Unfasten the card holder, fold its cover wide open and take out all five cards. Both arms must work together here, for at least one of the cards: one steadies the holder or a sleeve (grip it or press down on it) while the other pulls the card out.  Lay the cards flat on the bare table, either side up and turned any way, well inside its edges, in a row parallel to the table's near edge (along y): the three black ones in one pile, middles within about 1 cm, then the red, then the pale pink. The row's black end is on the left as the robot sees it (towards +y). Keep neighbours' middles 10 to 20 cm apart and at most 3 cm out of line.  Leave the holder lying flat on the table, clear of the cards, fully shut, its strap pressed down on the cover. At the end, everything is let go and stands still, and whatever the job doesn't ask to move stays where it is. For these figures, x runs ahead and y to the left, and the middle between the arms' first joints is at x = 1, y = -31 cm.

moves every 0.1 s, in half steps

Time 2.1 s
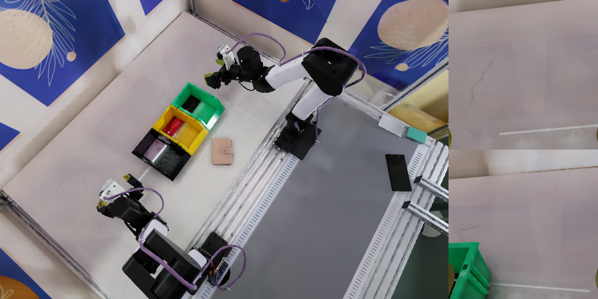C571 R484696406415534539547518587093 L401707289427540555562506578093

R510492473500494492493 L512494497498510500500
R521486445499488482493 L526488494498520498500
R528476428499486478495 L539482492496530498500
R533476416502482472491 L543472493496534500500
R537492414500482466492 L546472495496540502500
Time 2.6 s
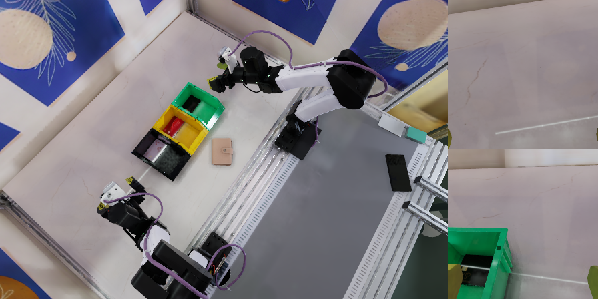C571 R487691395415541532541515590081 L405704287433541562570506572093

R537498420498484462500 L552482497494540500500
R537488422500484464492 L556488495492542498500
R537480422500484464492 L558488498492544496500
R541480426502484466500 L558486498492544496500
R543484424502484464492 L560484498494544496500
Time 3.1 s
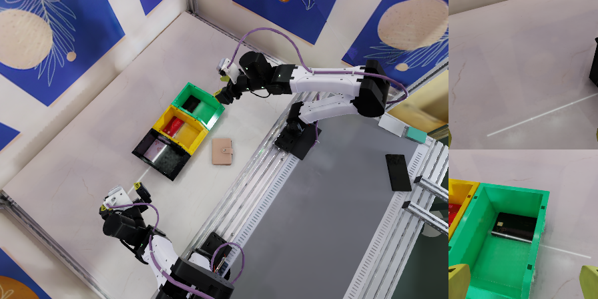C571 R492689378421557521531509594070 L413702284447544572583507556093

R545488423502484462492 L560480500494546498500
R542490428502486466496 L552474499496544500500
R540496428502488466493 L552466501498546500500
R538504428502490468493 L554462499498548500500
R532504436502492472500 L554464499498544500500
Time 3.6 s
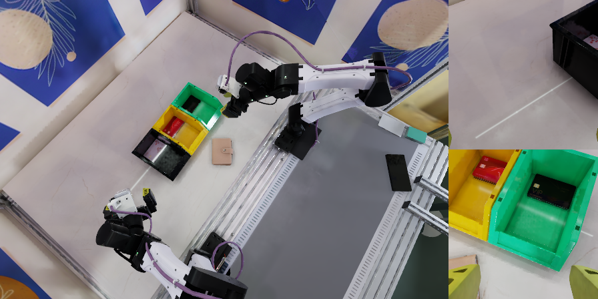C571 R497689361431572510517503598058 L420699282465548580593507537093

R526516441500494472495 L558466499498544500500
R519528443500496472495 L562468498498546500500
R515528443500496474500 L560468498500544498500
R510530440501496478495 L562470498500544498500
R503528442501496480495 L568474500502544498500
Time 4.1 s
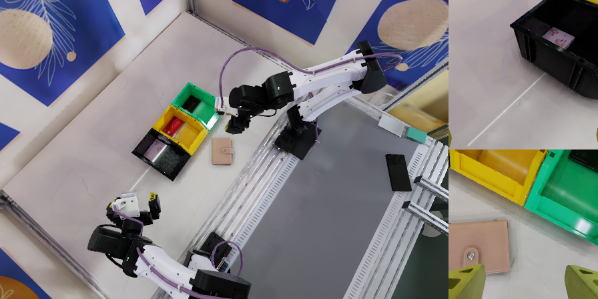C571 R500697347445584504508500600050 L428696281483552584598507516093

R499530442501496480500 L570478500502542496500
R500530440499496480494 L572482504502542496500
R498530436499496480495 L574486506502542494500
R498530436499494482500 L574488508502542494500
R496514460501498488500 L587498513500546492493
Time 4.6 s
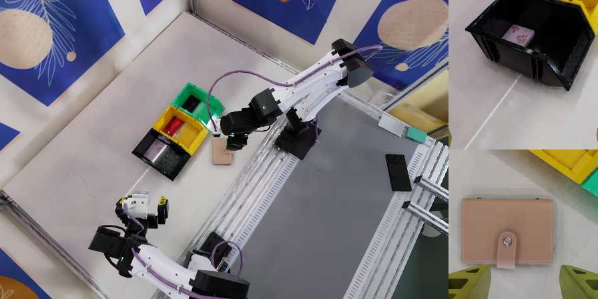C571 R501707333459591500499499600044 L437697281500555583600508495092

R497498482 L601504522500550492493
R492484496498506502500 L581498519502540492500
R494484496 L581504517503538490495
R496486498 L585510519503540488495
R494486498 L581510519503536488500
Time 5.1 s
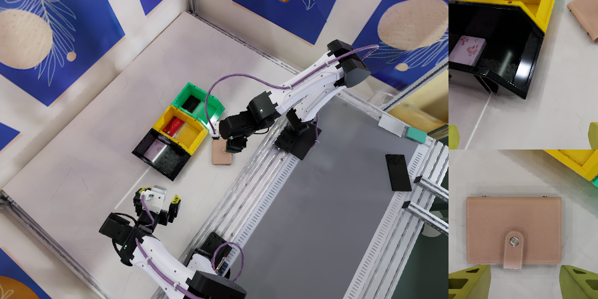C571 R501707332460592500501500600044 L450700285520558579595508470083

R496488498 L583514515501534486495
R500492500 L581516511501532486495
R506500502 L581518511499532486500
R506502504 L560512506501524488500
R504502502 L550508505501520490500
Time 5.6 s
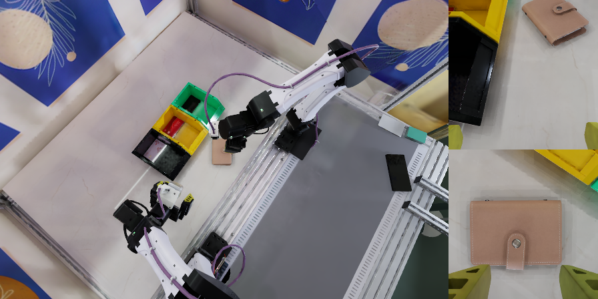C571 R500706332459591500501500600044 L461703288535559573589504454078

L546506505501518490500
L548506505501518490500
L540506504500516492500
L534506504502514492500
L532504504502512492500
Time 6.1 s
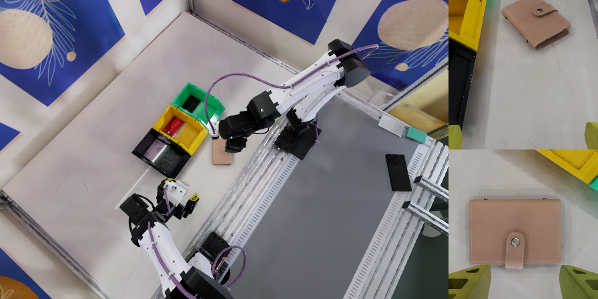C571 R500706332460591501501500600044 L467705290542559569584502446078

L532504502500512492500
L532502502500512492500
L528504502500510492500
L522502499500506492500
L518500497500504492500
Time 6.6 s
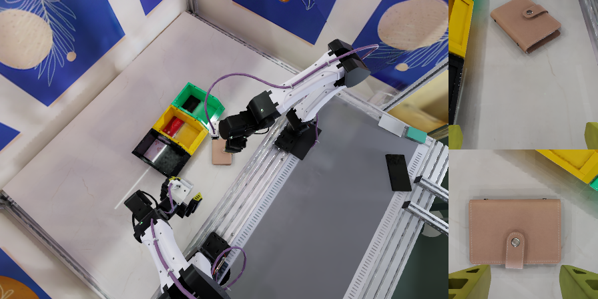C571 R500706332460591501501500600044 L469706290546559567582502442078

L516498495500504492500
L516498495500504492500
L516498495500504492500
L516498495500504492500
L516496497500504492500
L514496497500502492500
L510496499500502494500
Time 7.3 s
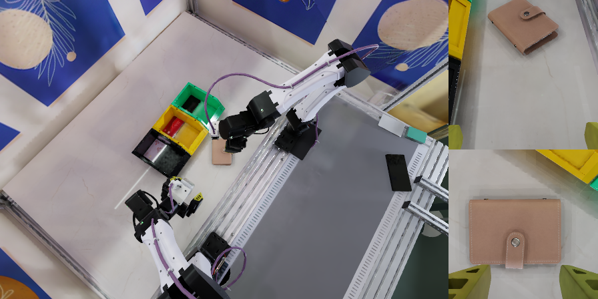C571 R500706332460591501501500600044 L470706290547558567581502441078

L508496496
L506498498
L504498498
L504500498
hold
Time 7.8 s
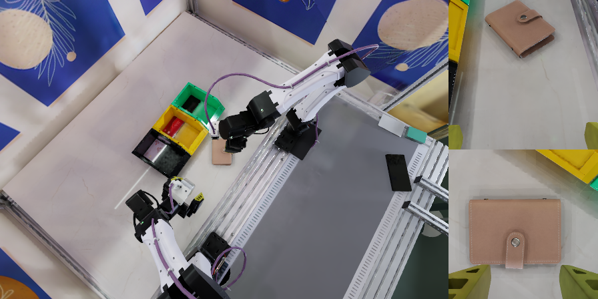C571 R500706332460591501501500600044 L471706290548557566581501441078

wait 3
R496524496
R495548490500498500500
R495550490
R495556490
R487548489
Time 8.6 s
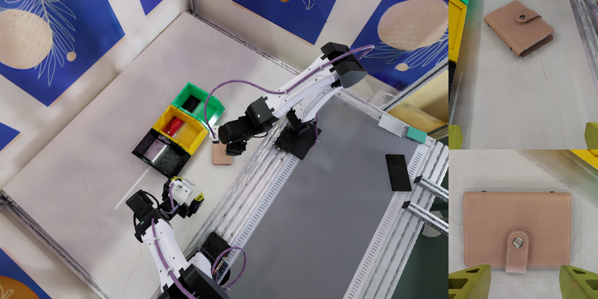C571 R501712331462592501500499600044 L471706290548557566581500441078

R485548487498500506500
R489538491
R488532493498500506495
R488526493498500506495
R492530496
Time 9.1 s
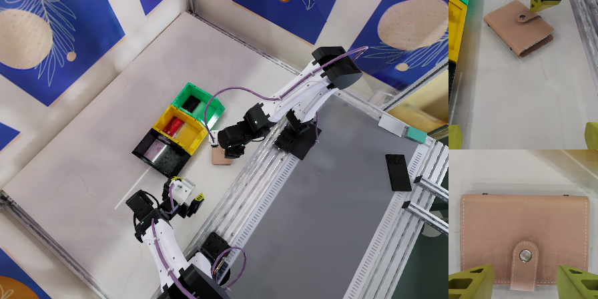C571 R500718329460592500499500600040 L471706290548557566581500441078

R496528498
R496526500500502502494
R496526500500502502494
R498528500
R500528500
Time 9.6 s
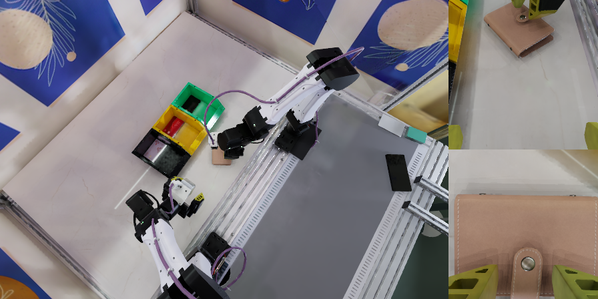C571 R499721329460592500499499600035 L471706290548557566581500441078

R500522500
R498514500
R500512502
R500512502
R502512502
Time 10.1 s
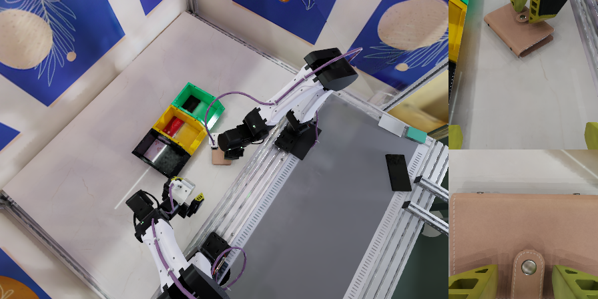C571 R499723329460592500499500600035 L471706290548557566581500441078

R500506502
hold
hold
R500502500500500502495
R500502500500500502495
R500502502500500500490
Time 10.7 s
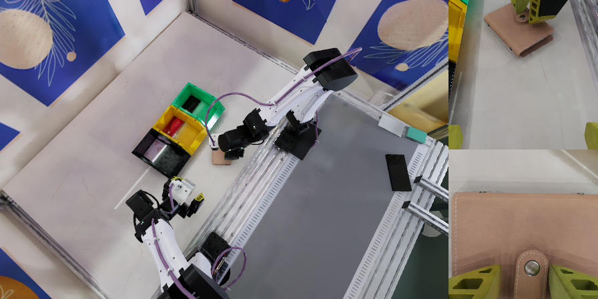C571 R499723329459591500499500600029 L471706290548557566581500441078

R500502506500500500490
R502502504500500500490
R502502502500498498490
R504502500498498498490
R502502500498498498490
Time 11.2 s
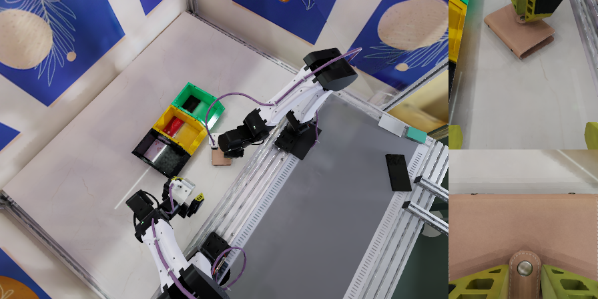C571 R499723329458591501500499600020 L471706290548557566581500441078

R504502500498498498495
R504502498498498498495
R504502498498498498495
R504502498498498498505
R504502498
R504502498
R504502498
R504502500
R504502500
hold
R502488498500494498500
R502474498500492498500
R498472494500476498500
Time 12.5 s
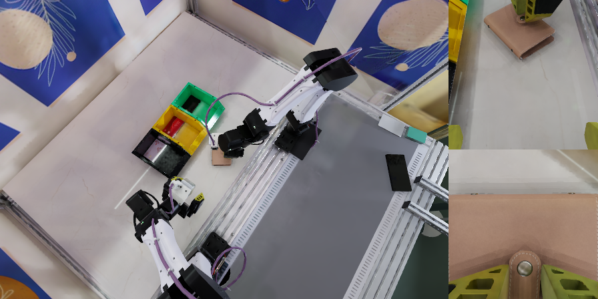C571 R499723329459591500499499600020 L471706290548557566581500441078

R497474490500462498500
R493474486500450500500
R491474479498444500500
R490474473498440502500
R488474469496436502500
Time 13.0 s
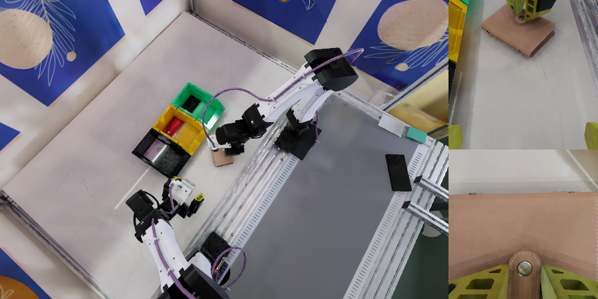C571 R498723329462592492475498597020 L471706290548557566581500441078

R486474465496436502500
R484474465494436502500
R482476467496438502500
R484478471496438502500
R486478471496438502500
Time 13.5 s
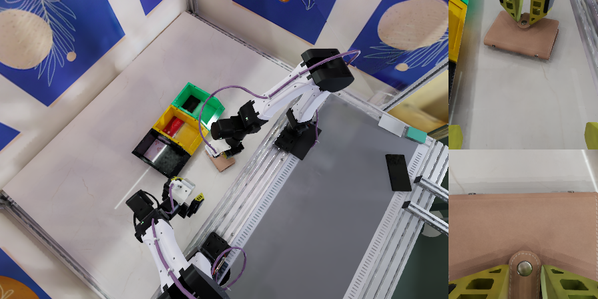C571 R497723326467592479444499583020 L471706290548557566581500441078

R488478471496438502500
R490482471496442502500
R492486473496446500500
R495492478494462500500
R495496482494474500500
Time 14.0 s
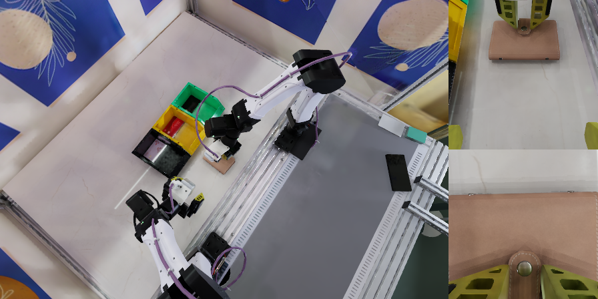C571 R495723323473592471424498565020 L471706290548557566581500441078

R499500484494484500500
R499504486494488498500
R499504488496490498500
R499504488496490498500
R499504488496490498500
R499502488496490498500
R499502488496490498500
R499502488496490498500
R499502488496490498500
R499502488496492498500
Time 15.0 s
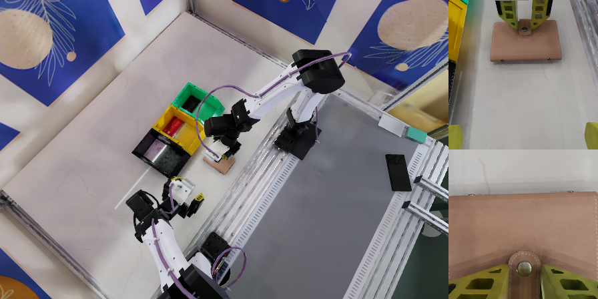C571 R495723323474592470422499563020 L471706290548557566581500441078

R499504488496492498516
R499504488496492498516
R501504488496492496511
R509504485496492494500
R509504483496492494500
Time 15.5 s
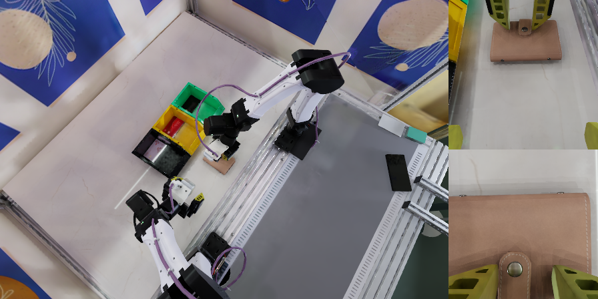C571 R493723324472591470422497563034 L471706290548557566581500441078

R509504483496492494500
R509504483496492494500
R509504485496492494500
R509488485494492496500 L513508517504500498492
R511472487490492497500 L526518536506500496492
R515466491480492505500 L537524550508500494492
R518460497469492514500 L530522564512496495500
R520460501465494520500 L518520567512492495495
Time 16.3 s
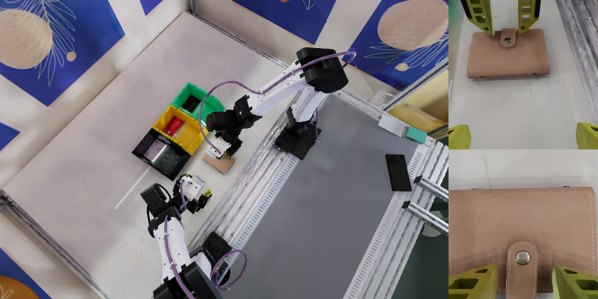C571 R496722325471589464422500563035 L480711295554554565578498437066

R508458496466492524500 L510518565512490495500
R497456488468490526500 L504512560512490497500
R489458483475490523500 L495502548512490499500
R489464481483490517500 L495500542510492501495
R487468481487490513500 L496502536510492501495
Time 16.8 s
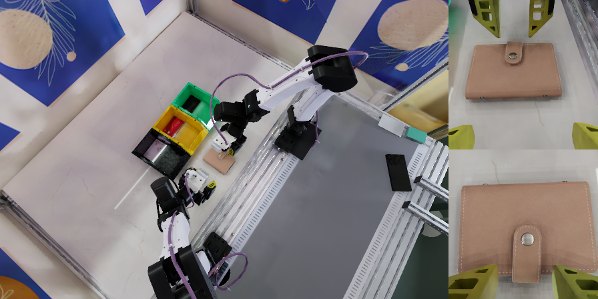C571 R498720326465581454422502562035 L483713302553550568579498439061

R489470483489492511500 L502506530508494500500
R493474486491494510500 L500510526506494500500
R493474488493494510500 L498506528506496500500
R494478492494496508500 L498506528506496500500
R494484494496496506500 L500506528506496500500
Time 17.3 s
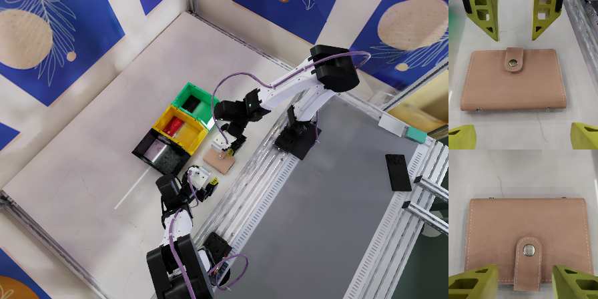C571 R497717325463578450420501560035 L486715305554549569580497440060

R496492496 L499502524506496502500
R496496498 L495502518506496502500
R496496500 L491502513506496502500
R496496500 L491504510
R496498502 L493504510
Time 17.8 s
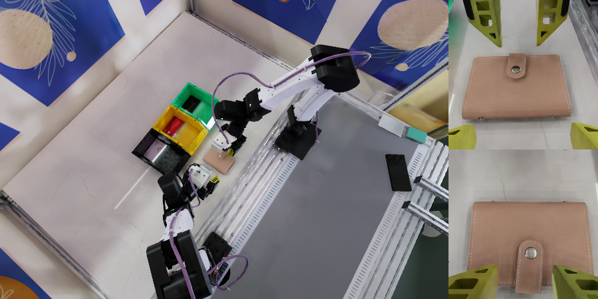C571 R497717324463578449420501560035 L486715307553547570580499440060

R496496502 L494504508
R496498502 L494504506
R496498500 L496502504
R496498500 L496500504
R496498500
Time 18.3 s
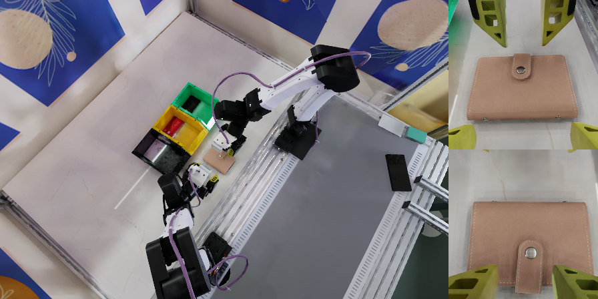C571 R497717324463578449420501559035 L485716307552547571580500441060

R496496500
R496498500
R498498500
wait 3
R494510500504500496500 L511510517
R492520500506498494500 L520516529
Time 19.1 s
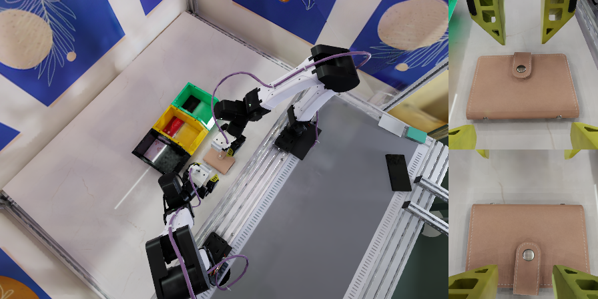C571 R496716324462577449420500559035 L486717308553548570580499441060

R492524500506500494500 L520516531
R500534500506500492500 L514504539
R504534500506500494500 L505494544510496503500
R504532502506500494500 L505494544510498503500
R508532502506500494500 L506492540510498503500
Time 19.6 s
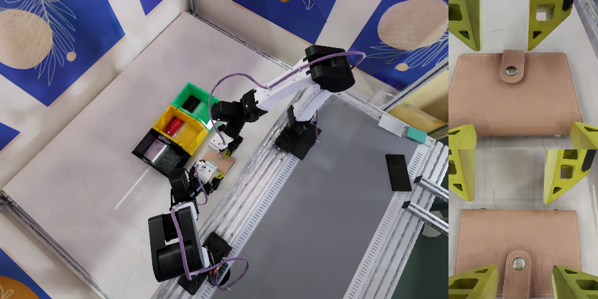C571 R494718324462577449420500559035 L490722311553549569580496440060

R510532503504500492500 L502490534508498502500
R512534501504500492500 L500494528508498502500
R514536501504500492500 L499498522508498502500
R516538501504500492500 L499504520508500502500
R518540501505500490500 L499506516
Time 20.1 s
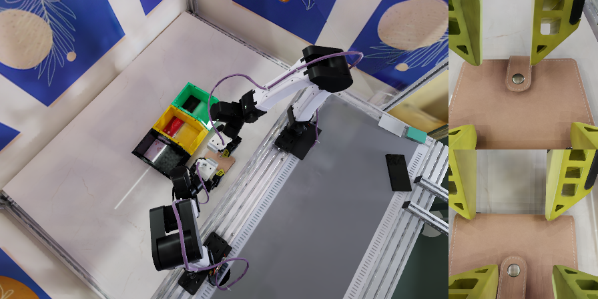C571 R493718324461577449420498559035 L490723314553547570581498441060

R520540503505500490500 L499506512
R524540503505500488500 L502506506
R524538503505500488500 L502506504
R526538504505500488500 L500506504
R526538504505500488500 L500506504
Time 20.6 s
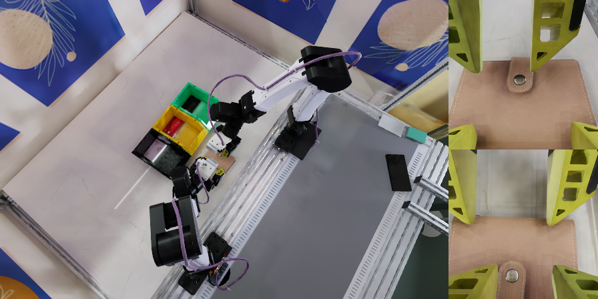C571 R492719324461577449420498559035 L490723315553546571580500440060

R526536504505500488500 L500506504
R524532503505500490500 L500506504
R514518501504500494500 L500506502
R506508500 L500506502
L500506502
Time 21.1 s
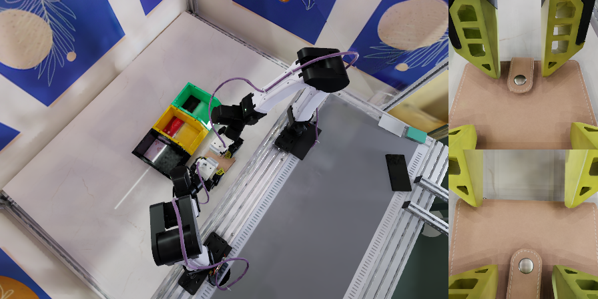C571 R495723324464580451420500559035 L490723315553546572580500440060

L500506502
R500500500500500498492 L500512498492498502500
R500502500500500498492 L500518494490498501500
R502500500500500498484 L500518492490498501500
R502500500500498498484 L499524488486496499500
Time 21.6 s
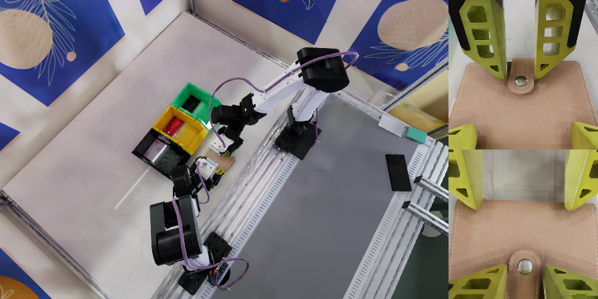C571 R495723324464580451420500559022 L490723316553546572580500441060

R502500500500498498488 L499528484484496499500
R502500500500500498490 L499530482484496499500
R502500500500500498492 L501534478480496499500
R502500500500500498492 L500540474478496499500
L500542472476496499500
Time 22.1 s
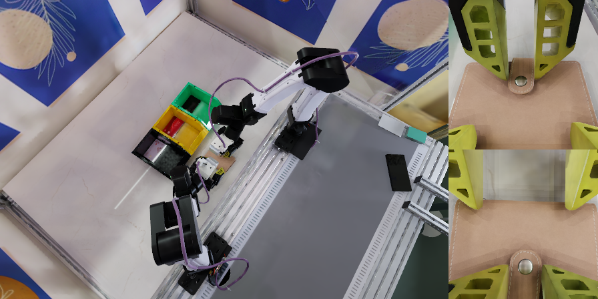C571 R495723324464580451420500559021 L490723316553546572580500441060

L500542474478496501500
L500540474478496501500
L500540474478496501500
L500540474478496501500
L500540474478496499500
L500540474478496501500
L500540474478496501500
L500540474478496501500
L500540474478496501500
L500540474478496501500
R500498500492500508490 L500540474478496501500
R500496500481500513490 L500540474478496501500
R502494500473498518490 L500540474478496501500
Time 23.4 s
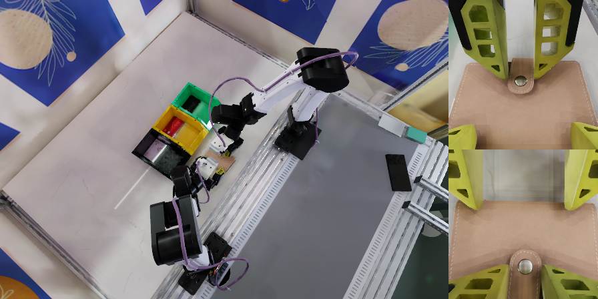C571 R495723324463578449420502560020 L490723316553546572580500441060

R504492496468498524490 L500540474478496501500
R504492496468498528490 L500540474478496501500
R502490496470498528490 L500540474478496501500
R502492498470498528490 L500540474478496501500
R502492498470498528490 L500540474478496501500
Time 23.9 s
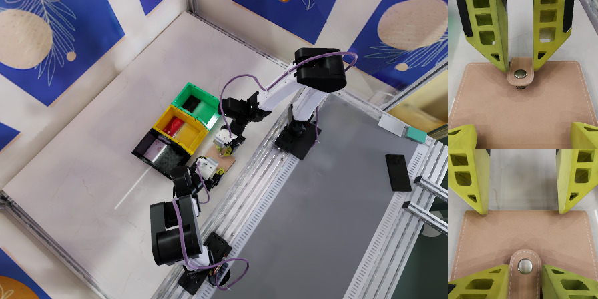C571 R495721325454561435420504560020 L490723316553546572580500441060

R502492498468498530490 L500540474478496501500
R502492500470498530490 L500540474478496501500
R502490500474498532490 L500540474478496501500
R502490500476498533490 L500540474478496501500
R502490502478500533490 L500540474478496501500
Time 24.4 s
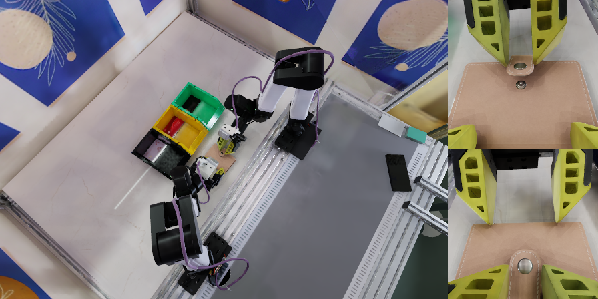C571 R496720325447538424420507559020 L490723316553546572580500441060

R504490502478500533490 L500540474478496501500
R502492500488500525490 L500540474478496501500
R500492498499502520490 L500540474478496501500
R500494498505502514490 L500540474478496501500
R500496498507502512490 L500540474478496501500
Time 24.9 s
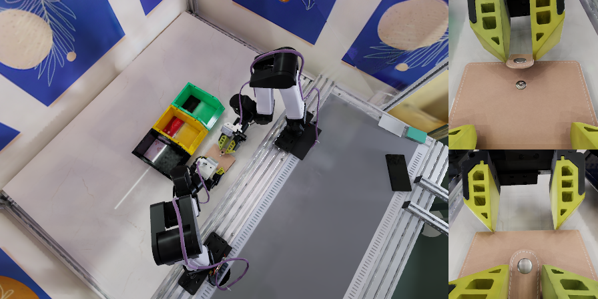C571 R496719326445525421419507558020 L490723316553546572580500441060

R500498498507502510490 L500540474478496501500
R500498498507502510490 L500540474478496501500
R500498498507502510490 L500540474478496501500
R500498498507502510490 L500540474478496501500
R500498498507502510519 L500540474478496501500
R500498498507502510519 L500540474478496501500
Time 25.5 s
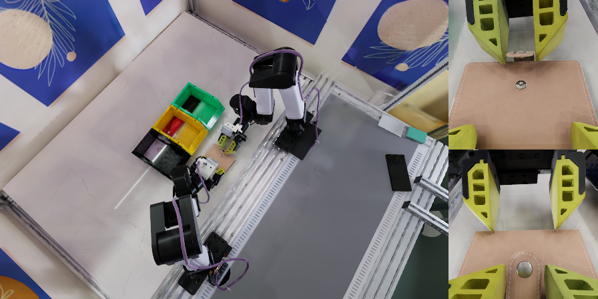C571 R496720326445526421419506559030 L490723316553546572580500441060

R500496498507502510513 L500540474478496501500
R500490502505502510500 L500540474478496501500
R498488502501500510500 L500540474478496501500
R496486502502500508500 L500540474478496501500
R498488500 L500540474478496501500
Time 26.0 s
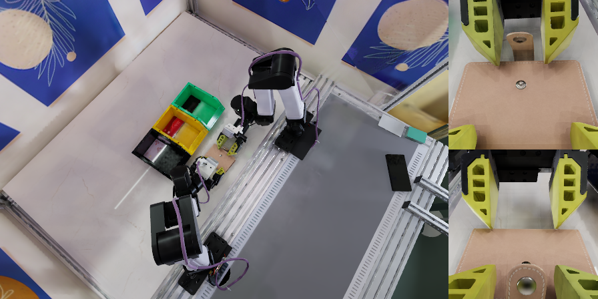C571 R496720326443526422420502559037 L490723316553546572580500441060

R500492500 L500540474478496501500
R500494500 L500540474478496499500
R498492500 L500540474478496501500
R504494506510500495500 L500540474478496501500
R509496515521500485500 L500540474478496501500
R515506519528500476500 L500540474478496501500
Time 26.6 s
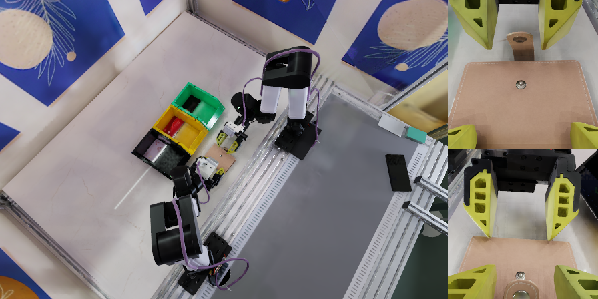C571 R496714327442528424419493559037 L490723316553546572580500441060

R521530519528502462500 L500540474478496501500
R529552516525502453500 L500540474478496501500
R535556516523502449500 L500540474478496499500
R535548518525504453500 L500540474478496501500
R531536516524502459500 L500540474478496501500
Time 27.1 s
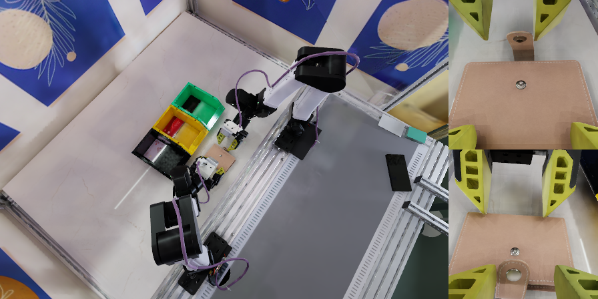C571 R497717330446548431420494559037 L490723316553546572580500441060

R525528510516500469500 L500540474478496501500
R522524503510500475500 L500540474478496501500
R518520501503500480500 L500540474478496501500
R512510499501500484500 L500540474478496501500
R508504498499498488500 L500540474478496501500
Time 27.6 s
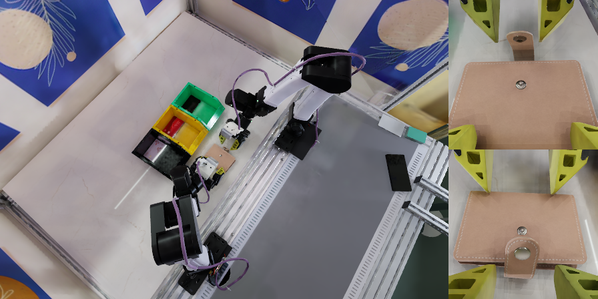C571 R500720331450557435420498560037 L490723316553546572580500441060

R506502498499498490500 L500540474478496501500
R504500498498498494500 L500540474478496501500
R504502496 L500540474478496501500
R504502496 L500540474478496501500
L500540474478496501500
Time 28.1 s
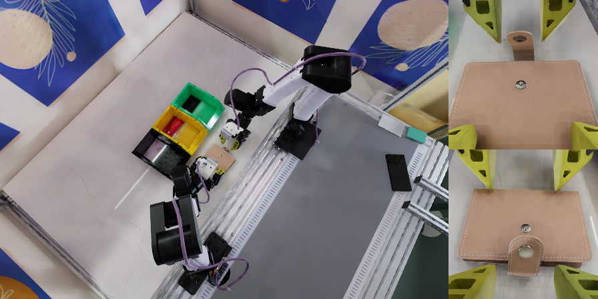C571 R500720331452558434419501559037 L490723316553546572580500441060

L500540474478496501500
L500540474478496501500
R500512500500500498500 L500540474478496501500
R502524500502500498500 L500540474478496501500
R502536500504500496508 L500540474478496501500
R498540502506500498508 L500540474478496501500
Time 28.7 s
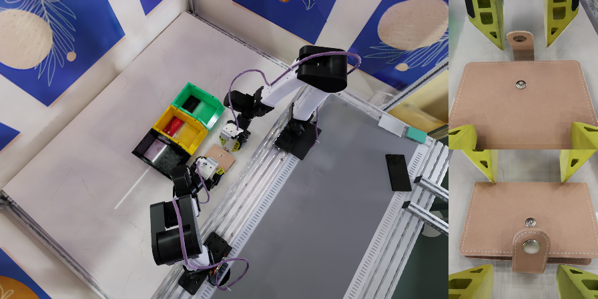C571 R501723330455560434419504559042 L490723316553546572580500441060

R492532500506502502505 L500540474478496501500
R488520495506502504500 L500540474478496501500
R485510489504502506500 L500540474478496501500
R485506487504504504500 L500540474478496501500
R483502485 L500540474478496501500
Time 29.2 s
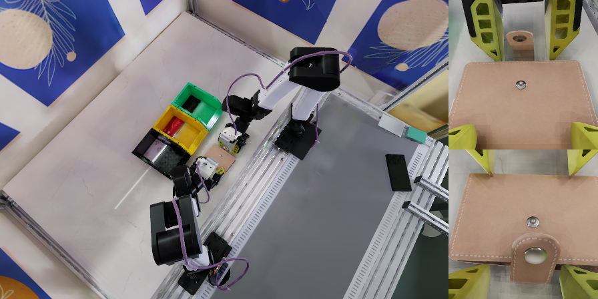C571 R500726329456563436419502558045 L490723316553546572580500441060

R479494483 L500540474478496501500
R477488483498502506500 L500540474478496501500
R477478483498502508500 L500540474478496501500
R475466480496500508500 L500540474478496501500
R475466480496500508500 L500540474478496499500
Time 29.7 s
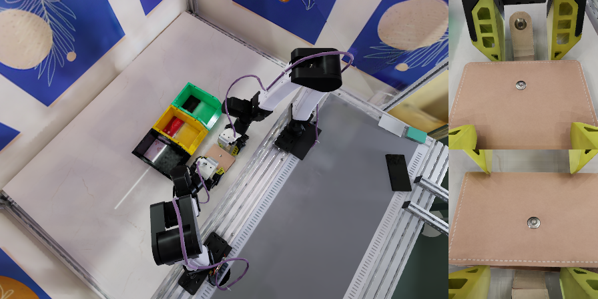C571 R500727328456566438420502559045 L490723316553546572580500441060

R475466480493500510500 L500540474478496499500
R475466480491498511500 L500540474478496501500
R475466480489498511500 L500540474478496501500
R475466480489498511500 L500540474478496501500
R475466480489498511500 L500540474478496501500
R475466480489498511500 L500540474478496501500
R475466482489498513500 L500540474478496501500
R481480491489498513500 L500540474478496501500
R486490497489498513500 L500540474478496501500
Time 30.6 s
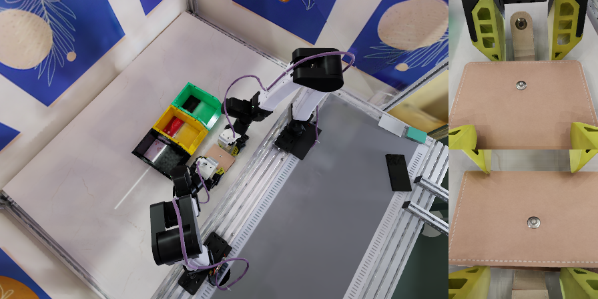C571 R500727328457567439420503560045 L490723316553546572580500441060

R488492497489498513500 L500540474478496501500
R490490501491498513500 L500540474478496501500
R494488506493498514500 L500540474478496501500
R492486504495498512500 L500540474478496501500
R492482498495498512500 L500540474478496501500
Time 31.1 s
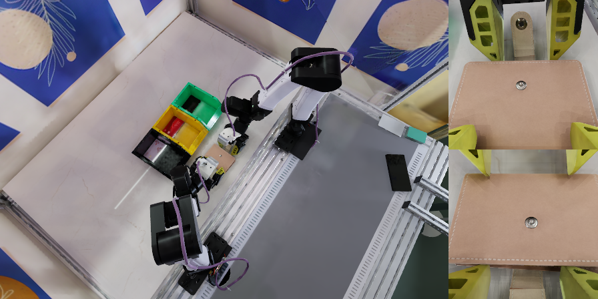C571 R500726329456565437420504560045 L490723316553546572580500441060

R489482491495498510500 L500540474478496501500
R485480487495498510500 L500540474478496501500
R483480487495500510500 L500540474478496501500
R479474483495500510500 L500540474478496501500
R477468479495500510500 L500540474478496501500
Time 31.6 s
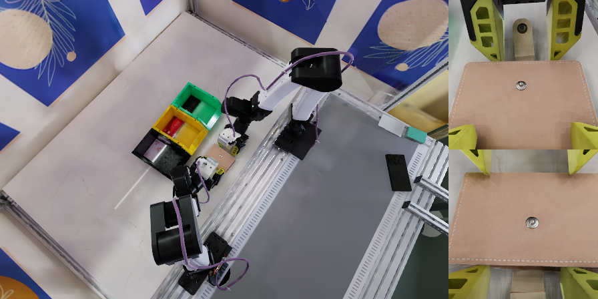C571 R500727328456566438420503560045 L490723316553546572580500441060

R477466481493500512500 L500540474478496501500
R475466480491498511500 L500540472478496501500
R477466481489498511500 L500540472478496501500
R477466481489498511500 L500540474478496501500
R477466481489498511500 L500540474478496501500
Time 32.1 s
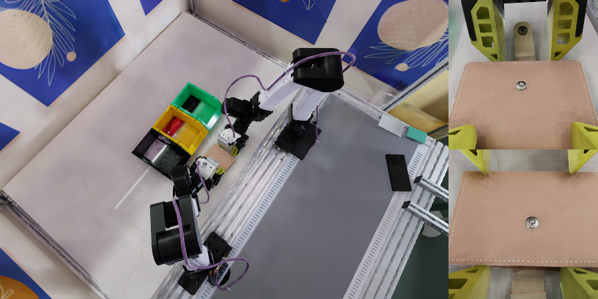C571 R500727328456567440420503560045 L490723316553546572580500441060

R475466480489496511500 L500540474478496501500
R475466480489496511500 L500540474478496501500
R477466481489496513500 L500540474478496501500
R475466480489496513500 L500540474478496499500
R475466480489496513500 L500540474478496501500
R479464485489496513500 L500540474478496501500
R481462489489496513500 L500540474478496501500
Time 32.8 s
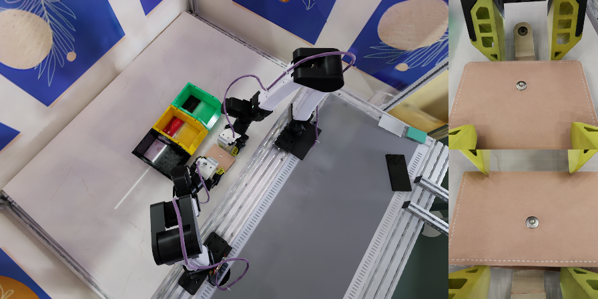C571 R500727328457567440420503560045 L490723316553546572580500441060

R481456487489496513500 L500540474478496501500
R479450485489496513500 L500540472478496501500
R475448480491496513500 L500540472478496501500
R473450478491498513500 L500542472478496501500
R475456478491498513500 L500542472478496501500
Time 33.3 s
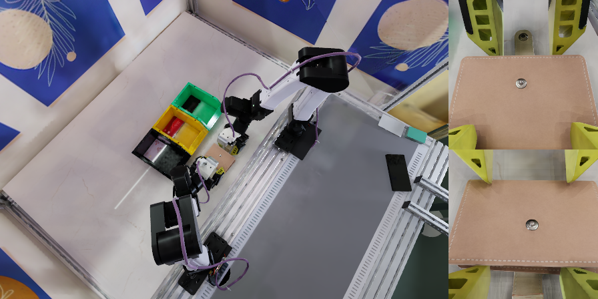C571 R499724328457567440420502560045 L490723316553546572581500441060

R475460478489498513500 L500542472478496501500
R475460480487496513500 L500542472478496501500
R475462480487496513500 L500542472478496501500
R475462480487496513500 L500542472478496501500
R475462478487496513500 L500542472478496501500
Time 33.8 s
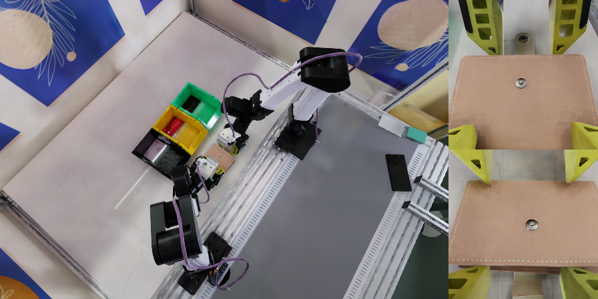C571 R499724328457568440420502561045 L490723316553546572581500441060

R475462480487496513500 L500542472478496501500
R475462480487496513500 L500542472478496501500
R475460480483496517500 L499538476480496501500
R475458480479496521500 L499534478482496501500
R475458480474496525500 L499530480484496501500
R475456480470496526500 L499526484486498501500
R477458481470496528500 L499526482486498501500
R477460483470496528500 L499528482486496501500
R479462483472496528500 L499528482486496501500
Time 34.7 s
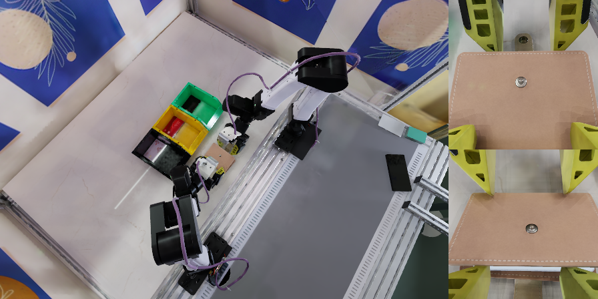C571 R499722327453560435420504560045 L490722316553545572581500441060

R479460483472496526500 L499528482484496501500
R475458480478496525500 L499528482484496501500
R473458478483496523500 L499528482484496501500
R471458474485496521500 L499528482484496501500
R471462474487496517500 L499530482484496501500
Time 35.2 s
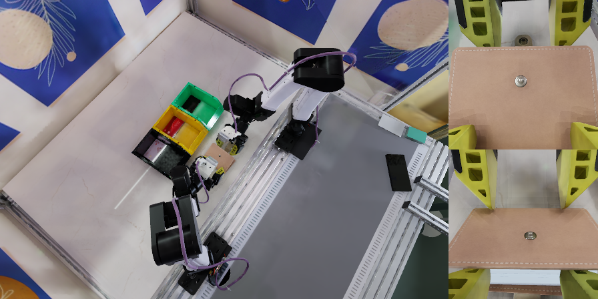C571 R498721326451554432420503560045 L490722316553545572580500441060

R477468479489498515500 L499530482484496501500
R481472485491498513500 L499532482484496503500
R483476489491498513500 L501532482484496503500
R483476491491498511500 L499532482484496503500
R483478491491498511500 L499532482484496503500
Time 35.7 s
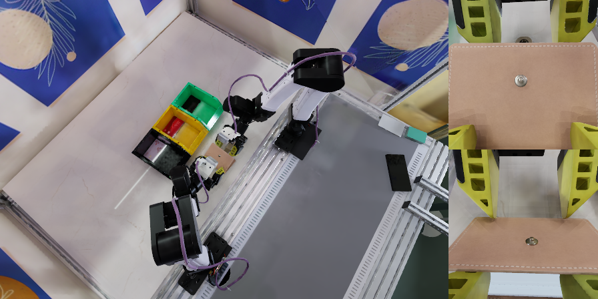C571 R497720325450552430420503560045 L490722316553545572580499441060

R483478491491498511500 L499532482484496503500
R485478491493498514500 L499532482484496503500
R484478493495498514500 L501532482484496503500
R486482497497500512500 L501532482484496503500
R490490501500500508500 L499534482484496505500
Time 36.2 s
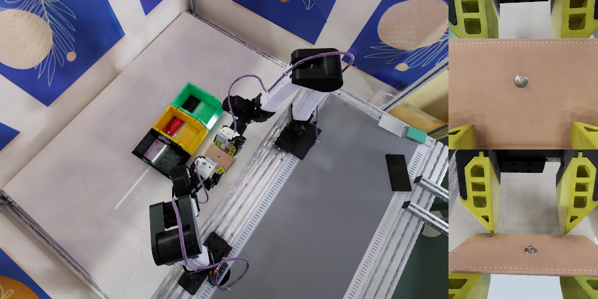C571 R495717323449547428419503559045 L490722316554544572581498441060

R496496504 L501534482484498505500
R498500504 L501534480484498505500
R498502504 L501534482484498505500
R500502504 L499534482486498505500
R500502504 L501532482486498505500
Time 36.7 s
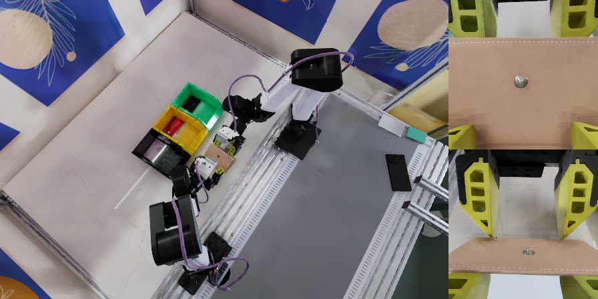C571 R495716323449546428419502559045 L490722316554544572581498441060

R500502504 L501534482486498505500
R500502504 L501534480484498505500
R500502504 L501534480484498505500
R502504502 L501534480484498505500
R502502502 L501534482486498505500
L499534482486498505500
L501534480484498505500
L501534480484498505500
L501534480484498505500
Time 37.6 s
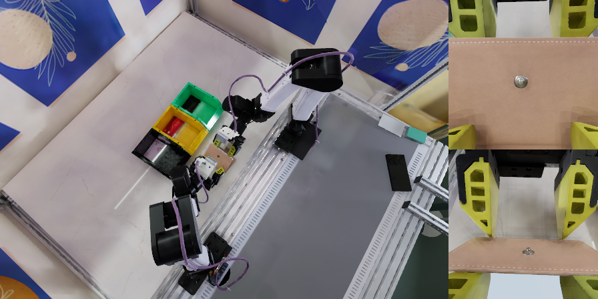C571 R495716323449546428419501558045 L490722316554544572581498441060

L501534482486498505500
L494512474486498505500
L488492465484498505500
L471476446483498509500
L460458435491502511500
L461466442495504510500
L468484428492510506500
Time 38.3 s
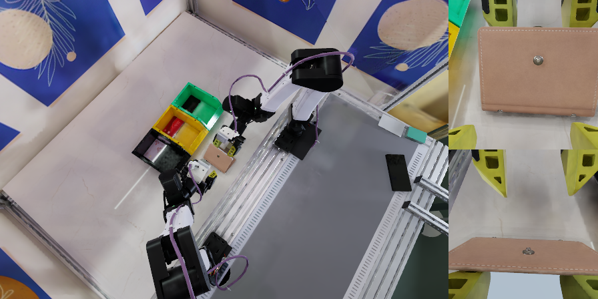C571 R495716323448546428419500558045 L482717309546552572584500446060

R502504500 L475492416490514501500
R502504500 L478484429496514502500
R494502492506502492500 L480482431504516500500
R489500481511502489500 L482488429506518496500
R485498479513502487500 L482492433506516494500
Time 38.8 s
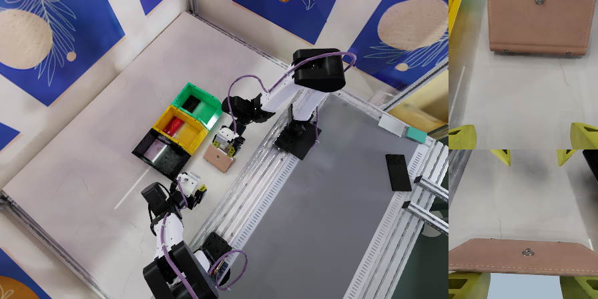C571 R494716322448548429419499558045 L474718298544558568584499447060

R478496471513502485500 L503486456508516494500
R476502468513504481500 L521482477510518495500
R470506458509506483500 L525482485508514492500
R467512454505506484500 L521480491508512492500
R465526452503508484500 L518480493509510490500
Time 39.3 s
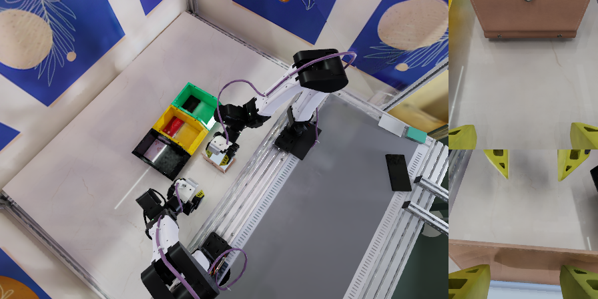C571 R488714313452555432417497556045 L472719293546558567582501443060

R459536451501508486500 L516480497509508490500
R455536451500508492500 L512482499508506492500
R449534451498508498500 L506486498506502494500
R471504486504508496500 L502488500
R493476518510506495500 L500492502
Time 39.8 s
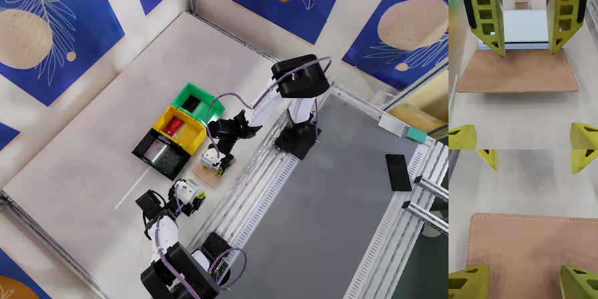C571 R484720306455560434418501557045 L474717292550554567580499440060

R517464549510506495500 L500494502
R536468566508504494500
R535494552506502492500
R557522550501496488500
R569534544495492490500
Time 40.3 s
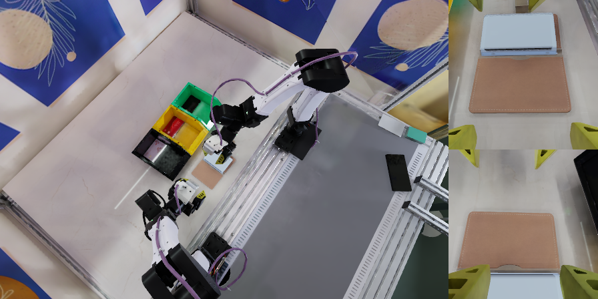C571 R487714318449561439422497562045 L474716293550554568580500440060

R568526542490490491500
R556516533490490497500
R545510521490488499500
R545514515492488498500
R540514508492488498500
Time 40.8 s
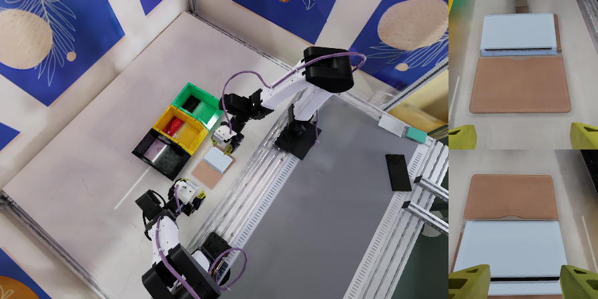C571 R493716327449560438422498563045 L474716293550554568580500440060

R536514502494490498500
R534516500494490496500
R532516500494492496500
R528514502494492496500
R530516502492492494500
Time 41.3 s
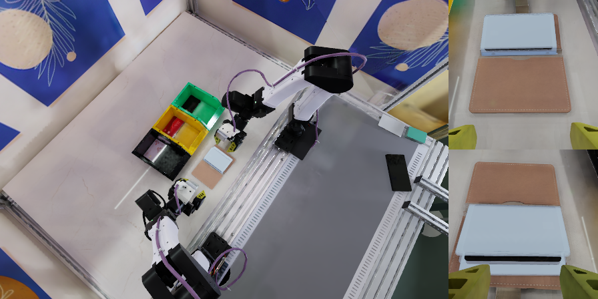C571 R496718330449559438421496561045 L474716293550554568580500441060

R530516500492492494500
R530518496492492492500
R531518492493492490500
R527516490493494490500
R527516488493494490500
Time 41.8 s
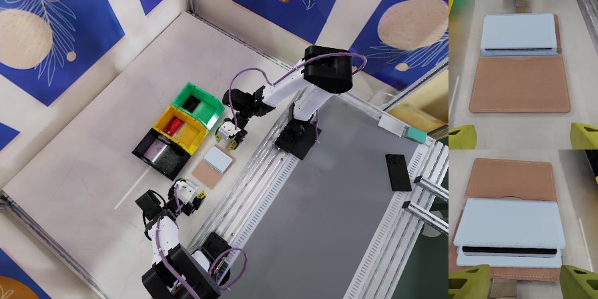C571 R496718331448558437421495561045 L474716293550554568580500441060

R527516488493494488500
R525514487493494490500
R523514487493494490500
R521512489493496490500
R516512493494498492500
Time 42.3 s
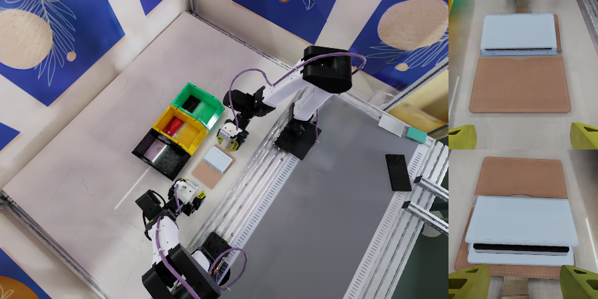C571 R499719330451558435419499559045 L474716293550554568580500441060

R510508497496498494500
R504504498
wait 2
R496498502
R496498502
R496498502
R496498502
R496498502
R496498502
R496496500
R496496500
R496496500
R496496500
R496496500
R496496500
R496496500
R492508492500504500500 L517504525496502504500
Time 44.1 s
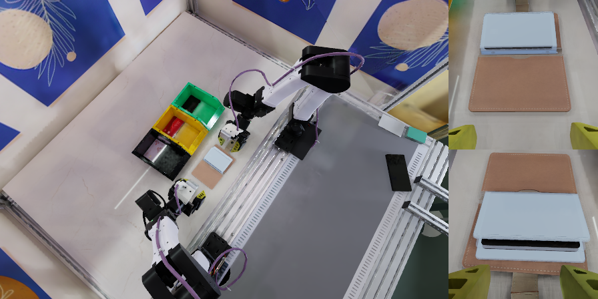C571 R500720330453558434419501559045 L474717293550554567581499441060

R487522481 L533506550492502506500
R487522483502506502500 L529506550494502506500
R490526491502508502500 L522506561494494508500
R492524502504508504500 L518508573493490510500
R496524504504508502500 L516508567496492508500
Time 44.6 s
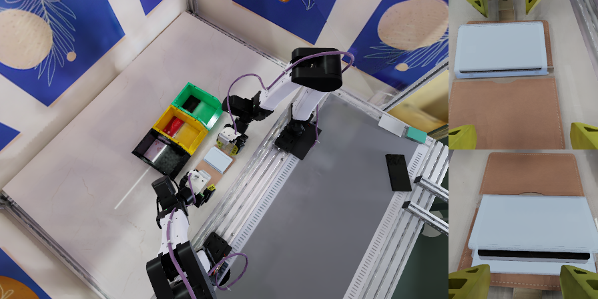C571 R498724327453558433419502559045 L484719299552561560577497436060

R502526504504506500500 L514504575496492508500
R506524504504506498500 L505496582499490510500
R508524504504506498500 L509494585501492512500
R510524507506508496500 L510496575501494510500
R512524507506508494500 L504500564502492508500
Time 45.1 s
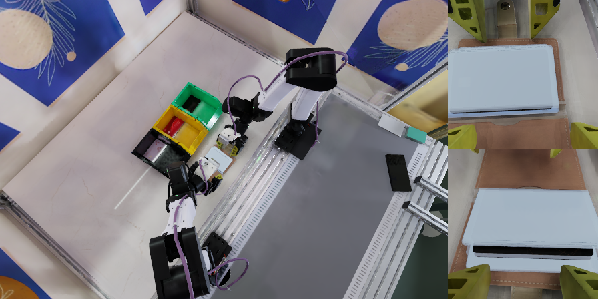C571 R498725327453558433419502559045 L489720309549566557578497437060

R514526507506508492500 L502500558502492508500
R516528507507508490500 L503500554504494506500
R518530507507508490500 L501496550504496506500
R517530509507508490500 L497496546506496506500
R519534509507508488500 L496498540508496504500
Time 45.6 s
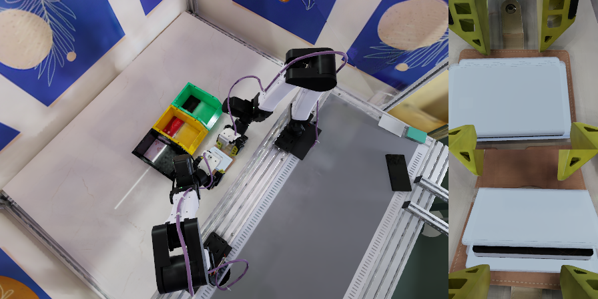C571 R498725327453558434419502559045 L491722313547568556579497438060

R523538509509510485500 L496506534508498504500
R525542512509510483500 L498510534508498502500
R527542512509510483500 L498508534508498504500
R527542512509510483500 L498502532508498502500
R527542512509510483500 L496500528508498502500
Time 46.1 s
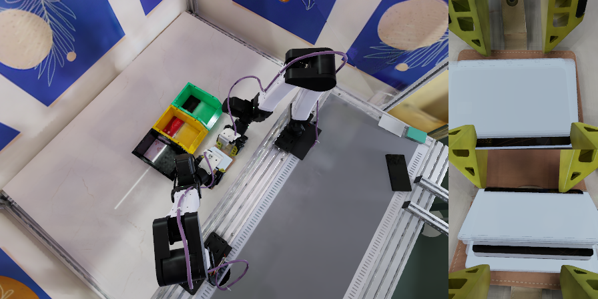C571 R498725327453558434419502559045 L491723315546568556579497439060

R527542512509510483500 L496498526508498502500
R527542512509510483500 L497498524506498502500
R529540510507510480500 L497500524506500504500
R529540512507510480500 L497500522506500504500
R529538512507510480500 L497498520
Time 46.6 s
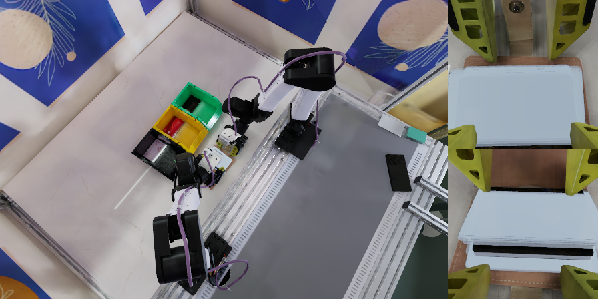C571 R498726327452558434419501559045 L491723316546567558579498439060

R529538510507510480500 L497500514
R525536512507510480500 L498502508
R527536512507510480500 L498502504
R527536512507510480500
R527536512507510480500
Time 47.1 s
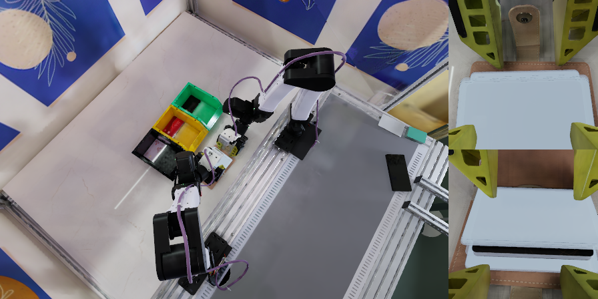C571 R498726327452557434419500559045 L490723318545567559579500439060

R527536512507510480500
R527536512507510480500 L498508496
R527536512507510480500 L498514496
R527536512507508480500 L495514490
R527536512507508480500 L489514481
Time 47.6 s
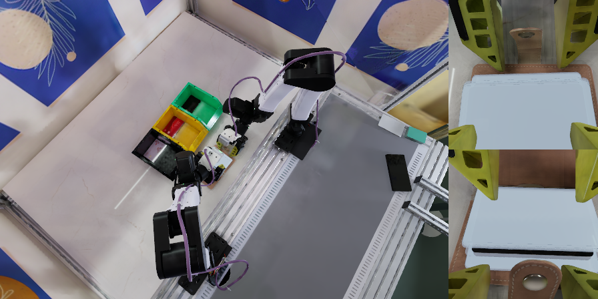C571 R498726327452558434419500559045 L491723319545566560579501439060

R527536512507508480500 L484514473
R527536510507508480500 L484514465
R527536512507508480500 L486498467
R527536512507508480500 L492482467
R527536512507508480500 L490482463488502505500
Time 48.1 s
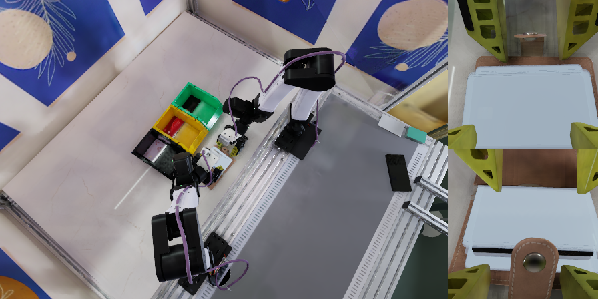C571 R498726327452558434419500559045 L489723317545567559579500439060

R527536512507508480500 L488484463485502509500
R527536512507508480500 L486490469485502511500
R527534512507508480500 L484492473485502511500
R527536512507508480500 L482494473485502511500
R527536510507508480500 L481492475485502513500
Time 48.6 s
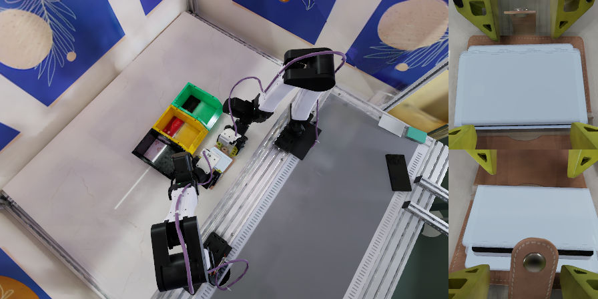C571 R498726327452558434419500559045 L487723313541575552579498439060

R525536512507508480500 L481492475487500513500
R527536512507508480500 L485488479491500510500
R527536512507508480500 L491488483496502506500
R527536512507508480500 L495486490
R527534512507508480500 L496482494
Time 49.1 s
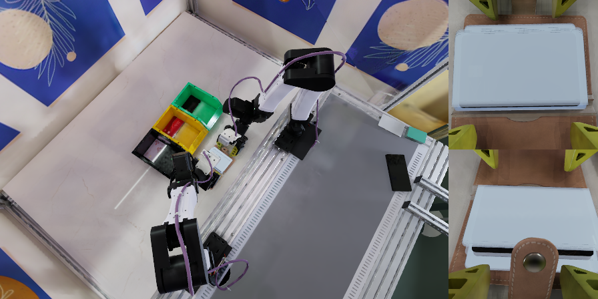C571 R498726327452558434419500559045 L486724311538580547580498439060

R527536510507508480500 L496482496
R527536512507508480500 L496482496
R527536512507508480500 L496484498
R527536512507508480500 L496488498
R527534512507508480500 L498496498
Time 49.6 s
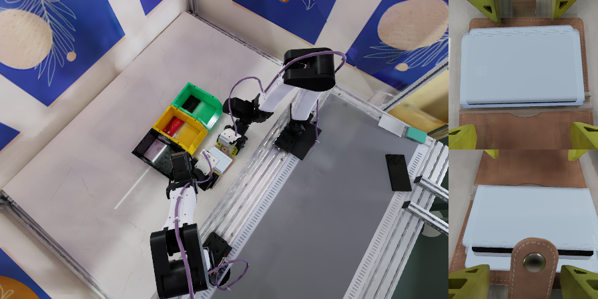C571 R498726327452558434419500559045 L485722310537579548579500439060

R527536512507508480500
R527536512507508480500
R527536512507508480500
R527536510507508480500
R527534510507508480500 L517500521504500496500
R527534512507508480500 L530502540506500494500
R527536512507508480500 L533506546506500494500
R527536512507508480500 L531516548506498494500
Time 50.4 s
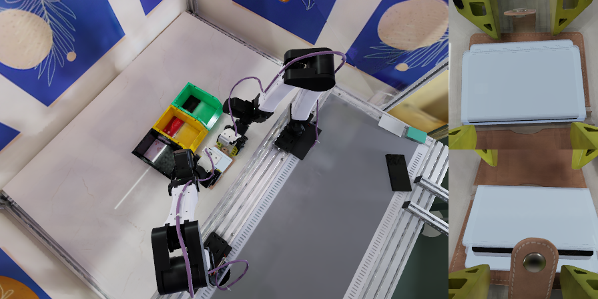C571 R498726327452558434419500559045 L487722314539578549578501437060

R527534510507508480500 L518522529502496496500
R527536512507508480500 L509526517498494496500
R527536512507508480500 L504526506496494498500
R527536512507508480500 L504528500494494500500
R527536512507508480500 L502530494492494500500
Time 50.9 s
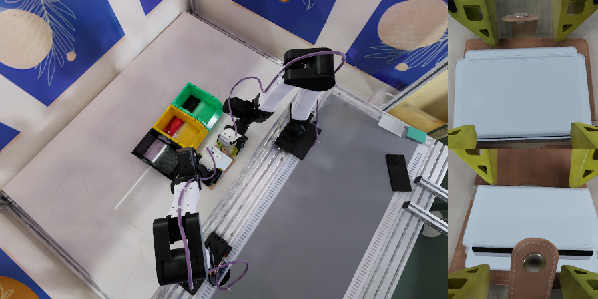C571 R498726327452558434419500559045 L489724315539578549578499438060

R525534512507508480500 L501532490490494501500
R527536512507508480500 L499532486490494501500
R527536512507508480500 L497532482490494501500
R527534510507508480500 L495532478490494501500
R527534512507508480500 L493534476488494501500
R527534512507508480500 L494534472488494501500
R527536510507508480500 L492534469488494501500
R527536512507508480500 L492534469488494501500
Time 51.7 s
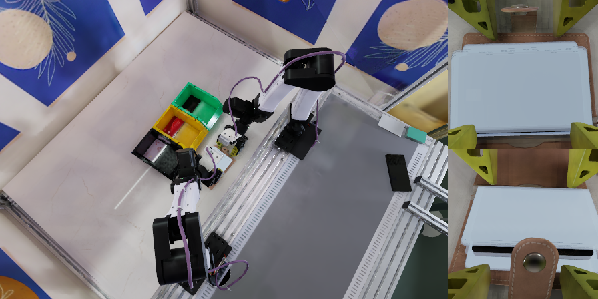C571 R498726327452558434419500559045 L488725314539579548579499439060

R527536512507508480500 L494532472488496501500
R527536512507508480500 L497528478490496501500
R527534512507508480500 L497526480490498501500
R527534510507508480500 L499526480490498501500
R527536512507508480500 L499526478490498501500
R527536512507508480500 L499526480490498501500
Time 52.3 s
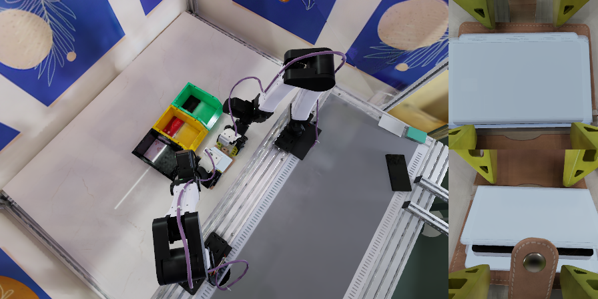C571 R498726327452558434419500559045 L488726312538580547579497439060

R527536510507508480500 L499522484492498502500
R527536512507508480500 L499516488494498502500
R527536512507508480500 L499516490494498502500
R527536512507508480500 L499516490494498502500
R527534510507508480500 L499516488502498496500
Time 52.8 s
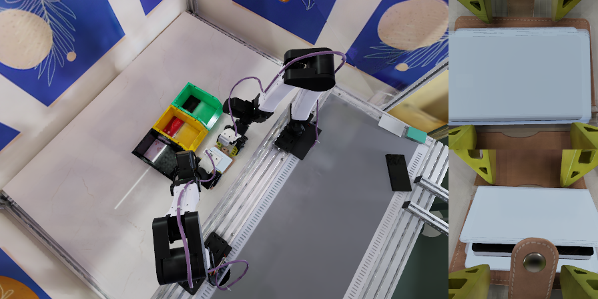C571 R498726327452558434419500559045 L488727312538580547580497439060

R527536510507508480500 L499516486509498490500
R527536512507508480500 L499518486515498485500
R527536512507508480500 L499518486517498483500
R527534510507508480500 L501518486517498481500
R527536512507508480500 L499518484515498481500
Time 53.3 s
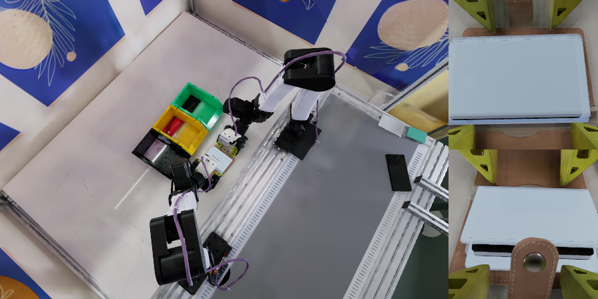C571 R498726327452558434419500559045 L487726312546567559579500439059

R519524509507508484500 L501520482513498481500
R514516507507506488500 L501520482511496483500
R512512507507506488500 L501520482505496486500
R506506504509504490500 L501522482496496492500
R504502504509504490500 L501522482490496495500
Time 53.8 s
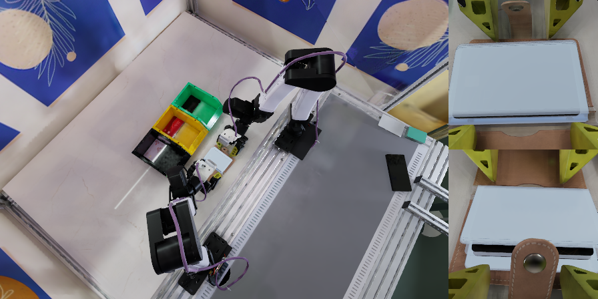C571 R498726327452559435420500559045 L487726312551555566579500439059

R500498504508504492500 L501522482488496497500
R498496504506504494500 L501522482488496497500
R498492502511504491500 L499524482488496497500
R496490502515502487500 L499524482488496499500
R494492500519502485500 L499524482486496499500
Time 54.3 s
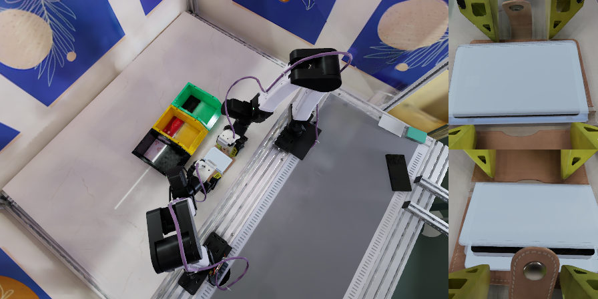C571 R498726327455565439420501560045 L487726312551555566579500439059

R494494496519502485500 L499522482486496499500
R496494498515502491500 L499522482486496499500
R496494498510502495500 L501522482486496499500
R496494498 L499522482486496499500
R496492498 L501522482486496499500
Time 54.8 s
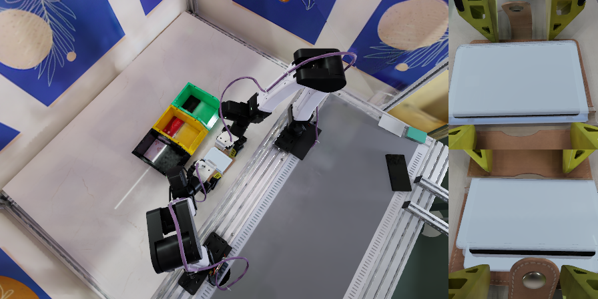C571 R498726327458571444420501560045 L487726312551555566579500439059

R494492498 L501522482486496499500
R494490498 L501522482486496499500
R494492498 L501522482486498497500
R494490498 L501522482486496497500
R494490498 L501522482486496499500
R494492498 L499524482486496499500
R494490498 L499524482486496499500
R494490498 L501522482486496499500
R494490498 L499522482486496499500
R494492498 L501522482486496499500
R494490498 L501522482486496499500
R494492498 L501522482486496499500
R494480498 L501522482486496499500
R492470498 L501522482486496497500
R492470498 L501522482486496497500
R492472496 L501522482486496499500
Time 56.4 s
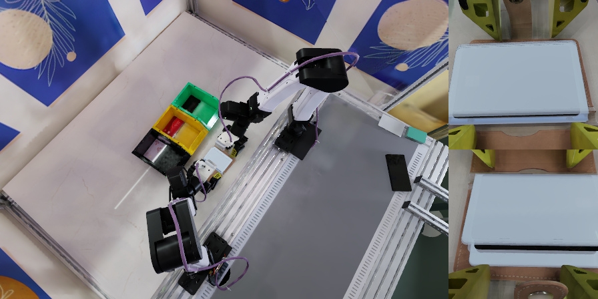C571 R499726327460573445421502561045 L487726312551555566579500439059

R488476495 L499522482486496499500
R486480495498500508500 L499522482486496499500
R486484495498500508500 L501522482486496499500
R486486495498500508500 L501522482486496499500
R486490495498500508500 L501522482486496499500
R486492495498500508500 L501522482486496499500
R486492495498500508500 L501522482486498499500
R486492495498500508500 L501522482486498499500
R486492495498500508500 L501522482486496497500
R486492495498500508500 L501522482486496499500
R486492495498500508500 L499522482486496499500
R486492495498498508500 L499524482486496499500
R486492495498498508500 L501522482486496499500
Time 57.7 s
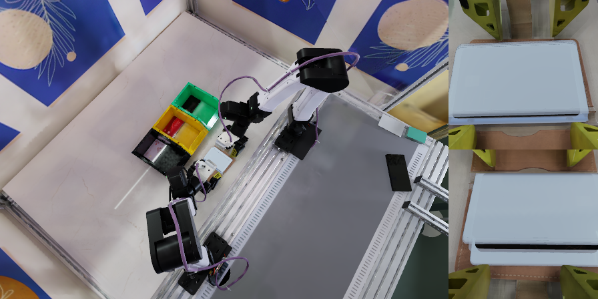C571 R499726327460574445421503561045 L487726312551555566579500439059

R486492495498498508500 L501522482486496499500
R486492495498498508500 L501522482486496499500
R486492495498498508500 L501522482486498497500
R486492495498498508500 L501522482486496499500
R486492495498500508500 L501522482486496499500
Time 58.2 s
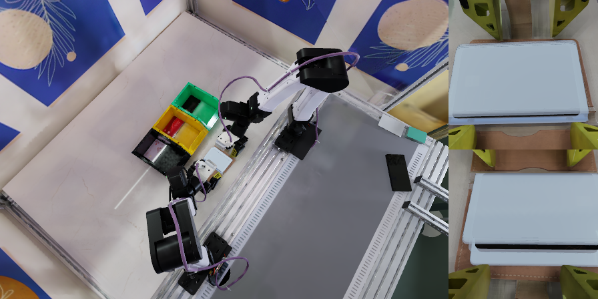C571 R499726327460574445421503561045 L487726312551555566579500439059

R486492495498498508500 L499522484486496499500
R486492495498498508500 L501522482486496499500
R486492495498498508500 L501522482486496499500
R486492495498498508500 L501522482486496499500
R486492495498498508500 L501522482486498497500
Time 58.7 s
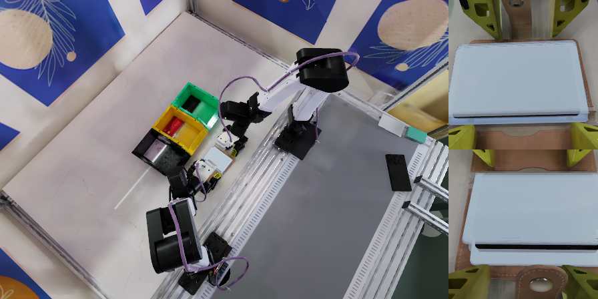C571 R499726327460573445421503561045 L487726312551555566579500439059

R486492495498500508500 L501522482486498499500
R486492495498500508500 L501522482486496499500
R488492497498500506500 L499524482486496499500
R488492497498500506500 L499524482486496499500
R490484497500500506500 L501522482486496499500
R490478497500500506500 L499522482486496499500
R490472499500500506500 L501522482486496499500
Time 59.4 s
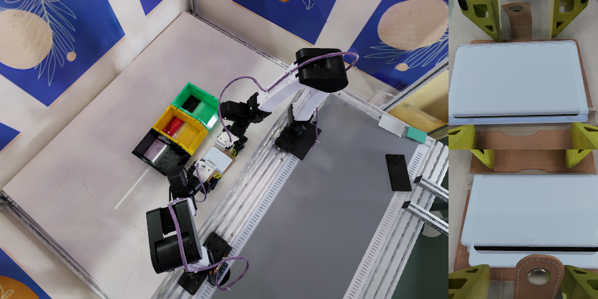C571 R499726327460573445421502561045 L487726312551555566579500439059

R490464499500500506500 L501522482486496499500
R490464499500500506500 L501522482486496499500
R488466499500500508500 L501522482486498499500
R486470499500498508500 L501522482486498499500
R484472499500498508500 L501522482486498499500
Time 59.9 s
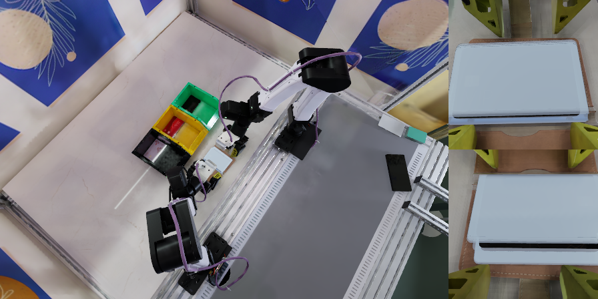C571 R500725327461574445421503561045 L487726312551555566579500439059

R484472499500498508500 L501522482486496499500
R482470499499500510500 L501522482486496499500
R486474499500500508500 L501524482486496499500
R492482500 L501522482486496499500
R496494500 L501522482486496499500
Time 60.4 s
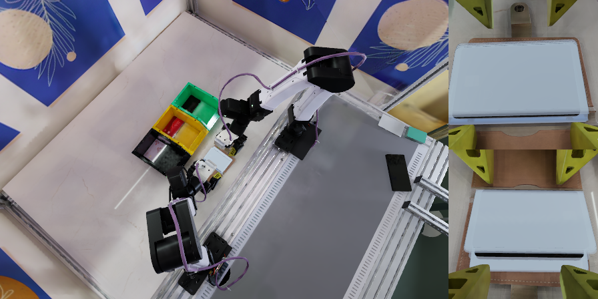C571 R497722327458572445421500561045 L487726312551555566579500439059

L501522482486498499500
L501522482486498499500
L501522482486498499500
R500506498 L501522482486496499500
R500512498 L501522482486496499500
R500518498 L501522482486496499500
R500520498 L501522482486496499500
R496522496 L501522482486498499500
R494520492 L501522482486498499500
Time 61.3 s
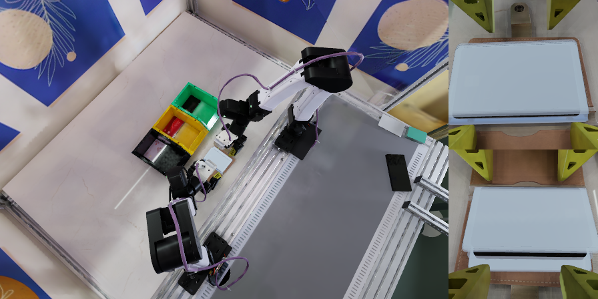C571 R497723327459573445421501561045 L487726312551555566579500439059

R494518492 L501522482486498499500
R496514494 L501522482486496499500
R498512498 L501522482486496499500
R498512500 L501522484486496499500
R500512500 L501522482486496499500
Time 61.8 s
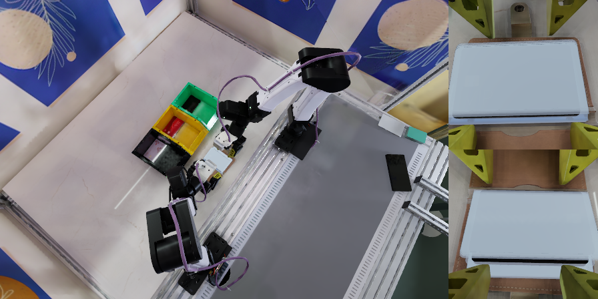C571 R497724326459572444420501560045 L487726312551555566579500439059

R500512500 L501522482486498499500
R502512500 L501522482486498499500
R504510500 L501522482486496499500
R504508500 L501522482486496499500
L501522482486496499500
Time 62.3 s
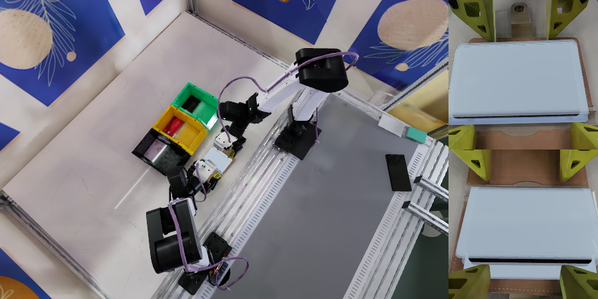C571 R497725326458572445421501561045 L487726312551555566579500439059

L501522482486498499500
L501522482486498499500
R500500496 L501522482486498499500
R498500494 L501522482486496499500
R496498492 L501522482486496499500
R492494494 L499522482486496499500
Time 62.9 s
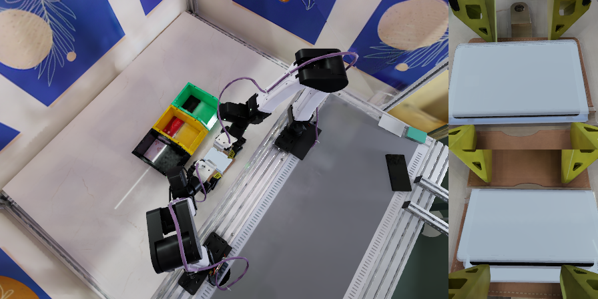C571 R497725325458572445421501561045 L487726312551555566579500439059

R491490489 L501522482486496499500
R487488487 L501522482486496499500
R483484483498498502500 L501522482486498499500
R481482479 L501522482486498499500
R481482479 L501522482486498499500
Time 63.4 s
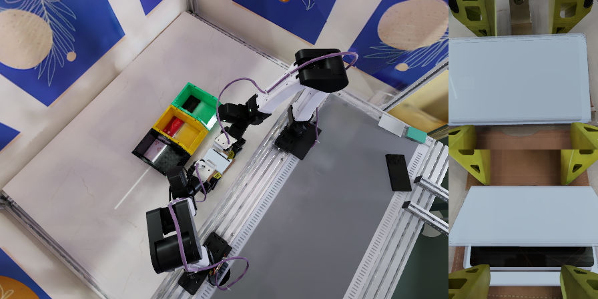C571 R496725325458573446422501562045 L487726312551555566579500439059

R477480475492496508500 L501522484486496499500
R476478470487496511500 L501522484486496499500
R472474468483496515500 L501522484486496499500
R474474468483496515500 L501522484486498499500
R476474470485494515500 L501522484486498499500
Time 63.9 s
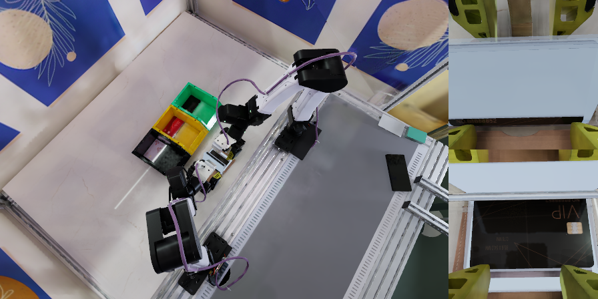C571 R496725324457572445423502563045 L487726312551554566579500439059

R476474472487492513500 L501522484486498499500
R476474472487492513500 L503522484486498499500
R478474473487492513500 L503522484486498499500
R478474473489492513500 L503522484486496499500
R478474473489492515500 L503522484486496499500
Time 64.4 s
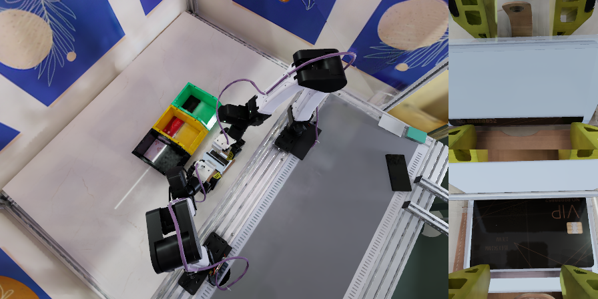C571 R496725324457571445423502564045 L487726312551554566579500439059

R478474473489492513500 L501522484486496499500
R478474473489492513500 L501522484486496499500
R481480477491492511500 L501522484486496499500
R485486483491494510500 L501522484486498499500
R489490487494496508500 L501522484486496499500
R491494489496496506500 L503522484486498499500
R492496492496496504500 L503522484486496499500
R496500496498498504500 L503522484486496499500
R500504498500498502500 L503522484486496499500
R502508502500500500500 L501522484486496499500
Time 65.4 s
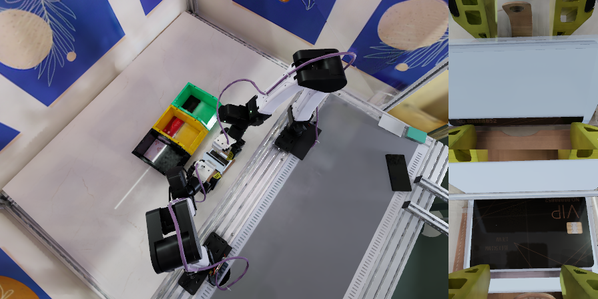C571 R496725324456571445423502564045 L487726312551554566579500439059

R502508502 L501522484486496499500
R502508500 L501522484486496499500
R502508500 L501522484486496499500
R502508500 L501522484486496499500
R502508500 L501522484486496499500
R502508502 L501522484486498499500
R502508500 L501522484486498499500
R502508500 L503522484486498499500
R504508502 L499506488488498499500
R504508506 L497488490490498501500
R506508506 L492472492492500504500
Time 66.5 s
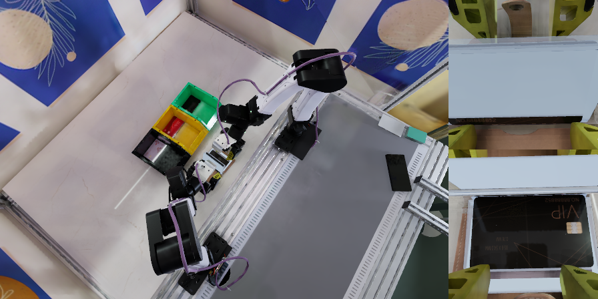C571 R496725324456570444423502564045 L487726311551556565579499439059

R506508506 L490456497496500504500
R506508504 L492434508494502508500
R504506504 L495414520495502512500
R504506504 L500402528493504516500
R504506504 L509414523489504515500
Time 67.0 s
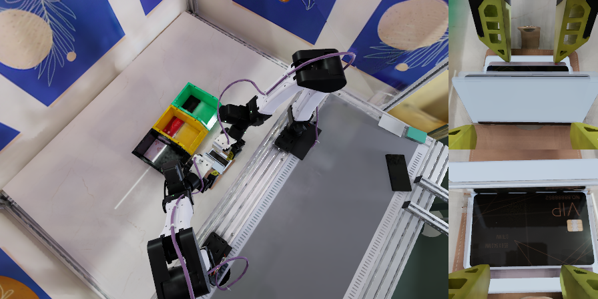C571 R496725324456570444423502564045 L485716312546563562580499441059

R506506502 L513442511487504511500
R506506502 L517458509487502509500
R506506502 L517464515489502509500
R506506502 L518454527495502510500
R506506502 L512452531502500508500
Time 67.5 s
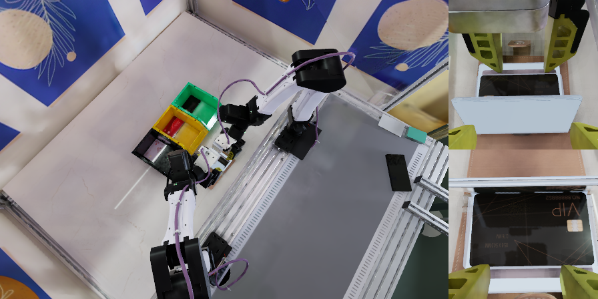C571 R496725324456570444423502563045 L488712313543573553579498439059

R506506502 L510464529
R506506502 L512472527
R506506502 L514472531504498500500
R506506502 L514470537
R506504502 L514470537506500500500
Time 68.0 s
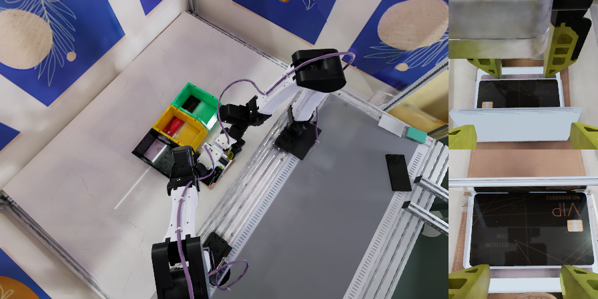C571 R496725324456570444422501563045 L489713314541575551579498439059

R506504502 L510470533508500498500
R506504502 L508468529508500498500
R506506502 L507468524508500498500
R506504502 L506466526510500499500
R506504502 L508466527510500499500
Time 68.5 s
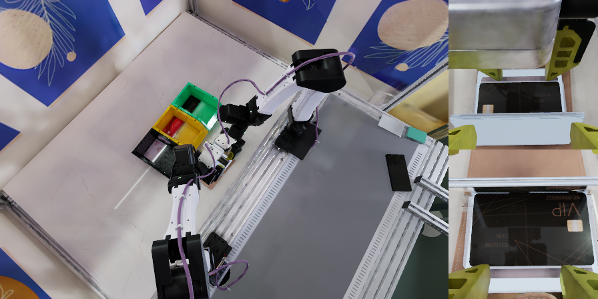C571 R496725324456570444422501563045 L490713315541576551579498439059

R504504502 L509468525510500497500
R504504502 L507472522508500496500
R502504502 L503480514506500498500
R502502502 L504486508
L504490504
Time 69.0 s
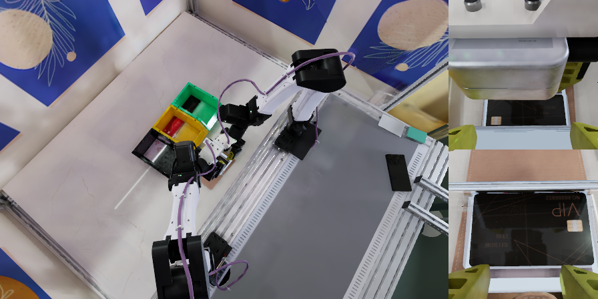C571 R496725324456570444422502563045 L490710318541574553579499439059

R502504502 L504494502
L502494502
R502504502 L502494502
R502502502 L502494502
R502504500 L502494502
R502504500 L502494502
R502504500 L502494502
L502494502
R502504502 L500494502
R502502500 L500494502
L500494502
L500496502
hold
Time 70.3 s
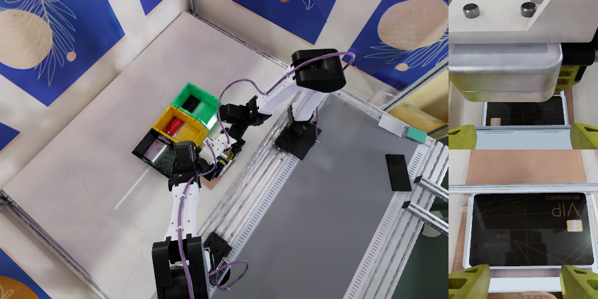C571 R496725324456570444422502563045 L491709318541574553579499439059

hold
hold
hold
hold
hold
R502504502
R502504502
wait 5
R502504500
hold
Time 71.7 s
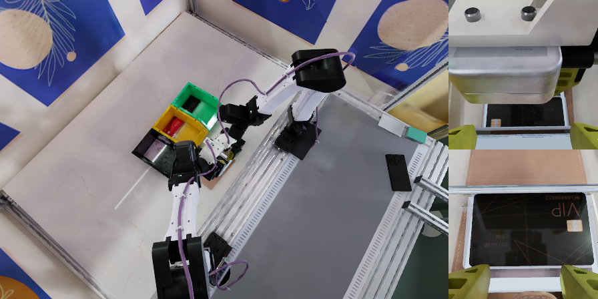C571 R496725324456570444422502563045 L491709318542574553579500439059

hold
hold
hold
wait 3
L498514496502500498500
L494526492504500496500
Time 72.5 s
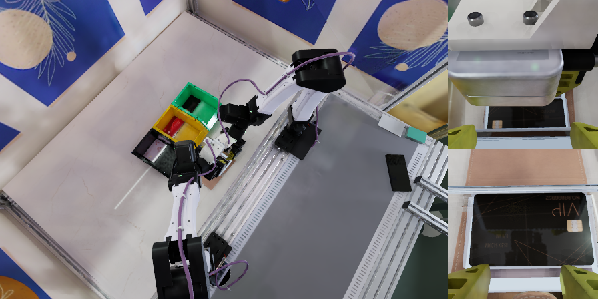C571 R496725324456570444422502563045 L491708319542573555579501439059

L498536492504500496500
L501550486
L506548496
L510548501
L510546499494500498500
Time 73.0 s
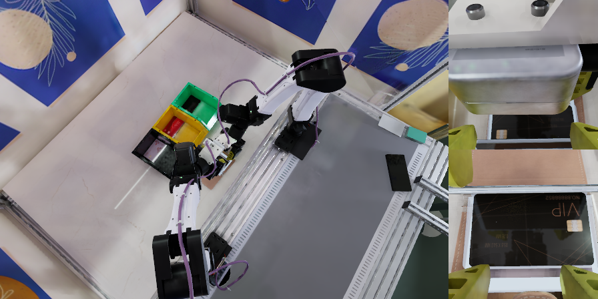C571 R496725324456570444422502563045 L491711321542570558579503439059

L506538492492498498500
L507536486490498497500
L505540478488498495500
L502546472488498495500
L500548470486498495500
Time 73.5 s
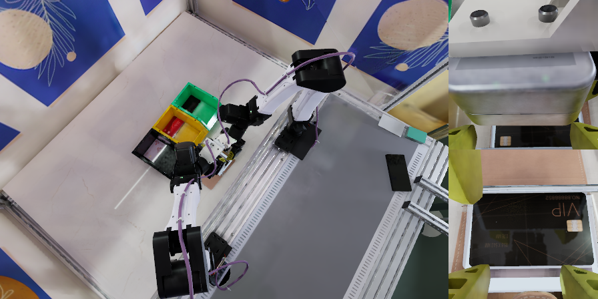C571 R496725324456570444422502563045 L491712322543568559579505438059

L498544466486498497500
L496536468486498497500
L496534468488498497500
L496530472488498497500
L498530472488498497500
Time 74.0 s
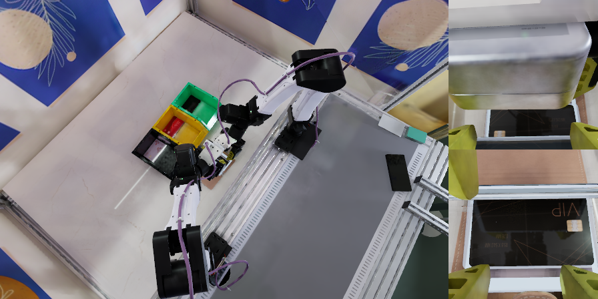C571 R496725324456570444422502563045 L491713320543569559579503438059

L498528474488498497500
L498528474488500497500
L500528474488500497500
L499526476490500499500
L503522480492500500500
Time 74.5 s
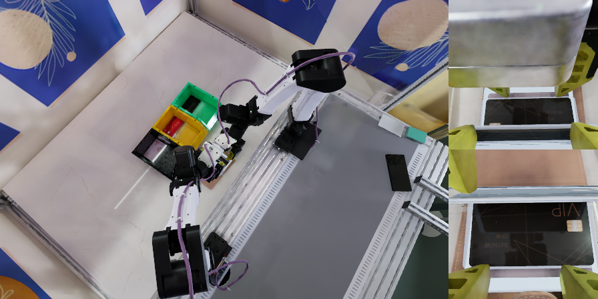C571 R496725324456570444422502563045 L490715318543569557579501439059

L501516486494500500500
L500510492
L498510492
L498510492
L498510492
L498510492
L498510494
L498510494
L498510494
L498510494
L498510494
L498508494
L495506490
L491502485
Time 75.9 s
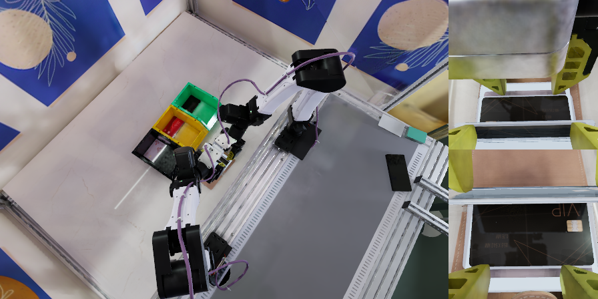C571 R496725324456570444422502563045 L491715318544569557579500438059

L485502479
L482502471
L476504464494498504500
L472506462494496504500
L477480489508500504500
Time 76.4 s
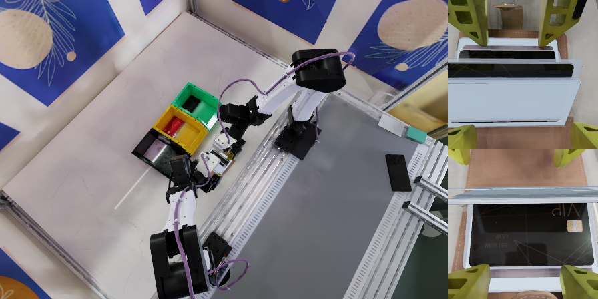C571 R496725324456570444422502563045 L487722308544575550580493440059

L480464507518502505500
L485460515520502503500
L491458521520502503500
L493460522520502501500
L493460522520504501500
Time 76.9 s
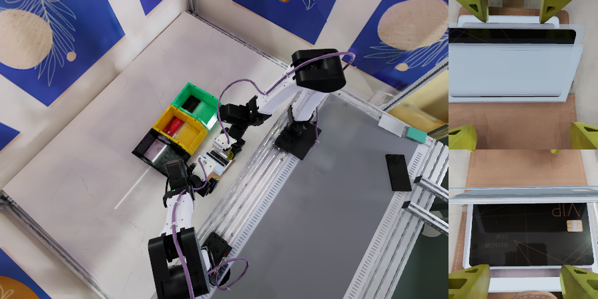C571 R496725324456570444422502563045 L485723305543576549580494440059

L491462519522502499500
L491462521522502499500
L496458526522504499500
L498452536524504499500
L502448538524504499500
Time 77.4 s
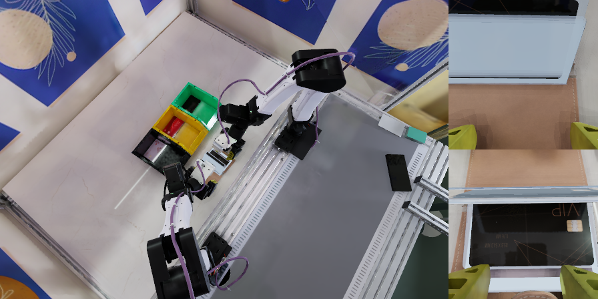C571 R496725324456570444422502563045 L483725303542577548580494440059

L502448538524504499500
L502448538524504497500
L502450538524504497500
L500454536520502499500
L496464532518502501500
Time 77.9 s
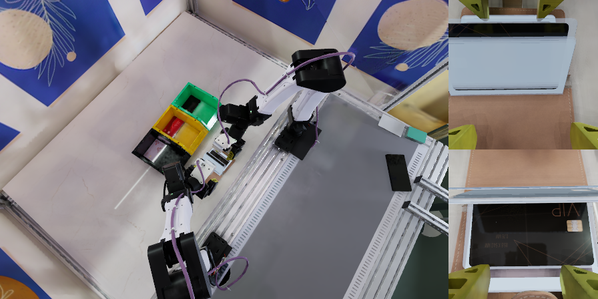C571 R496725324456570444422502563045 L484722304544574551579496439059

R502504500 L494474528514500501500
L497484520508500500500
L497494512
L498498506
hold
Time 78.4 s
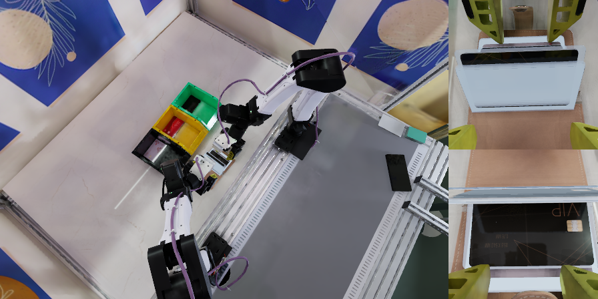C571 R496725324456570444422502563045 L483718308544571556579500438059

L500504498
L500504498
L500504498
L500504498
L500504498
L500504498
L500504498
L500504498
L500504498
L500504498
L500504498
L500504498
R502502500496498504500 L508490506494500504500
R502502500492498508500 L513474517487500509500
R502502500492498506500 L509476515487498509500
R500502498490498507500 L511484509483496511500
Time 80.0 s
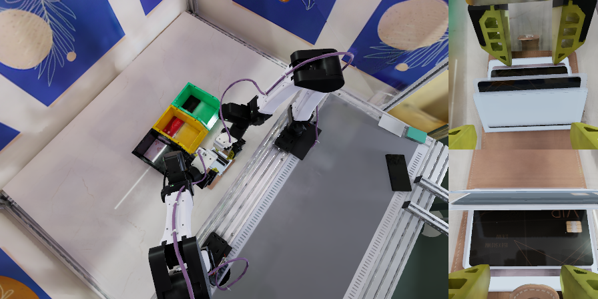C571 R496725324454567441422501563045 L485713313543572555578502438059

R500502498487498509500 L510498499477494513500
R500502498485498513500 L514502501475496515500
R500502496485496513500 L510506507475496517500
R500500496489498509500 L502518496477494513500
R500500494492498508500 L501522490477494513500
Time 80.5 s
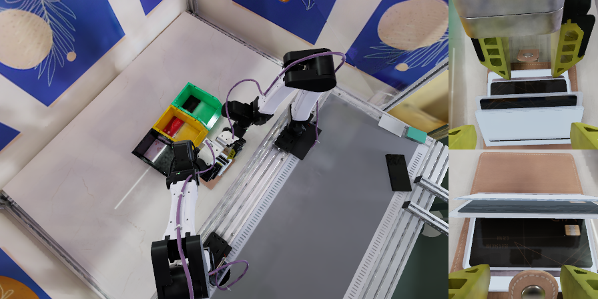C571 R496725324450558435421501562045 L488711316538579548578501438059

R500502494492498508500 L501520490477494513500
R500502496490498507500 L502516498479496515500
R500502496490498507500 L502514502481496515500
R500500494490498507500 L502516498481496515500
R500500494490498507500 L502516496481496515500
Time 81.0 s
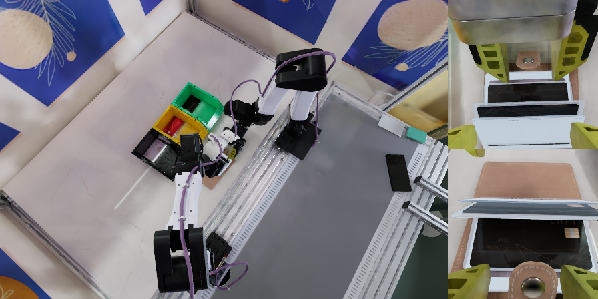C571 R496725324448551432420500561045 L490711318534584543578500438059

R500502494492498506500 L498514492483498513500
R500502494494498502500 L495514490487498509500
R500502496 L491514485490496507500
R500502496 L493514486492498506500
R500502496 L493512488492498506500
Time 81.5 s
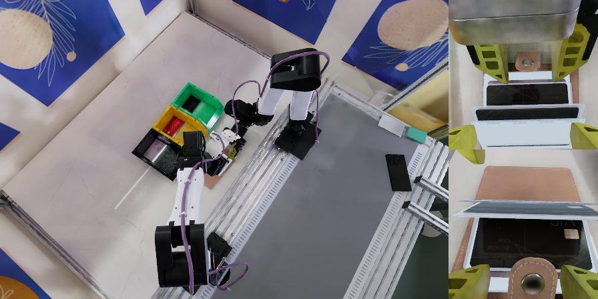C571 R496725324447547430420500560045 L490712319531587539579500438059

R500502496 L495512488494498506500
R500502496 L495510490494498506500
R500502496 L496506494
R500502496 L500504494
R500502496
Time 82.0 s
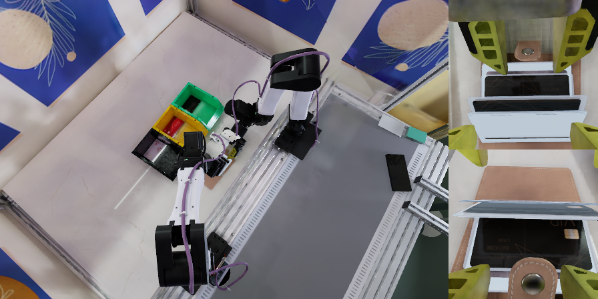C571 R496725324447547430420500560045 L489713318528588537579500439059

R500502496
R500502496
R500502496
R498502494
R496502492
R494502492500500498506
R493502490500500498506
R493502490
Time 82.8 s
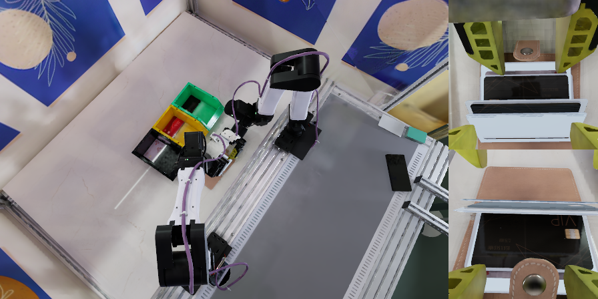C571 R496725324447547429420500560050 L490713317528589537579500439059

R493500490
R492500492
R492500492
R492500492
R492500492
R492500492
R492500492
R491500487
R489500485
R487500483
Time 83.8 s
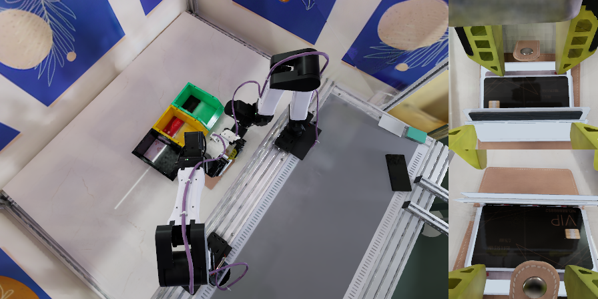C571 R496725324447547430420500560050 L490713317528589537579500439059

R485500481
R485500483
R487500485
R487500485
R487500485
R489500485
R489500485
R489500485
R489500485
R489500485 L504508504504500496500
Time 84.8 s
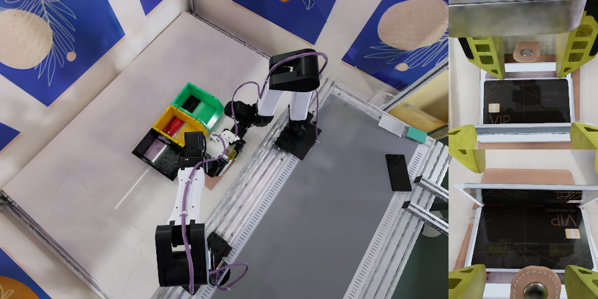C571 R495725323447547430420500561050 L490713317528589537579500439059

R489500485 L508514506506500494500
R489500485 L509516511508500494500
R489500485 L509514515508502494500
R489500485 L511518515506502496500
R489498485 L509518515
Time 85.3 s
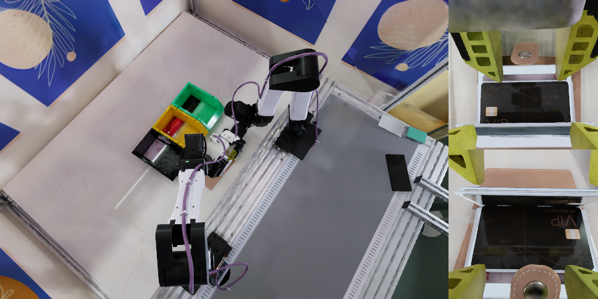C571 R495725323447547430421500561050 L490715318529587539580500439059

R489500485 L507522510
R489500485 L506526508
R489500485 L506526508
R489500485 L504524506
R489500485 L504524506
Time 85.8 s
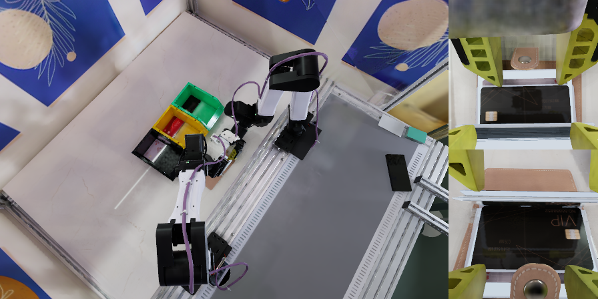C571 R495725323446547430421500561050 L491715318530586540579501439059

R489500485 L502522504
R489500485 L502522504
R489500485 L502522504
R489500485 L502522504
R489500485 L502522502
R491500487 L498502500502500498500
R492500492 L496484496504500494500
R494500494 L489474487511500489500
R496500496 L485466477519502485500
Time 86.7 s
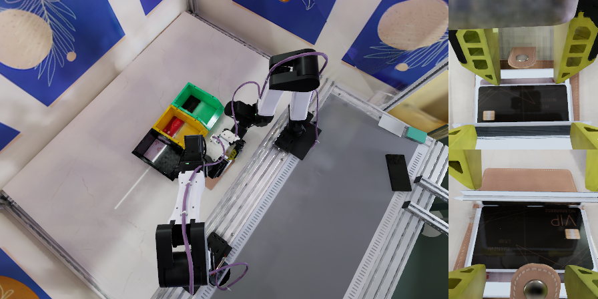C571 R495725323446547430421500561050 L490715317532586540580499440059

R496500496 L480464471527502478500
R496500496 L475460476539504476500
R496500496510500493500 L473462480546506475500
R496498496519500485500 L473462480552508473500
R496498496527500480500 L473462482554512473500
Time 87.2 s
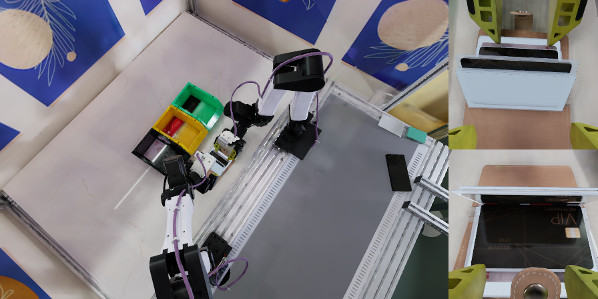C571 R495725323448552432421500561051 L483715306542574553583493444059

R496496496530500476500 L473460480556512475500
R492484492525498481500 L486458495547514485500
R489470487519498489500 L500458508538516494500
R479464477508498496500 L507458518532516500500
R474460466 L505466516526512502500
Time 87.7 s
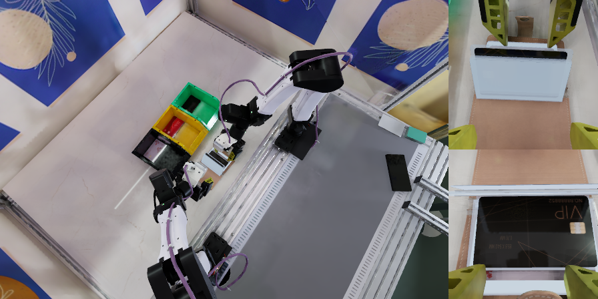C571 R496725323455567441422502562051 L480713303549561562581494442059

R468458464496496508500 L503470512520510501500
R464454460491496511500 L504476508518508503500
R462452460489496515500 L502480506514506503500
R458450459487494517500 L500488504510502503500
R456448457487494519500 L498496502
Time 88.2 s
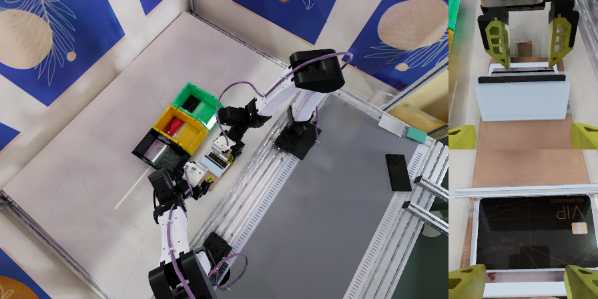C571 R495725321456568442423504563051 L481709305551556565579500439059

R456448459487494519500
R454448457487494521500
R452448457487492523500
R451448457487492523500
R452448459487492523500
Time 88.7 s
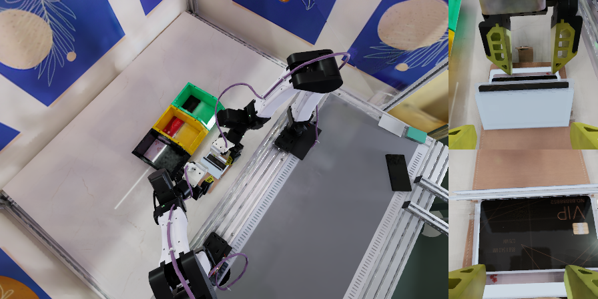C571 R494725319456568441423505563051 L481709305551556566579500439059

R454448463489494521500
R458448465489494521500
R458448467489494521500
R460448468489492521500
R460448468489492521500
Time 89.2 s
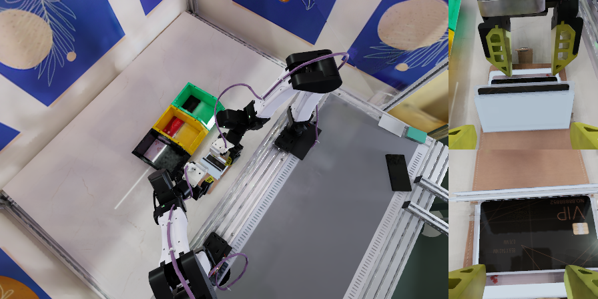C571 R493725318456567441423505563051 L481709305551556566579500439059

R460448468489492523500
R462450474491494521500
R467456482491496519500
R475466488493496516500
R484476493495498512500
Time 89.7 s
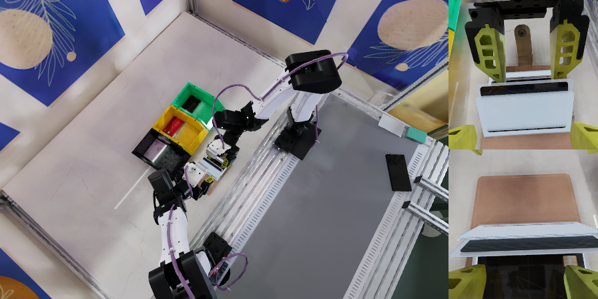C571 R489720315453562437421502561051 L481709305551556566579500439059

R492486498498498508500
R496492500
R498494500
hold
hold
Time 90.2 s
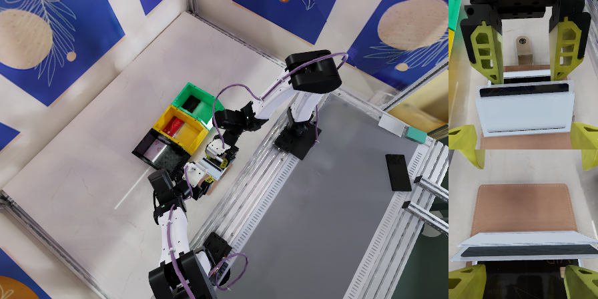C571 R488719314452560436420501561051 L481709305551556566579500439059

hold
R496496494500498500500 L496502494
R493494488500496500500 L493504486498496500500
R489492479 L493506482498494500500
R489498477500494500500 L495506480
R495506482 L497506482498496500500
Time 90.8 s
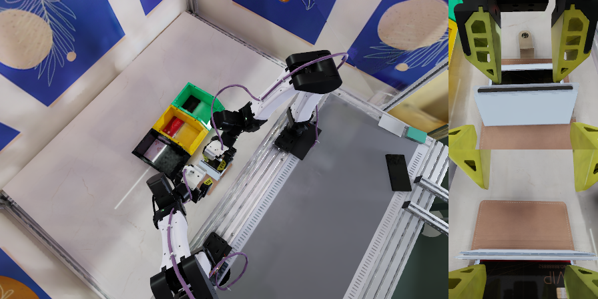C571 R486716311452558434419498558051 L479710303548556567581500442059

R497516486500498494500 L499504488
R495520486500500494500 L502502492
R493520484500500494500 L502500496
R491516485 L502502496
R490514491
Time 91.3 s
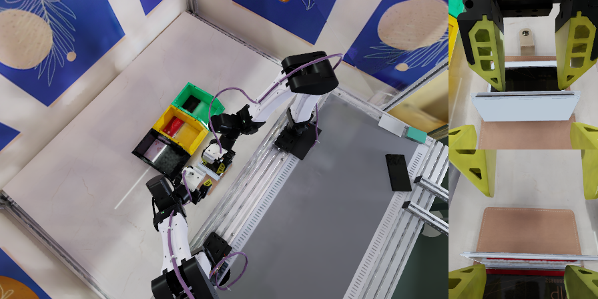C571 R485716308454558433418499557051 L479710302548556568582500442059

R492514498 L502502496
R496516502500504496500 L502502496
R496516502502504496500 L502502496
R498518502502504494500
R500518502502504494500
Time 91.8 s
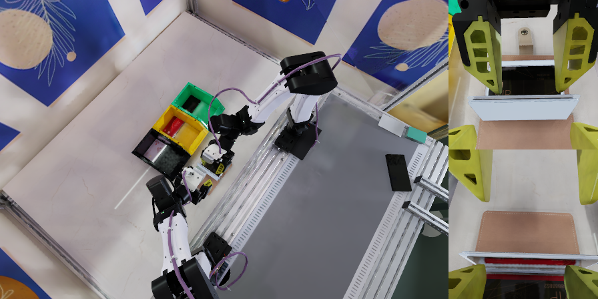C571 R485716308453557433418499557051 L479710301548556568582500442059

R500516502502504494500
R498508502
R496504504
R496502504
hold
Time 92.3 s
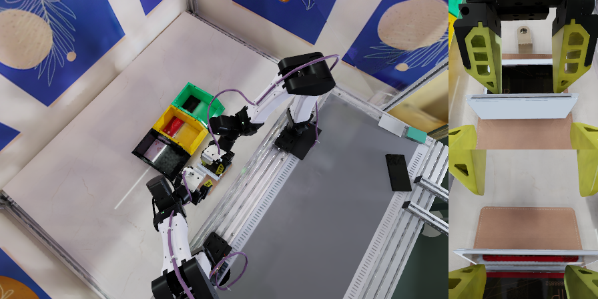C571 R485718308453559434419501558051 L480711301548556567582499442059

hold
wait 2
L507498512504502498500
L515496523
L518496533506500496500
L522496539506498494500
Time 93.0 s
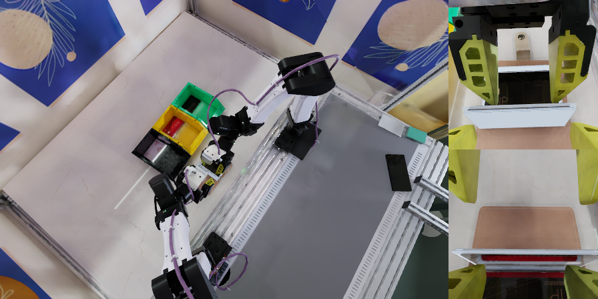C571 R484718308453559434419501558051 L481710302549556567581500441059

L514502537504496494500
L508508531502496496500
R508502508 L505512524502494496500
R511502515 L505514522
R513502515 L505512518
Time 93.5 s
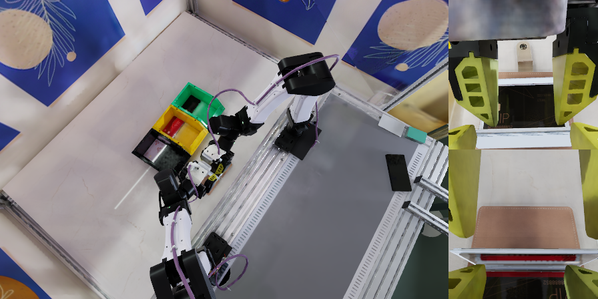C571 R484718309453559434419501559051 L484711307549554568581500441059

R519502515 L503512516
R525502516 L505510514
R529502516 L505512512
R531500514500494500500 L505512510
R528496506498492502500 L502514506
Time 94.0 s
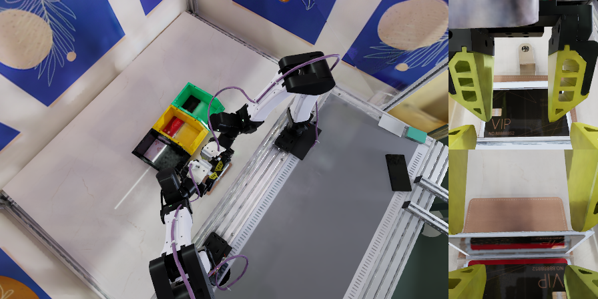C571 R484718312451559436421501561051 L484711308549553569581501442059

R528496502498492500500 L500516502
R528498500498492500500 L500516502
R526498500498492500500 L500512502
R526498500498492500500 L502512502
R520498499500494500500 L502512500
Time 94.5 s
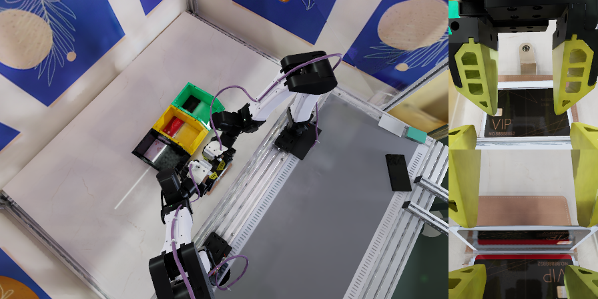C571 R486718312452559435419500559051 L484712308549553569581501442059

R514500499 L502512500
R510502499 L502512500
R508506500 L502512500
R506504500 L500512498
L500510496
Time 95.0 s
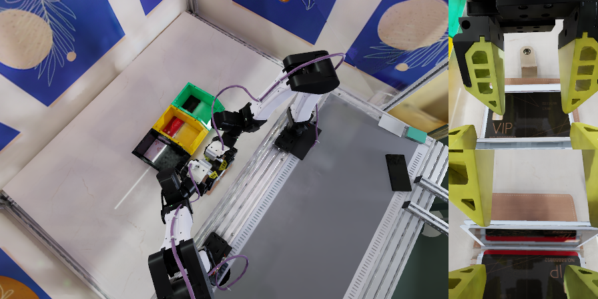C571 R488718312454559434418501558051 L484712309550551570582500442059

L500510494
L498510494
L498510494
L498510494
L498510494
L500510494
L499508490
L495508488496500500500
L493506486498500498500
L493506482
L491506479502502498500
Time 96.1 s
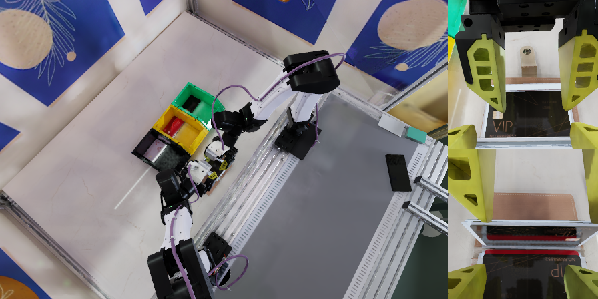C571 R488718312454559434418501558051 L484712309550550571581500442059

L491506479
L495506482
L497506486
L499506488
L499506488
L499506490
L499506490
L499506490
L499506490
R513496521500500500495 L504506496494500504500
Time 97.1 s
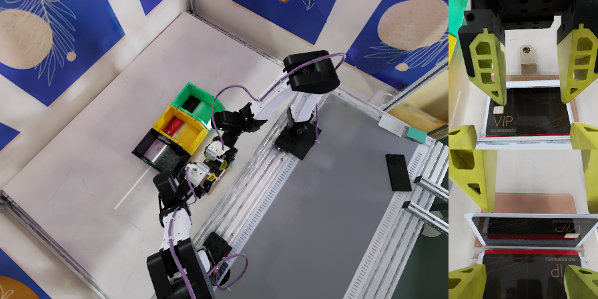C571 R488718312453559434418501558050 L483712307551549571581500442059

R526492542500500500495 L508506502488500507500
R539498554 L511506509483500509500
R547508551 L511508515479498513500
R552524541498490496500 L513512515477496515500
R552532535498488496500 L513514515475496515500
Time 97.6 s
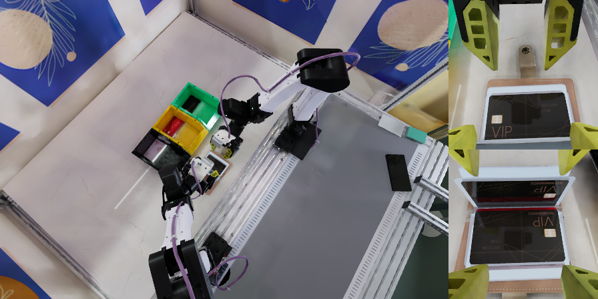C571 R493718324450559437421500562047 L485712311548556567580502441059

R539522518496488498500 L511518517477496513500
R526510502496488500500 L511522517477496511500
R515500489496488500500 L511524519479496509500
R511500489496490500500 L511526517479494509500
R511500491496492500500 L496516500484494505500
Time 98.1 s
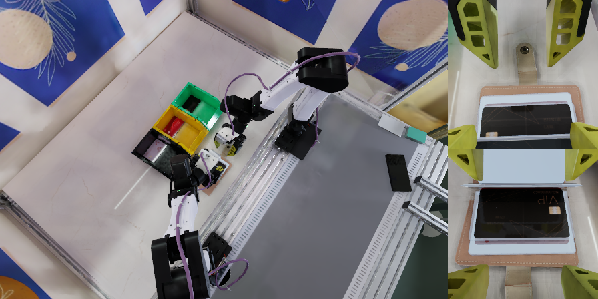C571 R496720326451559436420499560047 L489717314544566561581500441059

R509500490496494500500 L483504481488496503500
R508502492496494498500 L477480481
R506502494 L477468483510502501500
R506504496 L477462483516504501500
R502504498 L479460483518508499500
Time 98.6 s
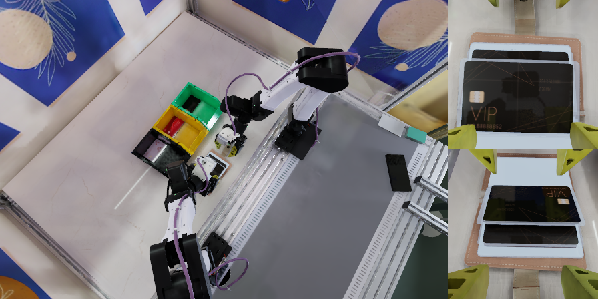C571 R497720325453558433418500558047 L483721306539574555584496446059

L481464487520510499500
L489464491520512497500
L498464494520514495500
L504460504522514493500
L505460510522512493500
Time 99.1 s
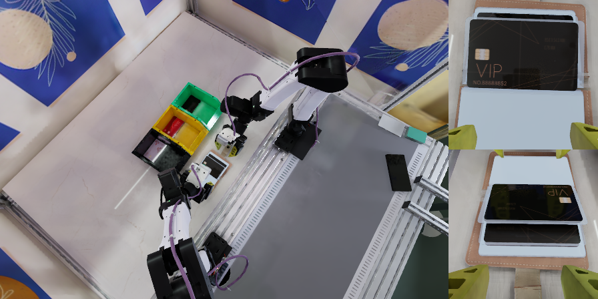C571 R497720325454558433418501557047 L479723300538575554584496446059

L505460510522512493500
L503462510522510495500
L501462510522510495500
L501462510522510495500
L503458516524510495500
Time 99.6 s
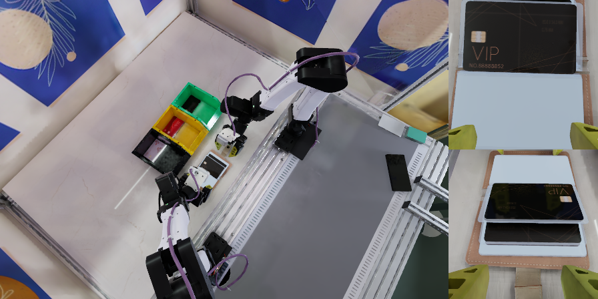C571 R497720325454559433418501557047 L478725298538575554584496446059

L507456520524510495500
L509456523524510495500
L508454527524510495500
L508454527524510495500
L506454528524510495500
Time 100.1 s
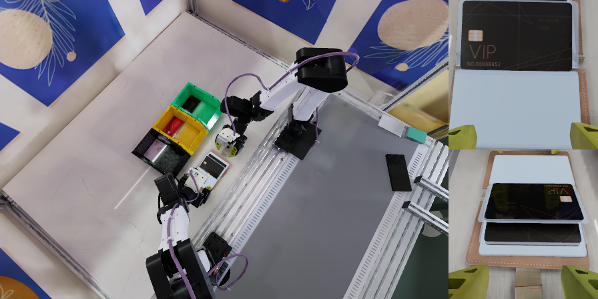C571 R497721325454559433418501557047 L478724297539574555583497444059

L506458526520508495500
L505468522516506495500
L501476520512504497500
L497482518510502501500
L495486516508500502500
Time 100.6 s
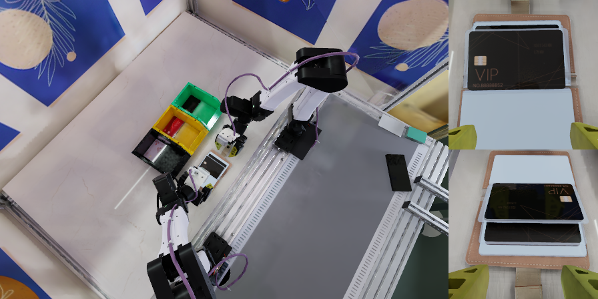C571 R497720325454559433418501557047 L479720299543569558581498442059

L495492510
L498496504
hold
hold
hold
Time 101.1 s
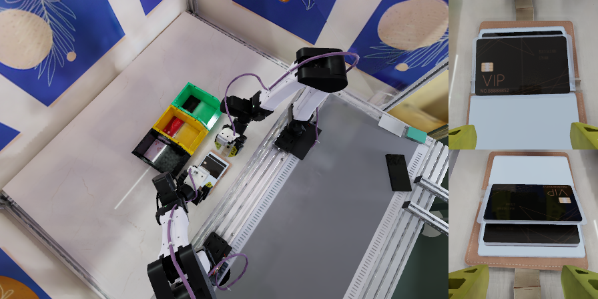C571 R497720325454558433418501557047 L479719300543568560581500442059

hold
hold
R494502494 L507506512506500492519
R491504487 L515508523513500489519
R489504487 L517512521513500487510
R483502485 L521522513509500485512
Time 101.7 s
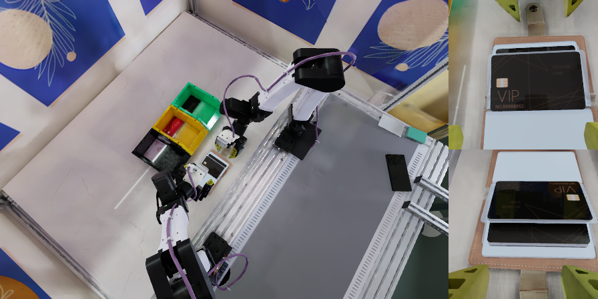C571 R497722323456560433418504557047 L478718305543562565582504442080

R477496487502504506500 L526524508507500484512
R473494486502504508500 L528524506505500484506
R473492488502504508500 L524520503505500486500
R476492495500504508500 L522522501501500488500
R480492499500504508500 L520524499499500490500
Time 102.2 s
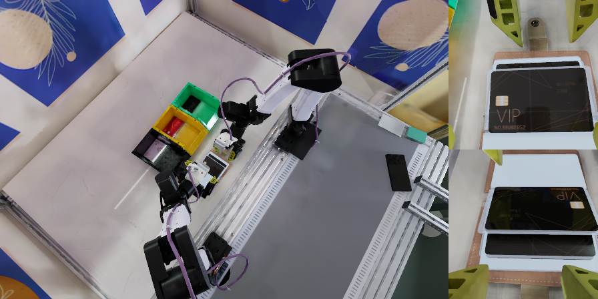C571 R496723321457560433418504557047 L480719308546556569582504443089

R484492499500504508500 L522530497494500492500
R484492499502504508500 L521528491492500492500
R486492499502504508500 L517526487492500494500
R490494499502502506500 L511526485490500493500
R494496500 L511526481490500493500
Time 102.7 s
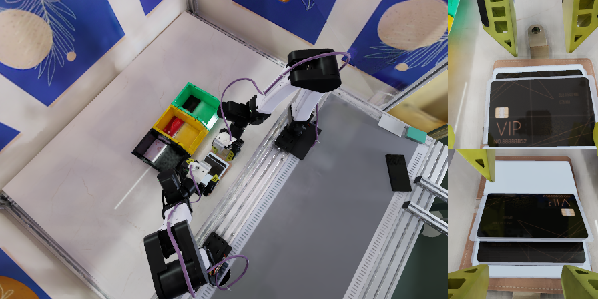C571 R494722321454559434418501558047 L482720310546554570582504442089

L511528481488500493500
L511526481490500493500
L511524483490500495500
L509514487494500496500
L504504496
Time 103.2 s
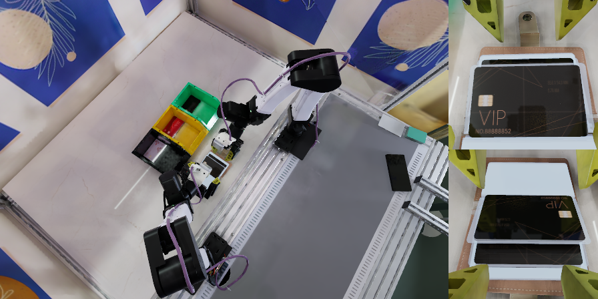C571 R494722321453559434419501558047 L483723308548556568582500443089

hold
hold
hold
hold
L504504500
L508510500500502500500
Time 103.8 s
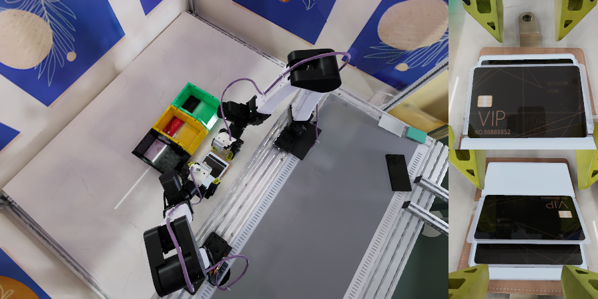C571 R494722321453559434419501558047 L483723308548556568582499442089

L508514500
L504516500
L500508502
L500506500
L500506498
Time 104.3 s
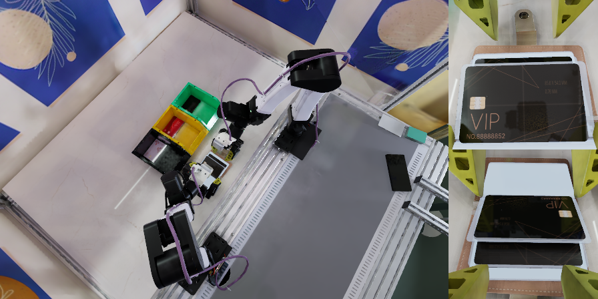C571 R494722321453559434419501558047 L484725308549555568581500442089

L500506498
L500506498
L500506498
L500506498
L500504498
L500504498
L500504498
L500504498
L500504498
L500504498
L500504498
L500504498
L500504498
L500504498496500502495
L500504498496500502495
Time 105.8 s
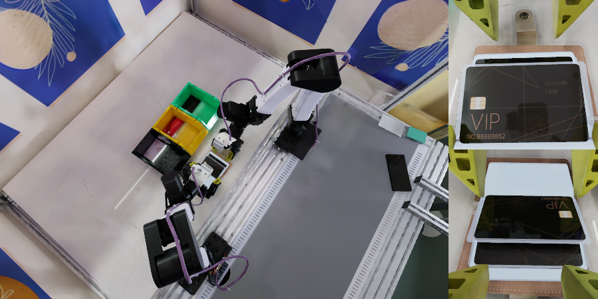C571 R494722321453559434419501558047 L484725308549555568581500442086

L500504498496500502495
L500504498496500500495
L500504496496500500495
L500504496496500500495
L500504496496500500508
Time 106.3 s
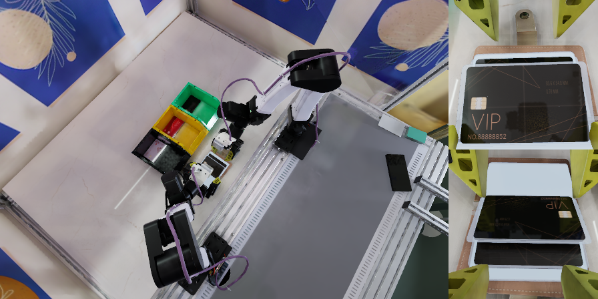C571 R494722321453559434419501558047 L484725308549555568581500442084

L498504498
hold
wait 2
L498496498498500502506
L498490498
L500484498496500504500
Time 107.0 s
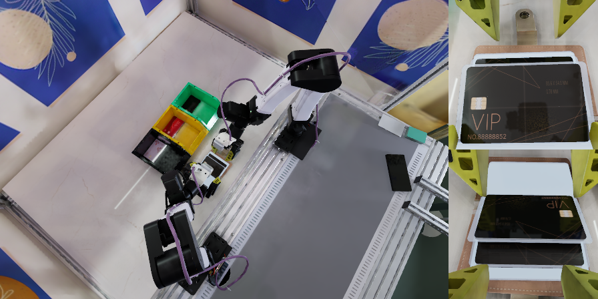C571 R494722321453559434419501558047 L484725308548556567581500442084

L500478498
R496504494492500506500 L498480500
R491506487485500511500 L496482502
R483506481483500511500 L494482506
R473500476485500511500 L494482508506500502500
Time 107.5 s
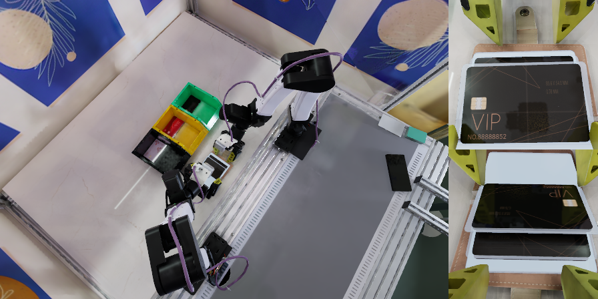C571 R495725320453557432419503559047 L485724307548559565581498442084

R466490472489500513500 L494482508506500502500
R464488470491498513500 L493482510508500502500
R466494472493498512500 L493484510506500500500
R467500480495500510500 L495486510506500500500
R475508486498502504500 L495486510506500500500
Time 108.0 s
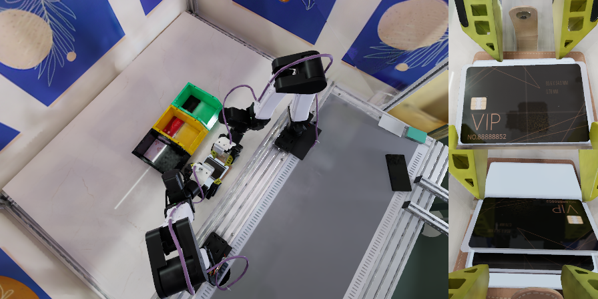C571 R493725317452553430418502558046 L485724307548559564581498441084

R482514493500504498500 L496488508506500500500
R490520497502504494500 L495486510506500500500
R494526500504504492500 L497488510506500498500
R496530500505506490500 L499488510506502498500
R500534502505506486500 L499488510506502500500
R502538504507506484500 L500488508506502500500
R506544504507506482500 L500488508506502500500
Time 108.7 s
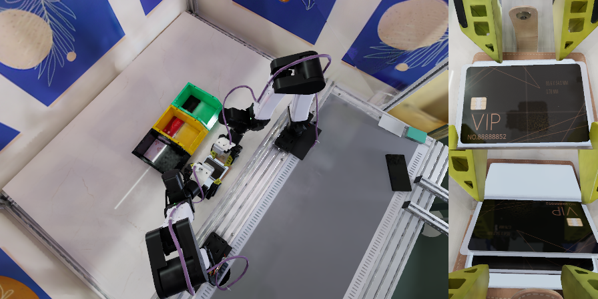C571 R493725316452552430418502558046 L485724307548560564581498441084

R506544504507506482500 L500488508506502500500
R506544504507506482500 L500488508506502500500
R506544504507506482500 L500488508506502500500
R506544504507506482500 L500490508506502500500
R506544504507506482500 L500490508506502500500
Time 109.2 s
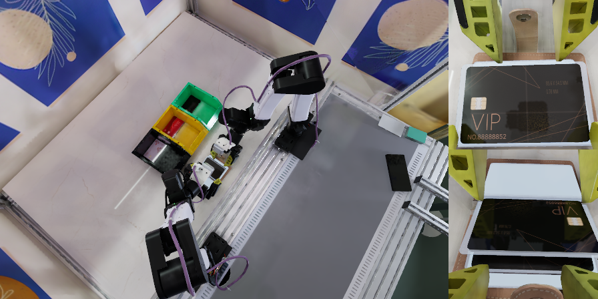C571 R493725316452552430418502558046 L485724307548560564581498441084

R506544504507506482500 L500490508506502500500
R506544504507506482500 L500490508506502500500
R506544504507506482500 L500490508506500500500
R506544504507506482500 L500492508506500500500
R506544504507506482500 L500492508
R506542504507506482500 L500492508
R515542509507506480500 L498494504
R527540512507506478500 L496494498
R527540512507506478500 L491494489
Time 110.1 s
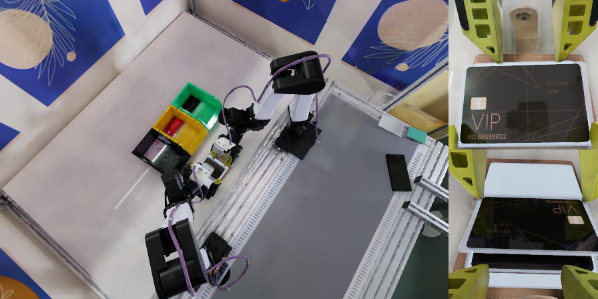C571 R493725317452552430418502558046 L484723307549558565581498441084

R525540512507504480500 L485496483502500502500
R523540509507504480500 L481506475498500506500
R523538509505504480500 L480516467494500508500
R524538507505504480500 L476522459489498509500
R524538507505504480500 L473528452485498511500
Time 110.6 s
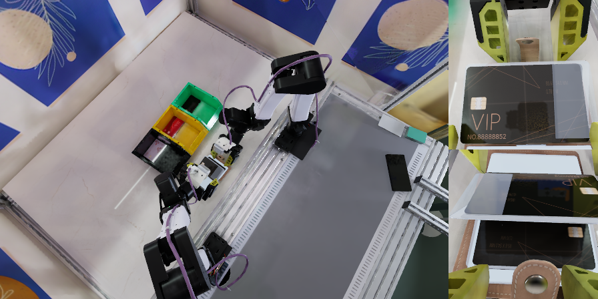C571 R493725317451553430419502558046 L482719306551554567580500440084

R524538507505504480500 L471536446481496511500
R524538507505504482500 L473542444479496511500
R522536507505504482500 L479542445479498509500
R522536507505504482500 L493544447476500505500
R522534507505504482500 L501548446474500500500
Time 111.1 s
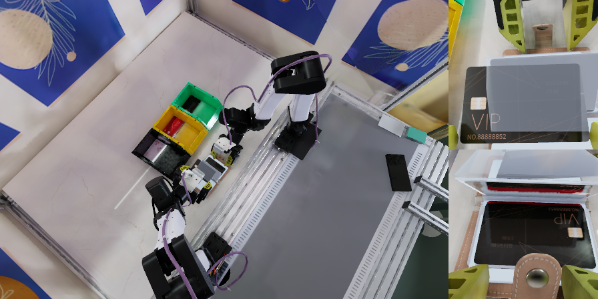C571 R493725317452553431419502558046 L476717303546555570581506441084

R522534507505504482500 L503546444474500500500
R522534507505504482500 L501546442474500498500
R522534507505502482500 L501544442474500498500
R522534507505504482500 L503542442474500498500
R522534507505504482500 L509540448474500496500
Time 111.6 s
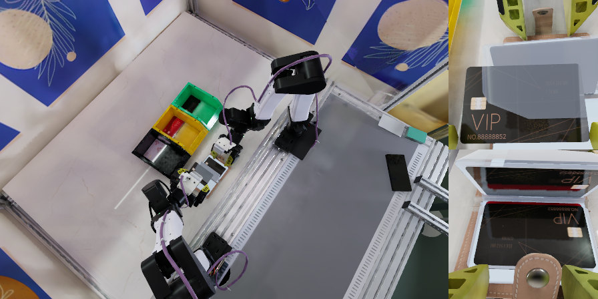C571 R493725317452553430418502558046 L474718300545557569581507442084

R522534507505504482500 L513538453476500497500
R522534507503504482500 L513538457476500495500
R522534507503504482500 L513538457476500495500
R522534507503504482500 L513538459476500495500
R522534507505504482500 L515538459476500495500
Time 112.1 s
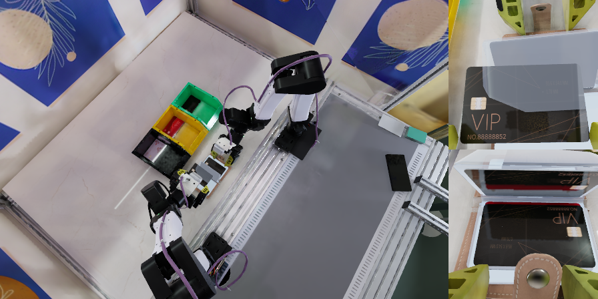C571 R493725317452553430418502558046 L473719299545558568580507441084

R521534509505504482500 L514536461476500493500
R521534509505504482500 L514534463478498493500
R521534509505504482500 L512532469480498495500
R522534507505504482500 L512528473482498495500
R522534507505504482500 L509524479486498497500
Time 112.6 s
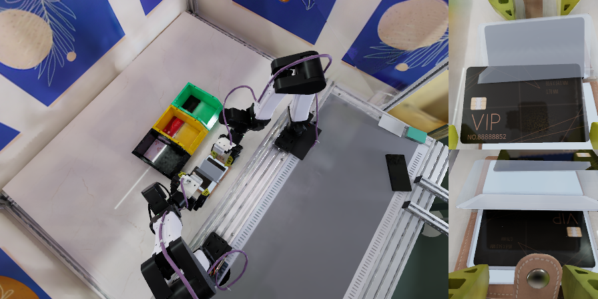C571 R493725317452553430418502558046 L474721296546561565580504440084

R522534507505504482500 L509520483488498497500
R522534507505504482500 L507516488492498498500
R522534507503504482500 L502508496
R522534507503504482500
R522534507505504482500
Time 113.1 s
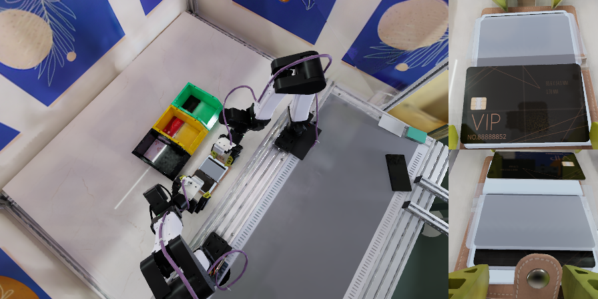C571 R493725317452553430418502558046 L475723294546563562581500441084

R521534509505504482500 L500496504
R522534507505504482500 L500496502
R522534507505504482500
R522534507505504482500
R522534507503504482500
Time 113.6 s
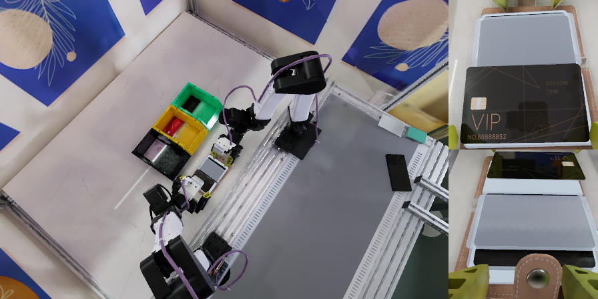C571 R493725317452553430418502558046 L475723294546563562581500441084

R522534507503504482500
R522534507503504482500
R521534509505504482500 L487478487498486500500
R521534509505504482500 L472458472496470502500
R521534509505504482500 L455452453494460502500
R519534509505504482500 L446464439488456501500
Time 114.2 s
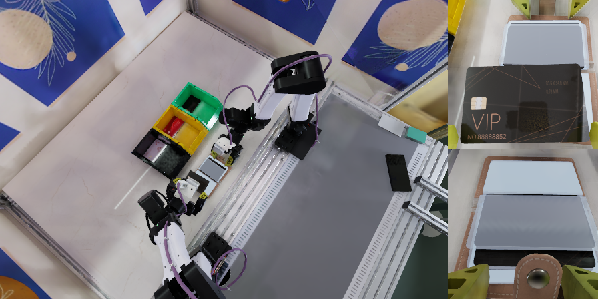C571 R493725317452553430418502558046 L469716291534563570588505453084

R521534509505504482500 L461488442482466495500
R519534509505504482500 L466504434480472493500
R519534509505504482500 L462508430484474493500
R519534509505504482500 L448504425488474499500
R521534509505504482500 L467498450494488504500
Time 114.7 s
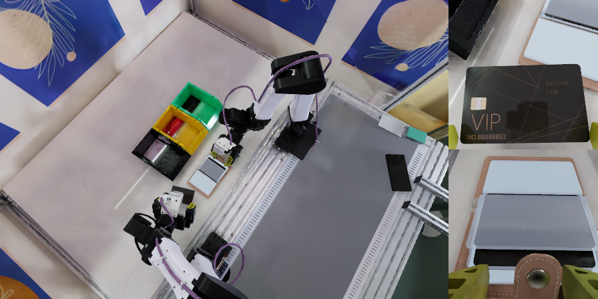C571 R493725317452553430418502558046 L459716278519568571598496478084

R520534505505504482500 L469492454496492506500
R516534503505504482500 L457486451498490508500
R514532501505504484500 L440484438498482508500
R516532501505504484500 L458486457498490508500
R514530499505504484500 L467490456498494504500
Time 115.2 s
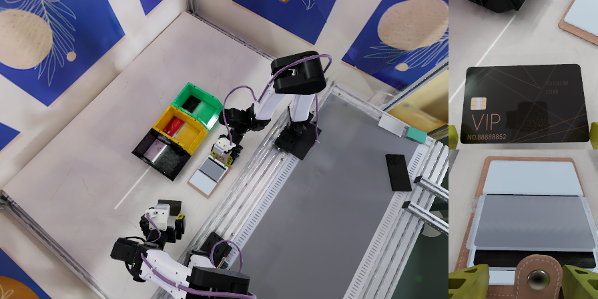C571 R493725316452553431418501558046 L449716268507571570600497493084

R512530497503502484500 L463492450496492504500
R510528495503502484500 L446492437494484504500
R510528495503502484500 L463492456496494506500
R508528494503502484500 L465496456496500506500
R506528492503504484500 L463502450498500502500
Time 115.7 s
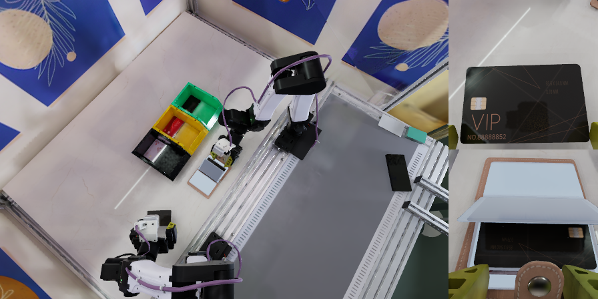C571 R493725316452554431418500557046 L440716258498572569600498504084

R506528492503504486500 L448506435496496502500
R506526496503504486500 L463502454
R508526498503504484500 L465502454498504506500
R508526500503504484500 L463504450498502504500
R508526500503504484500 L450508435498498500500
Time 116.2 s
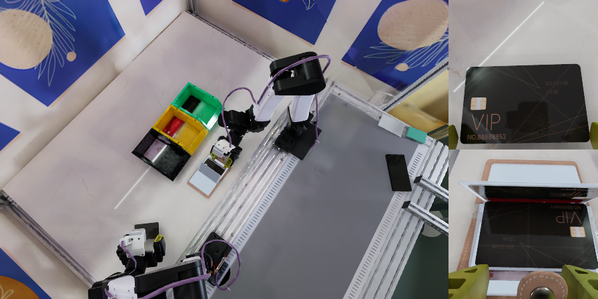C571 R492725315452554431418500557046 L430718247493573568599499511084

R508526500503504486500 L467504454
R510526501503504486500 L469504456498502500500
R510526501503504486500 L475506456498500500500
R510526501503504486500 L469508452
R510526501503504486500 L474508458498500498500
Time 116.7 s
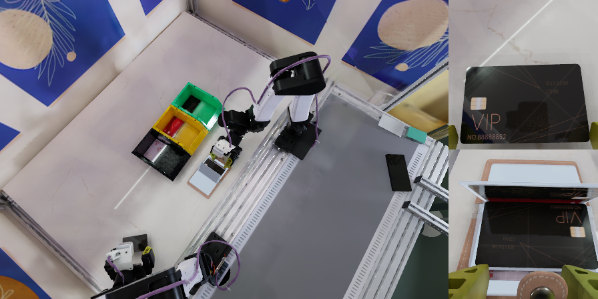C571 R492725315452554431418500557046 L421720237488574566599501516084

R510526501503504486500 L484514473
R510526501503504486500 L495520482
R510526501503504484500 L499522488
R510526499503504484500 L497516488
R510526501503504486500 L491514487
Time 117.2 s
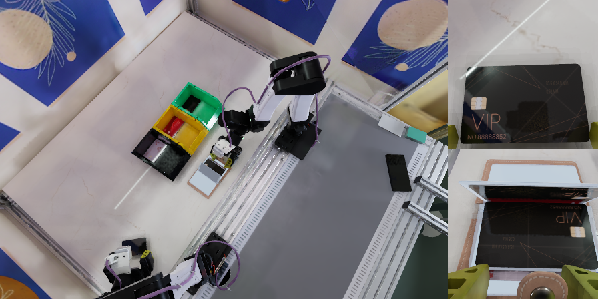C571 R492725315452554431418500557046 L420723235491574566599498516084

R510526501503504486500 L489514487
R510526501503504486500 L487518487
R510526501503504486500 L487520485
R510526501501504486500 L487520485
R510526501503504486500 L489514487
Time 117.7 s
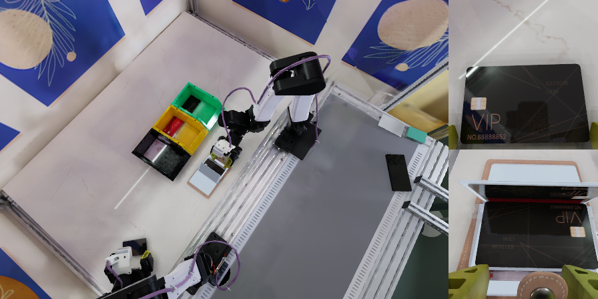C571 R492725315452554431418500557046 L420726234491574567599498516084

R510526501503504486500 L491508489498504504500
R510526501503504486500 L491504489
R510526501503504486500 L492504492
R510526501503504486500 L492504492
R510526501501504486500 L494504492
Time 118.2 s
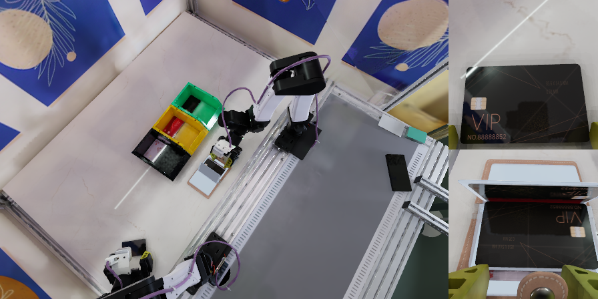C571 R492725315452554431418500557046 L419727234491574566599499515084

R510526501503504486500 L496504492
R510526501503504486500 L500502496
R510526501503504486500
R510526501503504486500
R510526501503504486500
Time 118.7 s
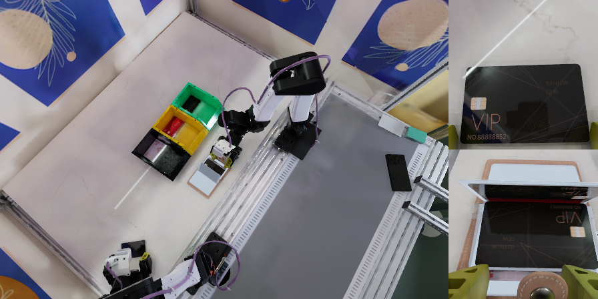C571 R492725315452554431418500557046 L418727233490575566599500514084

R510526501501504484500 L502500502500498500514
R510526501503504486500 L502500502500498500508
R510526501503504486500 L502500502500498500505
R510526501503504486500
R510526501503504486500
R510526501501504486500
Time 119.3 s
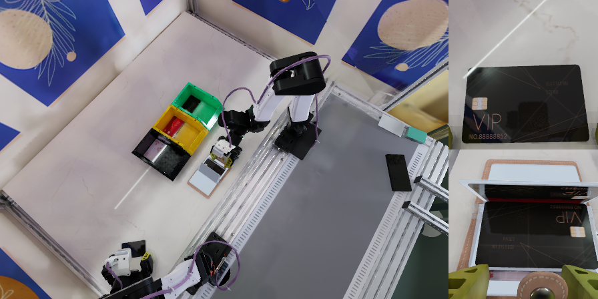C571 R492725315452554431418500557046 L418727233490575566599501514092

R510526501503504486500
R510526501503504486500
R510526501503504486500
R510526501501504486500 L498496500
R510526501503504486500
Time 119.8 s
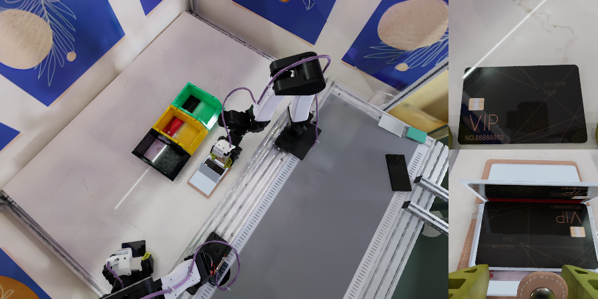C571 R492725315452554431418500557046 L419728233490575566599500514092

R510526501503504486500
R510526501503504486500
R510526501503504486500
R510526501503504486500
R510526501503504486500
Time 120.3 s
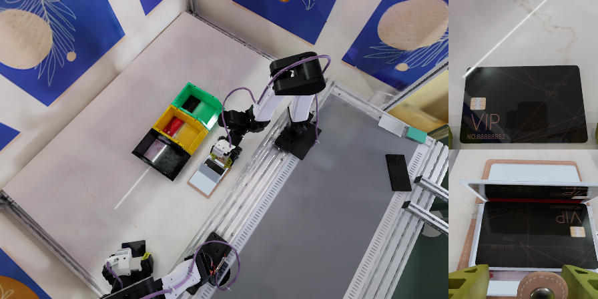C571 R492725315452554431418500557046 L418727233490575566599500515092

R510526501503504486500
R510526501503504486500
R510526501503504486500 L506470506
R510526501503504486500 L511442513
R510526501501504486500 L513440515
R510526501503504486500 L538454534504508492500
R510526501503504486500 L557474556505516488500
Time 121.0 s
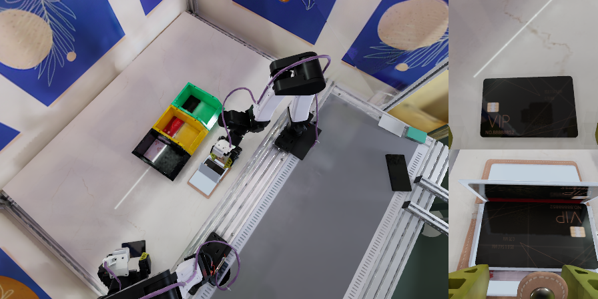C571 R492725315452554431418500557046 L419719234486576564599506514092

R510526501503504486500 L568480568505522486500
R510526501503504486500 L576482573503524488495
R510526501503504486500 L574486569501522488495
R510526501503504486500 L576490571501522488500
R510526501501504486500 L557494550501514488500
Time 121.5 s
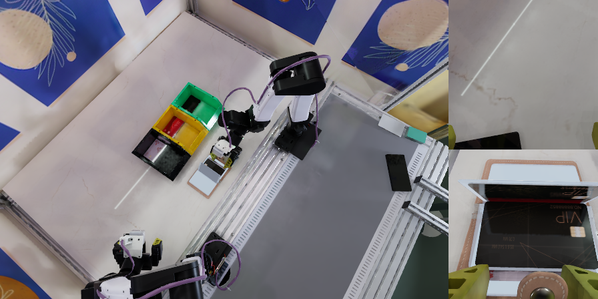C571 R492725315452554431418500557046 L431716248498576565600506496088

R510526501503504486500 L557494548499512488500
R510526501503504486500 L559494552499514490500
R510526501503504486500 L570492564497518490500
R510526501503504486500 L551494545498512492500
R510526501503504486500 L548496543496510492495
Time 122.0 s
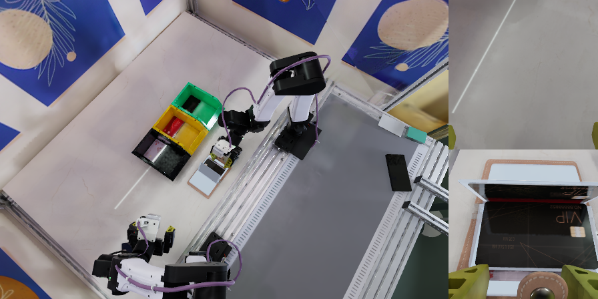C571 R492725315452554431418500557046 L441714259507576564599505484087

R510526501503504486500 L549496547496512492495
R510526501503504486500 L560494562496518494500
R510526501503504486500 L540496542496510496500
R510526501503504486500 L534498540496506498495
R510526501501504486500 L535500546494508498495
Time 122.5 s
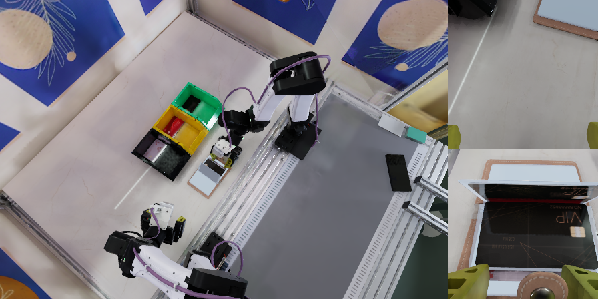C571 R492725315452554431418500557046 L451712268516576563596502474081

R510526501501504486500 L546498561494516500500
R510526501503504486500 L527498546496508500500
R510526501503504486500 L523498545496504502500
R510526501503504486500 L525498552496506502500
R510526501503504486500 L540494567498514504500
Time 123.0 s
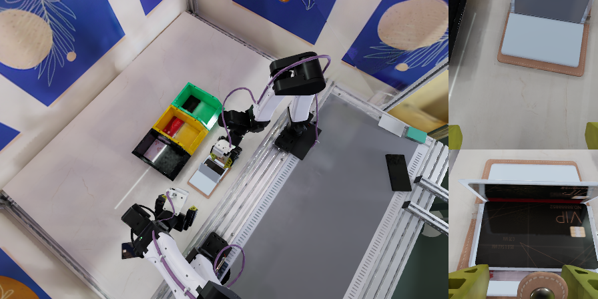C571 R492725315452554431418500557046 L464711278527578557591498458079

R510526501503504486500 L521494551498506504500
R510526501503504486500 L515492557500504506495
R510526501503504486500 L518488567500506508495
R510526501503504486500 L531484582502514508500
R510526501501504486500 L512482571504508508500
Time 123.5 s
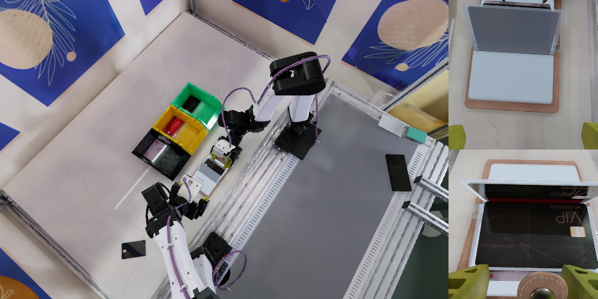C571 R492725315452554431418500557046 L475711287535580549585495447074

R510526501503504486500 L510482575506506508500
R510526501503504486500 L517484581506508508500
R510526501503504486500 L531482590506514508500
R510526501503504486500 L532490596508508508500
R510526501503504486500 L528498602508500508500
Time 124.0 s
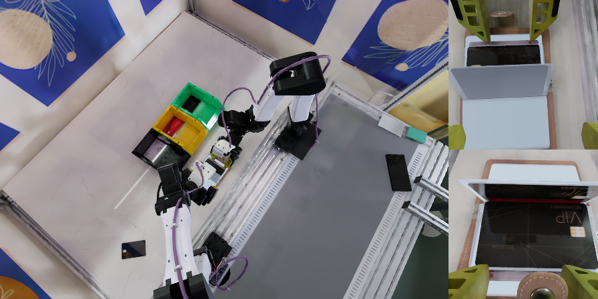C571 R492725315452554431418500557046 L484710297539581544579494439074

R510526501503504486500 L515500583510494509500
R510526501503504486500 L515502589510492509500
R510526501503504486500 L518502597511492509500
R510526501503504486500 L515500587511494509500
R510526501503504486500 L502510570513492509500
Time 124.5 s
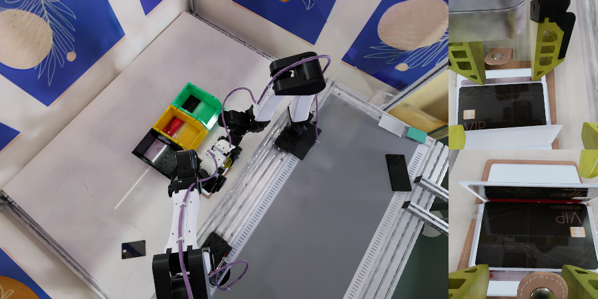C571 R492725315452554431418500557046 L490713306538582542579494440074

R510526501503504486500 L491518552514492507500
R510526501503504486500 L486522535512494507500
R510526501503504486500 L483522519508498504500
R508506504498502494500 L476514501508498504500
R503486510494502504500 L471510486504500504500
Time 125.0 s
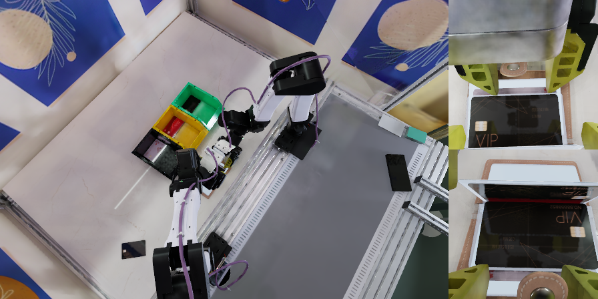C571 R492725315452554431418500557046 L489714309537580547581497441074

R505474516502502498500 L462510470
R507460516508502494500 L455514455500498506500
R505464520508502496500 L459524449496500508500
R495470520506500504500 L467532448492502508500
R483474517503500510500 L478528461494506506500
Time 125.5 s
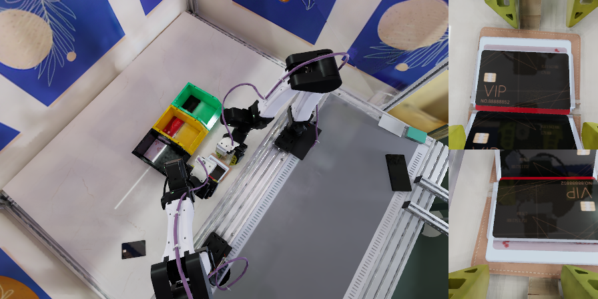C571 R498725318457562434419507559046 L482717301534582546583497444074

R475468513501498516500 L483512481502508506500
R468462506499498520500 L487504489506508504515
R466462504499498520500 L488504493506508504515
R464460502499498522500 L490506491504508502509
R464460502497500520500 L492506492504508502500
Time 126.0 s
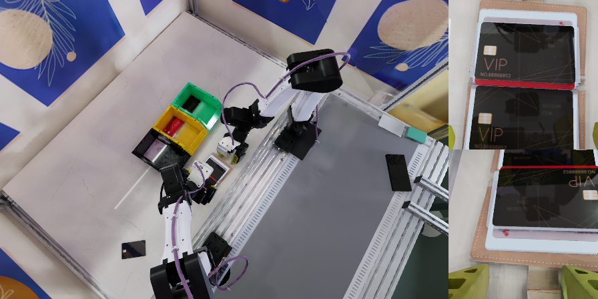C571 R499726319459563435419507558046 L479719298533583545583498444089

R464460502497500520500 L494508492504506502500
R464460500497500520500 L494508492504506500500
R468466498497498518500 L496504498506506500500
R478476497497498514500 L496498504508506500500
R486484495497498510500 L502496506508508500500
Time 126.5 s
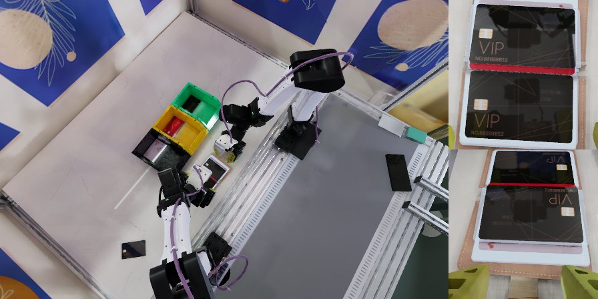C571 R496723320455561435419503559046 L478721295533583544583497444089

R492488496498498508500 L502494508508508500500
R494490496498498508500 L501494510508506500500
R496492496 L499494510508506500500
R498496496 L499494510506506500500
L498496508506504502500
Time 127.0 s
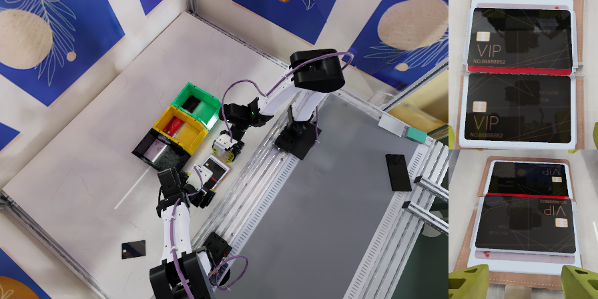C571 R494721319453558434419500559046 L478721295534583545581498442089

R504502498 L498496508
R506504500 L498496508
R506504500 L498498508
R506506500 L498498506
R506506500 L500498504
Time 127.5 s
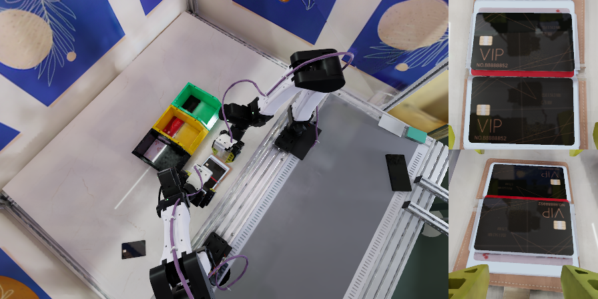C571 R494720319452558434419500559046 L478720296534582546581500441089

R506506502
R506506500
R506506500
R504504500
hold
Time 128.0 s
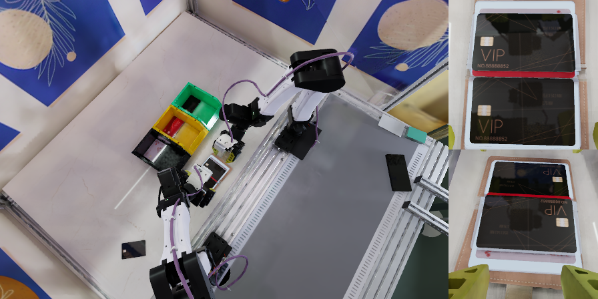C571 R495721319452558434419500559046 L478720296534582546581500441089

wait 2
R504516496500504498500 L504500508509500490500
R507528490500510498500 L509500517519502483500
R504536492500510498500 L517500521528504476500
R496540496502510498500 L521506519532506472500
R490532507504510496500 L525504522534506470500
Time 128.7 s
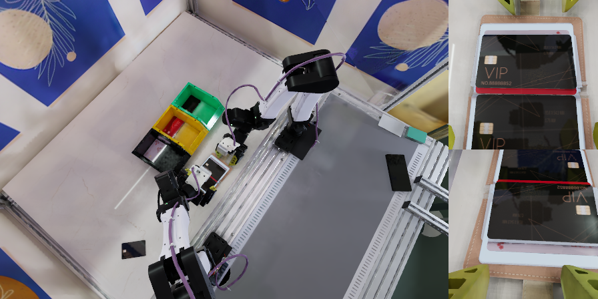C571 R497725318453558434419502559046 L480720299542572556580500440089

R493526510504510494500 L525498526536506470500
R503528510507510490500 L522496529534506474500
R509534513507510486500 L518494527527504480500
R511538513509510485500 L515496523521502483500
R515542515509510483500 L511500517515502489500
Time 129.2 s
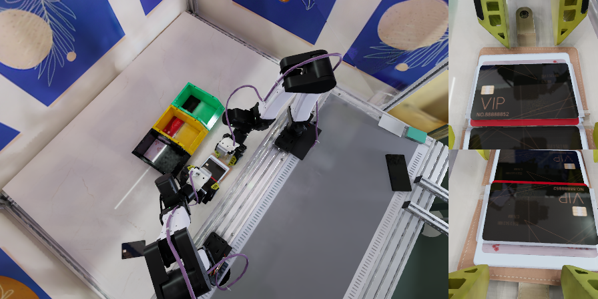C571 R496725318452558434420501560046 L483721303551556565578501438089

R519546515509510481500 L511508513507502490500
R523550517511512479500 L513514509502500492500
R523550517511512477500 L512514503500500494500
R523550517511512477500 L512510499498500494500
R523550517509512477500 L510510497496500494500
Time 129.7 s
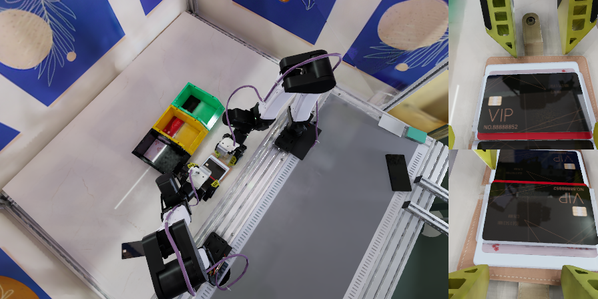C571 R496725318451557434420500560046 L483721306551553568579503438089

R523550517509510477500 L510512495496500494500
R523550517509510477500 L510512493494500494500
R523550517509512477500 L511514491494502494500
R523550517509512477500 L509510490494502496500
R523548515509510477500 L506506492
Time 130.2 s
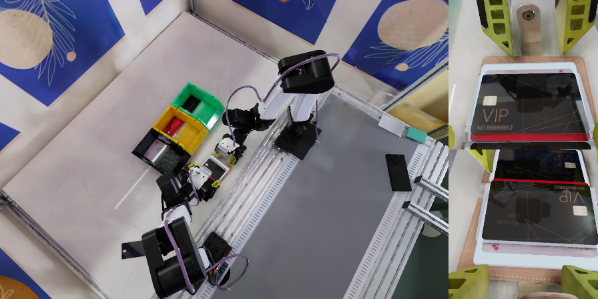C571 R496726317451557434420500560046 L483722305552553567579501438089

R525546516509510477500 L504504496
R523542515509510479500 L504502496
R523542517509510479500 L502502498
R523542515509510479500
R523542515509510479500
R523542515509510479500 L500506496
R523542517509510479500 L502510496498502500500
R523542517509510479500 L502514496
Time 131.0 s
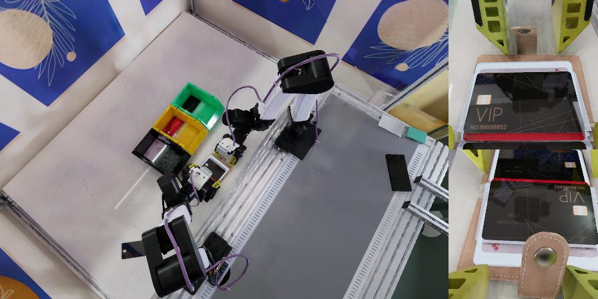C571 R496726317451557434420501560046 L484723305553554566578499438089

R523542515509510479500 L500514498
R523542515509510479500 L498508500
R523542517509510479500
R523542515509510479500
R523542515509510479500
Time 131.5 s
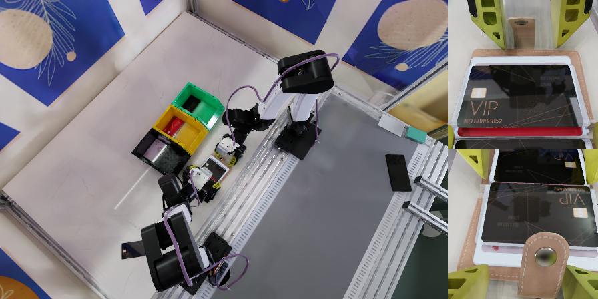C571 R496726317451557434420501560046 L484725304553554565578497438089

R523542517509510479500
R523542517509510479500
R523542515509510479500
R523542515509510479500
R523542517509510479500
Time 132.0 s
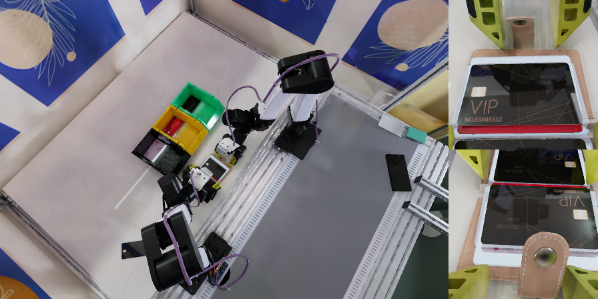C571 R496726317451557434420501560046 L484725304553554565578499437089

R523542517509510479500
R523542515509510479500
R523542515509510479500
R523542517509510479500
R523542517509510479500
R523542515509510479500 L498500504
R523542515509510479500 L496500506
R523542515509510479500 L498500508
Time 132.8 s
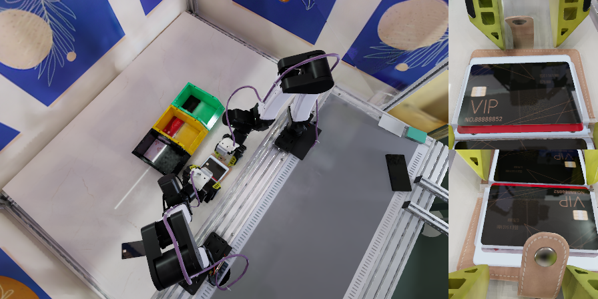C571 R496726317451557434420501560046 L484725304554554565578499437089

R523542517509510479500 L501500512
R523542515509510479500 L501498510
R523542515509510479500 L497496510
R523542515509510479500 L497496510
R523542517509510479500 L497496510
R523542517509510479500 L497496510
R523542517509510479500 L497496510
R523542517509510479500 L497496510
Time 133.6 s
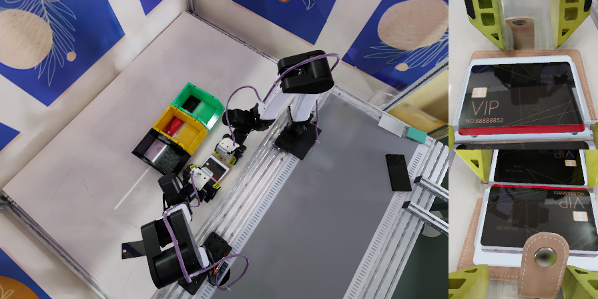C571 R496726317451557434420501560046 L485725305554553565577500436089

R523542515509510479500 L498498508
R523542515509510479500 L498500504
R523542517509510479500
R523542517509510479500 L496502500
R523542515509510479500 L496502500
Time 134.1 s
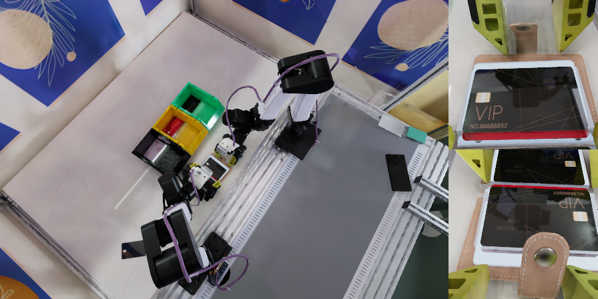C571 R496726317451557434420501560046 L484724306554553566578500437089

R523542515509510479500 L498504500
R523542517509510479500 L498504498
R523542515509510479500 L498504498
R523542515509510479500
R523542515509510479500
R523542517509510479500
R523542517509510479500
R523542517509510479500
R523542515509510479500 L502502496
R523542515509510479500 L502502496
R523542515509510479500 L502504496
R523542517509510479500 L502506494
R523542517509510479500 L502506496
R523542515509510479500 L502504496
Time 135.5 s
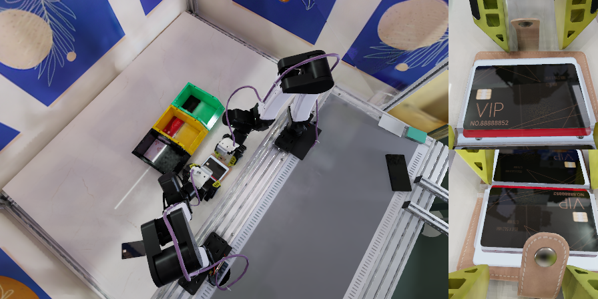C571 R496726317451557434420501560046 L484725306553554565578499437089

R523542515509510479500 L502502496
R523542517509510479500
R523542517509510479500
R523542515509510479500
R523542515509510479500
R523542515509510479500
R523542517509510479500
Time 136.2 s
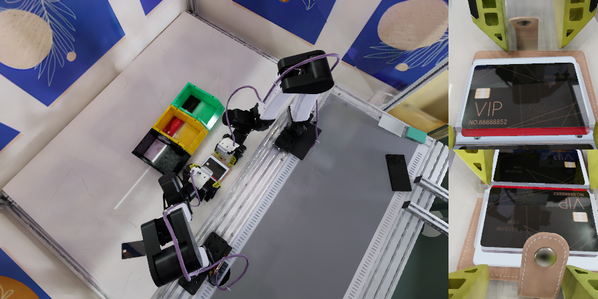C571 R496726317451557434420501560046 L484725306553554566578500437089

R523542517509510479500
R523542515509510479500
R523542515509510479500 L502500500
R523542517509510479500 L504500502
R523542517509510479500
R523542515511510479500
R523542515509510479500
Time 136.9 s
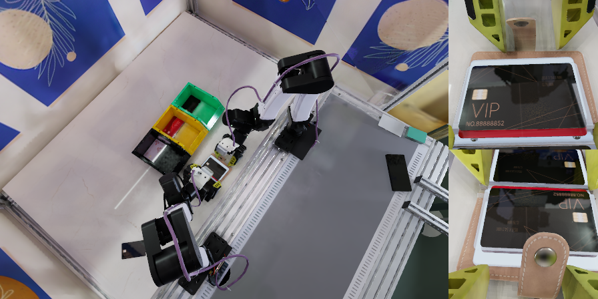C571 R496726317451557434420501560046 L485725306553554565578500437089

R523542517509510479500
R523542517509510479500
R523542515509510479500
R523542515509510479500
R523542517509510479500
R523542517509510479500
R523542515509510479500
R523542515509510479500 L498500500502500500495
R523542515509510479500 L498500500502500500495
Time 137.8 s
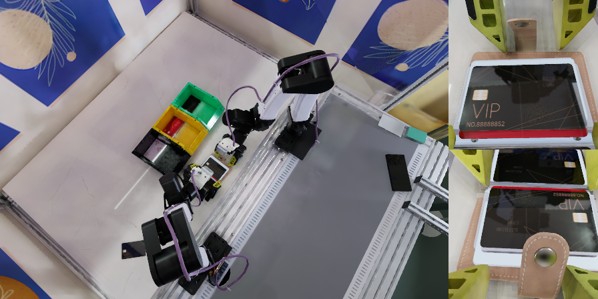C571 R496726317451557434420501560046 L485725306553554566578500437087

R523542517511510479500 L500500500502502500495
R523542517509510479500 L500500500500502498495
R523542517509510479500 L500500500500502498495
R523542517509510479500 L500500500500502498495
R523542515509510479500 L502500500500502498508
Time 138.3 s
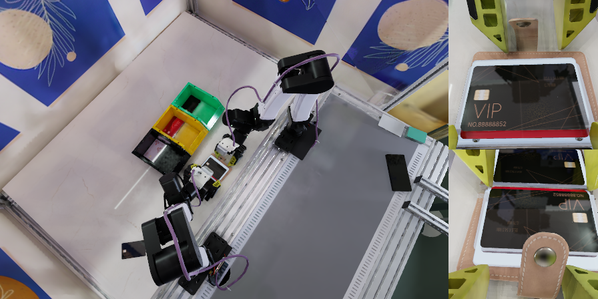C571 R496726317451557434420501560046 L485725306553554566578500437085

R523542517511510479500
R523542515509508479500
R523542517509510479500
R523542517509510479500
R523542515509510479500
R523542515509510479500
R523542517509510479500
R523542517511510479500 L500490498500502498506
R523542517509510479500 L500482498
R523542515509510479500 L500482498
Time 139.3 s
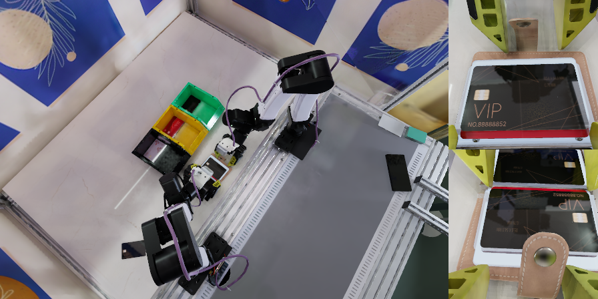C571 R496726317451557434420501560046 L485725306553554566578500437085

R523542515509508479500 L502482500
R523542517511510479500 L496482492498502500500
R523542517509510479500 L489482483494502504500
R523542517509510479500 L485482479496502504500
R523542515509508479500 L485486479
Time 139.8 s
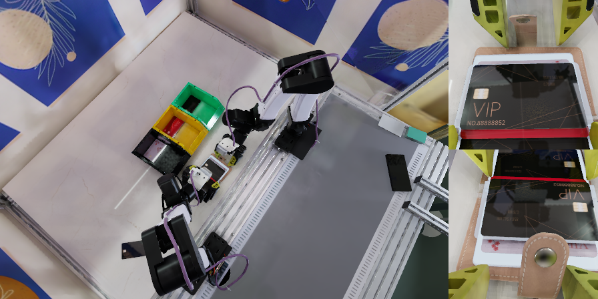C571 R496726317451557434420501560046 L484724304552555565578499438084

R523542515511508479500 L487488483
R523542515511508479500 L487488483
R523542517511508479500 L485488483
R523542517511508479500 L485486483
R523542515511508479500 L489486487
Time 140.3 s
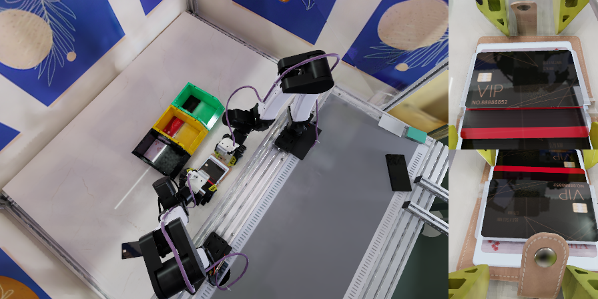C571 R496726317451557434420501560046 L481724301552556565578499438084

R523542517511508479500 L493486490
R523542517511508479500 L496486496
R523542515511508479500 L498484498
R523542517511508479500 L498484500
R523542517511508479500 L498484500
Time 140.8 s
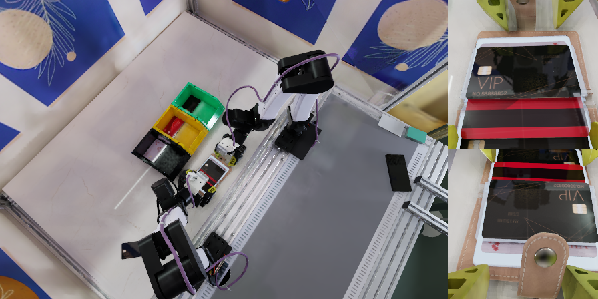C571 R496726317451557434420501560046 L480724300552557564578499438084

R523542517511508479500 L500486500
R523542515511508479500 L500490502
R523542517511508479500 L502492502
R523542517511508479500 L502492504
R523542515511508479500 L502492504
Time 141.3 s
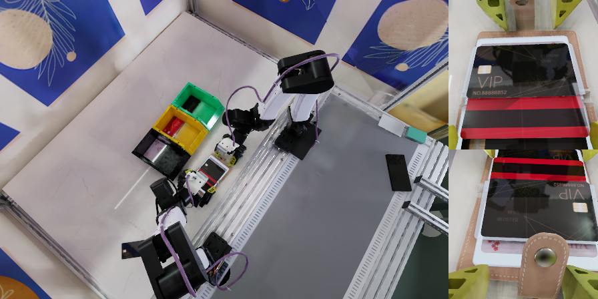C571 R496726317451557434420501560046 L480724300552557563578499437084

R523542515511508479500 L502492504
R523542517511508479500 L502494504
R523542517511508479500 L502494502
R523542517511508479500 L502494502
R523542515511508479500 L502496502
R523542517511508479500 L502496502
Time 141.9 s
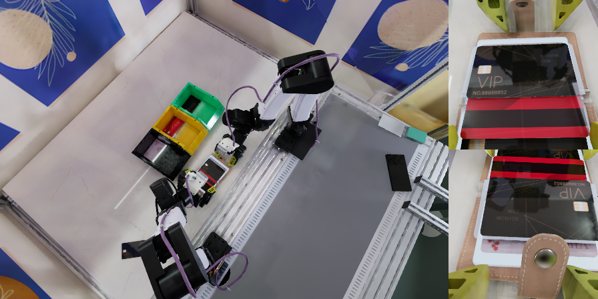C571 R496726317451557434420501560046 L480723300552557564578499437084

R523542517511508479500 L502496502
R523542515511508479500 L502496502
R523542515511508479500 L502496502
R523542517511508479500
R523542517511508479500
R523542517511508479500
R523542515511508479500
R523542515511508479500
R523542517511508479500 L493500490
R523542517511508479500 L483500479
R523544517511508479500 L476502470
R523544517511508479500 L476506468
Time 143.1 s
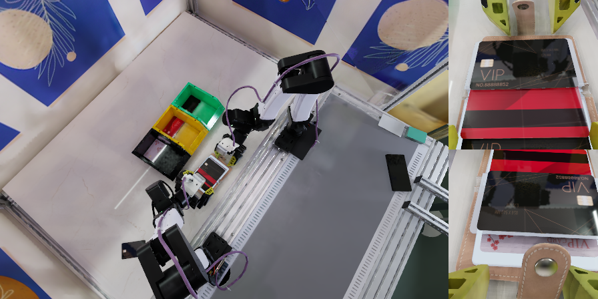C571 R496726317451557434420501560046 L479722299554554565578499437084

R525544518511508479500 L478510469496502504500
R525544516509508479500 L485514475494502506500
R525544516509508479500 L489514475494502506500
R525544516509508479500 L491514475494502506500
R525544516511508479500 L487514475494500506500
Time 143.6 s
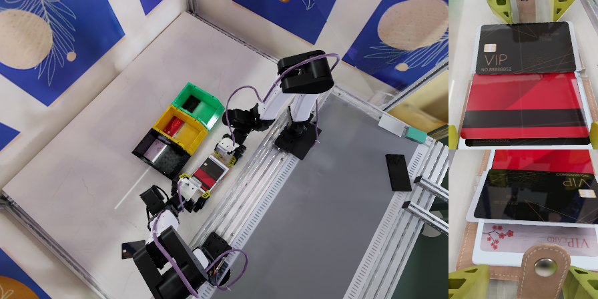C571 R496726317451557434420501560046 L475721295553553566578500437084

R525544516511508479500 L487512475494500504500
R525544516509508479500 L489512477494502504500
R525542516509508479500 L495518478490502503500
R525542516509508479500 L499520478488502503500
R525542516509508479500 L503524478486500503500
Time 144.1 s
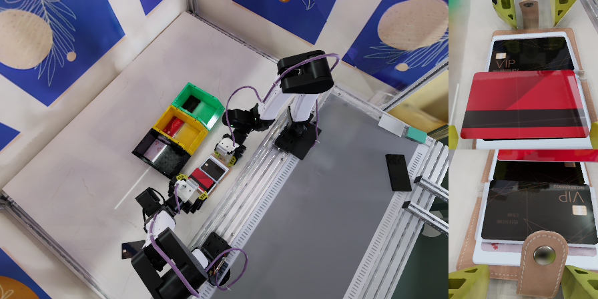C571 R496726318451557434420500560046 L473720295553552567577503436084

R525542516509508479500 L501524480486500501500
R525542516509508479500 L501524480488498501500
R525542516509508479500 L501524482488498501500
R525542516509508479500 L501524482488498501500
R525542516509508479500 L503522484488498501500
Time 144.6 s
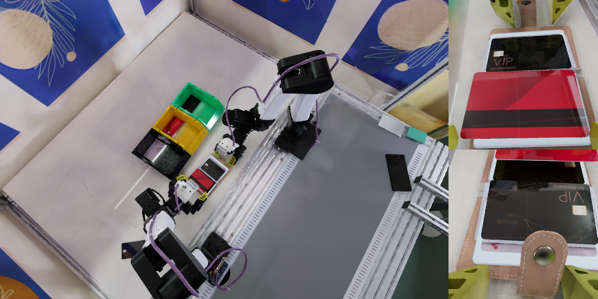C571 R496726318451557434420500560046 L473720294554552567577503436084

R525542516509508479500 L501522486488498501500
R525542516509508479500 L501518488490498501500
R525542516509508479500 L503514490492500500500
R525542516509508479500 L502508494
R525542516509508479500 L502506496
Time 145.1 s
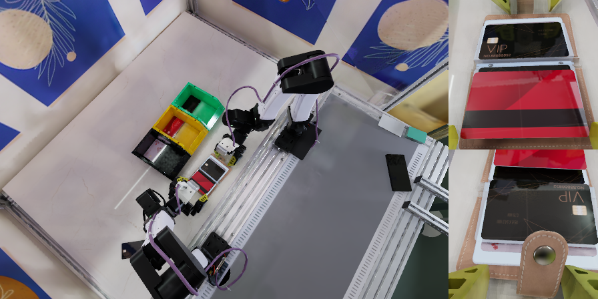C571 R496726318451557434420500560046 L473723292553556564577500436084

R525542516509508479500
R525542516509508479500
R525542516509508479500
R525542516509508479500
R525542516509508479500 L487480487500488502500
R525542516509508479500 L472460472498478502500
R525542516509508479500 L453450455496466504500
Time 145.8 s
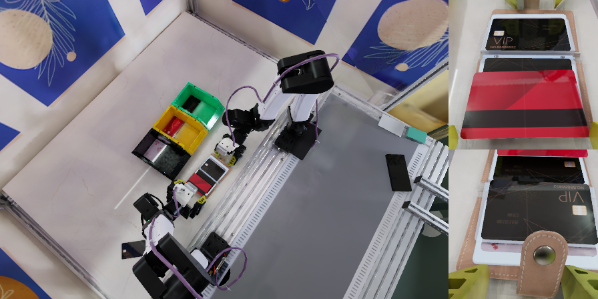C571 R496726318451557434420500560046 L470720290547557568582500443084

R525542516509508479500 L445452449494464504500
R525542516509508479500 L467474456492476500500
R525542516509508479500 L471488452490478497500
R525542516509508479500 L461490448492476500500
R525542516509508479500 L453488451496474504500
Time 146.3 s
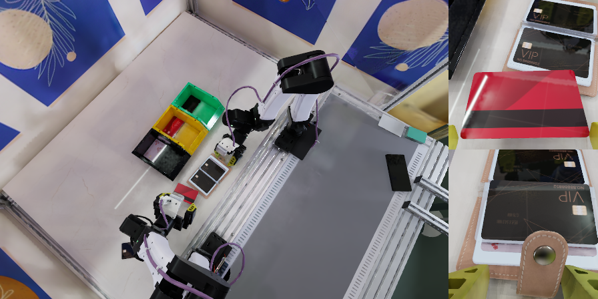C571 R496726318451557434420500560046 L460717279531560574593497464084

R525542516509508479500 L449486449496476508500
R525542516509508479500 L445486449496478508500
R525542516509508479500 L443486450497480510500
R525542516509508479500 L443492450498486508500
R525542516509508479500 L447502447498492506500
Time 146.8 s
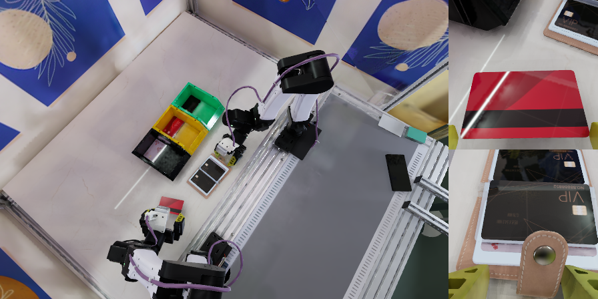C571 R496726318451557434420500560046 L448717268515562577598498482084

R525542516509508479500 L443508442498494504500
R525542516509508479500 L441510442498496506500
R525542516509508479500 L447510449498498506500
R525542516509508479500 L457508455498500506500
R525542516509508479500 L468504466498502504500
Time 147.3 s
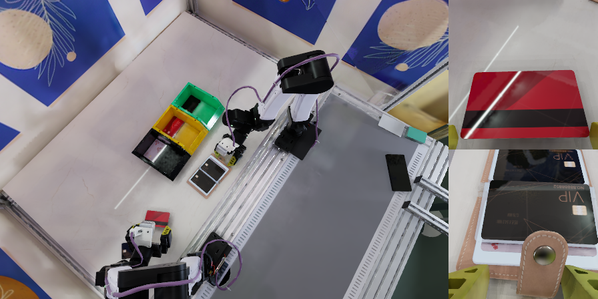C571 R496726318451557434420500560046 L437720257508563577599499490084

R525542516509508479500 L479510477
R525542516509508479500 L489516485
R525542516509508479500 L493518490
R525542516509508479500 L490512491
R525542516509508479500 L484510493
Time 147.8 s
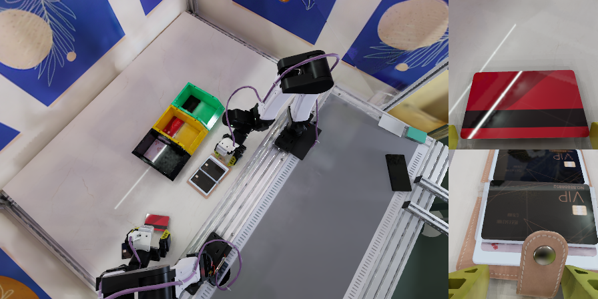C571 R496726318451557434420500560046 L436724255511563577599497489084

R525542516509508479500 L482510493498500508500
R525542516509508479500 L480514493498500508500
R525542516509508479500 L480516493498500506500
R525542516509508479500 L484518493
R525542516509508479500 L484514493
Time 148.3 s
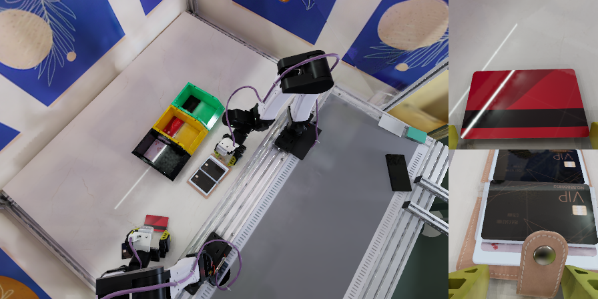C571 R496726318451557434420500560046 L435726254510563577599498489084

R525542516509508479500 L484510495498502506500
R525542516509508479500 L484506495496500506500
R525542516509508479500 L484504495496500506500
R525542516509508479500 L486504495496500504500
R525542516509508479500 L486504495
R525542516509508479500 L486504495
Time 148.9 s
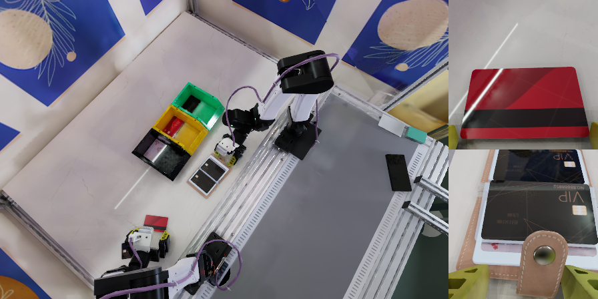C571 R496726318451557434420500560046 L435727254510563577599499488084

R525542516509508479500 L488502495
R525542516509508479500 L494502498
R525542516509508479500
R525542516509508479500
R525542516509508479500
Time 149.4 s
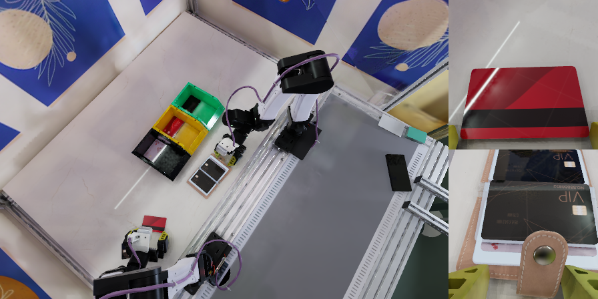C571 R496726318451557434420500560046 L433727254509564577599500488084

R525542516509508479500 L500500500500500500514
R525542516509508479500 L502500500500500500508
R525542516509508479500 L502500502500500500505
R525542516509508479500 L504496502
R525542516509508479500 L504496502
R525542516509508479500 L504496502
R525542516509508479500 L504496502
R525542516509508479500 L504496502
R525542516509508479500 L504496502
R525542516509508479500 L504496502
R525542516509508479500 L504498502
R525542516509508479500 L504498502
R525542516509508479500 L504498502
R525542516509508479500 L504498502
R525542516509508479500 L504498502
R525542516509508479500 L504498502
R525542516509508479500 L504498502
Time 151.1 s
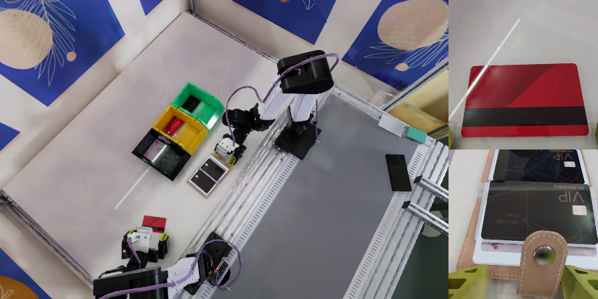C571 R496726318451557434420500560046 L433727253509565576599500488092

R525542516509508479500 L502498502
R525542516509508479500
R525542516509508479500
R525542516509508479500 L506466506
R525542516509508479500 L511434513
R525542516509508479500 L532436532498508500500
R525542516509508479500 L555454549494518496500
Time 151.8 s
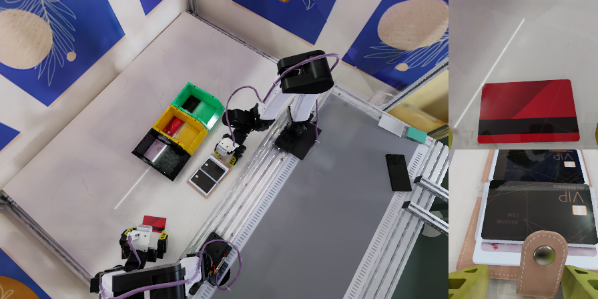C571 R496726318451557434420500560046 L434720256507566575599506485092

R525542516509508479500 L569480558492522492500
R525542516509508479500 L573492558489520489495
R525542516509508479500 L565498554486518495495
R525542516509508479500 L559502556484518499500
R525542516509508479500 L530506536486510501500
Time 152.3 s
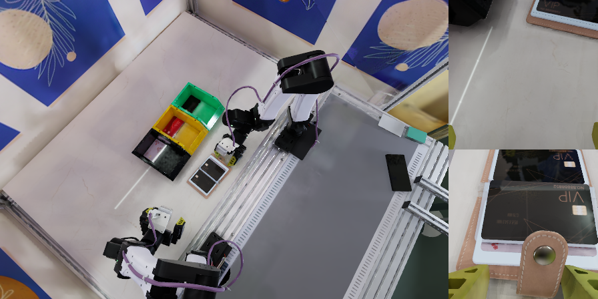C571 R496726318451557434420500560046 L452716269525568569594502465088

R525542516509508479500 L522506537486508505495
R525542516509508479500 L523508543486510507495
R525542516509508479500 L537506556485516511500
R525542516509508479500 L517504543487508511500
R525542516509508479500 L511504545487506511500
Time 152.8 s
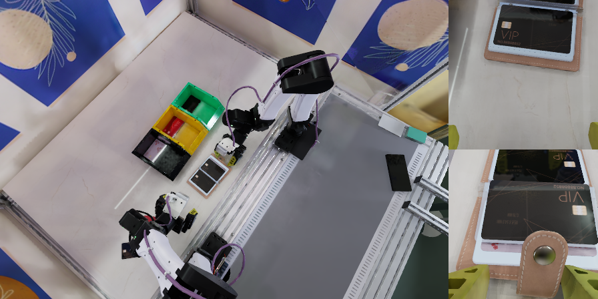C571 R496726318451557434420500560046 L463716277534573559587499451083

R525542516509508479500 L515504553489506513500
R525542516509508479500 L528502568489514515500
R525542516509508479500 L509498557495506516500
R525542516509508479500 L502494564495504518495
R525542516509508479500 L501492576497508518495
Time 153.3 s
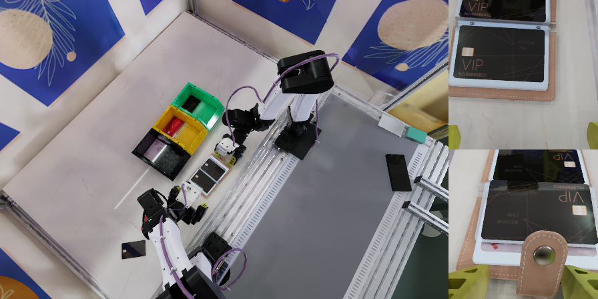C571 R496726318451557434420500560046 L473718282540578548581494442081

R525542516509508479500 L515492591497516520495
R525542516509508479500 L516508595501506516500
R525542516509508479500 L512520593505496514500
R525542516509508479500 L497516578509490515500
R525542516509508479500 L493516580511488513500
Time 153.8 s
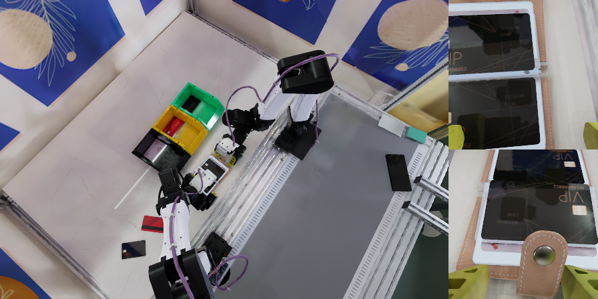C571 R496726318451557434420500560046 L483721293543582538574492434077

R525542516509508479500 L493516580513488513500
R525542516509508479500 L496518574511490511500
R525542516509508479500 L492512572513492511500
R525542516509508479500 L490506572515492511500
R525542516509508479500 L486502563515492511500
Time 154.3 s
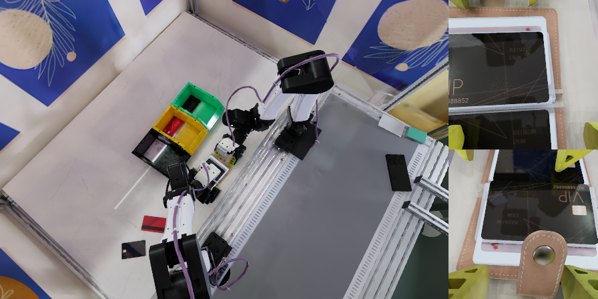C571 R496726318451557434420500560046 L486724298541582539575493435076

R525542516509508479500 L488500559513492511500
R525542516509508479500 L489500553511492511500
R525542516509508479500 L491498554511494511500
R525542516509508479500 L485496545509494511513
R525542516509508479500 L480492539510494509513
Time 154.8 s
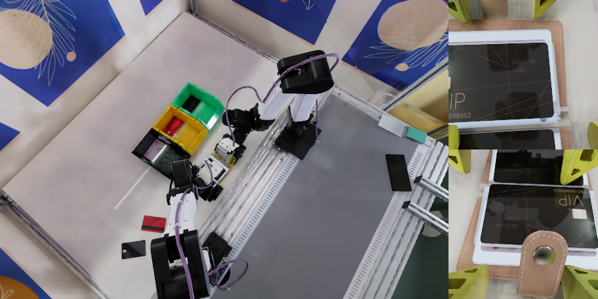C571 R496726318451557434420500560046 L487725301541583539576494435085

R525542516509508479500 L472488532511494509507
R525542516509508479500 L472488532511496509500
R525542516509508479500 L476488533511496509500
R525542516509508479500 L478488533511496509500
R525542516509508479500 L480488533511498509500
R525542516509508479500 L480488533511498509500
R525542516509508479500 L480488531511498509500
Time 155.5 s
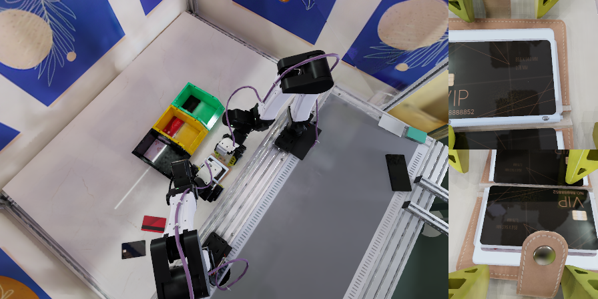C571 R496726318451557434420500560046 L486725301540583540576494436088

R525542516509508479500 L480488531511498509500
R525542516509508479500 L484492527510498509500
R525542516509508479500 L489494521508500506500
R525542516509508479500 L493498514506500504500
R525542516509508479500 L498500508
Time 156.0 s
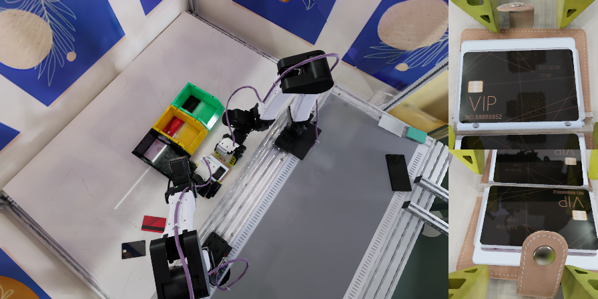C571 R496726318451557434420500560046 L484723304536582544577500437088

R525542516509508479500
R525542516509508479500 L502504498
R525542516509508479500 L502504496
R525542516509508479500 L502504496
R525542516509508479500 L502502496
R525542516509508479500 L502502496
R525542516509508479500 L502502496
R525542516509508479500 L502502496
R525542516509508479500 L502502496
R525542516509508479500 L502502496
R525542516509508479500 L502502496
R525542516509508479500 L502502496
R525542516509508479500 L502502496
R525542516509508479500
R525542516509508479500 L502502496
R525542516509508479500
R525542516509508479500 L502502496
R525542516509508479500
R525542516509508479500
R525542516509508479500
R525542516509508479500
R525542516509508479500
R525542516509508479500
R525542516509508479500 L498502498
R525542516509508479500 L496506498
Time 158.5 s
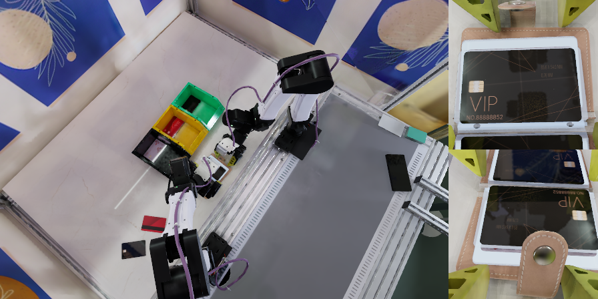C571 R496726318451557434420500560046 L484724304536582544577500437088

R525542516509508479500 L496510498
R525542516509508479500 L496512498
R525542516509508479500 L494514502
R525542516509508479500 L494512504
R525542516509508479500 L496510506
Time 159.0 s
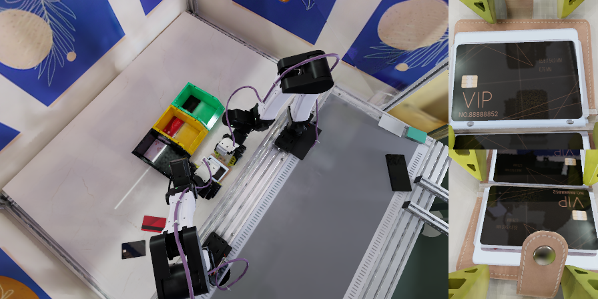C571 R496726318451557434420500560046 L484726304536582543577500436088

R525542516509508479500 L496506504
R525542516509508479500 L496504502
R525542516509508479500 L498504502
R525542516509508479500 L498504502
R525542516509508479500
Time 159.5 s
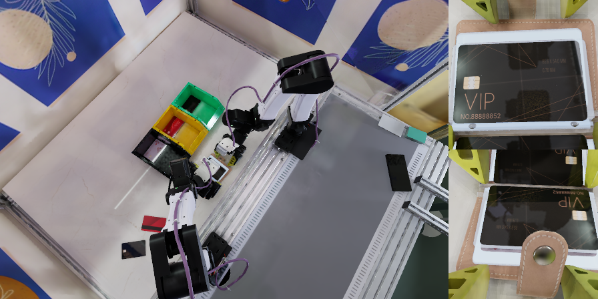C571 R496726318451557434420500560046 L484726304536582544577500436088

R525542516509508479500
R525542516509508479500
R525542516509508479500
R525542516509508479500
R525542516509508479500 L500500498498500500495
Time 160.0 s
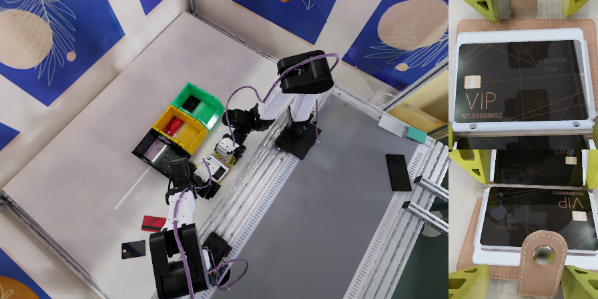C571 R496726318451557434420500560046 L484727304536582544577500436088

R525542516509508479500 L500500498498500500495
R525542516509508479500 L500500498498500500495
R525542516509508479500 L500500496498500500495
R525542516509508479500 L500500496498500500495
R525542516509508479500 L500500498498500500495
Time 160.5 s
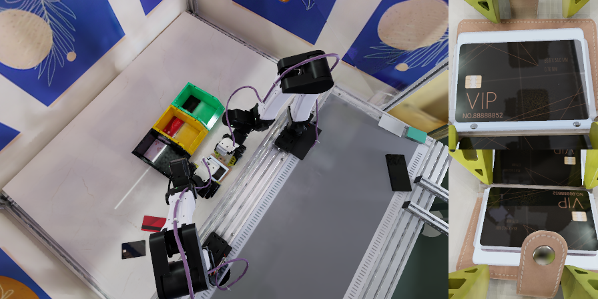C571 R496726318451557434420500560046 L484727304536582544577500436084

R525542516509508479500 L500500498498500500508
R525542516509508479500
R525542516509508479500
R525542516509508479500
R525542516509508479500
R525542516509508479500
R525542516509508479500
R525542516509508479500
R525542516509508479500 L500492500500500500506
R525542516509508479500 L500486500
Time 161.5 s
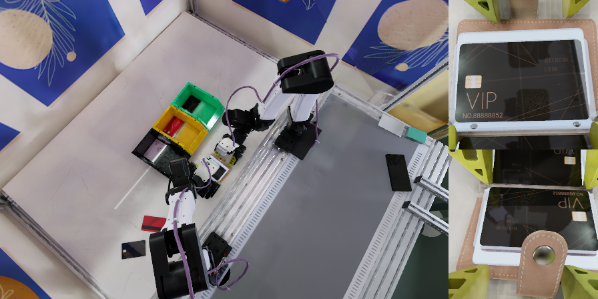C571 R496726318451557434420500560046 L484726304536582544577500436084

R525542516509508479500 L500478500
R525542516509508479500 L500472500
R525542516509508479500 L500474500
R525542516509508479500 L500478500
R525542516509508479500 L506482506508500496500
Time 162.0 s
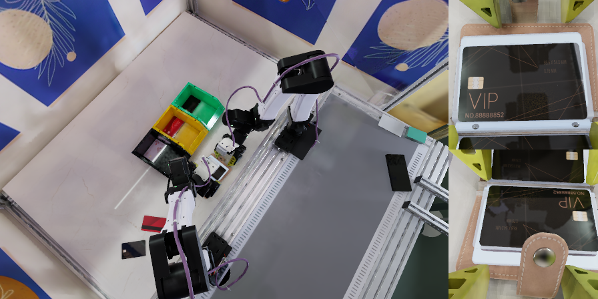C571 R496726318451557434420501561046 L484725305537582544577499436084

R525542516509508479500 L513482513513500491500
R525544516509508479500 L519482519519500487500
R525542516509508479500 L525482526523500481500
R525542516509508479500 L530480534529500478500
R525542516509508479500 L536478540532500474500
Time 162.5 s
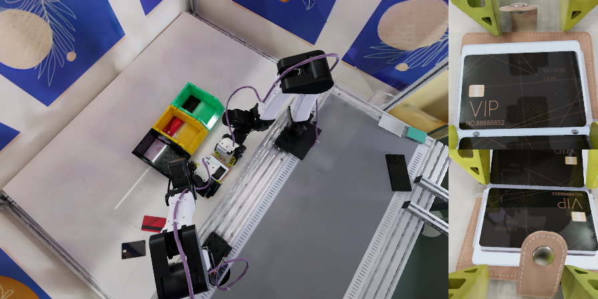C571 R496726317451557434420501560046 L485725306540578548577500437084

R525542516509508479500 L537478544534500472500
R525542516509508479500 L537478544532500474500
R525542516509508479500 L534478542529500478500
R525542516509508479500 L528476536523500481500
R525542516509508479500 L530476536523502481500
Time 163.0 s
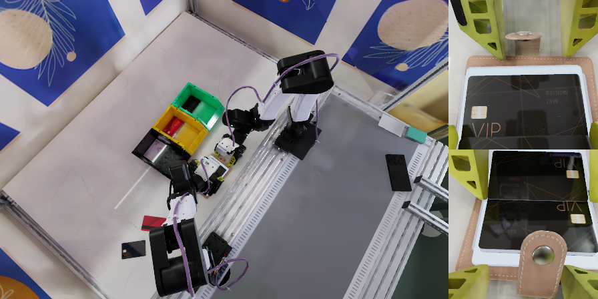C571 R496726318451557435420501561046 L487725309544570556579500438084

R525542516509508479500 L534476540525502481500
R527542516509508479500 L535476544527504480500
R527542516509508479500 L536476538525504479500
R527542516509508479500 L530476530521504483500
R527542516509508479500 L525478524517502489500
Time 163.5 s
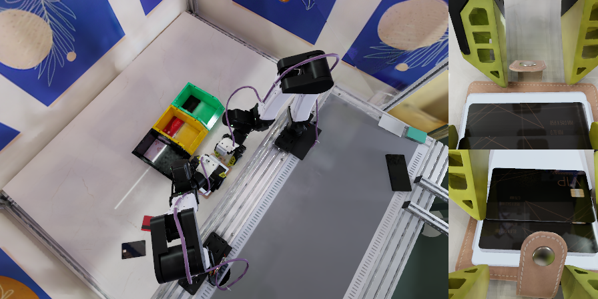C571 R496726318450557435421501561046 L490724313550562561578499438084

R527542516509506479500 L521478517515502491500
R527542516509506479500 L517480513514502493500
R527542516509506479500 L515480511512502493500
R527542516509506479500 L515480511512502493500
R527542516509506479500 L515480511510502493500
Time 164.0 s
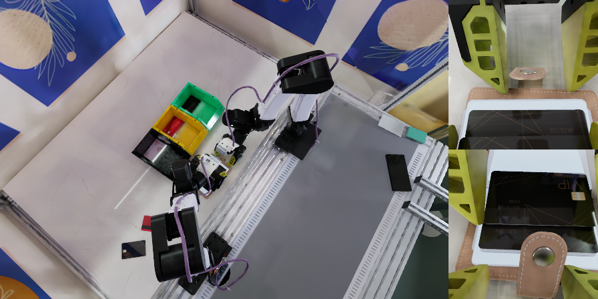C571 R496726318450557435421501561046 L490724314550560562579499438084

R527542516509506479500 L515482511510504495500
R527542516509506479500 L511484509508504496500
R527542516509506479500 L508490506506502498500
R527542516509506479500 L502494504
R527542516509506479500
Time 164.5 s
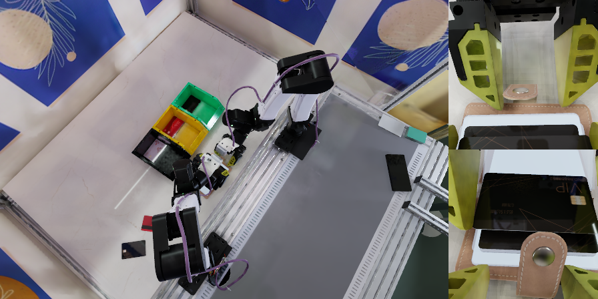C571 R496726318450557435421501561046 L493722315553556564578499437084

R527542516509506479500
R527544516509506479500 L496500502
R527542516509506479500 L496500502
R527542516509506479500
R527542516509506479500
R527542516509506479500 L496500502
R527542516509506479500
R527542516509506479500
R527542516509506479500
R527542514509506479500
R527542514509506479500
R527542516509506479500
R527542516509506479500 L488476493500492502500
R527542516509506479500 L481452487498486502500
R527542516509506479500 L462444466496478502500
R527542516509506479500 L445454449492470500506
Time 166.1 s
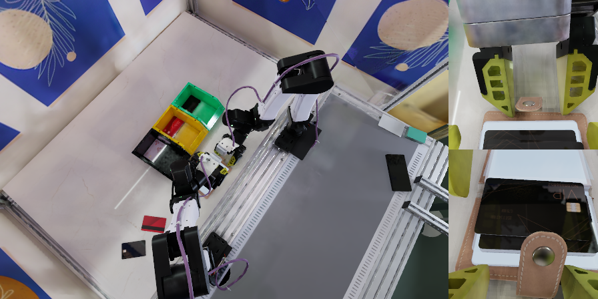C571 R496726318450557435421501561046 L490713314548553569580505440080

R527542516509506479500 L449492443484472497500
R527542516509506479500 L450516433478472495506
R527542516509506479500 L500500500500500500500
R527542516509506479500 L500500500500500500500
R527542516509506479500 L508496508
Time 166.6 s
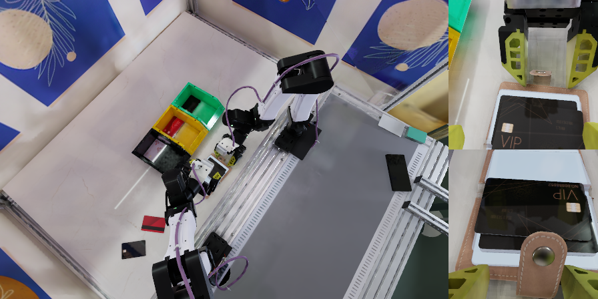C571 R496726318450557435421501561046 L484712309543555572585503447076

R527542516509506479500 L496490508
R527542516509506479500 L498490508
R527542516509506479500 L498490508
R527542516509506479500 L496498502494504506514
R527542516509506479500 L494508496483510513500
R527542516509506479500 L495516490475514517500
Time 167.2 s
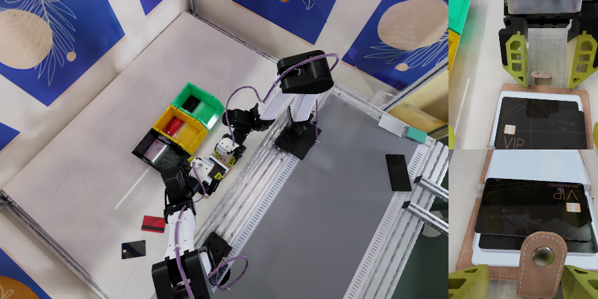C571 R496726318450557435421501561046 L484711310543557570584505445089

R527542516509506479500 L497530482467516520495
R527542516509506479500 L498544470459516520500
R527542516509506479500 L502548464459516518504
R527542516509506479500 L502542464463514516505
R527542516509506479500 L504538468469510510500
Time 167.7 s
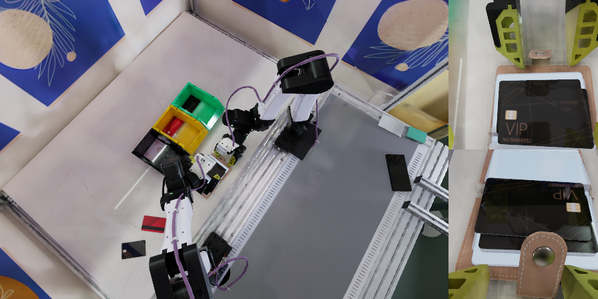C571 R496726318450557435421501561046 L483715309541571557578504438090

R527542516509506479500 L506534474475508509500
R527542516509506479500 L505534480480506507500
R527542516509506479500 L505528484484504505500
R527542516509506479500 L503518488488504503500
R527542516509506479500 L500510492490502503500
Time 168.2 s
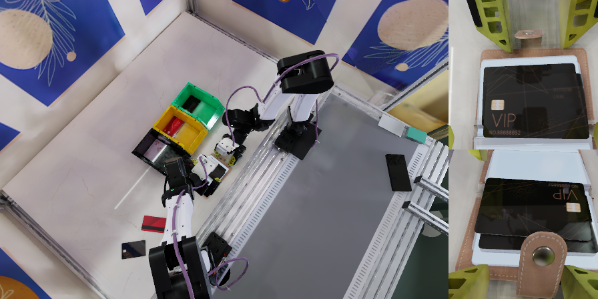C571 R496726318450557435421501561046 L483719307540576551577502436090

R527542516509506479500 L502508492492502502500
R527542516509506479500 L502508492492502502500
R527542514509506479500 L503508490492502502500
R527542514509506479500 L502506492492502502500
R527542516509506479500 L502504494
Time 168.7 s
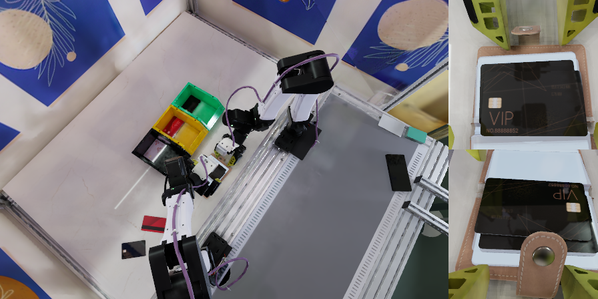C571 R496726318450557435421501561046 L484719306540578549576501436090

R527542516509506479500 L500504496
R527542516509506479500 L500504496
R527542516509506479500
R527542516509506479500
R527542516509506479500
R527542516509506479500 L504504502
R527542516509506479500 L506510502496502502500
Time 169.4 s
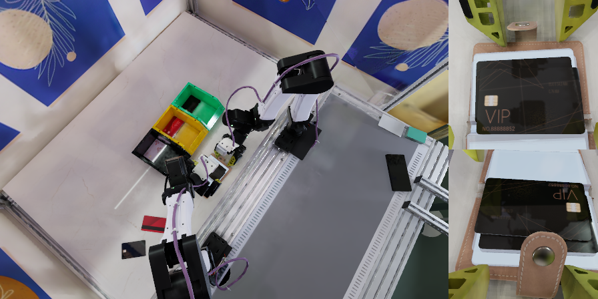C571 R496726318450557435421501561046 L484720305540579547576500435090

R527542516509506479500 L508512502
R527542516509506479500 L508512504496500504500
R527542516509506479500 L506510504496500504500
R527542516509506479500 L504508506
R527542516509506479500 L502504506
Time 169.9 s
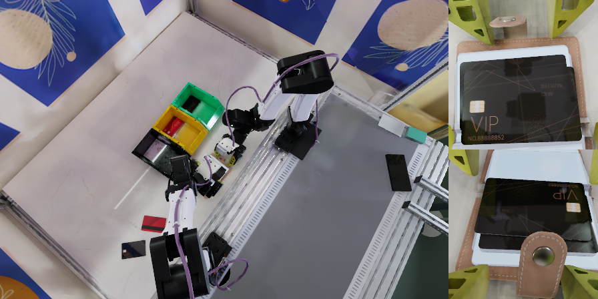C571 R496726318450557435421501561046 L486723305539581543574499433090

R527542516509506479500 L500502506
R527542516509506479500 L500498506
R527542516509506479500 L500498506
R527542516509506479500 L500498506
R527542516509506479500 L500498506
R527542516509506479500 L500498506
R527542516509506479500 L498498506
R527542516509506479500 L498498506
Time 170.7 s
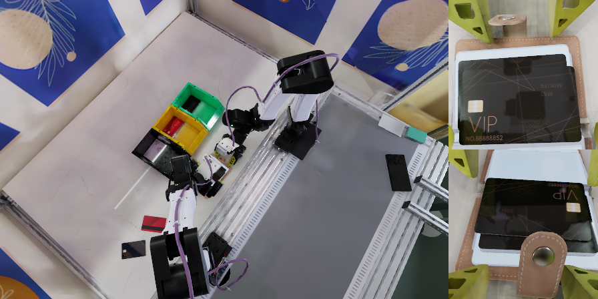C571 R496726318450557435421501561046 L486723305539582543575499434090

R527542516509506479500 L498498506
R527542516509506479500 L498498506
R527542516509506479500 L500498504
R527542516509506479500
R527542516509506479500
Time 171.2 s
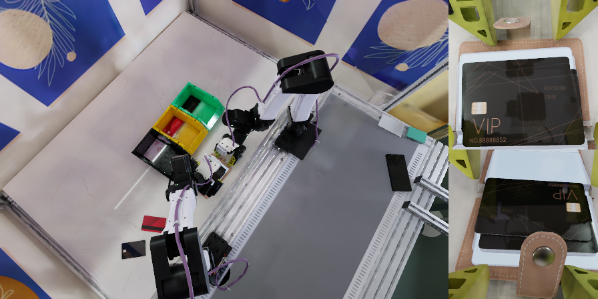C571 R496726318450557435421501561046 L486723306539581544575499434090

R527542516509506479500
R527542516509506479500
R527542516509506479500 L500504500
R527542516509506479500 L500508500
R527542516509506479500 L500512500
R527542516509506479500 L500516500
R527542516509506479500 L500514496
R527542516509506479500 L500510496
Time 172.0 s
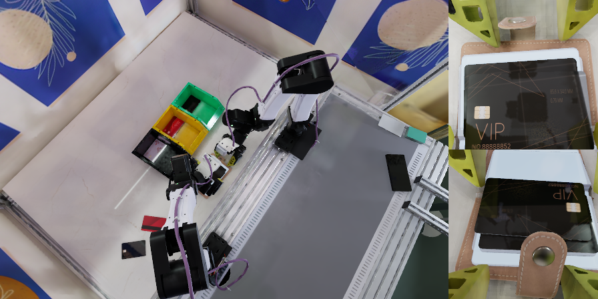C571 R496726318450557435421501561046 L485724307538581544575500434090

R527542516509506479500 L500506494
R527542516509506479500 L500508492
R527542516509506479500 L501508490
R527542514509506479500 L503508490
R527542514509506479500 L503508490
R527542516509506479500 L503508490
R527542516509506479500 L501508490
R527542516509506479500 L500506492
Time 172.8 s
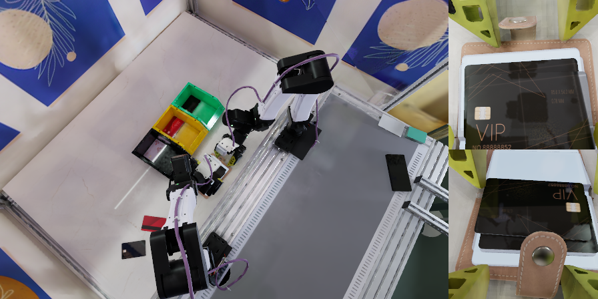C571 R496726318450557435421501561046 L485724307538581545575501434090

R527542516509506479500 L500504492
R527542516509506479500 L502504494
R527542516509506479500 L500502494
R527542516509506479500 L500502496
R527542516509506479500
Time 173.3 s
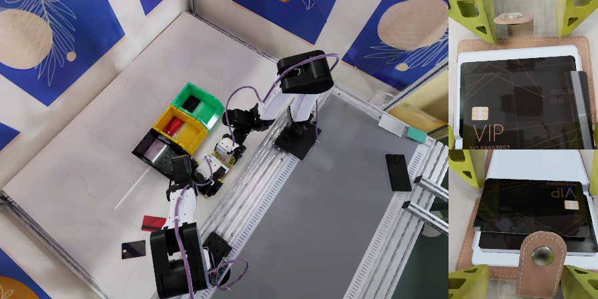C571 R496726318450557435421501561046 L486725306539581544575500434090

R527542516509506479500
R527542516509506479500
R527542516509506479500
R527542516509506479500
R527542516509506479500 L502498498
R527542516509506479500 L502494498
R527542516509506479500 L500494494
R527542516509506479500 L498494492
R527542516509506479500 L498492494
R527542516509506479500 L498492496
R527542516509506479500 L500494498
R527542516509506479500 L500496498
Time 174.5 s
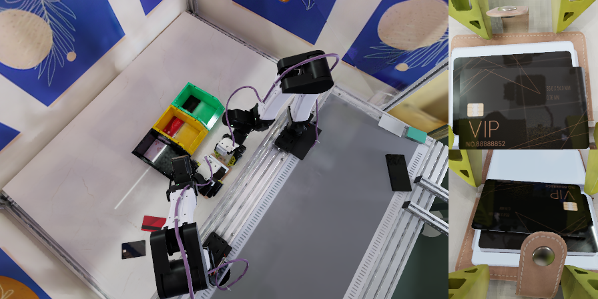C571 R496726318450557435421501561046 L486725305539582543575499434090

R527542516509506479500 L500500498
R527542516509506479500 L500502498
R527542514509506479500
R527542514509506479500
R527542516509506479500 L500498506
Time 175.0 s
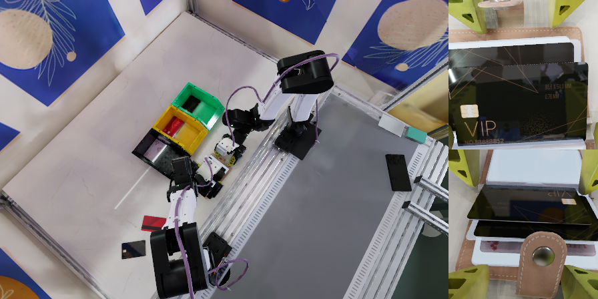C571 R496726318450557435421501561046 L486726304539582542575498434090

R527542516509506479500 L498496506
R527542516509506479500 L498496506
R527542516509506479500 L498496506
R527542516509506479500 L500496506
R527542516509506479500 L500496506
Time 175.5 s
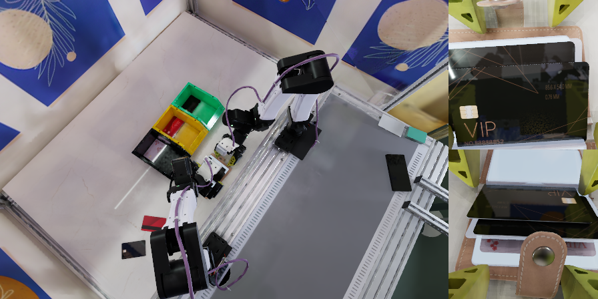C571 R496726318450557435421501561046 L486726304539582542575498434090

R527542516509506479500 L500496506
R527542516509506479500 L500496506
R527542516509506479500 L500496506
R527542516509506479500 L500496504
R527542516509506479500
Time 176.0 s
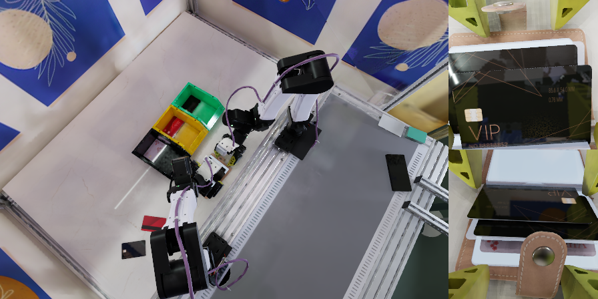C571 R496726318450557435421501561046 L486726305539581543575500434090

R527542516509506479500
R527542516509506479500
R527542516509506479500 L500498500498500500495
R527542516509506479500 L500498500498500500495
R527542516509506479500 L500498500498500500494
R527542516509506479500 L500498500498500500494
R527542516509506479500 L500498500498500500495
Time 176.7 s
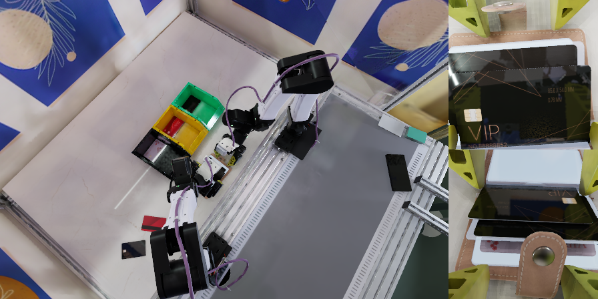C571 R496726318450557435421501561046 L486726305539581543575500434085

R527542516509506479500 L500498500500500500495
R527542516509506479500 L500498500500500500507
R527542516509506479500
R527542516509506479500
R527542516509506479500
R527542516509506479500
R527542516509506479500
R527542516509506479500
R527542516509506479500
R527542516509506479500 L502496504
R527542516509506479500 L506492506
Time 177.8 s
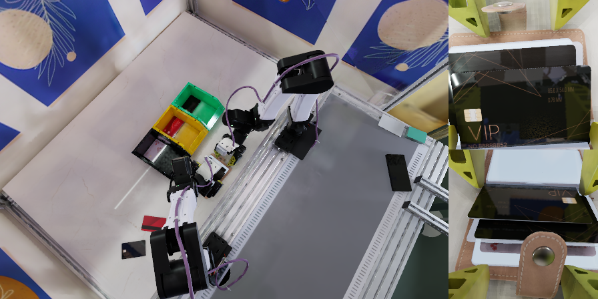C571 R496726318450557435421501561046 L486726305539582543575499434085

R527542514509506479500 L506486508
R527542516509506479500 L508484508
R527542516509506479500 L504478504
R527542516509506479500 L504472502
R527542516509506479500 L502466498
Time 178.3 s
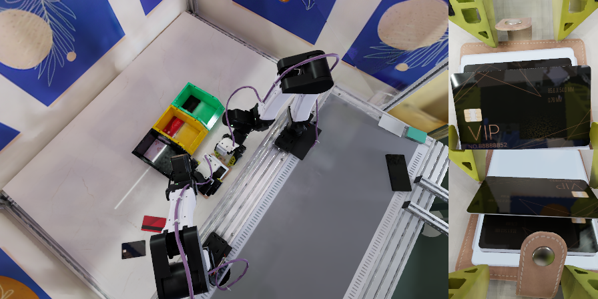C571 R496726318450557435421501561046 L486722306539581544575500434085

R527542516509506479500 L502462494
R527542516509506479500 L502474492
R527542516509506479500 L502488492
R527542516509506479500 L502498494
R527542516509506479500 L502500496
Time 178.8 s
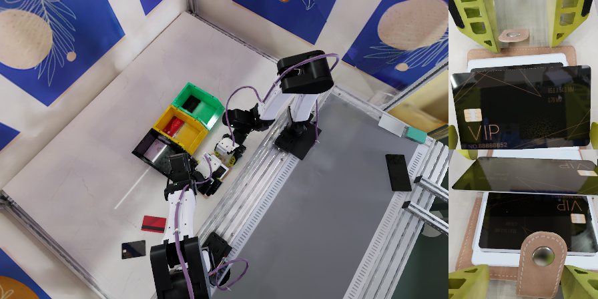C571 R496726318450557435421501561046 L486719306539581543575500434085

R527542516509506479500
R527542516509506479500
R527542516509506479500
R527542516509506479500
R527542516509506479500
R527542516509506479500
R527542516509506479500 L490494491500498502500
R527544516509506479500 L481492483498496502500
R527542516509506479500 L462490462496490502500
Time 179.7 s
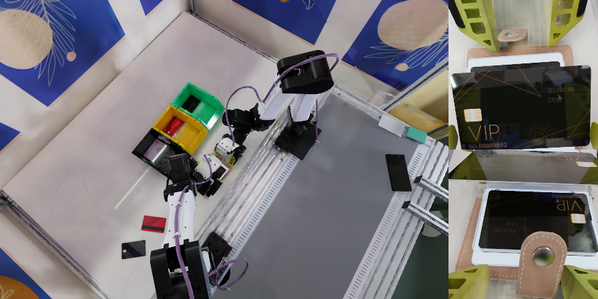C571 R496726318450557435421501561046 L485717305538581544576500435085

R527542516509506479500 L445494443492486502500
R527542516509506479500 L457502445492490502500
R527542516509506479500 L464514432486488501500
R527542516509506479500 L465524420482486499500
R527542514509506479500 L451526411480478501500
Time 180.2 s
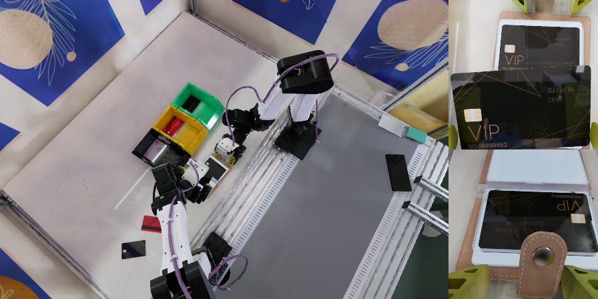C571 R496726318450557435421501561046 L474713297530582548584500446085

R527542514509506479500 L446524407480476501500
R527542516509506479500 L450526407478478503500
R527542516509506479500 L450526407476478503500
R527542516509506479500 L454528405476478501500
R527542516509506479500 L454528403476476501500
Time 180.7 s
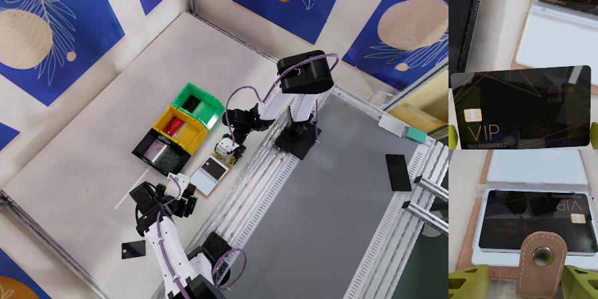C571 R496726318450557435421501561046 L459713284518586547594500465085

R527542516509506479500 L456528403476478499500
R527542516509506479500 L458528405476478499500
R527542516509506479500 L459526407476480499500
R527542516509506479500 L459524411478480499500
R527542516509506479500 L457522413480482499500
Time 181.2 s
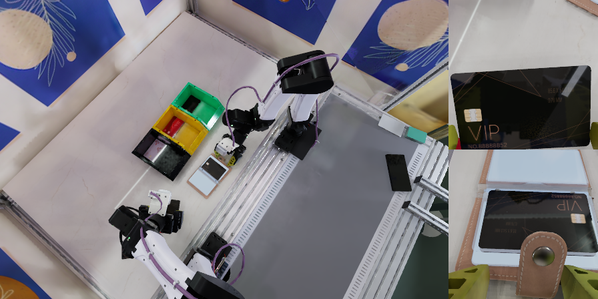C571 R496726318450557435421501561046 L447715269507591542599499487085

R527542516509506479500 L455520417480484499500
R527542516509506479500 L457520423482488497500
R527542516509506479500 L456522425484492497500
R527542516509506479500 L456524425484492495500
R527542516509506479500 L462524430486494495500
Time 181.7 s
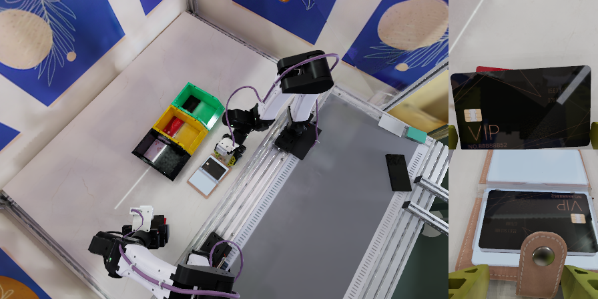C571 R496726318450557435421501561046 L434716255499593536600501502085

R527542516509506479500 L460522429486494495500
R527542516509506479500 L458524427486492495500
R527542516509506479500 L460524431488492495500
R527542516509506479500 L464526436488492495500
R527542516509506479500 L467526442490494495500
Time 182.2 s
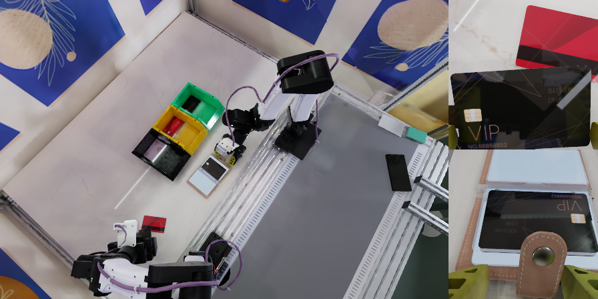C571 R496726318450557435421501561046 L425718243496595531599500513085

R527542516509506479500 L467526450490496497500
R527542516509506479500 L472524460492498498500
R527542516509506479500 L482530469494502498500
R527542516509506479500 L489534475494504498500
R527542516509506479500 L493538478494504498500
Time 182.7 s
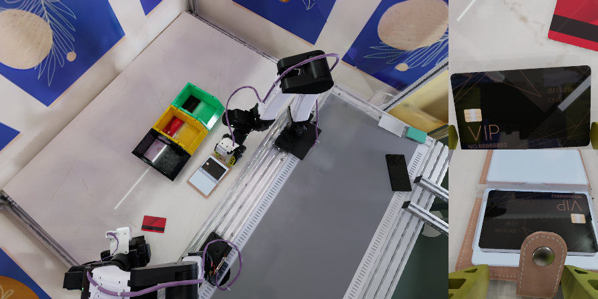C571 R496726318450557435421501561046 L420720238494596528599501516085

R527542516509506479500 L497532484496504498500
R527542516509506479500 L499532484
R527542514509506479500 L501534484496504496500
R527542514509506479500 L503538484496502494500
R527542516509506479500 L503538484496502494500
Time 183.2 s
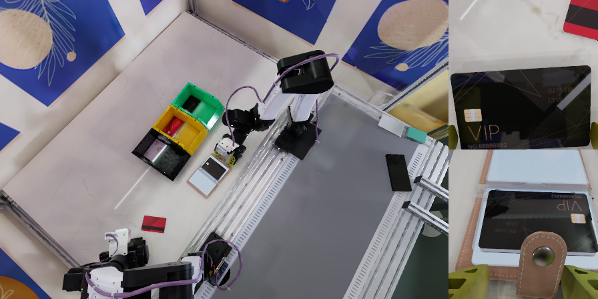C571 R496726318450557435421501561046 L417723236493596528599502516085

R527542516509506479500 L505536484496502494500
R527542516509506479500 L509532485496504494500
R527542516509506479500 L511528487496504494500
R527542516509506479500 L513524489496504494500
R527542516509506479500 L515524491498502494500
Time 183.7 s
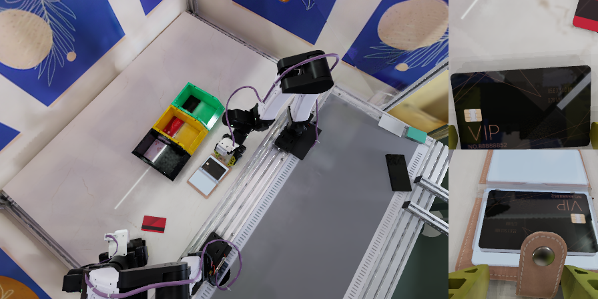C571 R496726318450557435421501561046 L416724236493596528599503516085

R527542516509506479500 L515524491498502492500
R527542516509506479500 L515524491498502492500
R527542516509506479500 L516522493498502492500
R527542516509506479500 L512516495
R527542516509506479500 L510508497
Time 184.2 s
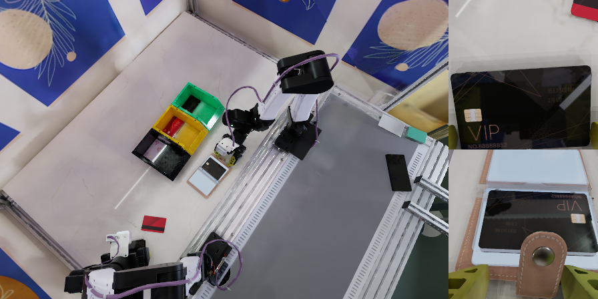C571 R496726318450557435421501561046 L418726234495596527599501515085

R527542516509506479500 L506504498
R527542516509506479500 L504502500
R527542516509506479500
R527542516509506479500
R527542516509506479500 L502506500
R527542516509506479500 L502508500
R527542516509506479500 L502508500500500500514
R527542516509506479500 L498504500500500502508
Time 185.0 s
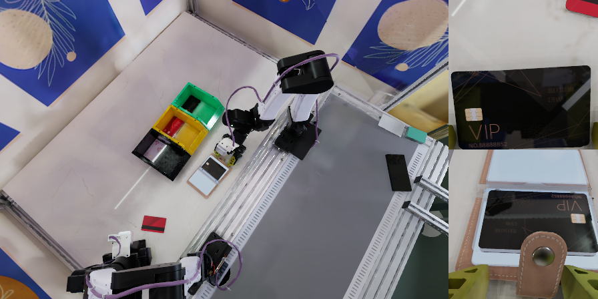C571 R496726318450557435421501561046 L419728234497596527599499514089

R527542516509506479500 L498502500500500502505
R527542516509506479500
R527542516509506479500
R527542516509506479500
R527542516509506479500
R527542516509506479500
R527542516509506479500
R527542516509506479500
R527542516509506479500
R527542514509506479500
R527542516509506479500
R527542516509506479500
R527542516509506479500
R527542516509506479500
R527542516509506479500 L504468506
R527542516509506479500 L507438510
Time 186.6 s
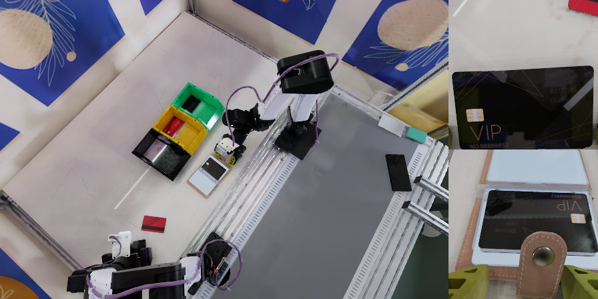C571 R496726318450557435421501561046 L419728234496596527599500514092

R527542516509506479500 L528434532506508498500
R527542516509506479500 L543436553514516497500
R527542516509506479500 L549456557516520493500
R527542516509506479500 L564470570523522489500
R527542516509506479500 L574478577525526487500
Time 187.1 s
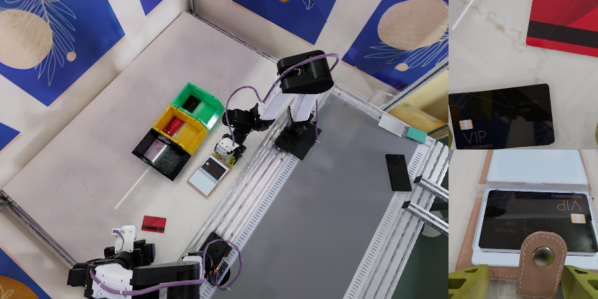C571 R496726318450557435421501561046 L424721241499595531600500506092

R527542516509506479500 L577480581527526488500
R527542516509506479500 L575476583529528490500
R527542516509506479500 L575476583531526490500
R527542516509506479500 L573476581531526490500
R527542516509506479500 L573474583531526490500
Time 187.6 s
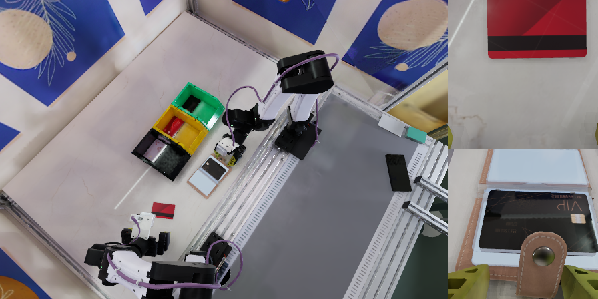C571 R496726318450557435421501561046 L437720254509591541599495488092

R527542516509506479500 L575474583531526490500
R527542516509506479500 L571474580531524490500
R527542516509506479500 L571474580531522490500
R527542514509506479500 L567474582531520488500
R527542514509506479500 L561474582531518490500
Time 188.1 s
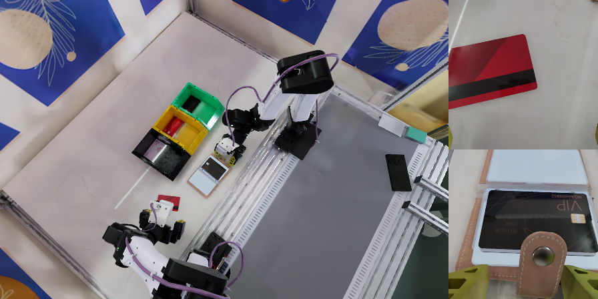C571 R496726318450557435421501561046 L451719267523584548594493467092

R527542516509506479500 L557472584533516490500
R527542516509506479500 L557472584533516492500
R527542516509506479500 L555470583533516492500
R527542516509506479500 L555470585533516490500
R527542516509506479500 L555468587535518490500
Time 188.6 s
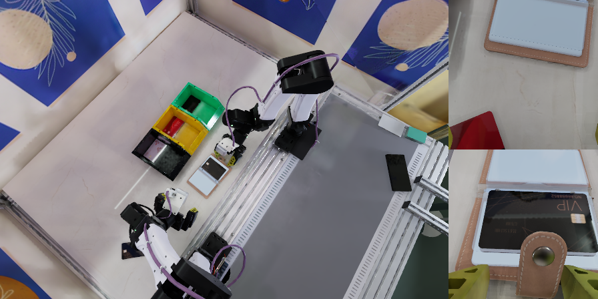C571 R496726318450557435421501561046 L463719279534577554588494452092

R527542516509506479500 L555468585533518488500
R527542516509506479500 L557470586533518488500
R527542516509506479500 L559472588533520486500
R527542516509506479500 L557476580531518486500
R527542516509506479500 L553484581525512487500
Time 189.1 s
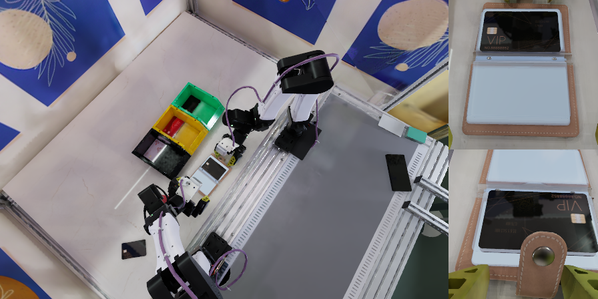C571 R496726318450557435421501561046 L474718291546568557579498439092

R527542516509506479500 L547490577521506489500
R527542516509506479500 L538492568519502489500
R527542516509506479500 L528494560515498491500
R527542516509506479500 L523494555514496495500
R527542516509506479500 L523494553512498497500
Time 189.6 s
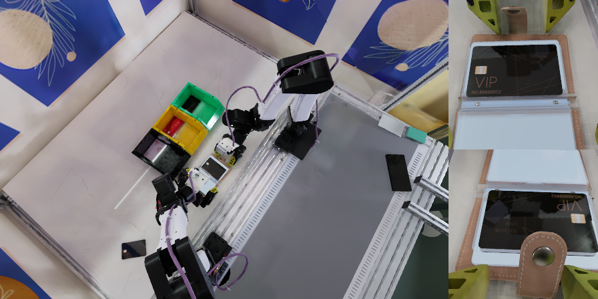C571 R496726318450557435421501561046 L482721300550564558577498436092

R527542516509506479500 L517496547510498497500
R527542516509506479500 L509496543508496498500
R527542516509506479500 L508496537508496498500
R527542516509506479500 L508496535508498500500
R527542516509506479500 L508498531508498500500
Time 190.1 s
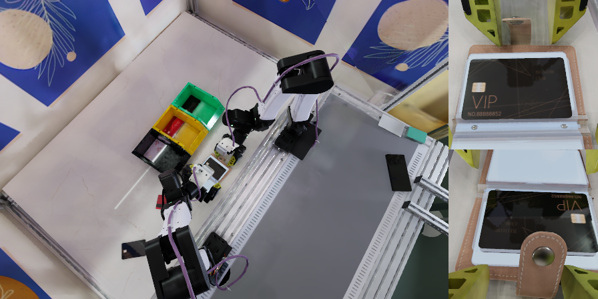C571 R496726318450557435421501561046 L484723304550563559578498437092

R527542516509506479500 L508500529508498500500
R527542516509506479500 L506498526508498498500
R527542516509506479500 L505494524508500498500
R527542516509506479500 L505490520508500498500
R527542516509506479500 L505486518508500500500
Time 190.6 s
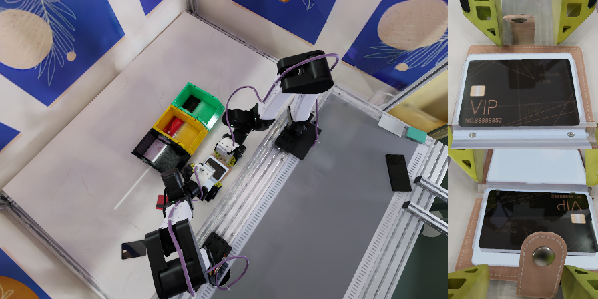C571 R496726318450557435421501561046 L485725305549563560578498438092

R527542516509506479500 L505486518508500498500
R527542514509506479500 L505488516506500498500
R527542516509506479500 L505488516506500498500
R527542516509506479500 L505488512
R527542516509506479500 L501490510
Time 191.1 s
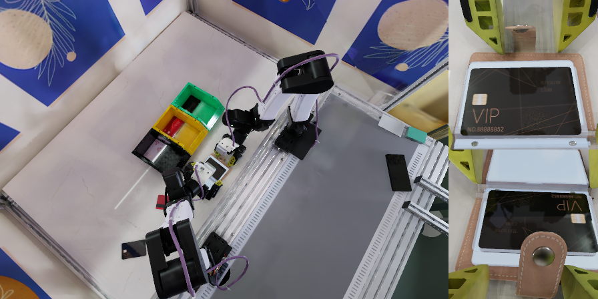C571 R496726318450557435421501561046 L485724306550562561578499438092

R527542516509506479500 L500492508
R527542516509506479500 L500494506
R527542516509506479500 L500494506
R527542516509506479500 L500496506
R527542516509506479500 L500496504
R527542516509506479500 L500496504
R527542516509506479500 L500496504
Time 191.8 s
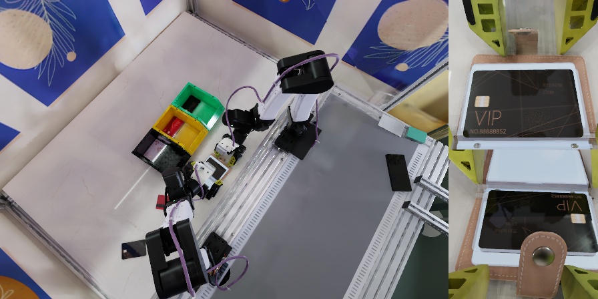C571 R496726318450557435421501561046 L485724307549562561578499438092

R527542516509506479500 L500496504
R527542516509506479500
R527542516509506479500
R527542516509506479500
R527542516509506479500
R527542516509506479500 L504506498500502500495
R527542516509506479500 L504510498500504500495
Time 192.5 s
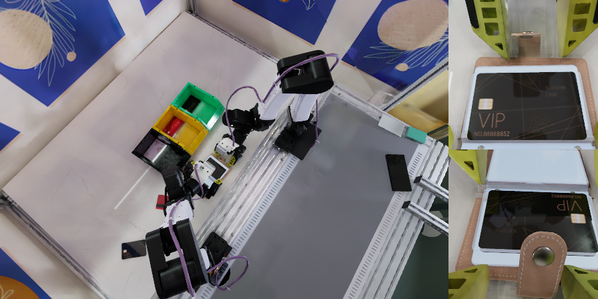C571 R496726318450557435421501561046 L485723307549561562578499438089

R527542514509506479500 L504516498
R527542516509506479500 L504516500
R527542516509506479500 L504510500
R527542516509506479500 L504504500
R527542516509506479500 L504504498
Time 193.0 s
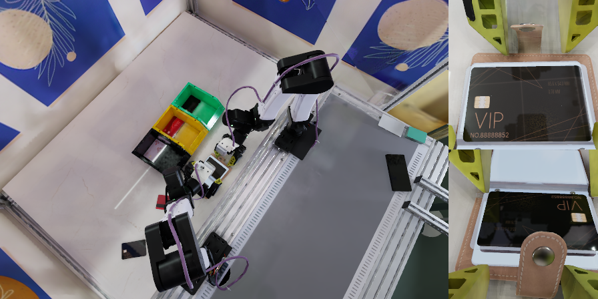C571 R496726318450557435421501561046 L485725308550562561578499438088

R527542516509506479500 L504504496
R527542516509506479500 L504504496
R527542516509506479500 L502504496
R527542516509506479500 L502504494
R527542516509506479500 L502504494
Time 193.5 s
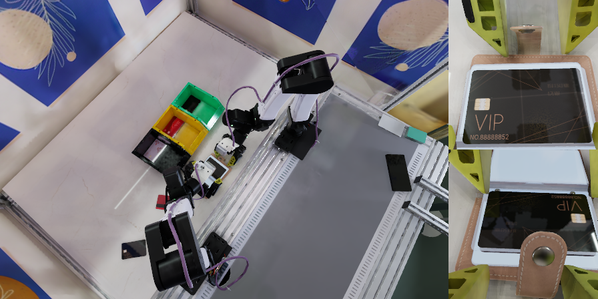C571 R496726318450557435421501561046 L485725308550561561578499437088

R527542516509506479500 L502504494
R527542516509506479500 L502504494
R527542516509506479500 L502504494
R527542516509506479500 L502504494
R527542516509506479500 L502504494
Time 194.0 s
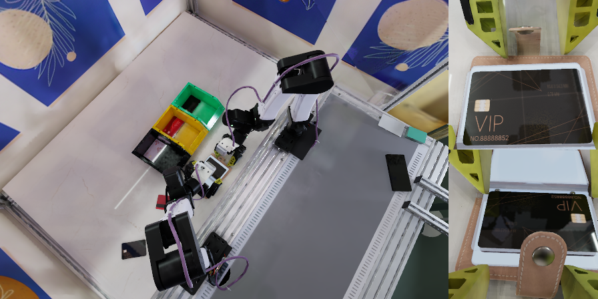C571 R496726318450557435421501561046 L486725308550561562577500437088

R527542516509506479500 L502504494
R527542516509506479500 L500504494
R527542516509506479500 L500504494
R527542516509506479500 L500502496
R527542516509506479500 L500502496
R527542516509506479500 L500502496
R527542514509506479500 L500502496
R527542514509506479500 L500502496
R527542516509506479500 L500502496
R527542516509506479500
R527542516509506479500
R527542516509506479500
R527542516509506479500 L500502498498498500495
R527542516509506479500 L500502500500498500495
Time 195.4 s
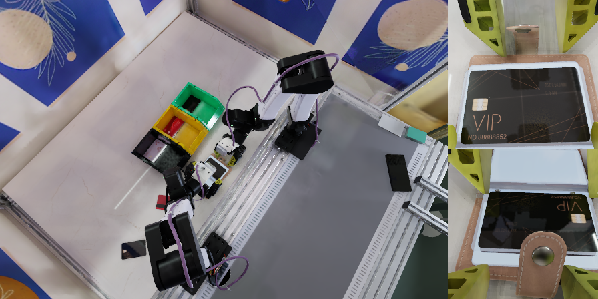C571 R496726318450557435421501561046 L486725308550561561577500436085

R527542516509506479500 L500502500500498500495
R527542516509506479500 L500502498498498500495
R527542516509506479500 L500502498498498500495
R527542516509506479500 L500502498498498500495
R527542516509506479500 L500502498498498500507
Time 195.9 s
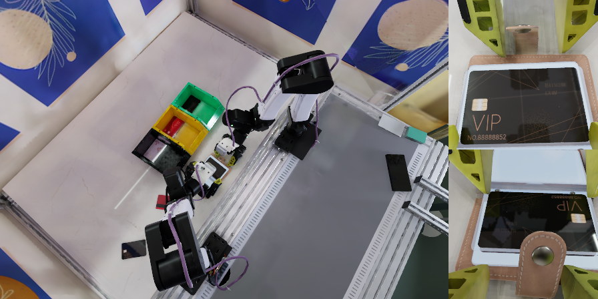C571 R496726318450557435421501561046 L486725308550561562577500436083

R527542516509506479500
R527542516509506479500
R527542516509506479500
R527542516509506479500
R527542516509506479500
R527542516509506479500
R527542516509506479500
R527542516509506479500
R527542516509506479500
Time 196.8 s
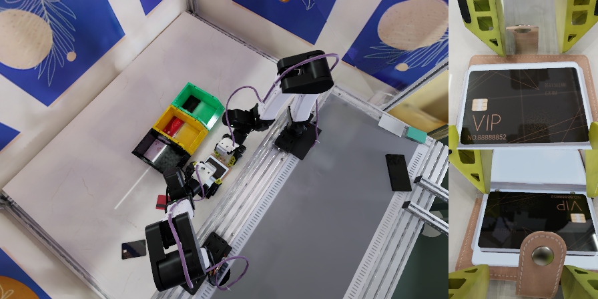C571 R496726318450557435421501561046 L486725308550561562578500437083

R527542516509506479500 L498500500500500500514
R527542516509506479500 L498502500500500500506
R527542516509506479500
R527542516509506479500
R527542516509506479500
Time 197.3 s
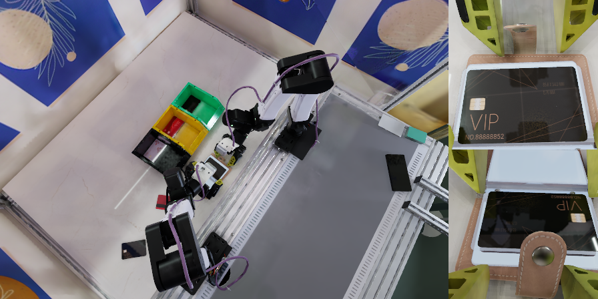C571 R496726318450557435421501561046 L486725307550561562578500437090

R527542514509506479500
R527542514509506479500
R527542516509506479500
R527542516509506479500
R527542516509506479500 L498498502496500504500
R527542516509506479500 L500494500494500506500
R527542516509506479500 L498492502492500508500
R527542516509506479500 L496488500489500509500
R527542516509506479500 L496490500491500510500
R527542516509506479500 L496490500496500508500
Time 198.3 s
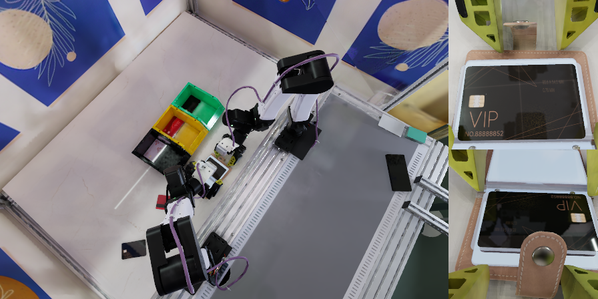C571 R496726318450557435421501561046 L486725307548565558578498437090

R527542516509506479500 L498494504
R527542516509506479500 L498496504
R527542516509506479500 L500500506
R527542516509506479500 L502500508
R527542516509506479500 L502500508
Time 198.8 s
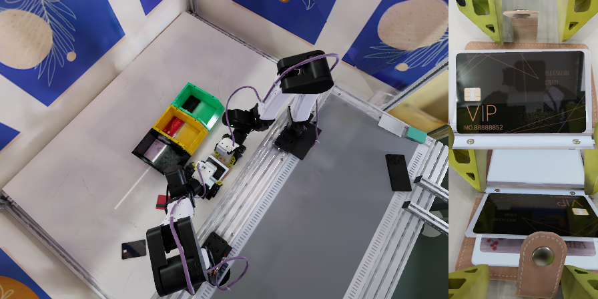C571 R496726318450557435421501561046 L485726306547567557579498438090

R527542516509506479500 L504498508
R527542516509506479500 L504498508
R527542516509506479500 L502498508
R527542516509506479500 L502498508
R527542516509506479500 L502496508
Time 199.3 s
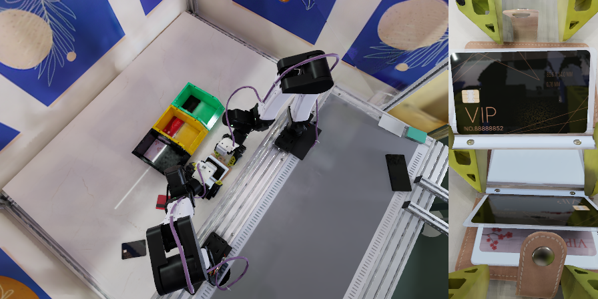C571 R496726318450557435421501561046 L485726306547567557578498438090

R527542516509506479500 L502496506
R527542516509506479500 L502496506
R527542516509506479500 L502496506
R527542516509506479500 L502496506
R527542516509506479500 L502484506
R527542516509506479500 L502474504
R527542516509506479500 L502472504508502496500
R527542516509506479500 L502470508515502491500
R527542516509506479500 L501470510521502485500
R527542514509506479500 L504470508527504482500
R527542516509506479500 L506474508525504481500
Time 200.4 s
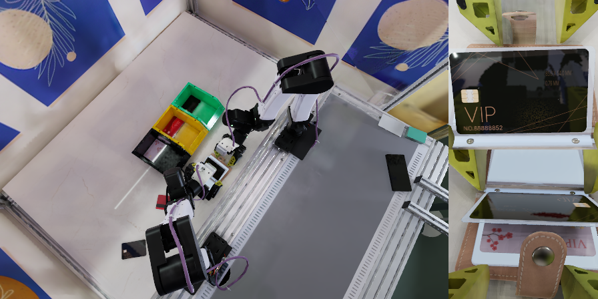C571 R496726318450557435421501561046 L485726306549563560578499438090

R527542516509506479500 L507478510521504485500
R527542516509506479500 L507478510517504489500
R527542516509506479500 L506478508513502491500
R527542516509506479500 L504478508511502491500
R527542516509506479500 L504478506511502491500
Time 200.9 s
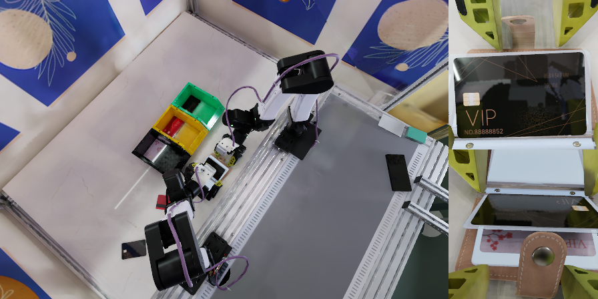C571 R496726318450557435421501561046 L486726306551560562578500437090

R527542516509506479500 L504478506511502491500
R527542516509506479500 L504480506508502492500
R527542516509506479500 L502486506506500494500
R527542516509506479500 L498490506
R527542516509506479500 L496494504
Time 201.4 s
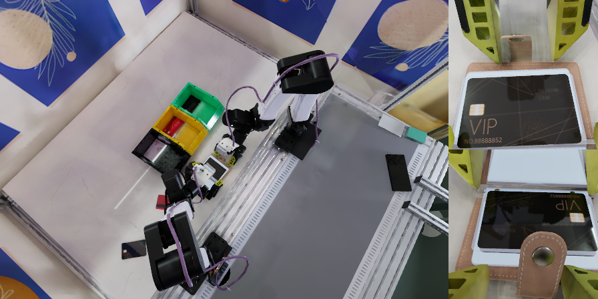C571 R496726318450557435421501561046 L487724307554555564577499436090

R527542516509506479500 L496498502
R527542516509506479500
R527542516509506479500
R527542516509506479500
R527542516509506479500 L496502500
R527542514509506479500 L494502500
R527542514509506479500 L494504500
R527542516509506479500 L496504500
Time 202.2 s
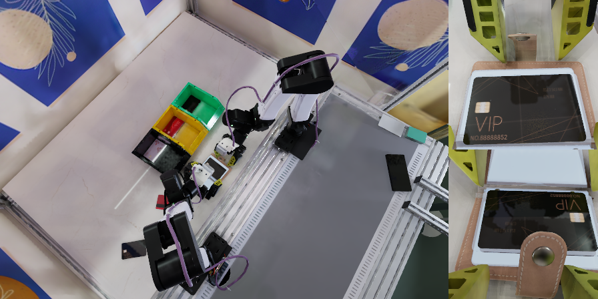C571 R496726318450557435421501561046 L486724307553555565578499437090

R527542516509506479500
R527542516509506479500 L500506500
R527542516509506479500 L500510500
R527542516509506479500 L500514500
R527542516509506479500 L502516498
R527542516509506479500 L502514498
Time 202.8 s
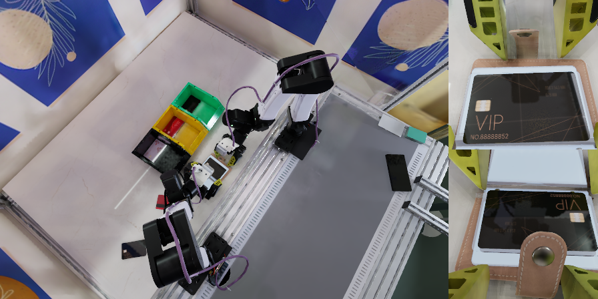C571 R496726318450557435421501561046 L485725307553555565578499437090

R527542516509506479500 L502510498
R527542516509506479500 L500506500
R527542516509506479500 L502506498
R527542516509506479500 L502506498
R527542516509506479500 L502506498
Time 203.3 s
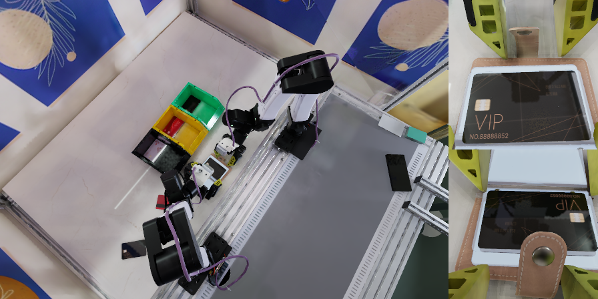C571 R496726318450557435421501561046 L485725307553555565578499437090

R527542516509506479500 L500506498
R527544516509506479500 L500504498
R527542516509506479500 L502504498
R527542516509506479500 L502504498
R527542516509506479500
R527542516509506479500
R527542516509506479500
R527542514509506479500
R527542516509506479500
R527542516509506479500
R527542516509506479500
R527542516509506479500
R527542516509506479500 L500502498498498500495
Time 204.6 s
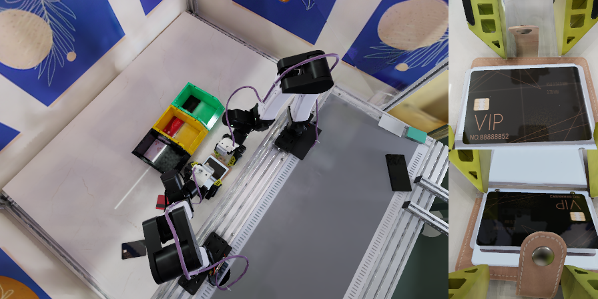C571 R496726318450557435421501561046 L485725307553554565577500437089

R527542516509506479500 L500502496498498500495
R527542516509506479500 L500502496498498500495
R527542516509506479500 L500502496498498502495
R527542516509506479500 L500502496498498502495
R527542516509506479500 L498502496498496502495
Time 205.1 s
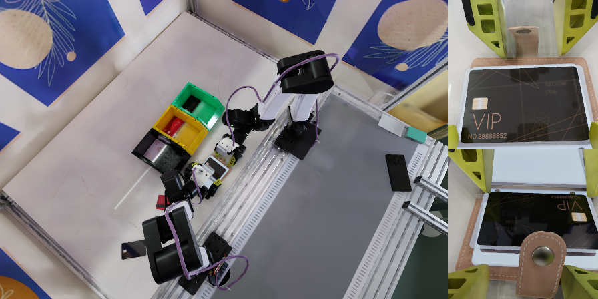C571 R496726318450557435421501561046 L485725307553554565577500437084

R527542516509506479500 L498502496498496500507
R527542516509506479500 L498502496
R527542516509506479500
R527542516509506479500
R527542516509506479500
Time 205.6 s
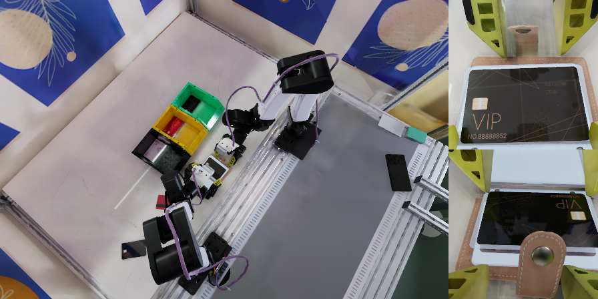C571 R496726318450557435421501561046 L485725307553554565578500437084

R527542516509506479500
R527542516509506479500
R527542516509506479500
R527542514509506479500
R527542516509506479500 L500500500500502502507
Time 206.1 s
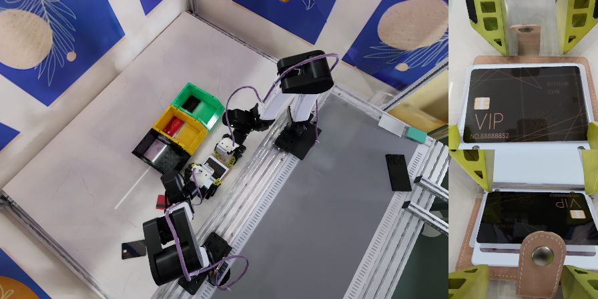C571 R496726318450557435421501561046 L485725307552555566579500438081

R527542516509506479500
R527542516509506479500
R527542516509506479500
R527542516509506479500
R527542516509506479500 L500502498
R527542516509506479500 L500504498
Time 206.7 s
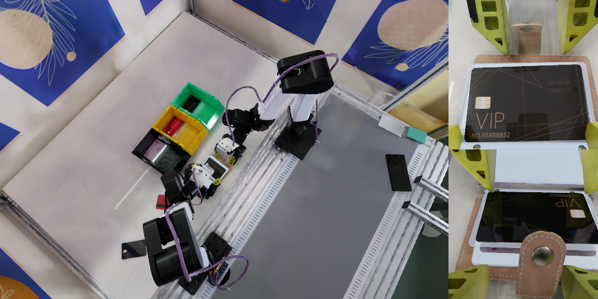C571 R496726318450557435421501561046 L485725307551555566579500438079

R527542516509506479500 L498504496
R527542516509506479500 L496504494
R527542516509506479500 L496504492
R527542516509506479500 L496502494
R527542516509506479500 L496502496
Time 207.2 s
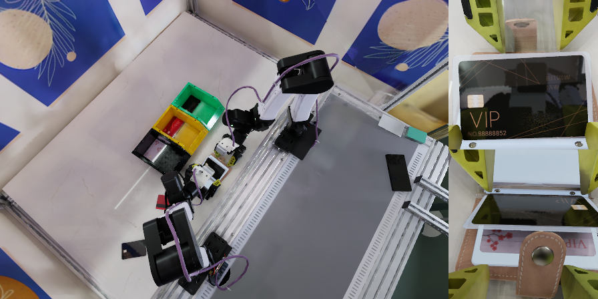C571 R496726318450557435421501561046 L485726306552556565578500437079

R527542516509506479500 L496502496
R527542516509506479500 L496502496
R527542516509506479500 L496502496
R527542516509506479500 L496502496
R527542516509506479500 L496502498
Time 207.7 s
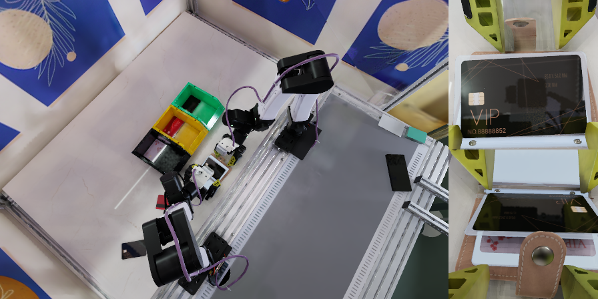C571 R496726318450557435421501561046 L485726306553555565578500437079

R527542516509506479500
R527542516509506479500
R527542516509506479500
R527542516509506479500
R527542516509506479500
R527542516509506479500 L500500500500500500514
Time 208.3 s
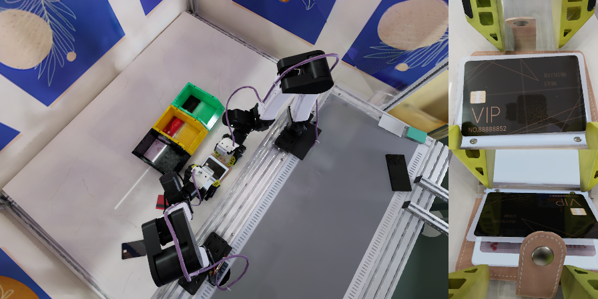C571 R496726318450557435421501561046 L485726306553555565577500437082

R527542514509506479500 L500498500500500500505
R527542514509506479500 L502496500498500500506
R527542516509506479500 L502496500
R527542516509506479500 L502494500
R527542516509506479500 L502494500
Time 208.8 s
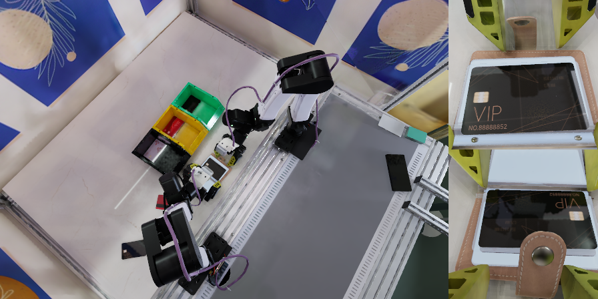C571 R496726318450557435421501561046 L485726306553555565577500437090

R527542516509506479500 L502494502
R527542516509506479500 L502494502
R527542516509506479500 L504494504
R527542516509506479500 L504494506
R527542516509506479500 L502494506
R527542516509506479500 L500494506
R527542516509506479500 L500494506
R527542516509506479500 L500494506
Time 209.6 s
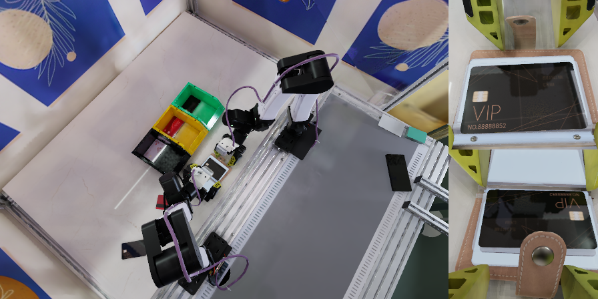C571 R496726318450557435421501561046 L485726306553555565577500437090

R527542516509506479500 L500494506
R527542516509506479500 L500494508
R527542516509506479500 L500494508
R527542516509506479500 L500494508
R527542516509506479500 L500494506
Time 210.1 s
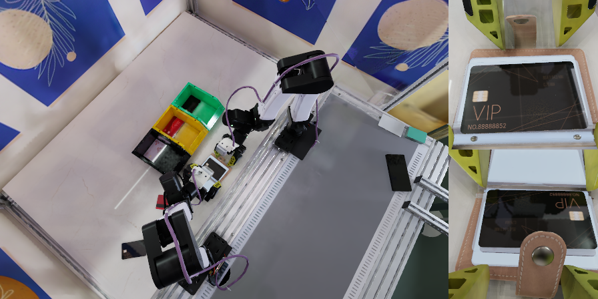C571 R496726318450557435421501561046 L485726306552556564578500437090

R527542516509506479500 L498494506
R527542516509506479500 L500494506
R527542516509506479500 L500494506
R527542516509506479500 L500494504
R527542516509506479500 L500496504
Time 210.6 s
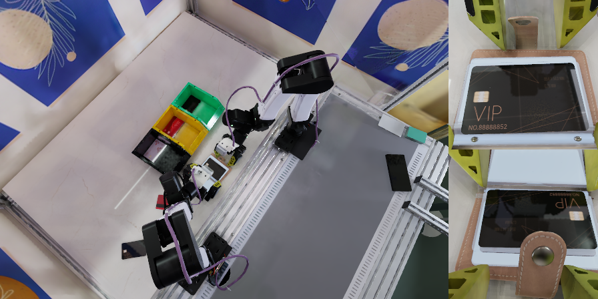C571 R496726318450557435421501561046 L485726306552556564578499438090

R527542516509506479500 L500496504
R527542516509506479500 L500496502
R527542514509506479500
R527542514509506479500
R527542516509506479500
R527542516509506479500
R527542516509506479500
R527542516509506479500
R527542516509506479500
R527542516509506479500
R527542516509506479500 L502498504
R527542516509506479500 L504498504
R527542516509506479500 L504496504
R527542516509506479500 L504496504
R527542516509506479500 L502496504
R527542516509506479500 L500498504
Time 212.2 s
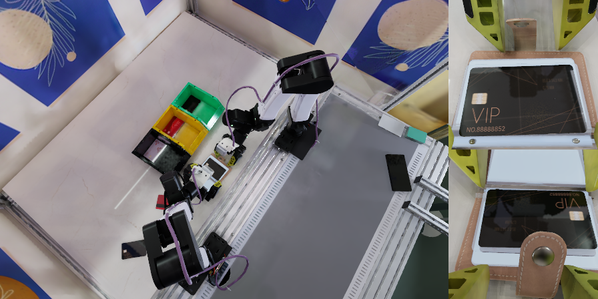C571 R496726318450557435421501561046 L485725306552556564578498437090

R527542516509506479500 L500498504
R527542516509506479500 L500498504
R527542516509506479500 L500498504
R527542516509506479500 L500498504
R527542516509506479500 L500498504
R527542516509506479500 L500498504
R527542516509506479500 L498498504
R527542516509506479500 L498498504
R527542516509506479500
R527542516509506479500
R527542516509506479500
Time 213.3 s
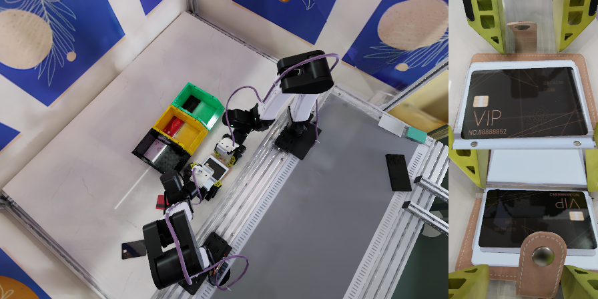C571 R496726318450557435421501561046 L485725306552556564578499437090

R527542516509506479500
R527542516509506479500 L500502502502498500500
R527542516509506479500
R527542516509506479500 L500504500502498502500
R527542516509506479500 L504508496500498502500
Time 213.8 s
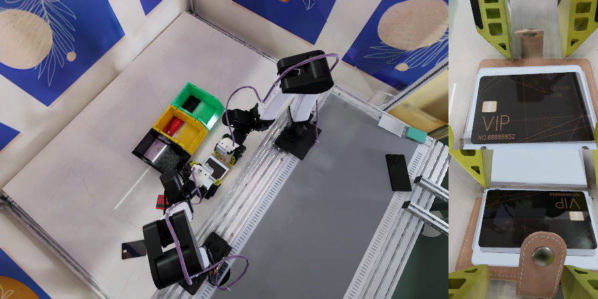C571 R496726318450557435421501561046 L484724308551555566578502438090

R527542514509506479500 L504510492
R527542514509506479500 L505510490
R527542516509506479500 L503510490
R527542516509506479500 L502508494
R527542516509506479500 L502506496
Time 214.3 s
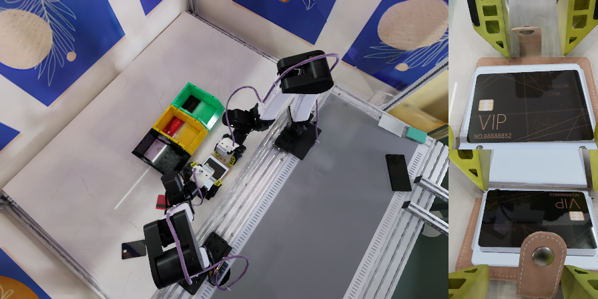C571 R496726318450557435421501561046 L485725307551555567579502438090

R527542516509506479500 L502504496
R527542516509506479500 L502504496
R527542516509506479500 L502504496
R527542516509506479500 L500502496
R527542516509506479500 L500502496
R527542516509506479500 L500502496
R527542516509506479500 L500502496
R527542516509506479500
R527542516509506479500
R527542516509506479500
R527542516509506479500
R527542516509506479500 L500498498
R527542516509506479500 L500494500
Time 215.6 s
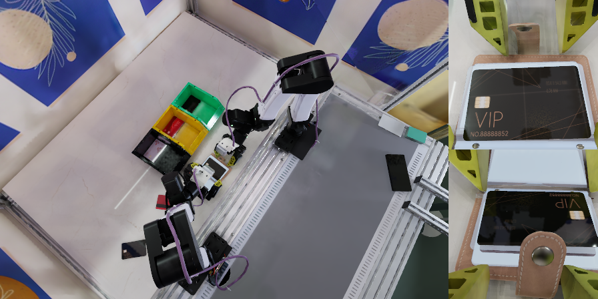C571 R496726318450557435421501561046 L485725307551555566579501439090

R527542516509506479500 L504492502
R527542516509506479500 L504490506500504500500
R527542516509506479500 L504488508
R527542516509506479500 L504488508
R527542514509506479500 L503490510
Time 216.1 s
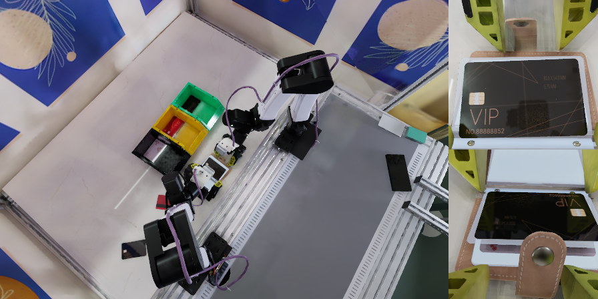C571 R496726318450557435421501561046 L485726306551556565579500438090

R527542516509506479500 L501492510
R527542516509506479500 L501494510
R527542516509506479500 L504498508
R527542516509506479500 L504498508
R527542516509506479500 L504498508
R527542516509506479500 L504498508
R527542516509506479500 L504498508
R527542516509506479500 L502498508
R527542516509506479500 L502498506
R527542516509506479500 L500496506
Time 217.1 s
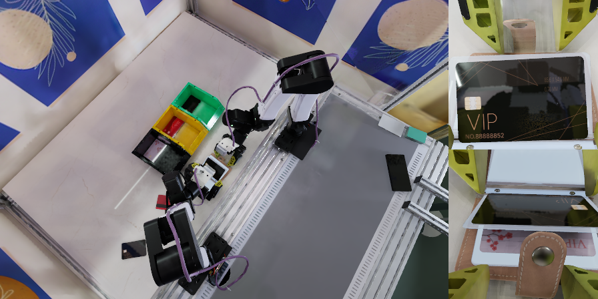C571 R496726318450557435421501561046 L486726307551556565578501437090

R527542516509506479500 L500496506
R527542516509506479500 L500496504
R527542516509506479500 L500496504
R527542516509506479500 L500496504502500498495
R527542516509506479500 L500496504502500498495
R527542516509506479500 L500496504
R527542516509506479500 L498496506
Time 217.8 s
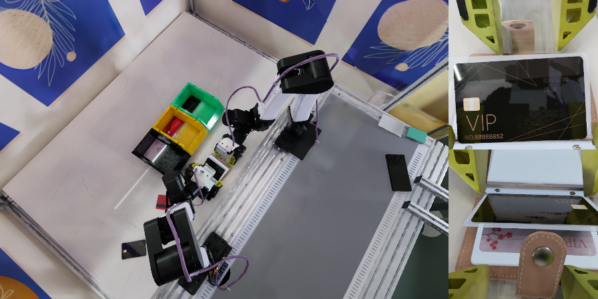C571 R496726318450557435421501561046 L486726306552556565578501437088

R527542516509506479500 L498496506
R527542516509506479500 L498496506
R527542516509506479500 L498496506502498500495
R527542514509506479500 L498496506502498500507
R527542514509506479500 L498496506
R527542516509506479500 L498496506
R527542516509506479500 L498496506
R527542516509506479500 L498496506
R527542516509506479500 L498496506
R527542516509506479500 L498496506
R527542516509506479500 L498496506
R527542516509506479500 L498496506
R527542516509506479500 L498496506
R527542516509506479500 L498496506
R527542516509506479500 L498496506
R527542516509506479500 L498496506
R527542516509506479500 L498496506
R527542516509506479500 L498496506
R527542516509506479500 L498496506
R527542516509506479500 L498496506
R527542516509506479500 L498496506
R527542516509506479500 L498496506
R527542516509506479500 L498496506
R527542516509506479500 L498496506
R527542516509506479500 L498496506
R527542514509506479500 L498496506
R527542516509506479500 L498496506
R527542516509506479500 L498496506502500500509
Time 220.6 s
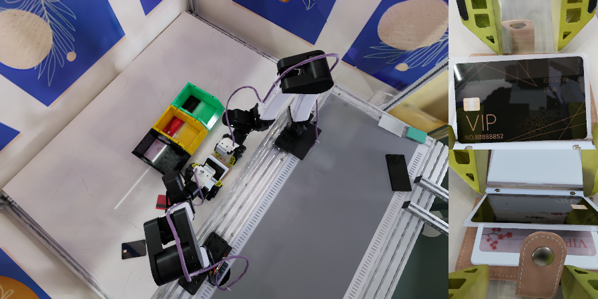C571 R496726318450557435421501561046 L486726306552556565578501437088

R527542516509506479500 L498496506
R527542516509506479500 L498496506
R527542516509506479500 L498496506
R527542516509506479500 L498496506
R527542516509506479500 L498496504500500498500
R527542516509506479500 L498494504498502496500
R527542516509506479500 L498494504496504494500
R527542516509506479500 L496492504494504492500
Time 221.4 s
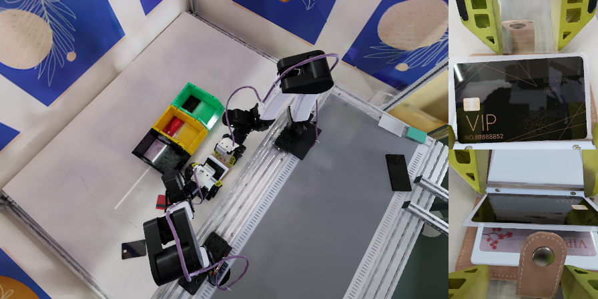C571 R496726318450557435421501561046 L486726307553556564577500436088

R527544516511506479500 L498494502496504492500
R527544516511506479500 L500494502498502492500
R527544516511506479500 L502494500498500492500
R527544516511506479500 L502494500498500492500
R527544516511506479500 L502494500500498496500
R527544516511506479500 L502496502500496496500
R527544516511506479500 L502496502502494498500
R527542516511506479500 L502498502504492500500
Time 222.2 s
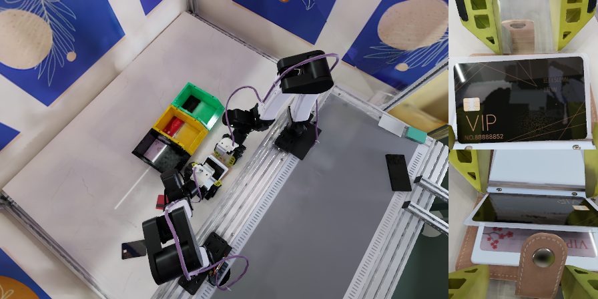C571 R496726318450557435421501561046 L486726307554556563576500435088

R527544516511506479500 L502498502504492502500
R527544516511506479500 L500498502504492502500
R527542516511506479500 L500498502504494502500
R527542516511506479500
R527542516511506479500
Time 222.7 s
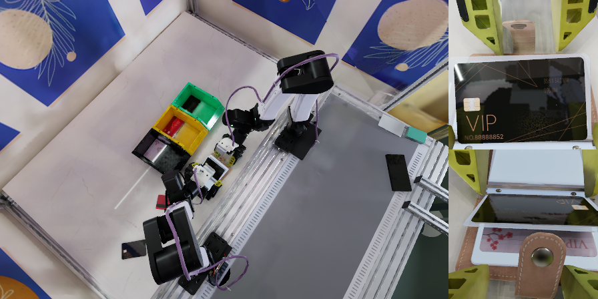C571 R496726318450557435421501561046 L486726307553556564577501436088

R527544516511506479500
R527542516511506479500
R527542516511506479500
R527542516511506479500
R527542516511506479500
R527542516511506479500
R527542516511506479500
R527544516511506479500 L500498502502496502514
R527542516511506479500
R527542516511506479500
R527542516511506479500
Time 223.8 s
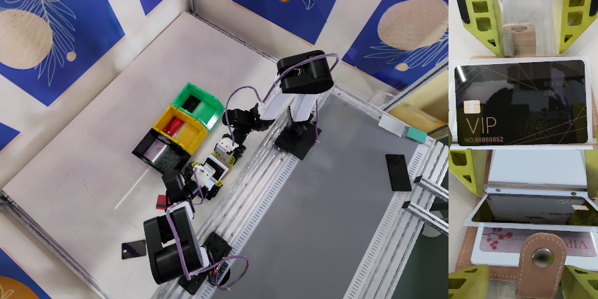C571 R496726318450557435421501561046 L486726307552555565578501437092

R527542516511506479500
R527542516511506479500
R527542516511506479500
R527542516511506479500
R527542516511506479500 L496492498
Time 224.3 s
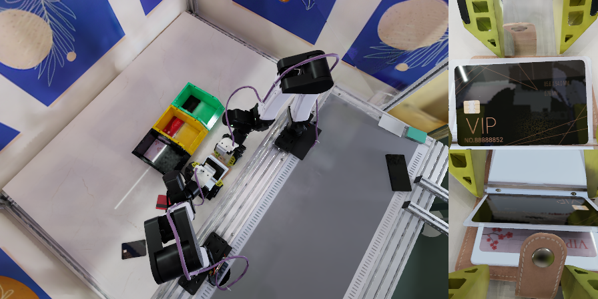C571 R496726318450557435421501561046 L486726307551555565578502437093

R527544516511506479500 L496484496
R527544516511506479500 L496484498
R527542516511506479500 L498486498496500500500
R527542516511506479500 L498496498492502500495
R527542516511506479500 L498498502490502501495
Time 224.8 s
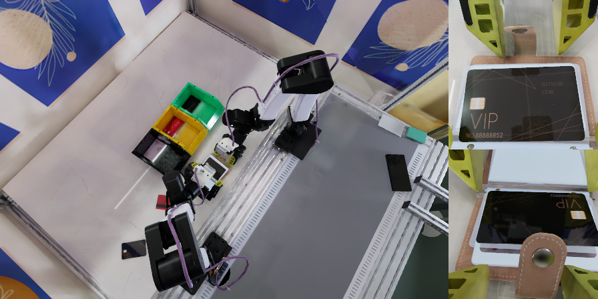C571 R496726318450557435421501561046 L486725307550557565579501438090

R527542516511506479500 L498494508494502502500
R527542516511506479500 L498490508
R527544516511506479500 L498490506
R527544516511506479500 L498490506
R527542516511506479500 L498490506
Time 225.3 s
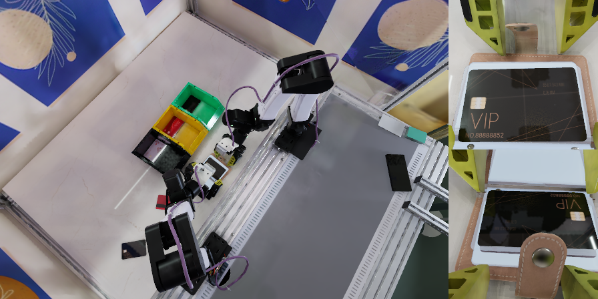C571 R496726318450557435421501561046 L486725307550559563579499438089

R527542516511506479500 L498490506
R527542516511506479500 L498492504
R527544516511506479500 L498494502
R527542516511506479500
R527542516511506479500
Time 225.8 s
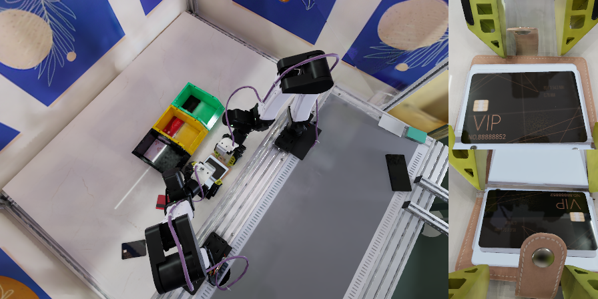C571 R496726318450557435421501561046 L486724307550559563578500438089

R527544516511506479500 L500496502
R527544516511506479500 L502496502
R527542516511506479500 L502496502
R527542516511506479500
R527542516511506479500 L502500502
R527542516511506479500 L502504502
R527542516511506479500 L502508502
R527544516511506479500 L500510502
R527544516511506479500 L500510502
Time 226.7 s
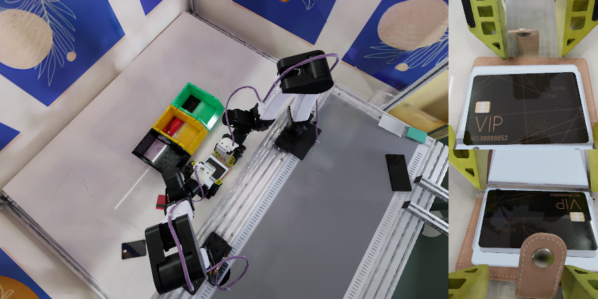C571 R496726318450557435421501561046 L485724308550559563578501437089

R527542516511506479500 L502510500
R527542516511506479500 L502512500
R527544516511506479500 L502512500
R527544516511506479500 L502510498
R527542516511506479500 L502504498
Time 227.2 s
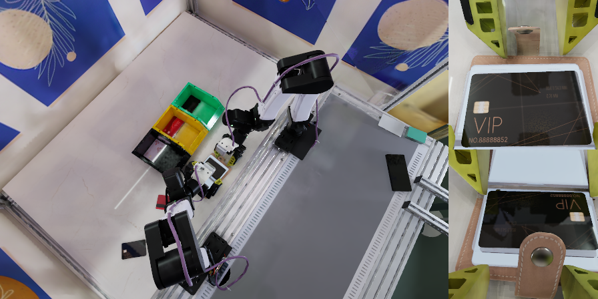C571 R496726318450557435421501561046 L486725308551559563578501437089

R527542516511506479500
R527542516511506479500 L502504496
R527542516511506479500 L502504496
R527544516511506479500 L502506494
R527544516511506479500 L500506494
R527542516511506479500 L500506494
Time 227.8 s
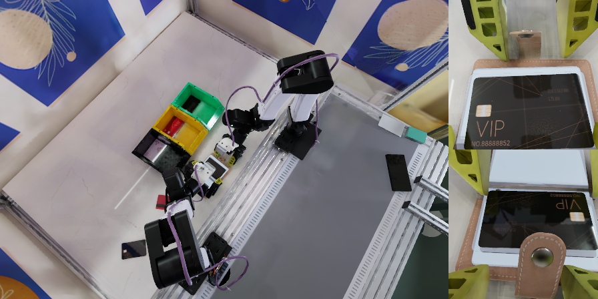C571 R496726318450557435421501561046 L486725308551558564577501437089

R527542516511506479500 L500506494
R527542516511506479500 L502506494
R527544516511506479500 L500504494
R527544516511506479500 L500504496
R527542516511506479500 L500504496
R527544516511506479500 L500504496
R527544516511506479500 L500504496
R527542516511506479500 L500504496
R527542516511506479500 L500504496
R527544516511506479500 L500504496
R527542516511506479500 L500504496
R527544516511506479500 L500504496
R527544516511506479500 L500504496
R527542516511506479500 L500504496
R527542516511506479500 L500504496
R527542516511506479500 L500496498
R527544516511506479500 L500490498
R527544516511506479500 L500488496
R527542516511506479500 L498488494
R527542516511506479500 L498486500
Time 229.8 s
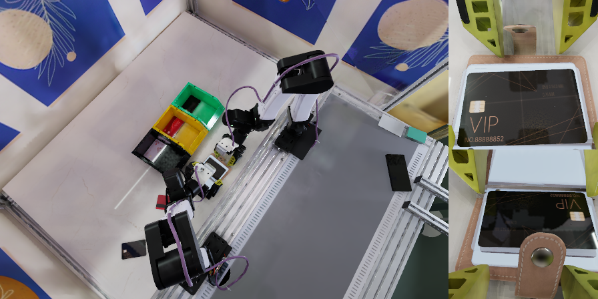C571 R496726318450557435421501561046 L486725307551559563577500437088

R527544516511506479500 L498486500
R527542516511506479500 L498490502
R527542516511506479500 L498494502
R527544516511506479500 L498496502
R527542516511506479500 L498500502
R527544516511506479500
R527544516511506479500
R527544516511506479500
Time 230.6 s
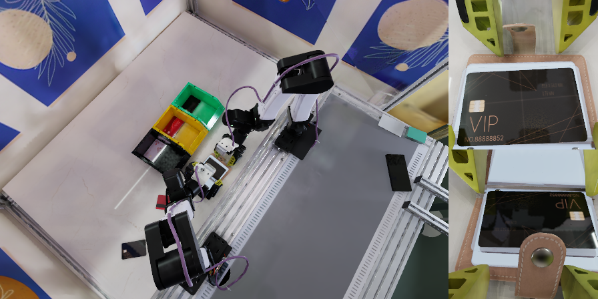C571 R496726318450557435421501561046 L486725307551559563577500437088

R527542516511506479500
R527542516511506479500
R527542516511506479500
R527542516511506479500
R527544516511506479500
R527544516511506479500
R527542516511506479500
R527542516511506479500
R527542516511506479500 L498500502
R527542516511506479500 L498500502500500498495
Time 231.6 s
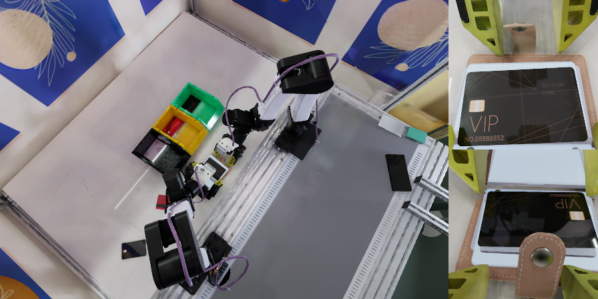C571 R496726318450557435421501561046 L486725307551558563577500437088

R527542516511506479500 L496500502500500498495
R527542516511506479500 L496500502500500500495
R527544516511506479500
R527544516511506479500
R527542516511506479500
R527542516511506479500
R527544516511506479500
R527544516511506479500
R527542516511506479500
R527544516511506479500
R527544516511506479500
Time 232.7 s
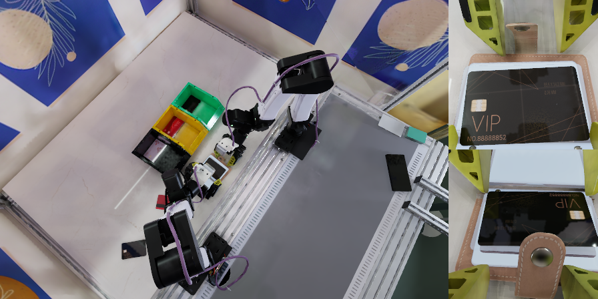C571 R496726318450557435421501561046 L485725307552558563577500437085

R527542516511506479500
R527542516511506479500
R527542516511506479500
R527544516511506479500
R527544516511506479500
R527542516511506479500
R527542516511506479500
R527542516511506479500
R527544516511506479500
R527542516511506479500
R527542516511506479500 L500496502496500504495
R527544516511506479500 L500494500492500506495
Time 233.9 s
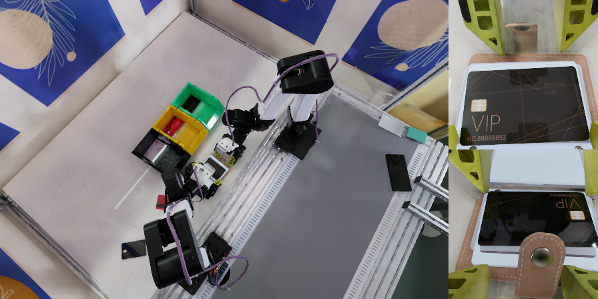C571 R496726318450557435421501561046 L485725307552559562577500436084

R527544516511506479500 L496490498489498509495
R527542516511506479500 L492490494489496511507
R527542516511506479500 L489490489489496511500
R527542516511506479500 L487490487491498510500
R527542516511506479500 L483494483494498508500
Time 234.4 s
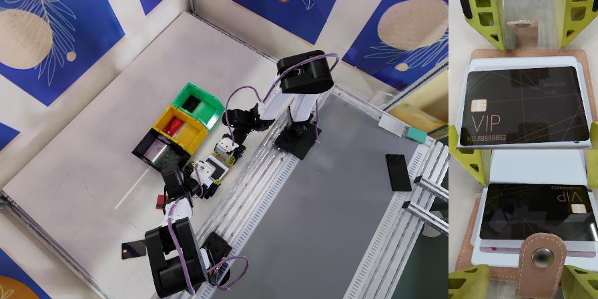C571 R496726318450557435421501561046 L484724306549564559577500436084

R527542516511506479500 L483496477496498506500
R527542516511506479500 L478496471
R527544516511506479500 L474498464
R529544516511506479500 L470498460
R529544516511506479500 L469498456
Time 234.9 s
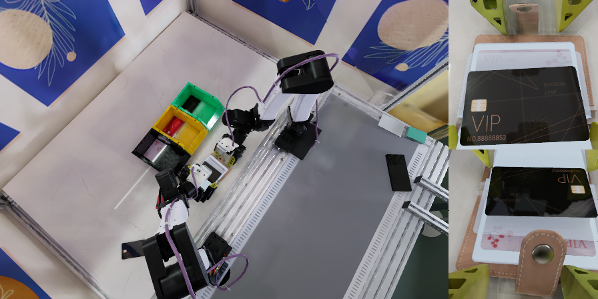C571 R495726318450557435421500561046 L481724303548566558577499436084

R529542514509506479500 L471498456
R529542514509504479500 L476498459
R529542514509504479500 L482498463
R529542514507504478500 L492498471
R529542514507504478500 L496498474
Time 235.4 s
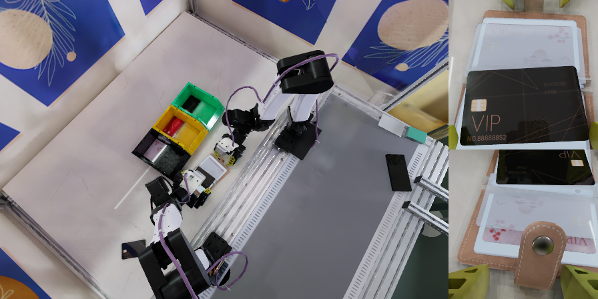C571 R495726318449557436421500562046 L475724298546567558578500438084

R529542512507504476500 L499496476
R531540512507504476500 L498496474
R531540512507504476500 L499496476
R529540512507504476500 L501496478
R529540512507504476500 L505494482
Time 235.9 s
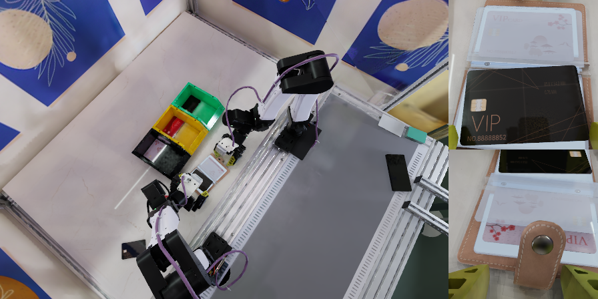C571 R495726318449557436421500562046 L473724295546568558578500438084

R529540514507504476500 L507494486
R529540512507504476500 L511492491
R531540512507504476500 L510492493504504498500
R531540512507504476500 L510492493
R529540512507504476500 L508492494
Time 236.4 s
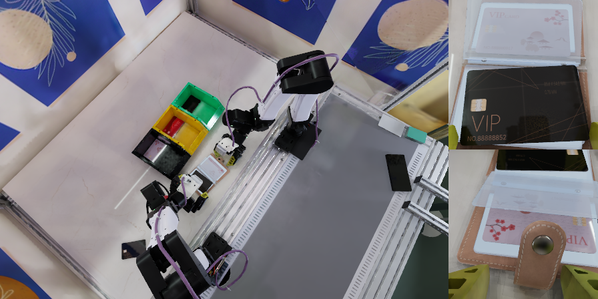C571 R495726318449558436421500562046 L473724294546568557578501437084

R529540512507504476500 L508492494
R529540512507504476500 L506494496
R529540512507504476500 L506494500
R529540512507504476500 L504494502
R529540512507504476500 L504494504
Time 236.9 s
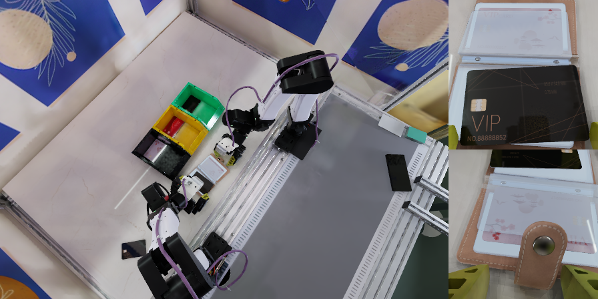C571 R495726318449558436421500562046 L474724293547568557577500436084

R529540512507504476500 L502494504
R529540512507504476500 L500496504
R529540512507504476500 L500498504
R529540512507504476500
R529540512507504476500
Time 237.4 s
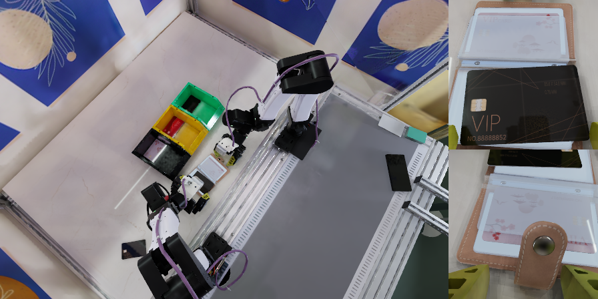C571 R495726318449558436421500562046 L474723293548567558577500436084

R529540512507504476500
R529540512507506476500 L490490493
R529540512507504476500 L485482485500498500500
R529540512507504476500 L470470468500494500500
R529540512507504476500 L461460456500492500500
R529540512507504476500 L453464445498486500500
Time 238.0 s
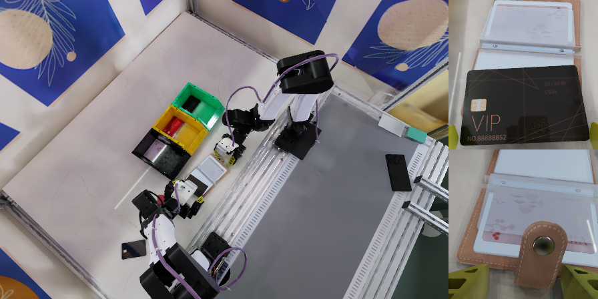C571 R495726318449558436421500562046 L467719288542566562582502443084

R529540512507504476500 L452472437496482498500
R529540512507504476500 L467484442494486496500
R529540512507504476500 L468490440494482496500
R529540512507504476500 L464490440496480498500
R529540512507504476500 L460490439498478500500
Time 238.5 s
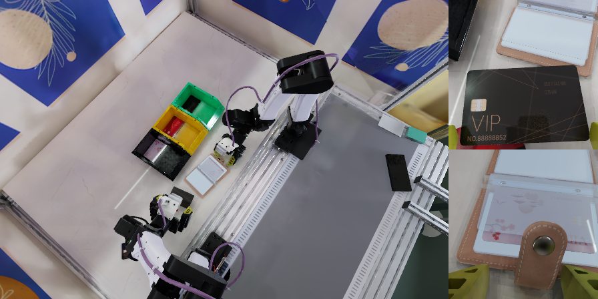C571 R495726318449558436421500562046 L456718276529567568592501460084

R529540512507504476500 L460492437498478498500
R529540512507504476500 L458492437496478498500
R529540512507504476500 L459494441496478498500
R529540512507504476500 L460498439496478496500
R529540512507504476500 L462502436494476494500
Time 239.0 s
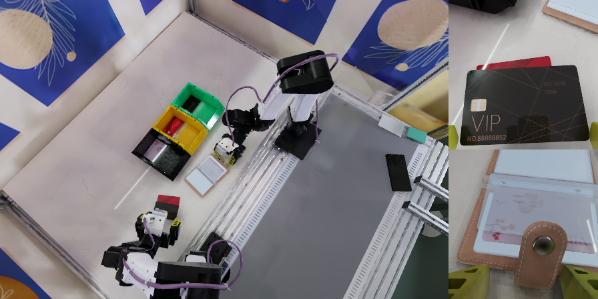C571 R495726318449558436421500562046 L445716264511567573598503482084

R529540512507504476500 L462502438494478492500
R529540512507504476500 L460504437494482492500
R529540512507504476500 L460508435492484492500
R529540512507504476500 L462512436492486492500
R529540512507504476500 L464514434492488492500
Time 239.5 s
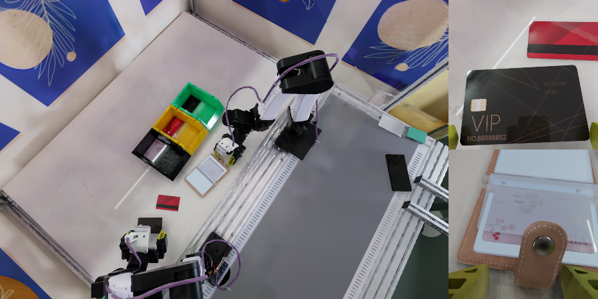C571 R495726318449558436421500562046 L432717252497567574600505500084

R529540512507504476500 L462516432493488490500
R529540512507504476500 L464518434493488490500
R529540512507504476500 L468518438493488488500
R529540512507504476500 L473520444495490488500
R529540512507504476500 L479520451495492488500
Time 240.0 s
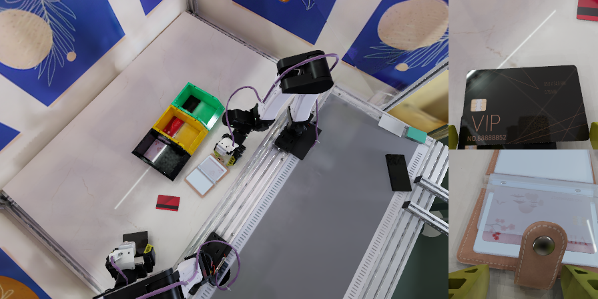C571 R495726318449558436421500562046 L422718241487568572599505512084

R529540512507504476500 L488518461495494488500
R529540512507504476500 L496524474495498488500
R529540512507504476500 L501530480497502488500
R529540512507506476500 L501534482497504488500
R529540512507504476500 L501528484495504490500
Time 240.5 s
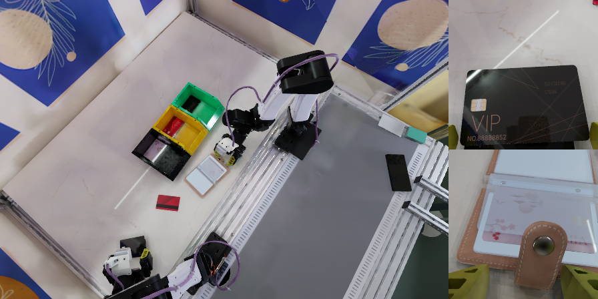C571 R495726318449558436421500562046 L419721236487567573599502516084

R529540512507504476500 L499524484492504494500
R529540512507504476500 L499526484492504494500
R529540512507504476500 L497530482494504494500
R529540512507504476500 L497532482494504494500
R529540512507504476500 L499530482492504494500
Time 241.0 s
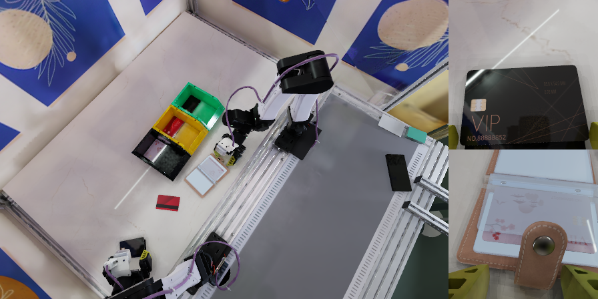C571 R495726318449558436421500562046 L418724235487567573599502517084

R529540512507504476500 L501524486492504496500
R531540512507504476500 L501518486492504494500
R529540512507504476500 L503518488494504494500
R529540512507504476500 L505516488494504494500
R529540512507504476500 L507516490494504492500
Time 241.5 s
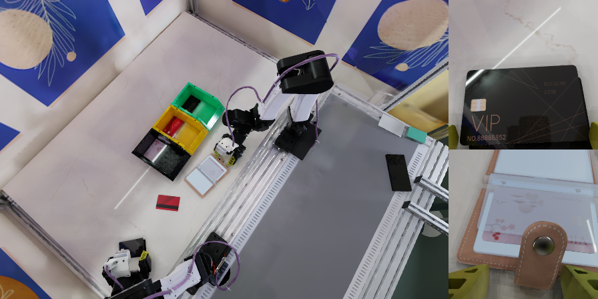C571 R495726318449558436421500562046 L418725234486568572599503516084

R529540512507504476500 L507516490494504492500
R529540512507504476500 L506514492496504494500
R529540512507504476500 L502508494496502496500
R529540512507504476500 L500500500500500500500
R529540512507504476500 L500500500500500500507
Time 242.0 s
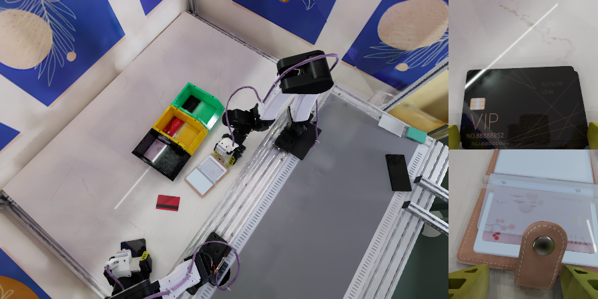C571 R495726318449558436421500562046 L418726234488569571599501515081

R529540512507504476500
R529540512507504476500
R529540512507504476500 L500498502500500500508
R529540512507504476500 L500498500
R529540512507504476500 L500480502
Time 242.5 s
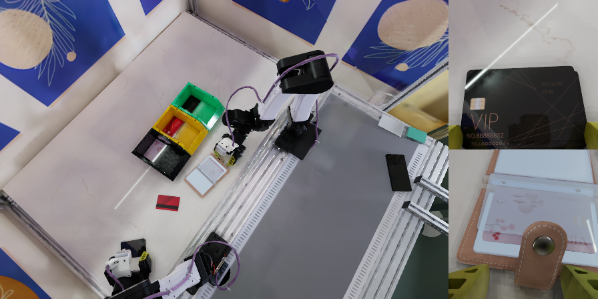C571 R495726318449558436421500562046 L418726234488569571599501515078

R529540512507504476500 L500458504
R529540512507504476500 L514452529496506500507
R529540512507504476500 L527448552490514501500
R529540512507504476500 L536456560488514499500
R529540512507504476500 L560472574489514489507
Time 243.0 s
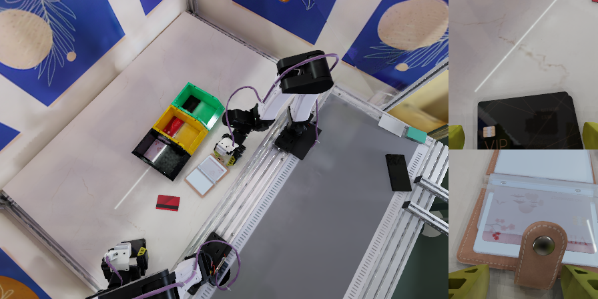C571 R495726318449558436421500562046 L419719240489572568599509507075

R529540512507504476500 L568482574487512483500
R529540512507504476500 L566484570485512485500
R529540512507504476500 L562488570483512487507
R529540512507504476500 L564496570483510487500
R529540512507504476500 L558504564483508487500
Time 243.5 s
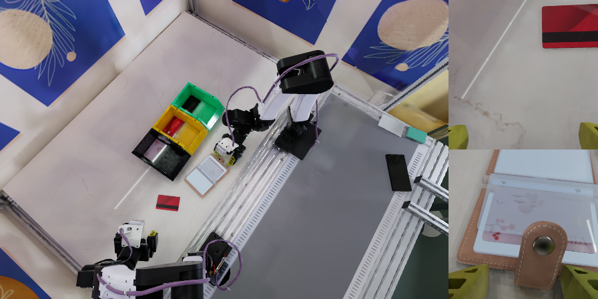C571 R495726318449558436421500562046 L430715255502578562599505491071

R529540512507504476500 L552512563483506491507
R529540512507504476500 L544518563480506497500
R529540512507504476500 L538520560482506499500
R529540512507504476500 L529518552484502501507
R529540512507504476500 L518516541488496503500
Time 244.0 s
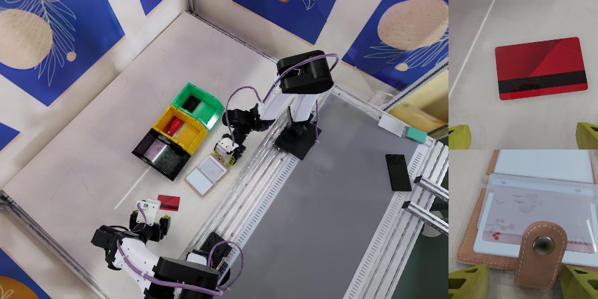C571 R495726318449558436421500562046 L439718267512583554598500479067

R529540512507504476500 L516514535490494503500
R529540512507504476500 L512512529492494504507
R529540512507504476500 L505506520496494506500
R529540512507504476500 L503506516498492506500
R529540512507504476500 L505508514500492506507
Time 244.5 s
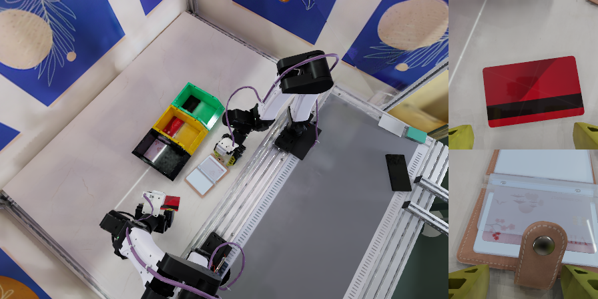C571 R495726318449558436421500562046 L442720273513586549598498478063

R529540512507504476500 L507508514500494506500
R529540512507504476500 L507506516500494506500
R529540512507504476500 L505504516502494506507
R529540512507504476500 L505504516502494506500
R529540512507504476500 L501502512502494506500
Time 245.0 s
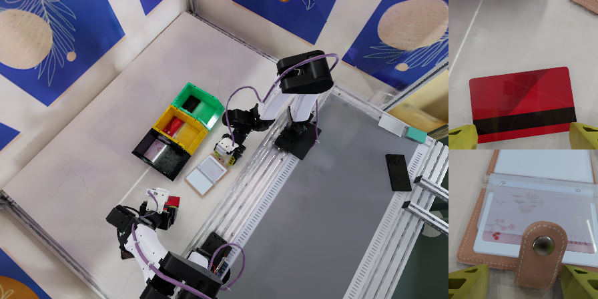C571 R495726318449558436421500562046 L445722275514586548598497478058

R529540512507504476500 L497500510502496506507
R529540512507504476500 L496498506502496508500
R529540512507504476500 L496498504502496506500
R529540512507504476500 L498498504502496506507
R529540512507504476500 L498498504502496506500
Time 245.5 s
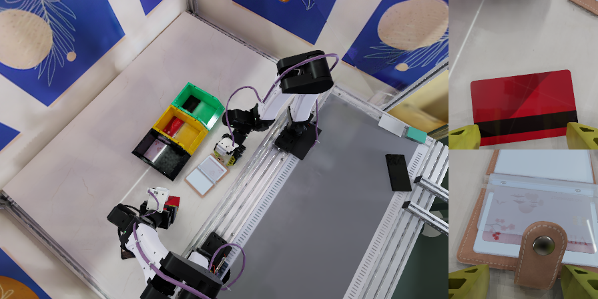C571 R495726318449558436421500562046 L445722276512587548598497479054

R529540512507504476500 L498498504502498506500
R529540512507504476500 L498500504
R529540512507504476500 L498500502
R529540512507504476500
R529540512507504476500
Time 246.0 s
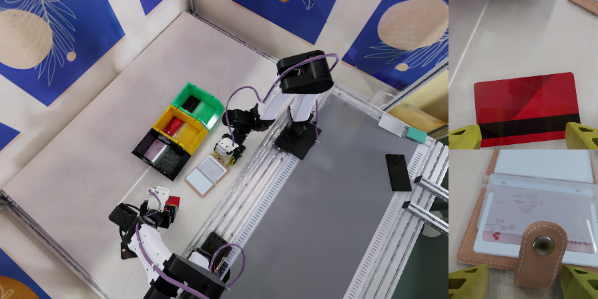C571 R495726318449558436421500562046 L444722276510587549598500480053

R531540512507504476500
R529540512507504476500
R529540512507504476500
R529540512507504476500 L505514510
R529540512507504476500 L509526523
R529540512507504476500 L509532523
R529540512507504476500 L501536518
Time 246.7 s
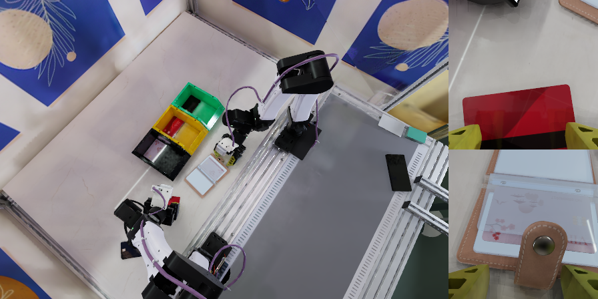C571 R495726318449558436421500562046 L447724279510586549598500478053

R529540512507504476500 L493534510
R529540512507504476500 L494532506
R529540512507506476500 L494522504
R529540512507504476500 L496516504
R529540512507504476500 L492512494
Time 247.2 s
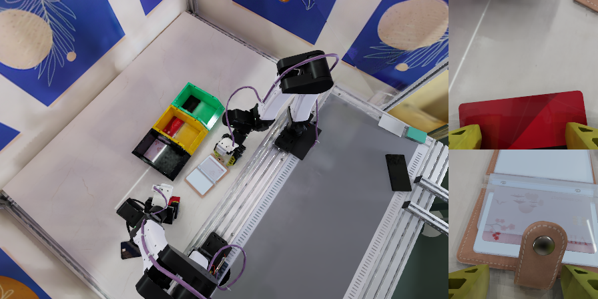C571 R495726318449558436421500562046 L446728280509586550598501480053

R529540512507504476500 L491512483
R529540512507504476500 L482512467
R529540512507504476500 L475512452
R529540512507504476500 L473512444496504496500
R529540512507504476500 L478512441496508496500
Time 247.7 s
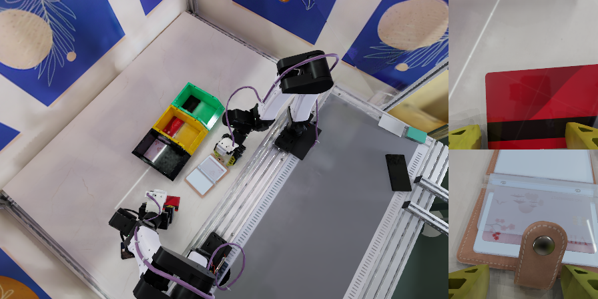C571 R495726318449558436421500562046 L440727275506585553599503484053

R529540512507504476500 L491512455494510496500
R529540512507504476500 L495512456492510496500
R529540512507504476500 L496510460492512494500
R529540512507504476500 L493510455492508492500
R529540512507504476500 L498510466492508494500
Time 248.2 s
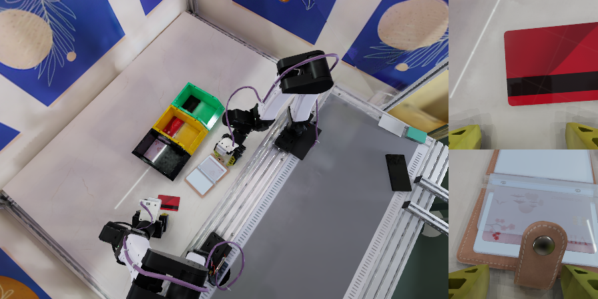C571 R495726318449558436421500562046 L436728268506585552599504484053

R529540512507504476500 L504510470494508494500
R529540512507504476500 L504510472494508494500
R529540512507504476500 L502510468492506492500
R529540512507504476500 L500510470492506492500
R529540512507504476500 L500510470492506492500
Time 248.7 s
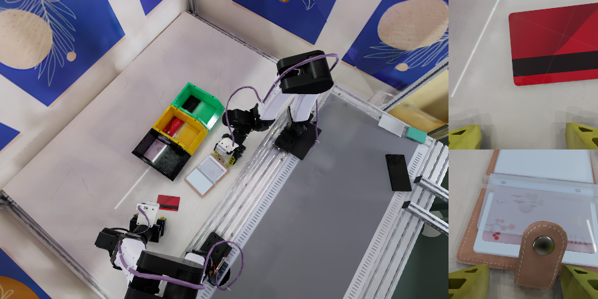C571 R495726318449558436421500562046 L434728265506585552598504482053

R529540512507504476500 L500510470494506492500
R529540512507504476500 L504510474494506494500
R529540512507504476500 L507510480494506494500
R531540512507504476500 L509510485492506494500
R529540512507504476500 L509510485492504492500
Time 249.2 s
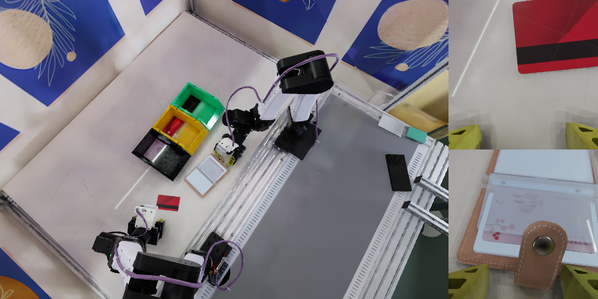C571 R495726318449558436421500562046 L433727264506585553598504482053

R529540512507504476500 L509510485492504492500
R529540512507504476500 L509510485492504492500
R529540512507504476500 L509510487494504494500
R529540512507504476500 L511510487494502494500
R529540512507504476500 L509510490494502496500
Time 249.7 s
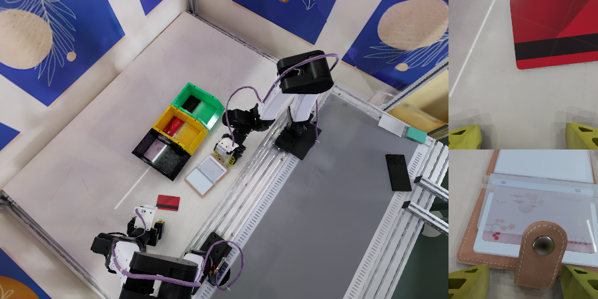C571 R495726318449558436421500562046 L433728263508585552598503480053

R529540512507504476500 L511510491494502496500
R529540512507504476500 L508508492496500496500
R529540512507504476500 L510508493
R529540512507504476500 L510508493
R529540512507504476500 L514488497496500496514
R529540512507504476500 L518468503496500496509
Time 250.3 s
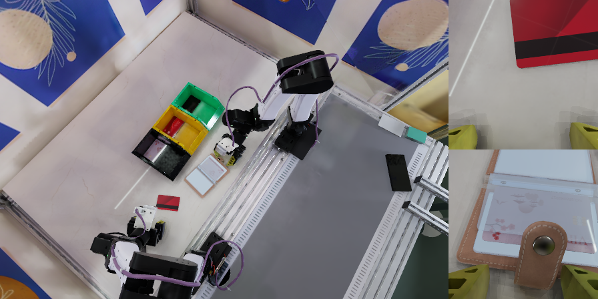C571 R495726318449558436421500562046 L433728262509586550598502480062

R529540512507504476500 L531466520498496496515
R529540512507504476500 L537462544504492498509
R529540512507504476500 L542470561510486499519
R529540512507504476500 L547484557510482495513
R529540512507504476500 L533492552512480495507
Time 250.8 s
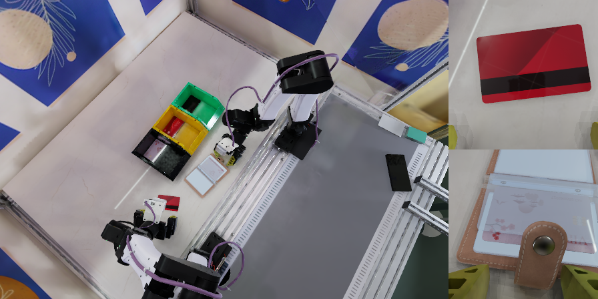C571 R495726318449558436421500562046 L442724268510587549598500480086

R529540512507504476500 L513492549512480499506
R529540512507504476500 L503492546512482503506
R529540512507504476500 L499492542512484503500
R529540512507504476500 L498490538514486505500
R529540512507504476500 L494488532514488505500
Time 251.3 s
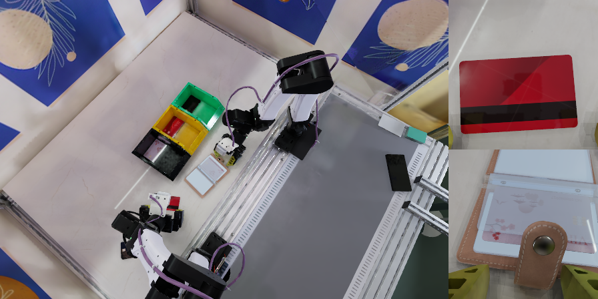C571 R495726318449558436421500562046 L446725273509586550599498486091

R529540512507504476500 L494490530514490505500
R529540512507504476500 L494494530512494505500
R529540512507504478500 L496498532512494505500
R529540512507504476500 L496498532512496505500
R529540512507504476500 L496498526510496503500
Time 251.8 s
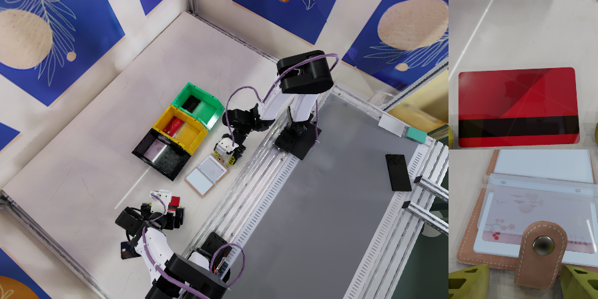C571 R495726318449558436421500562046 L446726275507586551599500487091

R529540512507504476500 L495496522510496503500
R529540512507504476500 L495494520510496501500
R529540512507504476500 L497494518510496501500
R529540512507504476500 L499494518510496501500
R529540512507504476500 L499494518510496501500
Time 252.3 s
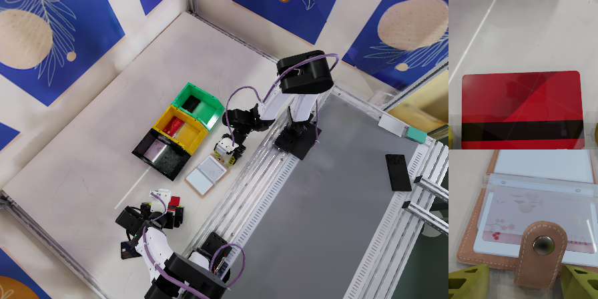C571 R495726318449558436421500562046 L446727276506586551599500488091

R529540512507504476500 L499494516508498500500
R529540512507504476500 L499492514508498500500
R529540512507504476500 L499492510506500500500
R529540512507504476500 L502494508
R529540512507504476500 L504494506
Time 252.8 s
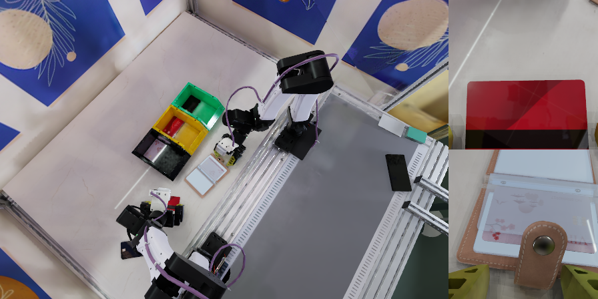C571 R495726318449558436421500562046 L445726277504584553599501490091

R529540512507504476500 L504496504
R529540512507504476500 L502496502
R529540512507504476500
R529540512507504476500
R529540512507504476500
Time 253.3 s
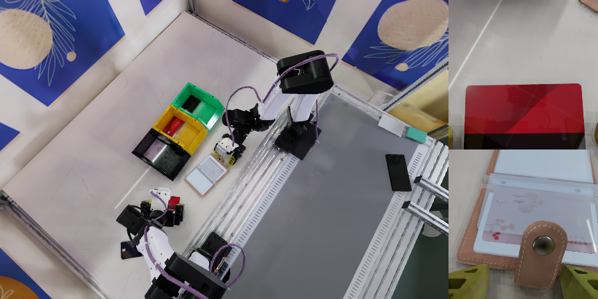C571 R495726318449558436421500562046 L445726278505584554599501489091

R529540512507504476500
R529540512507504476500
R529540512507504476500
R529540512507504476500
R529540512507504476500 L500506498
R529540512507504476500 L500512498
R529540512507504476500 L500514498
R529540512507504476500 L500518498
R529540512507504476500 L498522500
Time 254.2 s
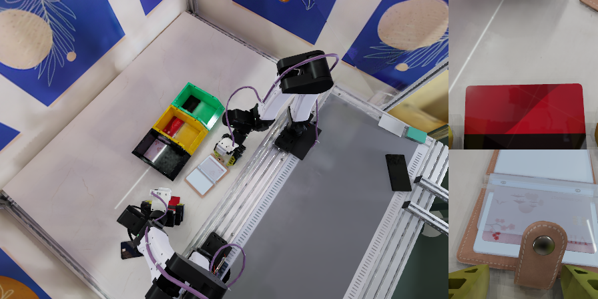C571 R495726318449558436421500562046 L445726278504584555599502489091

R529540512507504476500 L500522500
R529540512507504476500 L500518500
R529540512507504476500 L498512500
R529540512507504476500 L498510500
R529540512507504476500 L500510498
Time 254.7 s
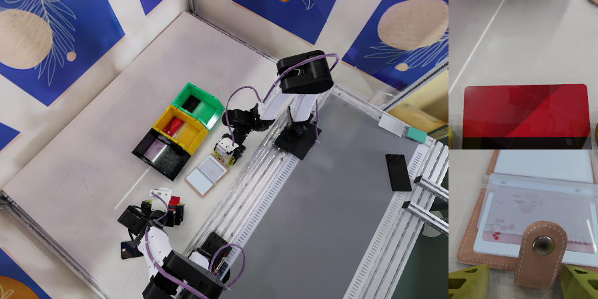C571 R495726318449558436421500562046 L445728278504583555599502489091

R529540512507504476500 L502510498
R529540512507504476500 L500510496
R529540512507504476500 L500510494
R529540512507504476500 L500510494
R529540512507504476500 L500510492
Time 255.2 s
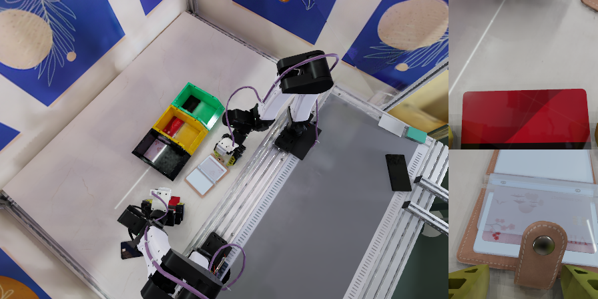C571 R495726318449558436421500562046 L445728279505582556599501489091

R529540512507504476500 L500510492
R529540512507504476500 L501510490
R529540512507504476500 L501510490494498500495
R529540512507504476500 L501510490494498500495
R529540512507504476500 L499510490494498500495
R529540512507504476500 L499508490494498502495
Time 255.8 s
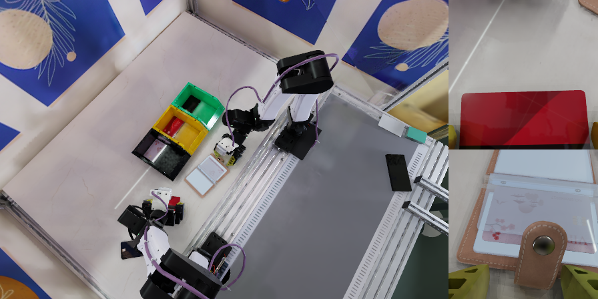C571 R495726318449558436421500562046 L446728279506582557599500488086

R529540512507504476500 L497508490494498502495
R529540512507504476500 L499508490494498502495
R529540512507504476500 L499508490494498502495
R529540512507504476500 L499508490494498502495
R529540512507504476500 L499508490494498502508
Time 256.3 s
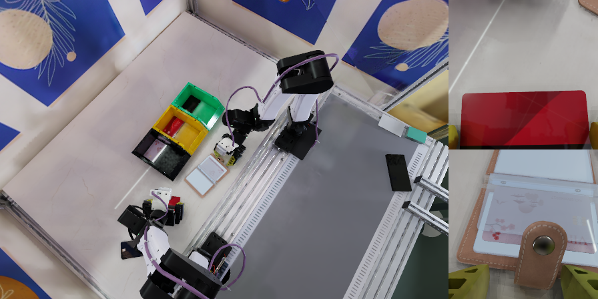C571 R495726318449558436421500562046 L446728279506582557599500488084

R529540512507504476500 L499508490494498502500
R529540512507504476500 L500508492
R529540512507504476500 L500508492
R529540512507504476500 L498508492
R529540512507504476500 L498508492
R529540512507504476500 L498508492
R529540512507504476500 L498508492
R529540512507504476500 L498502494
R529540512507504476500 L500498496
R529540512507504476500 L493498488
R529540512507504476500 L487498477
R529540512507504476500 L474498462
R529540512507504476500 L467498448
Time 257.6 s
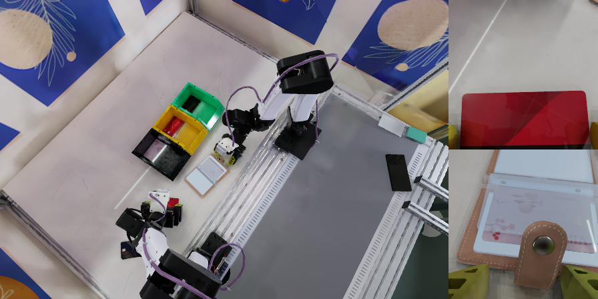C571 R495726318449558436421500562046 L444728276505582557600501491084

R529540512507504476500 L466498440494504502500
R529540512507504476500 L469498444494508502500
R529540512507504476500 L483498457496510502500
R529540512507504476500 L488498463496510502500
R529540512507504476500 L490498465496510502500
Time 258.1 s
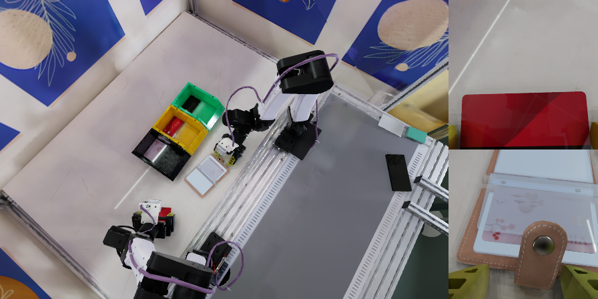C571 R495726318449558436421500562046 L438728268504582557600501492084

R529540512507504476500 L488498467494508500500
R529540512507504476500 L488498469494508502500
R529540512507504476500 L490498473494508502500
R529540512507504476500 L491498475494506502500
R529540512507504476500 L489498475494506500500
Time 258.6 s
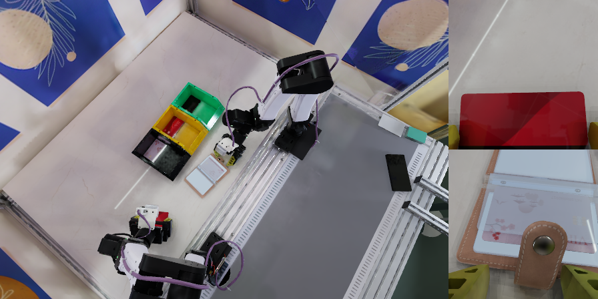C571 R495726318449558436421500562046 L436728264505582557599502490083

R529540512507504476500 L487498475494504500508
R529540512507504476500 L489498475
R529540512507504476500 L493498482
R529540512507504476500 L497498486494502500508
R529540512507504476500 L497498488
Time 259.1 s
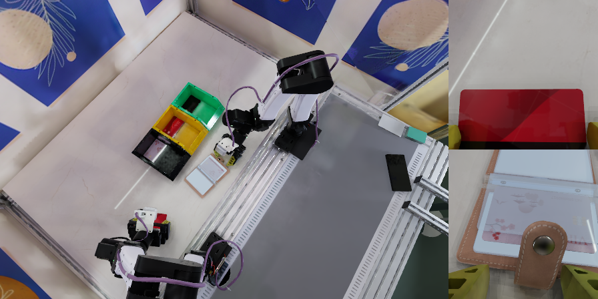C571 R495726318449558436421500562046 L435728262505582557599502489080

R529540512507504476500 L497498488
R529540512507504476500 L497498488
R529540512507504476500 L497498490
R529540512507504476500 L497498490
R529540512507504476500 L497498490
R529540512507504476500 L497498490
R529540512507504476500 L498498494
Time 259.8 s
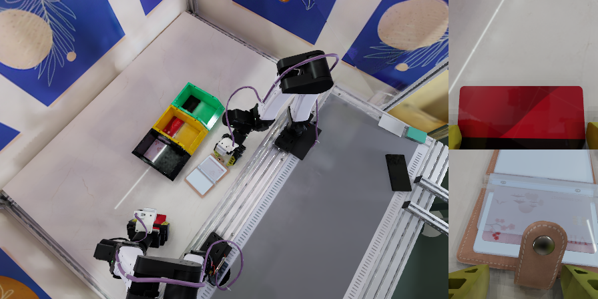C571 R495726318449558436421500562046 L434728261505583555599502489080

R529540512507504476500
R529540512507504476500
R529540512507504476500
R529540512507504476500
R529540512507504476500 L502480502
R529540512507504476500 L502460504
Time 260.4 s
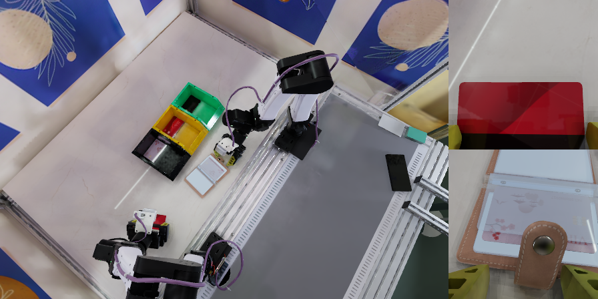C571 R495726318449558436421500562046 L434727260506585553599501488080

R529540512507504476500 L523452521504510498500
R529540512507504476500 L540444542508518500500
R529540512507504476500 L560454562510528501514
R529540512507504476500 L572462570510532499500
R529540512507504476500 L564472562510526497495
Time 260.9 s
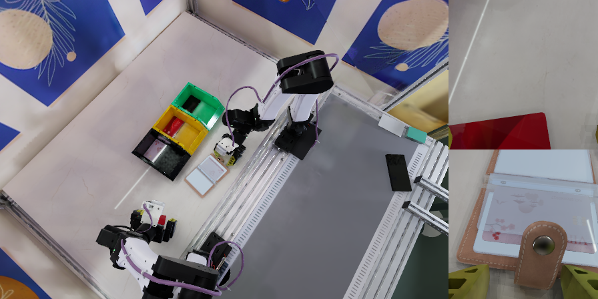C571 R495726318449558436421500562046 L441721267513585551596503471090

R529540512507504476500 L569476560510522495495
R529540512507504476500 L572478562508522492495
R529540512507504476500 L571480558508522492500
R529540512507504476500 L571480558508522492500
R529540512507504476500 L569480560508522492500
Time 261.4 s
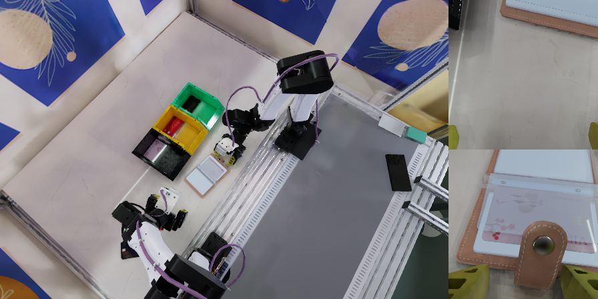C571 R495726318449558436421500562046 L454720277525585546588501452083

R529540512507504476500 L563478560510520495500
R529540512507504476500 L558478566512518495500
R529540512507504476500 L554478575514516497500
R529540512507504476500 L540480573514512499500
R529540512507504476500 L535484582514512499500
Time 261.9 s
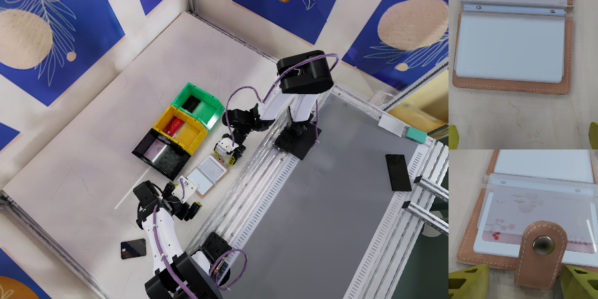C571 R495726318449558436421500562046 L467720285535585540578498437083

R529540512507504476500 L533488584514510497500
R529540512507504476500 L531488580516510497500
R529540512507504476500 L528488574516506497500
R529540512507504476500 L524486568516502497500
R529540512507504476500 L524486566516502497500
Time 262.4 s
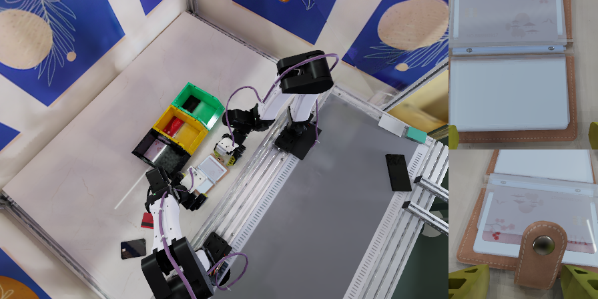C571 R495726318449558436421500562046 L473722293539585536572497430083

R529540512507504476500 L522484561516502497500
R529540512507504476500 L515482553516500497500
R529540512507504476500 L513484549516498497500
R529540512507504476500 L513484547516498497500
R529540512507504476500 L517486547514498495500
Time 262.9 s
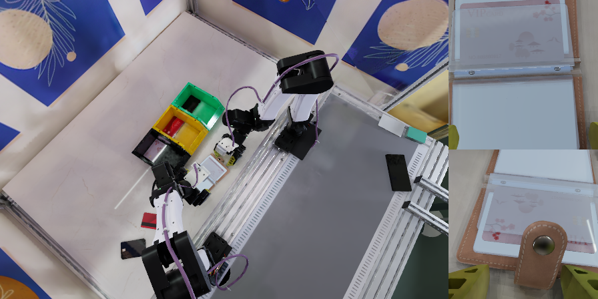C571 R495726318449558436421500562046 L476723297539585536570498429083

R529540512507504476500 L519488545514498495500
R529540512507504476500 L517488547514496495500
R529540512507504476500 L515484545516496495500
R529540512507504476500 L512482541514496495500
R529540512507504476500 L508482535514498495500
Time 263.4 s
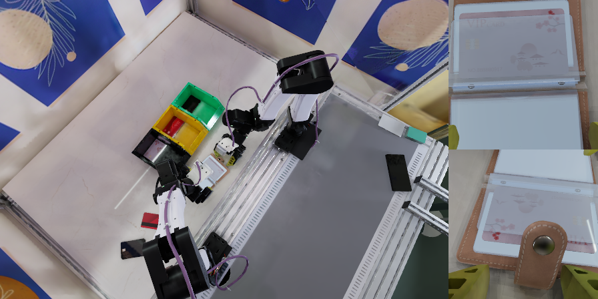C571 R495726318449558436421500562046 L477724299538585536571498429083

R529540512507504476500 L508482533514498495500
R529540512507504476500 L508480533514498495500
R529540512507504476500 L508480533514498495500
R529540512507504476500 L508482529512500495500
R529540512507504476500 L509482523510500495500
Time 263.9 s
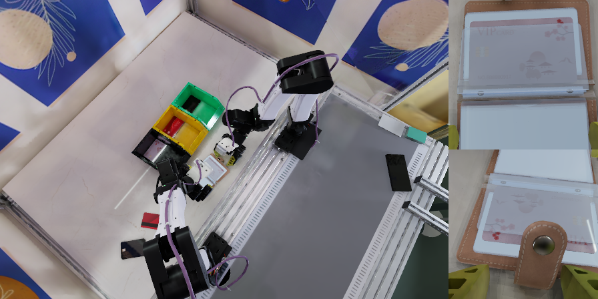C571 R495726318449558436421500562046 L477723301538584539572500430083

R529540512507504476500 L509486515508502494500
R529540512507504476500 L508490506506502496500
R529540512507504476500 L506494502
R529540512507504476500 L504496500
R529540512507504476500
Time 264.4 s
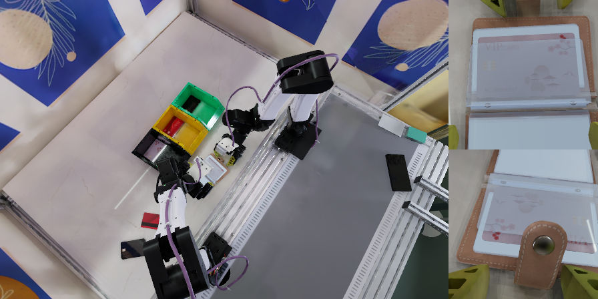C571 R495726318449558436421500562046 L478722303540582542571501430083

R529540512507504476500
R529540512507504476500
R529540512507504476500
R529540512507504476500 L510506505500498500500
R529540512507504476500 L519512511
R529540512507504476500 L517512509
R529540512507504476500 L512520507
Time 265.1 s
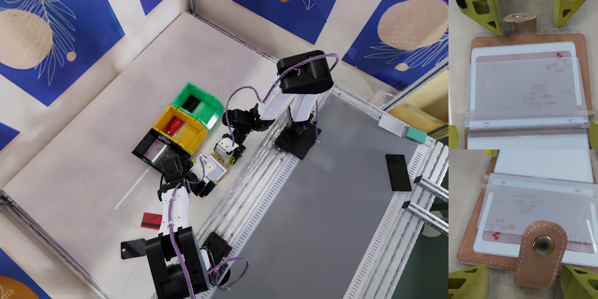C571 R495726318449558436421499562046 L481721306541580543571502429083

R529540512507504476500 L506528502494494502500
R529540512507504476500 L504530498494494502500
R529540512507504476500 L502534496492494502500
R529540512507504476500 L500536494490494501500
R529540512507504476500 L500538496490496503500
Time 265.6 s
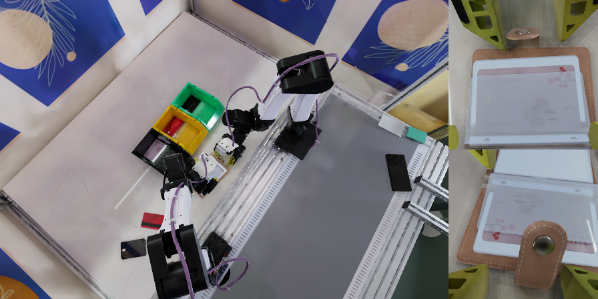C571 R495726318449558436421499562046 L483721308541579545571502430083

R529540512507504476500 L500538494490496503500
R529540512507504476500 L494540494492496506500
R529540512507504476500 L492542492492496506500
R529540512507504476500 L491540489492496506500
R529540512507504476500 L491536487490496505500
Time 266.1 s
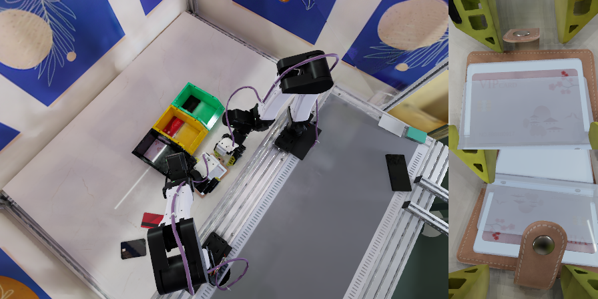C571 R495726318449558436421499562046 L484723309542579545571502430083

R529540512507504476500 L491532487492496506500
R529540512507504476500 L491532485490496505500
R529540512507506476500 L491532485490496505500
R529540512507504476500 L493532486490496505500
R529540512507504476500 L493528486492496506500
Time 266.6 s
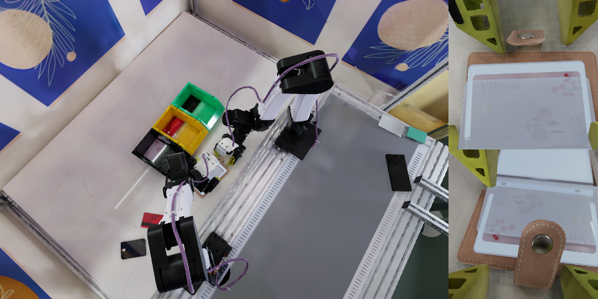C571 R495726318449558436421499562046 L484724309542579545572502430083

R529540512507504476500 L491528483492498506500
R529540512507506476500 L489526481490498507500
R529540512507504476500 L491522481490498505500
R529540512507506476500 L495518484492500506500
R529540512507506476500 L493518484492498506500
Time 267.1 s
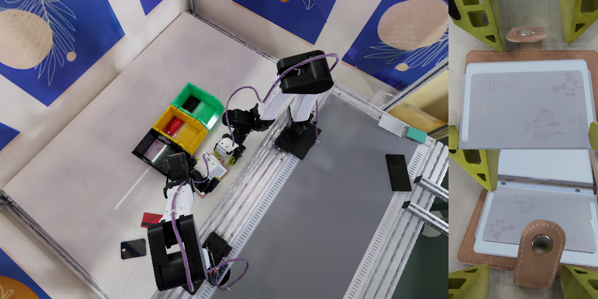C571 R495726318449558436421499561046 L484725309542579545572502431083

R529540512507506476500 L491516479492498506500
R529540512507506476500 L491514477492498504500
R529540512507506476500 L491514475492500504500
R529540512507506476500 L492516471492500504500
R529540512507506476500 L494516472492500504500
R529540512507506476500 L494514474492500506500
R529540512507504476500 L494514474492500506500
R531540512507504476500 L494514474492500506500
R529540512507506476500 L494514474492500506500
R529540512507506476500 L494514474492500506500
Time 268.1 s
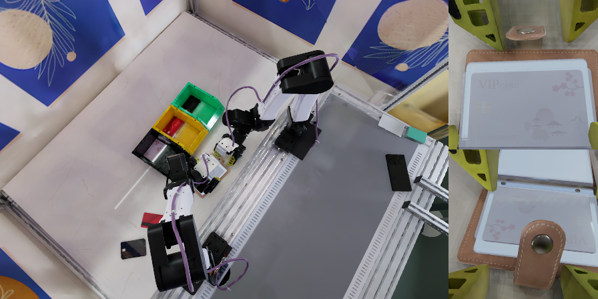C571 R495726318449558436421499561046 L484725309542578546572502431083

R529540512507506476500 L494514474492500506500
R529540512507506476500 L494514474490500505500
R529540512507504476500 L494514474490500505500
R529540512507506476500 L494514474490500505500
R525522512505506482500 L493500478490500505500
R519504513503508488500 L495484480490500505500
R515492513500510492500 L495482482496500500500
R508478508498508498500 L497478488504502492500
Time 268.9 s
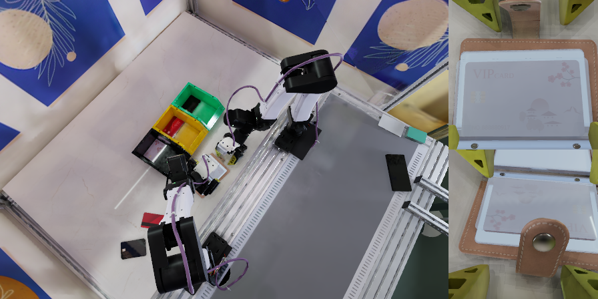C571 R497727319449560438423501564046 L483726307540581544573501432083

R502472504496506502500 L498474496513502487500
R496472500496504506500 L500474498513504489500
R486468495494506508500 L508468504519506485500
R479462491493508510500 L510466509523506483500
R475458488493510512500 L509466511527506480500
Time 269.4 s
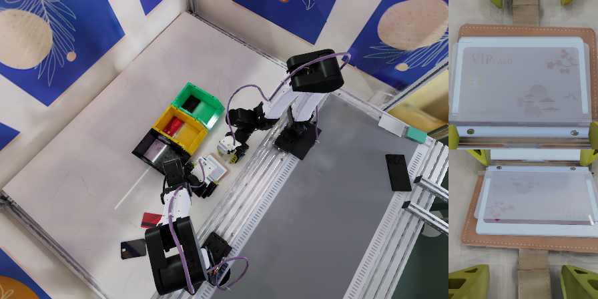C571 R498727321448562442427503568046 L482726305543578546574499433083

R473456486493508514500 L509464511527506480500
R475456488493506516500 L509470513523506481500
R475458490493502516500 L509476513521508483500
R475458488493500518500 L509478515519508487500
R477456487493498518500 L509478515517508489500
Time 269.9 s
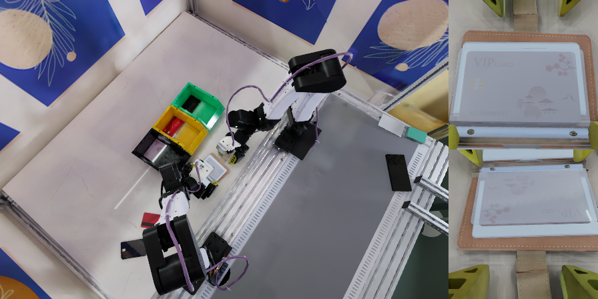C571 R498727321447564444430504571046 L482726305548572550574498433083

R477456487493498520500 L509478513515506491500
R477456487493496520500 L509478511514506493500
R477460489493496518500 L507478510512506493500
R481468491495496514500 L507476510512506493500
R487476491495496510500 L505478510510506495500
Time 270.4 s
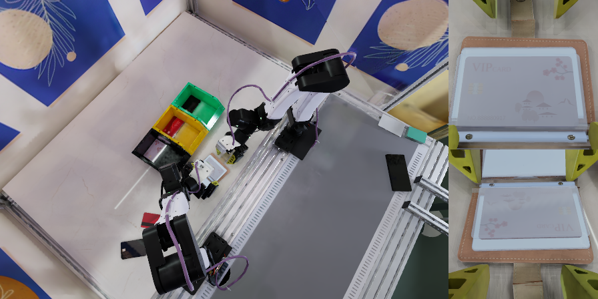C571 R496723320444560443430501571046 L483726305550569552573498432083

R489482491496496508500 L503482510510504497500
R490486493496496506500 L501484510508504498500
R492490496 L500488508
R494494498 L498490506
R496498500 L498492506
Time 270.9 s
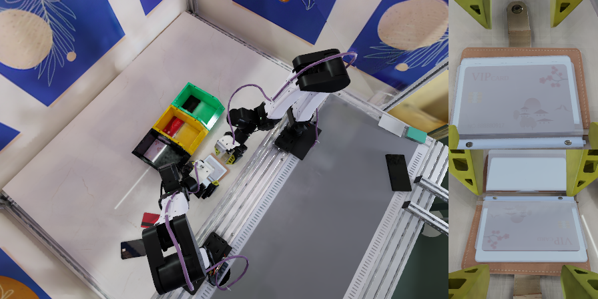C571 R495721319443557441428501570046 L484724306553567553572498430083

L496494506
L496494506
L496494506
L498496504
hold
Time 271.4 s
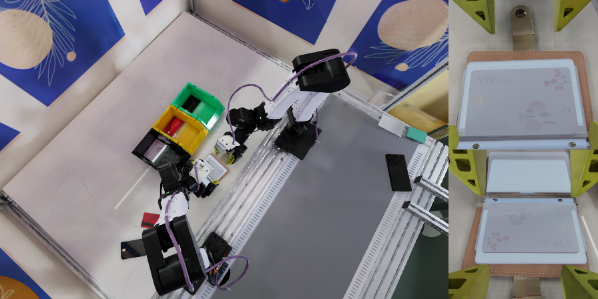C571 R495721319443557441428501570046 L484723307552566554572500430083

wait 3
L498506500
L498510500
L498514500
L498520500
L498524498
L498530494
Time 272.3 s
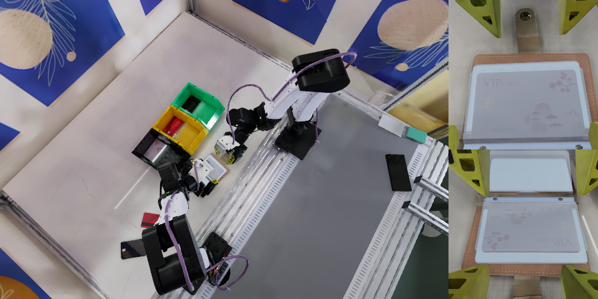C571 R495721319443557441428501570046 L483723308552566555572502430083

L501530490494498498500
L501526488494500498500
L503524488494500498500
L505526486492500498500
L507526486492500498500
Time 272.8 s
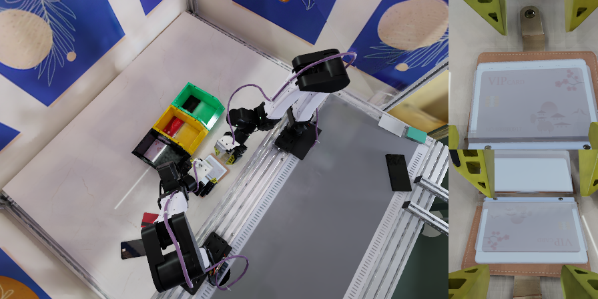C571 R495721319443557441428501570046 L482724308551566556572503431083

L507524484492500498500
L507520486492500498500
L505514488
L505512490
L505510490
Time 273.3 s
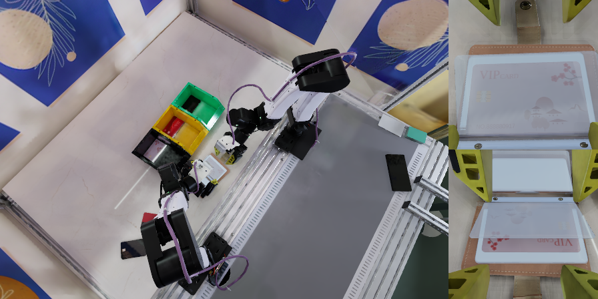C571 R495721319443557441428501570046 L483726307552566554572501431083

L502506494
L502504496
L502504496
L500504496
L500504496
L500504496
L500504496
L500504496
L500504496
L500504496
L500504496
L500502498
L500502498
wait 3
R490506493
R481512487
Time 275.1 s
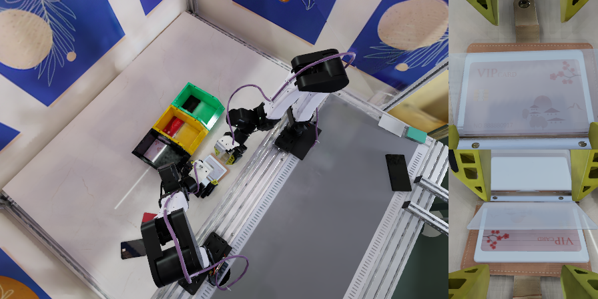C571 R495722319444558441428502570046 L483726307552566554572500431083

R481510489
R477500483
R477492483500502506500
R475492482
R483494489
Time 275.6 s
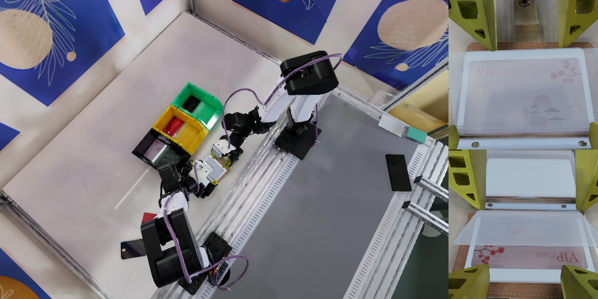C571 R491724316444558441428501569046 L483726307552566554572500431083

R485496491
R487498489
R483498485
R483498485
R489498489
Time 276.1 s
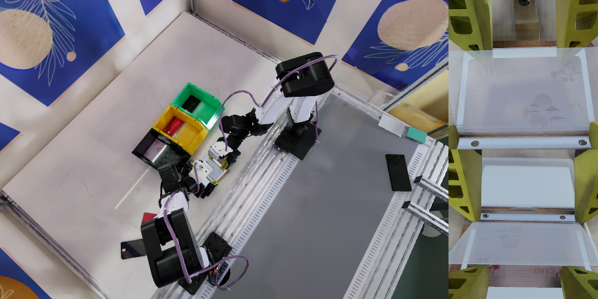C571 R489724314444558441428500569046 L483727307551567554572500431083

R492498494
R496498496
R496498496
R496496496
R496496496
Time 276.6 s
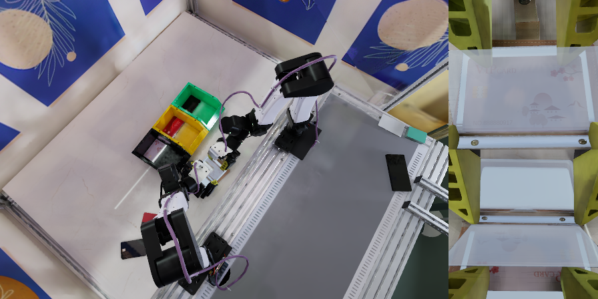C571 R489724314443558441428500569046 L482727307551567554572500431083

R496498498
R498498498
R498498498
R498496498
hold
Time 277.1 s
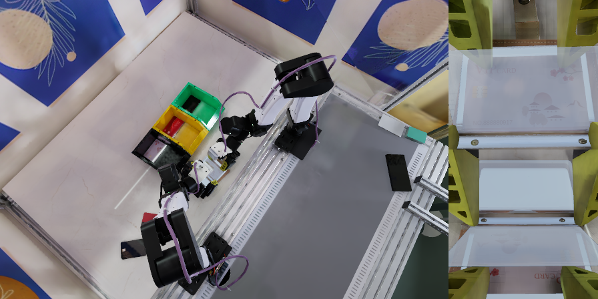C571 R488724313443558442429501570046 L482727307551567554572500431083

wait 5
L492484494
L485468485
L474452470502502498500
L460438460506502496500
R504502502 L453434451510504497500
R504504502 L453434449514510497500
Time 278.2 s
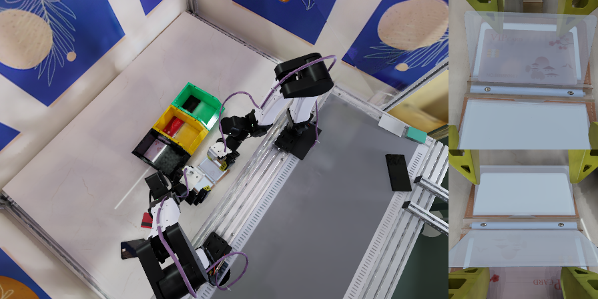C571 R488723313442557441429500570046 L474722299549568554576496436083

R498494496504500494500 L455440447516514497506
R493486488511500489500 L453446445516516499506
R493488490511500489500 L474456462516516499500
R493486488509502489500 L495464482516518499500
R497496490509504485500 L512470497514516499500
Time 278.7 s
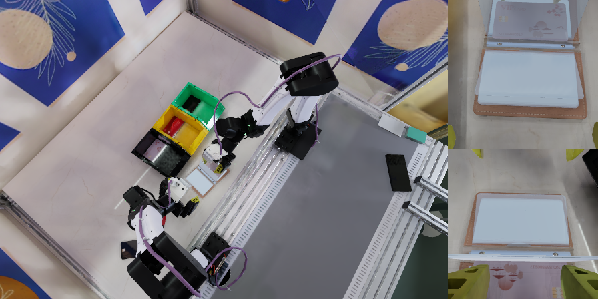C571 R484718309443558442428498569046 L466719290550568554576496435088

R489500479509504485500 L510472507514512499500
R478494471507504488500 L505472512514510499500
R472506470505504488500 L503472514514508499500
R472528470507504486500 L501476512512506499500
R475554474507506482500 L502484508508504498500
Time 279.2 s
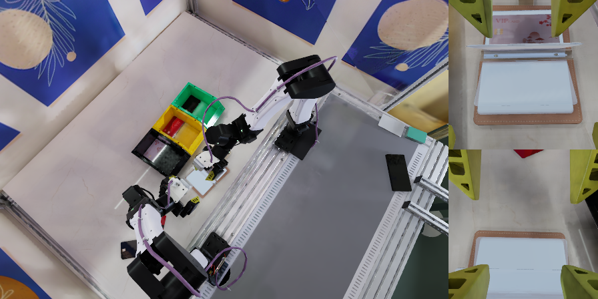C571 R477713302443557441427497569046 L467716290553565555573499431088

R479564475507506484500 L502490502
R508534504507506486500 L500494502
R530498532504504492500
R530484536504504496500
R551492551502502498500
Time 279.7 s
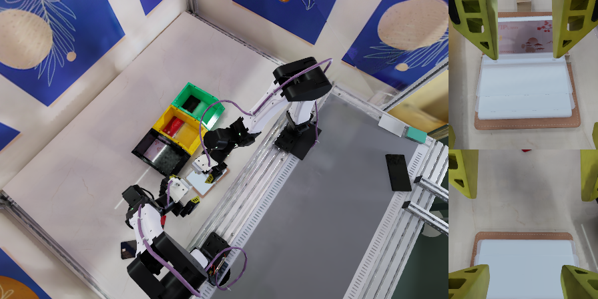C571 R476715300443559443428499570046 L467715291554563555572499430088

R564512564500502496500
R570524562500500494500
R559514552498496500500
R546502539496492508500
R544502537496492508500
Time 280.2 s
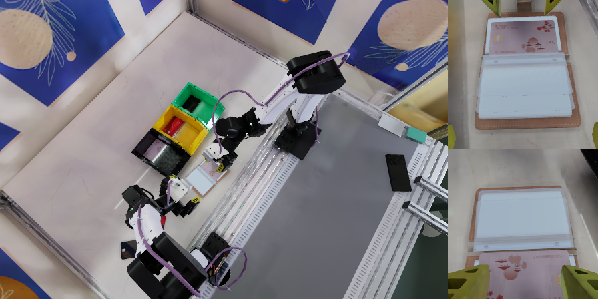C571 R486718312443560444431502573046 L467715291554563555572499430088

R540504530496492508500
R531500516498492508500
R523502511498492508500
R521506509500492506500
R519510513500494504500
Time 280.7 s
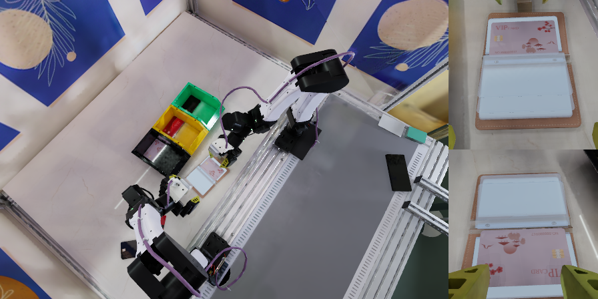C571 R490718315442558443431502572046 L467715291554563555572500430088

R521514513500494502500
R523516513500494502500
R523520513500492502500
R523520509502492500500
R522518505502492500500
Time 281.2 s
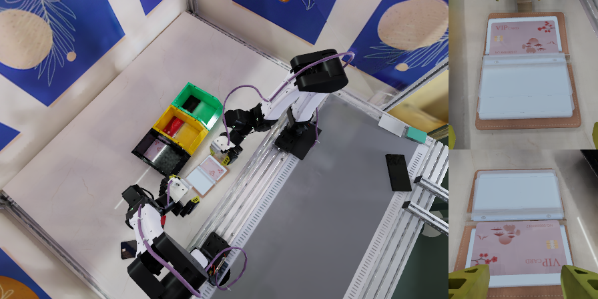C571 R490719317441556443431500572046 L467715291554563555572500430088

R522518503502494498500
R522520503502494496500
R520520503502494496500
R520518503502494496500
R520518503500494496500
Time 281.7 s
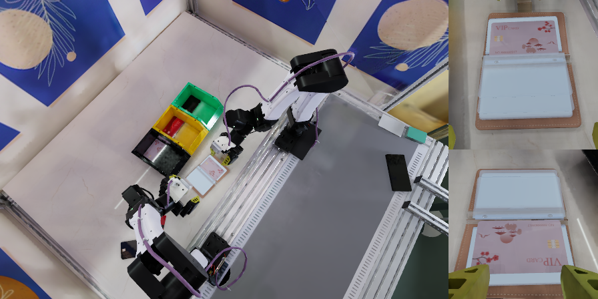C571 R491719318441556442430500571046 L467715291554563555572500430088

R518518503500496496500
R512514501
R506504498
hold
hold
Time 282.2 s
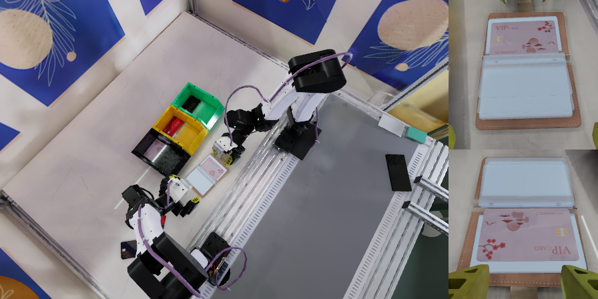C571 R493721318443557441429501570046 L467715291554563555572500430088

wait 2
R498510500498498502500 L519508519491498510500
R498522498494496506500 L538512538483498519500
R498528500496498504500 L553518555476498525495
R498522498 L551528555470490526495
R492502498498498508500 L522530537475484519500
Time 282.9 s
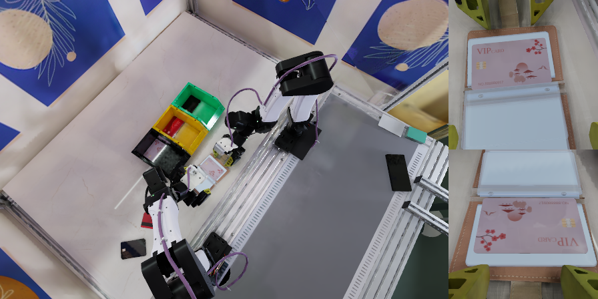C571 R493725318443555439428501569046 L479716297550575544567499426084

R498508500500500502500 L510528539481482519500
R504512502500500498500 L503522546487482517500
R508516504502502494500 L507520549491488517500
R510520505502502492500 L509524543493492512500
R512524505503502490500 L502528536498490508500
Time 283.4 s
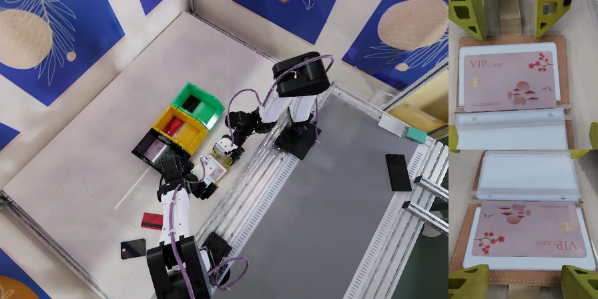C571 R493725317442554439427500569046 L483718303542582539571498430084

R516526507503502488500 L502526534500492506500
R516528507503502486500 L504522532502494506500
R518528507505502486500 L502518530504496504500
R520532507505504484500 L498520528504496504500
R521536509505504482500 L498522526504498504500
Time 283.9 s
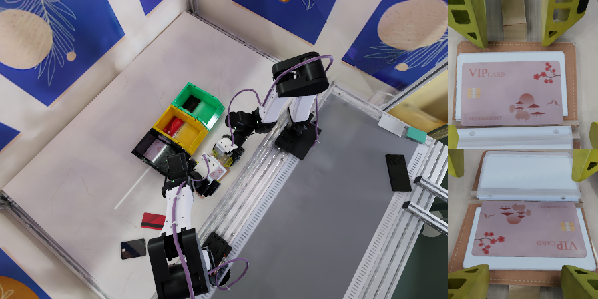C571 R493725317442554439427500569046 L484721305540583539573497431084

R523540509505504480500 L501524524504498504500
R525542512505504478500 L501524524504500504500
R525542512505504480500 L497520520504498504500
R525542512505504478500 L495518516
R525542512505504478500 L495514516504500504500
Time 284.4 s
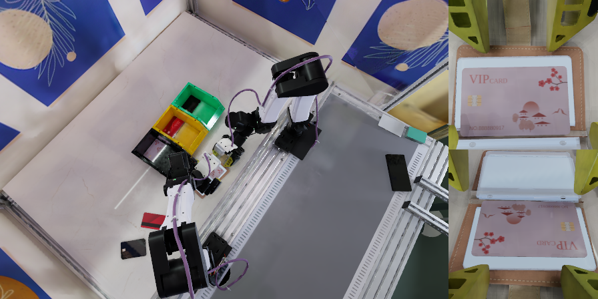C571 R493725317442554438427500569046 L485722307540583540573498432084

R525542512507504478500 L497514514
R525542512507504478500 L497514512
R525542512507504478500 L497512512
R525540512505504478500 L497510510
R525540512505504480500 L498506508
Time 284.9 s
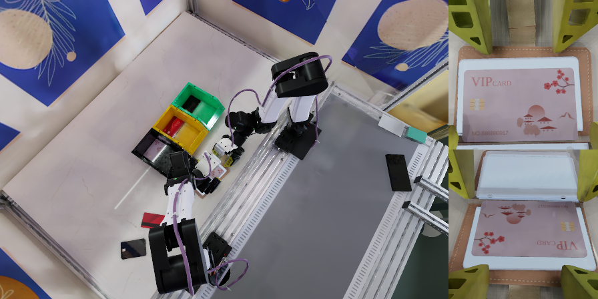C571 R493725317442553438427500569046 L485724308539583540573499432084

R525540512505504480500 L498502504
R525540512507504480500
R525540512507504478500
R525538512507504478500
R523536511505504480500
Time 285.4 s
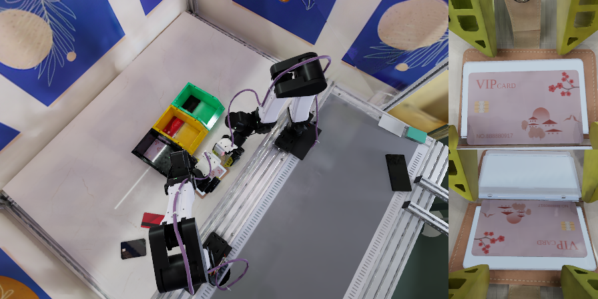C571 R493726317442553438427500568046 L484724308538583541573500432084

R525536510505504480500
R525536510505504480500 L500508498
R523536511505504480500 L500516498498498502500
R525536510505504480500 L496516496
R523536509505504480500 L494514492
R523536511505504480500 L493508486
R525536510505504480500 L491506481
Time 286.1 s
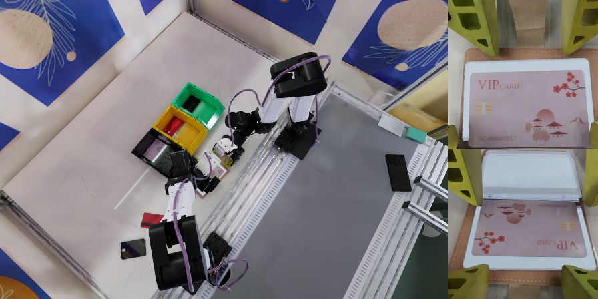C571 R493726317442553438427500568046 L484725309538583541573501432084

R523536509505504480500 L491504477
R523536509505504480500 L487502475
R525536510505504480500 L486504473
R525534510505504480500 L486504471
R525534510505504480500 L490504471
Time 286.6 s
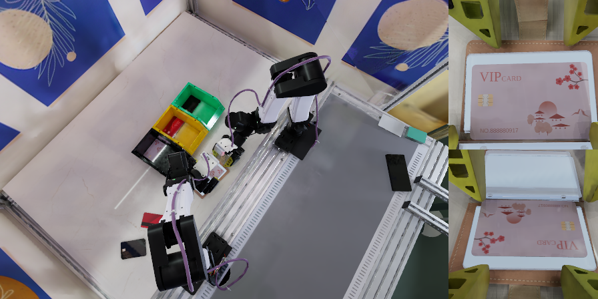C571 R493726317442553438427500568046 L483725308538583542573501432084

R525536510505504480500 L492504471
R525534510505504480500 L494504472494500500500
R525536510505504480500 L496506474494500500500
R525534510505504480500 L496506474494500502500
R525534510505504480500 L496506474494500502500
R525534510505504480500 L495506476494500502500
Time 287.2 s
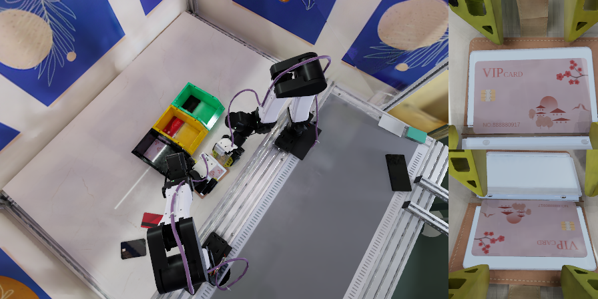C571 R493726317442553438427500568046 L482725308538582543573502432084

R525534510505504480500 L497508478494500502500
R525534510505504480500 L499510482492502502500
R525534510505504480500 L501510482492502500500
R525534510505504480500 L503510484492502500500
R525534510505504480500 L503510484492500500500
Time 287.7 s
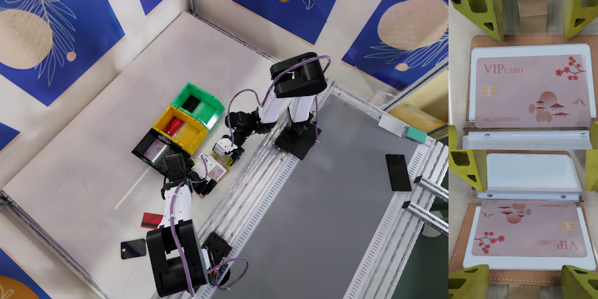C571 R493726317442553438427500568046 L481724307538582543573503432084

R525534510505504480500 L503512484492500502500
R525534510505504480500 L503512484492500502500
R525534510505504480500 L501508484492500502500
R525534510505504480500 L501506482492500500500
R525534510505504480500 L501504480492500500500
R525534510505504480500 L499504482492500500500
R525534510505504480500 L499504484494500500500
R525534510505504480500 L501502486
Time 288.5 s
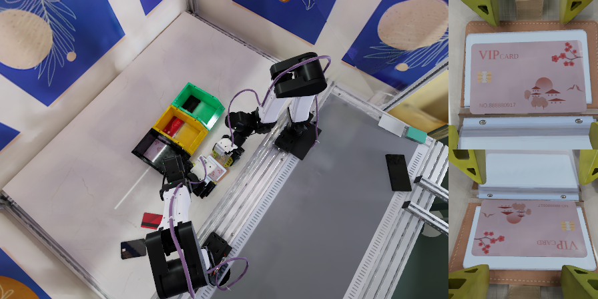C571 R493726317442553438427500568046 L480725305537583541573501432084

R525534510505504480500 L504498494
R525534510505504480500 L504496496
R525534510505504480500 L504498498
R525534510505504480500 L504498498
R525534510505504480500 L504498498
R525534510505504480500 L504498498
R525534510505504480500 L504498498
R525534510505504480500 L504498500
R525534510505504480500
R525534510505504480500
R525534510505504480500
R525534510505504480500
R525534510505504480500
R525534510505504480500
R525534510505504480500
R525534510505504480500
R525534510505504480500 L502488504
R525534510505504480500 L502476504
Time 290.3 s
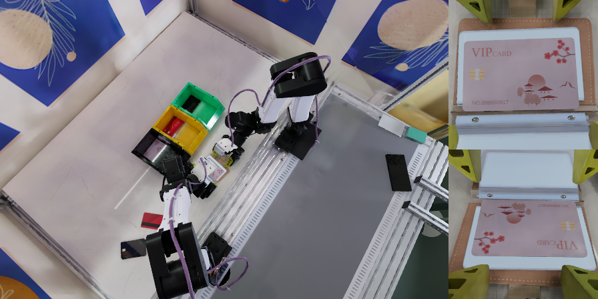C571 R493726317442553438427500568046 L481725303538584540573500431084

R525534510505504480500 L507478512508500492500
R525534510505504480500 L509480523517500487500
R525534510505504480500 L508482531519500489500
R525534510505504480500 L510486535523500487507
R525534510505504480500 L510488541525498487507
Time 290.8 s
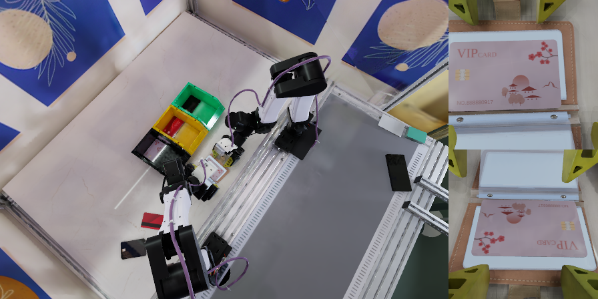C571 R493726317442553438427500568046 L483724301542582540572496431088

R525534510505504480500 L507490543525498487500
R525534510505504480500 L503492544523498491500
R525534510505504480500 L499498544518498493500
R525534510505504480500 L499498542518498495500
R525534510505504480500 L498496536516498497500
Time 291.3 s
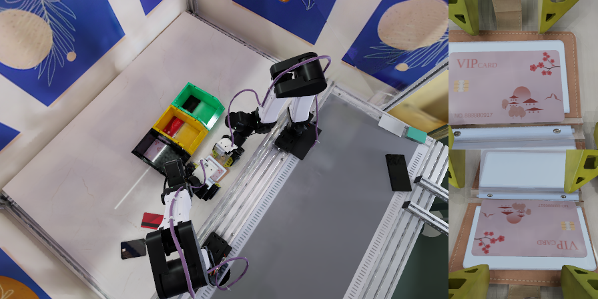C571 R493726317442553438427500568046 L484725303544579543573497431090

R525534510505504480500 L498494532514498497500
R525534510505504480500 L498492530514500497500
R525534510505504480500 L498492530512500497500
R525534510505504480500 L498492530512500497500
R525534510505504480500 L498492528512500499500
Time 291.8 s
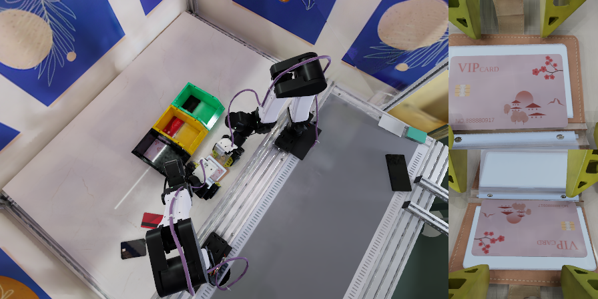C571 R493726317442553438427500568046 L484726304545577544573497431090

R525534510505504480500 L497490524512498501500
R525534510505504480500 L495490520510500501500
R525534510505504480500 L497490516508500500500
R525534510505504480500 L499494510
R525534510505504480500 L498496506
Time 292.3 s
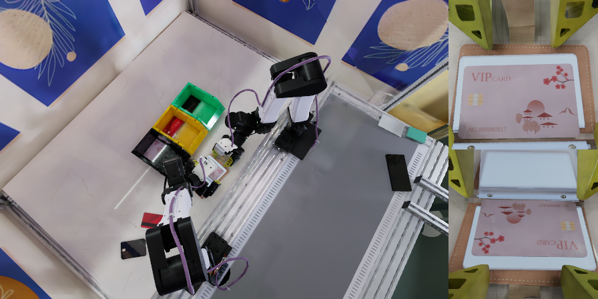C571 R493726317442553438427500568046 L484725307545575548573499432090

R525534510505504480500 L500496504
R525534510505504480500
R525534510505504480500
R525534510505504480500 L496500502
R525534510505504480500 L494502504
R525534510505504480500 L494508502
R525534510505504480500 L494510502
R525534510505504480500 L496512504
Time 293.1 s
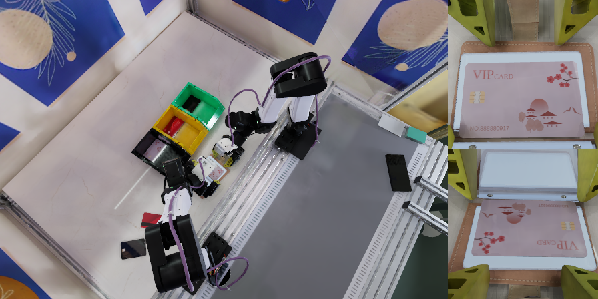C571 R493726317442553438427500568046 L483726307545575548573499432090

R525534510505504480500 L496512504
R525534510505504480500 L498510502
R525534510505504480500 L498506498
R525534510505504480500 L498506496
R525534510505504480500 L498506496
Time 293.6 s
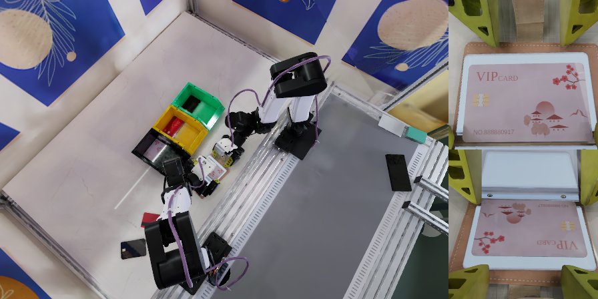C571 R493726317442553438427500568046 L483727308545575548573499432090

R525534510505504480500 L500506494
R525534510505504480500 L500506494
R525534510505504480500 L500506494
R525534510505504480500 L500506494
R525534510505504480500 L500506494
R525534510505504480500 L500506494
R525534510505504480500 L500506494
R525534510505504480500 L500506494
R525534510505504480500 L500504496
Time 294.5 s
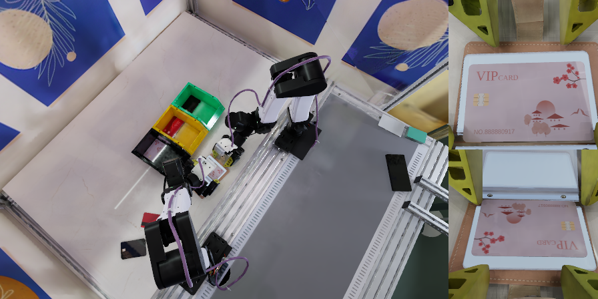C571 R493726317442553438427500568046 L483727308545575549573500432090

R525534510505504480500 L500504496
R525534510505504480500 L500504496
R525534510505504480500 L500504496
R525534510505504480500 L500504496
R525534510505504480500 L500504496
R525534510505504480500 L500504496
R525534510505504480500 L500504496
R525534510505504480500 L502504494
R525534510505504480500 L502504494
R525534510505504480500 L502504494498500500495
R525534510505504480500 L502504494498500500495
R525534510505504480500 L502504492498498500494
R525534510505504480500 L502504494496498502494
R525534510505504480500 L502504494496498502494
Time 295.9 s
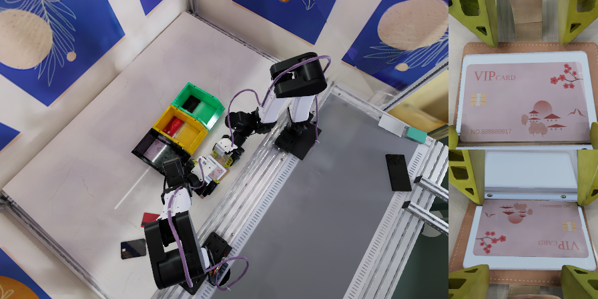C571 R493726317442553438427500568046 L483727308546574549573500431084

R525534510505504480500 L500504494496498502494
R525534510505504480500 L498504496498496502495
R525534510505504480500 L498504496498498502495
R525534510505504480500 L498504496498498502507
R525534510505504480500 L498504494
R525534510505504480500 L498504494
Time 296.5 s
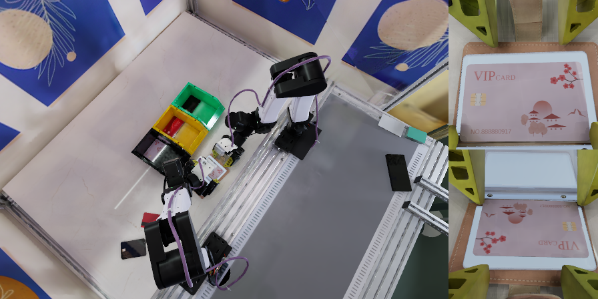C571 R493726317442553438427500568046 L483727308546574549573500431084

R525534510505504480500 L498504494
R525534510505504480500 L498504494
R525534510505504480500 L500504494
R525534510505504480500 L500504494
R525534510505504480500 L500504494
R525534510505504480500 L498500496
R525534510505504480500 L498498496
R525534510505504480500 L498494498496498504500
R525534510505504480500 L498492498494500506500
R525534510505504480500 L496490498489498509500
R525534510505504480500 L496488498487498511500
R525534510505504480500 L496486498485498513500
R525534510505504480500 L496484498485498515500
R525534510505504480500 L496484498487498511500
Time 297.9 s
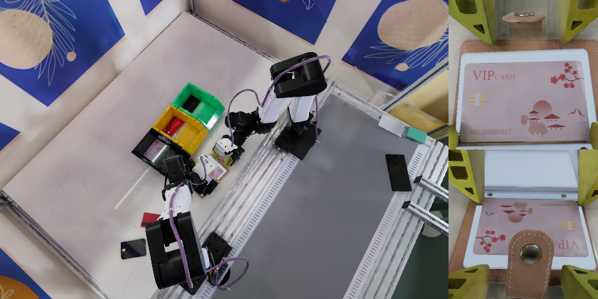C571 R493726317442554438427500568046 L483727308542579544572500431084

R523534509505504482500 L496484498491498510500
R523534509505504482500 L496484498496496506500
R523534509505504482500 L496484498496496506500
R523532509505504482500 L496484498496496504500
R523532509505504482500 L496484498498496504500
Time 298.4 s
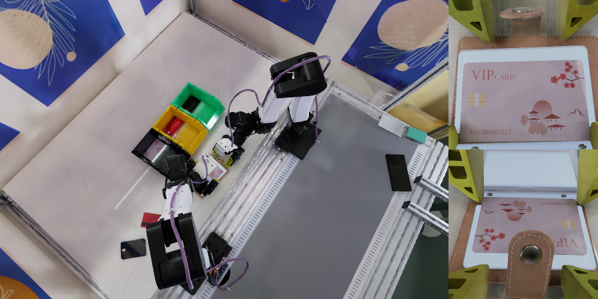C571 R493726317442554438427500568046 L483727307541581542572500431084

R523534509505504482500 L496484502
R523534509505504482500 L498486504
R523532509505504482500 L498488506
R523532509505504482500 L500492508
R523532509505504482500 L500494508
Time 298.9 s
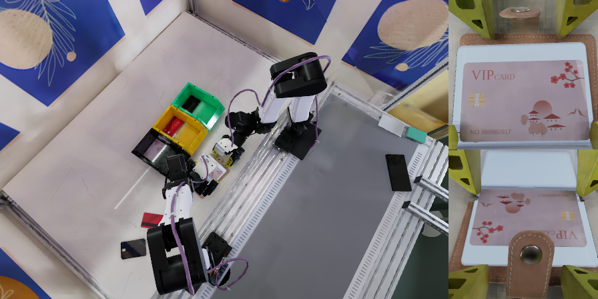C571 R493726317442554438427500568046 L483725306539582541573500432084

R523534509505504482500 L500496508
R523534509505504482500 L500496508
R523534509505504482500 L500496508
R523534509505504482500 L500496508
R523532509505504482500 L500496508
R523534509505504482500 L500496508
R523532509505504482500 L500496506
R523534509505504482500 L500496506
R523532509505504482500 L502498506
R523534509505504482500 L500498506
R523534509505504482500 L500498504
R523532509505504482500 L502498504
R523534509505504482500 L502498504
R523534509505504482500 L502498506
R523532509505504482500 L500498504
R523532509505504482500 L500498504
R523534509505504482500 L500494504
R523534509505504482500 L498492502
R523532509505504482500 L496490500
R523532509505504482500 L496488498
R523534509505504482500 L496486496
R523532509505504482500 L492484492
R523532509505504482500 L491486487
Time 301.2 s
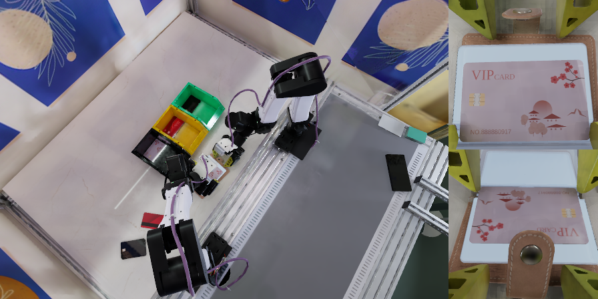C571 R493726317442554438427500568046 L482725306539582542574499432084

R523534509505504482500 L489488485
R523532509505504482500 L485492483
R523532509505504482500 L483494481
R523534509505504482500 L483496479
R523534509505504482500 L483496477
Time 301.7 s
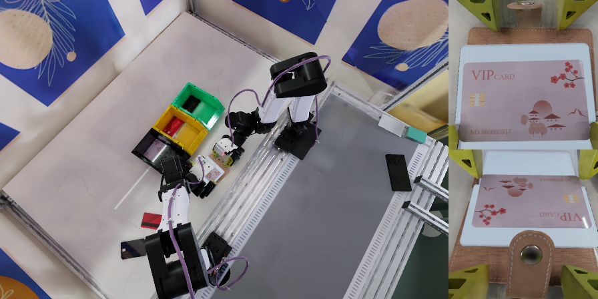C571 R493726317442554438427500568046 L480723304540581542574499432084

R523532509505504482500 L487498479
R523532509505504482500 L491498483
R523534509505504482500 L491502483
R523534509505504482500 L493504486
R523534509505504482500 L493504486
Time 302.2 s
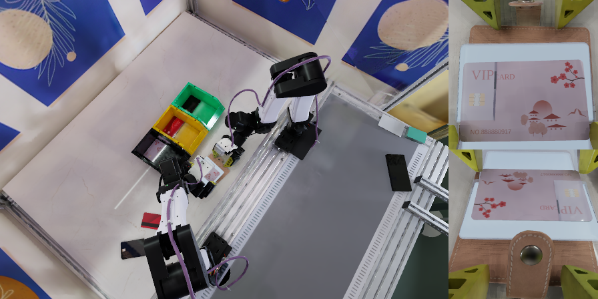C571 R493726317442554438427500568046 L480722304541581543574499432084

R523532509505504482500 L493504486
R523532509505504482500 L493506486
R523534509505504482500 L495506488
R523532509505504482500 L497508488
R523534509505504482500 L501508490496502502500
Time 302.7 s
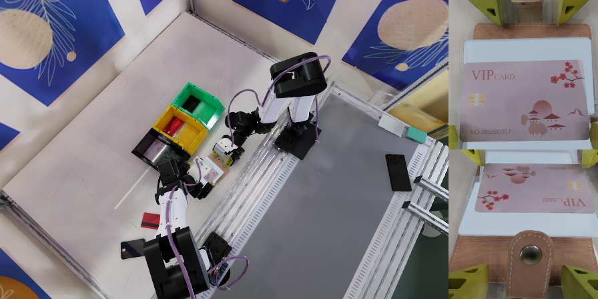C571 R493726317442554438427500568046 L479722303540580544573500432084

R523532509505504482500 L503508490
R523534509505504482500 L503508490
R523532509505504482500 L502508492
R523534509505504482500 L502506494
R523532509505504482500 L502504496
R523532509505504482500 L502504496
R523532509505504482500 L502504498
R523534509505504482500 L502502498
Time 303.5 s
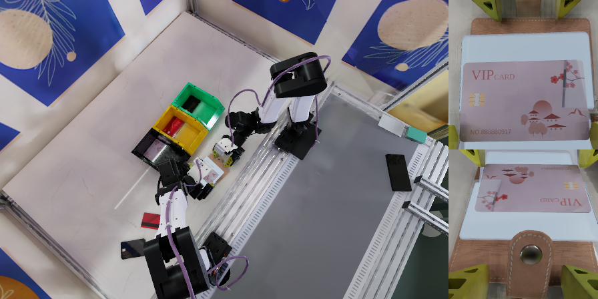C571 R493726317442554438427500568046 L478723303539581543573501432084

R523534509505504482500
R523534509505504482500
R523532509505504482500 L498502496
R523534509505504482500 L494502492
R523532509505504482500 L491502487
R523532509505504482500 L487502483
R523532509505504482500 L483500477
R523534509505504482500 L483500475
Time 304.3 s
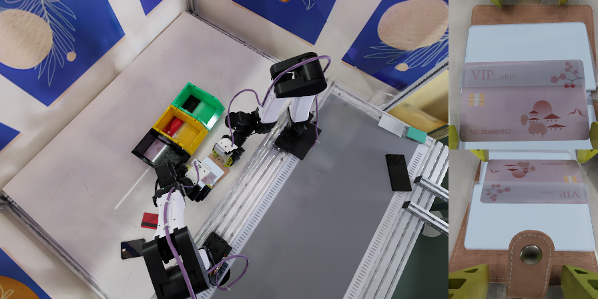C571 R493726317442554438427500568046 L476723301539582542573501432084

R523534509505504482500 L485496477
R523532509505504482500 L487496479
R523532509505504482500 L493496484
R523532509505504482500 L497496486
R523534509505504482500 L497496486
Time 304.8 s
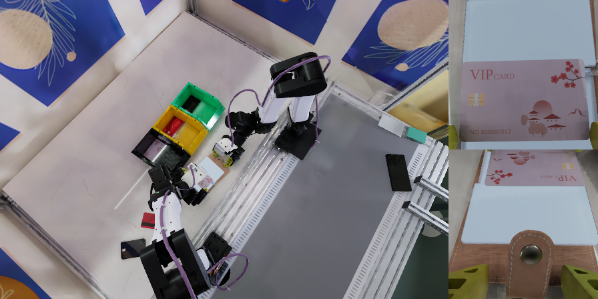C571 R493726317442554438427500568046 L473724298538582542573501432084

R523532509505504482500 L497494486
R523532509505504482500 L495494486
R523532509505504482500 L495492486
R523532509505504482500 L495490490
R523532509505504482500 L500490494504502496500
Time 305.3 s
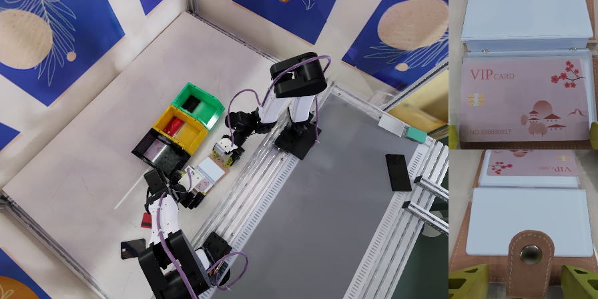C571 R493726317442554438427500568046 L471724295537583541574500432084

R523534509505504482500 L504490498504502496500
R523534509505504482500 L506490500504502494500
R523532509505504482500 L506490502504502494500
R523532509505504482500 L506490502504502494500
R523534509505504482500 L504490504504500494500
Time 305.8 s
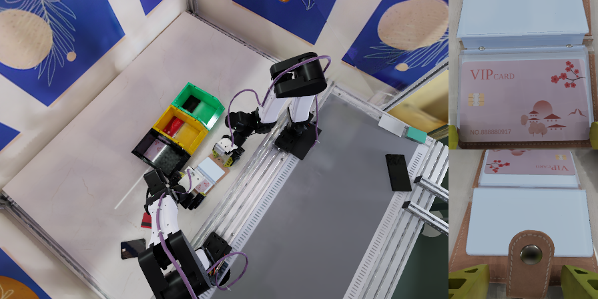C571 R493726317442554438427500568046 L471724294538583540573500431084

R523534509505504482500 L504490504504500494500
R523532509505504482500 L506490506506500494500
R523532509505504482500 L506490506504502496500
R523532509505504482500 L504492504
R523532509505504482500 L502496504
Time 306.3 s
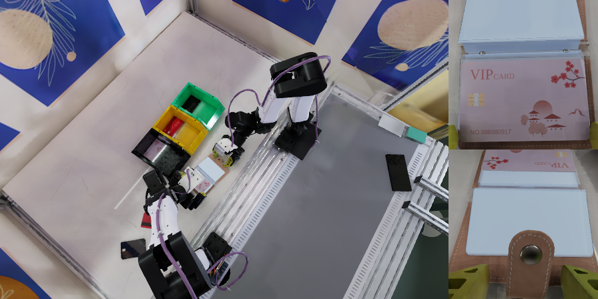C571 R493726317442554438427500568046 L471723294540582541573500431084

R523534509505504482500 L500498504
R523532509505504482500 L498498504
R523532509505504482500 L498498504
R523534509505504482500 L498498504
R523532509505504482500 L498498504
R523532509505504482500 L498498504
R523532509505504482500 L498498504
R523532509505504482500
R523534509505504482500
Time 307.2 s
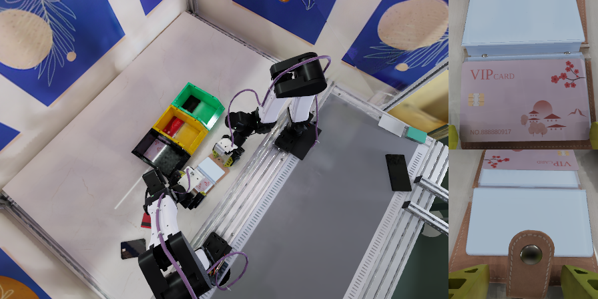C571 R493726317442554438427500568046 L471723295540582542573500431084

R523532509505504482500
R523532509505504482500
R523534509505504482500 L492500494
R523532509505504482500 L483496487
R523532509505504482500 L461494476498496502500
R523532509505504482500 L444494465496494504500
R520518507505504484500 L438496458496494504500
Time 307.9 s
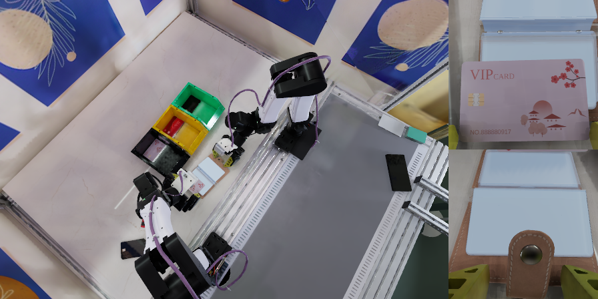C571 R493726317442554438427500568046 L464721292537582543575501434084

R518504507507504486500 L441498454494496504500
R514490507507506488500 L447506453494500502500
R508478506506506492500 L451516451492502500500
R500474500 L472520460492506498500
R500470504 L480522463492506498500
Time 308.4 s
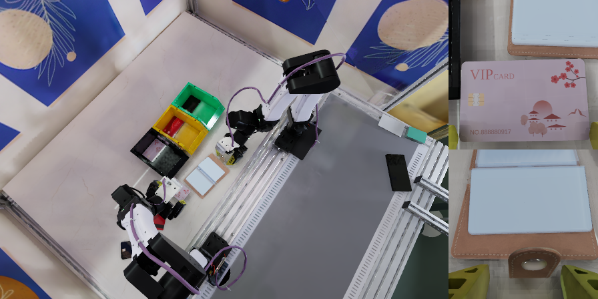C571 R496727320445561444430502571046 L452721286533583544577503437084

R500466504498498508500 L482520467494506498500
R502464508497498510500 L476522466494504498500
R498464502495498512500 L485520475494504496500
R496462502495496514500 L495520480494504496500
R496460500495494514500 L499518482494504496500
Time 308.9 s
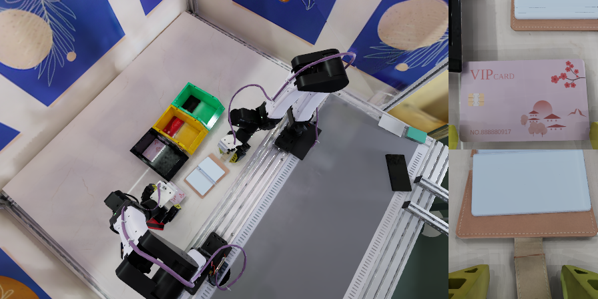C571 R499727323446564446431503573046 L448723283533583544576504435084

R498458502495494516500 L499520480492502496500
R498456500493492516500 L499520482492500496500
R494456498493492518500 L499520482492500496500
R489456491491492517500 L499524484492500496500
R485456485491490519500 L501528484492500496500
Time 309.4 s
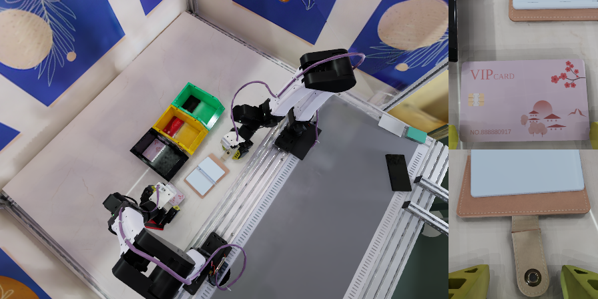C571 R502727326446565447432504574046 L447724282534583544576503435084

R481454483491490519500 L501524486492500496500
R481454483491490519500 L501520488494498498500
R481456483493492520500 L499516490
R479454483493492520500 L499516490
R479456485493492520500 L499516490
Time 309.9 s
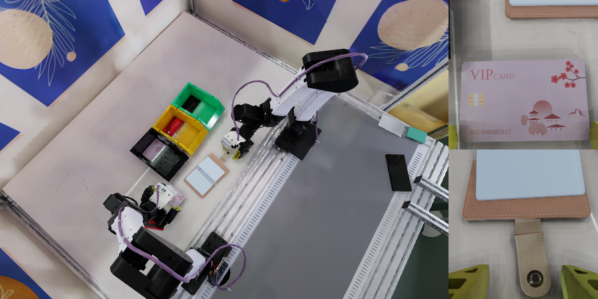C571 R502725325446564445431504572046 L447725281535583543576502435084

R479464489493494516500 L499516490
R480474493495496514500 L501514490
R480480495497498512500 L500512492
R480482497499500512500 L502510492
R482484499501500510500 L504508492
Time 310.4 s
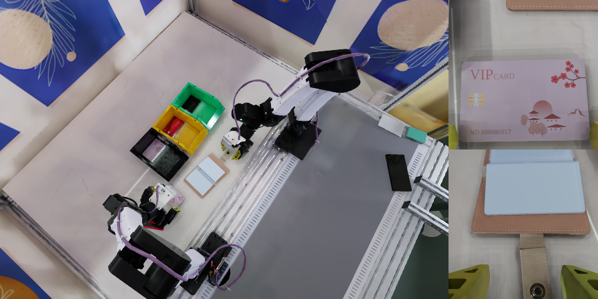C571 R501722324445560442429503571046 L446726281535584542576501435084

R486488501502500506500 L504506494
R490492501 L504504496
R492496502
hold
hold
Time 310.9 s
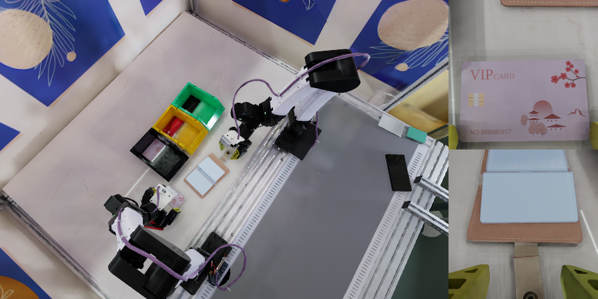C571 R500721324443558442429501570046 L447727280535584542576500435084

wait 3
L500502500
L500502500500500500514
L500502500500500500506
hold
hold
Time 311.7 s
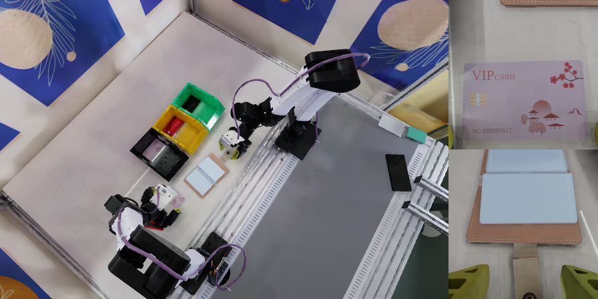C571 R499721324443558442429501570046 L447727280535584542576500435091

hold
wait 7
R494510496500494500495 L502482500
R486520493500486500495 L502466500
R487524491498486500495 L516456505508502492495
R489516489496486504500 L526444508517506485495
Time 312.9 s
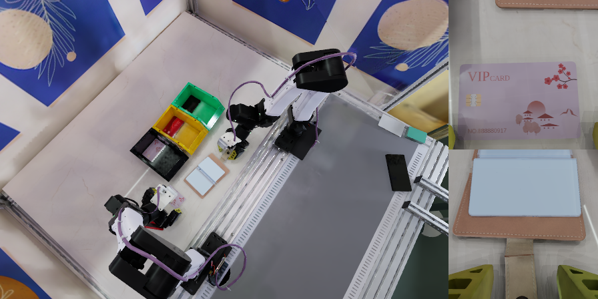C571 R498726324447562442427501568040 L448726279537583541576499435087

R495508488496490506500 L535442516527508478494
R497508488494492508500 L545440523536510472494
R499502490494492506500 L550450531536510472494
R505500490494494504500 L554462535534508474494
R508502494496496500500 L556480535530508474494
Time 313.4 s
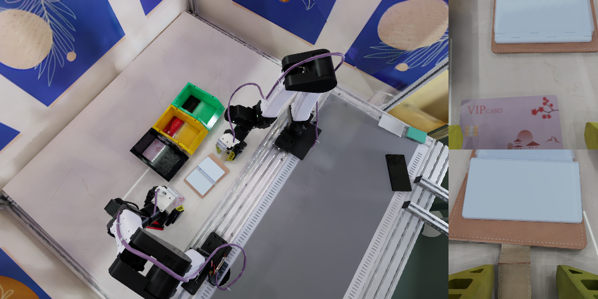C571 R496727323446559440425499567040 L454721282547572551574499433077

R510502495 L558492534528506474494
R510502495 L542496533523506481494
R510502495 L530494534523504487494
R510502495 L522492533523504491494
R510502495 L522494529519502489494
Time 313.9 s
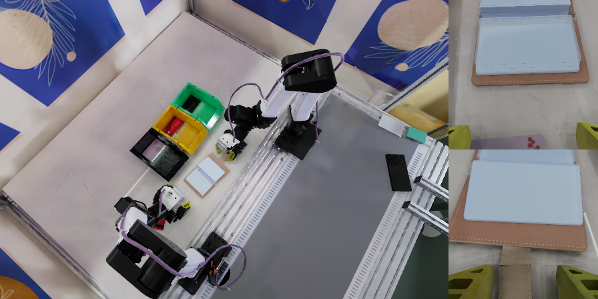C571 R496726323446559439425500566040 L461723285555563555571499430066

R510504497 L523494525517502489494
R510504499 L517496523515500491494
R508504500 L515500521510500493494
R504504500 L513502521508500492494
L513500519508500492494
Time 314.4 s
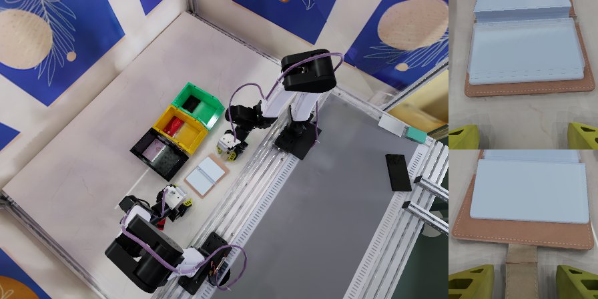C571 R497727323447558438424501565040 L462726287556560556571500429055

L511494517508498492494
L509490515506498494494
L509488513506498494494
L507486512506500492494
L509486511506500492494
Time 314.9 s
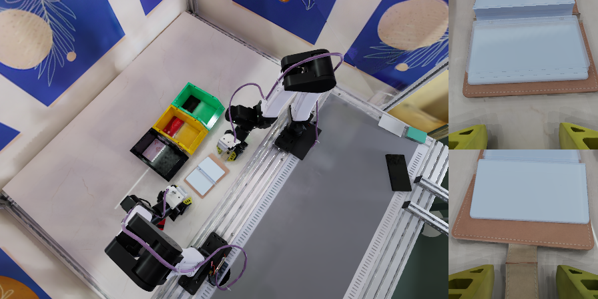C571 R497727322447558438424501565040 L463727287556560557571500430044

L507484512506500492494
L507486510506500494494
L504490508504500496494
L502492504502500498494
L500496502500500500494
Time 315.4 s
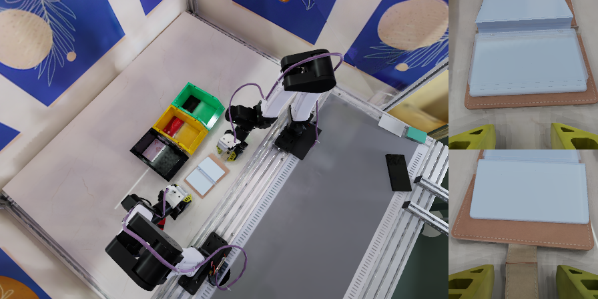C571 R497727322447558438424500565040 L464725289558557558571500430033

L498496502500500500494
L498498502500500500494
L498498502500500500494
L498498502500500500494
L498498500500500500494
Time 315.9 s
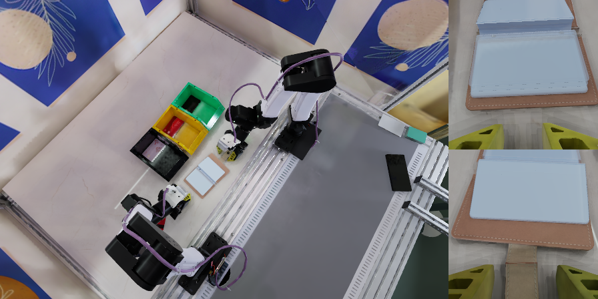C571 R497727322447558438424500565040 L464725289558557559571500430022

L498498500500500500494
L500500498500500500494
L500500498500500500494
L500500498498500500494
L502500498498500500495
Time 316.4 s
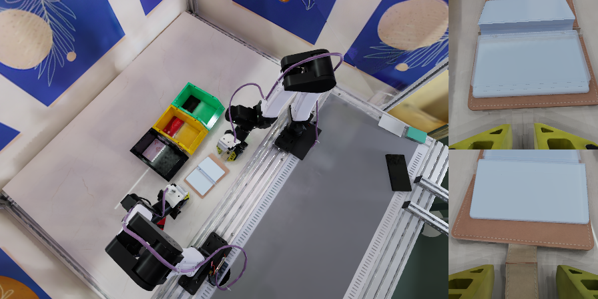C571 R497727322447558438424500565040 L464725289558557559571501430013

L500500498500500500495
L500500498500500500495
L500500498500500500495
hold
hold
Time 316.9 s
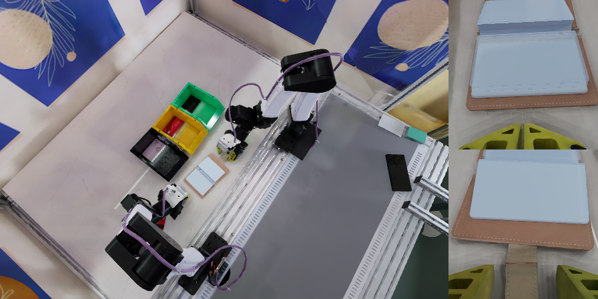C571 R497727322447558438424500565040 L464725289558557559571500430000

hold
R502500500500500498495
R502500500500500498495
R502500500500500500490
R502500500500500500490
R502500500500500498490
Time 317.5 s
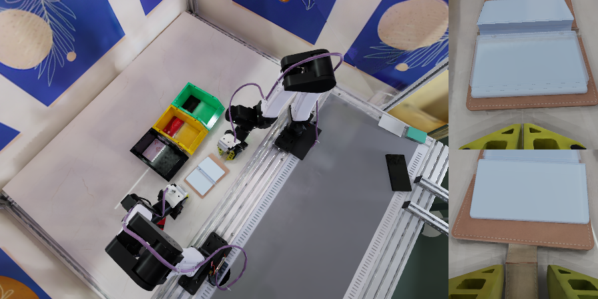C571 R497727322447558438424500565026 L464725289558557559571500430000

R500500500500500500490
R500500500500500498490
R500500500500500498490
R500500500500500500491
R500500500500500500495
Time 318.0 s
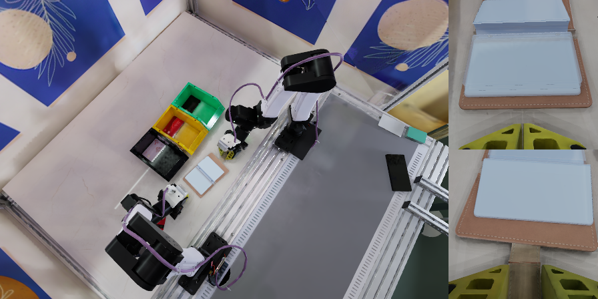C571 R497727322447558438424500565020 L464725289558557559571500430000

R500500500500500498495
R500500500500500498495
R500500500500500500505
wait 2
R500496500
R500494500
R500486500498500502500
R498480500496500504500
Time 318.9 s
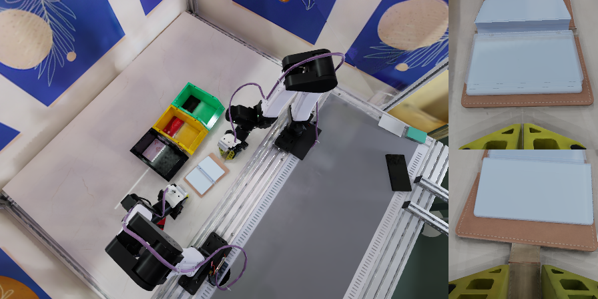C571 R498727323448559438424501565020 L464725289558557559571500430000

R496472500492500508500
R494466500489500511500
R492460498489498515500
R490456495487498517500
R489458491487498517500
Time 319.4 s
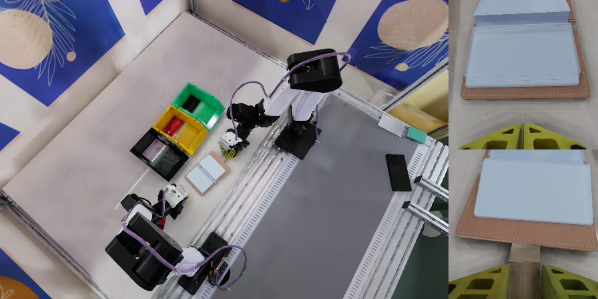C571 R499726324447558438425502566020 L464725289558557559571500430000

R489462491489498515500
R487464491491496515500
R485462491491496517500
R485464491491496517500
R485466491491496515500
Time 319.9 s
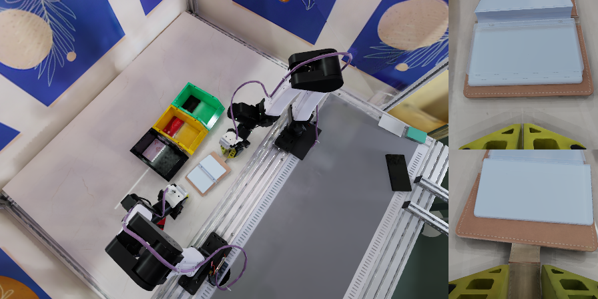C571 R499725323448557437425504566020 L464725289558557559571500430000

R484468493493498516500
R482472495495498516500
R484476497497500514500
R488484499499500510500
R492490500500500506500
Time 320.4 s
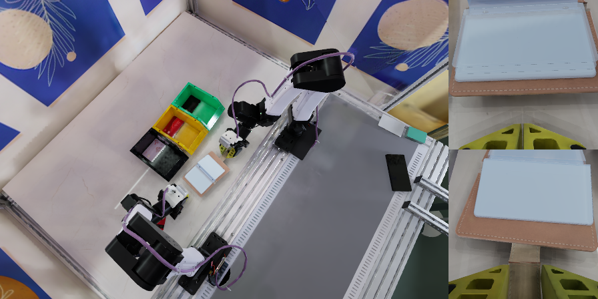C571 R498721322445552435424502565020 L464725289558557559571500430000

R496496500
R498500502
hold
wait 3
L511500511
L521502521
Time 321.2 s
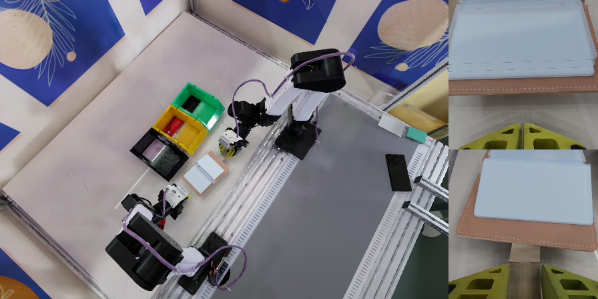C571 R497720322444551435424501565020 L465725289559557558570499429000

L526500532
L520496541
L509482543504494504500
L503470542506492504500
R498506496504500498500 L509456543506496502500
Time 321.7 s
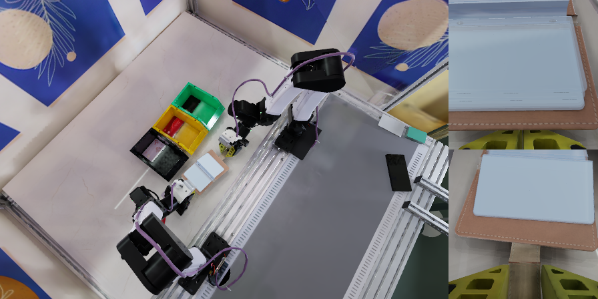C571 R498722324444553436425502567020 L470724292558559556571498429000

R498510494506498498500 L519450543508498500500
R494510492508496498500 L527448550508498498500
R490512493510496499500 L531446554508498496500
R488514495510498499500 L531454558508496496500
R490520499512500497500 L526460560508494498500
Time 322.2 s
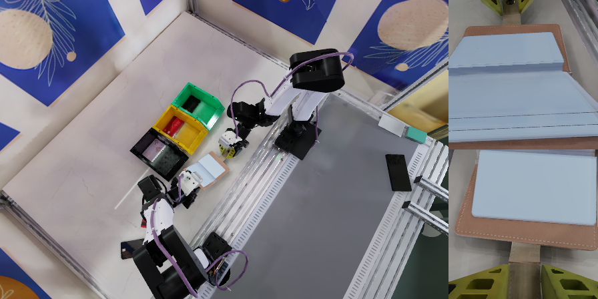C571 R498723323446555436424503565020 L478717297560559554569497427000

R494524502512500495500 L524470564508492500500
R494524502510500497500 L522478565508492502500
R494520504510500497500 L507484555508490502500
R494518504508502498500 L501494550508488504500
R492512502508500500500 L497500550508488506500
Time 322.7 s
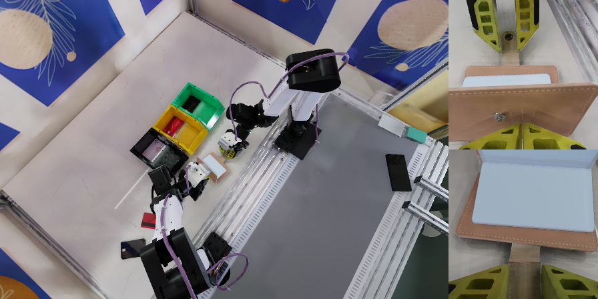C571 R498725323448557437424503565020 L484714304562557554569495427000

R492514502508500500500 L503504548508492508500
R492510502508500502500 L497504544508492508500
R490508501508500502500 L492510540508490508500
R490506501506500504500 L490514537506490506500
R490506501506500504500 L494516536506492506500
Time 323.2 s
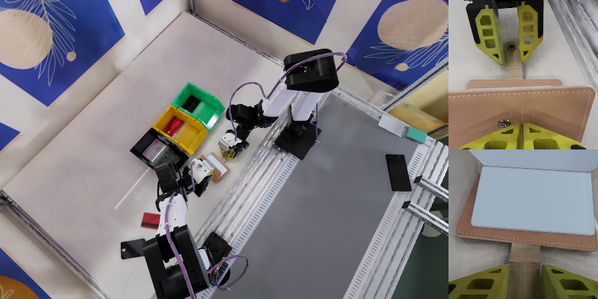C571 R498726323448558437424503565020 L487715307561557555569495428000

R490504501506500504500 L494516536506492506500
R490500501 L494516536508492508500
R494500502 L492512534508492508500
L488508531508492508500
L486504529508494506500
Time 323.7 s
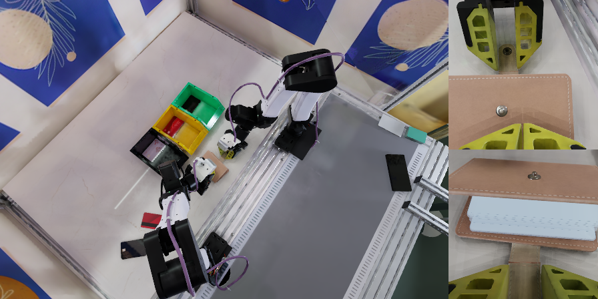C571 R497727323447559439424500566020 L488717308561557555569495428000

L484504527508494506500
L486504525508494506500
L486498525508494506500
L489494521508496506500
L493494516506498504500
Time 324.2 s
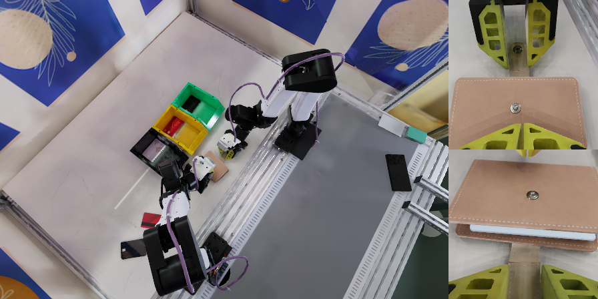C571 R497727323447559439424500566020 L487718310558558557571498430000

L495496510
L498496508
L500496506
L500496504
L500496502
L500496502
L500496502
hold
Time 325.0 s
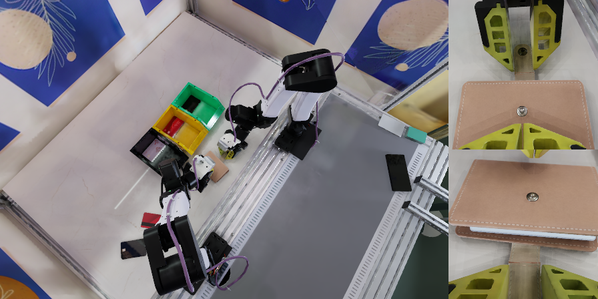C571 R497727323447559439424500566020 L487718311558557558571499430000

hold
hold
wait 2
L498506498504500496540
L496510496509500490540
L496518496509500490538
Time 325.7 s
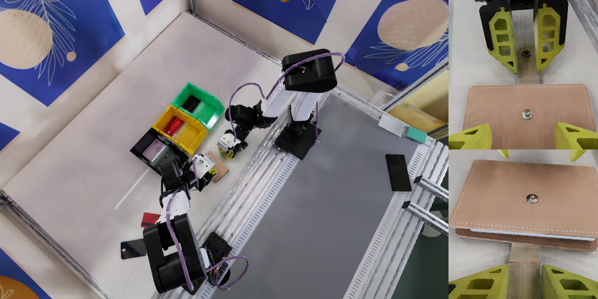C571 R497727323447559439424500566020 L486718312558556559571501430043

L503524490507502490515
L503522488504502492508
L503518490504502494500
L503514490502502494500
L503516486502502494500
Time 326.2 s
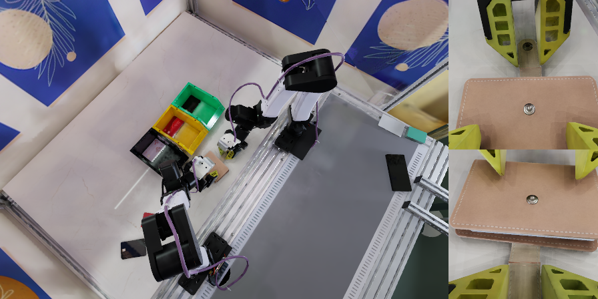C571 R497727323447559439424500566020 L486722313558555560571501430054

L501518484502502494500
L501518482502502494500
R500500500500500498518 L501514482500502494500
R500500500500500498518 L501514482
R500500500500500498512 L501514482
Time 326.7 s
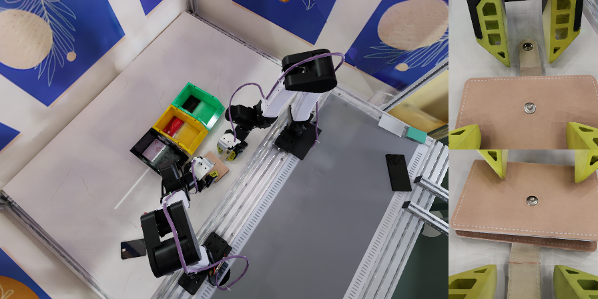C571 R497727323447559439424500566036 L486722313559553560571501430054

L501514482
L501514482
L501514482
L503514484
L503514486
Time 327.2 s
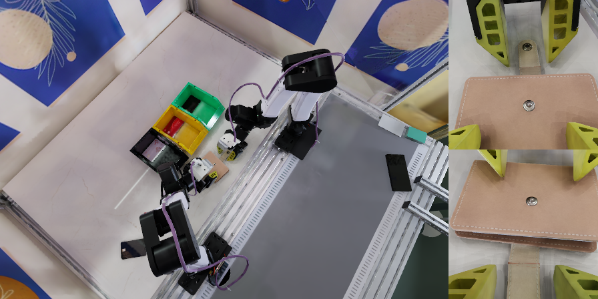C571 R497726323447559439424500566037 L486722312560551562571502429054

L503514486494500500500
L503514488492500500500
L503512488492498500500
L503512490492498500500
L503512488492498500500
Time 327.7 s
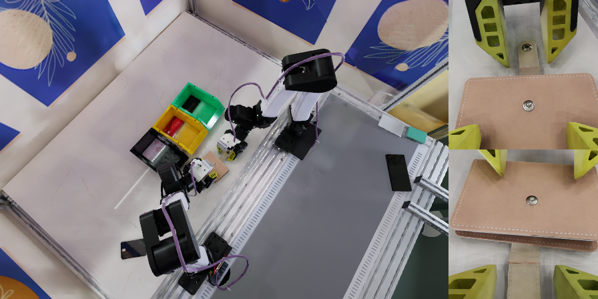C571 R497727323448559439424501565037 L486722312560550562570503429054

L503512490492498500500
L503512490492498500500
L503512490492498500500
R505488510508504492500 L503512490492498500500
R509476523517506485500 L503512490492498500500
R518478535527506478495 L503512490492498500500
R527498546534506472495 L503512490492498500500
R540526542530506468494 L503512490492498500500
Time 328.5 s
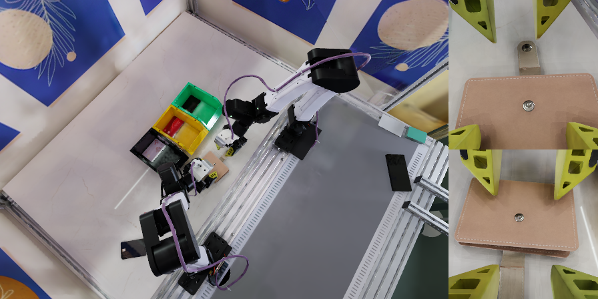C571 R496718325448564443425498566033 L486722312560550562570503429054

R549540543530506466490 L503512490492498500500
R544534541528504470490 L503512490492498500500
R530520540527504478494 L503512490492498500500
R520512537525504483500 L503512490492498500500
R516512531519504487500 L503512490490498499500
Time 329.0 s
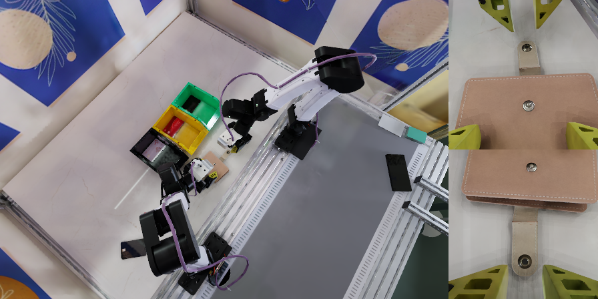C571 R503722329461579453425502566021 L486722312560550562570503429054

R516516529517504489495 L503512490490498499500
R512518529517504491495 L503512490490498499500
R510518529519504491490 L503512490490498499500
R506516526516504493492 L503512490490498499500
R503512524514504495494 L503512490490498499500
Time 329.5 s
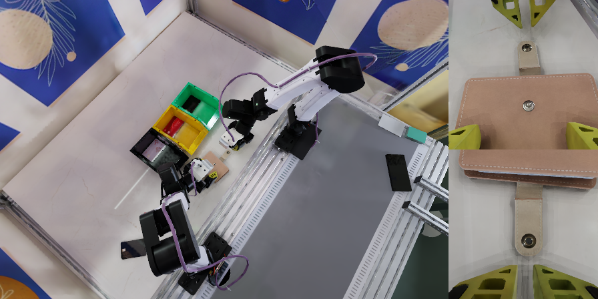C571 R505724331465583457425503566008 L486722312560550562570503429054

R501510520510504497495 L503512490490498499500
R499508518510502499495 L503512490490498499500
R497508516508502498500 L503512490490498499500
R497508516508502498500 L503512490490498499500
R497508514506502498500 L503512490490498499500
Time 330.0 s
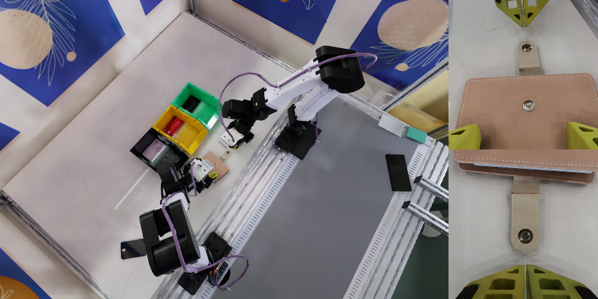C571 R505725333465585460425501566000 L486722312560550562570503429054

R499508510 L503512490490498499500
R502508506 L503512490490498499500
R502504502 L503512490490498499500
L503512490490498499500
L503512490490498499500
L503512490490498499500
R500502498 L503518486488498499500
R500504496502500498500 L501524482484496501500
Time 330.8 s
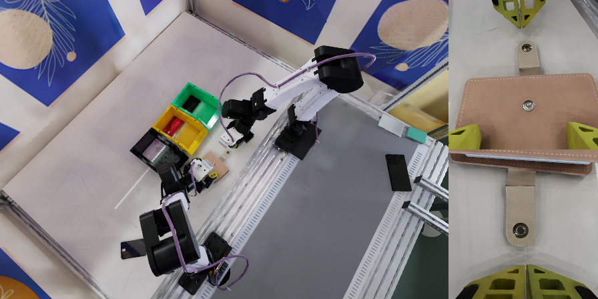C571 R506726334466586461426501567000 L486722312560550562570503429054

R498506494 L501530478482496501500
R498504494502502498500 L502536474478494501500
R496504492502502498500 L500540470476494503500
R495502490 L500546468474492502500
R495502490502502498500 L502546466472492502500
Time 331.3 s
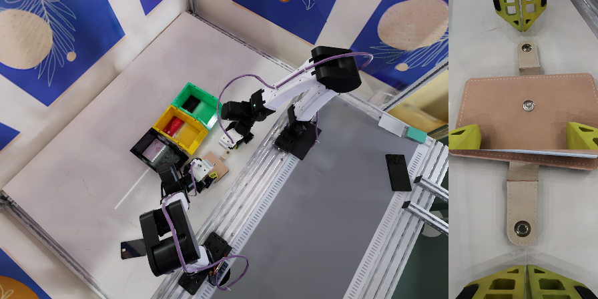C571 R506727334468587463425501566000 L486722312560550562570503429054

R494500492 L500550462470492502500
R494496494 L498554462468492502500
R496498494 L498556462468492502500
R498498494 L500556460468492502500
R498498494 L500556460466492502500
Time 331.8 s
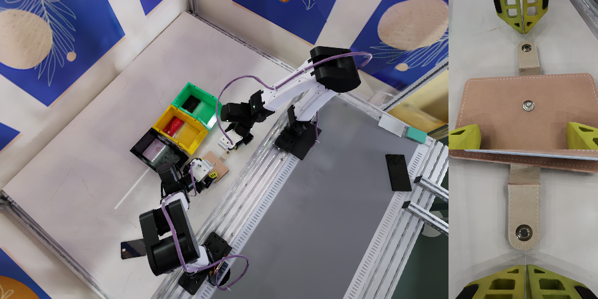C571 R506727333468588464425500567000 L486722312561550562570503429054

R496498498 L500556460466490504500
R496498498 L500554460468490504500
R496498500 L500556460466490504500
R496498500 L498554462468490504500
R496498500 L498554462468490504500
R496498500 L498554462468490504500
R496498500 L498554462468490504500
R496498500 L498554462468490504500
R496498500 L498554462468490504500
R496498500 L498554462468490504500
R496498500 L498554462468490504500
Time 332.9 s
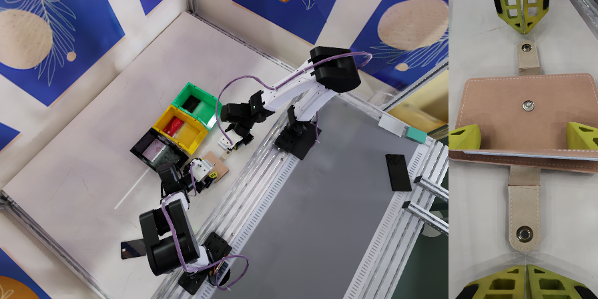C571 R506727333468588464426501568000 L486722312561550562570503429054

L498554462468490504500
L498554462468492504500
L498554462468490504500
R500500500508500494500 L498554462468490504500
R500500500515500487500 L498554462468490504500
R504502500521500479500 L498554462468490504500
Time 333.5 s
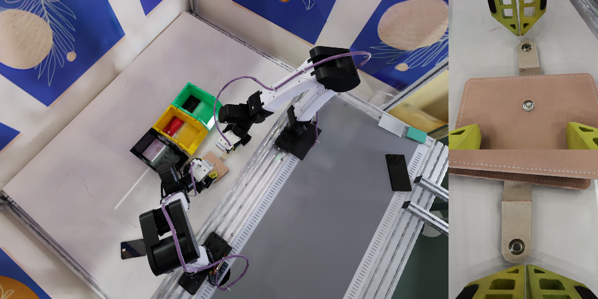C571 R502725331467588466425497566000 L486722312561550562570503429054

R518512507526502470500 L498554462468490504500
R533520512530504462500 L498554462468490504500
R539522514530506460500 L498554462468490504500
R541522517530506460500 L498554462468490504500
R541520518530508462500 L498554462468492504500
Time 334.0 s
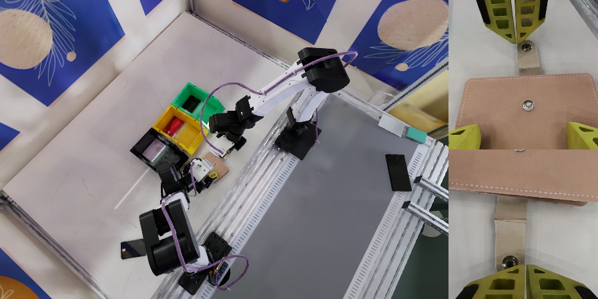C571 R500725330478595479424497565000 L486722312561550562570503429054

R541520518530508462500 L498554462468490504500
R541518518530506464500 L500554462468492504500
R539516516524506469500 L498554462468490504500
R537514516520506475500 L498554462468490504500
R535514514513506479500 L498554462468490504500
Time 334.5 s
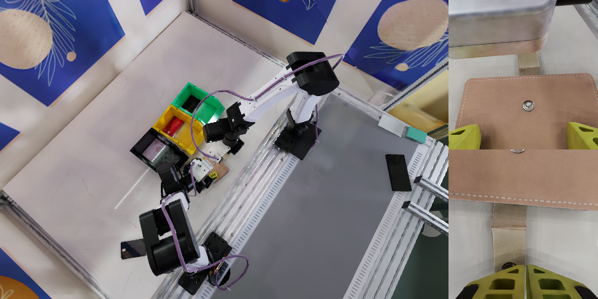C571 R500726330487599490425497566000 L486722312561550562570503429054

R531512512511504481500 L498554462468492504500
R531512512509504483500 L498554462468490504500
R533510512509504483500 L498554462468490504500
R533510512507504484500 L498554462468492504500
R533510512507502484500 L498554462468490504500
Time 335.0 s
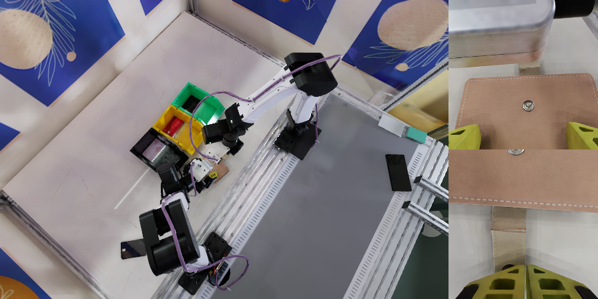C571 R500726329488599491425497567000 L486722312561550562570503429054

R533510512507502484500 L498554462468490504500
R529510512507502486500 L498554462468490504500
R525508510507502488500 L498554462468490504500
R523508509505500490500 L498554462468492504500
R522508507503500490500 L498554462468490504500
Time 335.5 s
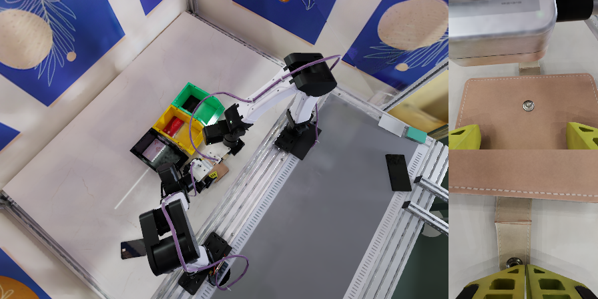C571 R501727330491599493426498567000 L486722312561550562570503429054

R520508505503500490500 L498554462468490504500
R520508507502500492500 L498554462468492504500
R518508505502500492500 L498554462468490504500
R518506505502500494500 L498554462468490504500
R516506505502500494500 L498554462468490504500
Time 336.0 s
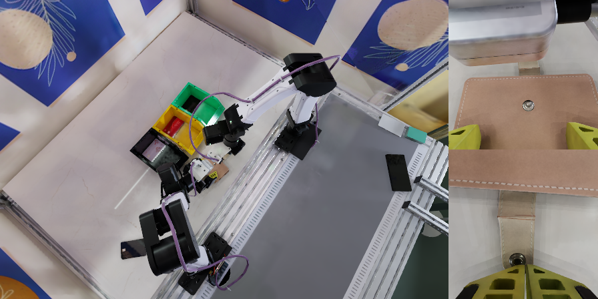C571 R502727330493600493426499567000 L486722312561549562570503429054

R512506505 L498556462468490504500
R510506503 L498554462468490504500
R510506503 L498554462468490504500
R510506503 L498554462468490504500
R510498505 L498554462468490504500
R510490505 L498554462468490504500
R515490511 L498554462468490504500
R519492515 L498554462468490504500
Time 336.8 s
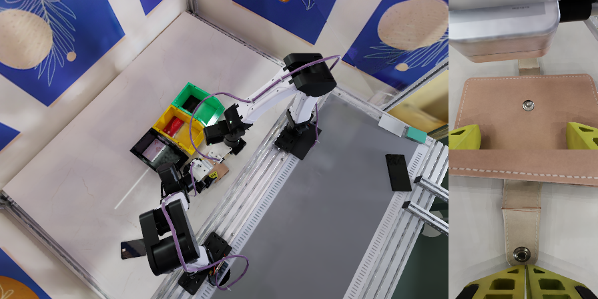C571 R504727331495600494426500567000 L486722312561549562570503429054

R515494517 L498556462468490504500
R513496517 L498554462468490504500
R495494510498500508500 L498554462468490504500
R480496505495498512500 L498554462468490504500
R478496503495498514500 L498554462468490504500
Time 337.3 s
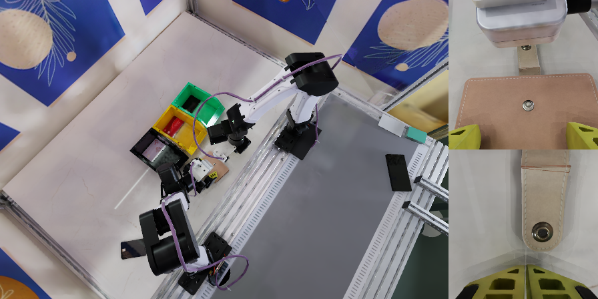C571 R509728333500600496426503568000 L486722312561549562570503429054

R476494501495498514500 L500554462468490504500
R472496498495498514500 L498554462468490504500
R468496494495498514500 L498554462468490504500
R465496490495498514500 L498554462468490504500
R461496488495498514500 L498554462468490504500
R459496483495498514500 L498554462468490504500
R455496481495498514500 L500554462468492504500
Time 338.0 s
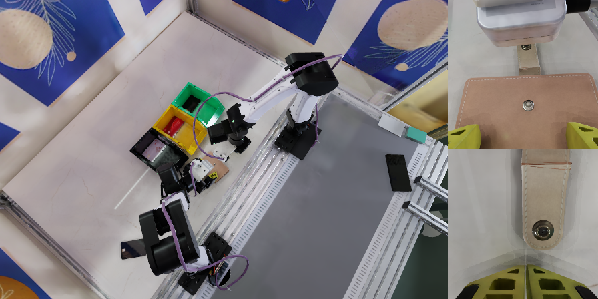C571 R509728333501600496426503568000 L486722312561549562570503429054

R455496481495498514500 L500554462468490504500
R455496483495498516500 L498554462468490504500
R455496483495500518500 L498554462468490504500
R455496483493500518500 L498554462468490504500
R455494483493500518500 L498554462468490504500
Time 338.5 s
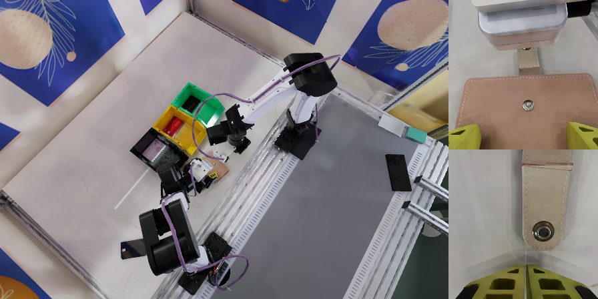C571 R509728333502600497426503567000 L486722312561549562570503429054

R455496483493500518500 L498554462468490504500
R455496483493500518500 L500554462468490504500
R455494483493500518500 L498554462468490504500
R455496483493500518500 L498554462468490504500
R455496483493500518500 L498554462468490504500
R465492486495500514500 L498554462468490504500
R475488488495500512500 L498554462468490504500
R483486491495500510500 L498554462468490504500
R490482493496500508500 L498554462468490504500
R490482493496500508500 L498554462468490504500
R480482493495500512500 L500554462468492504500
R466482492493500518500 L498554462468490504500
R456482491491498521500 L498554462468490504500
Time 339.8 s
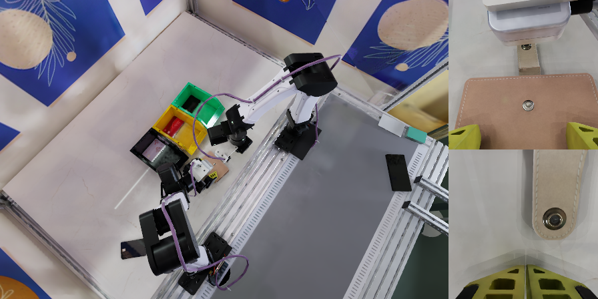C571 R511728334505600498426505568000 L486722312561549562570503429054

R450482493491498523500 L498554462468490504500
R452482493491498523500 L498554462468490504500
R452482491491498523500 L500554462468490504500
R452484491491498523500 L500554462468490504500
R451486489491498523500 L498554462468490504500
R451488489491498523500 L498554462468490504500
R451490489491498523500 L498554462468490504500
R451492489491498523500 L498554462468490504500
R449494489491498523500 L498554462468490504500
R451494489491498523500 L500554462468492504500
R449494489491498523500 L498554462468490504500
R449494489491498523500 L498554462468490504500
R449492489491498523500 L498554462468490504500
R451494489491498523500 L500554462468492504500
R449494489491498523500 L500554462468492504500
R449492489491498523500 L498554462468490504500
R449492487491498523500 L498554462468490504500
R452478491491498523500 L498554462468490504500
R456464495491498523500 L498554462468490504500
R458458497486498527500 L498554462468490504500
R460452500482498533500 L500554462468492504500
R458456493474498540500 L500554462468492504500
R453464487465496544500 L498554462468490504500
R443472479459494550500 L499560458464490506500
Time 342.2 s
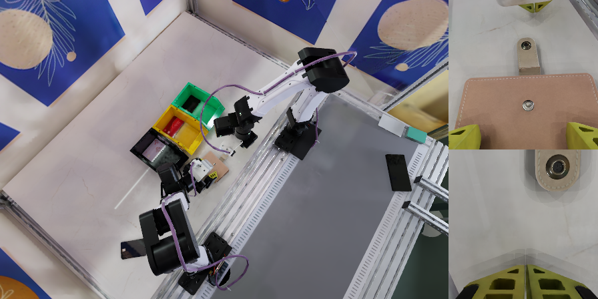C571 R516727338502600493429506570000 L486722312561549562570503429054

R428472472456494557500 L499566454460488506500
R418466469454492563500 L497572450458488505500
R412460469454492569500 L495578446453486507500
R408458468456492571500 L496584440449486507500
R412458471456492571500 L496590436447484507500
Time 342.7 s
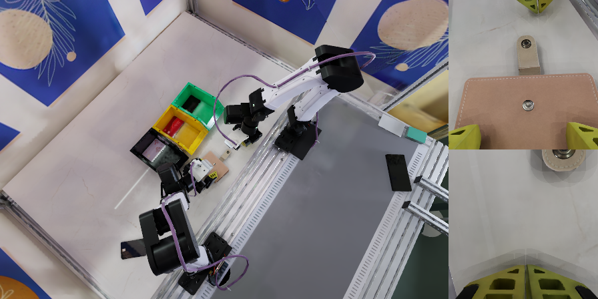C571 R517728337486596474430510571000 L486722312561549562570502429054

R413460473466490560500 L494594434445484509500
R419460475477490551500 L494600430441484508500
R423460479487490543500 L494600430443484511500
R427462484489490541500 L492602425441482510500
R431462486492490540500 L491606423439482512500
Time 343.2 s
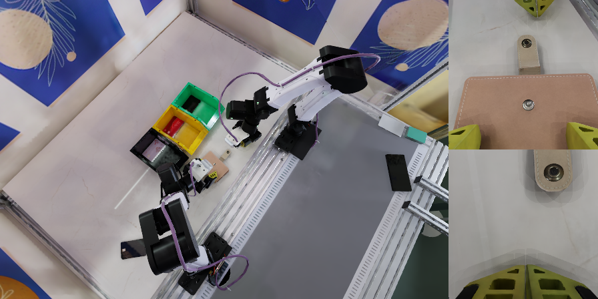C571 R515728336479592466430510571000 L486723312561549562571501429054

R433462486492492538500 L491608421437482512500
R435462488492494536500 L491608421437482512500
R440466490494496532500 L491608421437482512500
R448470495496498526500 L491608421437482512500
R458474497499498522500 L491608421437482512500
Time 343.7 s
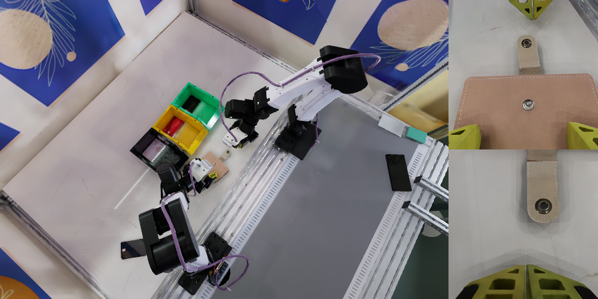C571 R510726334471588462426505567000 L486723312561549562571501429054

R468478500499500516500 L491608421437482514500
R476484501499500512500 L491608421437482514500
R484490501500502506500 L491608421437482514500
R490494501 L491608421437482514500
R494496502 L491608421437482514500
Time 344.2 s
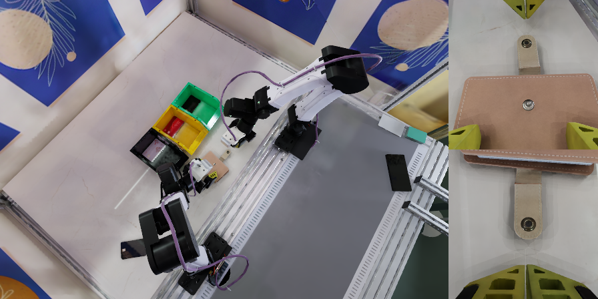C571 R507723333466585461425501567000 L486723312561549562571501429054

R498498502 L491608421437482514500
L491608421437482514500
L491608421437482514500
L491608421437482514500
R500510500502502496500 L491608421437482514500
R496518498506502494500 L491608421437482514500
R494526496508502492500 L491608421437482514500
R492532496509502490500 L491608421437482514500
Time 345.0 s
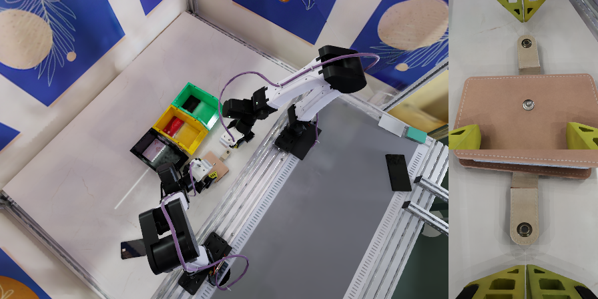C571 R506724333467586462425501567000 L486723312561549562571501429054

R496526498508502492500 L491608421437482514500
R492518498506502496500 L491608421437482514500
R490512493506502498500 L491608421437482514500
R490512493506502496500 L491608421437482514500
R490512491506504496500 L491608421437482514500
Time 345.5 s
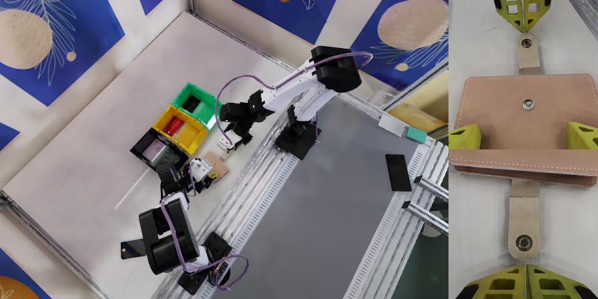C571 R504725331468587463425501566000 L486723312561549562571501429054

R490514491504504496500 L491608421437482514500
R494514494504504496500 L491608421437482514500
R492510492 L491608421437482514500
R492506492 L491608421437482514500
R492506492 L491608421437482514500
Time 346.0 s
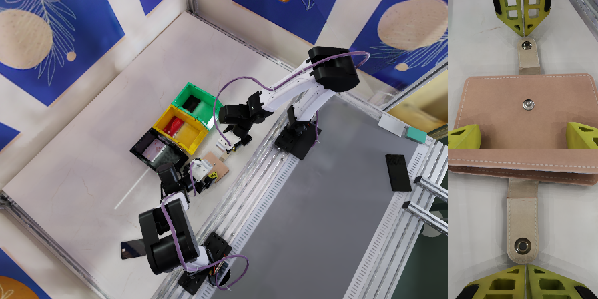C571 R504727331469588465426501567000 L486723312561549562571501429054

R492506492 L491608421437482514500
R492506492 L491608421437482514500
R492502492 L491608421437482514500
R492498494 L491608421437482514500
R492496494 L491608421437482514500
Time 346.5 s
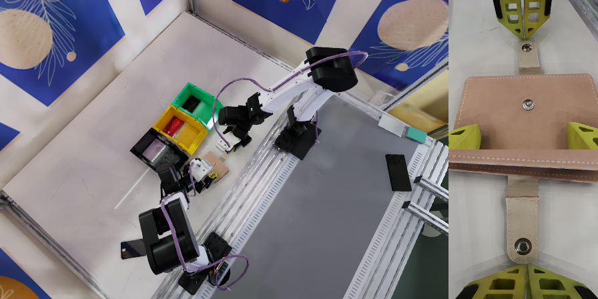C571 R504728331470589466427501568000 L486723312561549562571501429054

R492498494 L491608421437482514500
R492490494 L491608421437482514500
R494484494 L491608421437482514500
R492478494 L491608421437482514500
R490472491 L491608421437482514500
R492468492 L491608421437482514500
R506476494 L491608421437482514500
R518488499498500494500 L491608421437482514500
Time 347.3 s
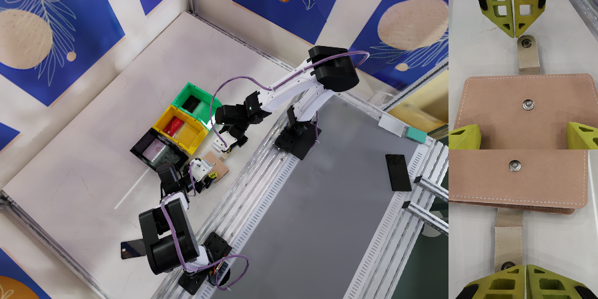C571 R499722329464587465426497567000 L486723312561549562571501429054

R526498502501500490500 L491608421437482514500
R530504504501500488500 L491608421437482514500
R530504504501500488500 L491608421437482514500
R528502504501500488500 L491608421437482514500
R528502504501500488500 L491608421437482514500
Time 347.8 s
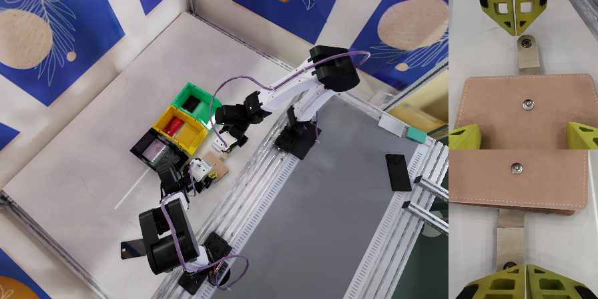C571 R499722329465587465426497567000 L486723312561549562571501429054

R526502504501500490500 L491608421437482514500
R520504503500500492500 L491608421437482514500
R514504503 L491608421437482514500
R510506501 L491608421437482514500
R504504500 L491608421437482514500
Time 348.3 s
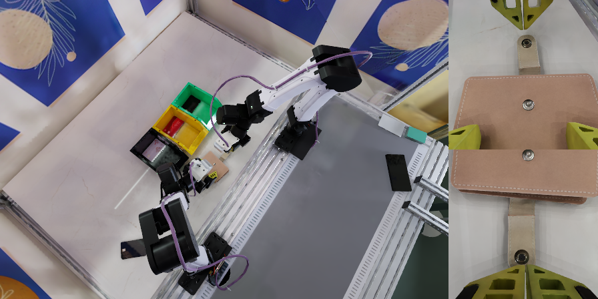C571 R502722330469588465426500567000 L486723312561549562571501429054

L491608421437482514500
L491608421437482514500
R509504511 L491608421437482514500
R515504519502500498500 L491608421437482514500
R519506519 L491608421437482514500
R521518517 L491608421437482514500
R523528511504496494500 L491608421437482514500
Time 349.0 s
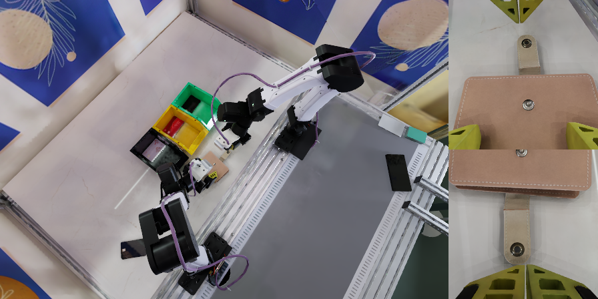C571 R503721331468588465427500568000 L486723312561549562571501429054

R521530509504496494500 L491608421437482514500
R515530509504496496500 L491608421437482514500
R511534509504496496500 L491608421437482514500
R510536509506496496500 L491608421437482514500
R506532506506496498500 L491608421437482514500
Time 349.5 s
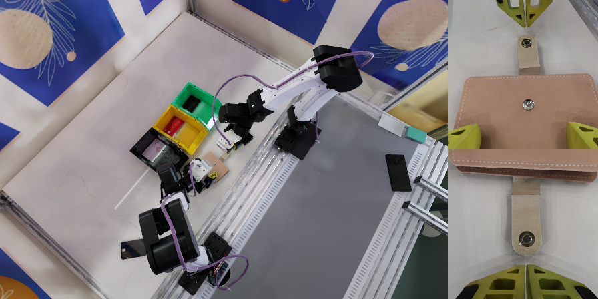C571 R505724332471589466427503568000 L486723312561549562571501429054

R502526506504496502500 L491608421437482514500
R498520508504496504500 L491608421437482514500
R498518508504498502500 L491608421437482514500
R498518506504496502500 L491608421437482514500
R498518506 L491608421437482514500
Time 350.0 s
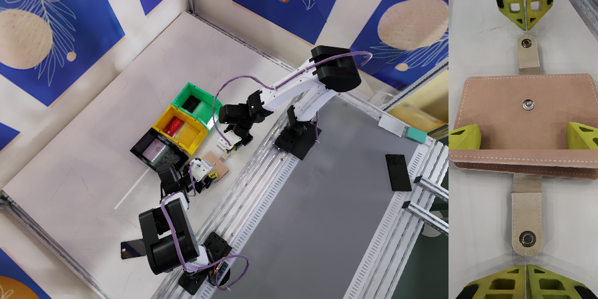C571 R505726332471590466426502568000 L486723312561549562571501429054

R500516506 L491608421437482514500
R498508506 L491608421437482514500
R496502504 L491608421437482514500
R498500504 L491608421437482514500
L491608421437482514500
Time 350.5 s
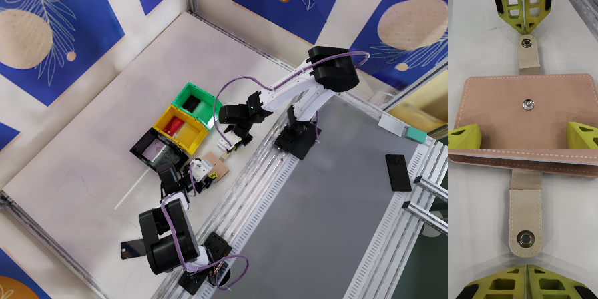C571 R505727332471589466425501567000 L486723312561549562571501429054

L491608421437482514500
L491608421437482514500
L491608421437482514500
R498502498 L491608421437482514500
R494502494 L491608421437482514500
R491500487498502502500 L491608421437482514500
R485494485496502506500 L491608421437482514500
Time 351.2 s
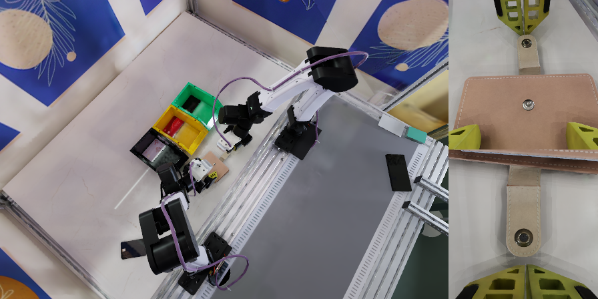C571 R505728332471590467425500567000 L486723312561549562571501429054

R481486481487502513500 L491608421437482514500
R483482479481502517500 L491608421437482514500
R483476475475502519500 L491608421437482514500
R482466471469502522500 L491608421437482514500
R476460464466500524500 L491608421437482514500
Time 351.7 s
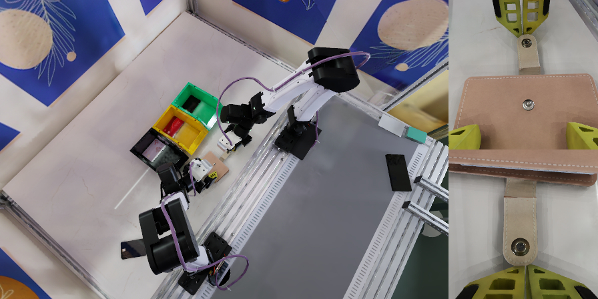C571 R504728331464585462426499568000 L486723312561549562571501429054

R470454458466498524500 L491608421437482514500
R470456460473498520500 L491608421437482514500
R470456464477496519500 L491608421437482514500
R470456464477494519500 L491608421437482514500
R470456464479494519500 L491608421437482514500
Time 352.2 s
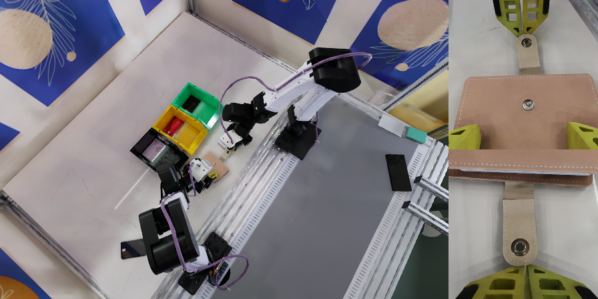C571 R504727331461583460428500569000 L486723312561549562571501429054

R470456464479494519500 L491608421437482514500
R470456464479494519500 L491608421437482514500
R470456464479494519500 L491608421437482514500
R470456464479494519500 L491608421437482514500
R476458470483494515500 L491608421437482514500
R481460475485494513500 L491608421437482514500
R487462481487494509500 L491608421437482514500
R491466487492494508500 L491608421437482514500
R493468488492494508500 L491608421437482514500
R493470486492494506500 L491608421437482514500
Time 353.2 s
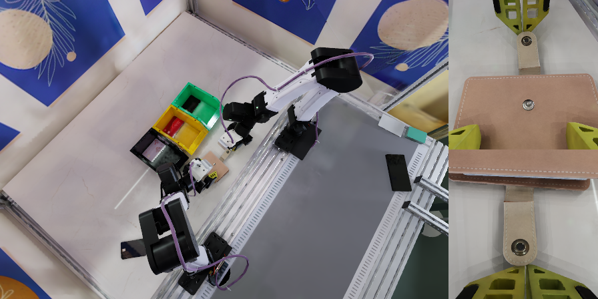C571 R503726331460582459428499569000 L486723312561549562571501429054

R493472486492494506500 L491608421437482514500
R491468481488494507500 L491608421437482514500
R487464479483494511500 L491608421437482514500
R483460475481496515500 L491608421437482514500
R482458471479496517500 L491608421437482514500
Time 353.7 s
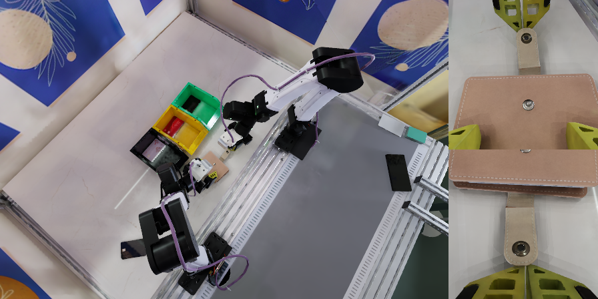C571 R503725331460581457427500569000 L486723312561549562571501429054

R483464475483496515500 L491608421437482514500
R487470479485496511500 L491608421437482514500
R491474481488498507500 L491608421437482514500
R493476484490498507500 L491608421437482514500
R493478486490498505500 L491608421437482514500
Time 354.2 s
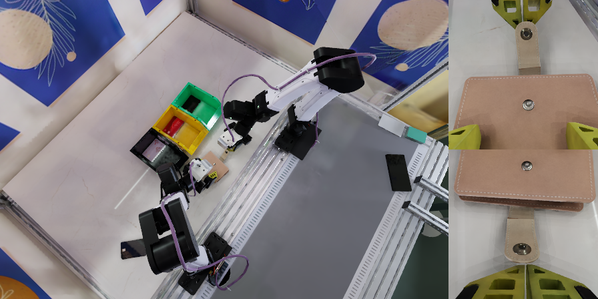C571 R502723329457577454426499567000 L486723312561549562571501429054

R493478486490498505500 L491608421437482514500
R493482488492500506500 L491608421437482514500
R494486492494500504500 L491608421437482514500
R496492496 L491608421437482514500
L491608421437482514500
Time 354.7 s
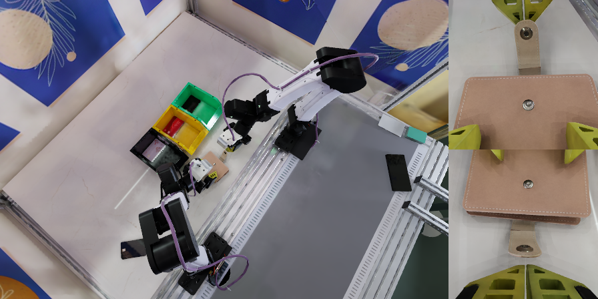C571 R501721328455574450426501567000 L486723312561549562571501429054

L491608421437482514500
L491608421437482514500
L491608421437482514500
L491608421437482514500
L491608421437482514500
R492500496496500504500 L490598427443484513500
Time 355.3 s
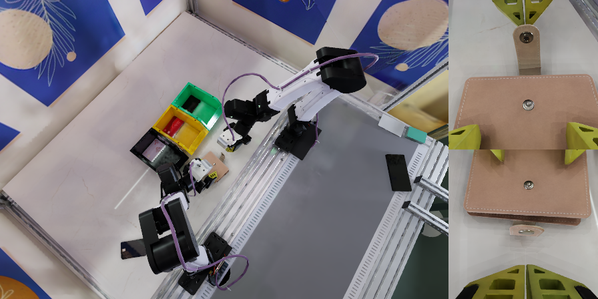C571 R501721327455574450426501567000 L486723312561549562571501429054

R485498489492500508500 L492588433447484513500
R481498481487500511500 L492580441453486511500
R483504477487500509500 L493572447457488511500
R483506477485500509500 L495566452461490510500
R482502473485498511500 L497558458465490508500
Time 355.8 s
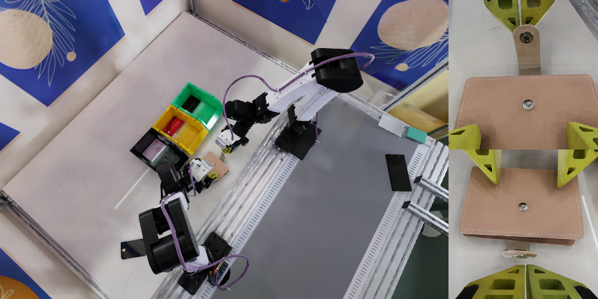C571 R497720325450567446427500568000 L486723312561549562571501429054

R480500473485498511500 L496548464471492508500
R480498471485498511500 L498540470476494507500
R478496473485498511500 L497530476482496507500
R479498475487498511500 L499522484486496505500
R481500477492498508500 L501524482486496505500
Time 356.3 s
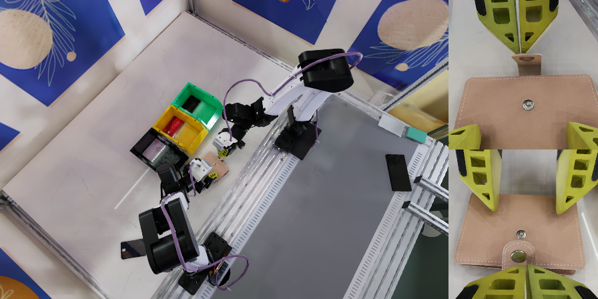C571 R493719321445559441426500568000 L486723312561549562571501429054

R483504477494498504500 L501524480484496505500
R483506477 L501524480484496505500
R481506477 L499524480484496505500
R485504481 L499524480484496505500
R483504479 L499524480484496505500
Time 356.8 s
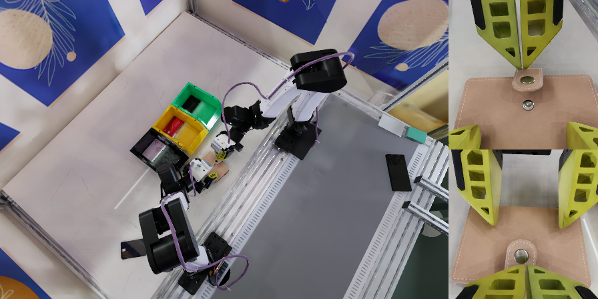C571 R491719319445557439426501568000 L486723312561549562571501429054

R481504481 L501524480484496505500
R481504483 L501524480484496505500
R479504485 L501524480484496505500
R477504487 L501524480484496505500
R475504490504504502500 L499524480484496505500
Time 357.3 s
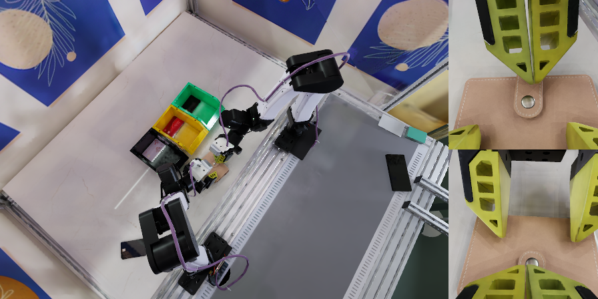C571 R491720315447557437425503566000 L486723312561549562571501429054

R476502497504506502500 L499524480484496505500
R478502501506506504500 L499524480484496505500
R478500503506506504500 L501524480484496505500
R480500501506504504500 L501524480484496505500
R480502501504504502500 L501524480484496505500
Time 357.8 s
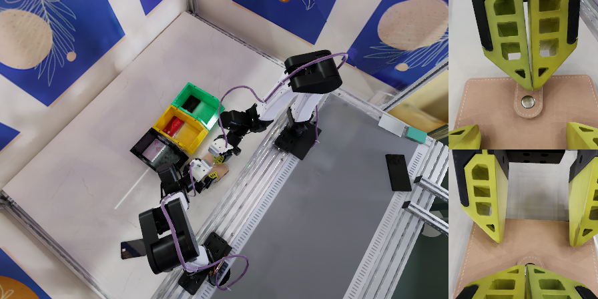C571 R489720315446557438425502566000 L486723312561549562571501429054

R484502501 L501524480484496505500
R490502501 L499524480484496505500
L499524480484496505500
L499524480484496505500
L501524480484496505500
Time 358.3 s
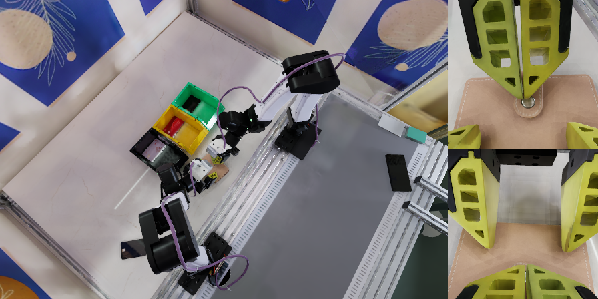C571 R488720315445557439426501568000 L486723312561549562571501429054

L501524480484496505500
L501524480484496505500
R502502496 L499524480484496505500
R503502490 L499524480484496505500
R502502492 L501524480484496505500
R500502496 L501524480484496505500
R506508504502502498500 L501524480484496505500
R514516507504502494500 L499524480484496505500
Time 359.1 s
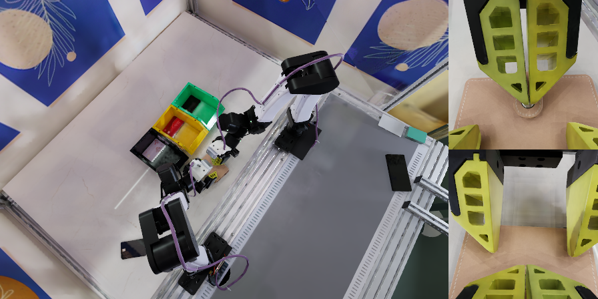C571 R488720314445558439426501567000 L486723312561549562571501429054

R519522509505502490500 L499524480484496505500
R527530510505502486500 L499524480484496505500
R533536512507502482500 L501524480484496505500
R541544515507502478500 L501524480484496505500
R547550515508502474500 L501524480484496505500
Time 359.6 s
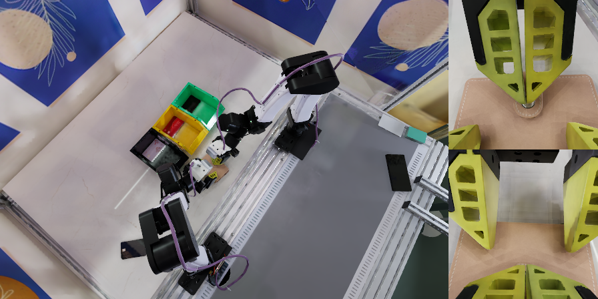C571 R488721314445559441427500568000 L486723312561549562571501429054

R551554515510502473500 L501524480484496505500
R557560517510502469500 L501524480484496505500
R563568522512504465500 L499524480484496505500
R571576522512504463500 L499524480484496505500
R577582525515504459500 L499524480484496505500
R583590527515504455500 L501524480484496505500
R588596529515504451500 L501524480484496505500
R594602532517504449500 L501524480484496505500
R600610534519506445500 L499524480484496505500
R600608534519506445500 L499524480484496505500
R600608534519506445500 L499524480484496505500
R600608534519506445500 L501524480484496505500
R600608534517506445500 L501524480484496505500
R600608534517506445500 L501524480484496505500
R600608534519506445500 L499524480484496505500
R600608534519506445500 L499524480484496505500
R600608534519506445500 L499524480484496505500
R600608534517506445500 L501524480484496505500
R600608534519506445500 L501524480484496505500
R600608534519506445500 L501524480484496505500
R600608534517506445500 L499524480484496505500
R600608534517506445500 L501524480484496505500
R500500500500500500505 L501524480484496505500
R500500500500500500505 L501524480484496505500
R504504502500500498505 L499524480484496505500
R504504504502502496505 L499524480484496505500
R508490506 L501512490492498502500
R511474511 L500500500500500500500
R519464517506500492511 L498478498
R525458524511500489511 L496458496
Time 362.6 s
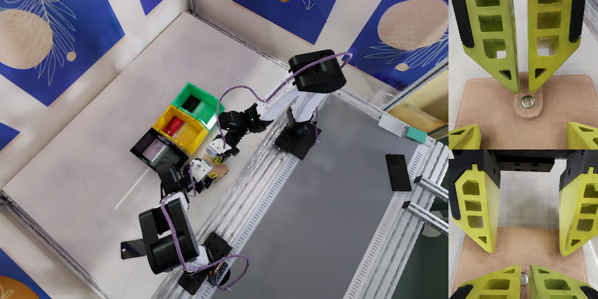C571 R488716315444559441427500569007 L486723311562549561570500429054

R534470532519500477529 L483436479494500506505
R546490541530498468523 L470416470491498511505
R553504545534498462535 L458406467491500519509
R561512548537498458524 L454408463487502523506
R559516544532498462512 L466432464485502519500
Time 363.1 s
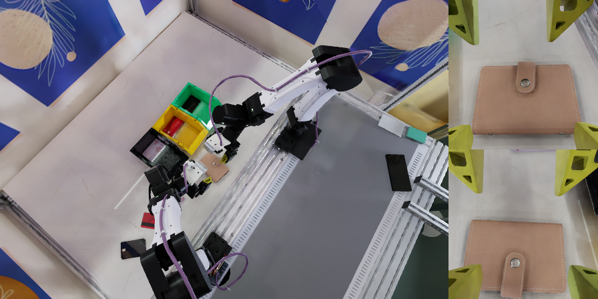C571 R489709319451571450427499569056 L479711305556559558572500430064

R561512544530498464523 L469440452481500517505
R561506544532496466523 L467438444481500517505
R556502537528496470513 L467434456487498517500
R546500531521496477500 L463426456491494517500
R543506525513498483500 L463426450489488515500
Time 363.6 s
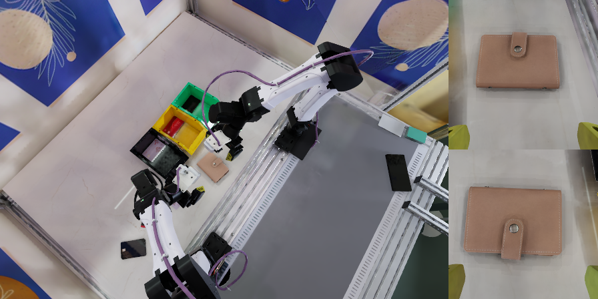C571 R493709323461583460428499569079 L473705294550571550574496432069

R539508518509496487500 L463430452491486513500
R533504514507496490500 L459426451493486514500
R529502512506496492500 L459426447491484513500
R527500512504496494500 L461430452491486511500
R523500509504498494500 L463426448491486513506
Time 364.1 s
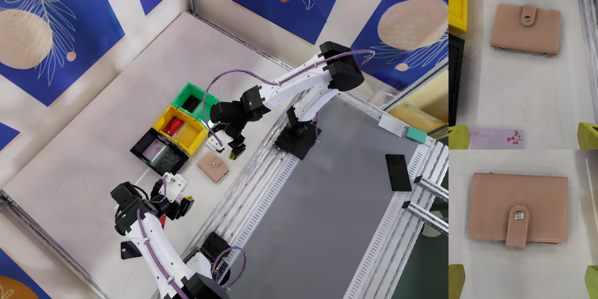C571 R496709324464585462427500568079 L464696284540578549581495442070

R518502507502498494500 L463426442491484513506
R514508505502500494500 L465430446491486513500
R508506502 L465428442491486515500
R504504502 L468428440489486515500
L469432444491486515500
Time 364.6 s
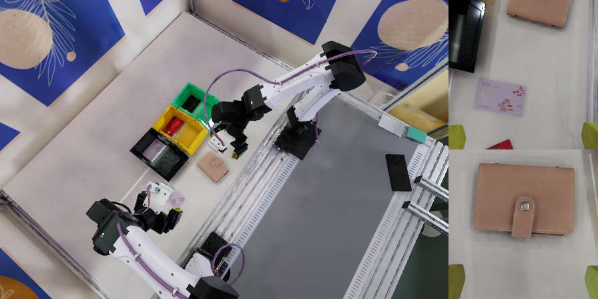C571 R498710325466586463426501568079 L455689275531583547587495452074

L469430442489486515500
L473432442489486513500
L473434444489486513500
L486450461491492510500
L492456467492494508505
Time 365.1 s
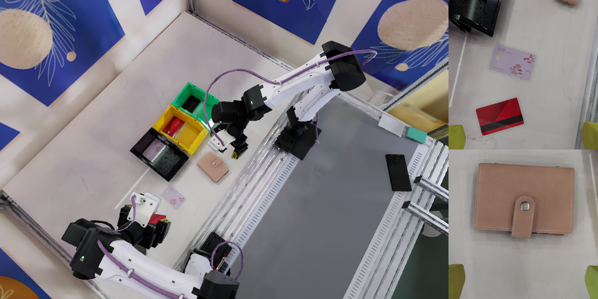C571 R498710325466586463426501568079 L448680264521588543592497461075

L492460471494494508505
L486458471493492510500
L487460475495494510500
L491464479496494508500
L495466482496494506500
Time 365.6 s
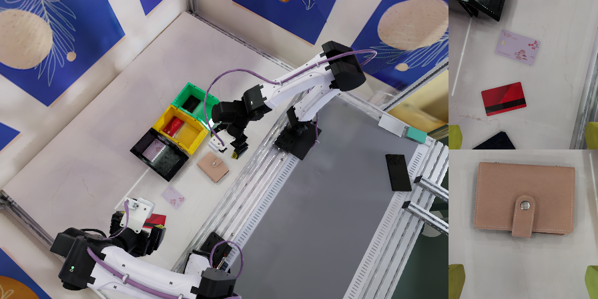C571 R498710325467587463426501568079 L444677260516590541594499465079

L499466482496494506500
L503466482496496504500
L505466482496494502500
L511468485
L517470487
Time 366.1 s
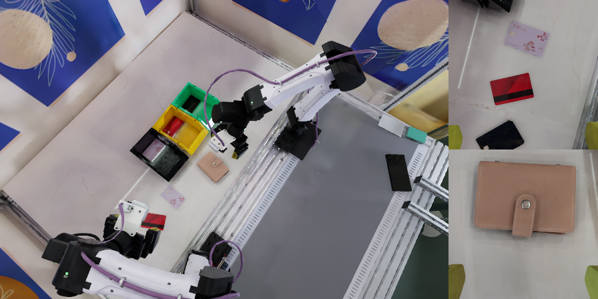C571 R498710325467587463426501568079 L441675258512591540594502467079

L521472489
L521472491
L523476491
L529484492496498492500
L533490490497498490500
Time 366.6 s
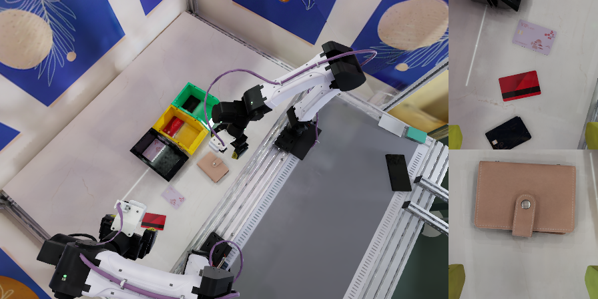C571 R498710325467587463426501568079 L439672258508591541594506468079

L535492490497498488500
L535494492497500486500
L533496492497500486500
L531500492497500484500
L531500492497500484500
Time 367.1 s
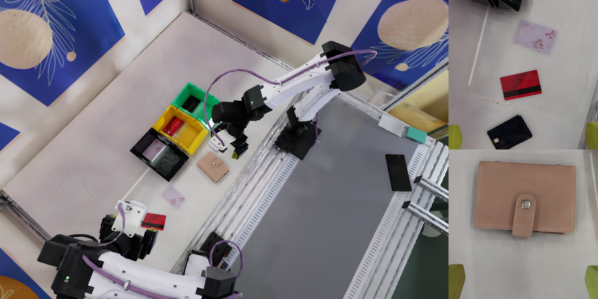C571 R498710325467587463426501568079 L439672258507591541594508468079

L531500492497500484500
L531500492497500484500
L531500492497500484500
L531500492497500484500
L530500494497500484500
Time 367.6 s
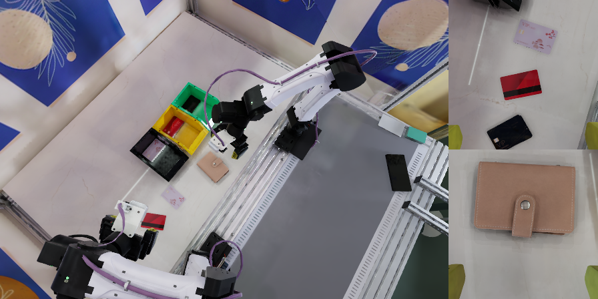C571 R498710325466587463426501568079 L439672258507591541594508468079

L532500494497500484500
L530500494497500484500
L532500494497500484500
L532500494497500484500
L530500494497500484500
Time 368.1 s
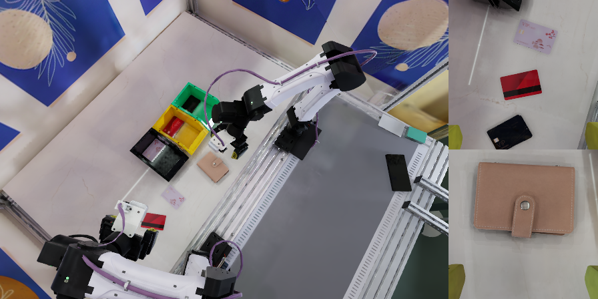C571 R498710325466586463426501568079 L439672258507591541594508468079

L530500494497500484500
L530500494497500484500
L530500494497500484500
L532500494497500484500
L530500494497500484500
L530500494497500484500
L530500494497500484500
L530500494497500484500
L530500494497500484500
L530500494497500484500
L531500492497500484500
L531500492497500484500
L530500494497500484500
L530500494497500484500
done
